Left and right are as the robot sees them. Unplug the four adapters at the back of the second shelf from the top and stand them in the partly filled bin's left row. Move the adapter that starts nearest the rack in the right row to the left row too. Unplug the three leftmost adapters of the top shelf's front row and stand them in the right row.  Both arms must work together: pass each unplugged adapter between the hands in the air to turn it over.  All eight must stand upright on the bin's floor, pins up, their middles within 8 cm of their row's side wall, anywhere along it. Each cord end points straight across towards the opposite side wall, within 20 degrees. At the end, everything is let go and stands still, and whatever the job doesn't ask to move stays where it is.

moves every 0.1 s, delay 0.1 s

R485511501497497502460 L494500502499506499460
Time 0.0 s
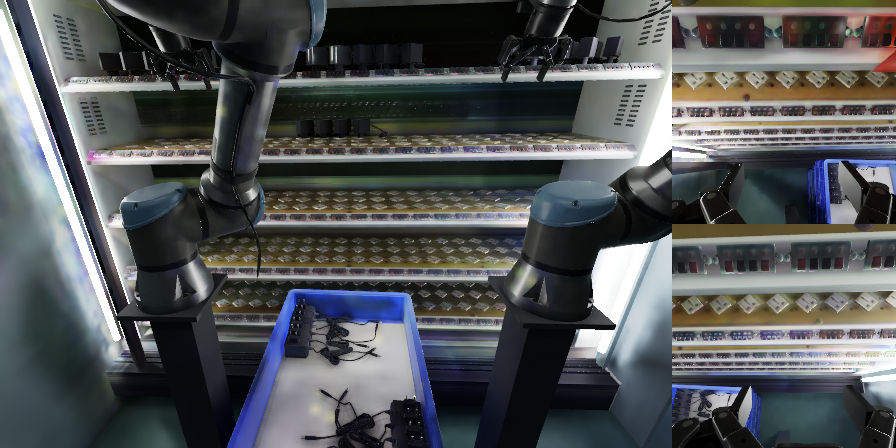C523 R623495477500588547600502496087 L402496487503588548600499496088

R471522503494495503460 L487500503498512497460
R449538502490491505460 L478497506500521494460
R440545501488489505460 L474494508502524492472
R432551496486488505466 L469487512508525489489
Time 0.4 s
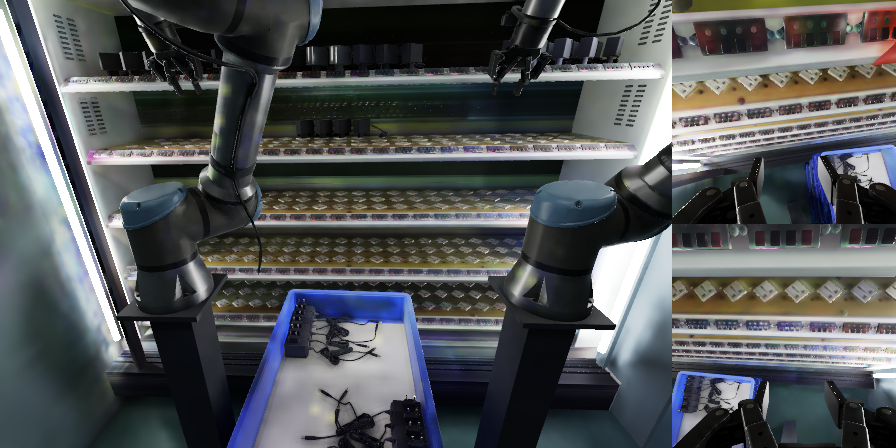C523 R611504477493591540600506503052 L398496488515588545598494479051

R433551494486488504476 L468482514512524488500
R434551488486488503485 L462473518519520486500
R435550486486488503500 L458467521523517486500
R436551482486488501500 L448461526528511486500
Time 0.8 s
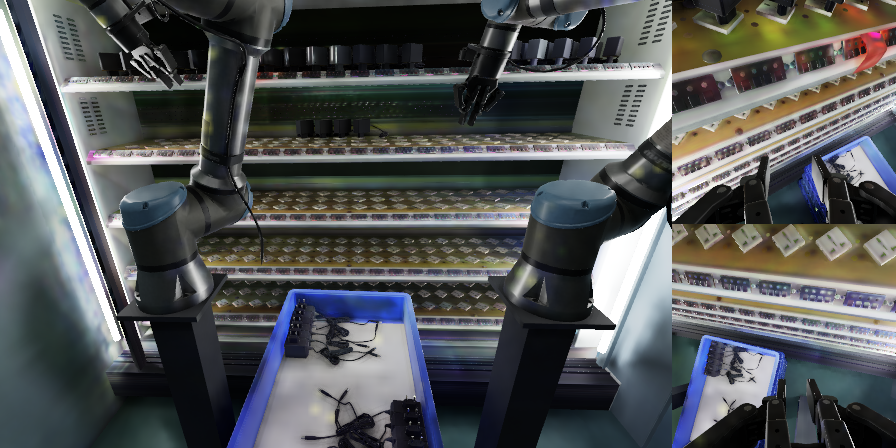C523 R587522474484596522598512517023 L385489494542575551586486450044

R436551480487488500500 L442458529530507487500
R439552475488487499500 L434460531530500489500
R440552472488487499500 L431462531529496489500
R444553469489487497500 L428471531526492490500
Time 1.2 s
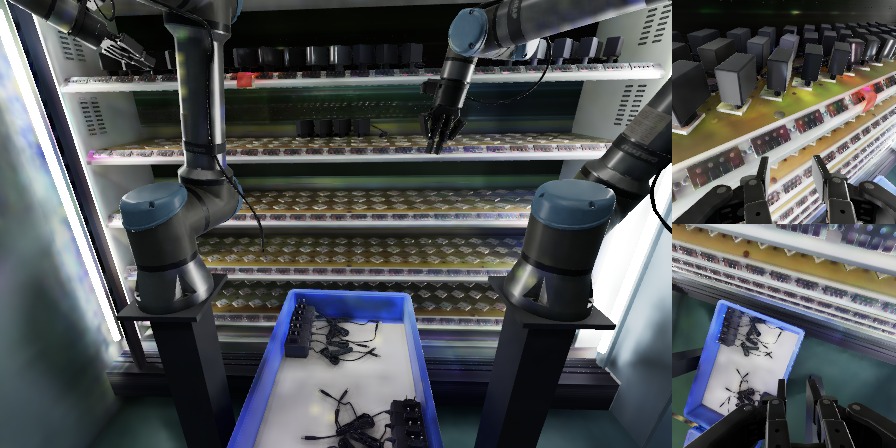C523 R565540467482598503594516530023 L364474504555545570580493441044

R445553467489486496500 L426475532523490491500
R449554463491486496500 L445488534516490494500
R450555461491485496500 L464495536511492495500
R455557458493485495500 L489501527505496497500
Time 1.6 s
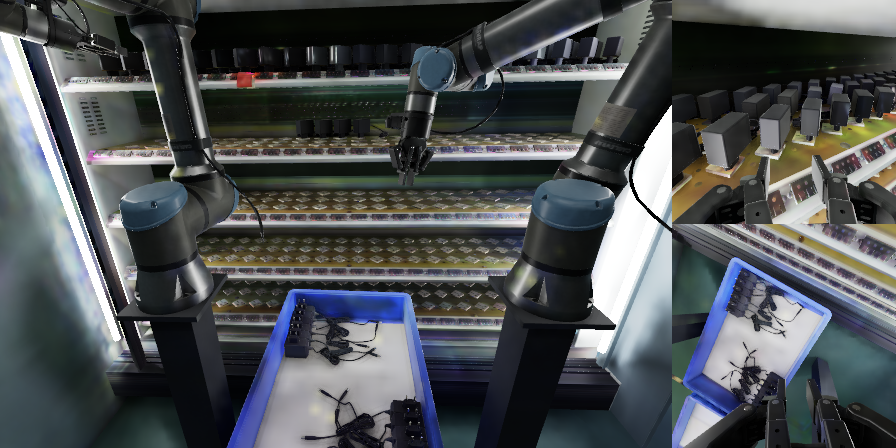C523 R546559454487598488588517543023 L341466515550519585586500449044

R458558457493485494500 L498502518
R464559454494485494500 L504501507
R466559453495484494500 L503500503
R472561451496483494500
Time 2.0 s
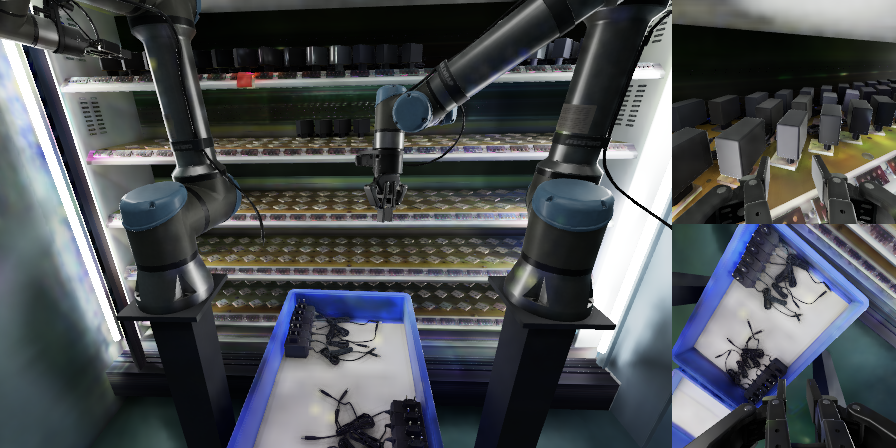C523 R531580439497598478580515558023 L340467522548516586587499452044

R476562450497482494500
R483563448498482493500
R487563448499482494500
R494565448500481494500
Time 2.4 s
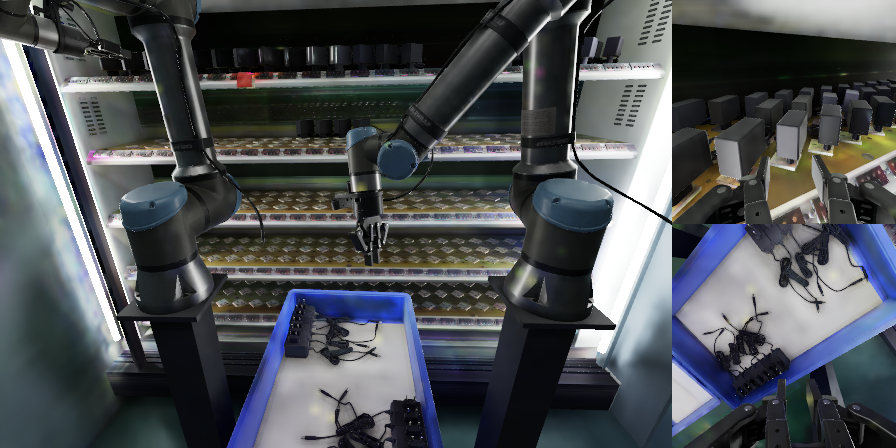C523 R522602421510596476566512574023 L340467522548515586587499452044

R499565449501481494500
R507566449501479494500
R512565450502479495500
R521565452502478495500
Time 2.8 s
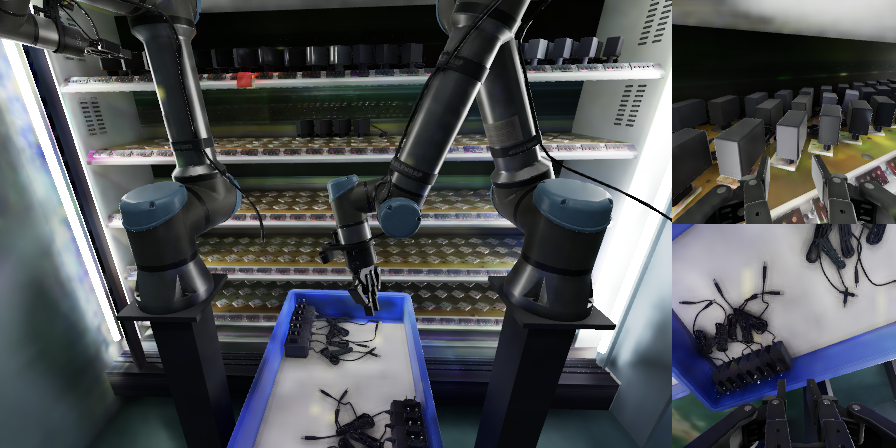C523 R522625402522596480547507588023 L340467522548515586587500452044

R525564454503478495500
R532559461503479495500
R534554466503480496500
R527535479503486497500
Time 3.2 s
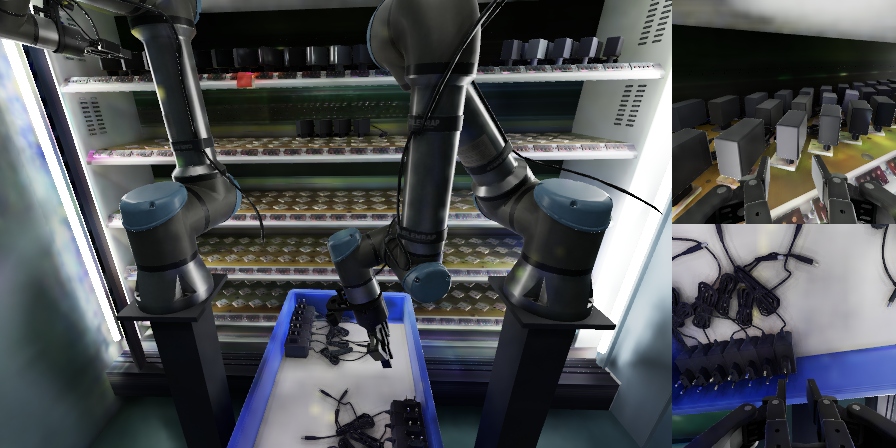C523 R532648386531594491522502598023 L340467522548515586587500452044

R517521488502491498500
R506506498
R503503499
hold
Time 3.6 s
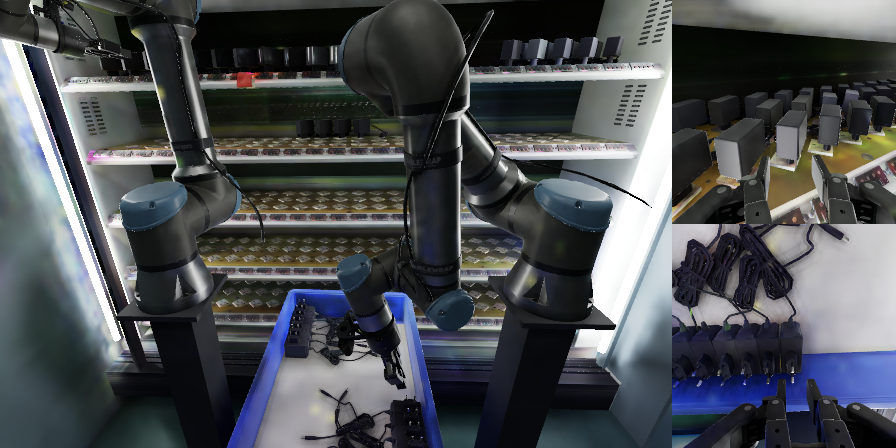C523 R537655382534594496512500599023 L340467521548515586587500452044

hold
R504512499 L505501509
R507523498500499500500 L511502518
R512535497 L518504529
R513537497499498500500 L519504531
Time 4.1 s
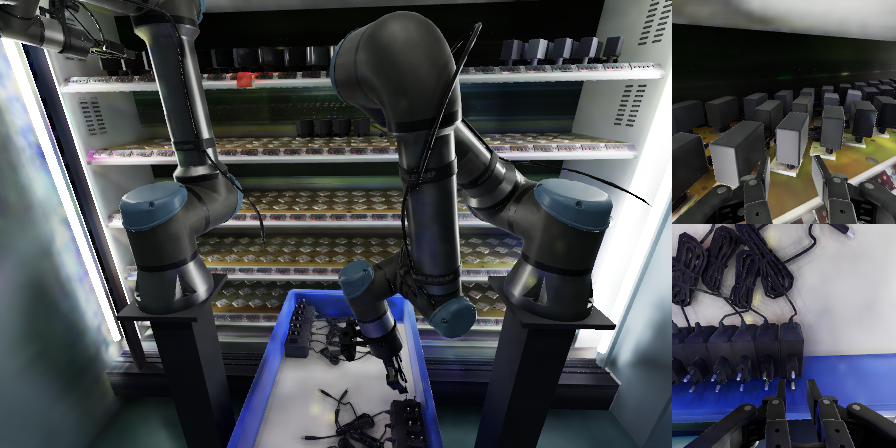C523 R539660382534594497511500599023 L342467525548516586587500452044

R512532498 L518504529
R509525499 L515504524
R505514499 L510503515
R503509499 L506503509
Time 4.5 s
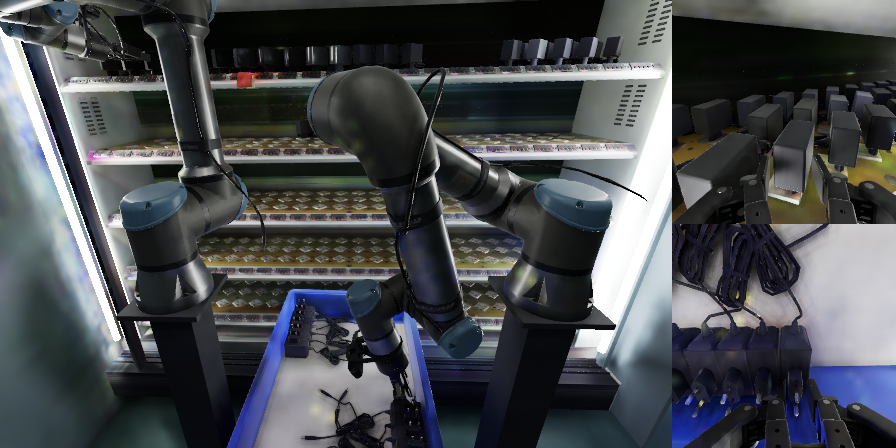C523 R543671381534594496509500600023 L348468535548516586587500452044

R501503499 L502501503500500500460
L501501502500500500460
R500500500500500500477 L501501500500500500460
R500499500500500500477 L501501500500500500465
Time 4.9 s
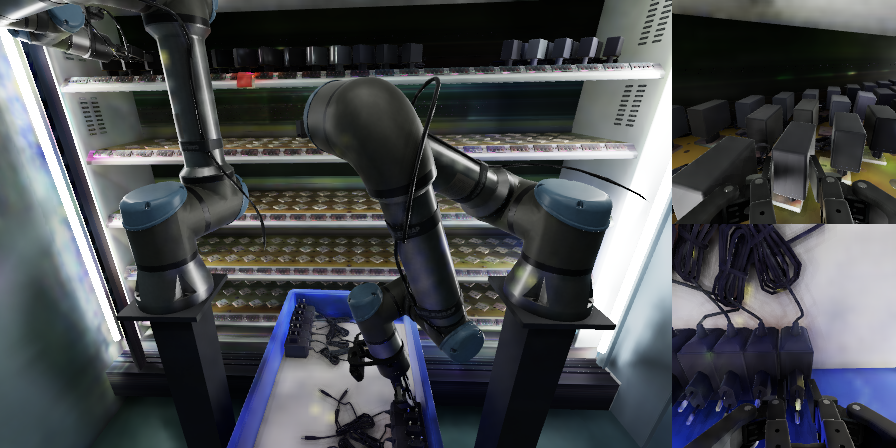C523 R543672381534594496509500600023 L349469537548516586588500452036

R500495501500500500477 L501501500500500500465
R499490501500500500486 L500500501500501500465
R496475503500500500486 L500498501
R493462505500500500486 L500496501500502500490
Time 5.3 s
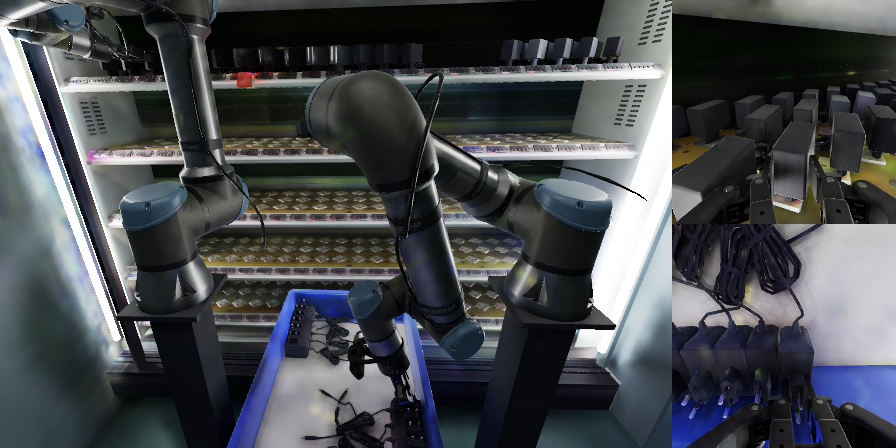C523 R543670381535594496509500600014 L349468536548516586587500451035

R489448507 L500495500
R488444507 L500494500500502500490
R490456505 L499493500
R493470504 L499492501
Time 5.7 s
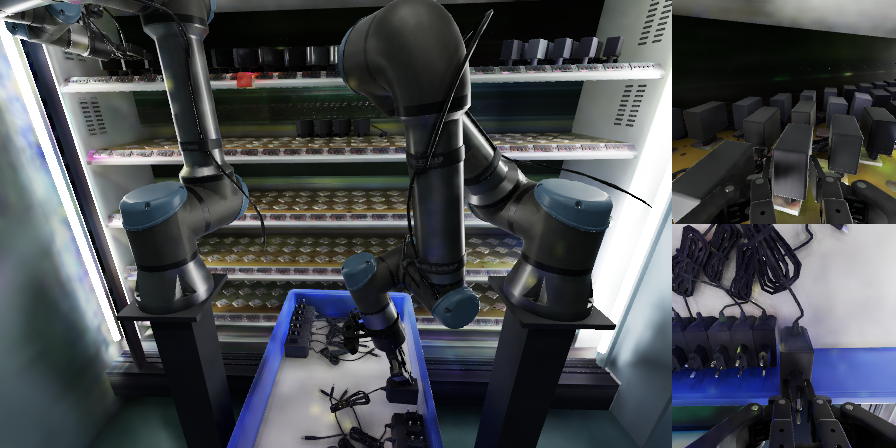C523 R540652383535594496510500600014 L349467536550516585586500450035

R497488502 L499491501
R498494501 L499489501
L499489501
L499492500
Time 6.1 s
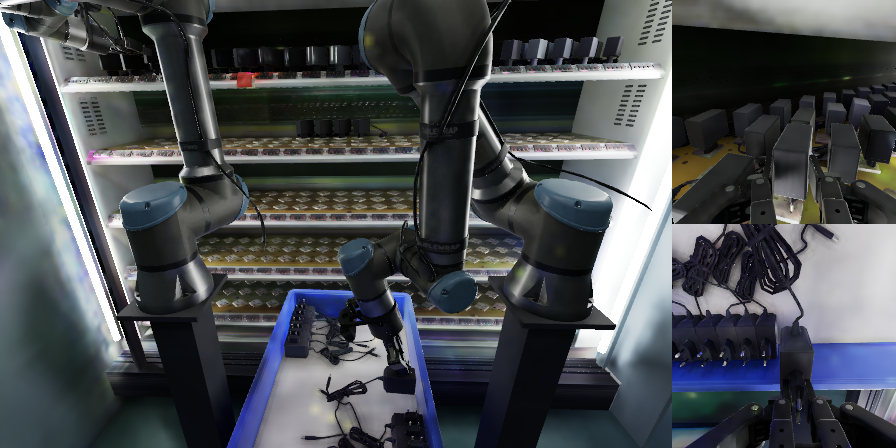C523 R538647384534594496510500600014 L349463537550516585586500449034

L499496500
hold
hold
hold
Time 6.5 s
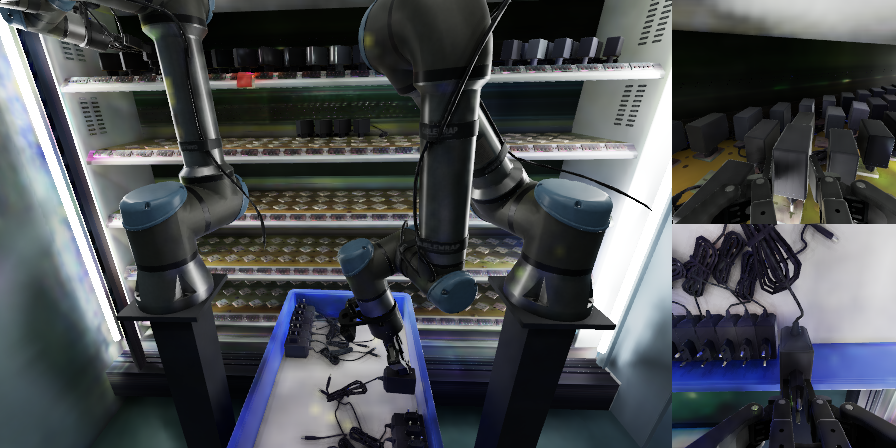C523 R538647384534594496510500600014 L349462536550516585586500449034

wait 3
R486497498502510504490 L496499494
R471493495503519508490 L492498488
R451486493504533513490 L486497475
R442482494503540514490 L483497467
R439480497502546514490 L483497450
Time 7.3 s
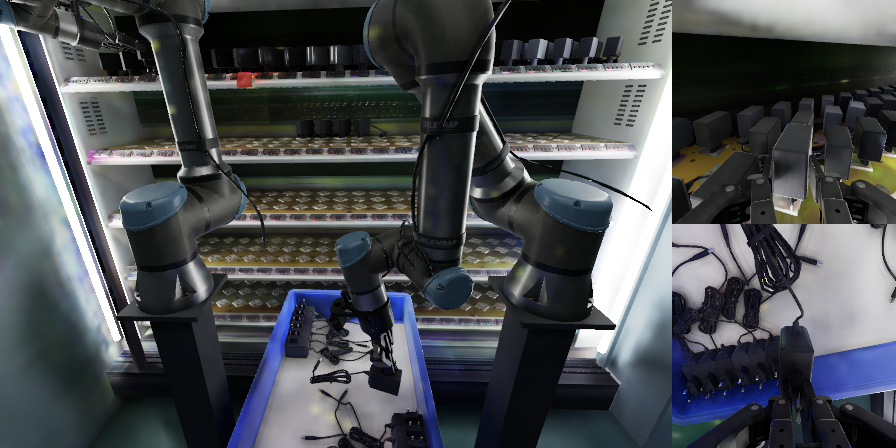C523 R528644382523597492536499593014 L346461531550516585586500449034

R441481501501546512490 L486499440
R446482506500546511490 L496504430497500497490
R449483510500546509490 L504509429494500493490
R455486514498547508490 L523525439485499483490
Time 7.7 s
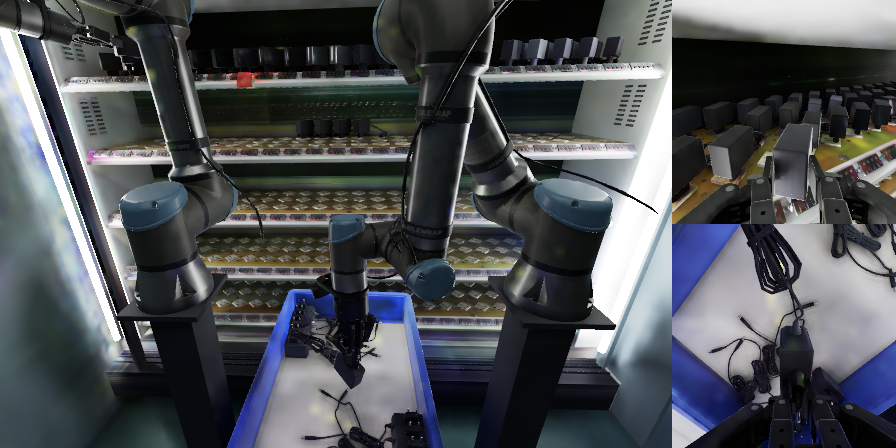C523 R507638383502599487581507559014 L342461509550516585586497449034

R457487516497547507490 L536537450478498475490
R462491520496547506490 L548552464472496469490
R464493522496547505490 L550557468472495468490
R469497524494547504490 L551563475473494468490
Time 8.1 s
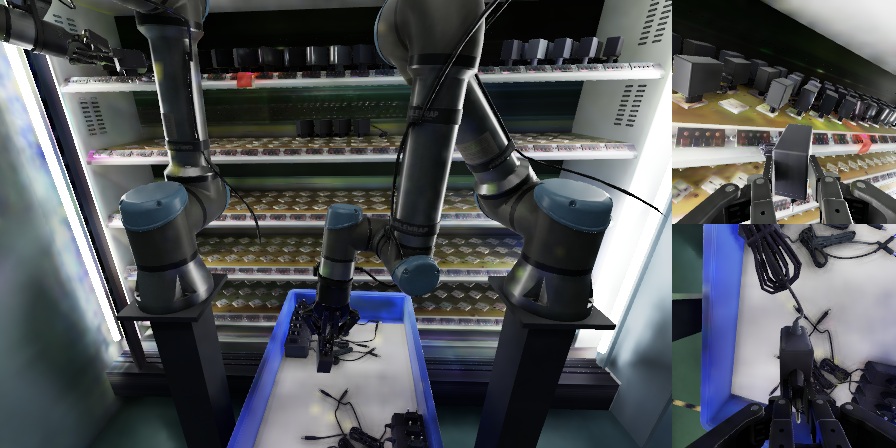C523 R492634388485598487599515504014 L354475492554523581581459458034

R472499525493547504490 L551563478473494468490
R477502527492546503490 L551564482474494469490
R479504528492546503490 L552565483475494470490
R483507530491546502490 L553565485476494471490
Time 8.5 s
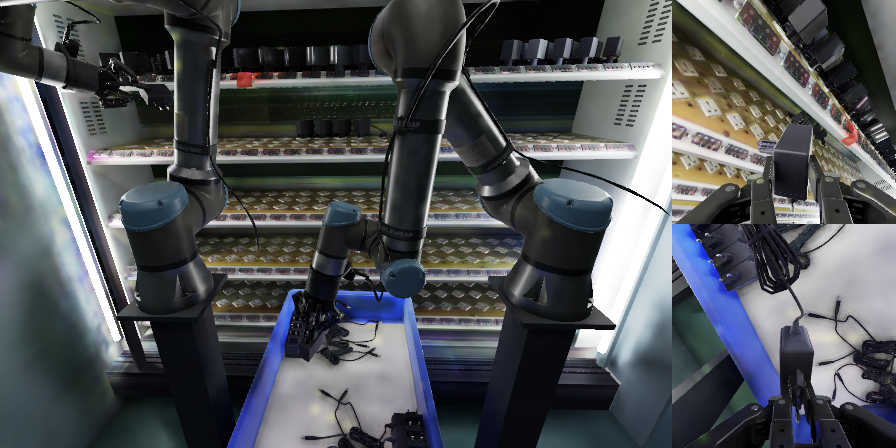C523 R483634397474596491583517447014 L372498484558527577558420484034

R486509530490547503490 L554564486477494472490
R490512530489546503490 L555562487477495472490
R492514530489546503490 L556561488477495473490
R494518528489543502490 L554556488478496475490
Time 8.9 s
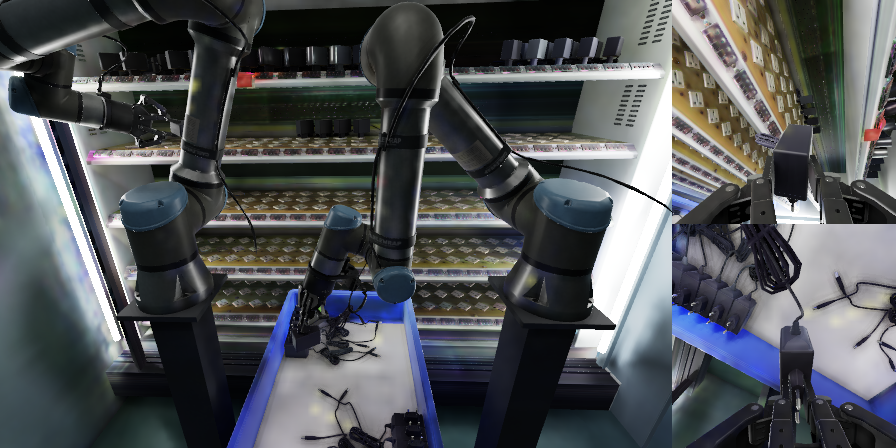C523 R478637408467594496539510409014 L391521480562527574526404513034

R494521526489540502490 L552552489480496477490
R489534518492527502490 L536535492487498485490
R483543513496516501490 L522521495492499491490
R478553506499505500490 L508506498497500497490
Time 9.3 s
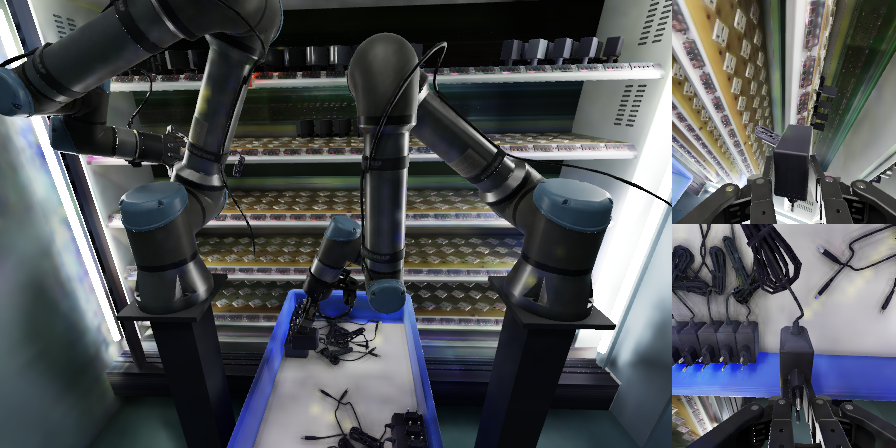C523 R475646416464593500497498400014 L407537476566527571501406534034

R477554504 L505503499
R481545502
R486533502
R493515501
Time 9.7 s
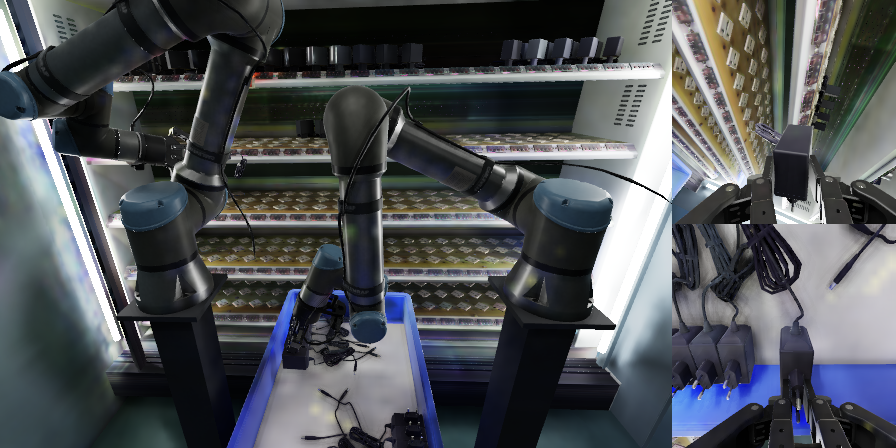C523 R467664417464593500494498400014 L408538476566527570499407536034

R497507501
hold
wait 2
R498503500500500501490
R496506501501501502490
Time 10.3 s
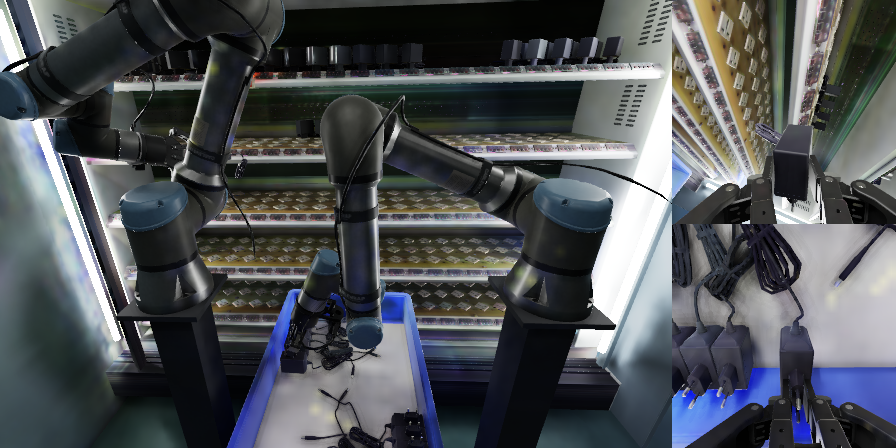C523 R466667417464593500494498400014 L409538476566527570499407536034

R494510501501501503490
R494511501501501503490
R496508500501501502516
R498504500501501501516
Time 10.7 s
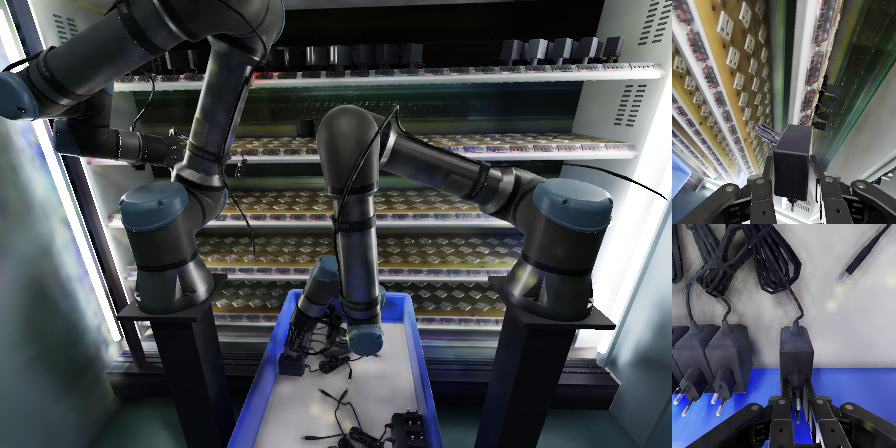C523 R464670418461592502493499400014 L409538476566527570499407536034

R500498500500500501516
R501497500500500500509
R505486499
R508477499
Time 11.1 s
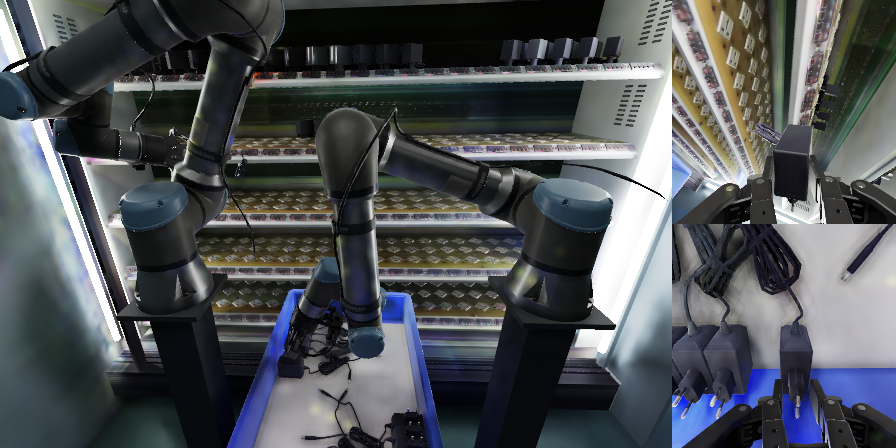C523 R465670418461592502492499400030 L409539476566527570499407536034

R516461499
R520453498
R516442500501498503526
R509439503502495504526
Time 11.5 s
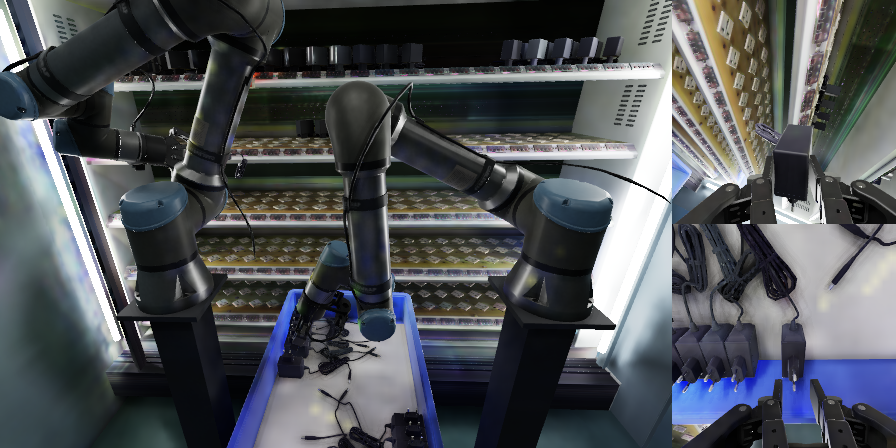C523 R471657417461592502492499400030 L409539476566527570499407536034

R484440513505489510526
R464443521508484513514
R448445529511481517500
R447442532513481517500
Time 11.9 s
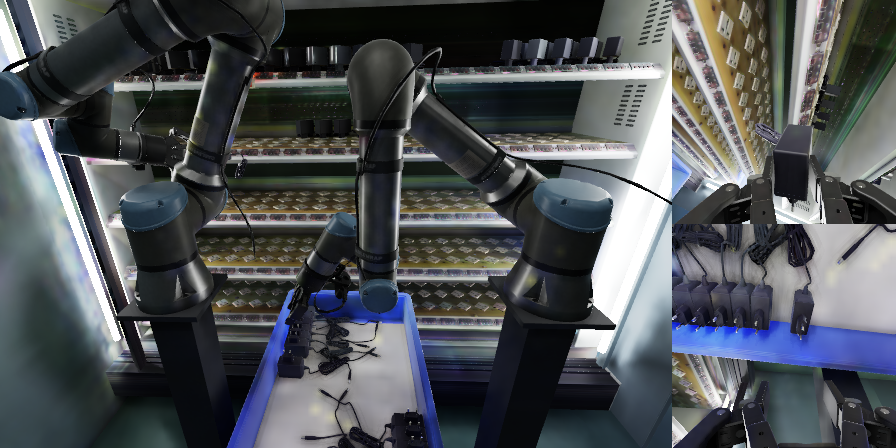C523 R464636422450586502506506400056 L409539476566527570499407536034

R450440535515482518500
R453438536517483517500
R459435538519485517500
R462433539520486516500
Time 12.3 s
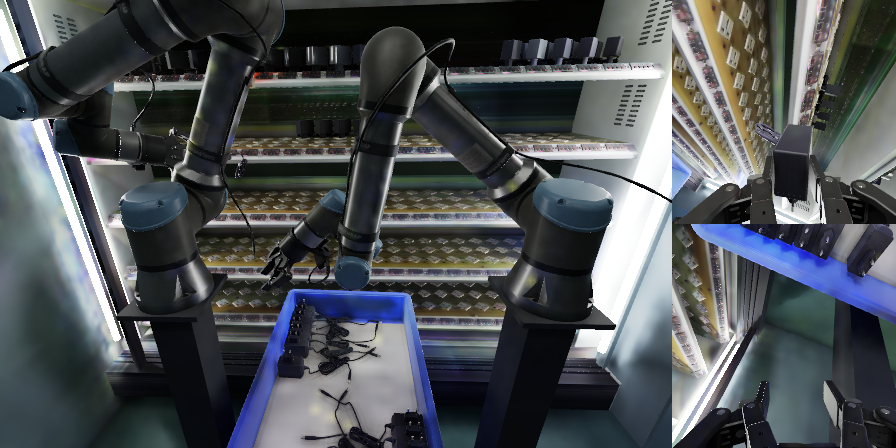C523 R447615434432573504525528407056 L409539476566527570499407536034

R468431540522487516500
R471430540522487515500
R477428540524489514500
R479427541524490514500
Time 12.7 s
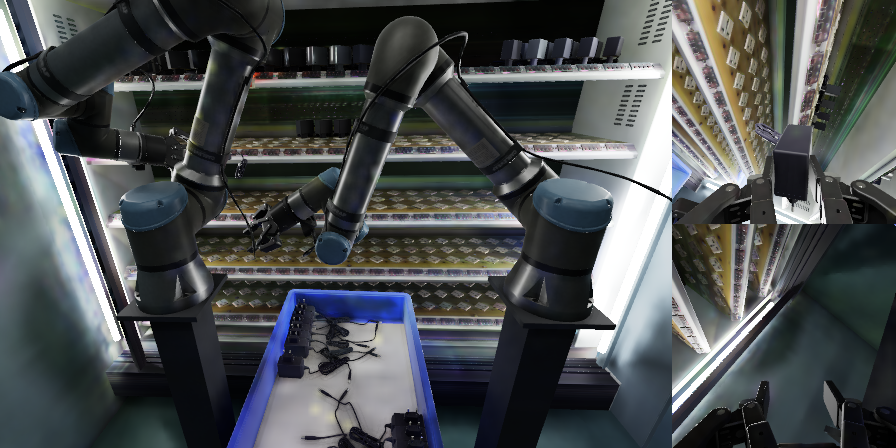C523 R435591448418557509531556423056 L409539476566527570499407536034

R484425540526492514500
R487425541526492513500
R493424540527494512500
R496423540527494512500
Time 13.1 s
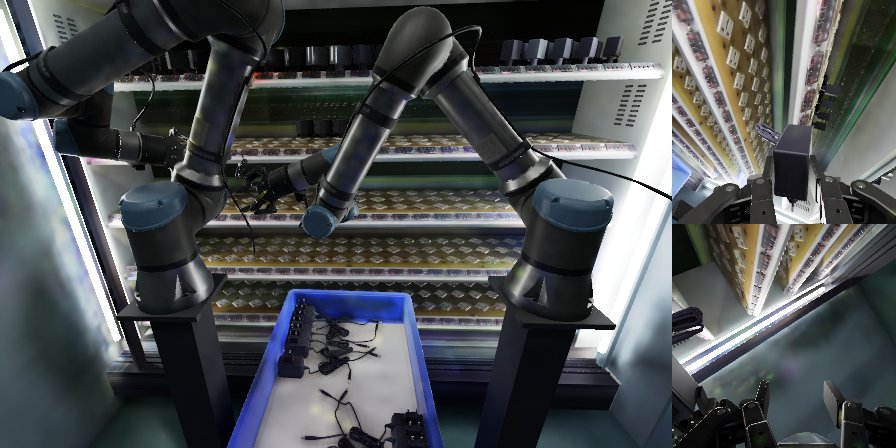C523 R430565463409538515526582449056 L409539476566527570499407536034

R500427536527496511500
R502431533526497510500
R503453521518499506500
R502470513510499504500
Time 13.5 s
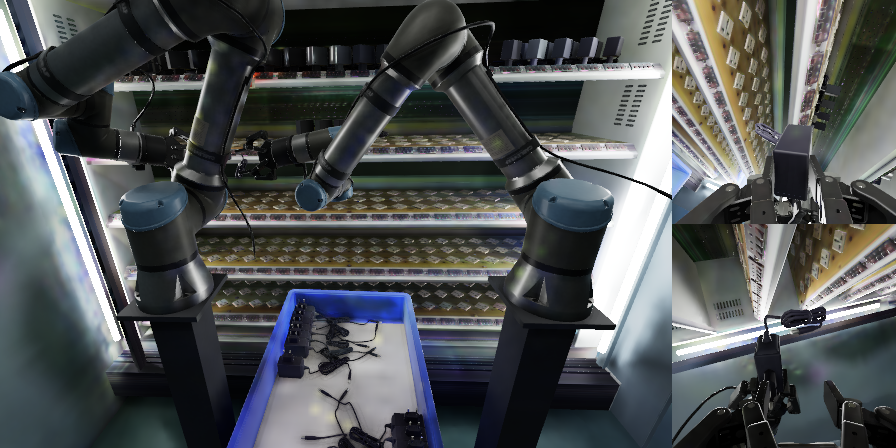C523 R429541475404521520517596479056 L409539476566527570499407536034

R501489504503500501500
R501494503
R500498500
hold
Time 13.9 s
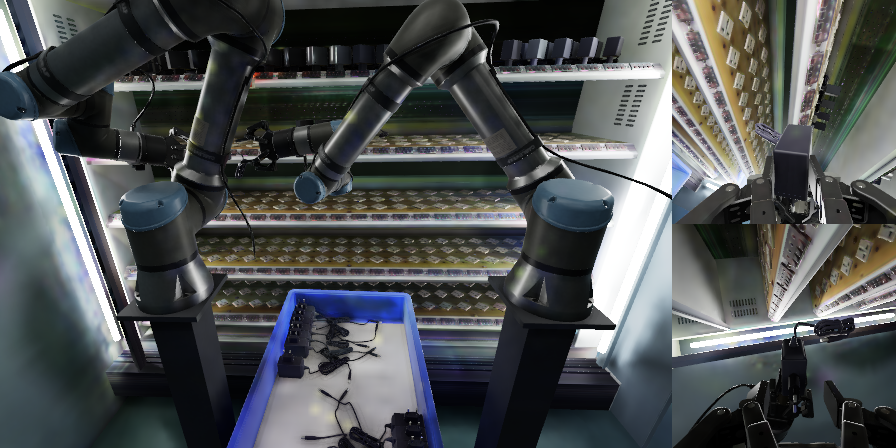C523 R430536478404518520515598485056 L409539476566527570499407536034

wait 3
R490500503
R480503506
R468506509499500501500
R464509509
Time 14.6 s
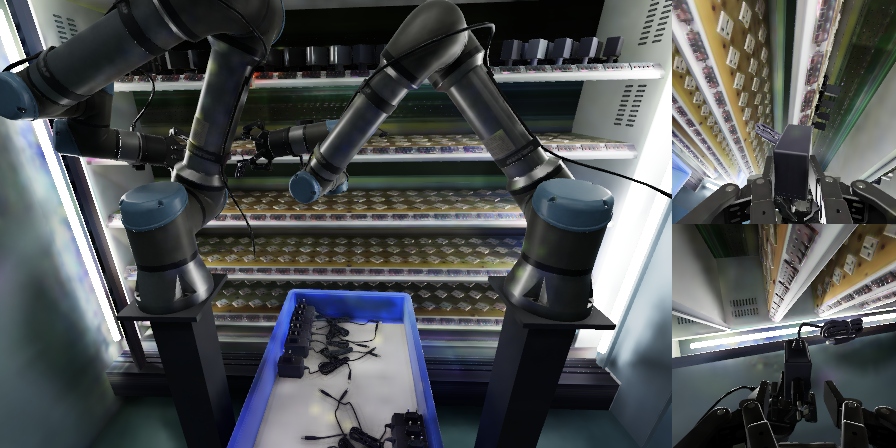C523 R425536479404517520514598485056 L409539476566527570499407536034

R468508508
R475507506
R487505503
R492503501
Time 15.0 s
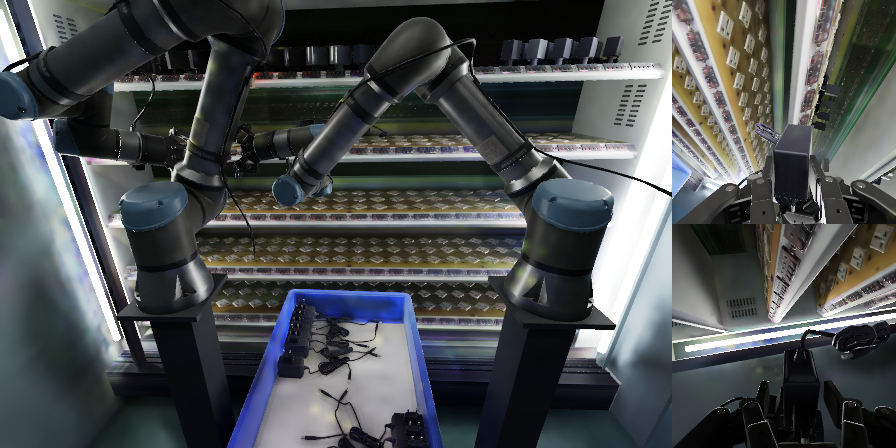C523 R415538481403517520514598484056 L409539476566527570499407536034

R498502500500500500460
R498502500500500500460
R499502501500500500460
R499502501499500500460
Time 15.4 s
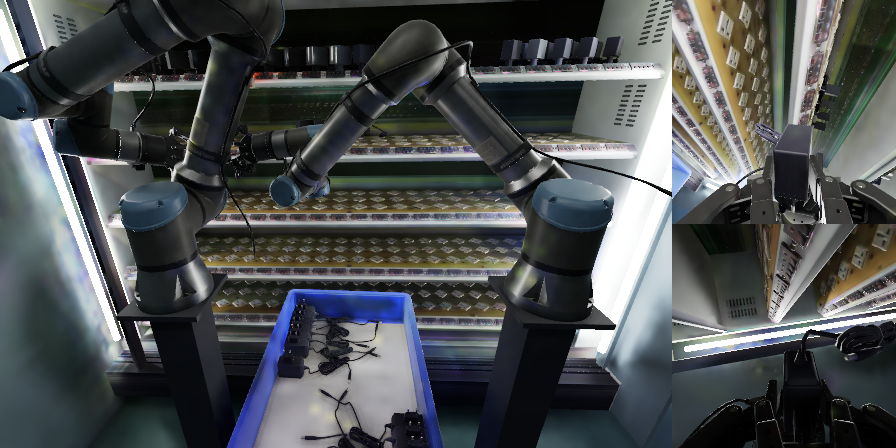C523 R414538481404517520514598484037 L409538476566527570499407536034

R500499500500500500469
R500499500500500500469
R500499500500500500469
hold
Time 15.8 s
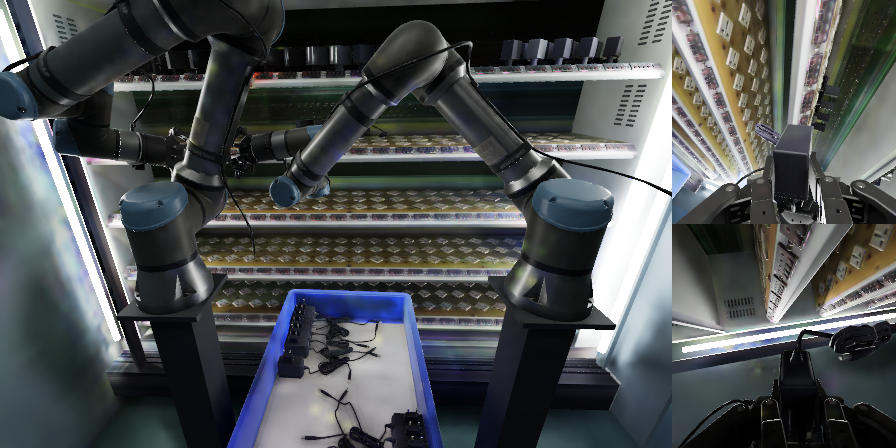C523 R414539481404517520514598484032 L408538476566527570499407536034

hold
L500500499500500500523
L500500499500500500523
L497499496500500500523
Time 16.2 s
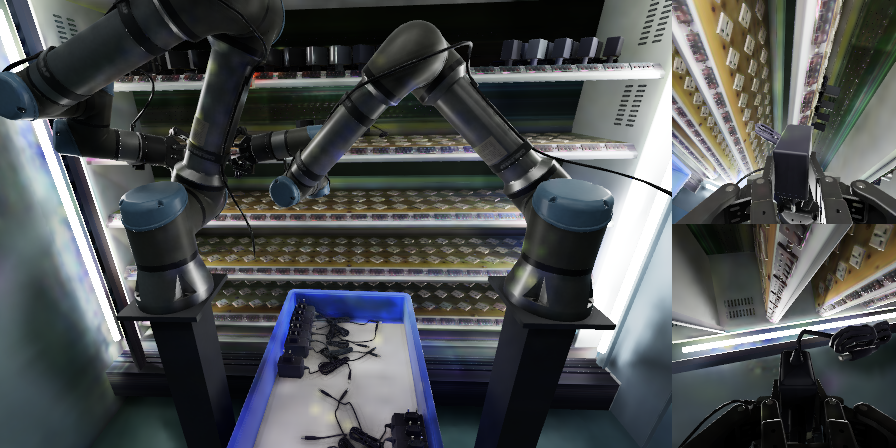C523 R414539481404517520514598484032 L408538476566527570499407536034

L495498494500500500516
L484496483500501502500
R500501500 L475494474499501503500
R501518498505499493490 L465506468494505511532
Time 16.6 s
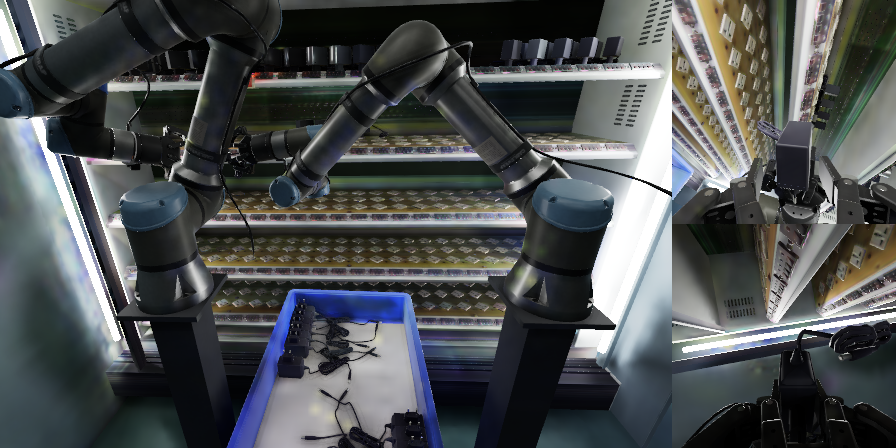C523 R414539481404517520514598484032 L406538472566527570500407536057

R503536495509498486490 L464519468489509519532
R509562490515495476490 L455531471484512530531
R514573486517493472490 L447533474482512534518
R523581483519489468490 L434525480481509538505
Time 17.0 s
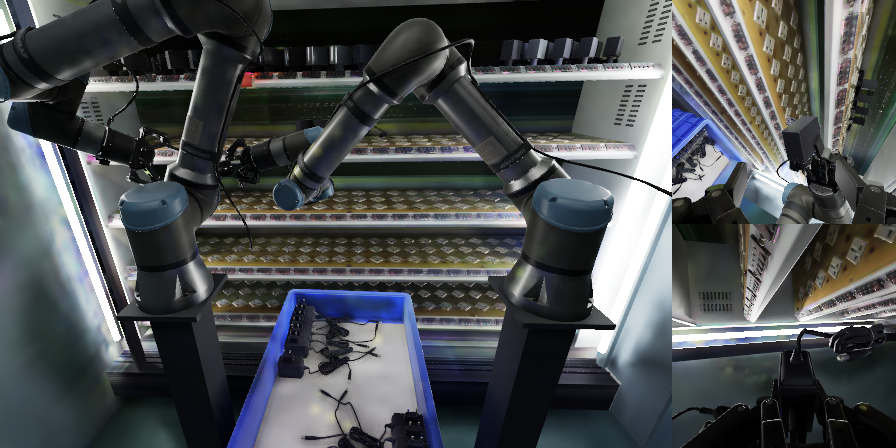C523 R416553479408533520533594496032 L391545461563553557528417548086

R527579482519487468490 L426516484482506539500
R535576481518484469490 L419499492485502540500
R539573481517483470490 L418488498487501539500
R546570480515481471490 L421472506491498538500
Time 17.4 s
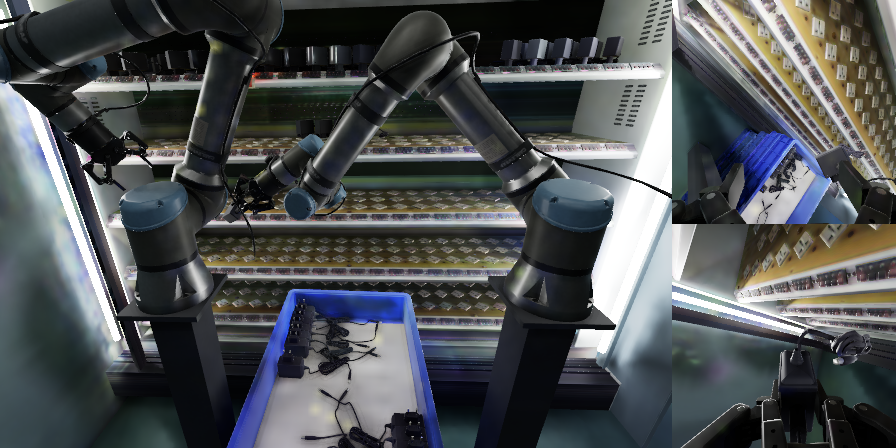C523 R426581473424562517564572525032 L365549456531588538565452559088

R549567480514480471490 L425464511494497537500
R554563479511478472490 L433453519499495535500
R556561479510478473490 L438447524501495534500
R560557478507477474490 L449439529505495532500
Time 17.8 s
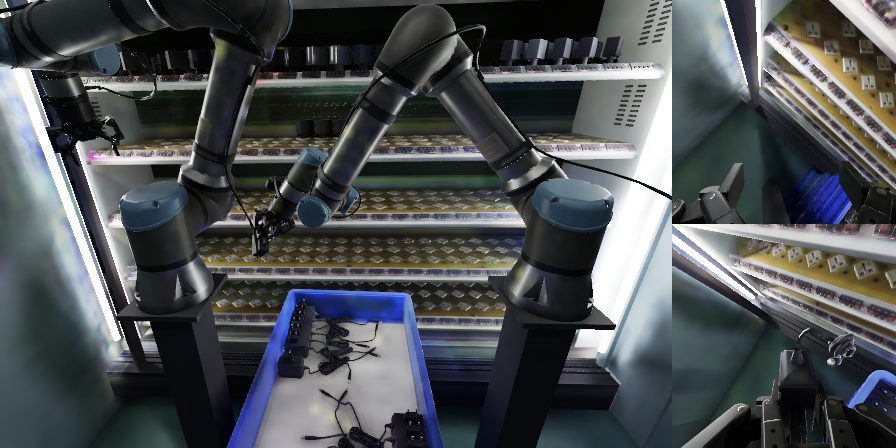C523 R444605466446583513575540553032 L339536460487594532576489565088

R563555478507477474490 L456435532507495531500
R566550479504477475490 L469431537511496528500
R568547479503477476490 L477429540513497527500
R570543479500477477490 L489429543516498524500
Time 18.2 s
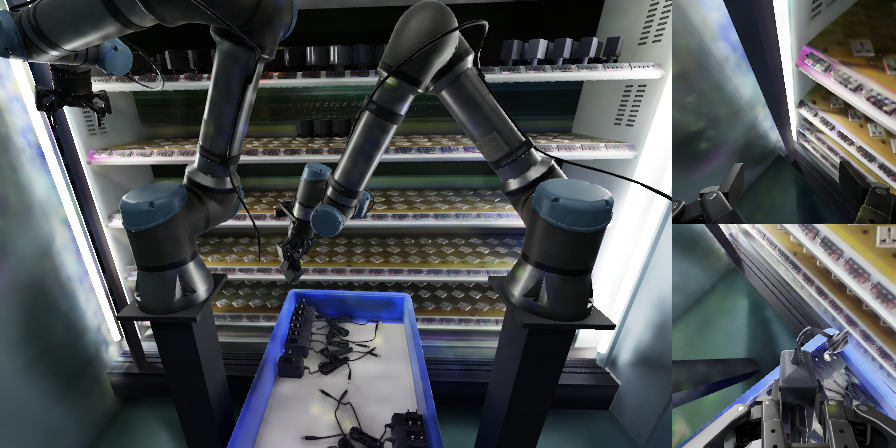C523 R467624459472596508565513575032 L324513472451578538571511569088

R572541479500477477490 L497429545517499523500
R574538479498478477490 L509431547520501520500
R576536479497478477490 L517433548521503518500
R578532478494479478490 L529438547522506515500
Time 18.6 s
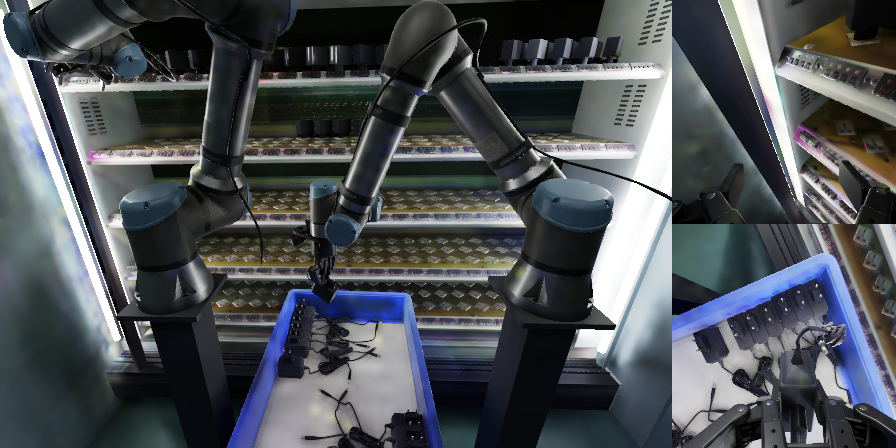C523 R492638452499600503542498591032 L324488489432551553567515572088

R579529479494479478490 L536442548522507513500
R577527480493481480490 L544450547522509510500
R575527482493482481490 L547457548521511507500
R559536486494488487490 L534472551516509504500
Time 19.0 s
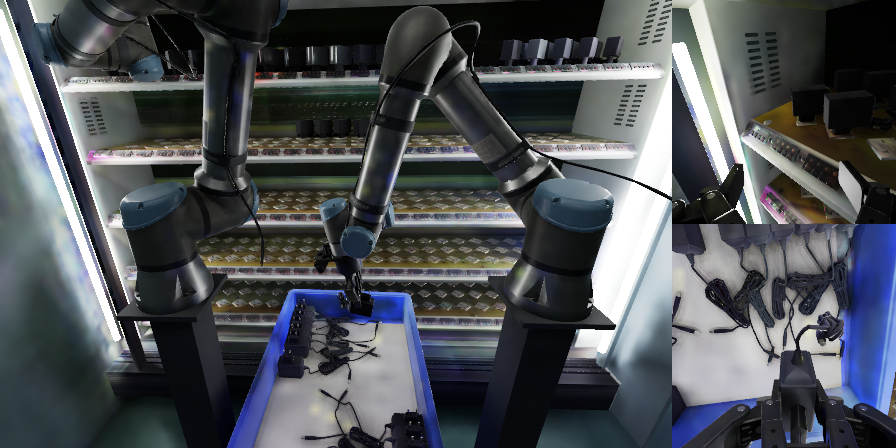C523 R516647446522598499520496598032 L335469504431527567571508570088

R547545491496493492490 L518483557510506503500
R533554495499498497490 L500496554504502501500
R530555496 L494499548
R522545497 L493502527
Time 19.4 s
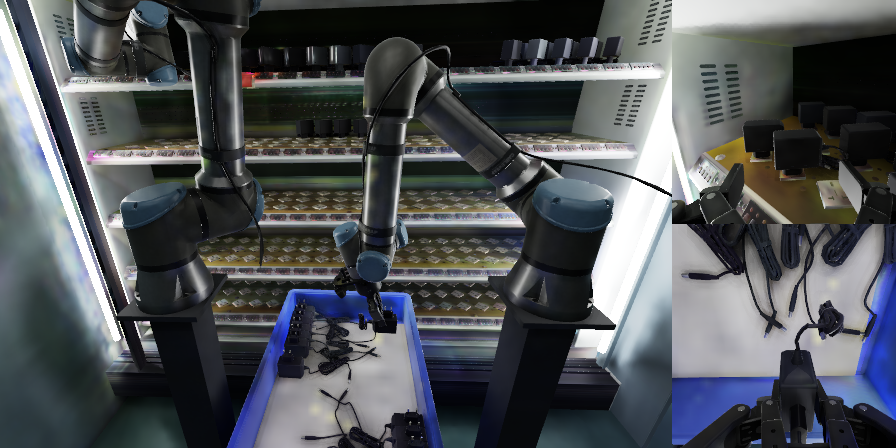C523 R535664442534594497509500600032 L344462525437513576577501564088

R518534498 L497501512
R509516499
R505508499
hold
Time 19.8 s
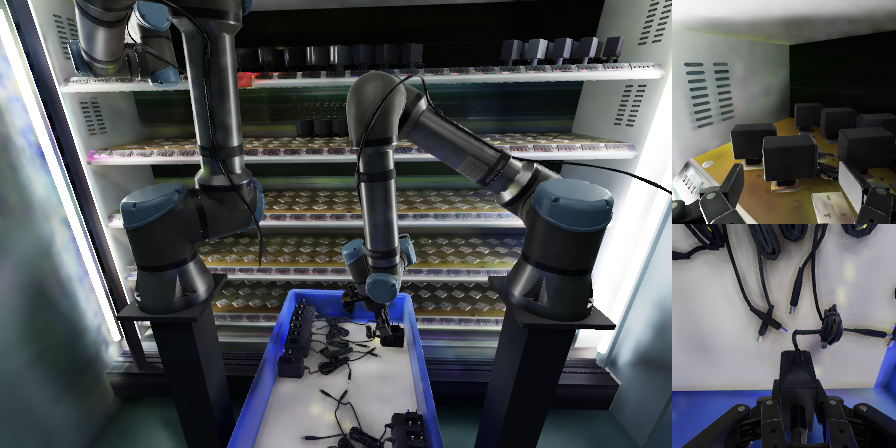C523 R541675442534594497509500600032 L342462530437513576577501564088

hold
hold
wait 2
R503504500499500499490 L493501509
R504507499499500498490 L486502517
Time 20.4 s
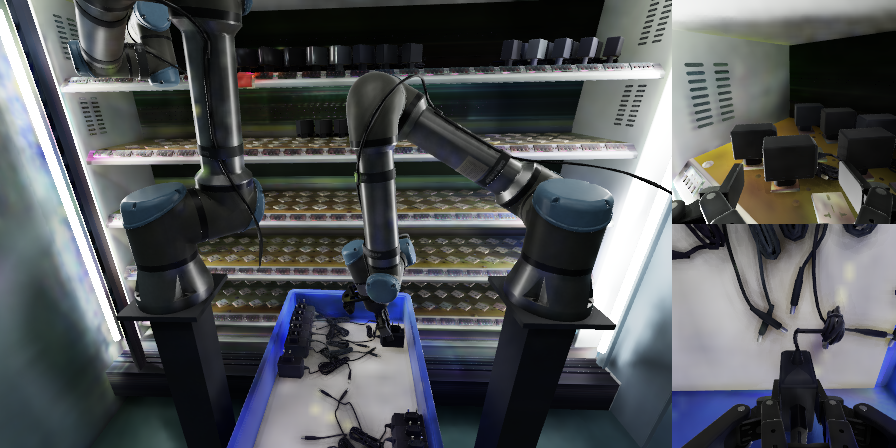C523 R541675441534594497509500600032 L342462530437513576577501564088

R505510499498500497490 L479504528
R505509499 L477505530501500500500
R503506500499501499519 L479505528
R502502500500501499519 L482504523
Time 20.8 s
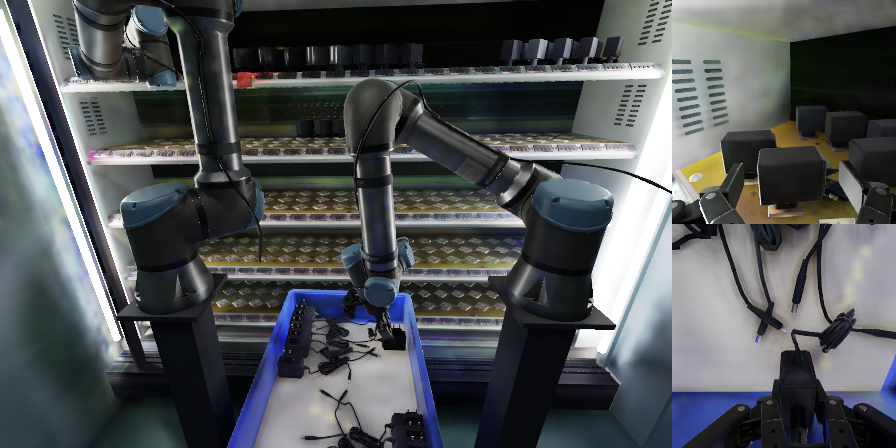C523 R542678441537593496509501600032 L335463539437512576577500564088

R499497500500501500519 L489503515
R498494500500500500514 L493502509
R493483501 L497501504500500499460
R489474502 L498500502500500500460
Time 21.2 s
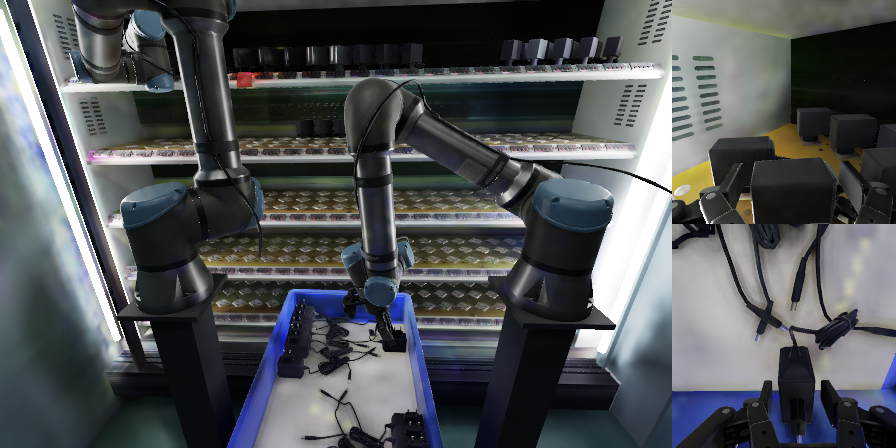C523 R542677441537593495509501600051 L332464544437512576577500564088

R489472502 L499500502500500500460
R491478501 L500500501500500500460
R496489500 L500501501500500500460
R497495500 L500500501500500500460
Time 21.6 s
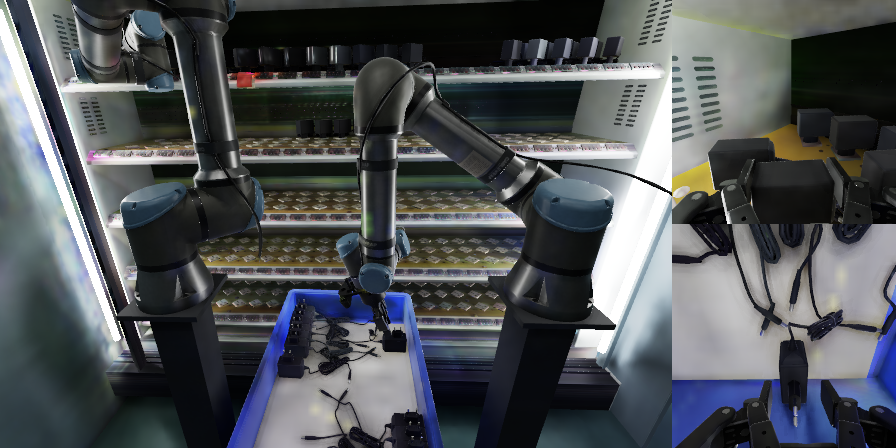C523 R539668442537593496509501600051 L331464544437512576577500564069

L500498501500501500460
L500496501
L500493500
L500490499
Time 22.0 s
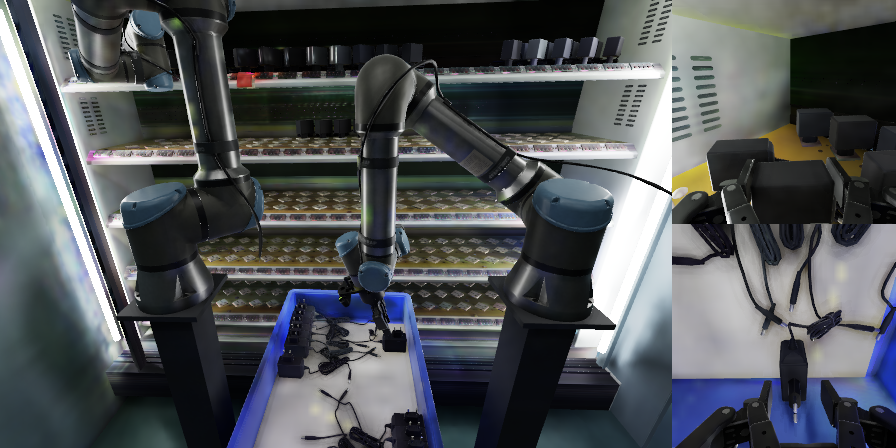C523 R539668442537593496509501600051 L331464544437512577577500563069

L501486499
L501482499
L501481498
L500487499
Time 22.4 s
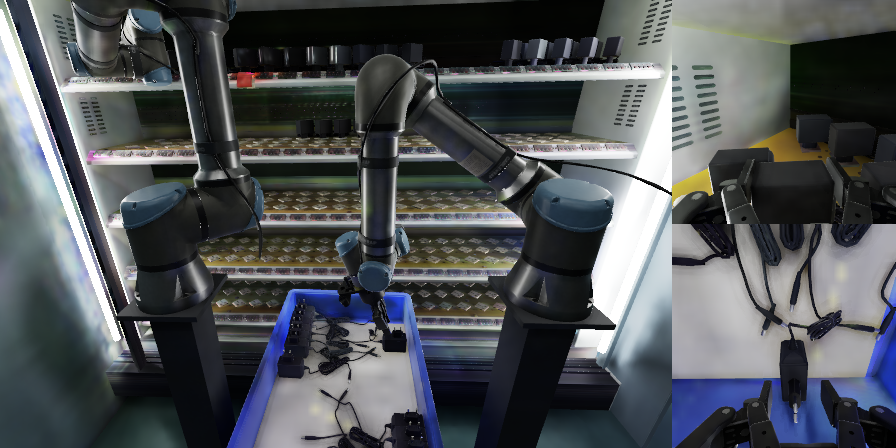C523 R538668442537593495509501600051 L331460544437512577577500563069

L500491499
L500495500
L501498499
L501498499
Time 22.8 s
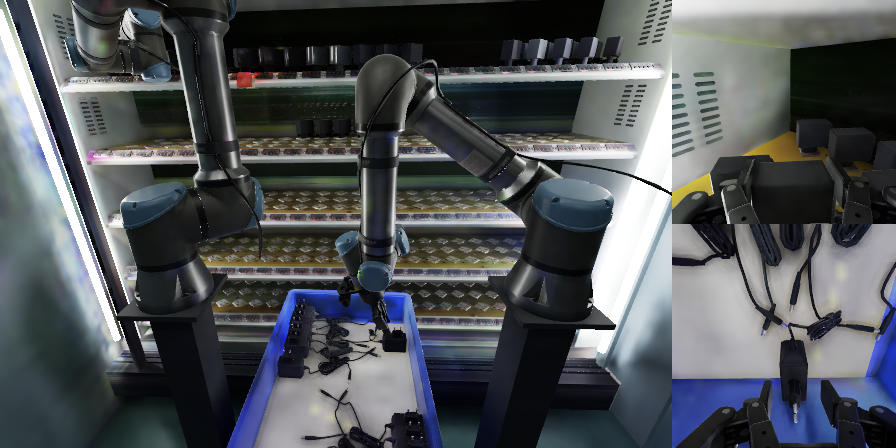C523 R538668442537593495509501600051 L331458544437512577577500563069

L501498499
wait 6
R493485500 L504499490
R485470501 L507497480
R466457501500505504506 L514496459
R454456501500510508506 L517496447
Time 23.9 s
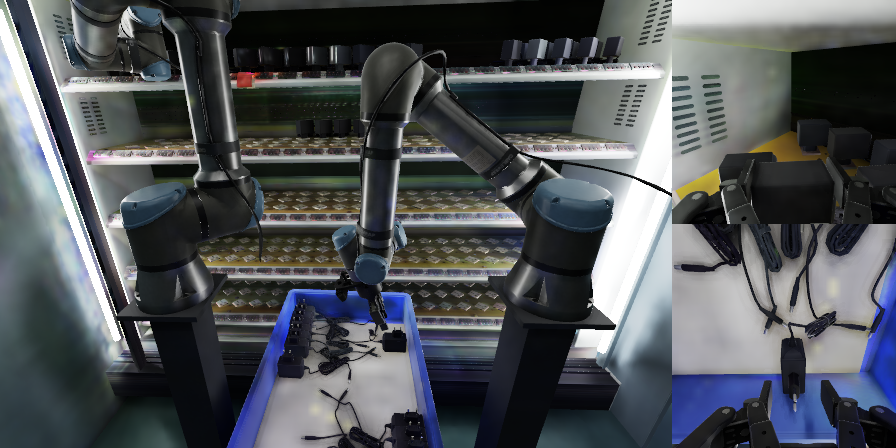C523 R535661442537593495510501600051 L333457539437512577577499563069

R435463500499520515506 L522497430
R426471500499526520500 L523497425
R420474501497530523500 L520510428499497494490
R421470503496529523500 L516522437498495487490
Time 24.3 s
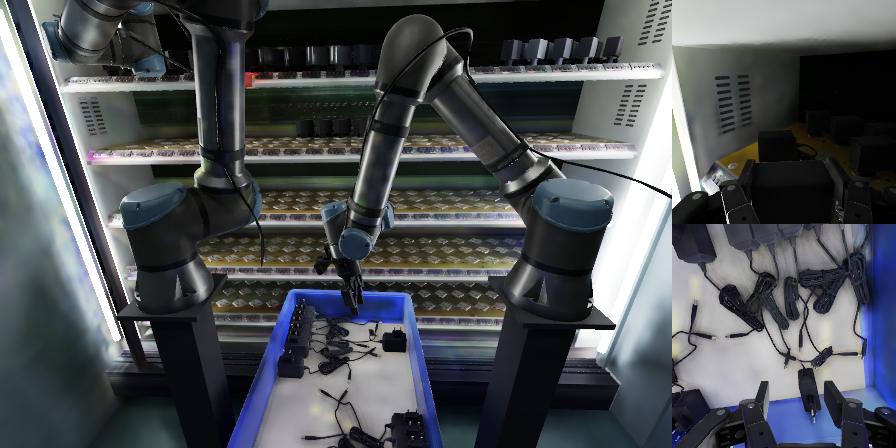C523 R512649442516598487533507594056 L341456515437512577577499563069

R424462506493528522500 L513547454497492473490
R427457507492527522500 L512562465496490465490
R433450509490525521500 L520575477494489460490
R436446511489524521500 L528575479493489460490
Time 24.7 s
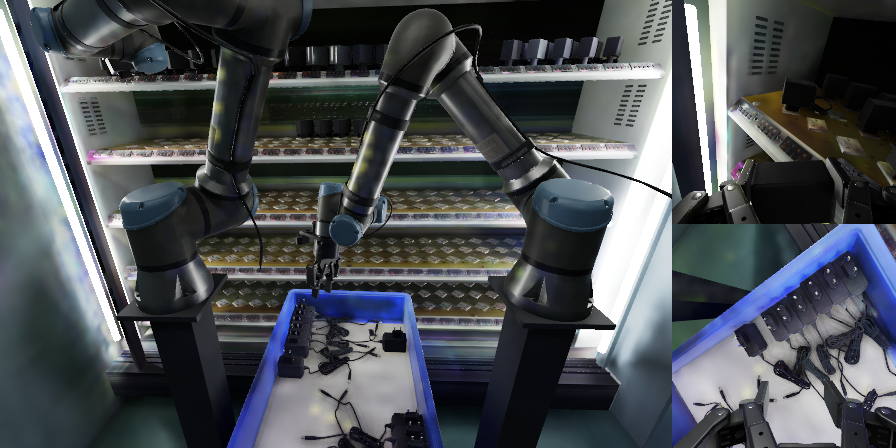C523 R485635443483596479559527576056 L346473499438536569567478571069

R441440513488522520500 L541573483491491462490
R445436514487521520500 L546570484491492464490
R452431515486519519500 L553566486489494467490
R457429517486518519500 L556563485489495468490
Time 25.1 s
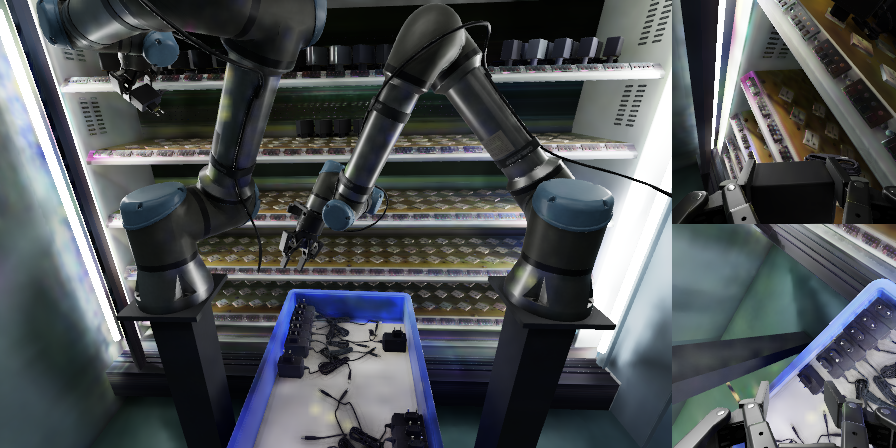C523 R464613448453584474567553552056 L361499493456569557542460581069

R465425519485515519500 L562558484487497469490
R470424519485514519500 L563554482486497471490
R478421521485512518500 L566551479485497472490
R483420521485511518500 L566547477484497473490
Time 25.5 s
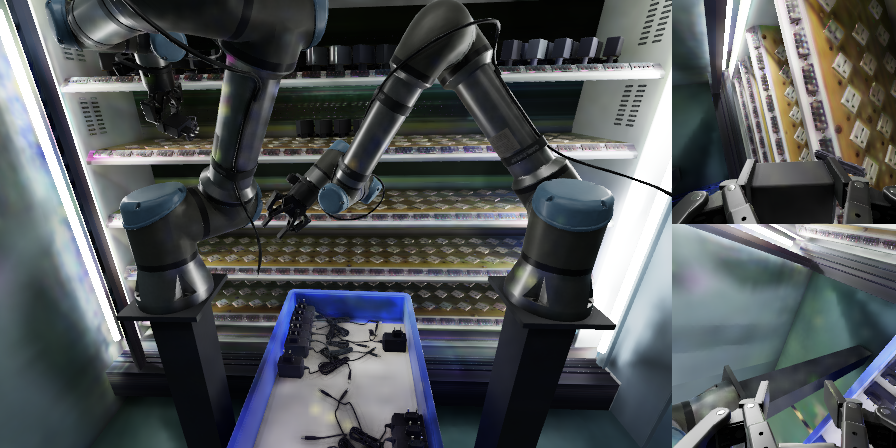C523 R451586454430565471559576527056 L383520487484589543523461589069

R491418523486508518500 L569544472483498473490
R497419522486507518500 L569540469482499474490
R505420522487506516500 L570536464480499475490
R510421522488505516500 L569533462479498476490
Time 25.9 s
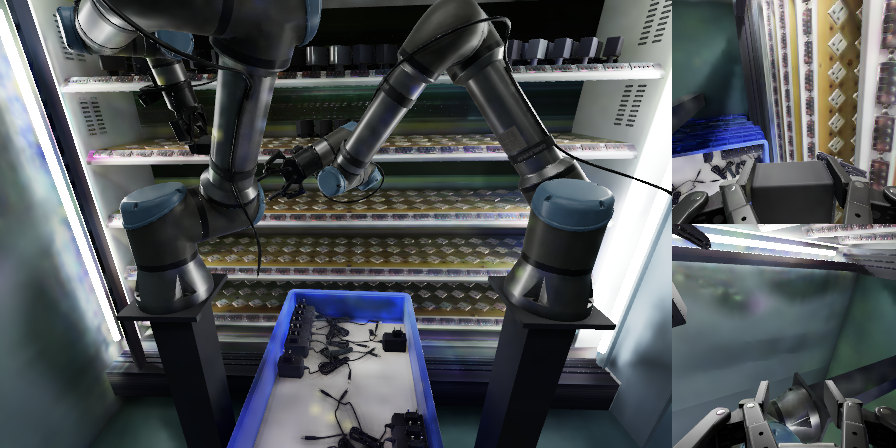C523 R448557462415542469543590506056 L407535476514596523510476597069

R512438518491503512500 L562525462480498479490
R511454514494501509500 L554520465482498482490
R506479506497500504500 L533510477488499489490
R503490503 L518506488493500494490
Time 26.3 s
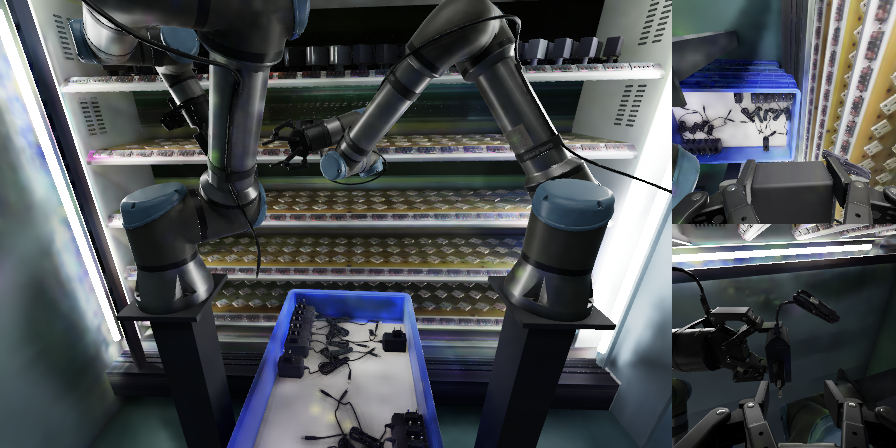C523 R451536468409526469529595495056 L429544464538593501504497600069

L504501497
L502501499
hold
hold
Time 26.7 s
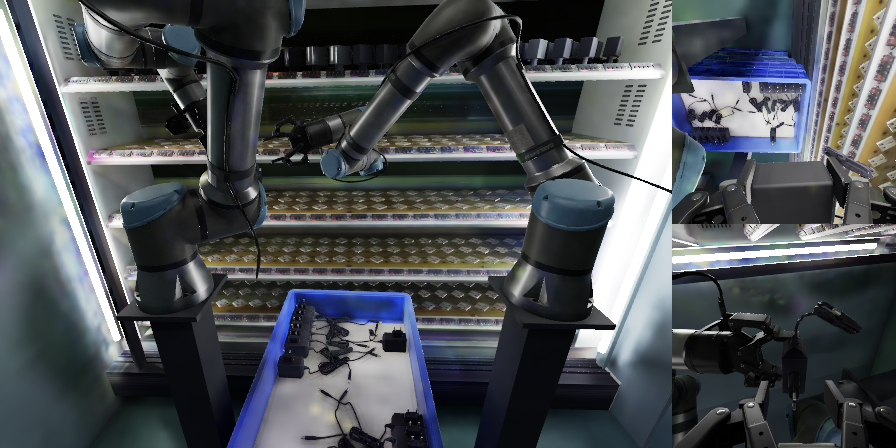C523 R452535468408525469528596494056 L431545462541591498504501600069

hold
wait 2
R490504497500501499500
R481506495500501498500
R468509491500502497500
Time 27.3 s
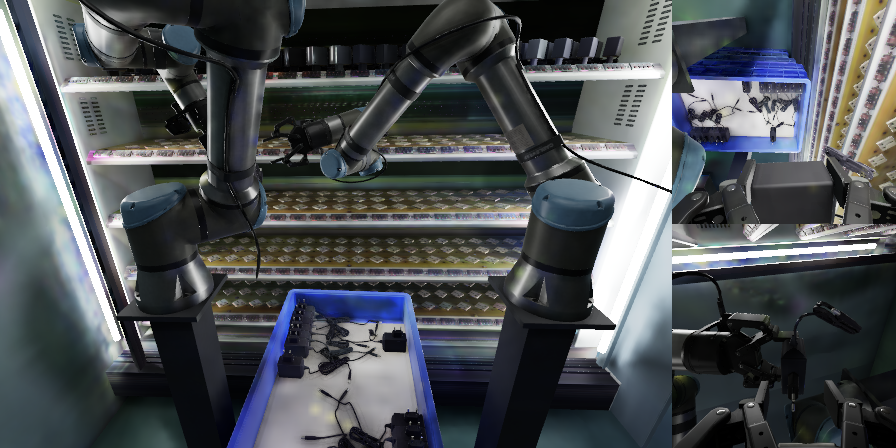C523 R450536468409526469529596494056 L431545462541591497504501600069

R464510490500502496500
R466510489500501497500
R472508491
R483505495
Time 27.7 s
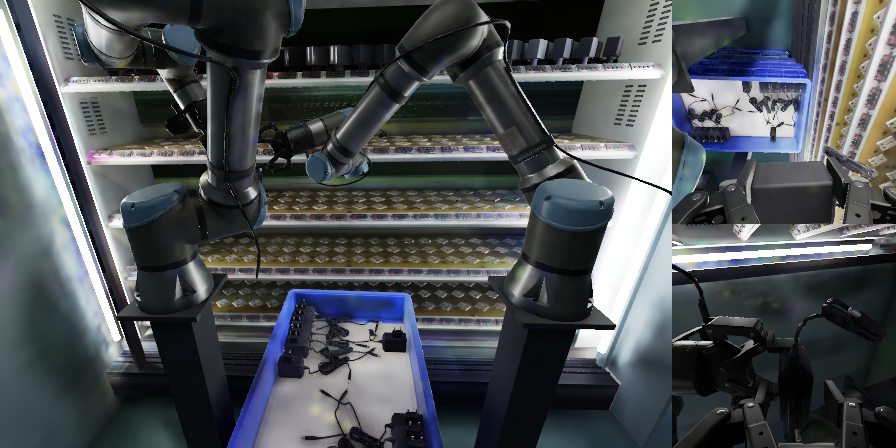C523 R439539464409529471533594494056 L431545462541591497504501600069

R490503497
R497500499500500500460
R498500499500500500460
R499499500500500500460
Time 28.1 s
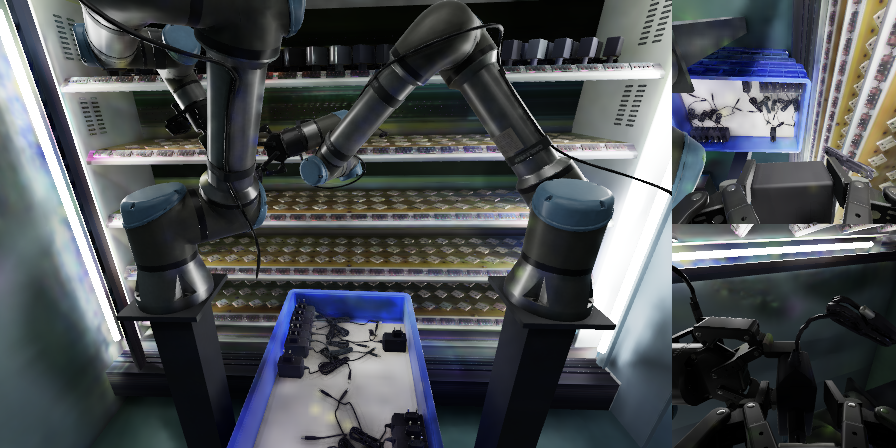C523 R435540463409530470533594494049 L431545462541591497504501600069

R499499500500501500460
R499500500500500500468
R499500500500500500469
R499500500500500500469
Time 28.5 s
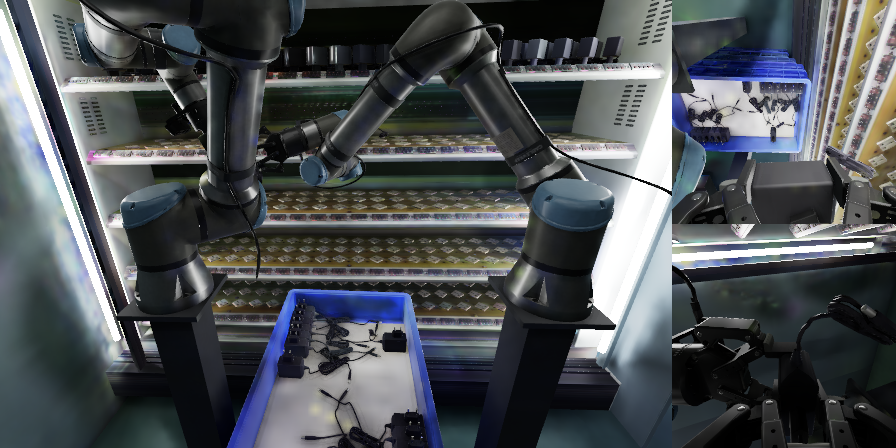C523 R435540463409529471533594494032 L431545462541591497504501600068

hold
hold
hold
hold
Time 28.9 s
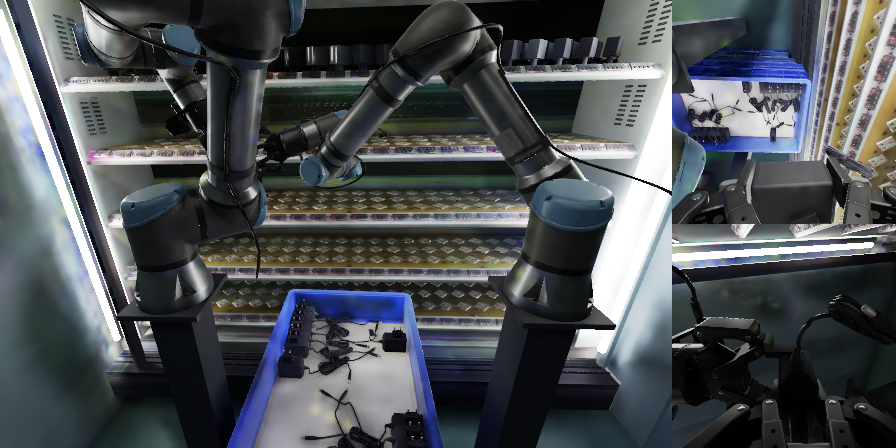C523 R435540463409529471533594494032 L431545462541591497504501600068

L500499500500500500520
L500499500500500500520
L498495500500500500520
L496492501500500500514
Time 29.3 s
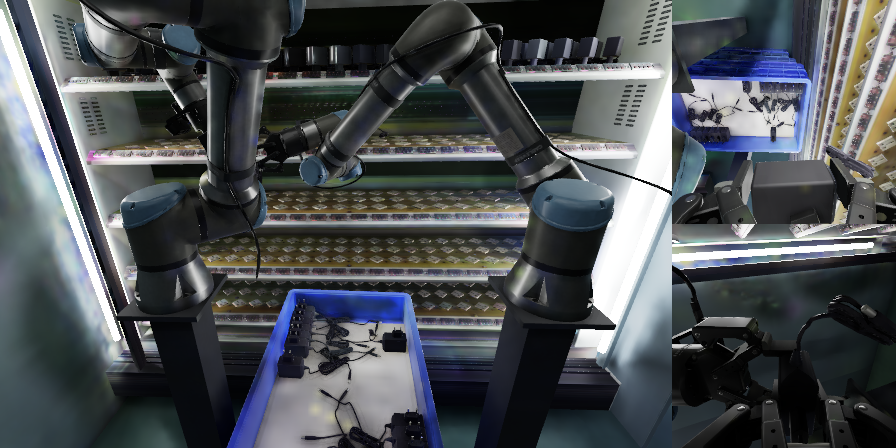C523 R435540463409529471533594494032 L431544462541591497504501600080

L488478502501500500500
R500501500 L481468504502500501500
R500518498503500496490 L462466514506501507500
R501536497505500492490 L450473523510502513500
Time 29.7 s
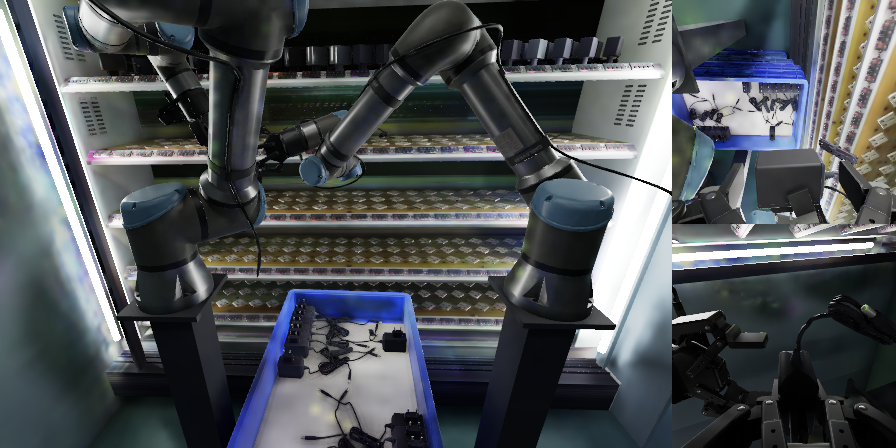C523 R435541463409530471533594494032 L427536463540592499504499600088

R504561493510499486490 L434480532514503519500
R508573491512498484490 L428481534515503521500
R515582486515496481490 L423480534515503523500
R519580484515494481490 L423478531514503524500
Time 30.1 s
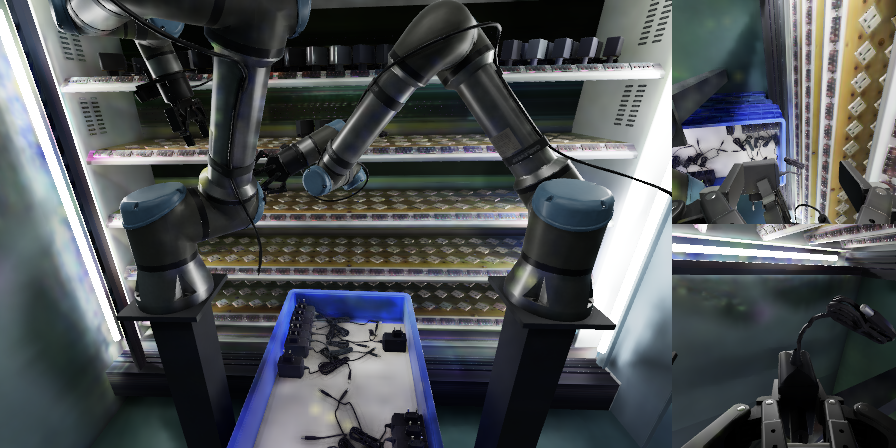C523 R437562461416548474548587506032 L404529474519597514509484598088

R526578481516491481490 L423473527513503525500
R530574479516489481490 L423471524511503525500
R538573477515487480490 L424466520510503525500
R541570476515485480490 L424464518510503526500
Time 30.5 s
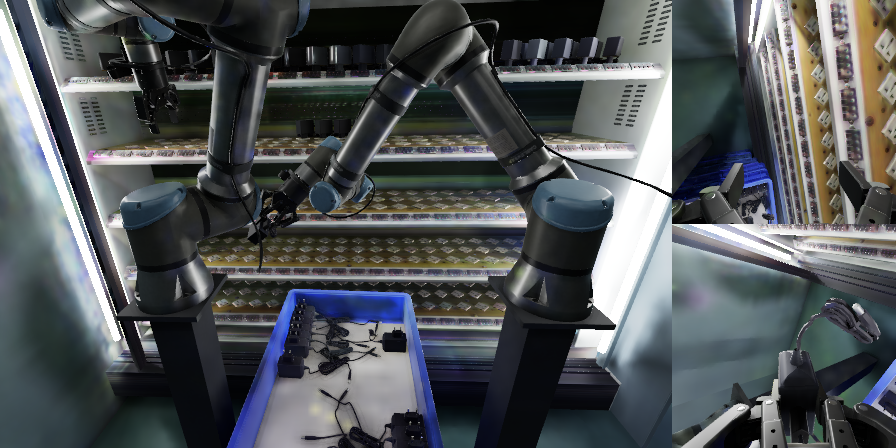C523 R446591454433571478566570528032 L376519483490595529520474594088

R546564475514482481490 L426459515509502527500
R549561474514480481490 L426457514509502527500
R555557473513479480490 L430453512508503528500
R558554474513478480490 L430450511508504529500
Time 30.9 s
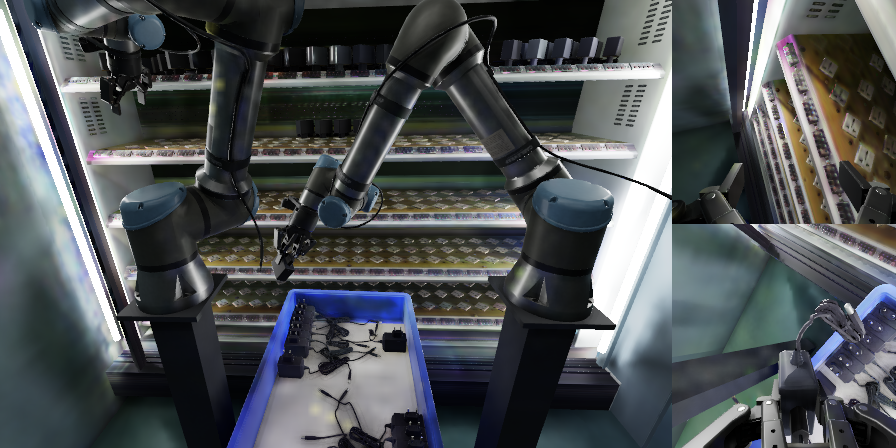C523 R463614445458589480571546554032 L349505489461583540532472590088

R562550475511476480490 L437444514508505532500
R564547476509474480490 L441442518508507533500
R568544476507473480490 L457438528510511535500
R571541477507472480490 L469439535510515536500
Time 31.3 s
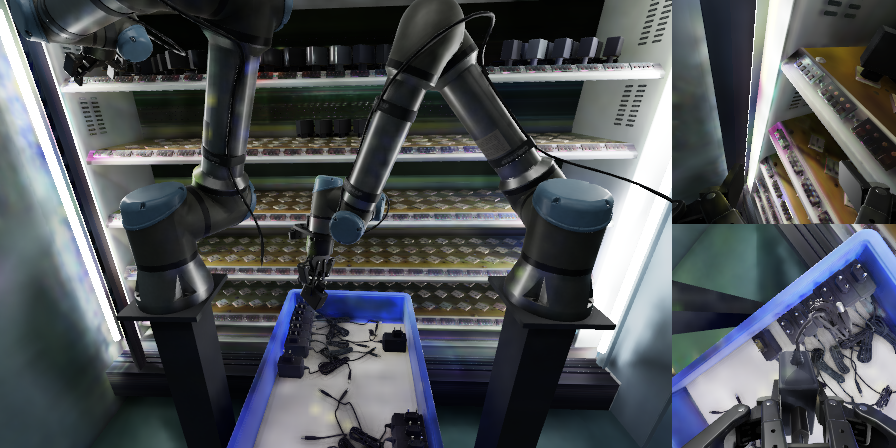C523 R486632436487598485559520578032 L327484495436557551549479585088

R574536479505471479490 L493443546511519534500
R576533481504470479490 L509449551510521532500
R574530485501472479490 L514467559507517523500
R572529487501473481490 L507481562504511515500
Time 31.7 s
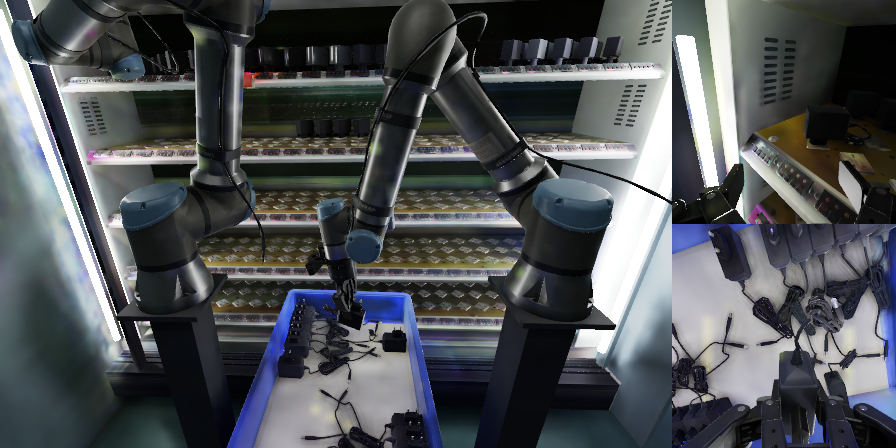C523 R512646429517598492530503595032 L324465511434521572573495568088

R557536492500482486490 L498494557502505506500
R546544494500489492490 L494499548501502502500
R531552497499497497490 L494502526
R528554497 L497500512
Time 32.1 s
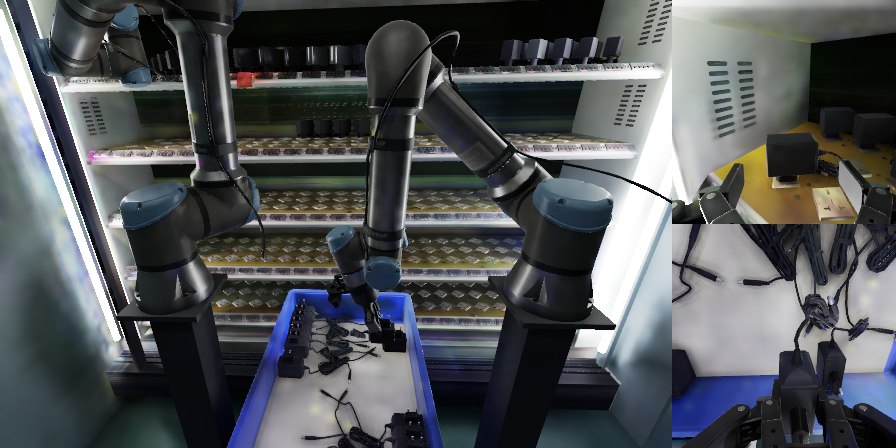C523 R532659426534594498509499600032 L324462530438513577578500563088

R520544498
R516533499
R507515500
R503507500
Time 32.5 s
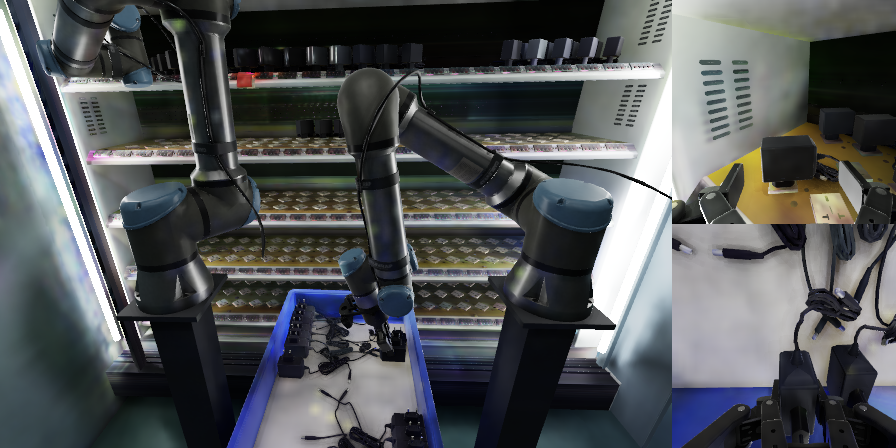C523 R539674425535594497508500600032 L323462532438513577578500563088

hold
hold
hold
R501503500 L494501507
R502507500501500500490 L488503515
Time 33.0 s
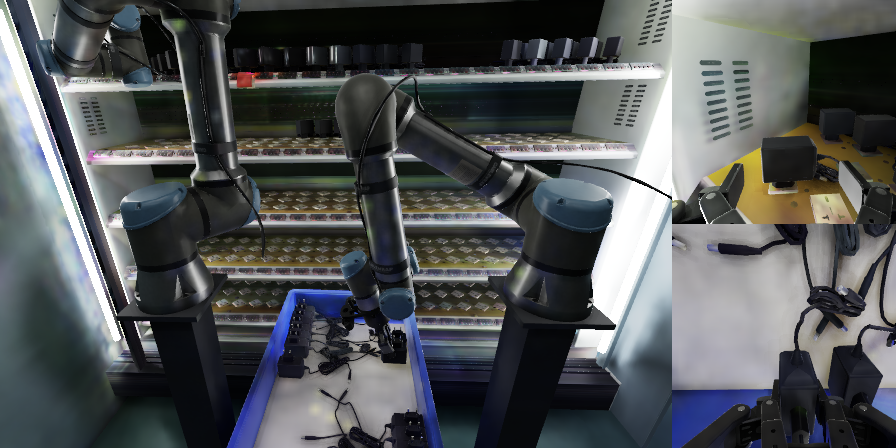C523 R540675425535594497508500600032 L323462532438513577578500563088

R504511501 L480505524
R505511501502500499490 L477506528500499501500
R504508501501500499519 L478505526
R502504500501500499519 L482505522
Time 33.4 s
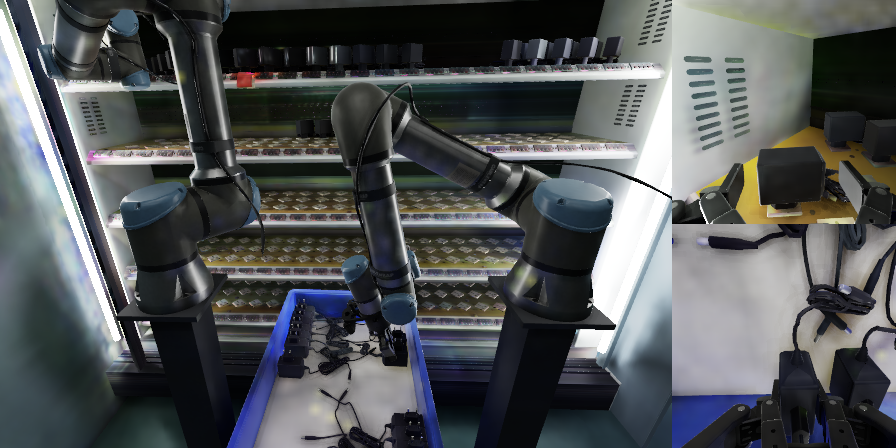C523 R541678425535594499508498600032 L317463540437512577577500563088

R499499500500500500519 L489503513
R499497500500500499514 L493503509
R495486500 L498502503500500500460
R491477501 L499502502500500500460
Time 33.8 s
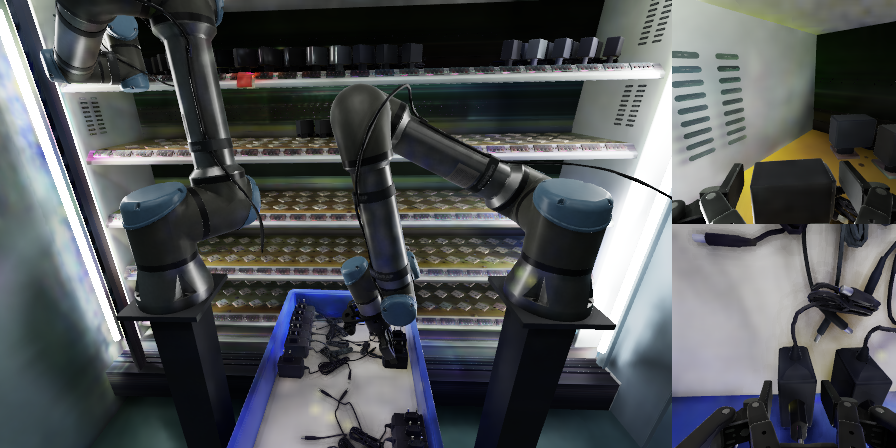C523 R541678425536593499508498600051 L313464544437512576577500564088

R488472501 L500501500500500500460
R490474501 L500501500500500500460
R494484500 L500501500500500500460
R497493500 L500500500500500500460
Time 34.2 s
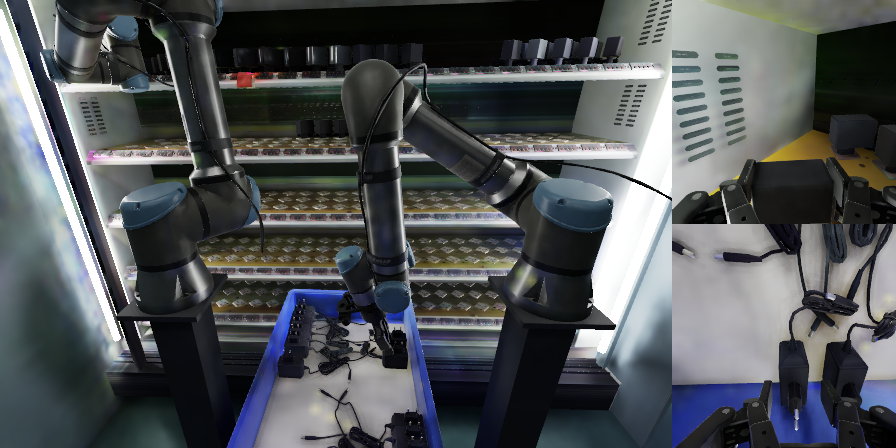C523 R537669426536593499508498600051 L313464545437512576577500564068

L500498500500500500460
L500496500
L500493500
L500491500
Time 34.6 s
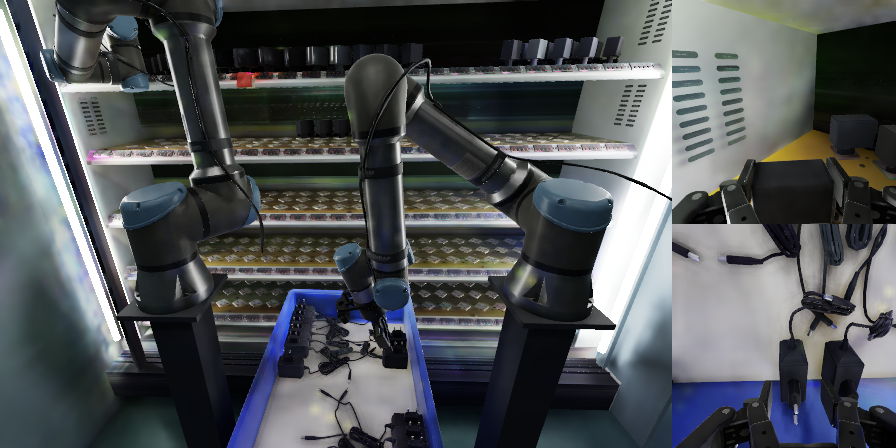C523 R537668426536593499508498600051 L312464545437512576577500564068

L500486500
L501482499
L501480499
L501486499
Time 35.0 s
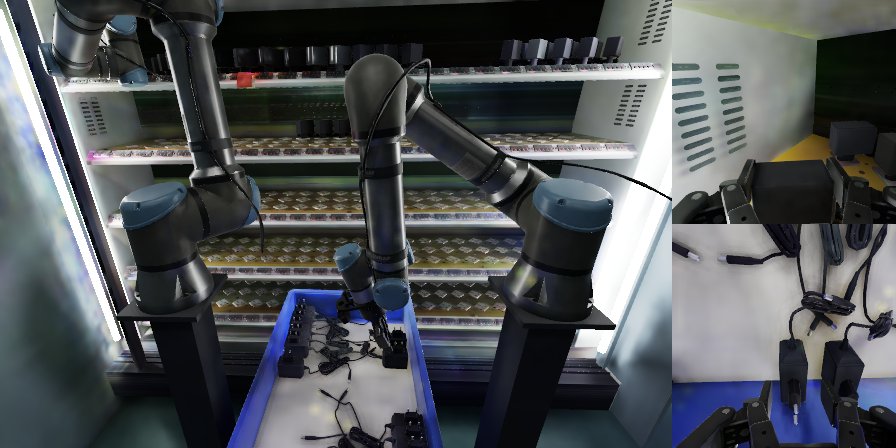C523 R537668426536593499508498600051 L312460545437512576577500564069

L500491500
L501494499
L501497499
L501498499
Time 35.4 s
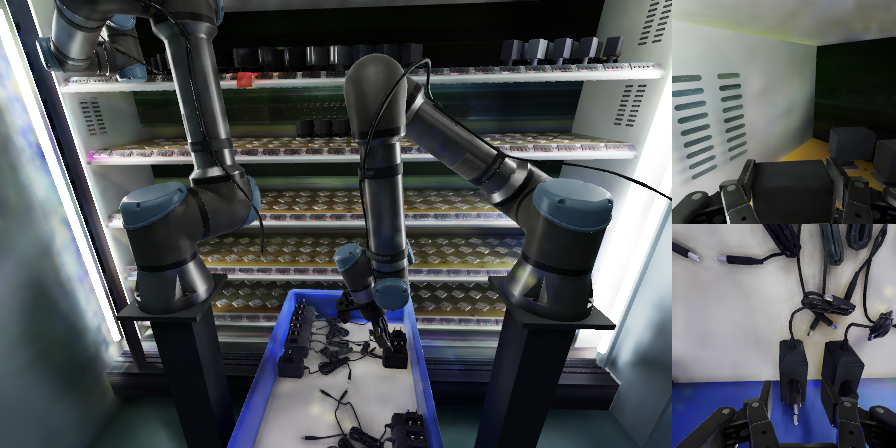C523 R537669426536593499508498600051 L312458545437512576577500564069

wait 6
R493485500 L504498490
R485470501 L507497480
R466456501499506505506 L514495459
R453455502499511509506 L517496447
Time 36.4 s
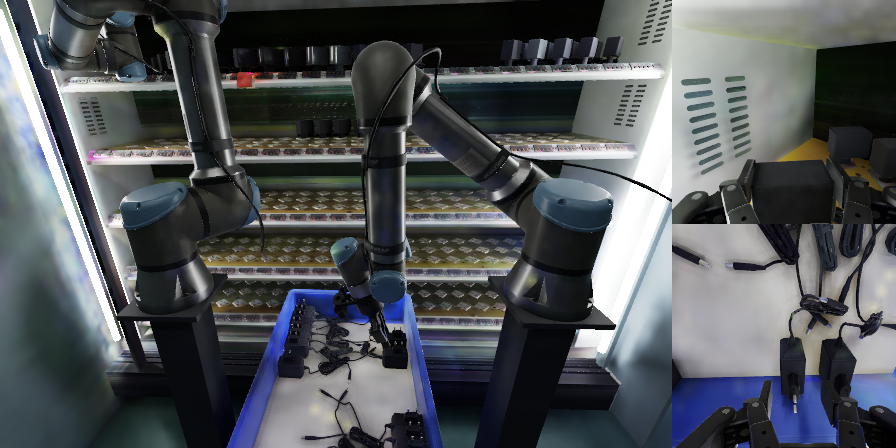C523 R534662426536593499509498600051 L314457540437512577577500564069

R435462503498522516506 L522497430
R425470505497528520500 L523498424
R420473509494532522500 L520510427500498493490
R422468512493530522500 L516520436499496487490
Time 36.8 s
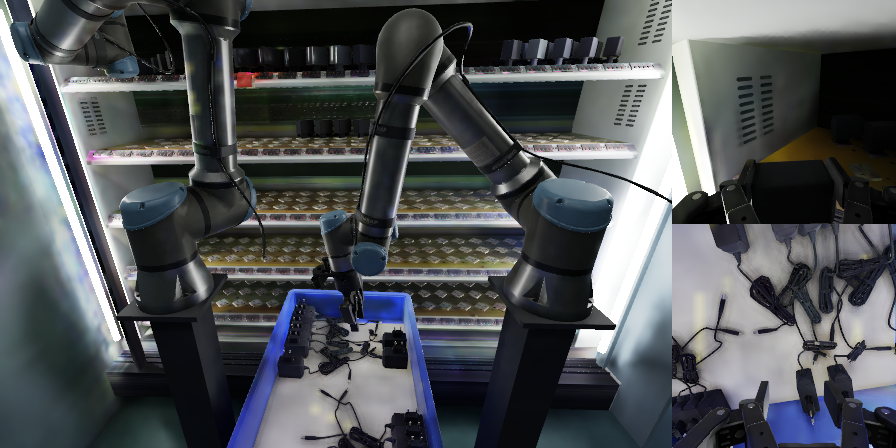C523 R511650427515598488535506594056 L322456516437512576577500564069

R426461517492529522500 L513544454498491474490
R429456519491528522500 L514559465497488466490
R434449522490526521500 L522572477496487461490
R438445524489524520500 L530573481495489462490
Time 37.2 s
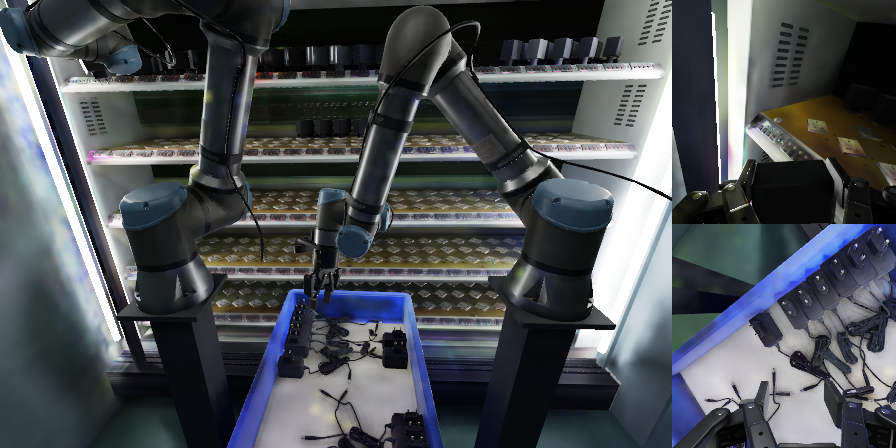C523 R484636432482596478561528574056 L328472499436535569566478572069

R444440526489522519500 L542571486494492464490
R448438528488521519500 L547569489493493466490
R454433529487519519500 L555564490492494468490
R459430530487518519500 L558561490491495470490
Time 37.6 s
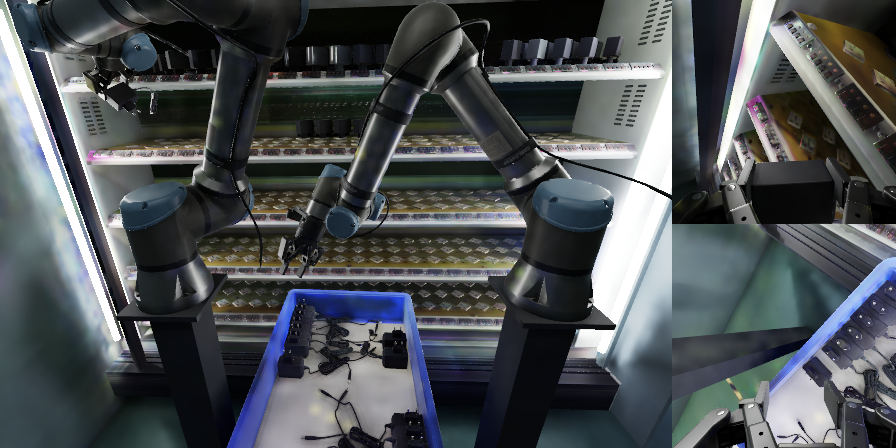C523 R464615441454585474569553550056 L343497494452565559543459580068

R466426530487516519500 L563555489490497472490
R471425530487514518500 L565552488489498473490
R478422530487512518500 L569547486488498474490
R482421529487511518500 L570545484488498475490
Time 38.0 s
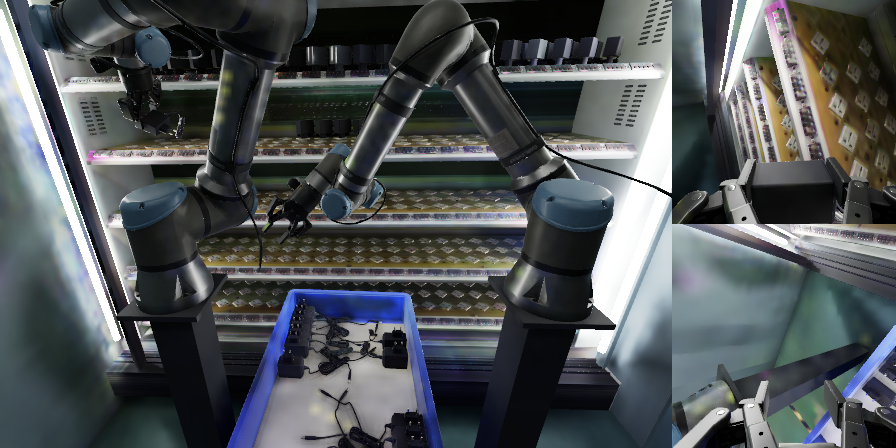C523 R452589452431567472561575526056 L365517490477585548524458587068

R490419528487509518500 L571541481487499476490
R494418527487507518500 L571538478486500476490
R502417526488505517500 L572533473484500477490
R506417523488504517500 L573531470484500478490
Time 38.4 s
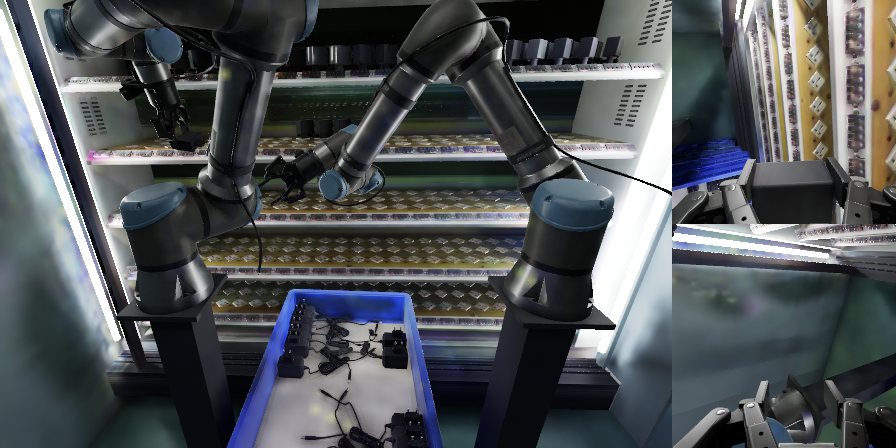C523 R448561461415545471545589506056 L391532483505595532511467594068

R511429519490502514500 L573527466483499480490
R511441514492501511500 L572524463482499480490
R508468508496501506500 L566518461482500482490
R503485503 L561515461482500483490
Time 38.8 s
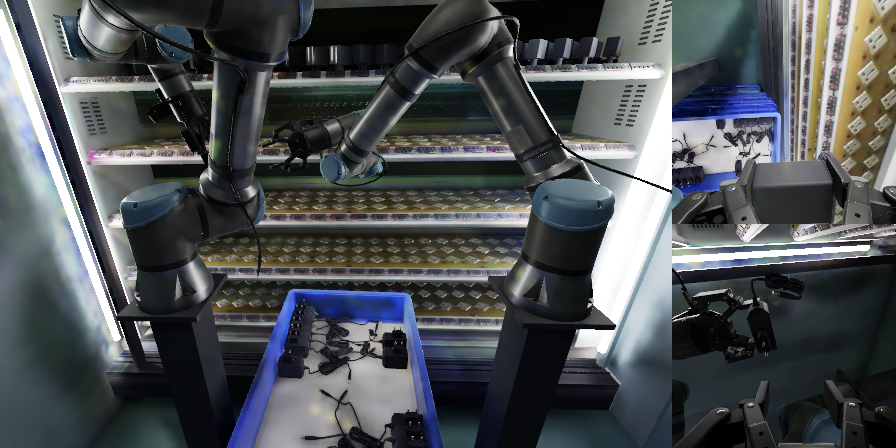C523 R451537468409527469530595494056 L417541471529595512504486599068

L540509473488500489490
L524505483492500494490
L507501495498500498490
L504501497
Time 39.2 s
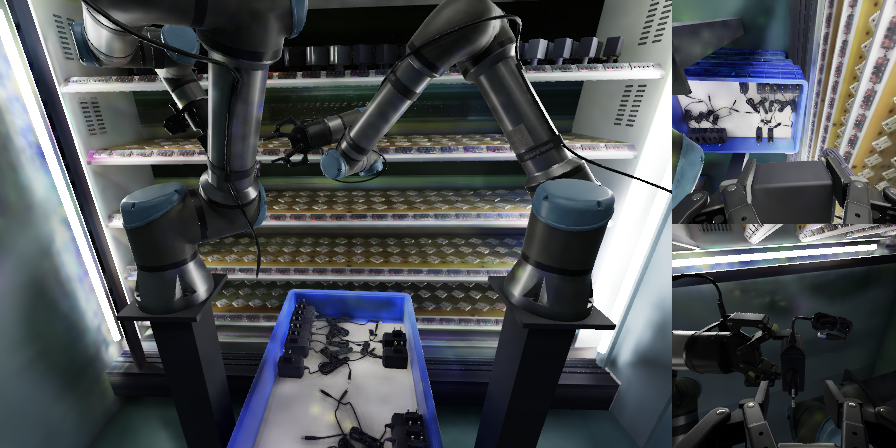C523 R452535468408525470528596493056 L430544463541591499503499600068

hold
hold
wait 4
R491502498501499499500
R482505495501499498500
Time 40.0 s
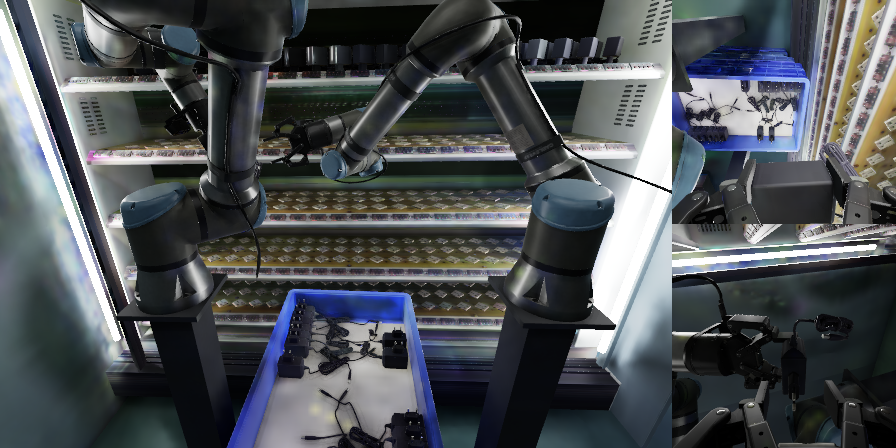C523 R451535468408525470528596493056 L431544462542591499503500600068

R470508491502499497500
R465510490501499496500
R467509490
R472508492
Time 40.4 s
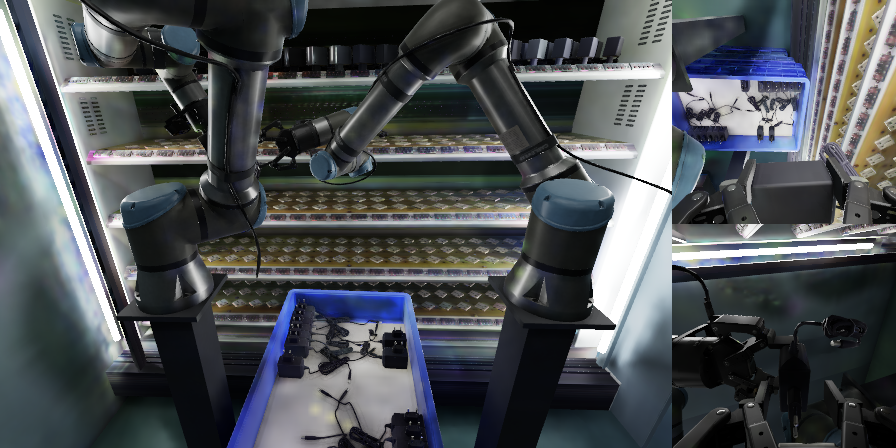C523 R441538465410529469532595495056 L431544462542591499503500600068

R484505495
R490502498
R497500500500500500460
R498499500500500500460
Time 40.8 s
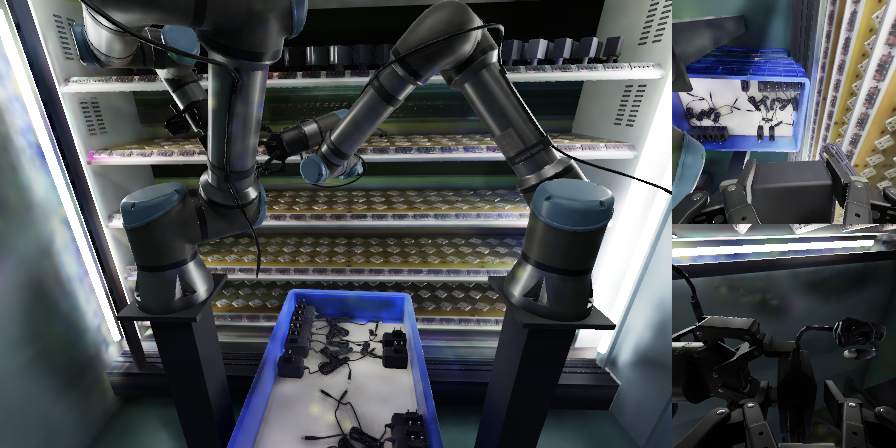C523 R436540463410530469533594495056 L431544462542591498503500600068

R499499500500500500460
R499499500500500500460
R499499500500500501468
R499499500500500501469
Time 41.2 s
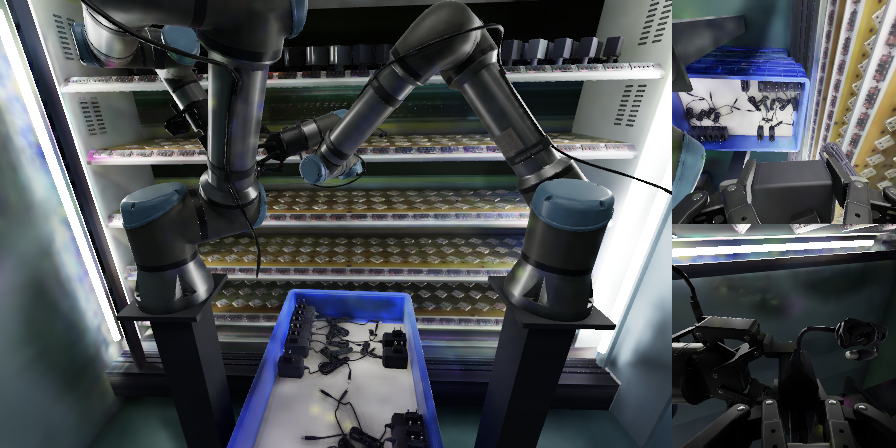C523 R435540463410530469533594495032 L431544462542591498503500600068

R500499500501500501469
hold
hold
hold
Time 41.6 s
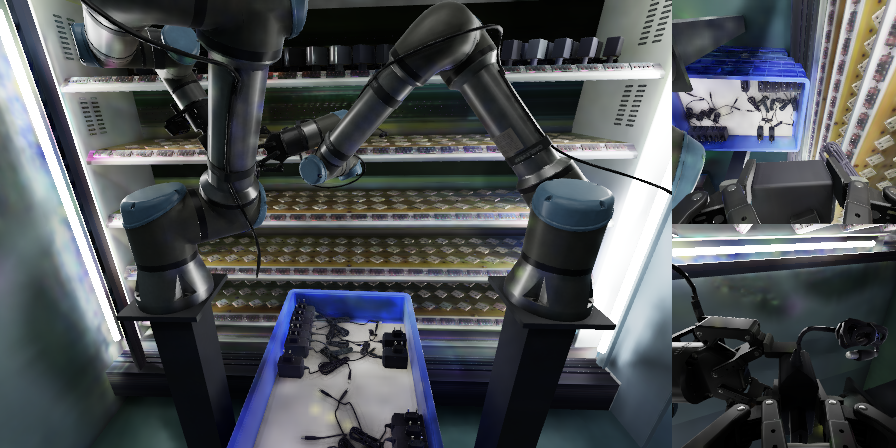C523 R435540463410529469532595496032 L431544462542591499503500600068

hold
L500499500500500500520
L500499500500500500520
L498495500500500500520
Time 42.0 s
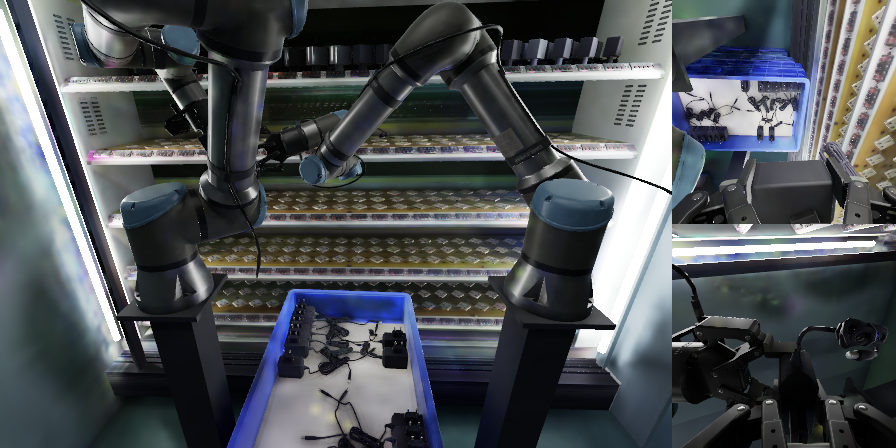C523 R435540463410529469532595496032 L431544462542591498503500600071

L496492501500500500514
R500500500 L492479499500502501500
R500501500500500499490 L489469497500503502500
R499519497501501495490 L503474483500513507460
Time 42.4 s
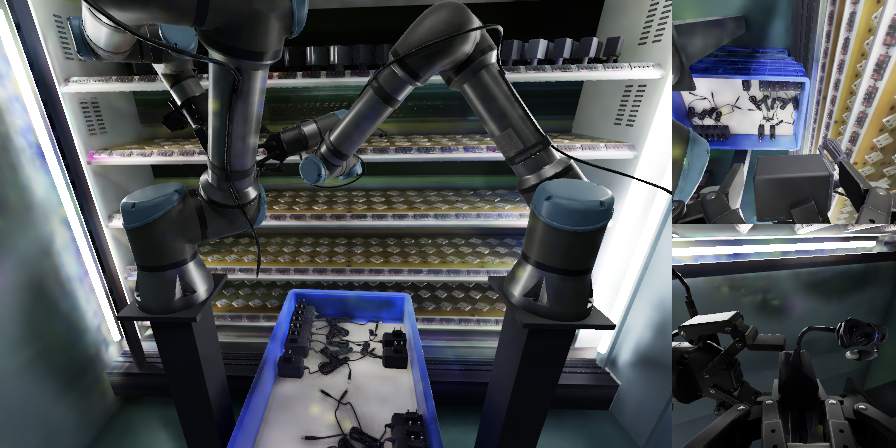C523 R435540463410529469532595496032 L430540462542591498504500600088

R498535494501501492490 L520487469499521511460
R500561487503500486490 L537504452500533516460
R503574483504499483490 L539512445501537517461
R510584476507498480490 L534520442503541518478
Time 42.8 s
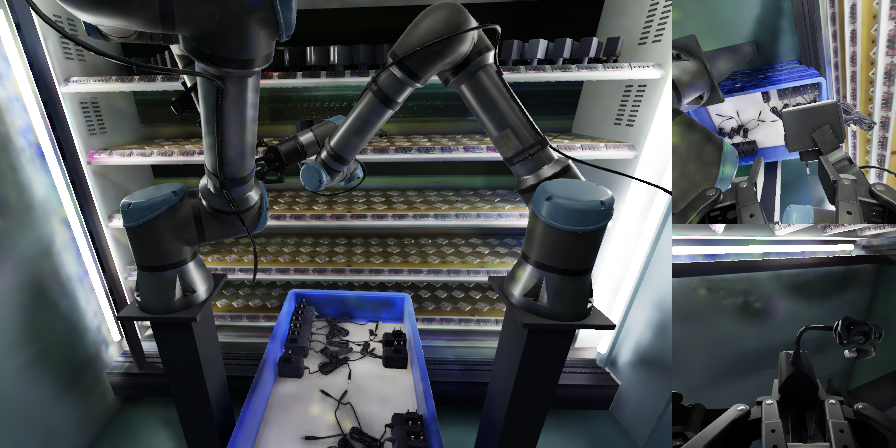C523 R435554460414541470543590498032 L437536450526596488532504595051

R513581474508496481490 L527522444503541517485
R520579470509493481490 L519525448503542517500
R524575468510491481490 L515526450502542516500
R531573464511489481490 L509527454502542515500
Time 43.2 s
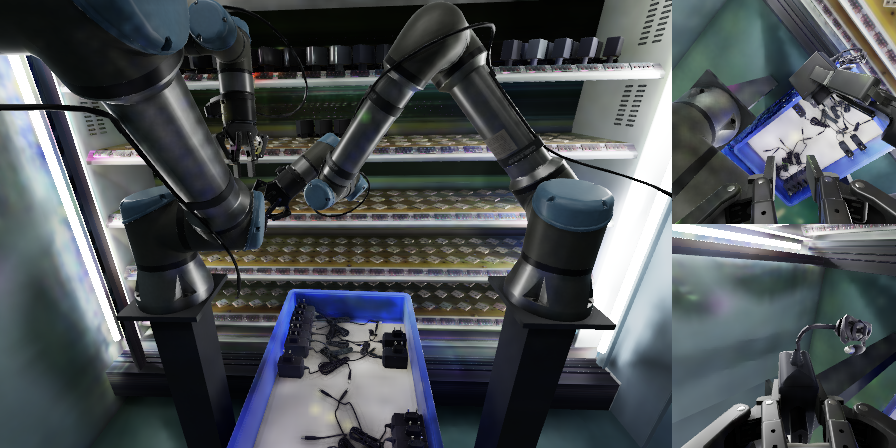C523 R440582451428563471563577510032 L447544430497599484574513566033

R535569463512487481490 L505528457502542514500
R540564462512484482490 L502529462501542514500
R544560461512482482490 L500529464501542514500
R549556461512480483490 L497529468500542515500
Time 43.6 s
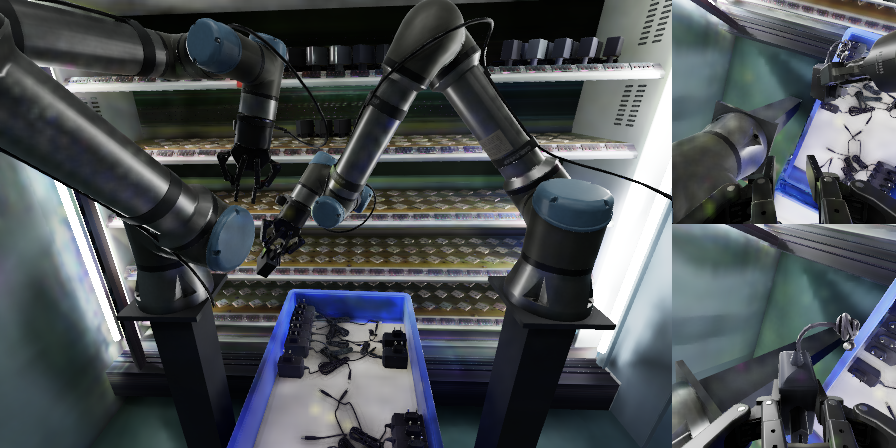C523 R454607438450582472576557532032 L449555414473596494594527521033

R553553461512478483490 L495529470500542515500
R558549463511475483490 L493527474499542516500
R561547464510474483490 L492525475499541517500
R565543468510472483490 L491522479499541519500
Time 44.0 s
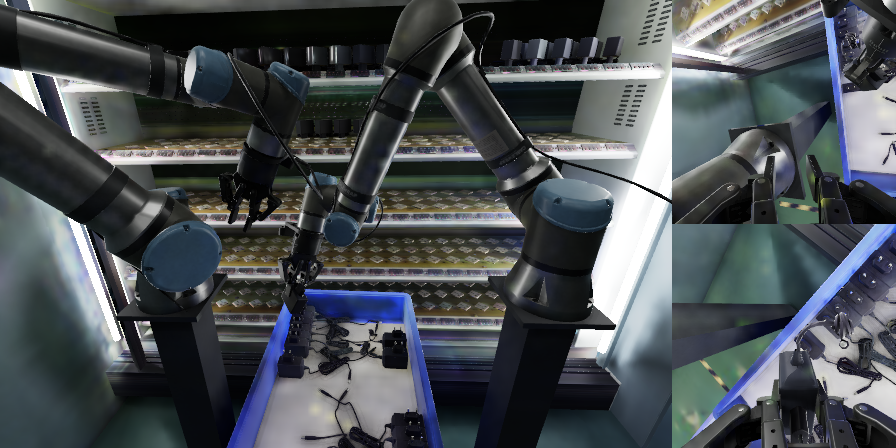C523 R473626424477594474572534560032 L448565404457589512585545472033

R568541470509470483490 L491521481499540520500
R573537475508468483490 L492517486500540521500
R575535478507467483490 L493515488501539522500
R577531484506467482490 L497511491502538523500
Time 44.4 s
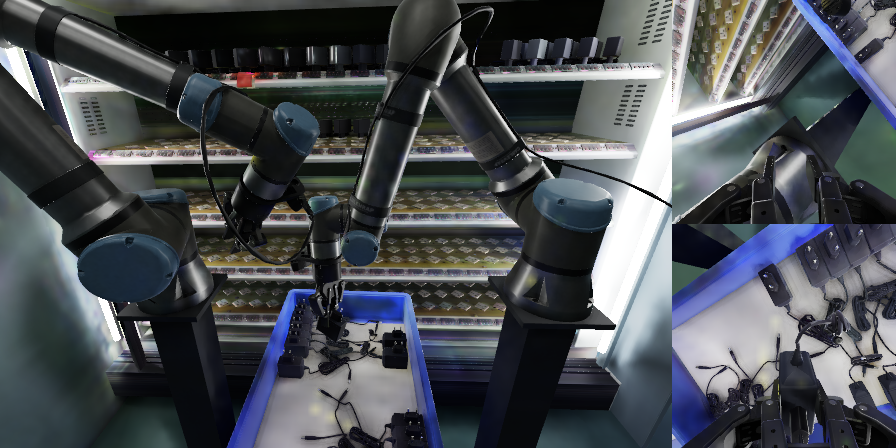C523 R498640414506598482549513586032 L444572397448577536548562437033

R578530488505466481490 L499509492502537524500
R568533494504473485490 L505505493503537525500
R558538496502480489490 L510503493505536526500
R541548498501491494490 L518502491507535527500
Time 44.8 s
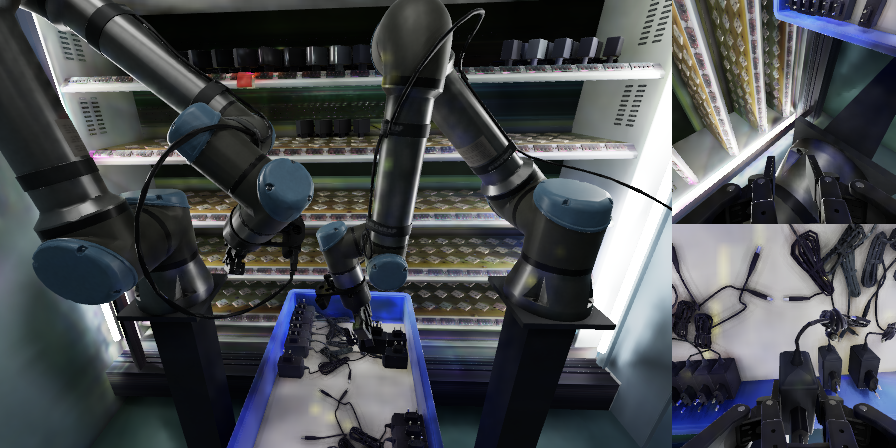C523 R524651410530595495514501599032 L444575394450560563494570429033

R533554498500496497490 L522502489507534527500
R524552498 L529503484508534528500
R521546498 L533504480509533529500
R514528498 L537507476511530528500
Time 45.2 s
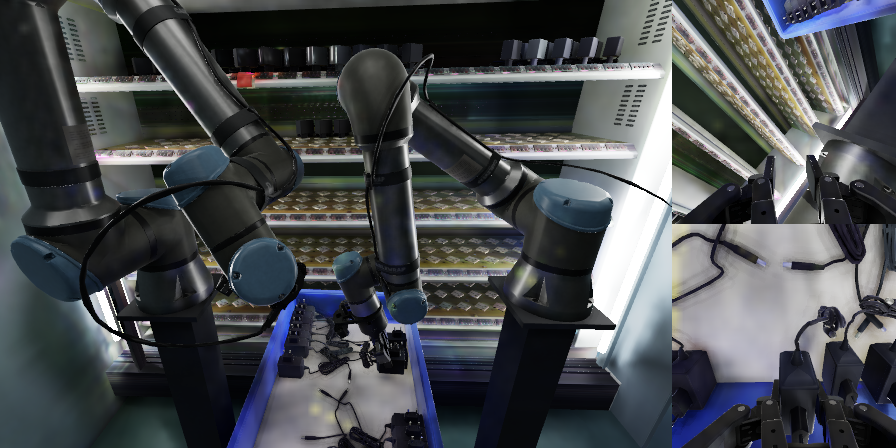C523 R535669409534594497508500600032 L452576390465538586443565449033

R508516499 L537509474511527526500
R502504500 L527508480508518517500
R501502500 L516505487504511510500
L505501496501503503500
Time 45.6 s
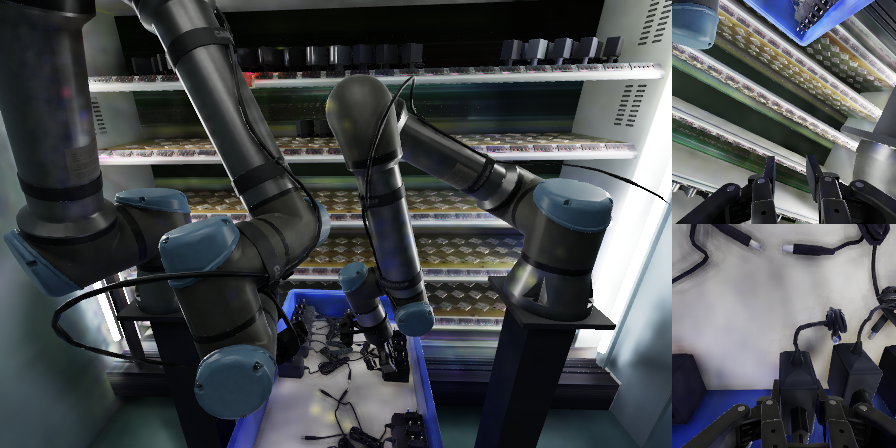C523 R538675409534594498508500600032 L464579382485519597416548477033

L503500498
hold
hold
hold
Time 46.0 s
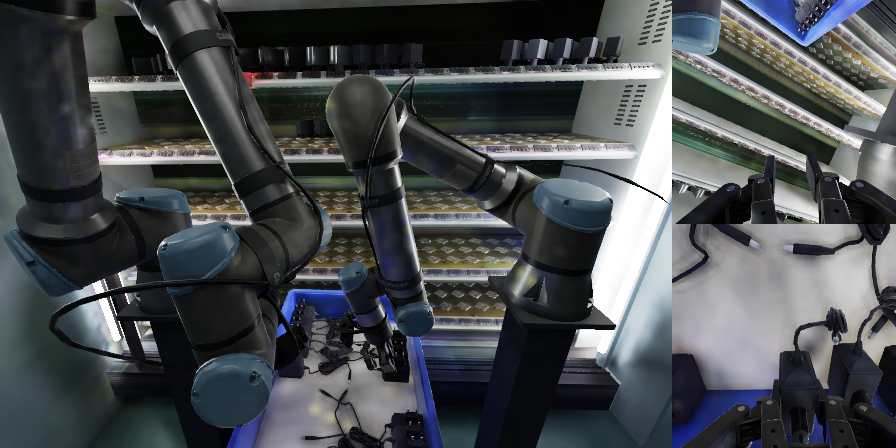C523 R538675409534594497508500600032 L465579381486519597414547479033

hold
R502504500
R503507500500500499490
R505511500501500498490
R505511500501500497490
R505509500501499497519
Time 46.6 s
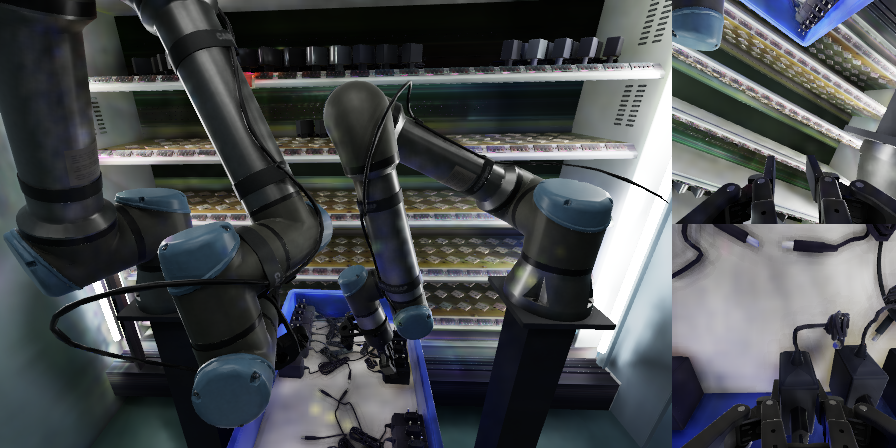C523 R539677409535594498508499600032 L465579381486519597414547479033

R503505500500499498519
R501501500500499499519
R500499500500500500514
R497490501
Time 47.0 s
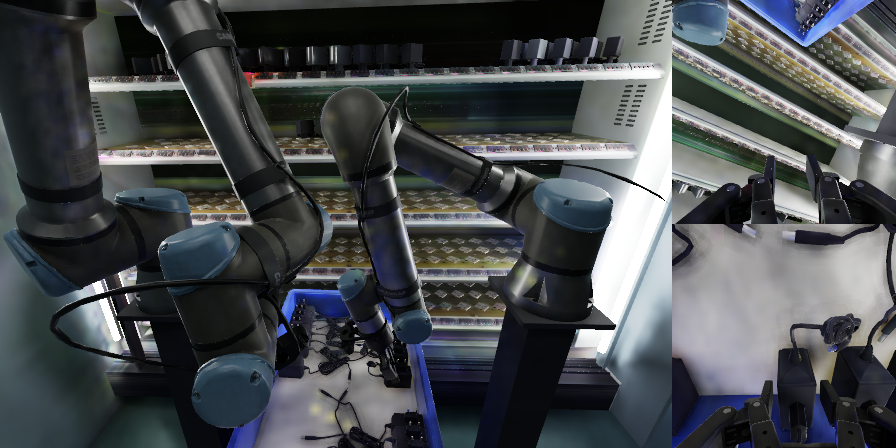C523 R540679409537593498508499600050 L465579381486519597414547479033

R493482501
R486467501
R482459501
R473448505501501501500
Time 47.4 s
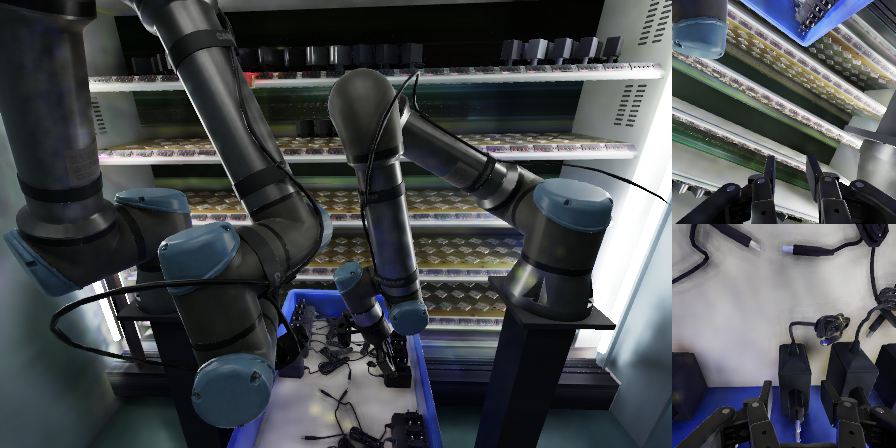C523 R537671409537593498508499600051 L465579381486519597414547479033

R468444509503502501500
R455448522509508503506
R448455533514514505506
R443461544518519507506
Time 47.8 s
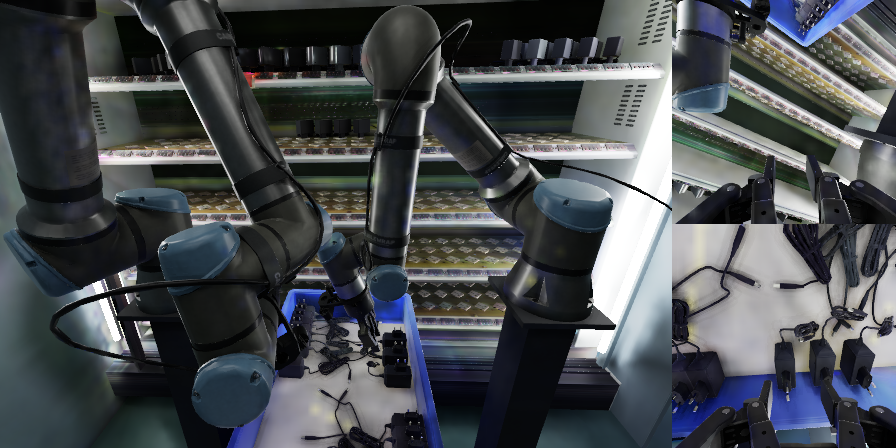C523 R524652414535594502514493599053 L465579381486519597414547479033

R444460547520520508500
R444458549520520508500
R447455549520520509500
R450452549519520509500
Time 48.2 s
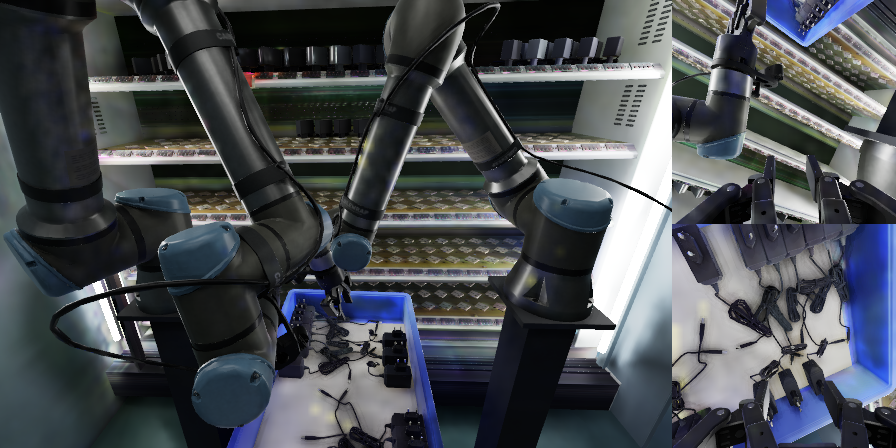C523 R503638430528594517539472588056 L465579381486519597414547479033

R453449548519520510500
R455445547518519510500
R458443547518519511500
R462440547518519511500
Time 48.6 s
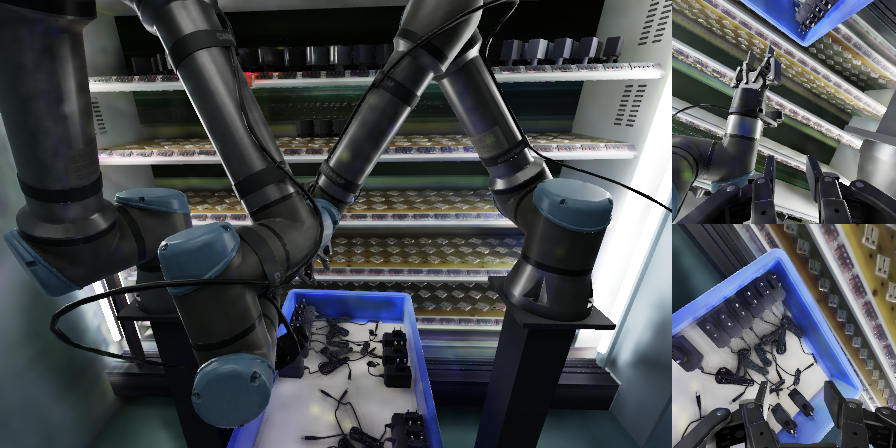C523 R486619447523592533562461567056 L465579381486519597414547479033

R465438547518519511500
R470435546517518511500
R472434545517518512500
R477432545517518512500
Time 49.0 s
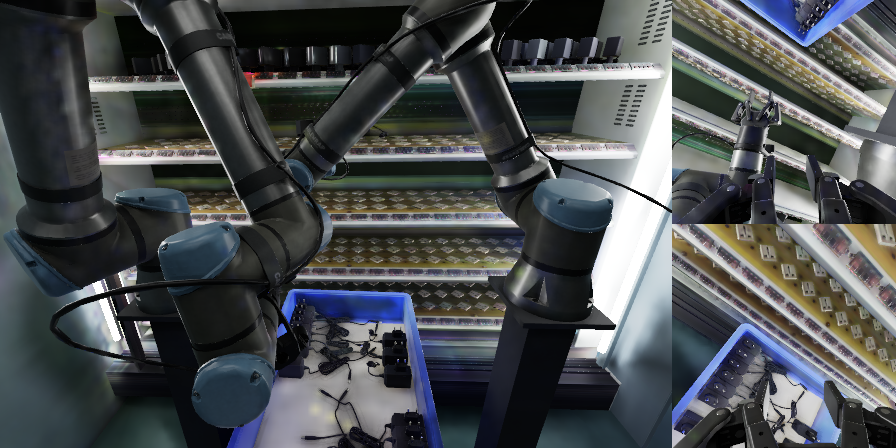C523 R474597464520586547581459541056 L465579381486519597414547479033

R479430545517518513500
R485429545516518513500
R488428544516518513500
R493427543517517513500
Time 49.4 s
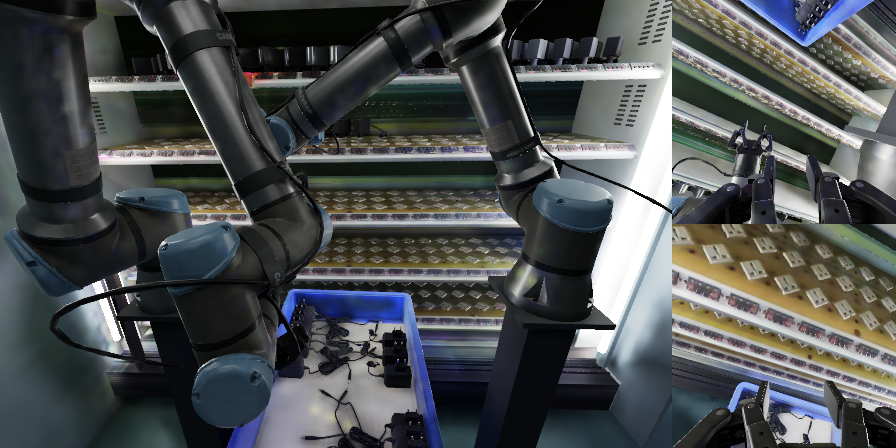C523 R467573480519578560593467514056 L465579381486519597414547479033

R495426543517517513500
R501426542517516513500
R503425542517516513500
R507431542519514512500
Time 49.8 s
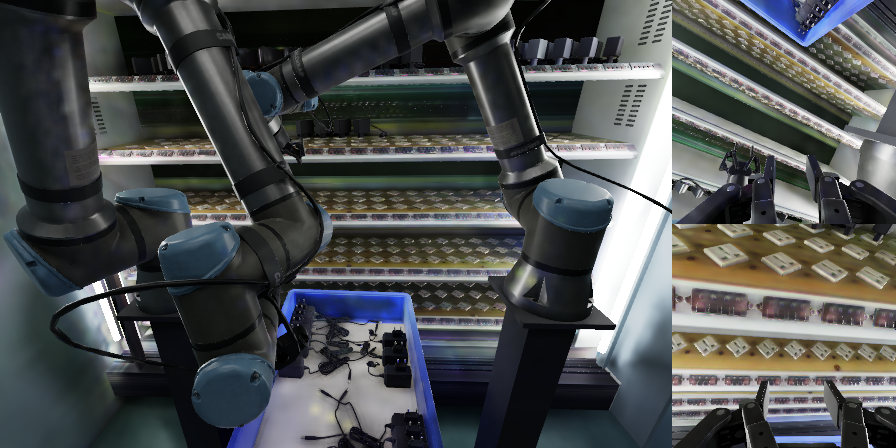C523 R466546495521567571598482488056 L465579381486519597414547479033

R507435543520513511500
R502459549527507504500
R494478554533503498500
R486500561535502491500
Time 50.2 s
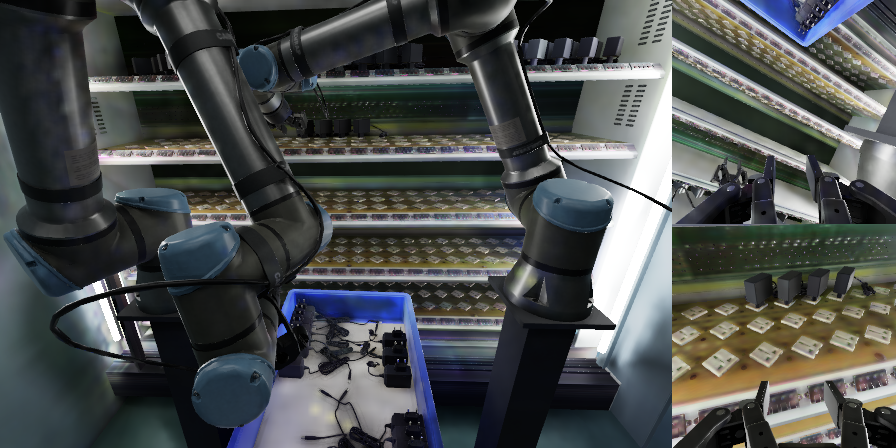C523 R467526512525547585596499472056 L465579381486519597414547479033

R483505564532504490500
R482507568522506492500
R483506568515507495500
R486503569505508498500
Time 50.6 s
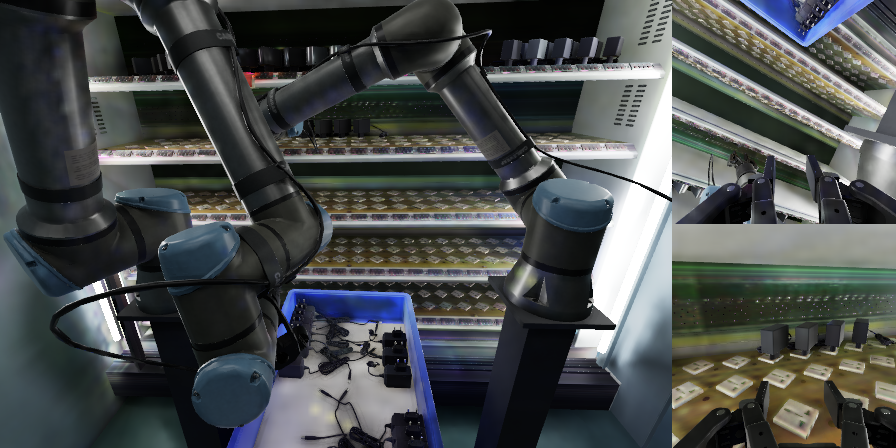C523 R461527535532512594595500467056 L465579381486519597414547479033

R488503567502508499500
R492502553499507500500
R495504539499505500500
R498503519
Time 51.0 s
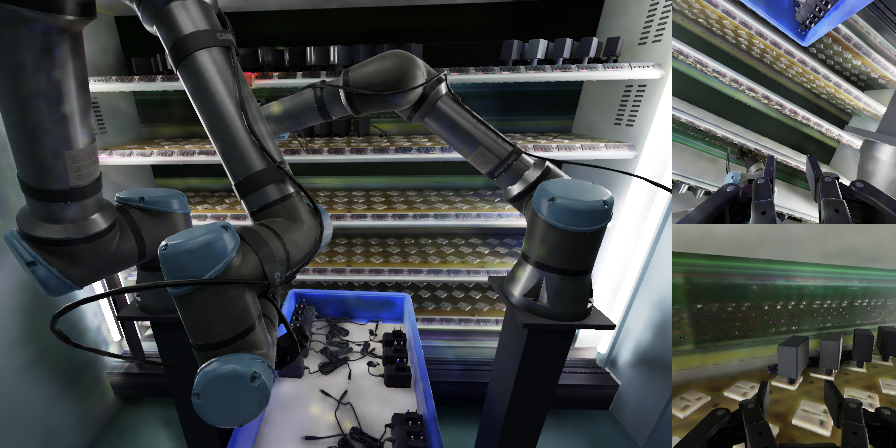C523 R457527557541509591591500459056 L465579381486519597414547479033

R500503508
R500501500
hold
hold
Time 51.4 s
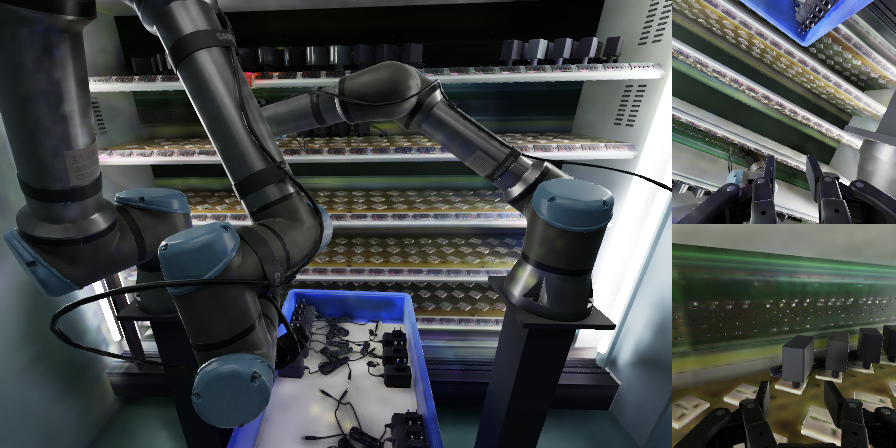C523 R457528560542509590590500457056 L465579381486519597414547479033

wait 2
R504501509500501500500
R508502518499503501500
R514505530498505501500
R517508534497506501500
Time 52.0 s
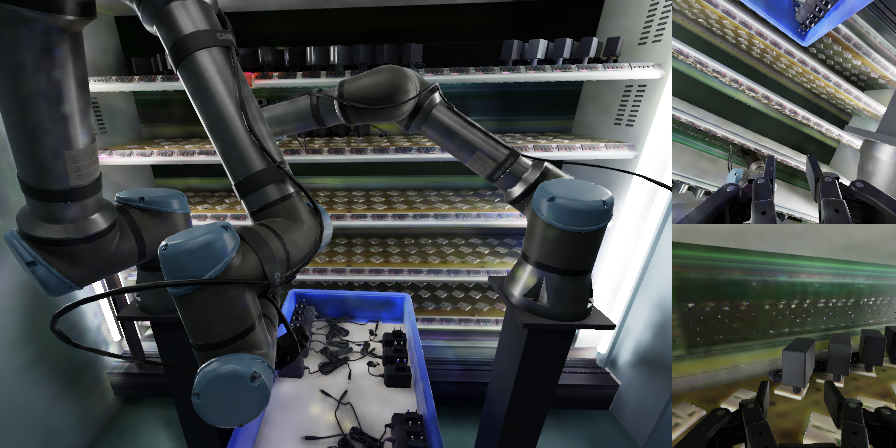C523 R458528564544510589590500456056 L465579381486519597414547479033

R517508531498505500500
R515507525499504501500
R510505515
R506504509
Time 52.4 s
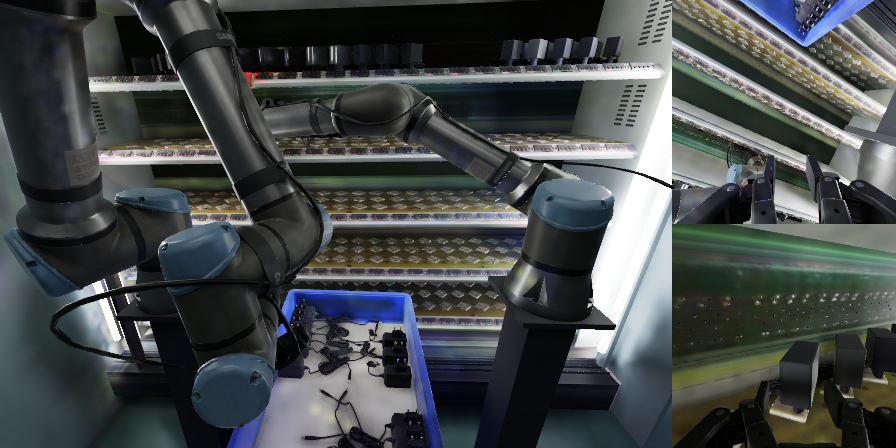C523 R464529574549512586587500450056 L465579381486519597414547479033

R502503503499500499460
R501503502499500499460
R501503501499501499460
R501502501500501500460
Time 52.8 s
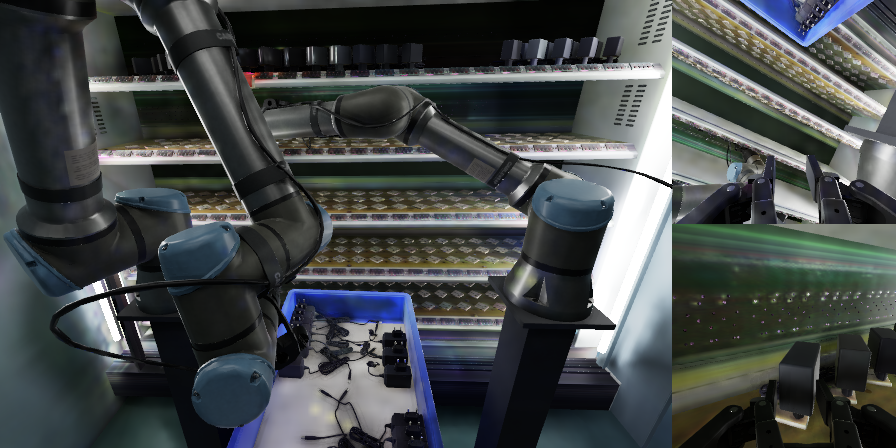C523 R465530576549513586587500450038 L465579381486519597414547479033

R501502501500501500465
R500501501500500500466
R501499500500501500466
R500497500
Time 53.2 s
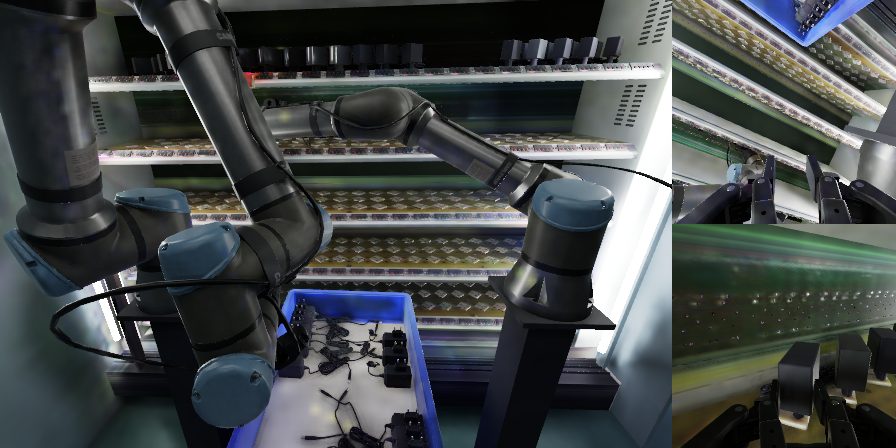C523 R465530576550513586586500450035 L465579381486519597414547479033

R500495500
R500493501
R500492500
R500491500
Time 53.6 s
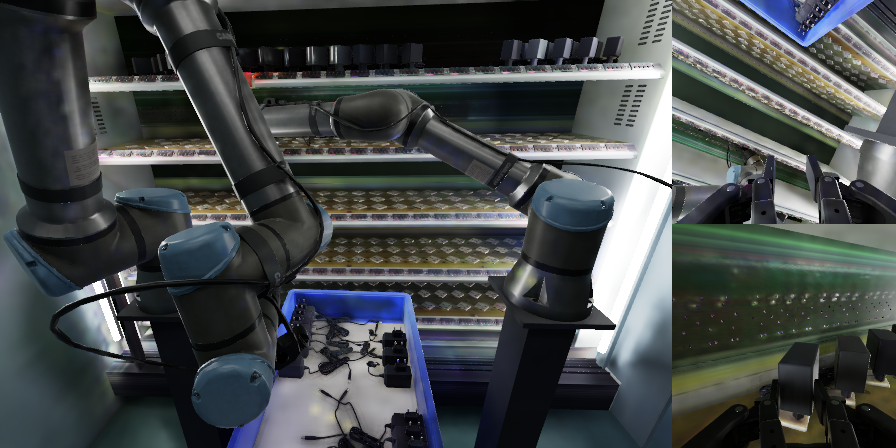C523 R465529576551513585586500449035 L465579381486519597414547479033

R500489500
R500487500
R500486500
R500487499
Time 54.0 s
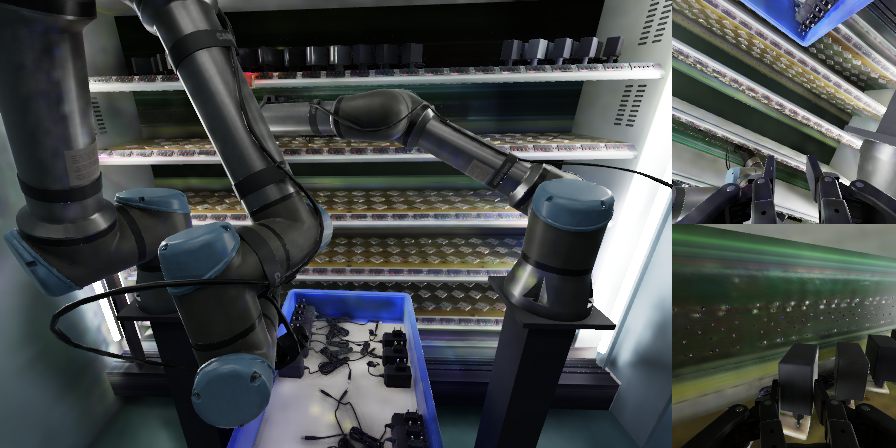C523 R465526576551513585586500449034 L465579381486519597414547479033

R500491499
R500494499
R499496499
R500497499
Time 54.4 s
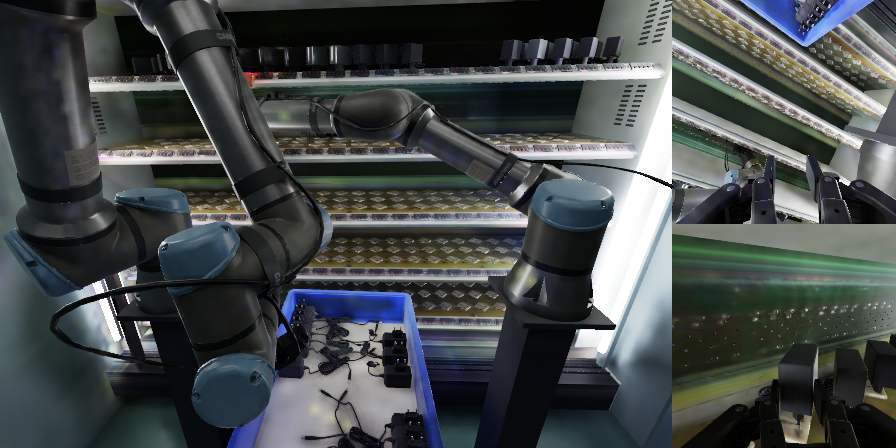C523 R465524576551513585586500449034 L465579381486519597414547479033

R499497499
R500499500
hold
hold
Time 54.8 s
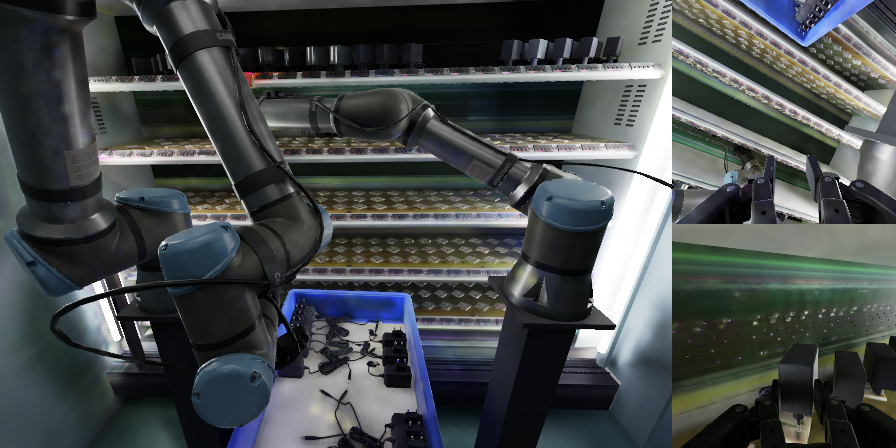C523 R465523576551513585586500449034 L465579381486519597414547479033

hold
hold
R494501491500499499490
R488501483501497499490
R480499469502495499490
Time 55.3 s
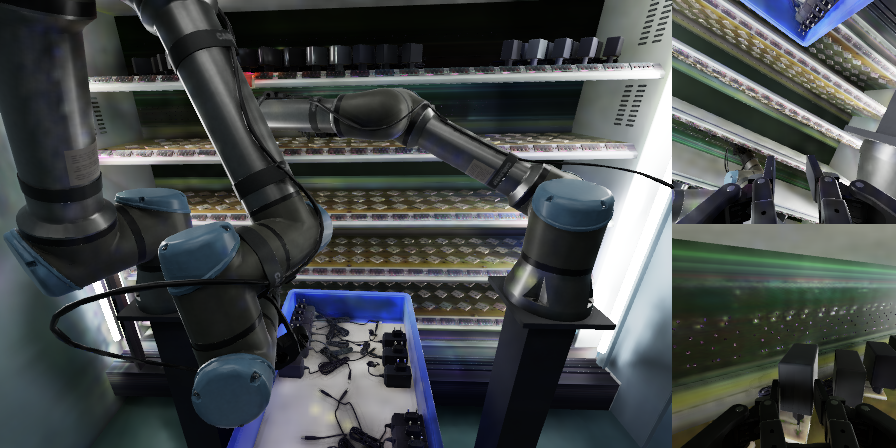C523 R464524574550512586586500449034 L465579381486519597414547479033

R478496462503493499490
R482496451502492499490
R489497446502492499490
R500495438501492500490
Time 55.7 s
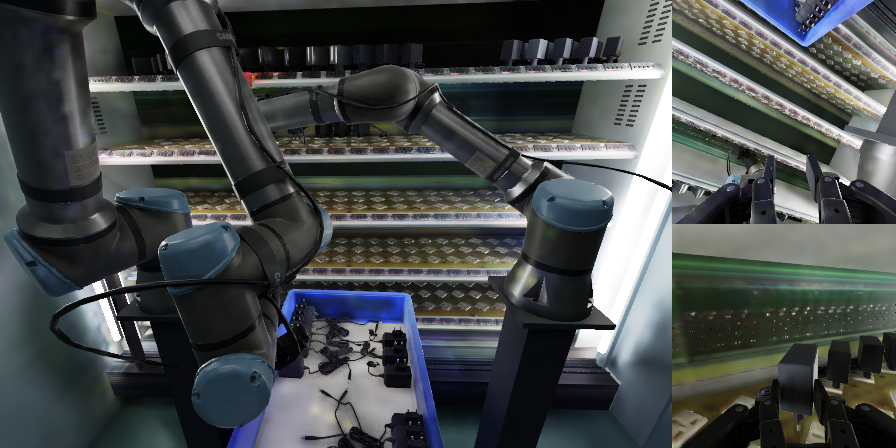C523 R457524560543509590590499457034 L465579381486519597414547479033

R507495433501492501490
R514494430496491502490
R516494430492491504490
R518493432480493507490
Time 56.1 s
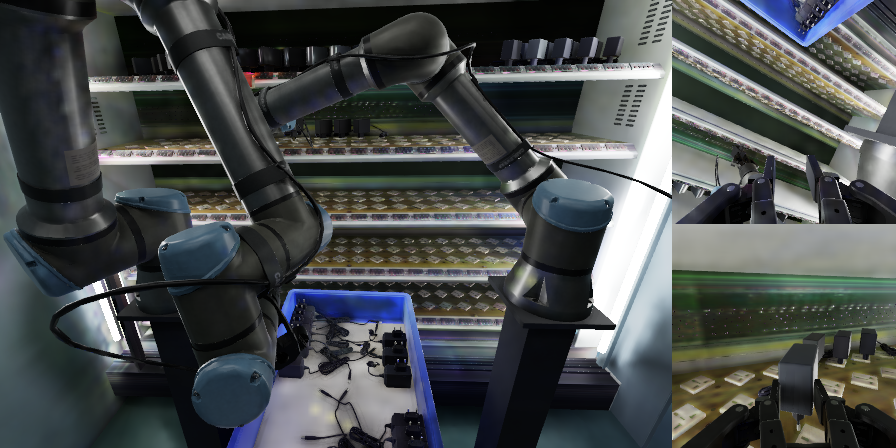C523 R460523536533511594594499467034 L465579381486519597414547479033

R518491432471496510490
R513491434463498512490
R507494433462499513490
R493503431464497513490
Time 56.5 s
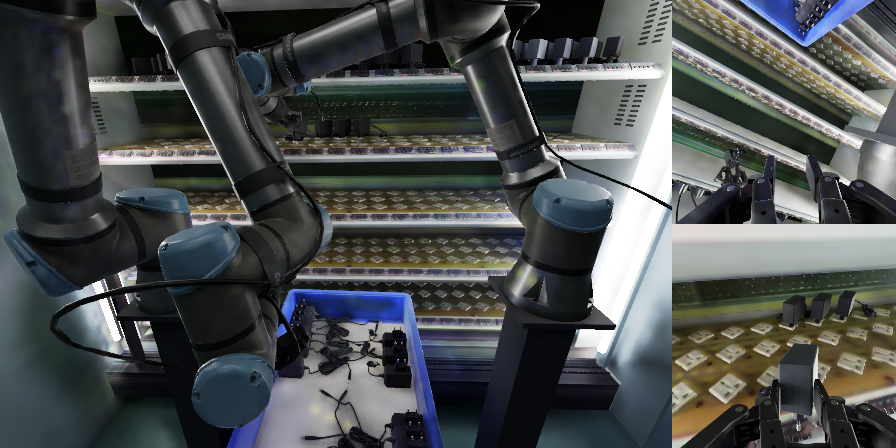C523 R466521512525547584596499472034 L465579381486519597414547479033

R483509427467495512490
R478524426469493509490
R480531427470493506490
R486543430471493502490
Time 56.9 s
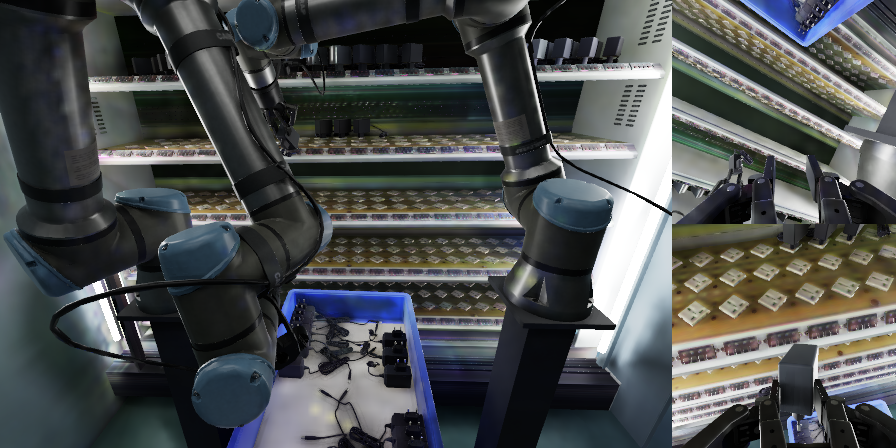C523 R461527486513580558597501477034 L465579381486519597414547479033

R489547432472493499490
R495553435472494496490
R498556437472494495490
R504558438472495494490
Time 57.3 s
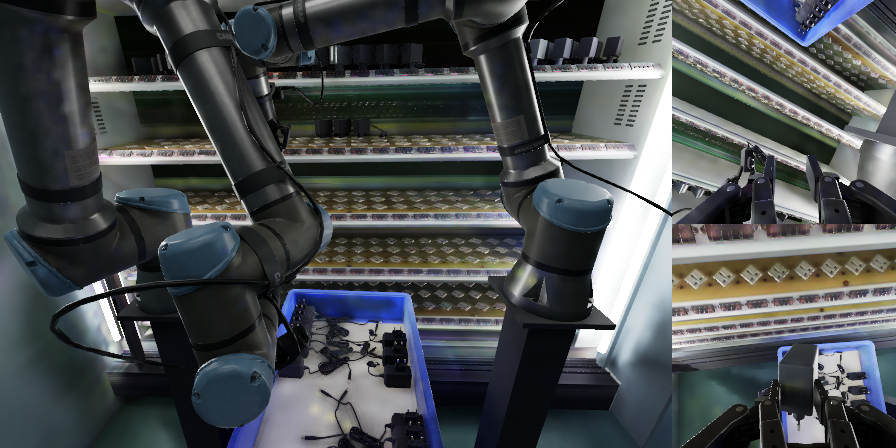C523 R458544462511596527599493486034 L465579381486519597414547479033

R506557438472496493490
R509555438471498492490
R510554436470498492490
R510550433468499493490
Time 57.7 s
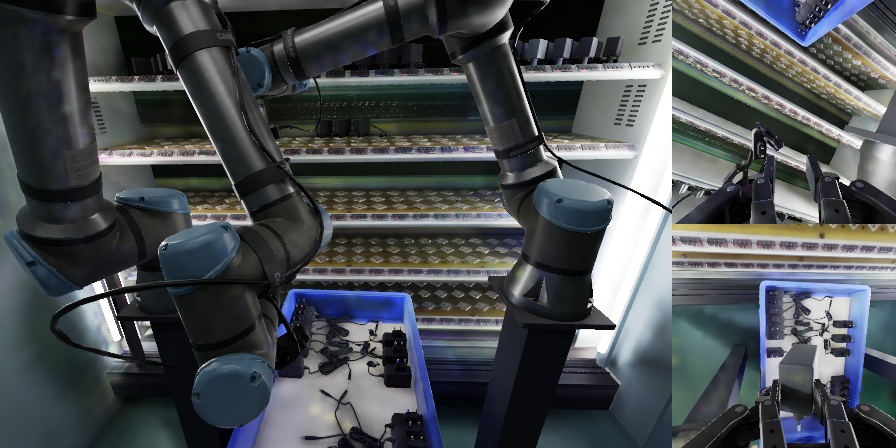C523 R460564440520598493598480495034 L465579381486519597414547479033

R509547430467500494490
R504536429465503495490
R500528429465504496490
R495515447473504498490
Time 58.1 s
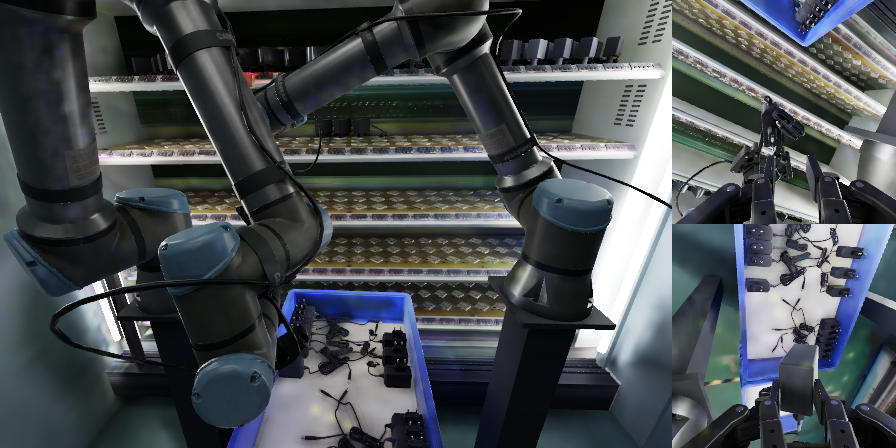C523 R463580414526585454596473504034 L465579381486519597414547479033

R495508464482503499490
R497502485493502500490
R499501493497501500490
hold
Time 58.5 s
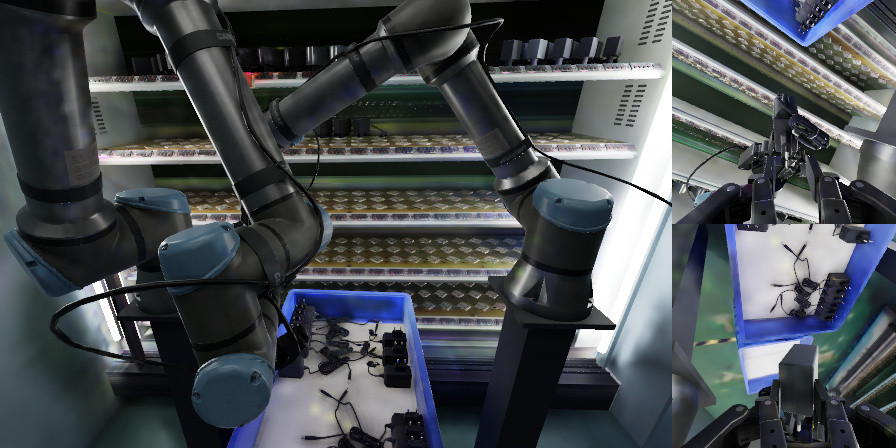C523 R462583403525573436596472507034 L465579381486519597414547479033

hold
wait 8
L499501509
L498502519499501500500
L496503530
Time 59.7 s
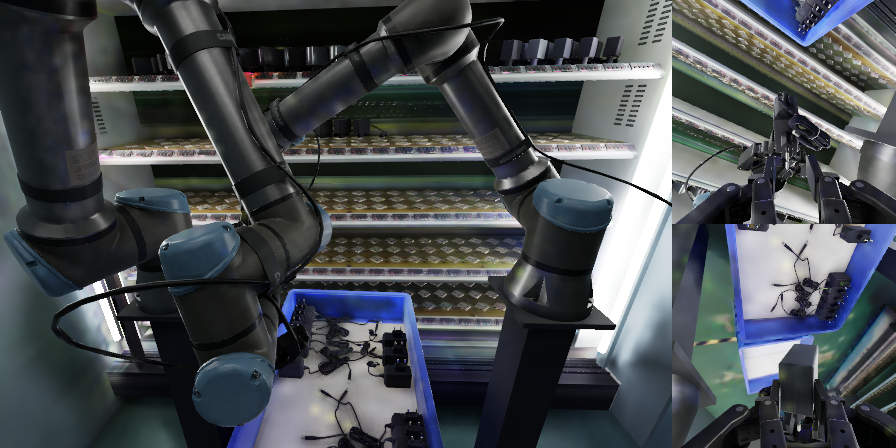C523 R461583402525573436596473506034 L465579383486519597414547479033

L496503534498501500500
L496503528
L498503521
L499502509
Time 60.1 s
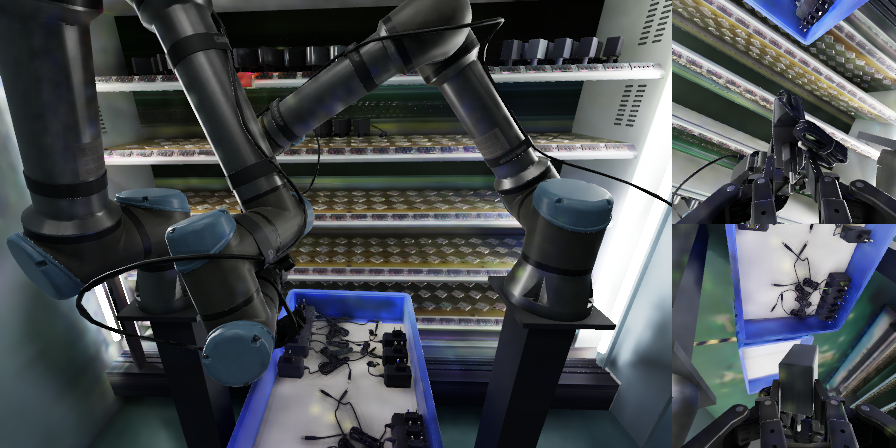C523 R461583402525573436596473506034 L463580393487520597414546479033

L500501505
L500500501500500500468
L500500501500500500468
L500499501500500500468
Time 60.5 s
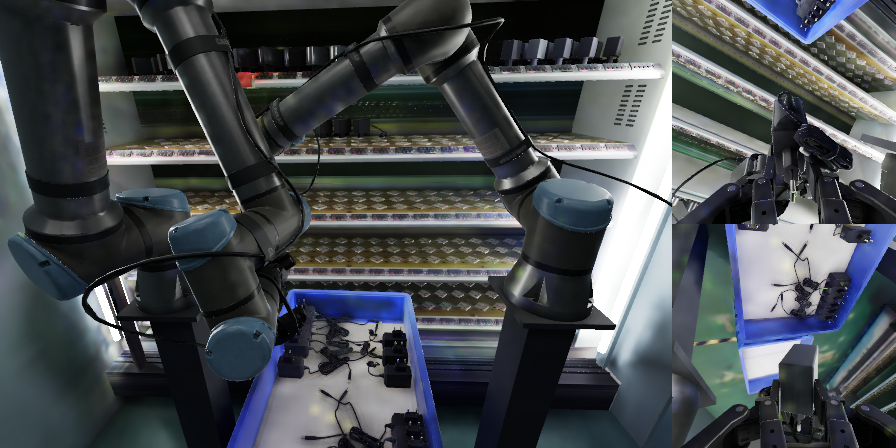C523 R461583402525573436596473506034 L463581395487520597414546479024

L500499500500500500485
L500499500500500500486
L500500500500500500486
L500500500500500500486
hold
R500500500500500499522
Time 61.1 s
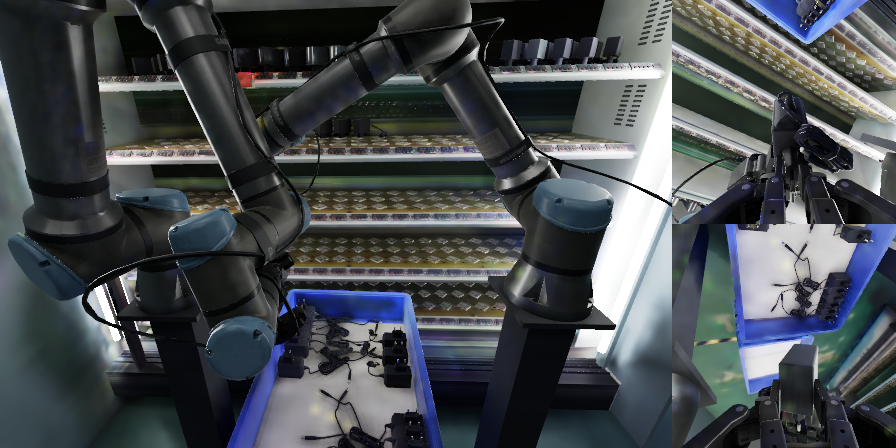C523 R461583402525573436596473506034 L463581395487520597414546479014

R500500500500500499522
R499497503500500500522
R498495505500500500517
R496485517501499500505
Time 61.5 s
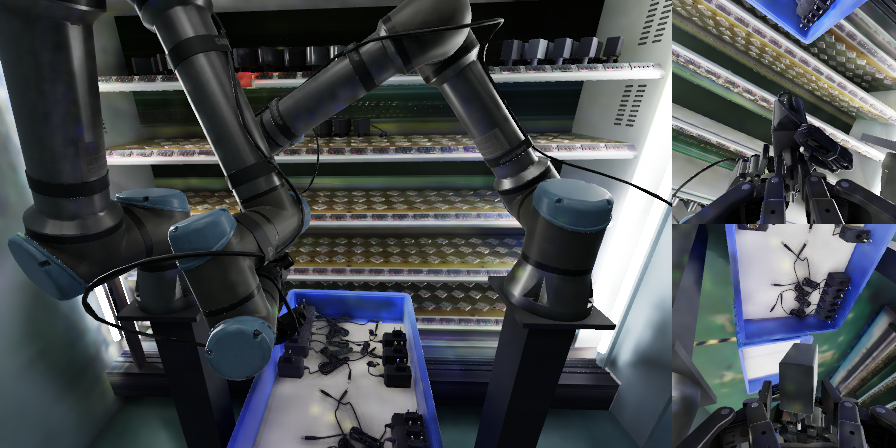C523 R461582403525573436596472507054 L463581395487520597414546479014

R494476528502499499500
R505481547512497499500
R516491557521496498500
R527498571531495497500
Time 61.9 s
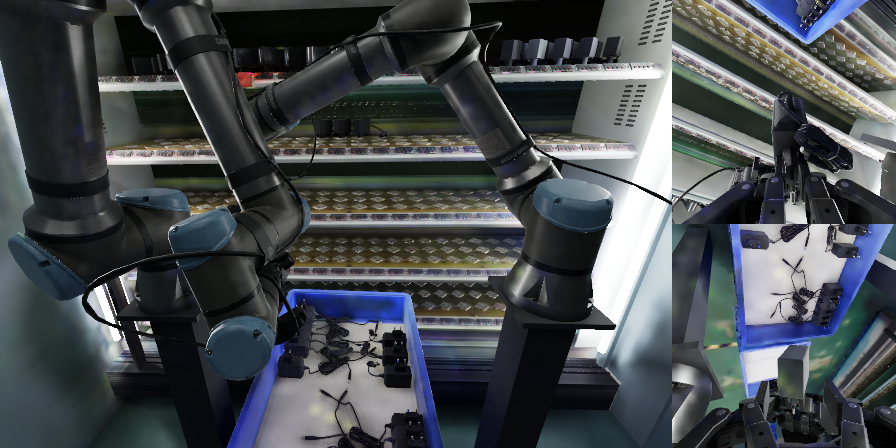C523 R461576414527577443596471507056 L463581395487520597414546479014

R528498577534496497500
R527493582536497498500
R524487581536498499500
R521478580535499500500
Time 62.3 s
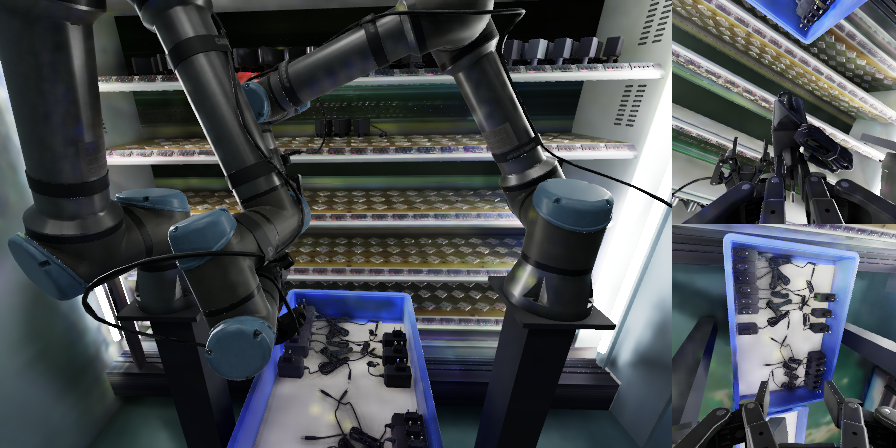C523 R470574441532593481595468499056 L463581395487520597414546479014

R520473579535500500500
R518464577534500501500 L497507497497496498490
R517459574534501502500 L494514494495493496490
R516451569533502503500 L489535481486484491490
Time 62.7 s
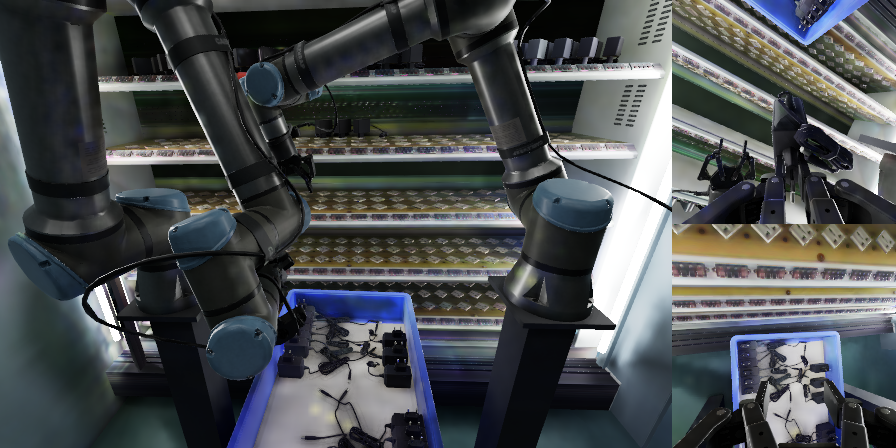C523 R476564469531593522595472486056 L462582395485522596415547476014

R516448566533503503500 L486551470480478488490
R516441561532503504500 L488565456474474486490
R516439557532503504500 L492566451473476488490
R515438552531502504500 L501566446472477489490
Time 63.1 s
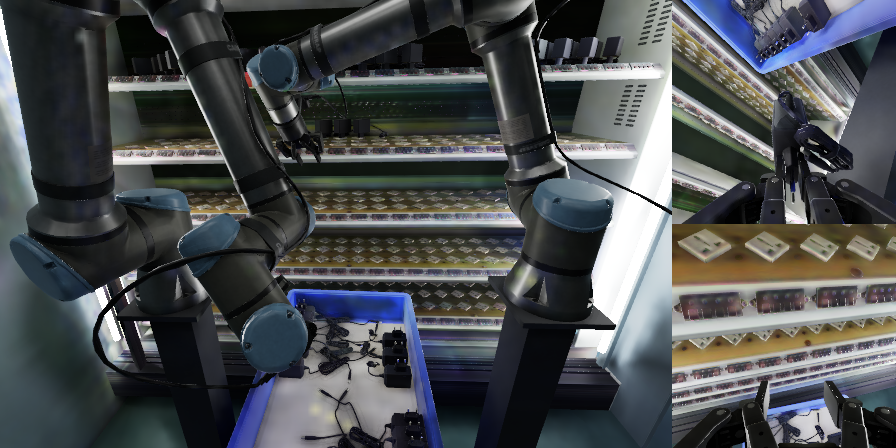C523 R482545492528577557595485474056 L458600383466549581433548443014

R514441549532502503500 L505564445471478491490
R505461552535500498500 L514564446470476492490
R497479556538500494500 L519564448469474493490
R487499562536501489500 L525563460471472494490
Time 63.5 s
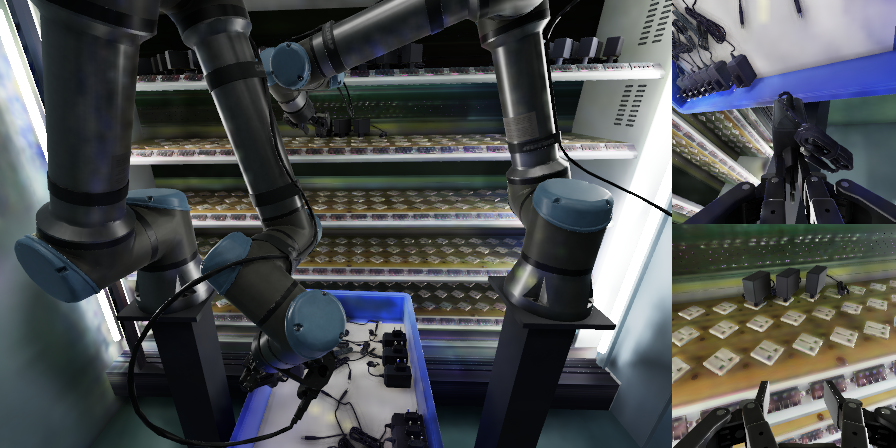C523 R484526511527548583595499469056 L461623363455577545460528413014

R485505565533504489500 L527562470474472495490
R483507569522507491500 L512560486483480497490
R484506570514508495500 L497559494490488498490
R487503571505509498500 L481557501497496499490
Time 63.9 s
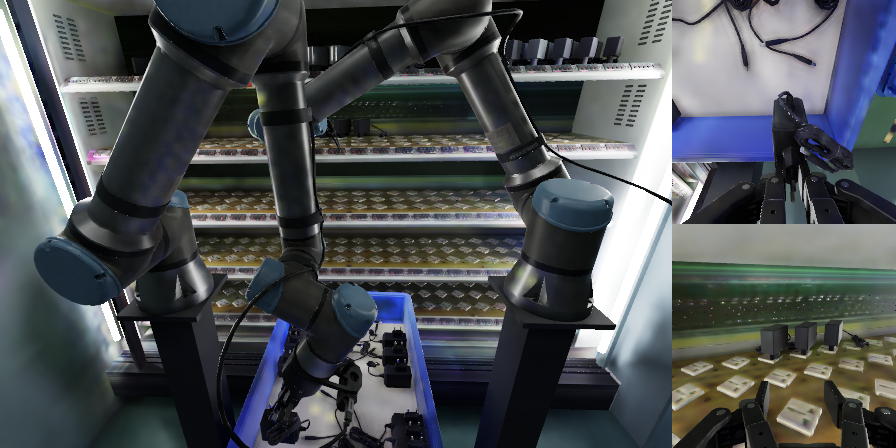C523 R479527534535512593593500464056 L469645353453588507490502401014

R489503570502509499500 L477557502
R493501556500508499500 L477545502
R496502541499506500500 L482533501
R499503520 L492515501
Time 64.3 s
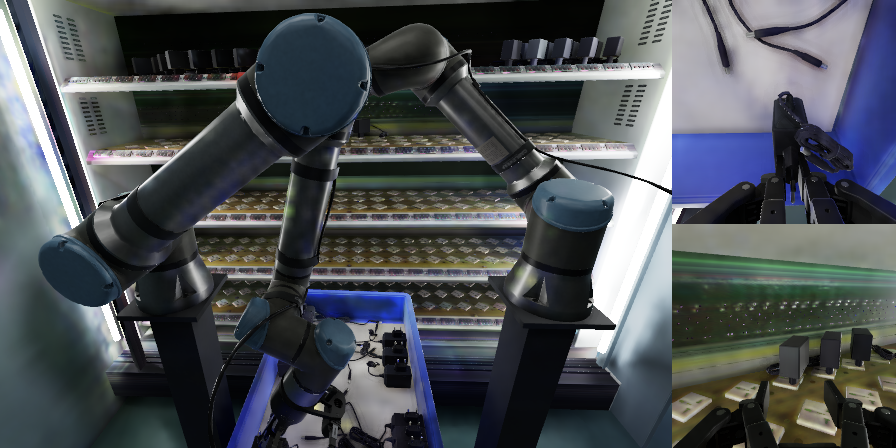C523 R475527557545508589589500455056 L462664354454589504492500400014

R500502509 L496507500
R501502501
hold
hold
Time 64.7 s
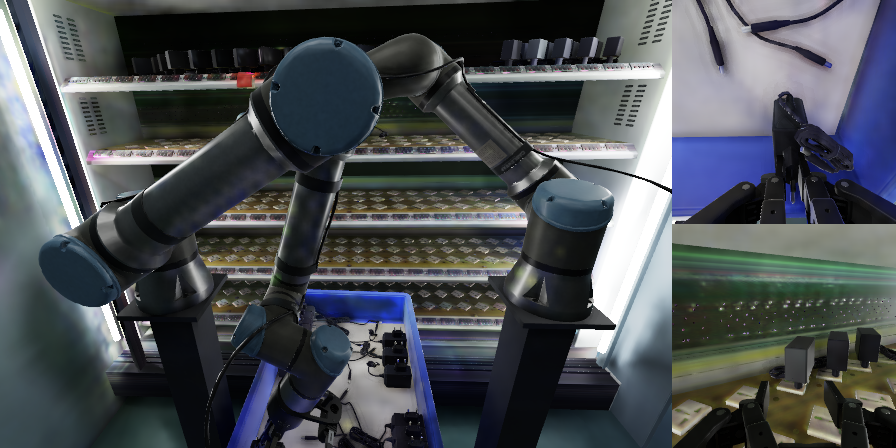C523 R474528560546509588588500453056 L460666354454589504492500400014

hold
hold
R506503509499501499500 L498504500500500501490
R511504518498502500500 L497507501500501502490
R518506529497504500500 L496510501
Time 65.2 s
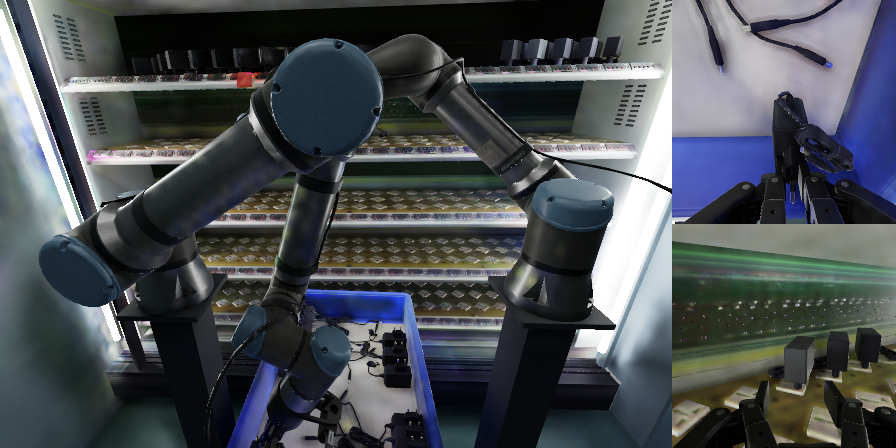C523 R476528562547509588588500453056 L460667354453588504492500400014

R520505532498505501500 L496511501500502502490
R519505529498505501500 L497508500500501502516
R516505524499504501500 L498505500500501501516
R510503515 L499500501500500500516
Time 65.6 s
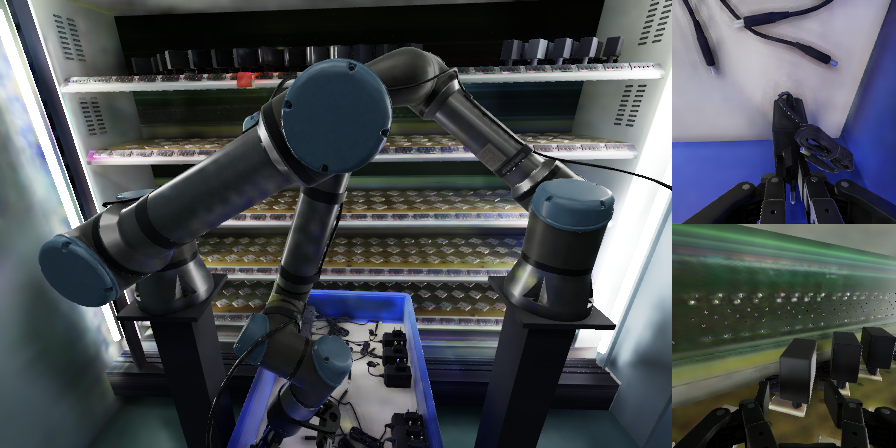C523 R482530572552512585585499448056 L459670354451587505491500400018

R506502509 L500499501500500500508
R501500503500500500460 L505491500
R501501501500500500460 L510483499
R500500500500500500460 L516476499
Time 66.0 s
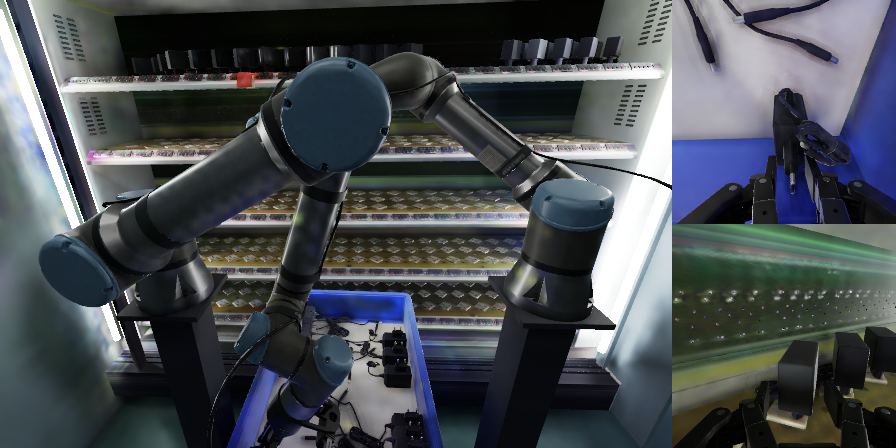C523 R484531575553513584585499447049 L459669354450587505491500400030

R500499500500500501460 L515474499
R500499500500500500465 L511481499
R500498500500501501465 L506489499
R500496500500501500465 L502497500
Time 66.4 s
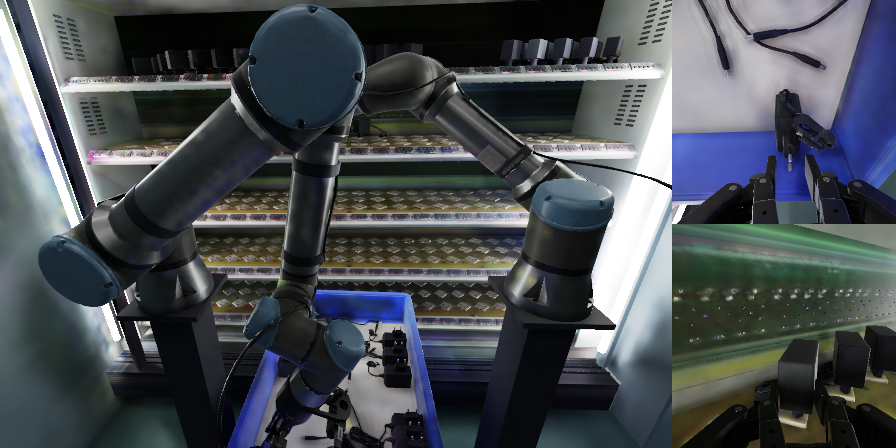C523 R484531575553513584585499447035 L464662354450587505491500400030

R500494501 L502498500
R500492501500501500490
R500491501
R499490500
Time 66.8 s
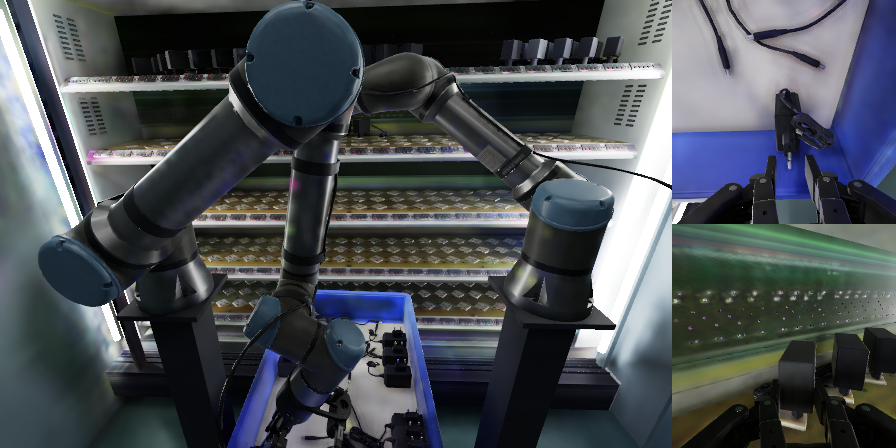C523 R484530575554513583584498446034 L464661354450587505491500400030

R499492500
R500489500
R500487500
R500486499
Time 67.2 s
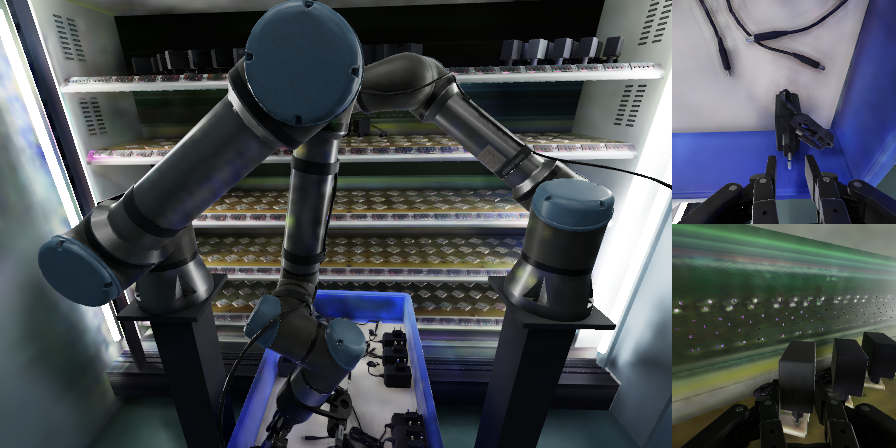C523 R484527576554513583584499445034 L464661354451587505491500400030

R499488499
R499491499
R499494500
R499496500
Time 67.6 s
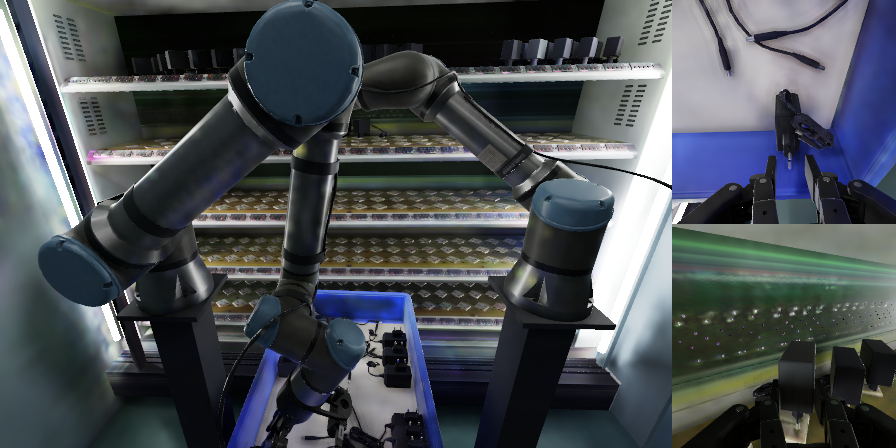C523 R484525575554513583584499445034 L464661354451587505491500400030

R499496500
R500497500
R500498499
R500498499
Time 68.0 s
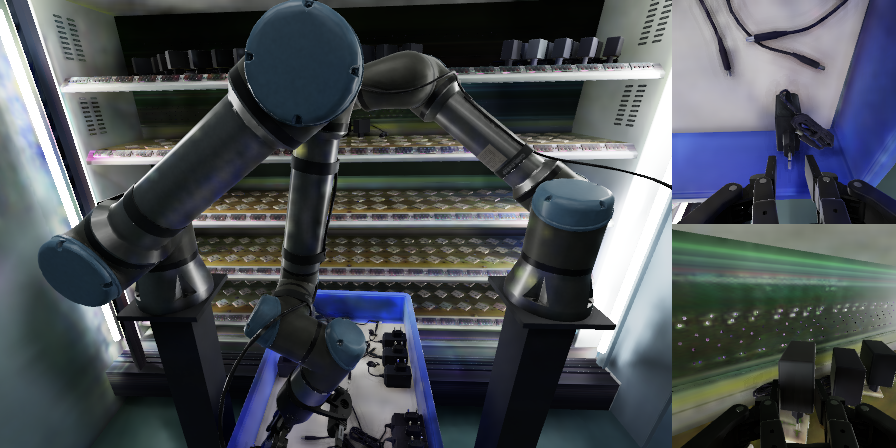C523 R484524575554513583584499445034 L464661354451587505491500400030

hold
hold
hold
R494500492501498500490 L507486499
R488500483502497500490 L515471499
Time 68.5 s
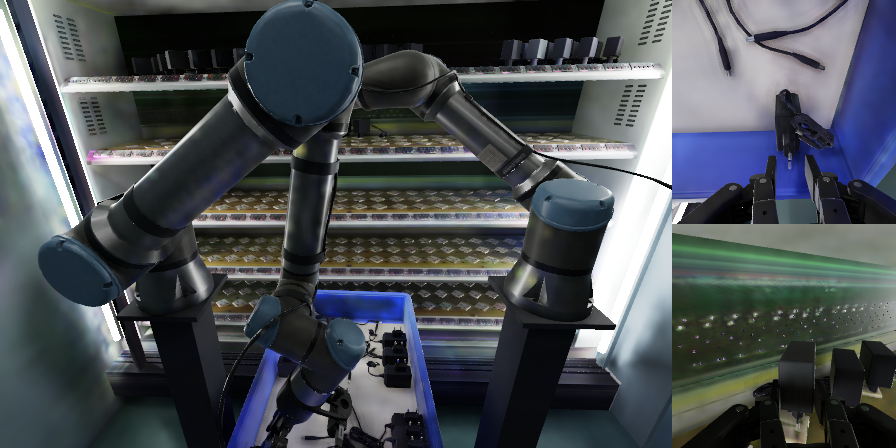C523 R484524575554513583584499445034 L464661354451587505491500400030

R479500470503494499490 L513452504505503503500
R476499463503493499490 L504445511509507506500
R481499452502492498490 L484440524519515512500
R488499446502492499490 L472440534525520515500
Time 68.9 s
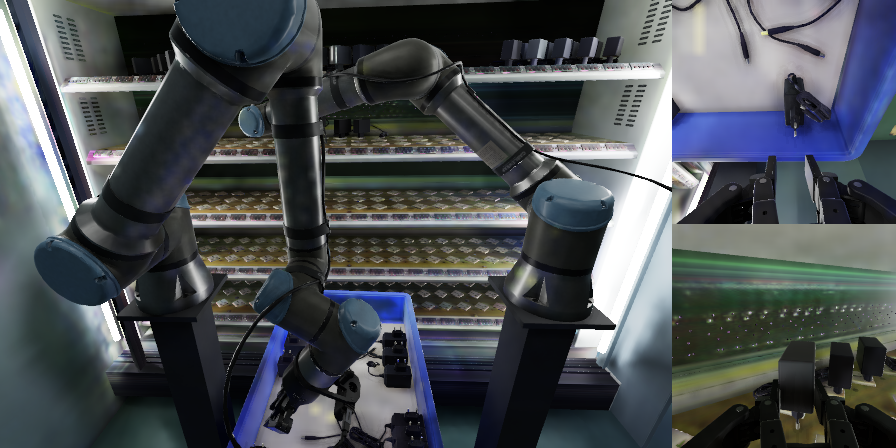C523 R477524564548510587588500452034 L466644356446583514485507401030

R500499437502491500490 L470436540530525516500
R506499432501490500490 L478432541529526514500
R514497428496491502490 L491426537528529511500
R515496429491491503490 L498424533527530510500
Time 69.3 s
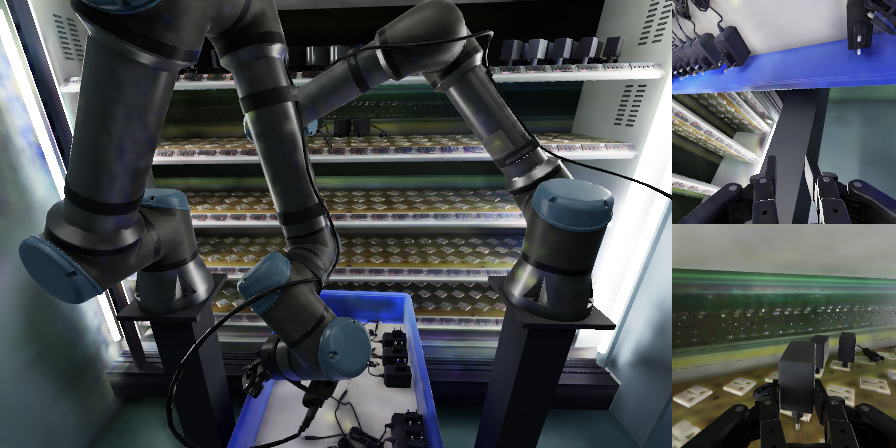C523 R477524542538508592592500462034 L457620370443560557453533418030

R518495431480493508490 L510422526525532508500
R518494433472495510490 L516421521523532508500
R512491436463498513490 L521429513519530506500
R504492439461500514490 L522437506516527506500
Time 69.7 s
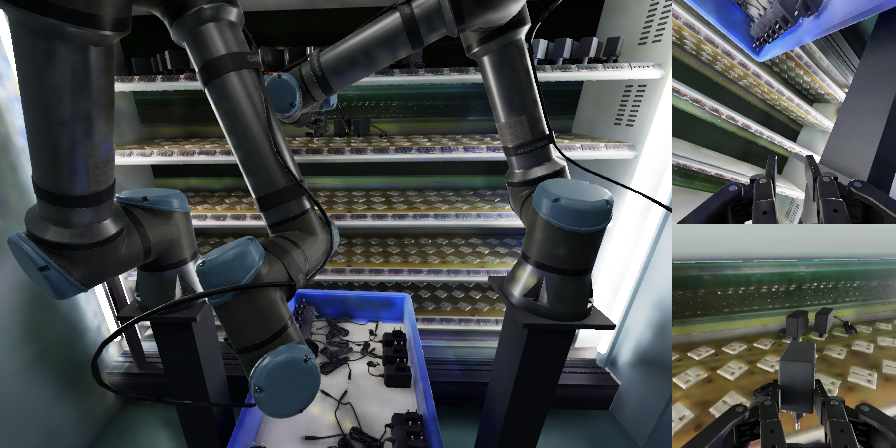C523 R484521517529535589595500469034 L460592380468531589423546456030

R484497439459498515490 L515463501510517503500
R471503438460496515490 L509480499505509502500
R464520436462493510490 L502496500
R467533435463492506490 L501498500
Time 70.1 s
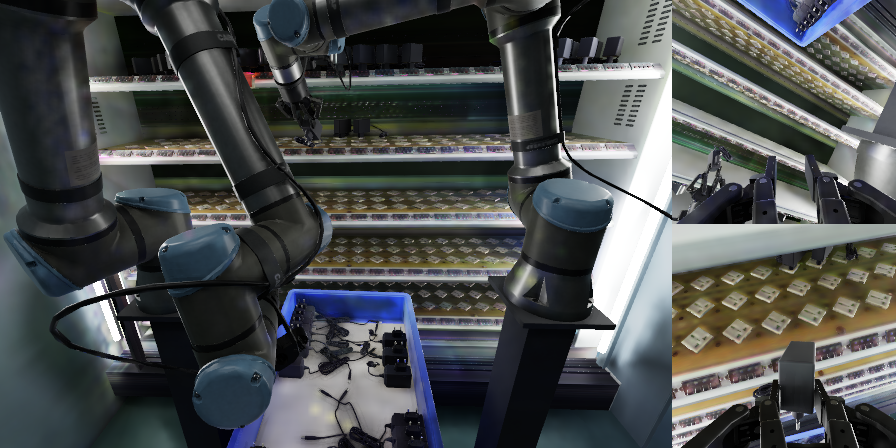C523 R478521494516578561596502472034 L464579381485519597414546478030

R474548435466492500490
R478553437467493498490
R485557438469495496490
R487557438470496495490
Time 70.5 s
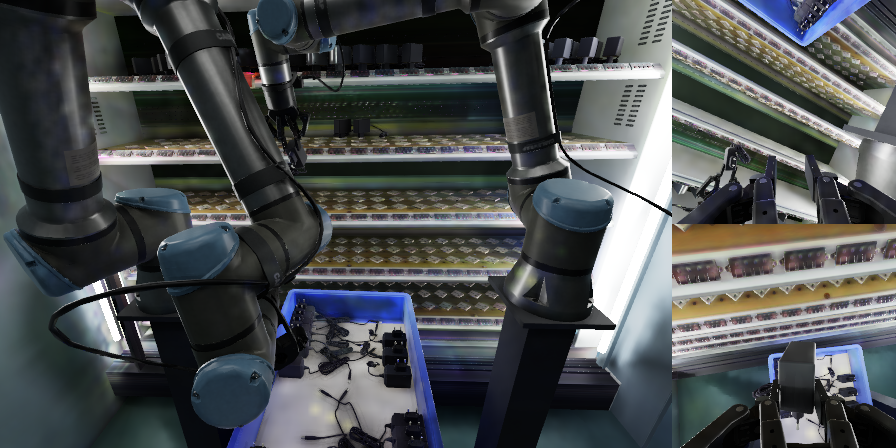C523 R469537471511597524598493482034 L464579381486519597414546478030

R491557437471496494490
R493557436471496493490
R495554433471497493490
R497553432471498492490
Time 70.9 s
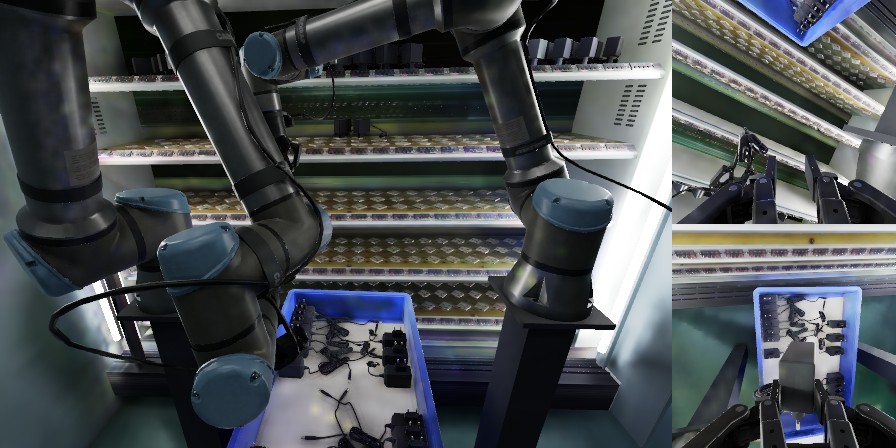C523 R465557448518598488598481492034 L464579381486519597414546478030

R497549430472499492490
R495546429472499492490
R494540426473499492490
R492536425474499492490
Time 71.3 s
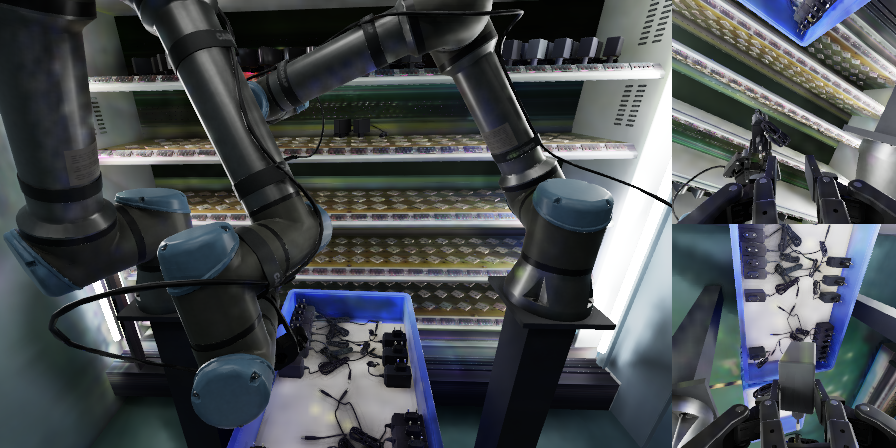C523 R464574423527586456596471502034 L464579381486519597414546478030

R492525440480500494490
R493518455485501496490
R496508479493501498490
R498505490497500499490
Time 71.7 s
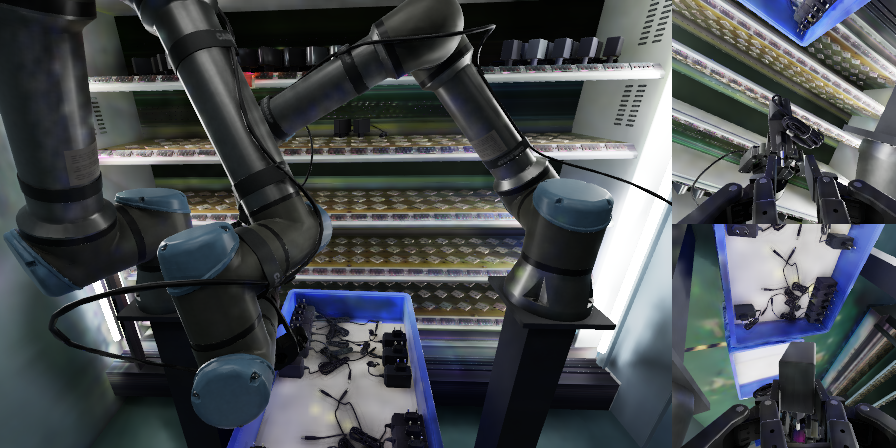C523 R462582403532571437593466510034 L464579381486519597414546478030

R500502500
hold
hold
hold
hold
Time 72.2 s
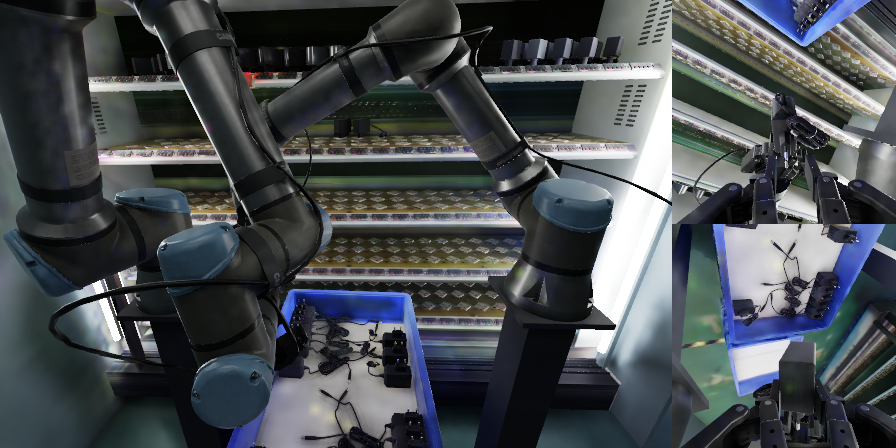C523 R461583402533570437593466510034 L464579381486519597414546478030

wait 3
L500500510500501499500
L499500519
L497501530499501498500
L497502533499501498500
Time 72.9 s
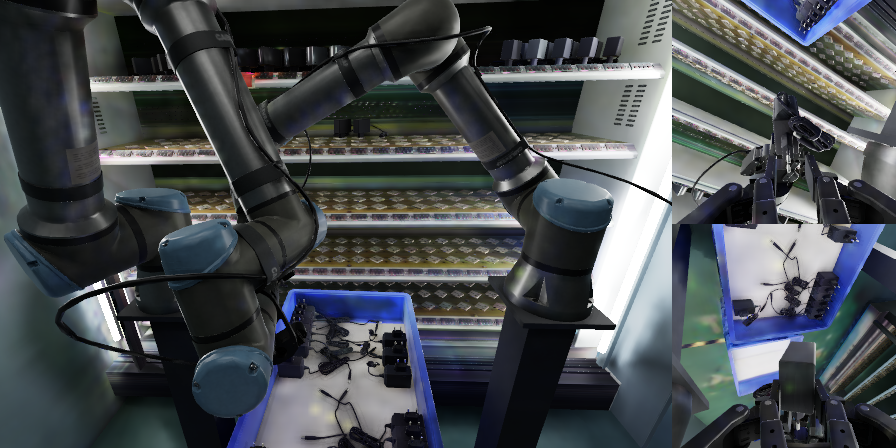C523 R461583402533570437593465510034 L464579385487519597414547479030

L497503529
L498502521
L499501510
L500500505
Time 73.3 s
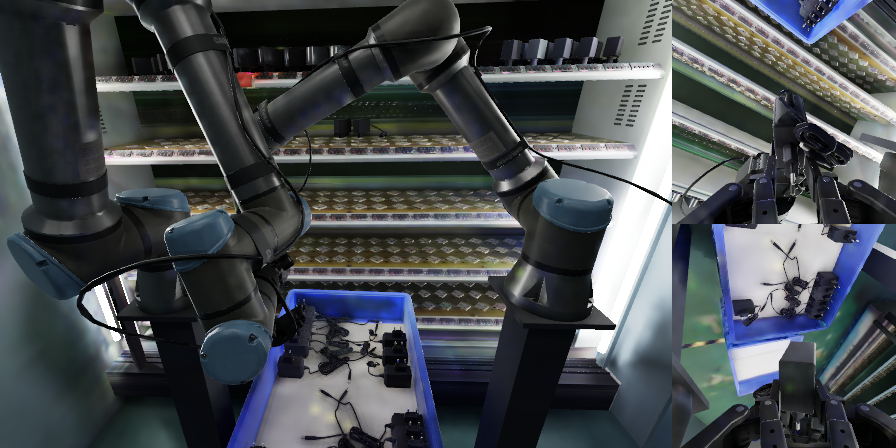C523 R461583402533570437593465510034 L463580394488520597415548480030

L501500501500500499470
L501500501500500499470
L500500500500500500471
L501500500500500500486
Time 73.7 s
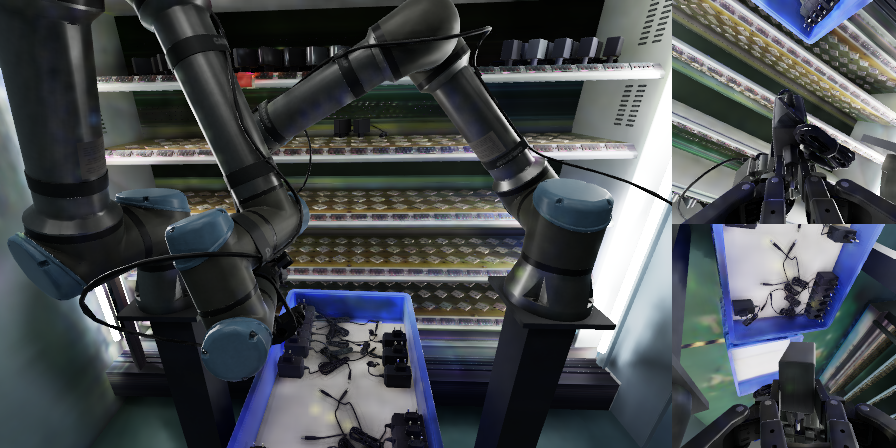C523 R461583402533570437593465510034 L463580395488520597415548480014

L501500500500500500486
L501500500500500500486
hold
hold
R500500500500500500523
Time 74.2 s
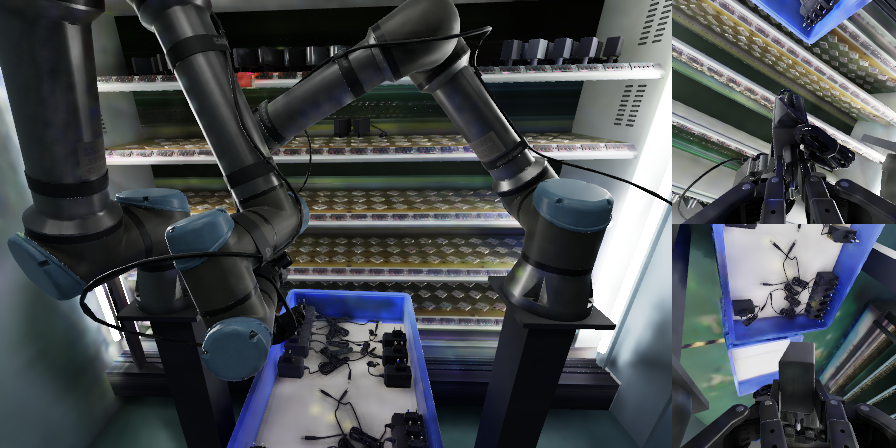C523 R461583402533570437593465510034 L463580395488520597415548480014

R500500500500500500523
R498497503500500500523
R497494505500500500518
R494484517501500500505
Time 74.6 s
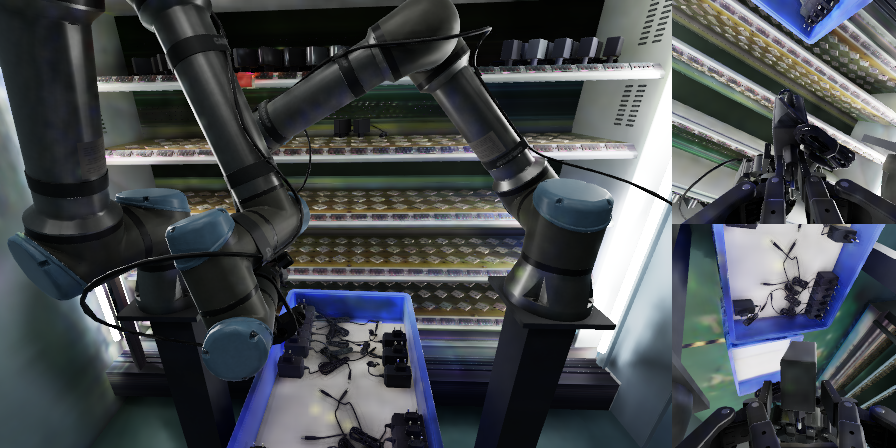C523 R461582402533570436593465510054 L463580395488520597415548480014

R493477527502499500500
R505479545511497500500
R519487554519495499500
R534493567528494499500
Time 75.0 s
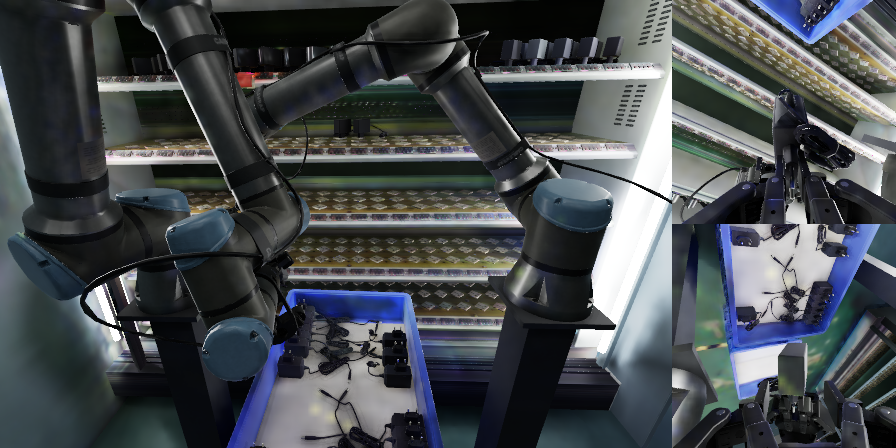C523 R460576413534574442593465510057 L463580395488520597415548480014

R537493573532494500500
R539490578535495500500
R536486578535497501500
R533478577534498502500
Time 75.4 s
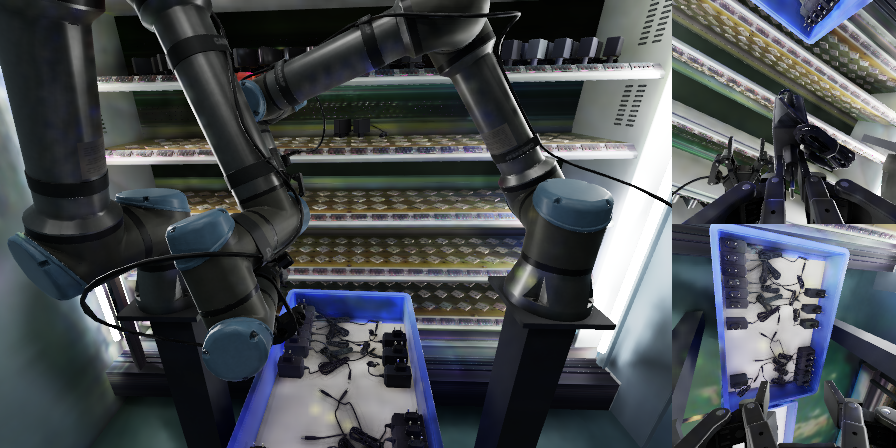C523 R473573439537590478593462502057 L463580395488520597415548480014

R532474576534499502500
R530466574534500503500
R530462573533501503500
R529455569533502505500
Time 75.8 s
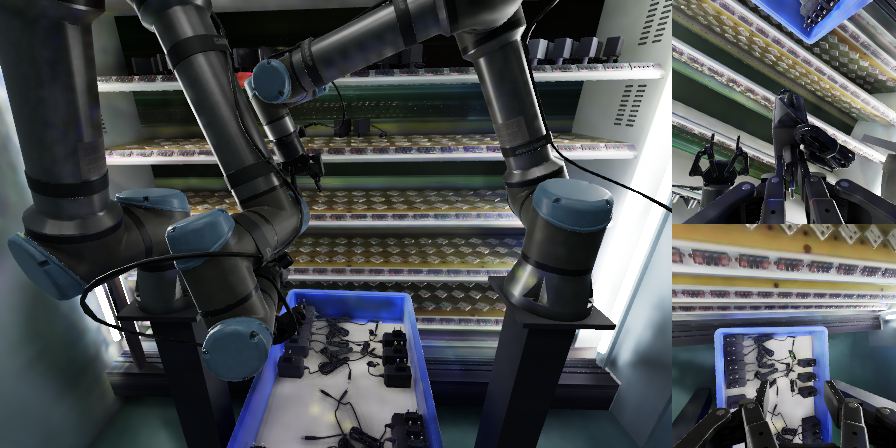C523 R484564466534592518594467488057 L463580395488520597415548480014

R530451566533502505500 L499501500500499499490
R530445561533503505500 L495516495494492496490
R531442558532503505500 L490531491489484494490
R531440552532504505500 L486555478480477492490
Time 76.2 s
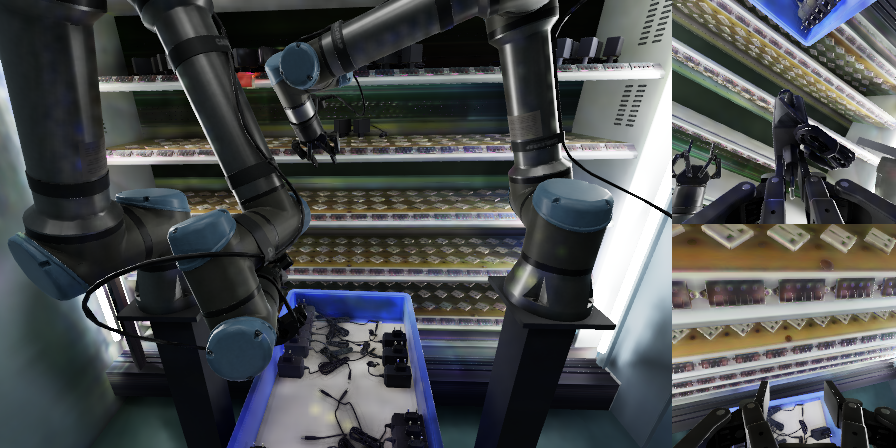C523 R494546490530579553595481474056 L462583394483524596417550473014

R531440548532503506500 L484567468476474491490
R519456549534501501500 L487575457471474491490
R508472552537499496500 L489573454471475492490
R493493559537501490500 L499572453469475493490
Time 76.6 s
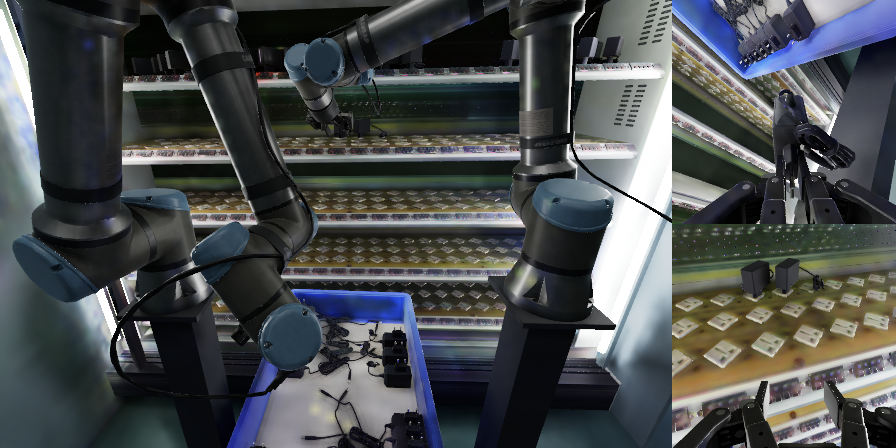C523 R502527508528553580595498468056 L457607382460554574437543435014

R487501562535503488500 L506571453469474492490
R483507568525506489500 L524566461468471491490
R484506569518508492500 L535561469469469489490
R486503572508510497500 L534556486476473490490
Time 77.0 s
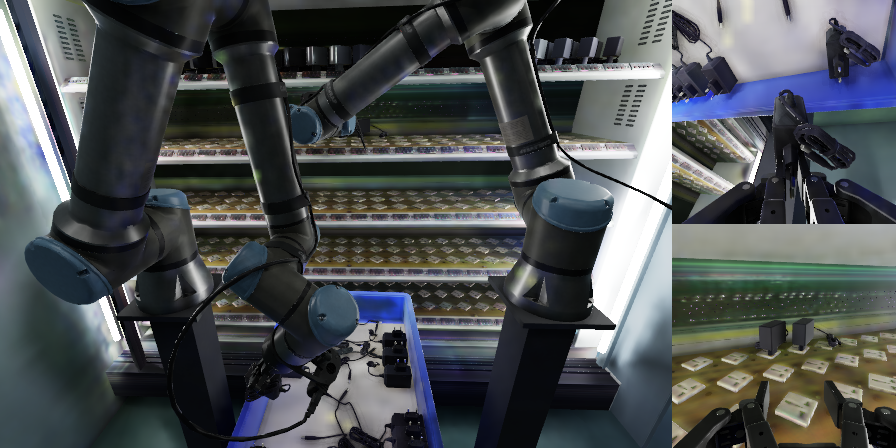C523 R498527531536514592593499463056 L462632366450580532469517407014

R488502572504510499500 L523554495484479492490
R492500562500509500500 L498554502493490497490
R495502551499507499500 L484555502497496499490
R498501527499504500500 L475551502
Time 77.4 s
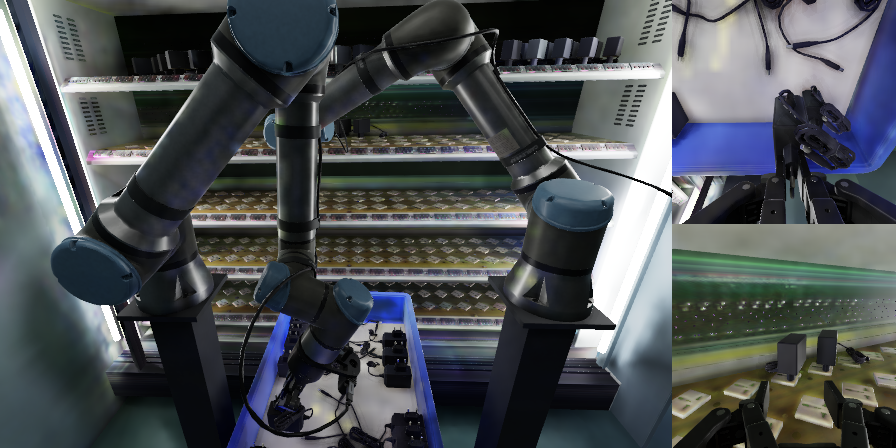C523 R493528555547509588588500453056 L469652364453588504492500400014

R500501512 L477545502
L485527501
L492514501
L499503500
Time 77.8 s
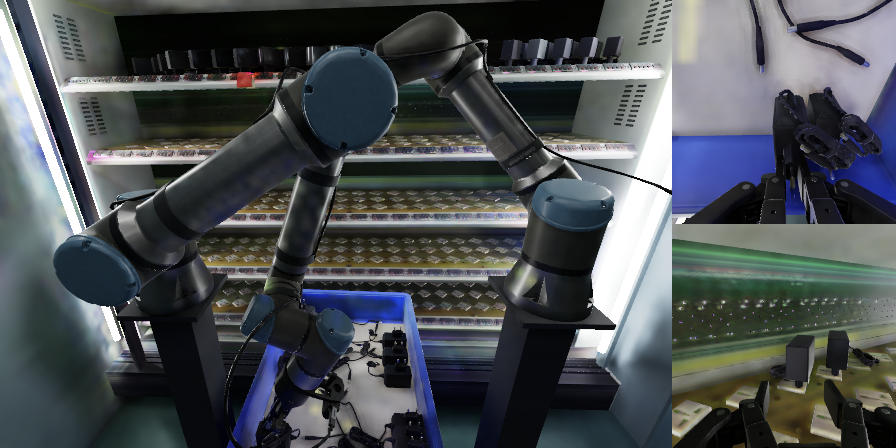C523 R493528560549509587587500451056 L462666365453588504492500400014

hold
hold
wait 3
R505501508500502500500 L498503501
R511502517499504501500 L496506501501501500490
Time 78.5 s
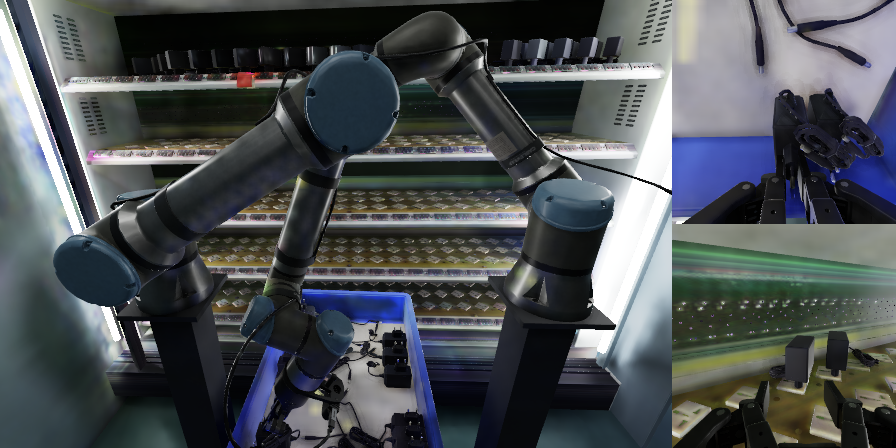C523 R493528560549509586587499450056 L461667365453588504492500400014

R518504527498506502500 L494509502
R521507530497506502500 L494509501502502500490
R520508528498505501500 L496506501501501500516
R517507524499504500500 L499503500501501500516
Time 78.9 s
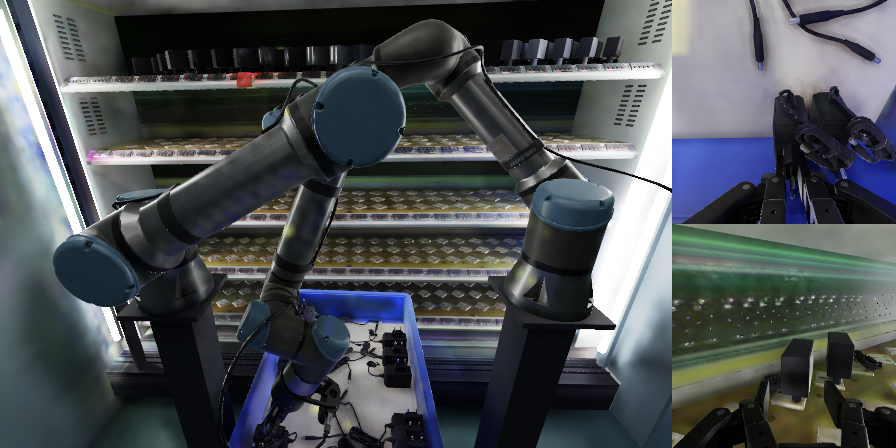C523 R499529569555512583583500445056 L459669365453588506491501400014

R510505515 L501499500500500500516
R506503509 L502497500500500500508
R501502503500501500460 L507487500
R501502502500501500460 L513478499
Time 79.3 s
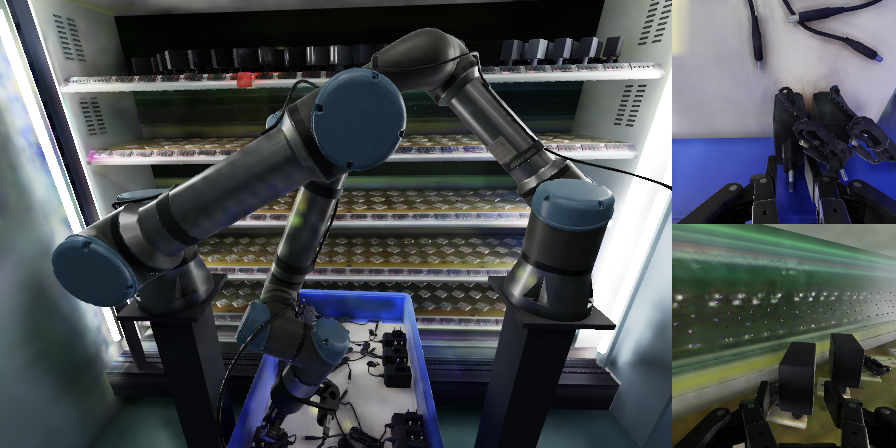C523 R503530574557513581582499443056 L459669365453588506490502400030

R500502501500501501460 L515474498
R500502500500500500460 L514475498
R500502500500500500466 L508485499
R500501500500500500466 L504493499
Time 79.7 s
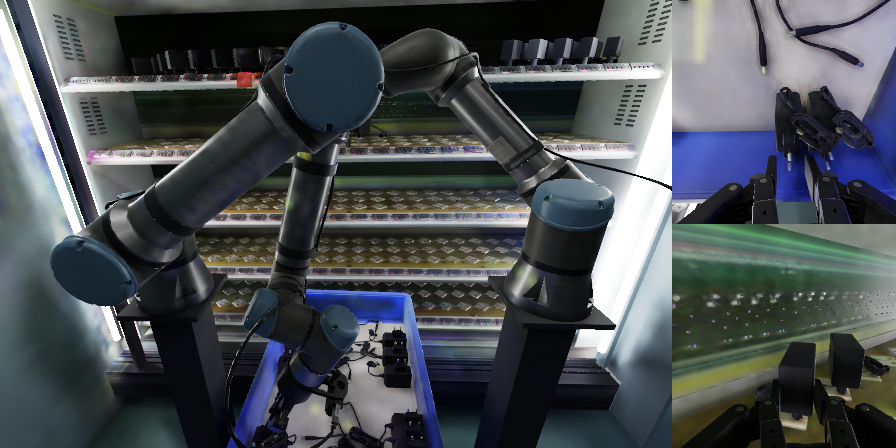C523 R503530574558513581581500442034 L464661365453588506490502400030

R499499500500501500466 L500500500
R499497500
R499495500
R500493500
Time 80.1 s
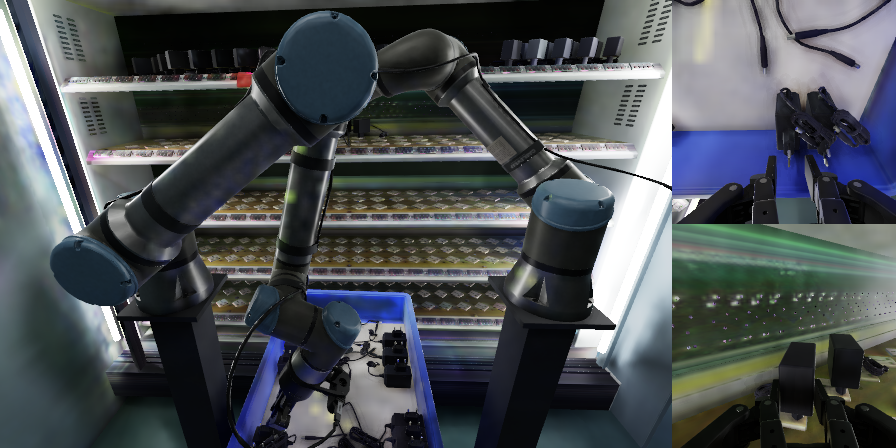C523 R503529574558513580581500441034 L464660365453588506490502400030

R500492500
R500490500
R499487501
R499484501
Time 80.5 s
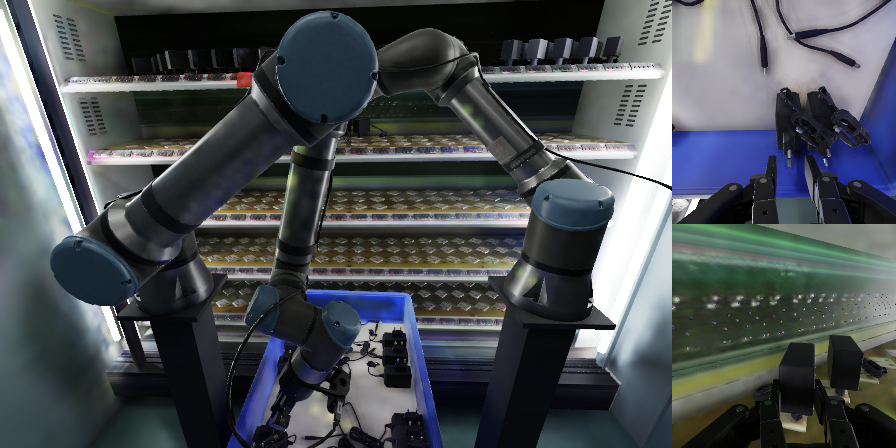C523 R503528574558513580581499441034 L464660365453588506490502400030

R500485500
R500487500
R500491500
R499494500
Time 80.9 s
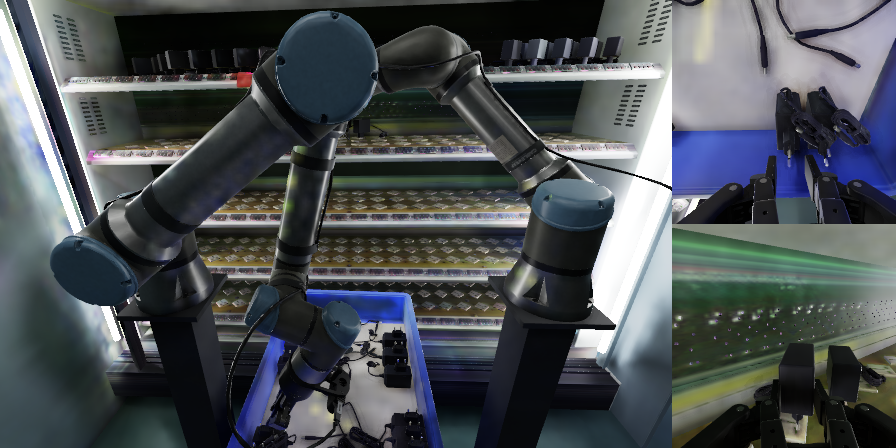C523 R503524574558513580581499441033 L464660365453588506490502400030

R500497500
R500497500
R499497500
R499498500
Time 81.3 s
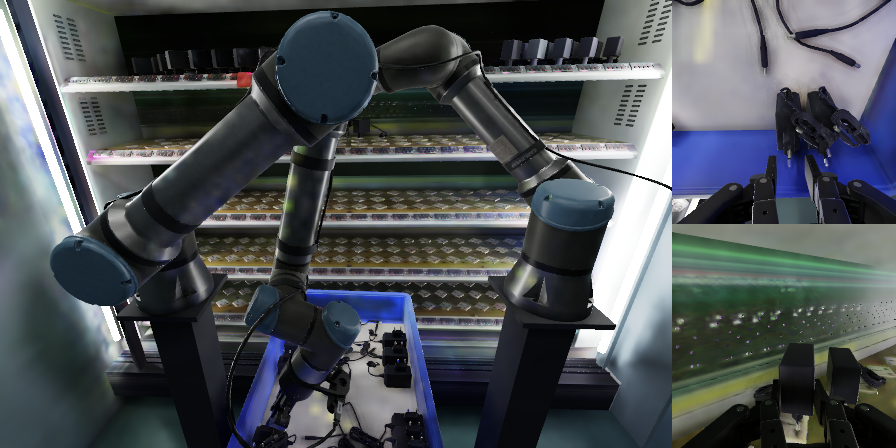C523 R503524574558513580581499441033 L464660365453588506490502400030

hold
hold
hold
R493500492500499500490 L508485499
R487500483501496500490 L516470498
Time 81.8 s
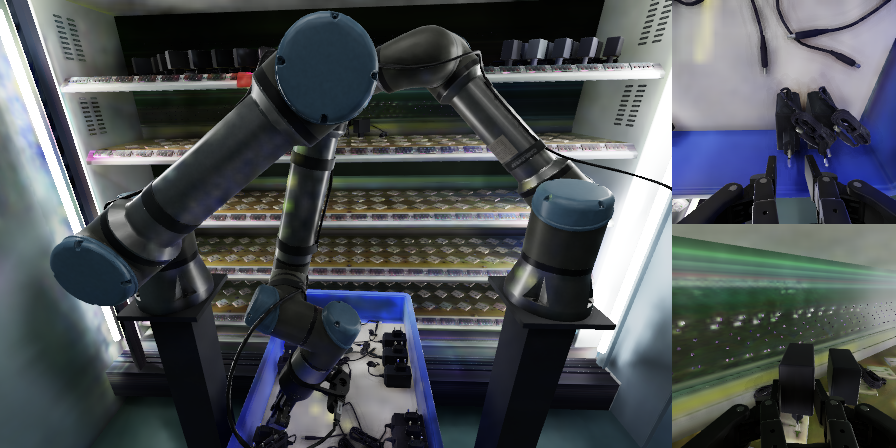C523 R503523574558512580581500441033 L464660365453588506490502400030

R478500470502494499490 L513451501505504503500
R475500464502492498490 L504445505509507507500
R479499454502492498490 L484440516519515514500
R487500447501491499490 L472439523525520517500
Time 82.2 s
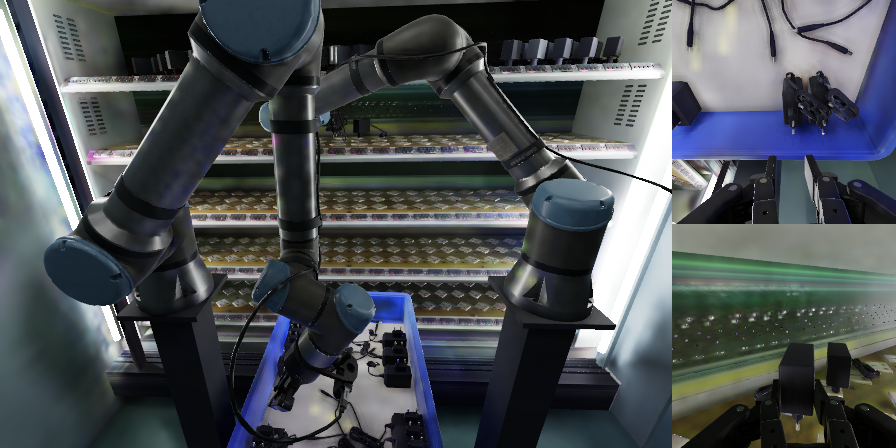C523 R495523564552510585585500448033 L467643366448584516484508402030

R500499436501491500490 L470434528530526518500
R506499431500490500490 L479428529529527516500
R514498428496490502490 L493422526528530513500
R516497429492490503490 L500419523528532511500
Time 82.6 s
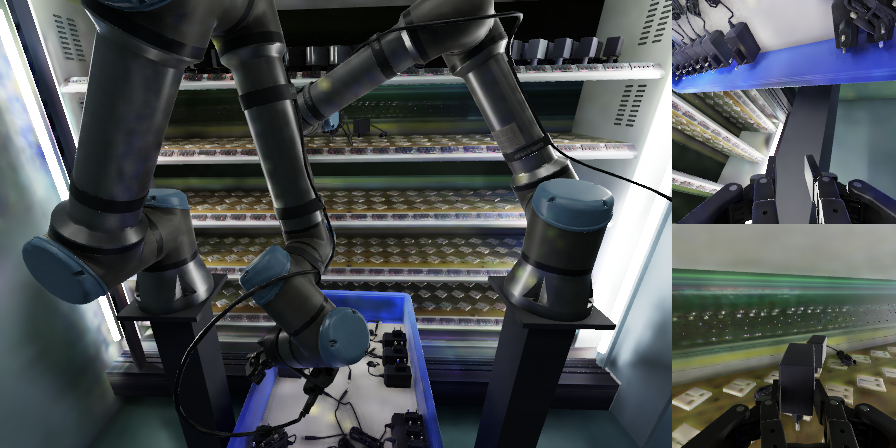C523 R495523541542509590591500458033 L457619376444558559451533420030

R518495431480492508490 L512418515526534508500
R519494433472494511490 L518418510524534507500
R510494436464497513490 L521430502519530505500
R502497438463499513490 L520442498515525504500
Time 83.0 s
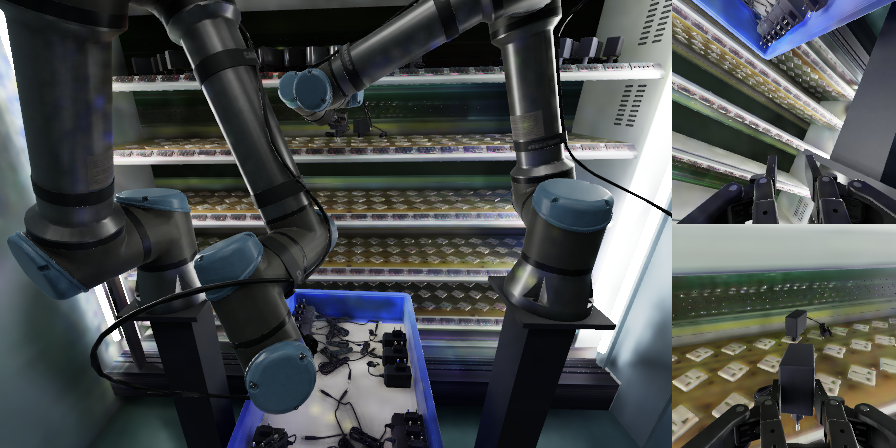C523 R501521516531536588594500467033 L461590381471529591421546460030

R477501440465497512490 L512469497508514502500
R461504439467495511490 L506487498503506501500
R449515437469492508490
R451522436468491506490
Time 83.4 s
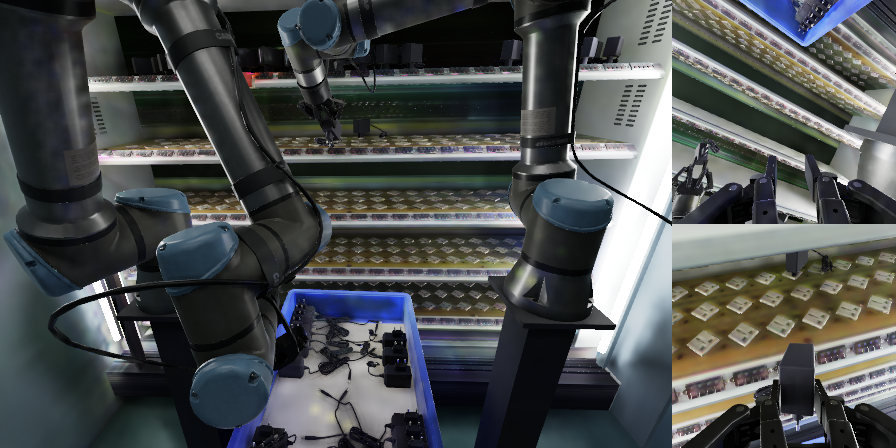C523 R493521494519574565596500471033 L465579381486519597414546479030

R458536435467491502490
R462541436467492500490
R470550437467494497490
R474553438467495496490
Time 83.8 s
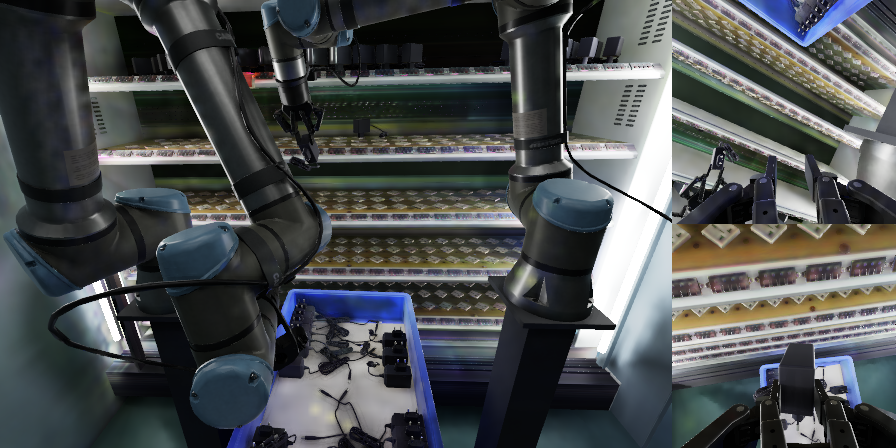C523 R478533471512594531598494483033 L465579381486519597414546479030

R481557439467496494490
R483558439468497493490
R487558439469499492490
R488557438470499492490
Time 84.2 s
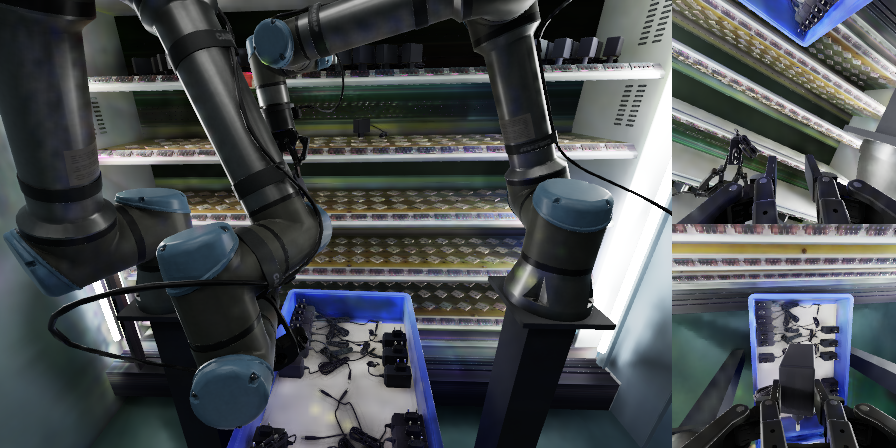C523 R471553449518598492598481493033 L465579381486519597414546479030

R489554436470500491490
R488552434471500491490
R486547431472501491490
R486544429473501492490
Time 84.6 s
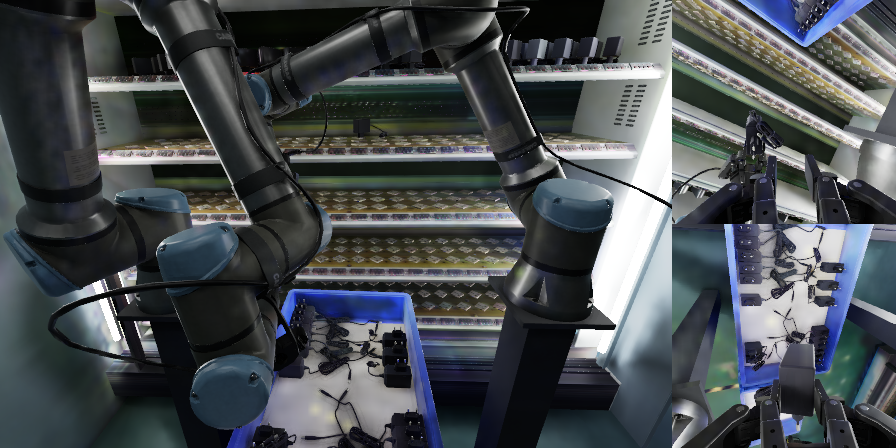C523 R466571425528586458595470502033 L465579381486519597414546479030

R487533438477501493490
R489526447482500495490
R494513471491500497490
R498507487496500499490
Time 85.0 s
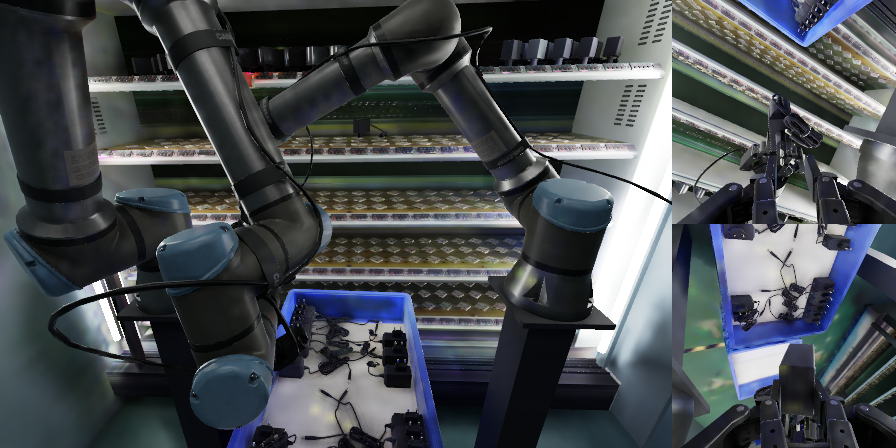C523 R462582404534570437593464510033 L465579381486519597414546479030

hold
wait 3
L499500510
L498501520500501499500
L497503531
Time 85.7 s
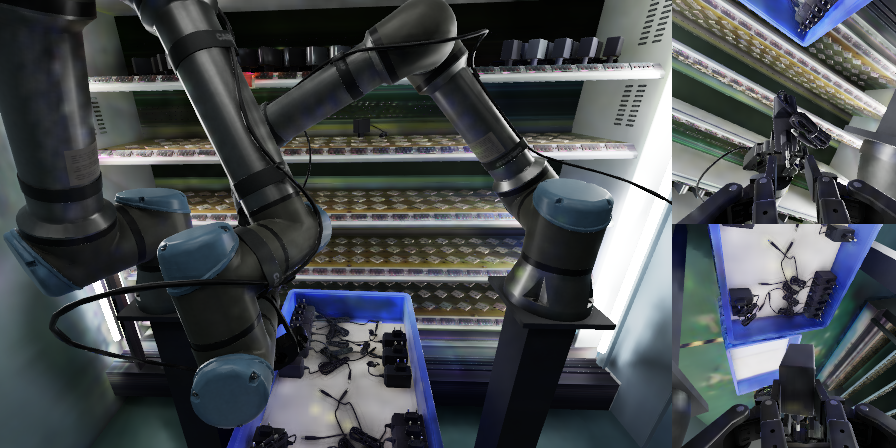C523 R462583403534569436593464511033 L464579382486519597414546479030

L496504533
L496503528
L497502521
L499501510
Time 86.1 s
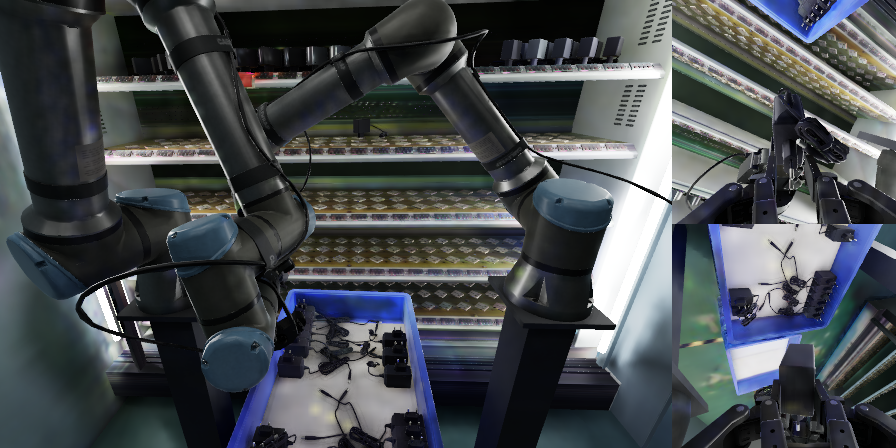C523 R462583403534568436593464511033 L463580393487519597414547480030

L499501506
L500500501500500499471
L500500501500500499471
L500499500500500499471
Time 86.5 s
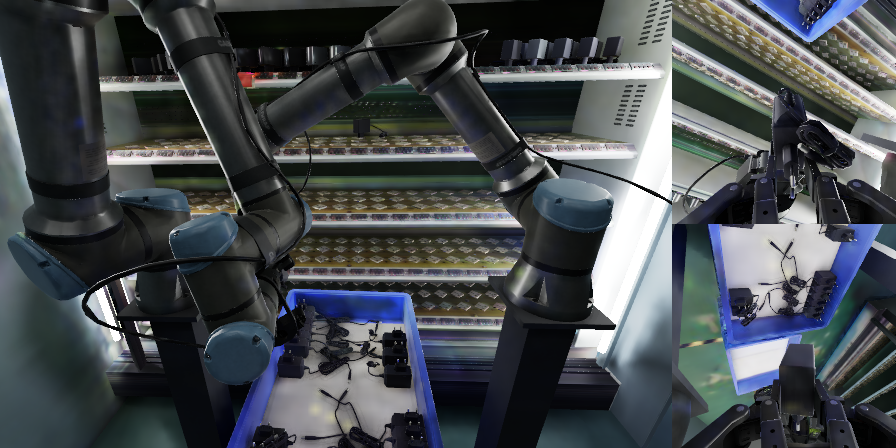C523 R462583403534568436593464511033 L463581395487519597414547480022

L500499501500500500486
L500500501500500500486
L500500501500500500486
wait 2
R499500500500500500524
R499499500500500500524
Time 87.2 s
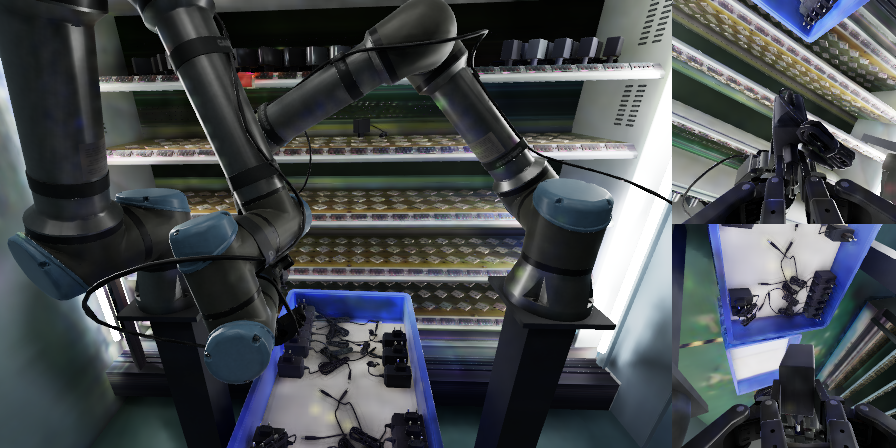C523 R462583403534568435593464511033 L463580395487519597414548480014

R498497502500500500524
R497494505500500500518
R493484517501500500505
R491476528502499500500
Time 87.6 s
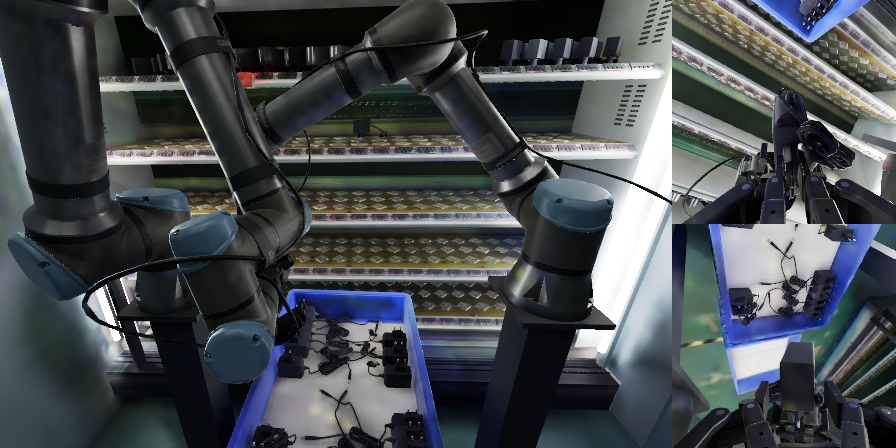C523 R461582404534568435593464511057 L463580395487519597414548480014

R505476544510497500500
R521483552518495499500
R539489563527495499500
R544489568530495500500
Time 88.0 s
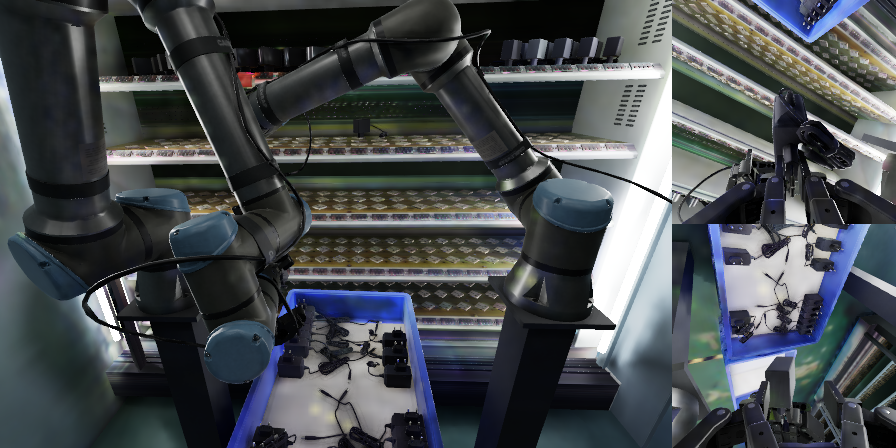C523 R464575419537577448592462509056 L463580395487519597414548480014

R547487572532495501500
R545484573532496501500
R542478572533498501500
R541475572533499502500
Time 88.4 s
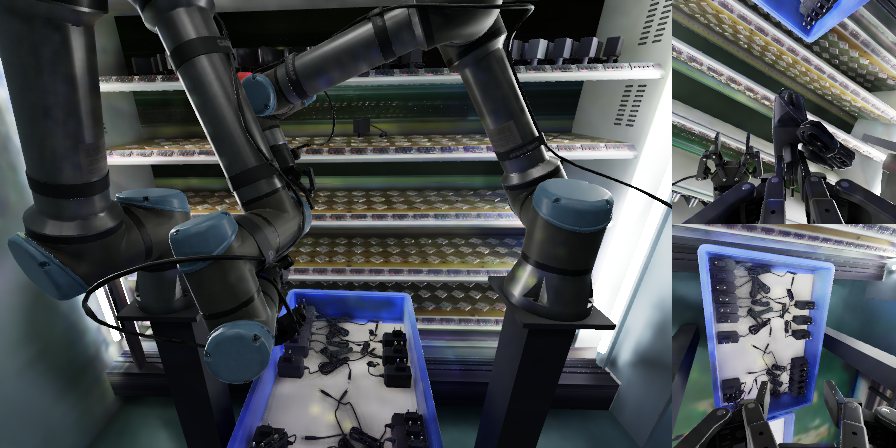C523 R480571445539591483592460499056 L463580395487519597414548480014

R539468570532500503500
R539466570532501503500
R539459567532502503500
R540457564532502504500 L500501500
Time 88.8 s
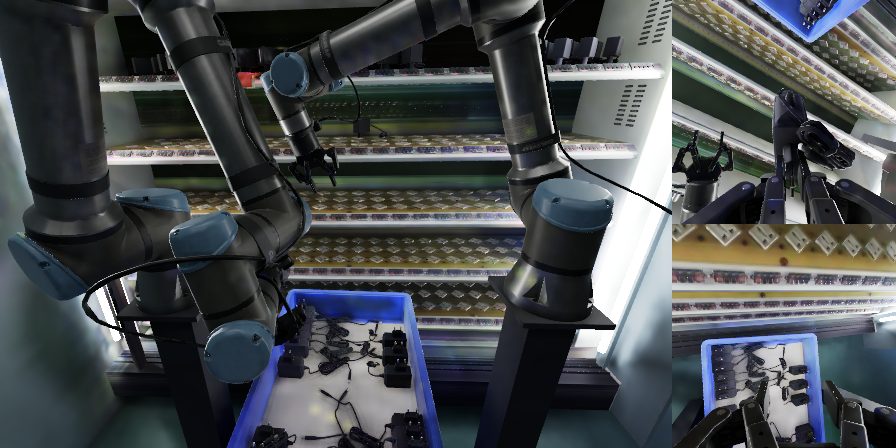C523 R495560470536591521593467484056 L463580395487519597414548480014

R541451559532503505500 L495516500495491498490
R541448556532503505500 L491530500490483496490
R542443551532504505500 L486554496482471494490
R543441548531504506500 L486566491477466493490
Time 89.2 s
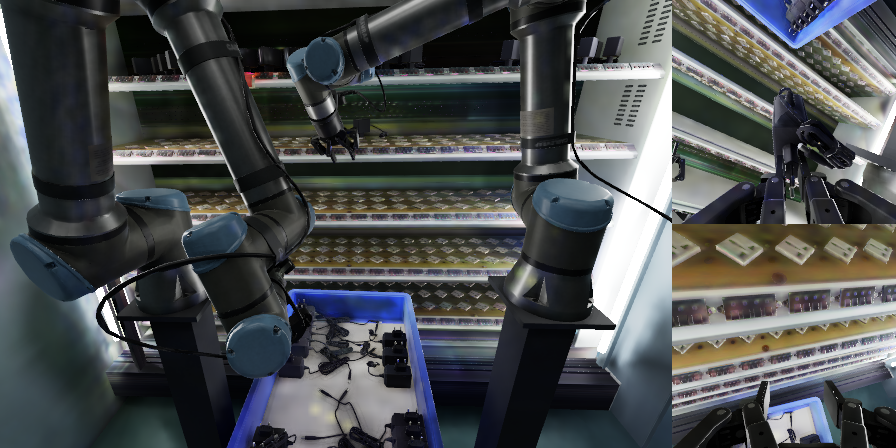C523 R509543491533578554594482470056 L461587395475527593420548464014

R536449546533503504500 L489578483473463492490
R527459546534501500500 L494579477471465491490
R507480552536500493500 L506578470470468489490
R494493558537500488500 L514575466468470487490
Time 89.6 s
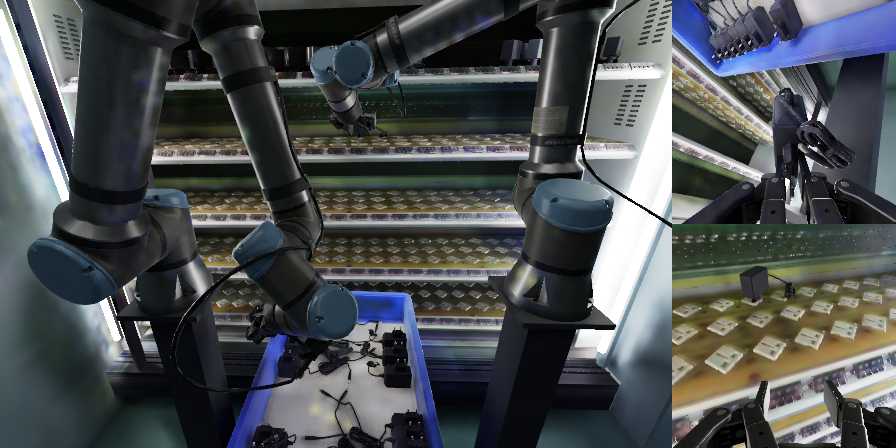C523 R520526508532550580593498464056 L458614388445558560451536421014

R484505565532504487500 L528568466469474483490
R483506567526507489500 L536563469470476481490
R483504571514510494500 L527558480479484485490
R486503572508510496500 L512556488486490490490
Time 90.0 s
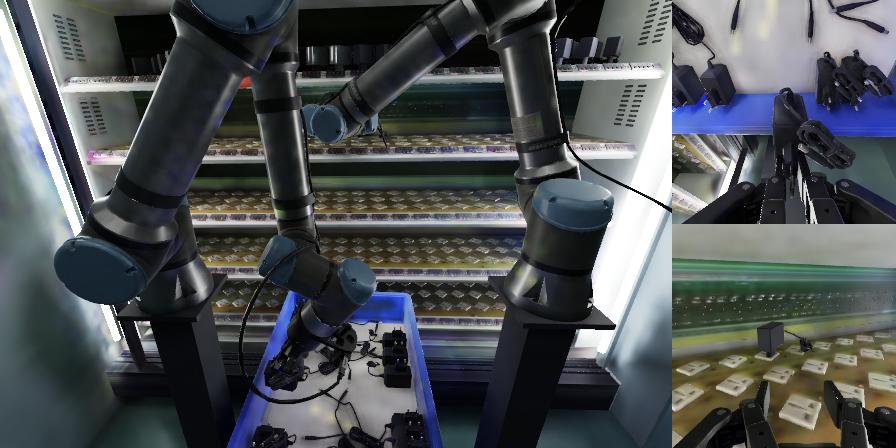C523 R515527531541513590591500459056 L468639377449585514486508401014

R490500569501510499500 L489556497495497496490
R492501565500509500500 L480556500497498498490
R495499544499507501500 L475549502
R498501527500504500500 L479541501
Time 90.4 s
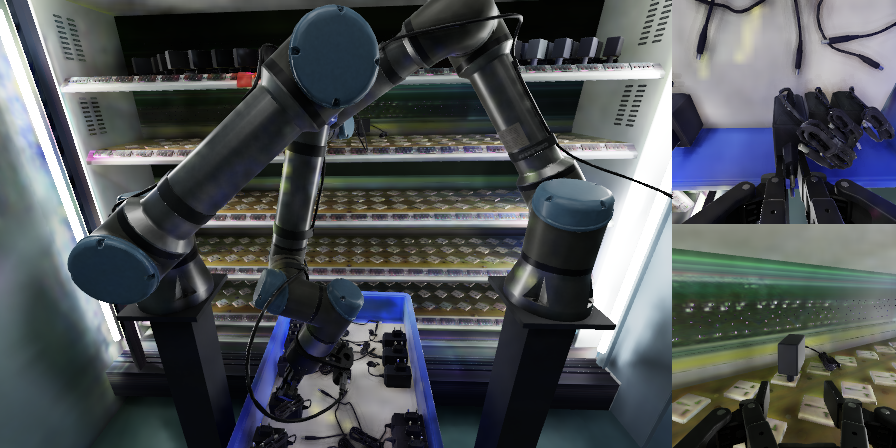C523 R511528555552509585585500448056 L466659376454589504492500400014

R500500508 L488522500
R500500504 L495510500
hold
hold
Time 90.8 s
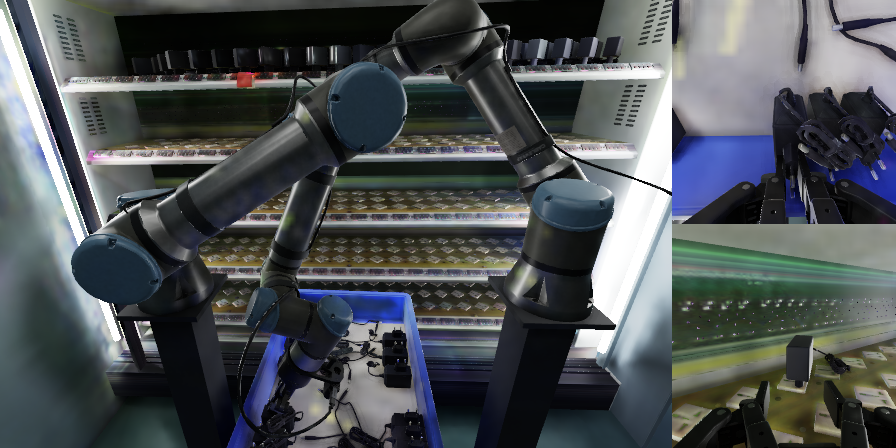C523 R511528559554509584584500446056 L462666376454589504492500400014

R500498500
R500498500
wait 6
R506501509499502501500 L499503501
R513502517498503501500 L497506501501501500490
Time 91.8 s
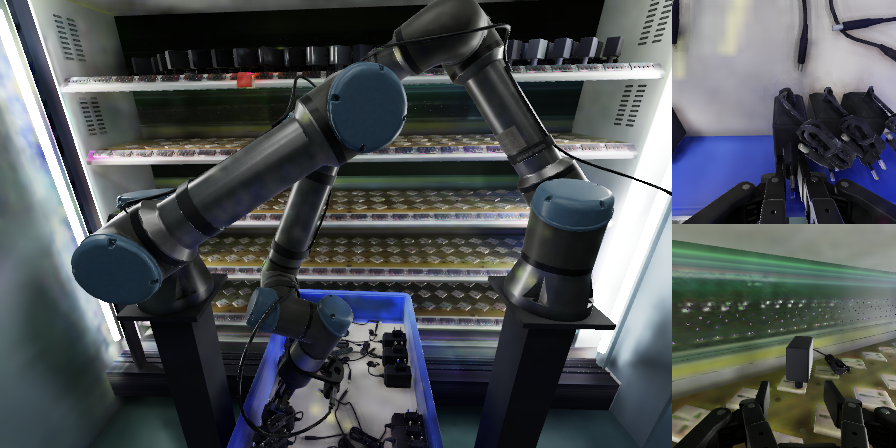C523 R511528560554509584584500446056 L462666376454589504492500400014

R521505527497506502500 L495510501
R525508529497506501500 L494511501501502501490
R523508527498506502500 L495507501501501501516
R519508522498505500500 L497503500500501500516
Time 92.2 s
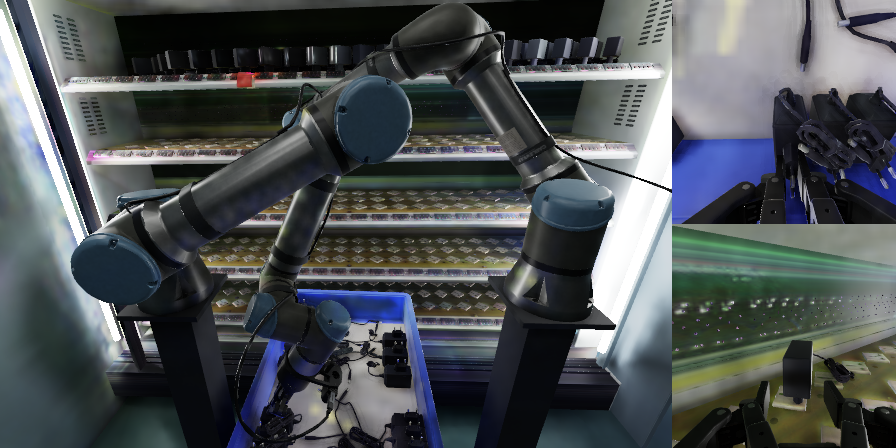C523 R518528568559512580581500441056 L461669376454588505491501400014

R511506514499503500500 L499499499500500500516
R507505509 L500497499500500500508
R503504503500500500460 L505488499
R502504502499500500460 L512479499
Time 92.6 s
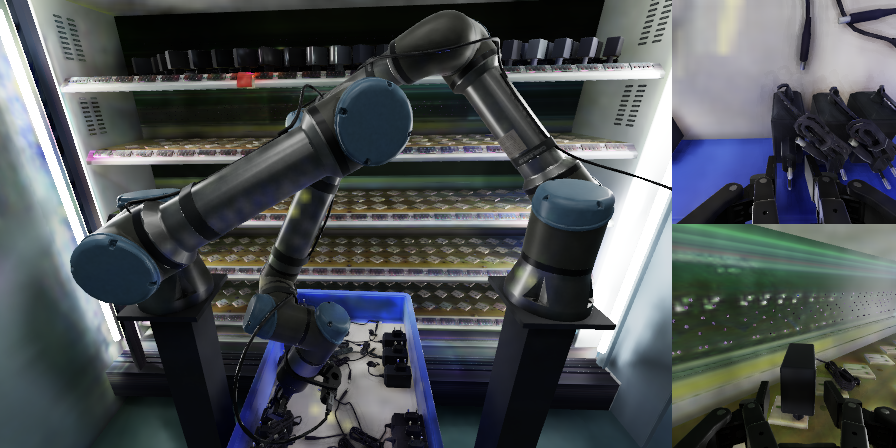C523 R522529573561513578579500438056 L461669376454588506490501401030

R501503500499500500460 L513474498
R501503500499500500460 L512476498
R501503500500501500467 L506485498
R501503500500501500467 L502493499
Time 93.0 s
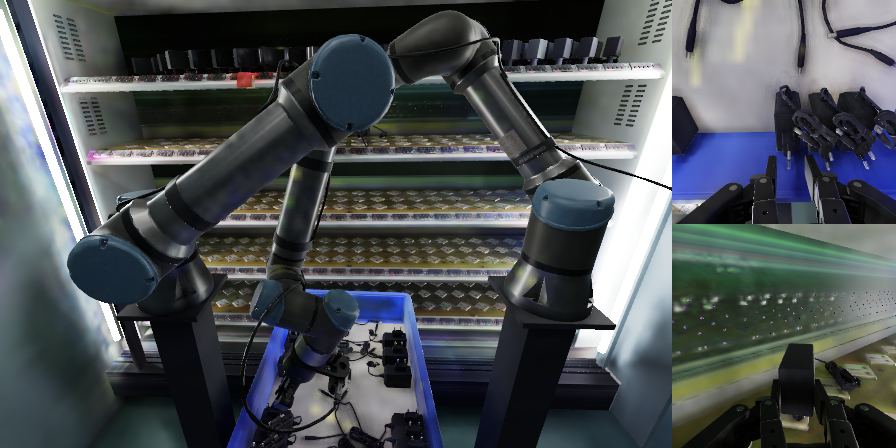C523 R522529573561513578579500438033 L465661376454588506490502401030

R501500500500501500467
R501498501
R501496501499501499490
R501494501
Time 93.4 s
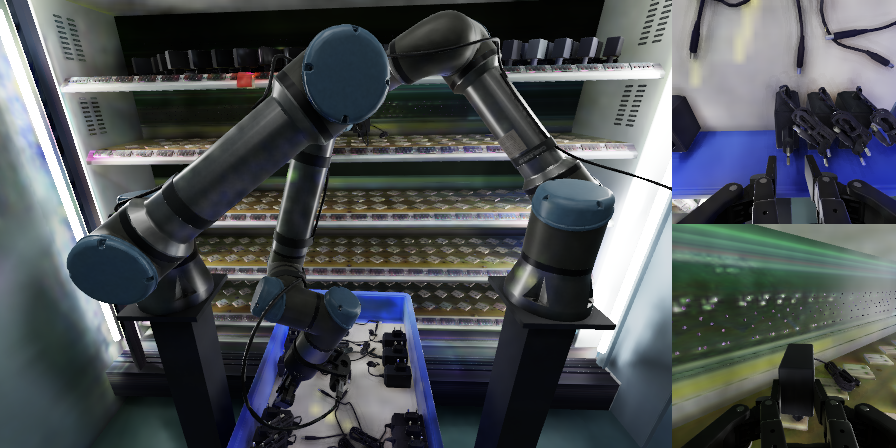C523 R522529573562513577578500437033 L466660376454588506490502401030

R501493500
R500492500
R500489500
R500488500
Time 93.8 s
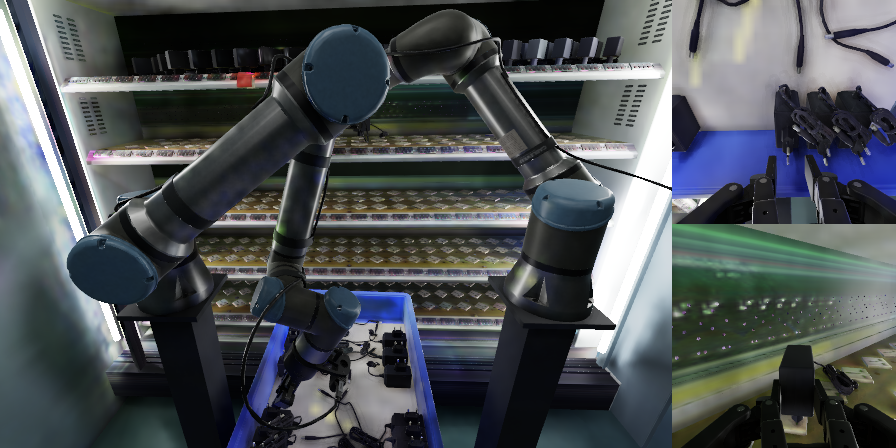C523 R522527573563513577578499437032 L465660376454588506490502401030

R500490500
R500491500
R500495500
R500497500
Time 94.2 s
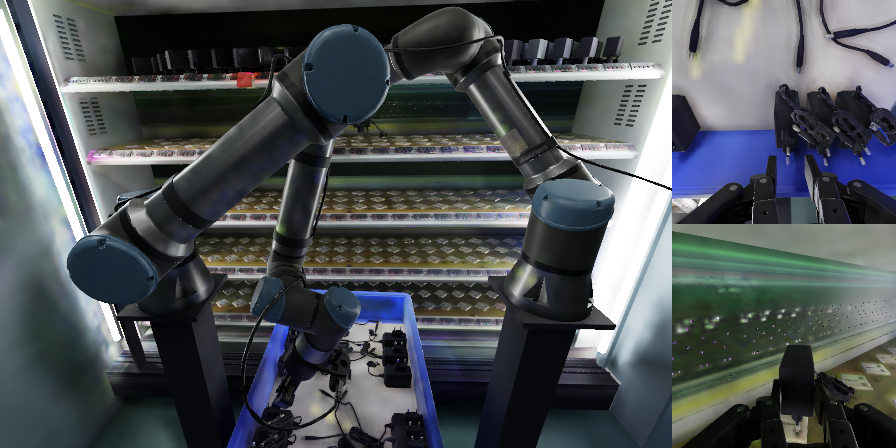C523 R522523573563513577578500437032 L465660376454588506490502401030

hold
hold
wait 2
R493500492501498500490 L508486499
R486500484502496499490 L516471499
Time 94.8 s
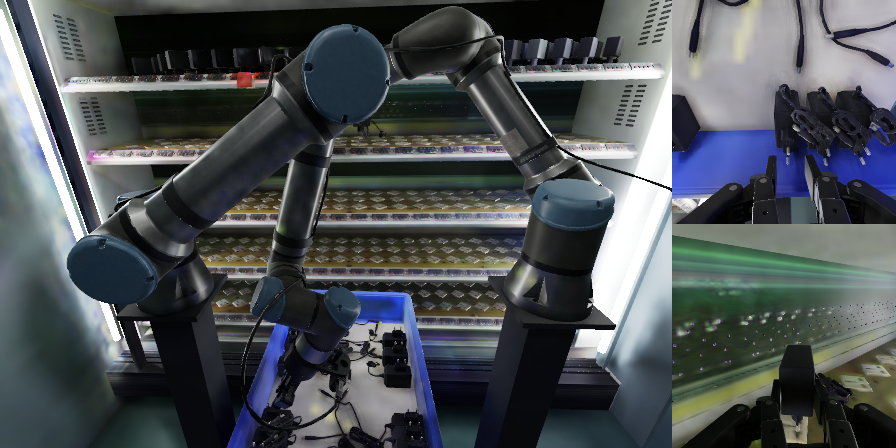C523 R522523573563513577578500437032 L465660376454588506490502401030

R477500472503493498490 L514452499504504504500
R473499466503492498490 L505445500508507508500
R478499454503491498490 L485439505517515515500
R485499447502491499490 L473439510523519519500
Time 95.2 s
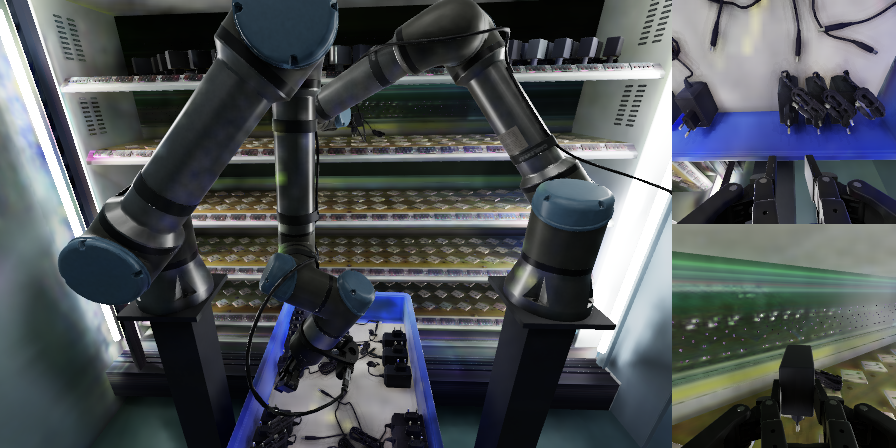C523 R514523563556509582583500444032 L468643375448584514484507402030

R499500435501490499490 L470434515529526520500
R505499430501489500490 L479430516530528517500
R514498426496489502490 L492423515529531513500
R515496428492490504490 L500420512528532511500
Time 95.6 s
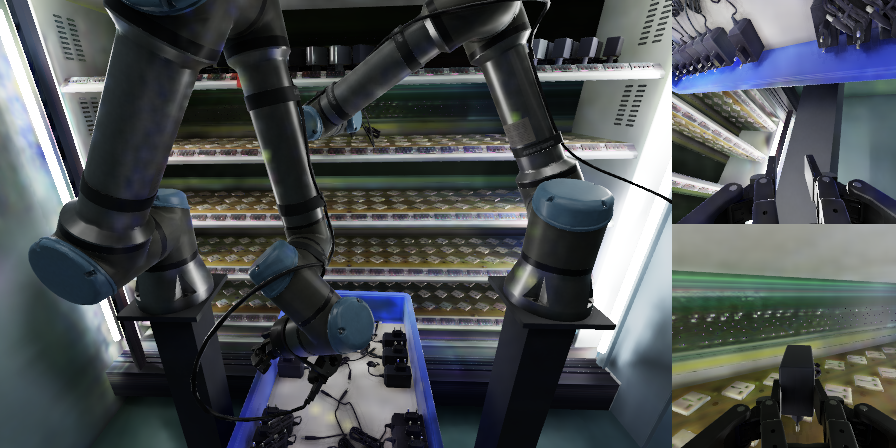C523 R513522540545508589589500454032 L458619380442558557451531419030

R518495430480492509490 L511417506526534508500
R518495433473494512490 L516417501525535506500
R509494438465497514490 L519429495519531503500
R499495442465498514490 L518442492515527502500
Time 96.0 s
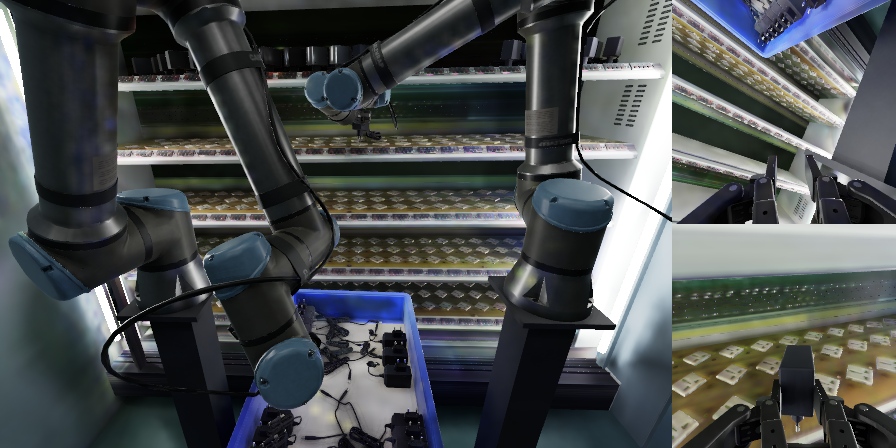C523 R520520515534535587593500463032 L461590383469528591420545459030

R471495448469496511490 L512469493507515501500
R452498451474493509490 L506487497503506500500
R436504450477490506490
R437510446477489504490
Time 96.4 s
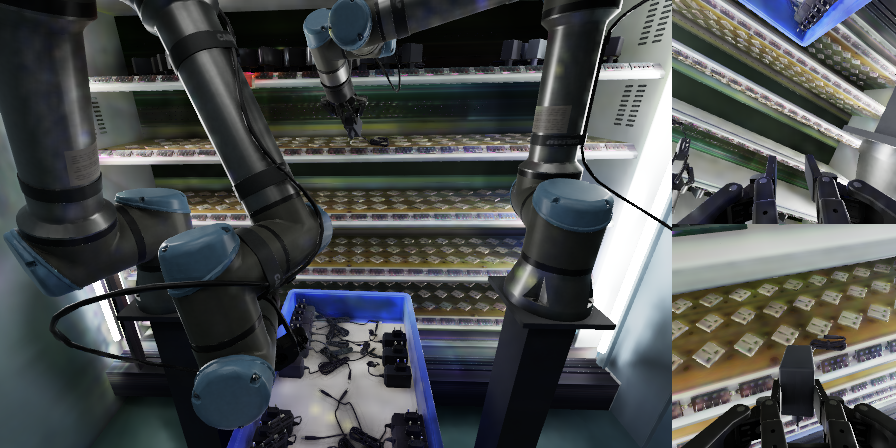C523 R509518496523569569595500469032 L465579381486519597414546478030

R441517441477488502490
R445520439478488500490
R451527436477489498490
R454530434477489497490
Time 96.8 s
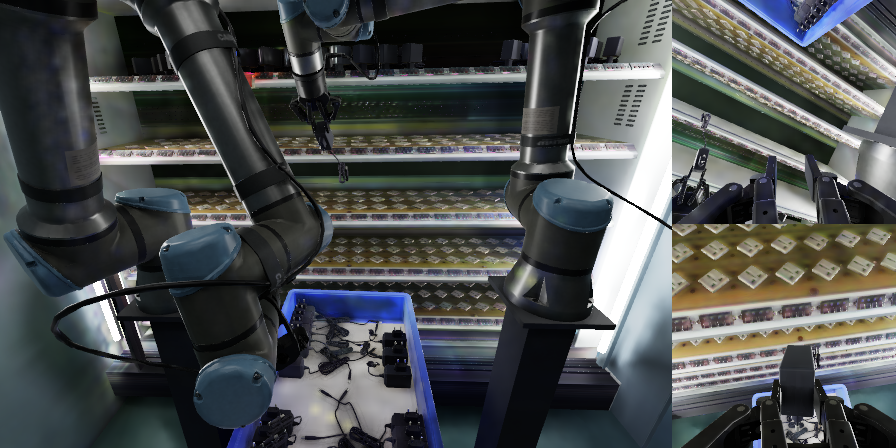C523 R488524475512586549599496483032 L465579381485519597414547478030

R461535433476490495490
R466537432476491494490
R472541431475493493490
R475544431475494492490
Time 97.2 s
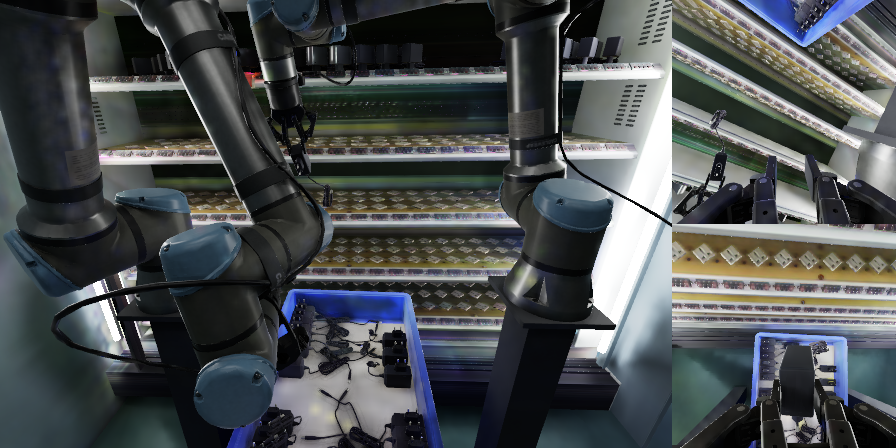C523 R475536451513596523599487498032 L465579381485519597414547478030

R479547432473495490490
R482549433473496489490
R486554435470499488490
R489557437470501487490
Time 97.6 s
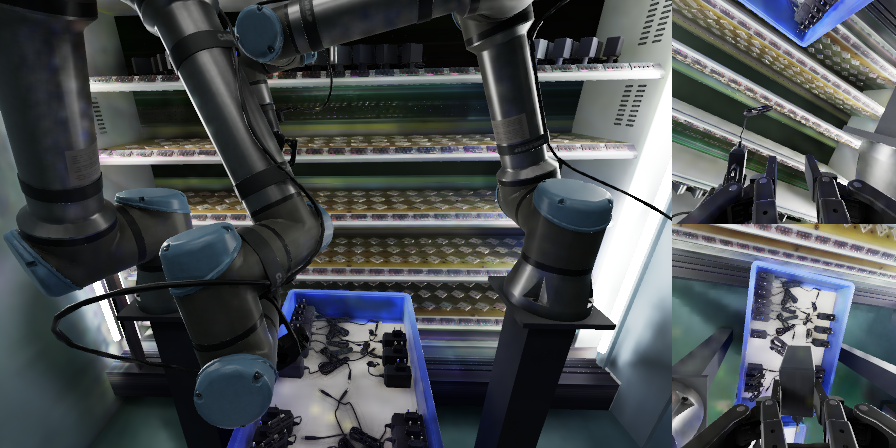C523 R467552427524597492597476510032 L465579381485519597414547478030

R489563445467506486490
R490566452466509485490
R490561468469512487490
R491551478474512490490
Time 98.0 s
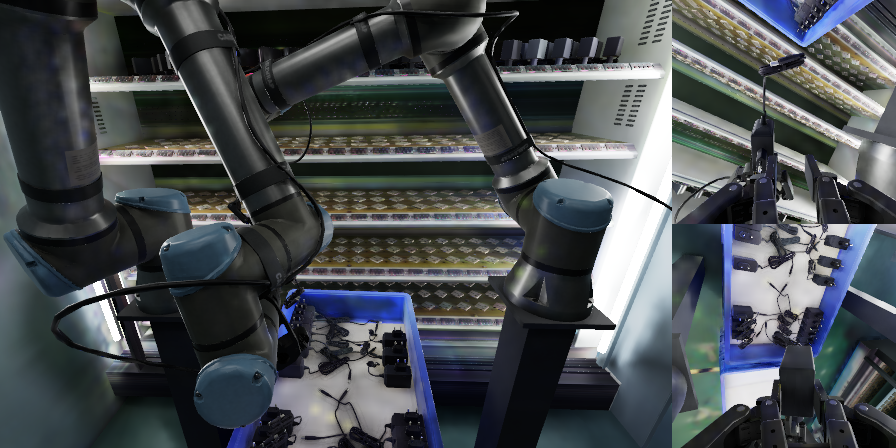C523 R463574407538580453593465515032 L465579381485519597414547478030

R495529491486508494490
R498514496494503497490
hold
R500502500
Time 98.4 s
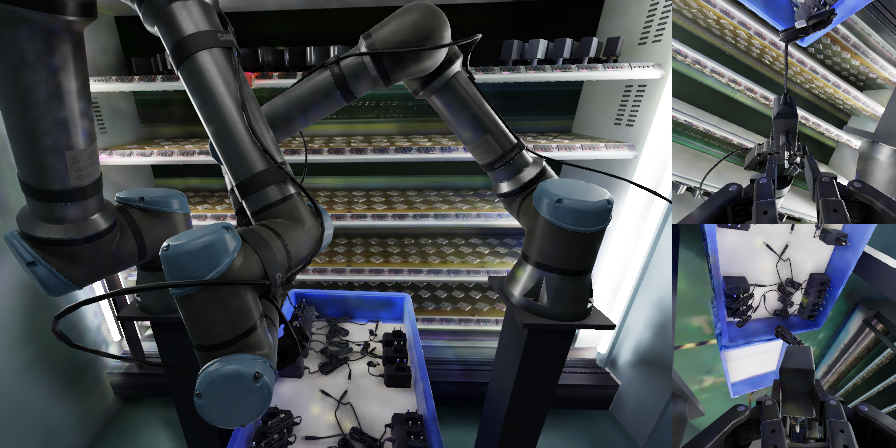C523 R462583403538567437591461514032 L465579381485519597414547478030

hold
hold
hold
hold
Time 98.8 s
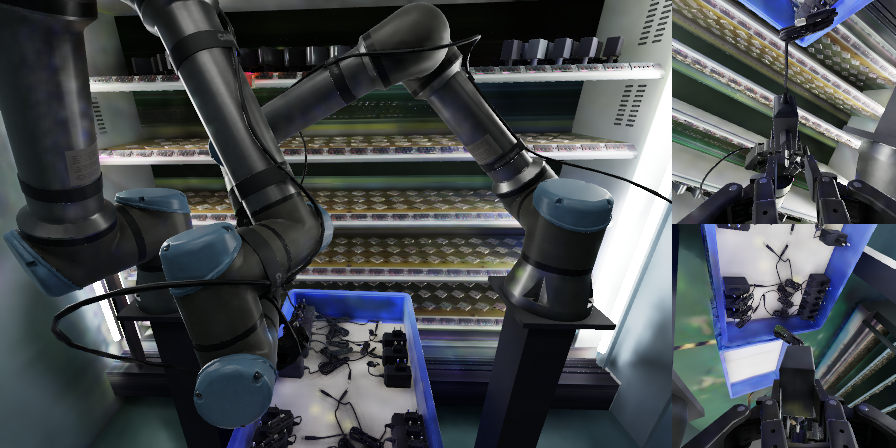C523 R462584403538567437591461514032 L465579381485519597414547478030

hold
hold
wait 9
L499500510500501501500
L498501520
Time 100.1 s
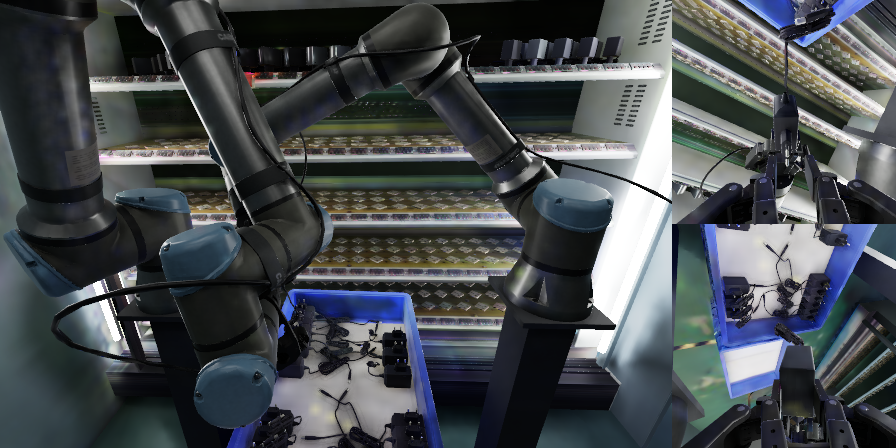C523 R462584403539567437591461514032 L465579381485519597414547478030

L496503531500502500500
L496504534
L496504528
L498503521
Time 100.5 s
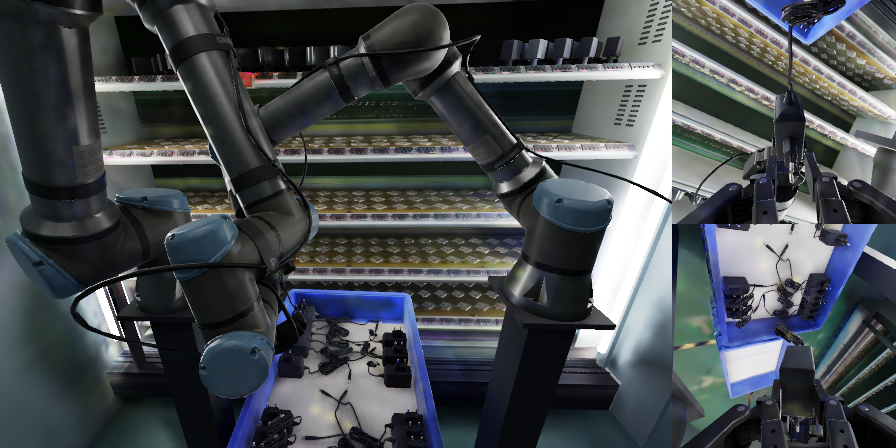C523 R462584403539567437591461514032 L463580391487519597414547480030

L499502510
L499501505
L499500501500501501471
L499500501500500501471
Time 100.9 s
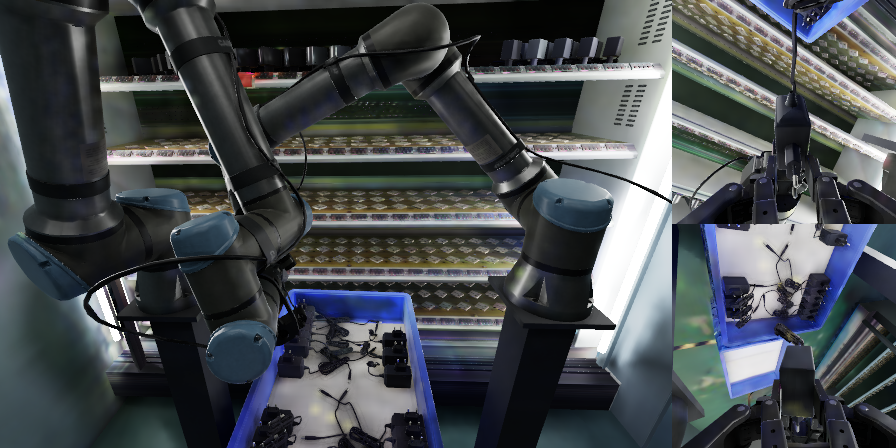C523 R462584403539567437591461514032 L463581395487519597414547480030

L499500501500500500471
L501500500500500500486
L501500500500501500486
L501500500500501500486
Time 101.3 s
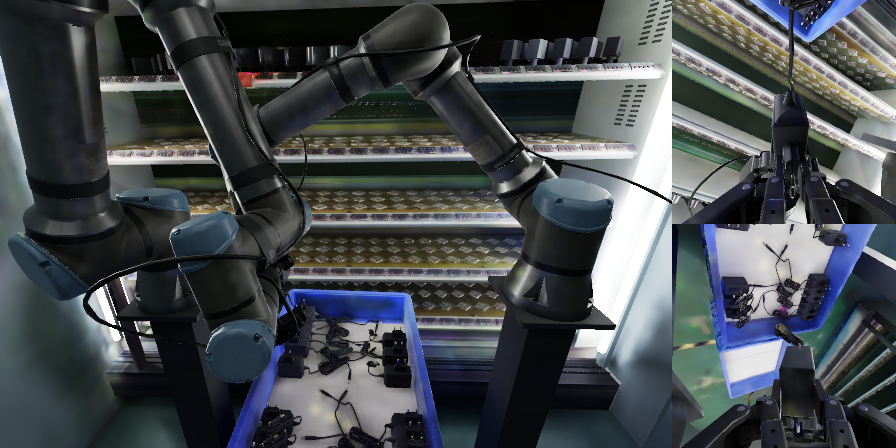C523 R462584403539567437591461514032 L463581395487519597414546479014

hold
hold
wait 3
R499500500500500501524
R499499501500500501524
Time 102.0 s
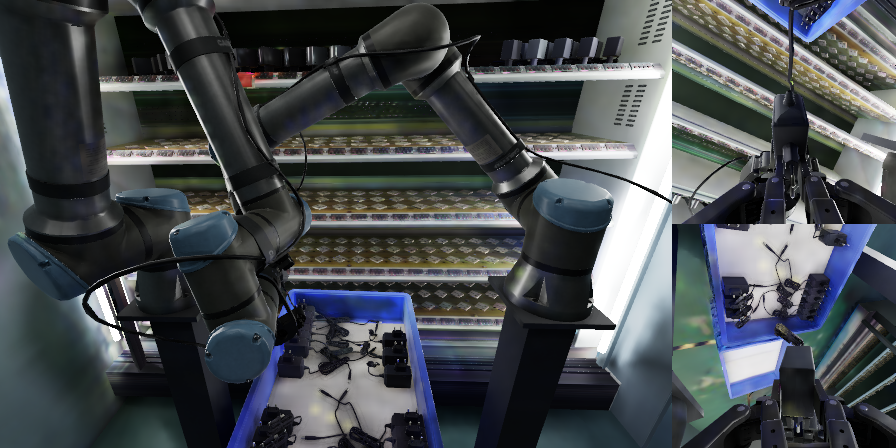C523 R462584403539567437591461514032 L463581395487519597414546480014

R498497503500500501524
R497494506500500500518
R493482516500500501506 L499501500
R490473525 L499501500499499500490
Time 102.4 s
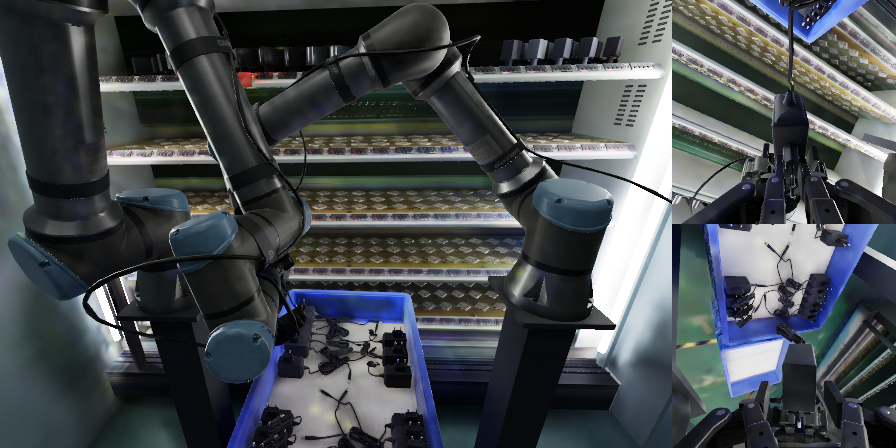C523 R461582405538567437591462514056 L463581395488519597414547480014

R505462534502495508500 L493514499493492498490
R522458536503491514500 L488525498487484496490
R546455536506486522500 L486546493477475493490
R556456534507485524500 L488557488471471491490
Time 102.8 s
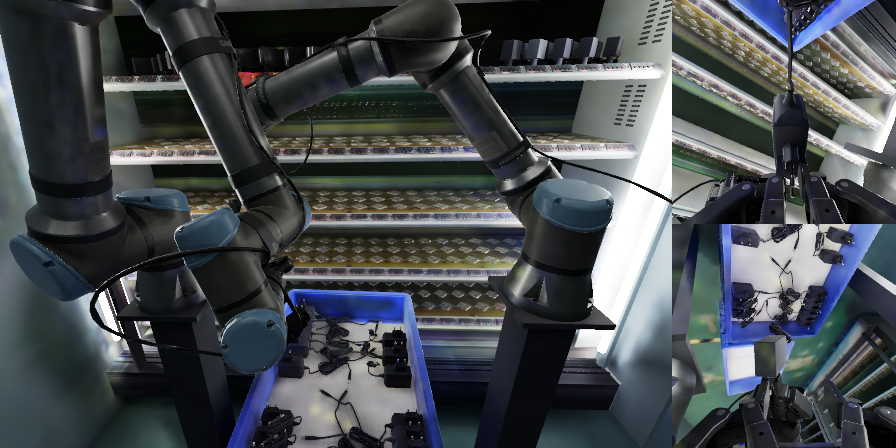C523 R464569416534573441594472520056 L461587395477530593419547465014

R567462532510483525500 L500567485466468489490
R569465531510483524500 L510568486465468489490
R573472528512483523500 L527569496467469489490
R575476527512483523500 L536569504470470489490
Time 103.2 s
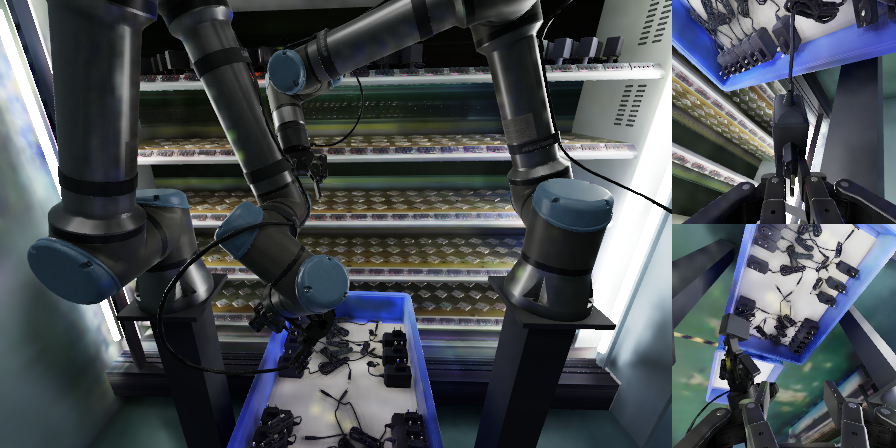C523 R487556427521587456592497538056 L462610390453567558448532421014

R578485524515482521500 L541567520476471490490
R579489523516482520500 L541565530479472491490
R581498520518482518500 L528562534484476493490
R581502519518483518500 L518559530487479493490
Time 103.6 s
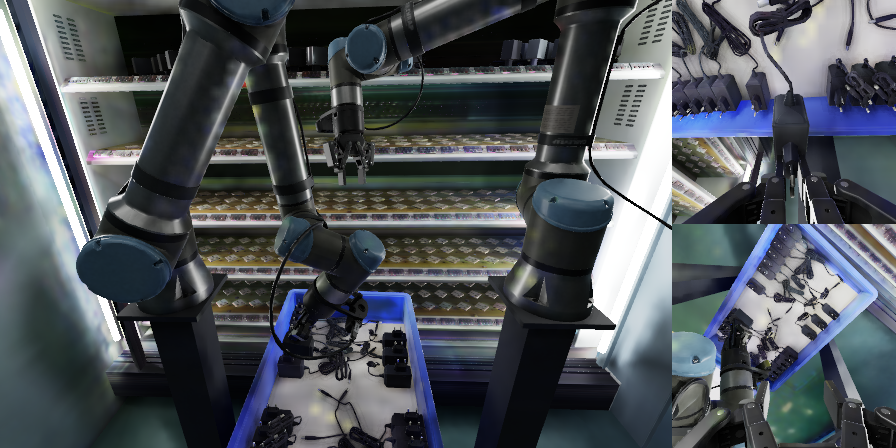C523 R514551436504597475580512559056 L476633397450585517483509402014

R580511517520483516500 L495553508493488496490
R579515516521483515500 L482548490496493498490
R573522514521485512500 L469543473
R567524513520486510500 L468542471
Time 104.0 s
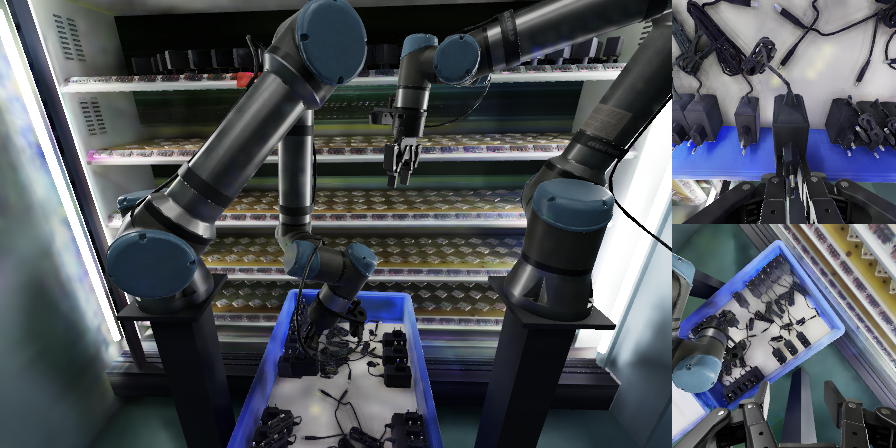C523 R543555442487599499563510577056 L475652399453588501498501400014

R545519509514491506500 L469537472
R527512506509495503500 L472533475
R509504502503499501500 L482520484
R504503501 L490511491
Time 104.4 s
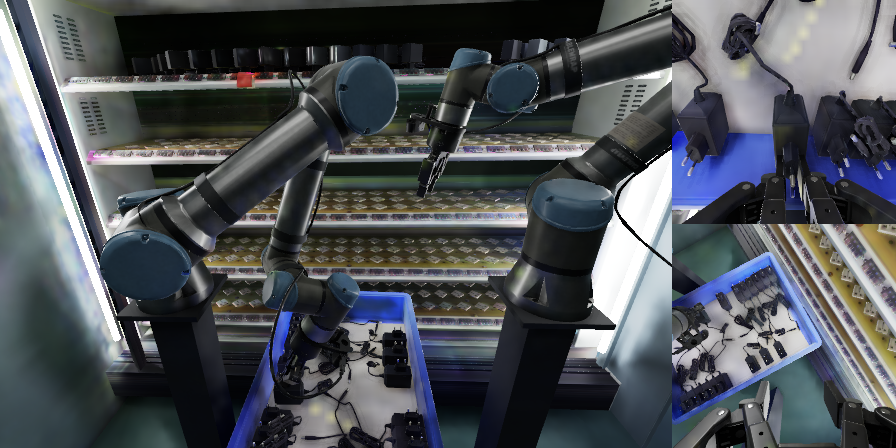C523 R558561445479597513554501584056 L465665390453588501499500400014

L497502498
L497501498
L498501499
hold
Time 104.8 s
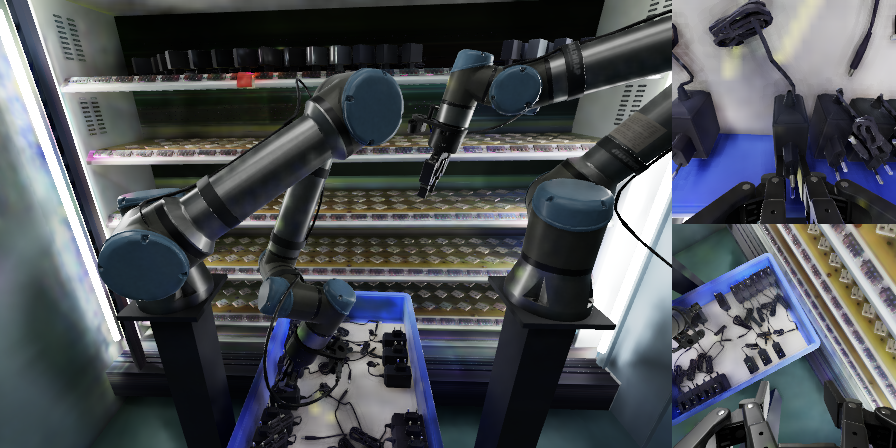C523 R558561445478597513554501584056 L464666389453588501499500400014

hold
hold
hold
hold
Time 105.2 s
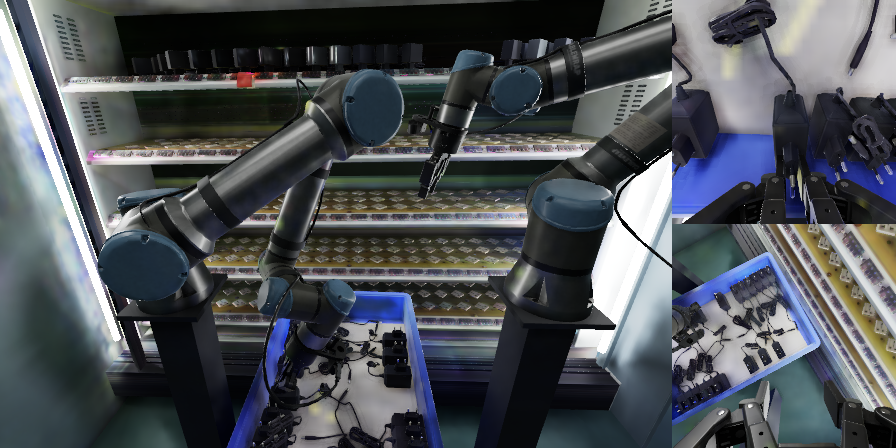C523 R558561445478597513554500584056 L463667389453588501499500400014

hold
hold
hold
hold
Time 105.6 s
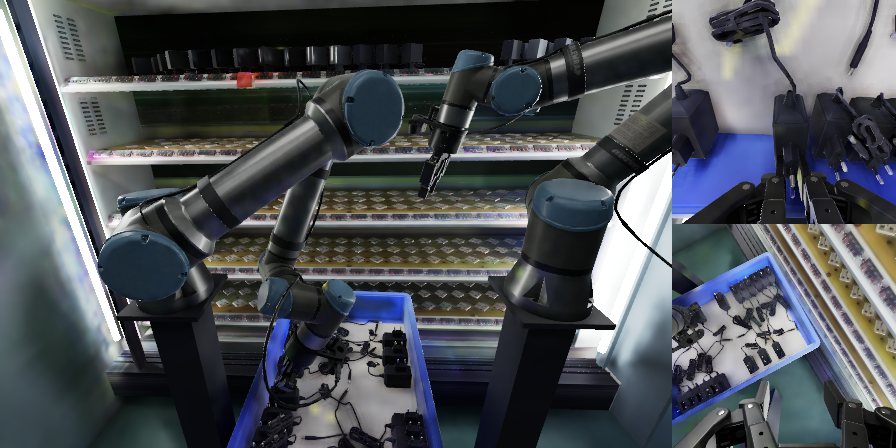C523 R558561445478597513554500584056 L463667389453588501499500400014

hold
hold
hold
hold
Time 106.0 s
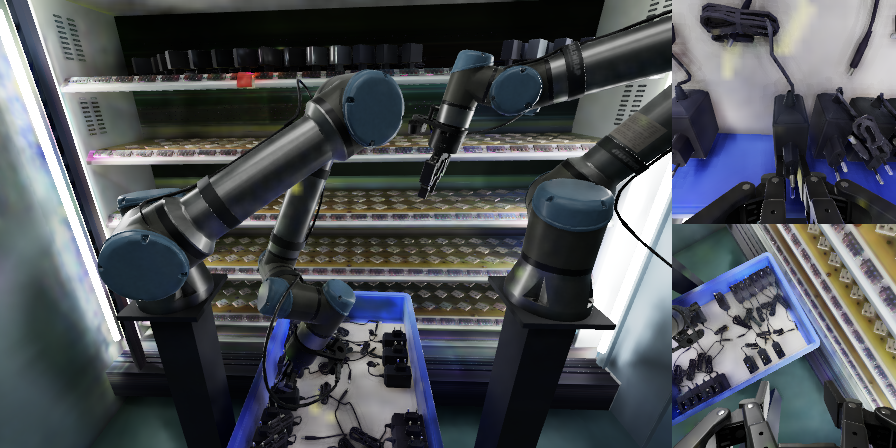C523 R558561445478597513554500584056 L463667389453588501499500400014

hold
L498503499501501500490
L497506499
L495509498502502501490
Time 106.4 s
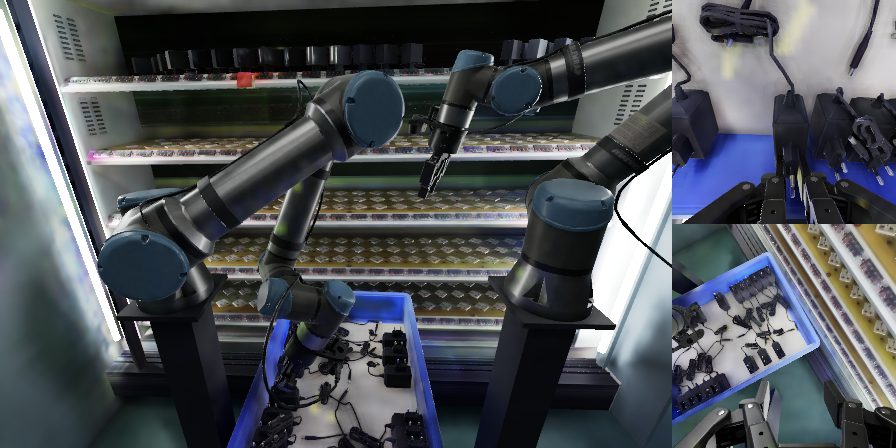C523 R558561445478597513554500584056 L463667389453588501498500400014

L495509498501502502490
L496506498501502501516
L497503499500501501516
L500499500500501500516
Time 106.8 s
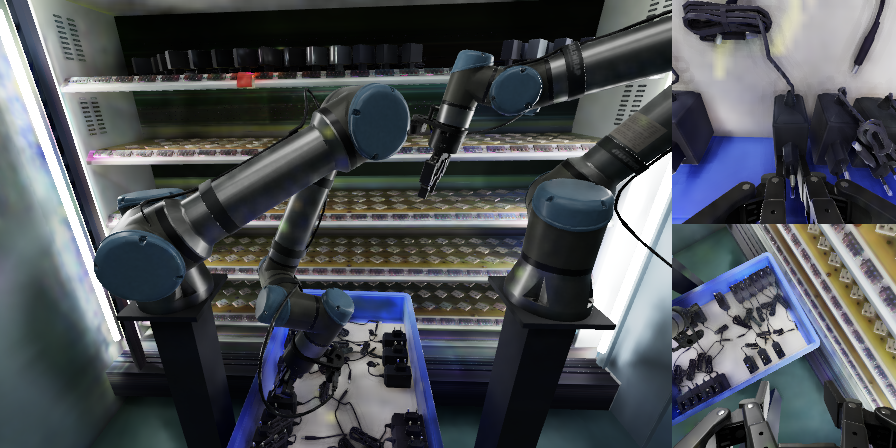C523 R558561445478597513554500584056 L462670388452588503496502400018

L500497500500501501508
L507487500
L512478499
L521463499
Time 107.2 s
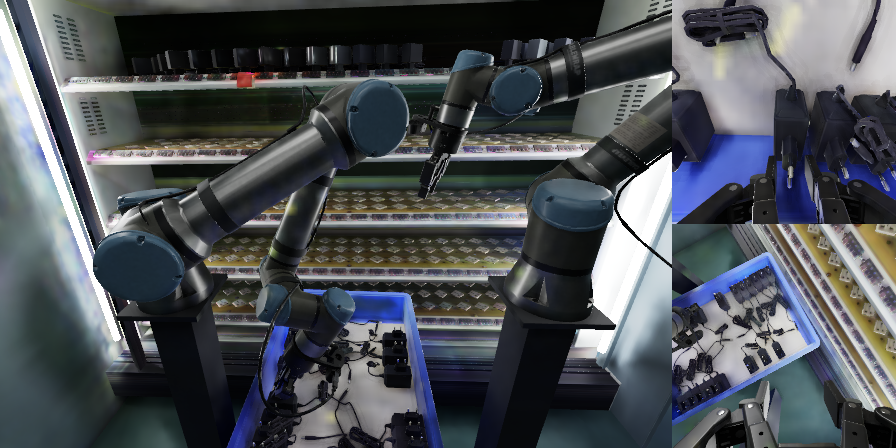C523 R558561445478597513554500584056 L462668388451587504496502400030

L524455498
L527449498
L526450498
L518465499
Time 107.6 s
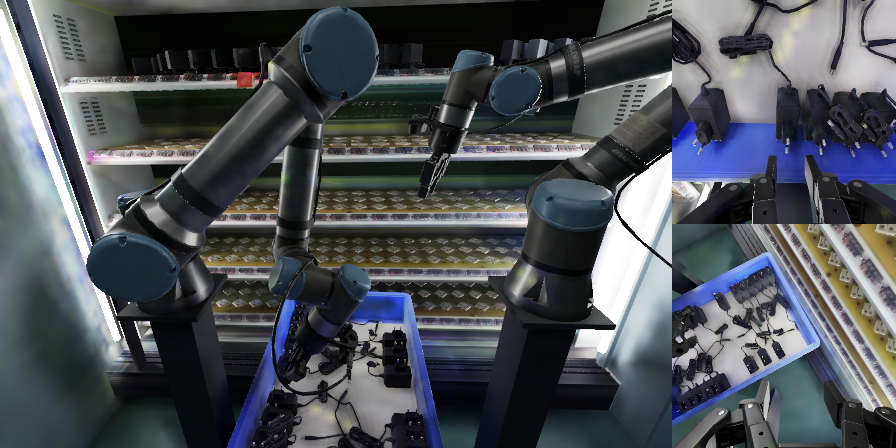C523 R558561445478597513554500584056 L471652387451587504496502400030

L510481499
L502496499
L501498500
hold
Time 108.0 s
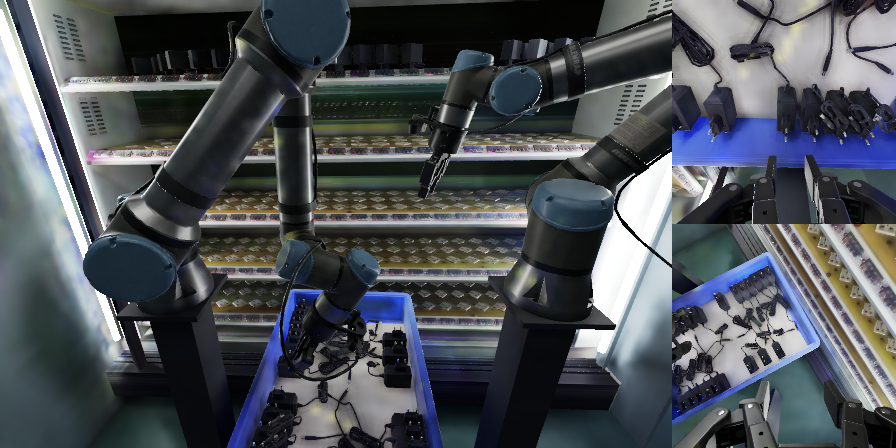C523 R558561445478597513554500584056 L474645387451587504496502400030

hold
hold
hold
hold
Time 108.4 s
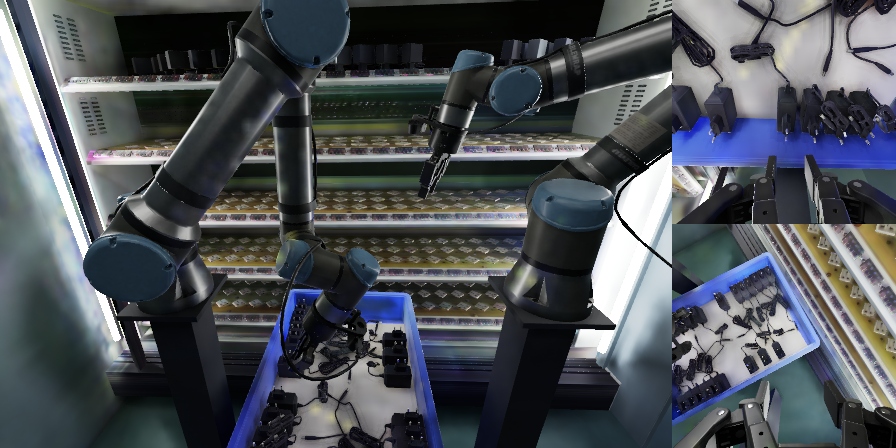C523 R558561445478597513554500584056 L474645387451587504496502400030

hold
hold
hold
hold
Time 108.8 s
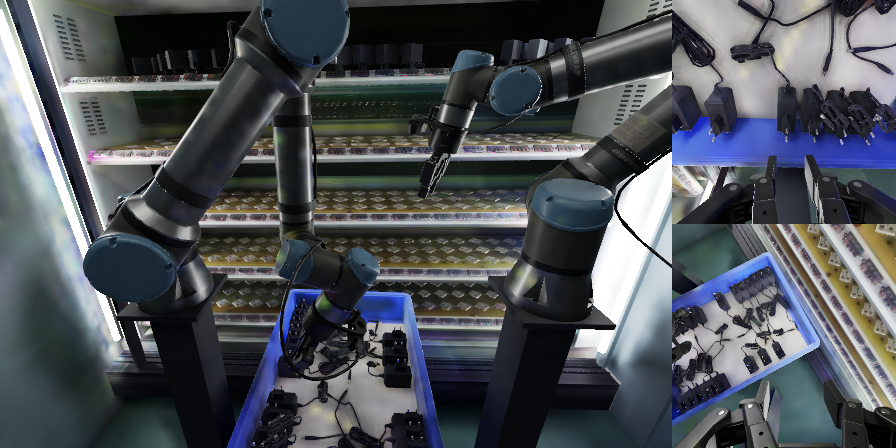C523 R558561445478597513554500584056 L474645387451587504496502400030

hold
hold
hold
hold
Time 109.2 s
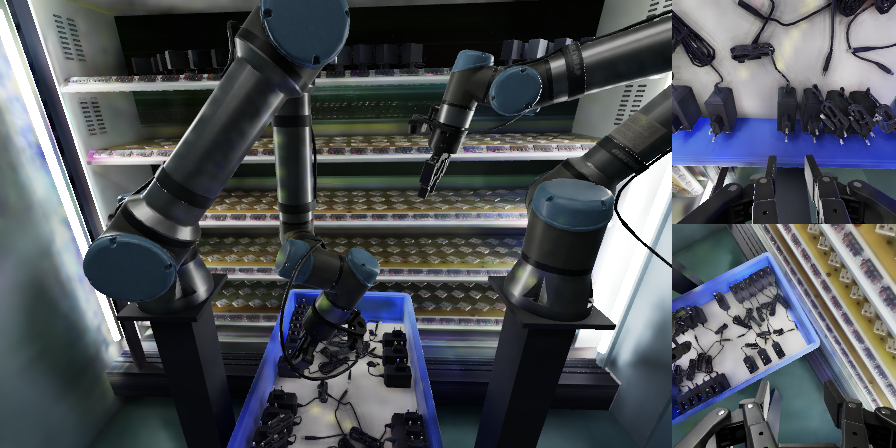C523 R558561445478597513554500584056 L474645387451587504496502400030

done
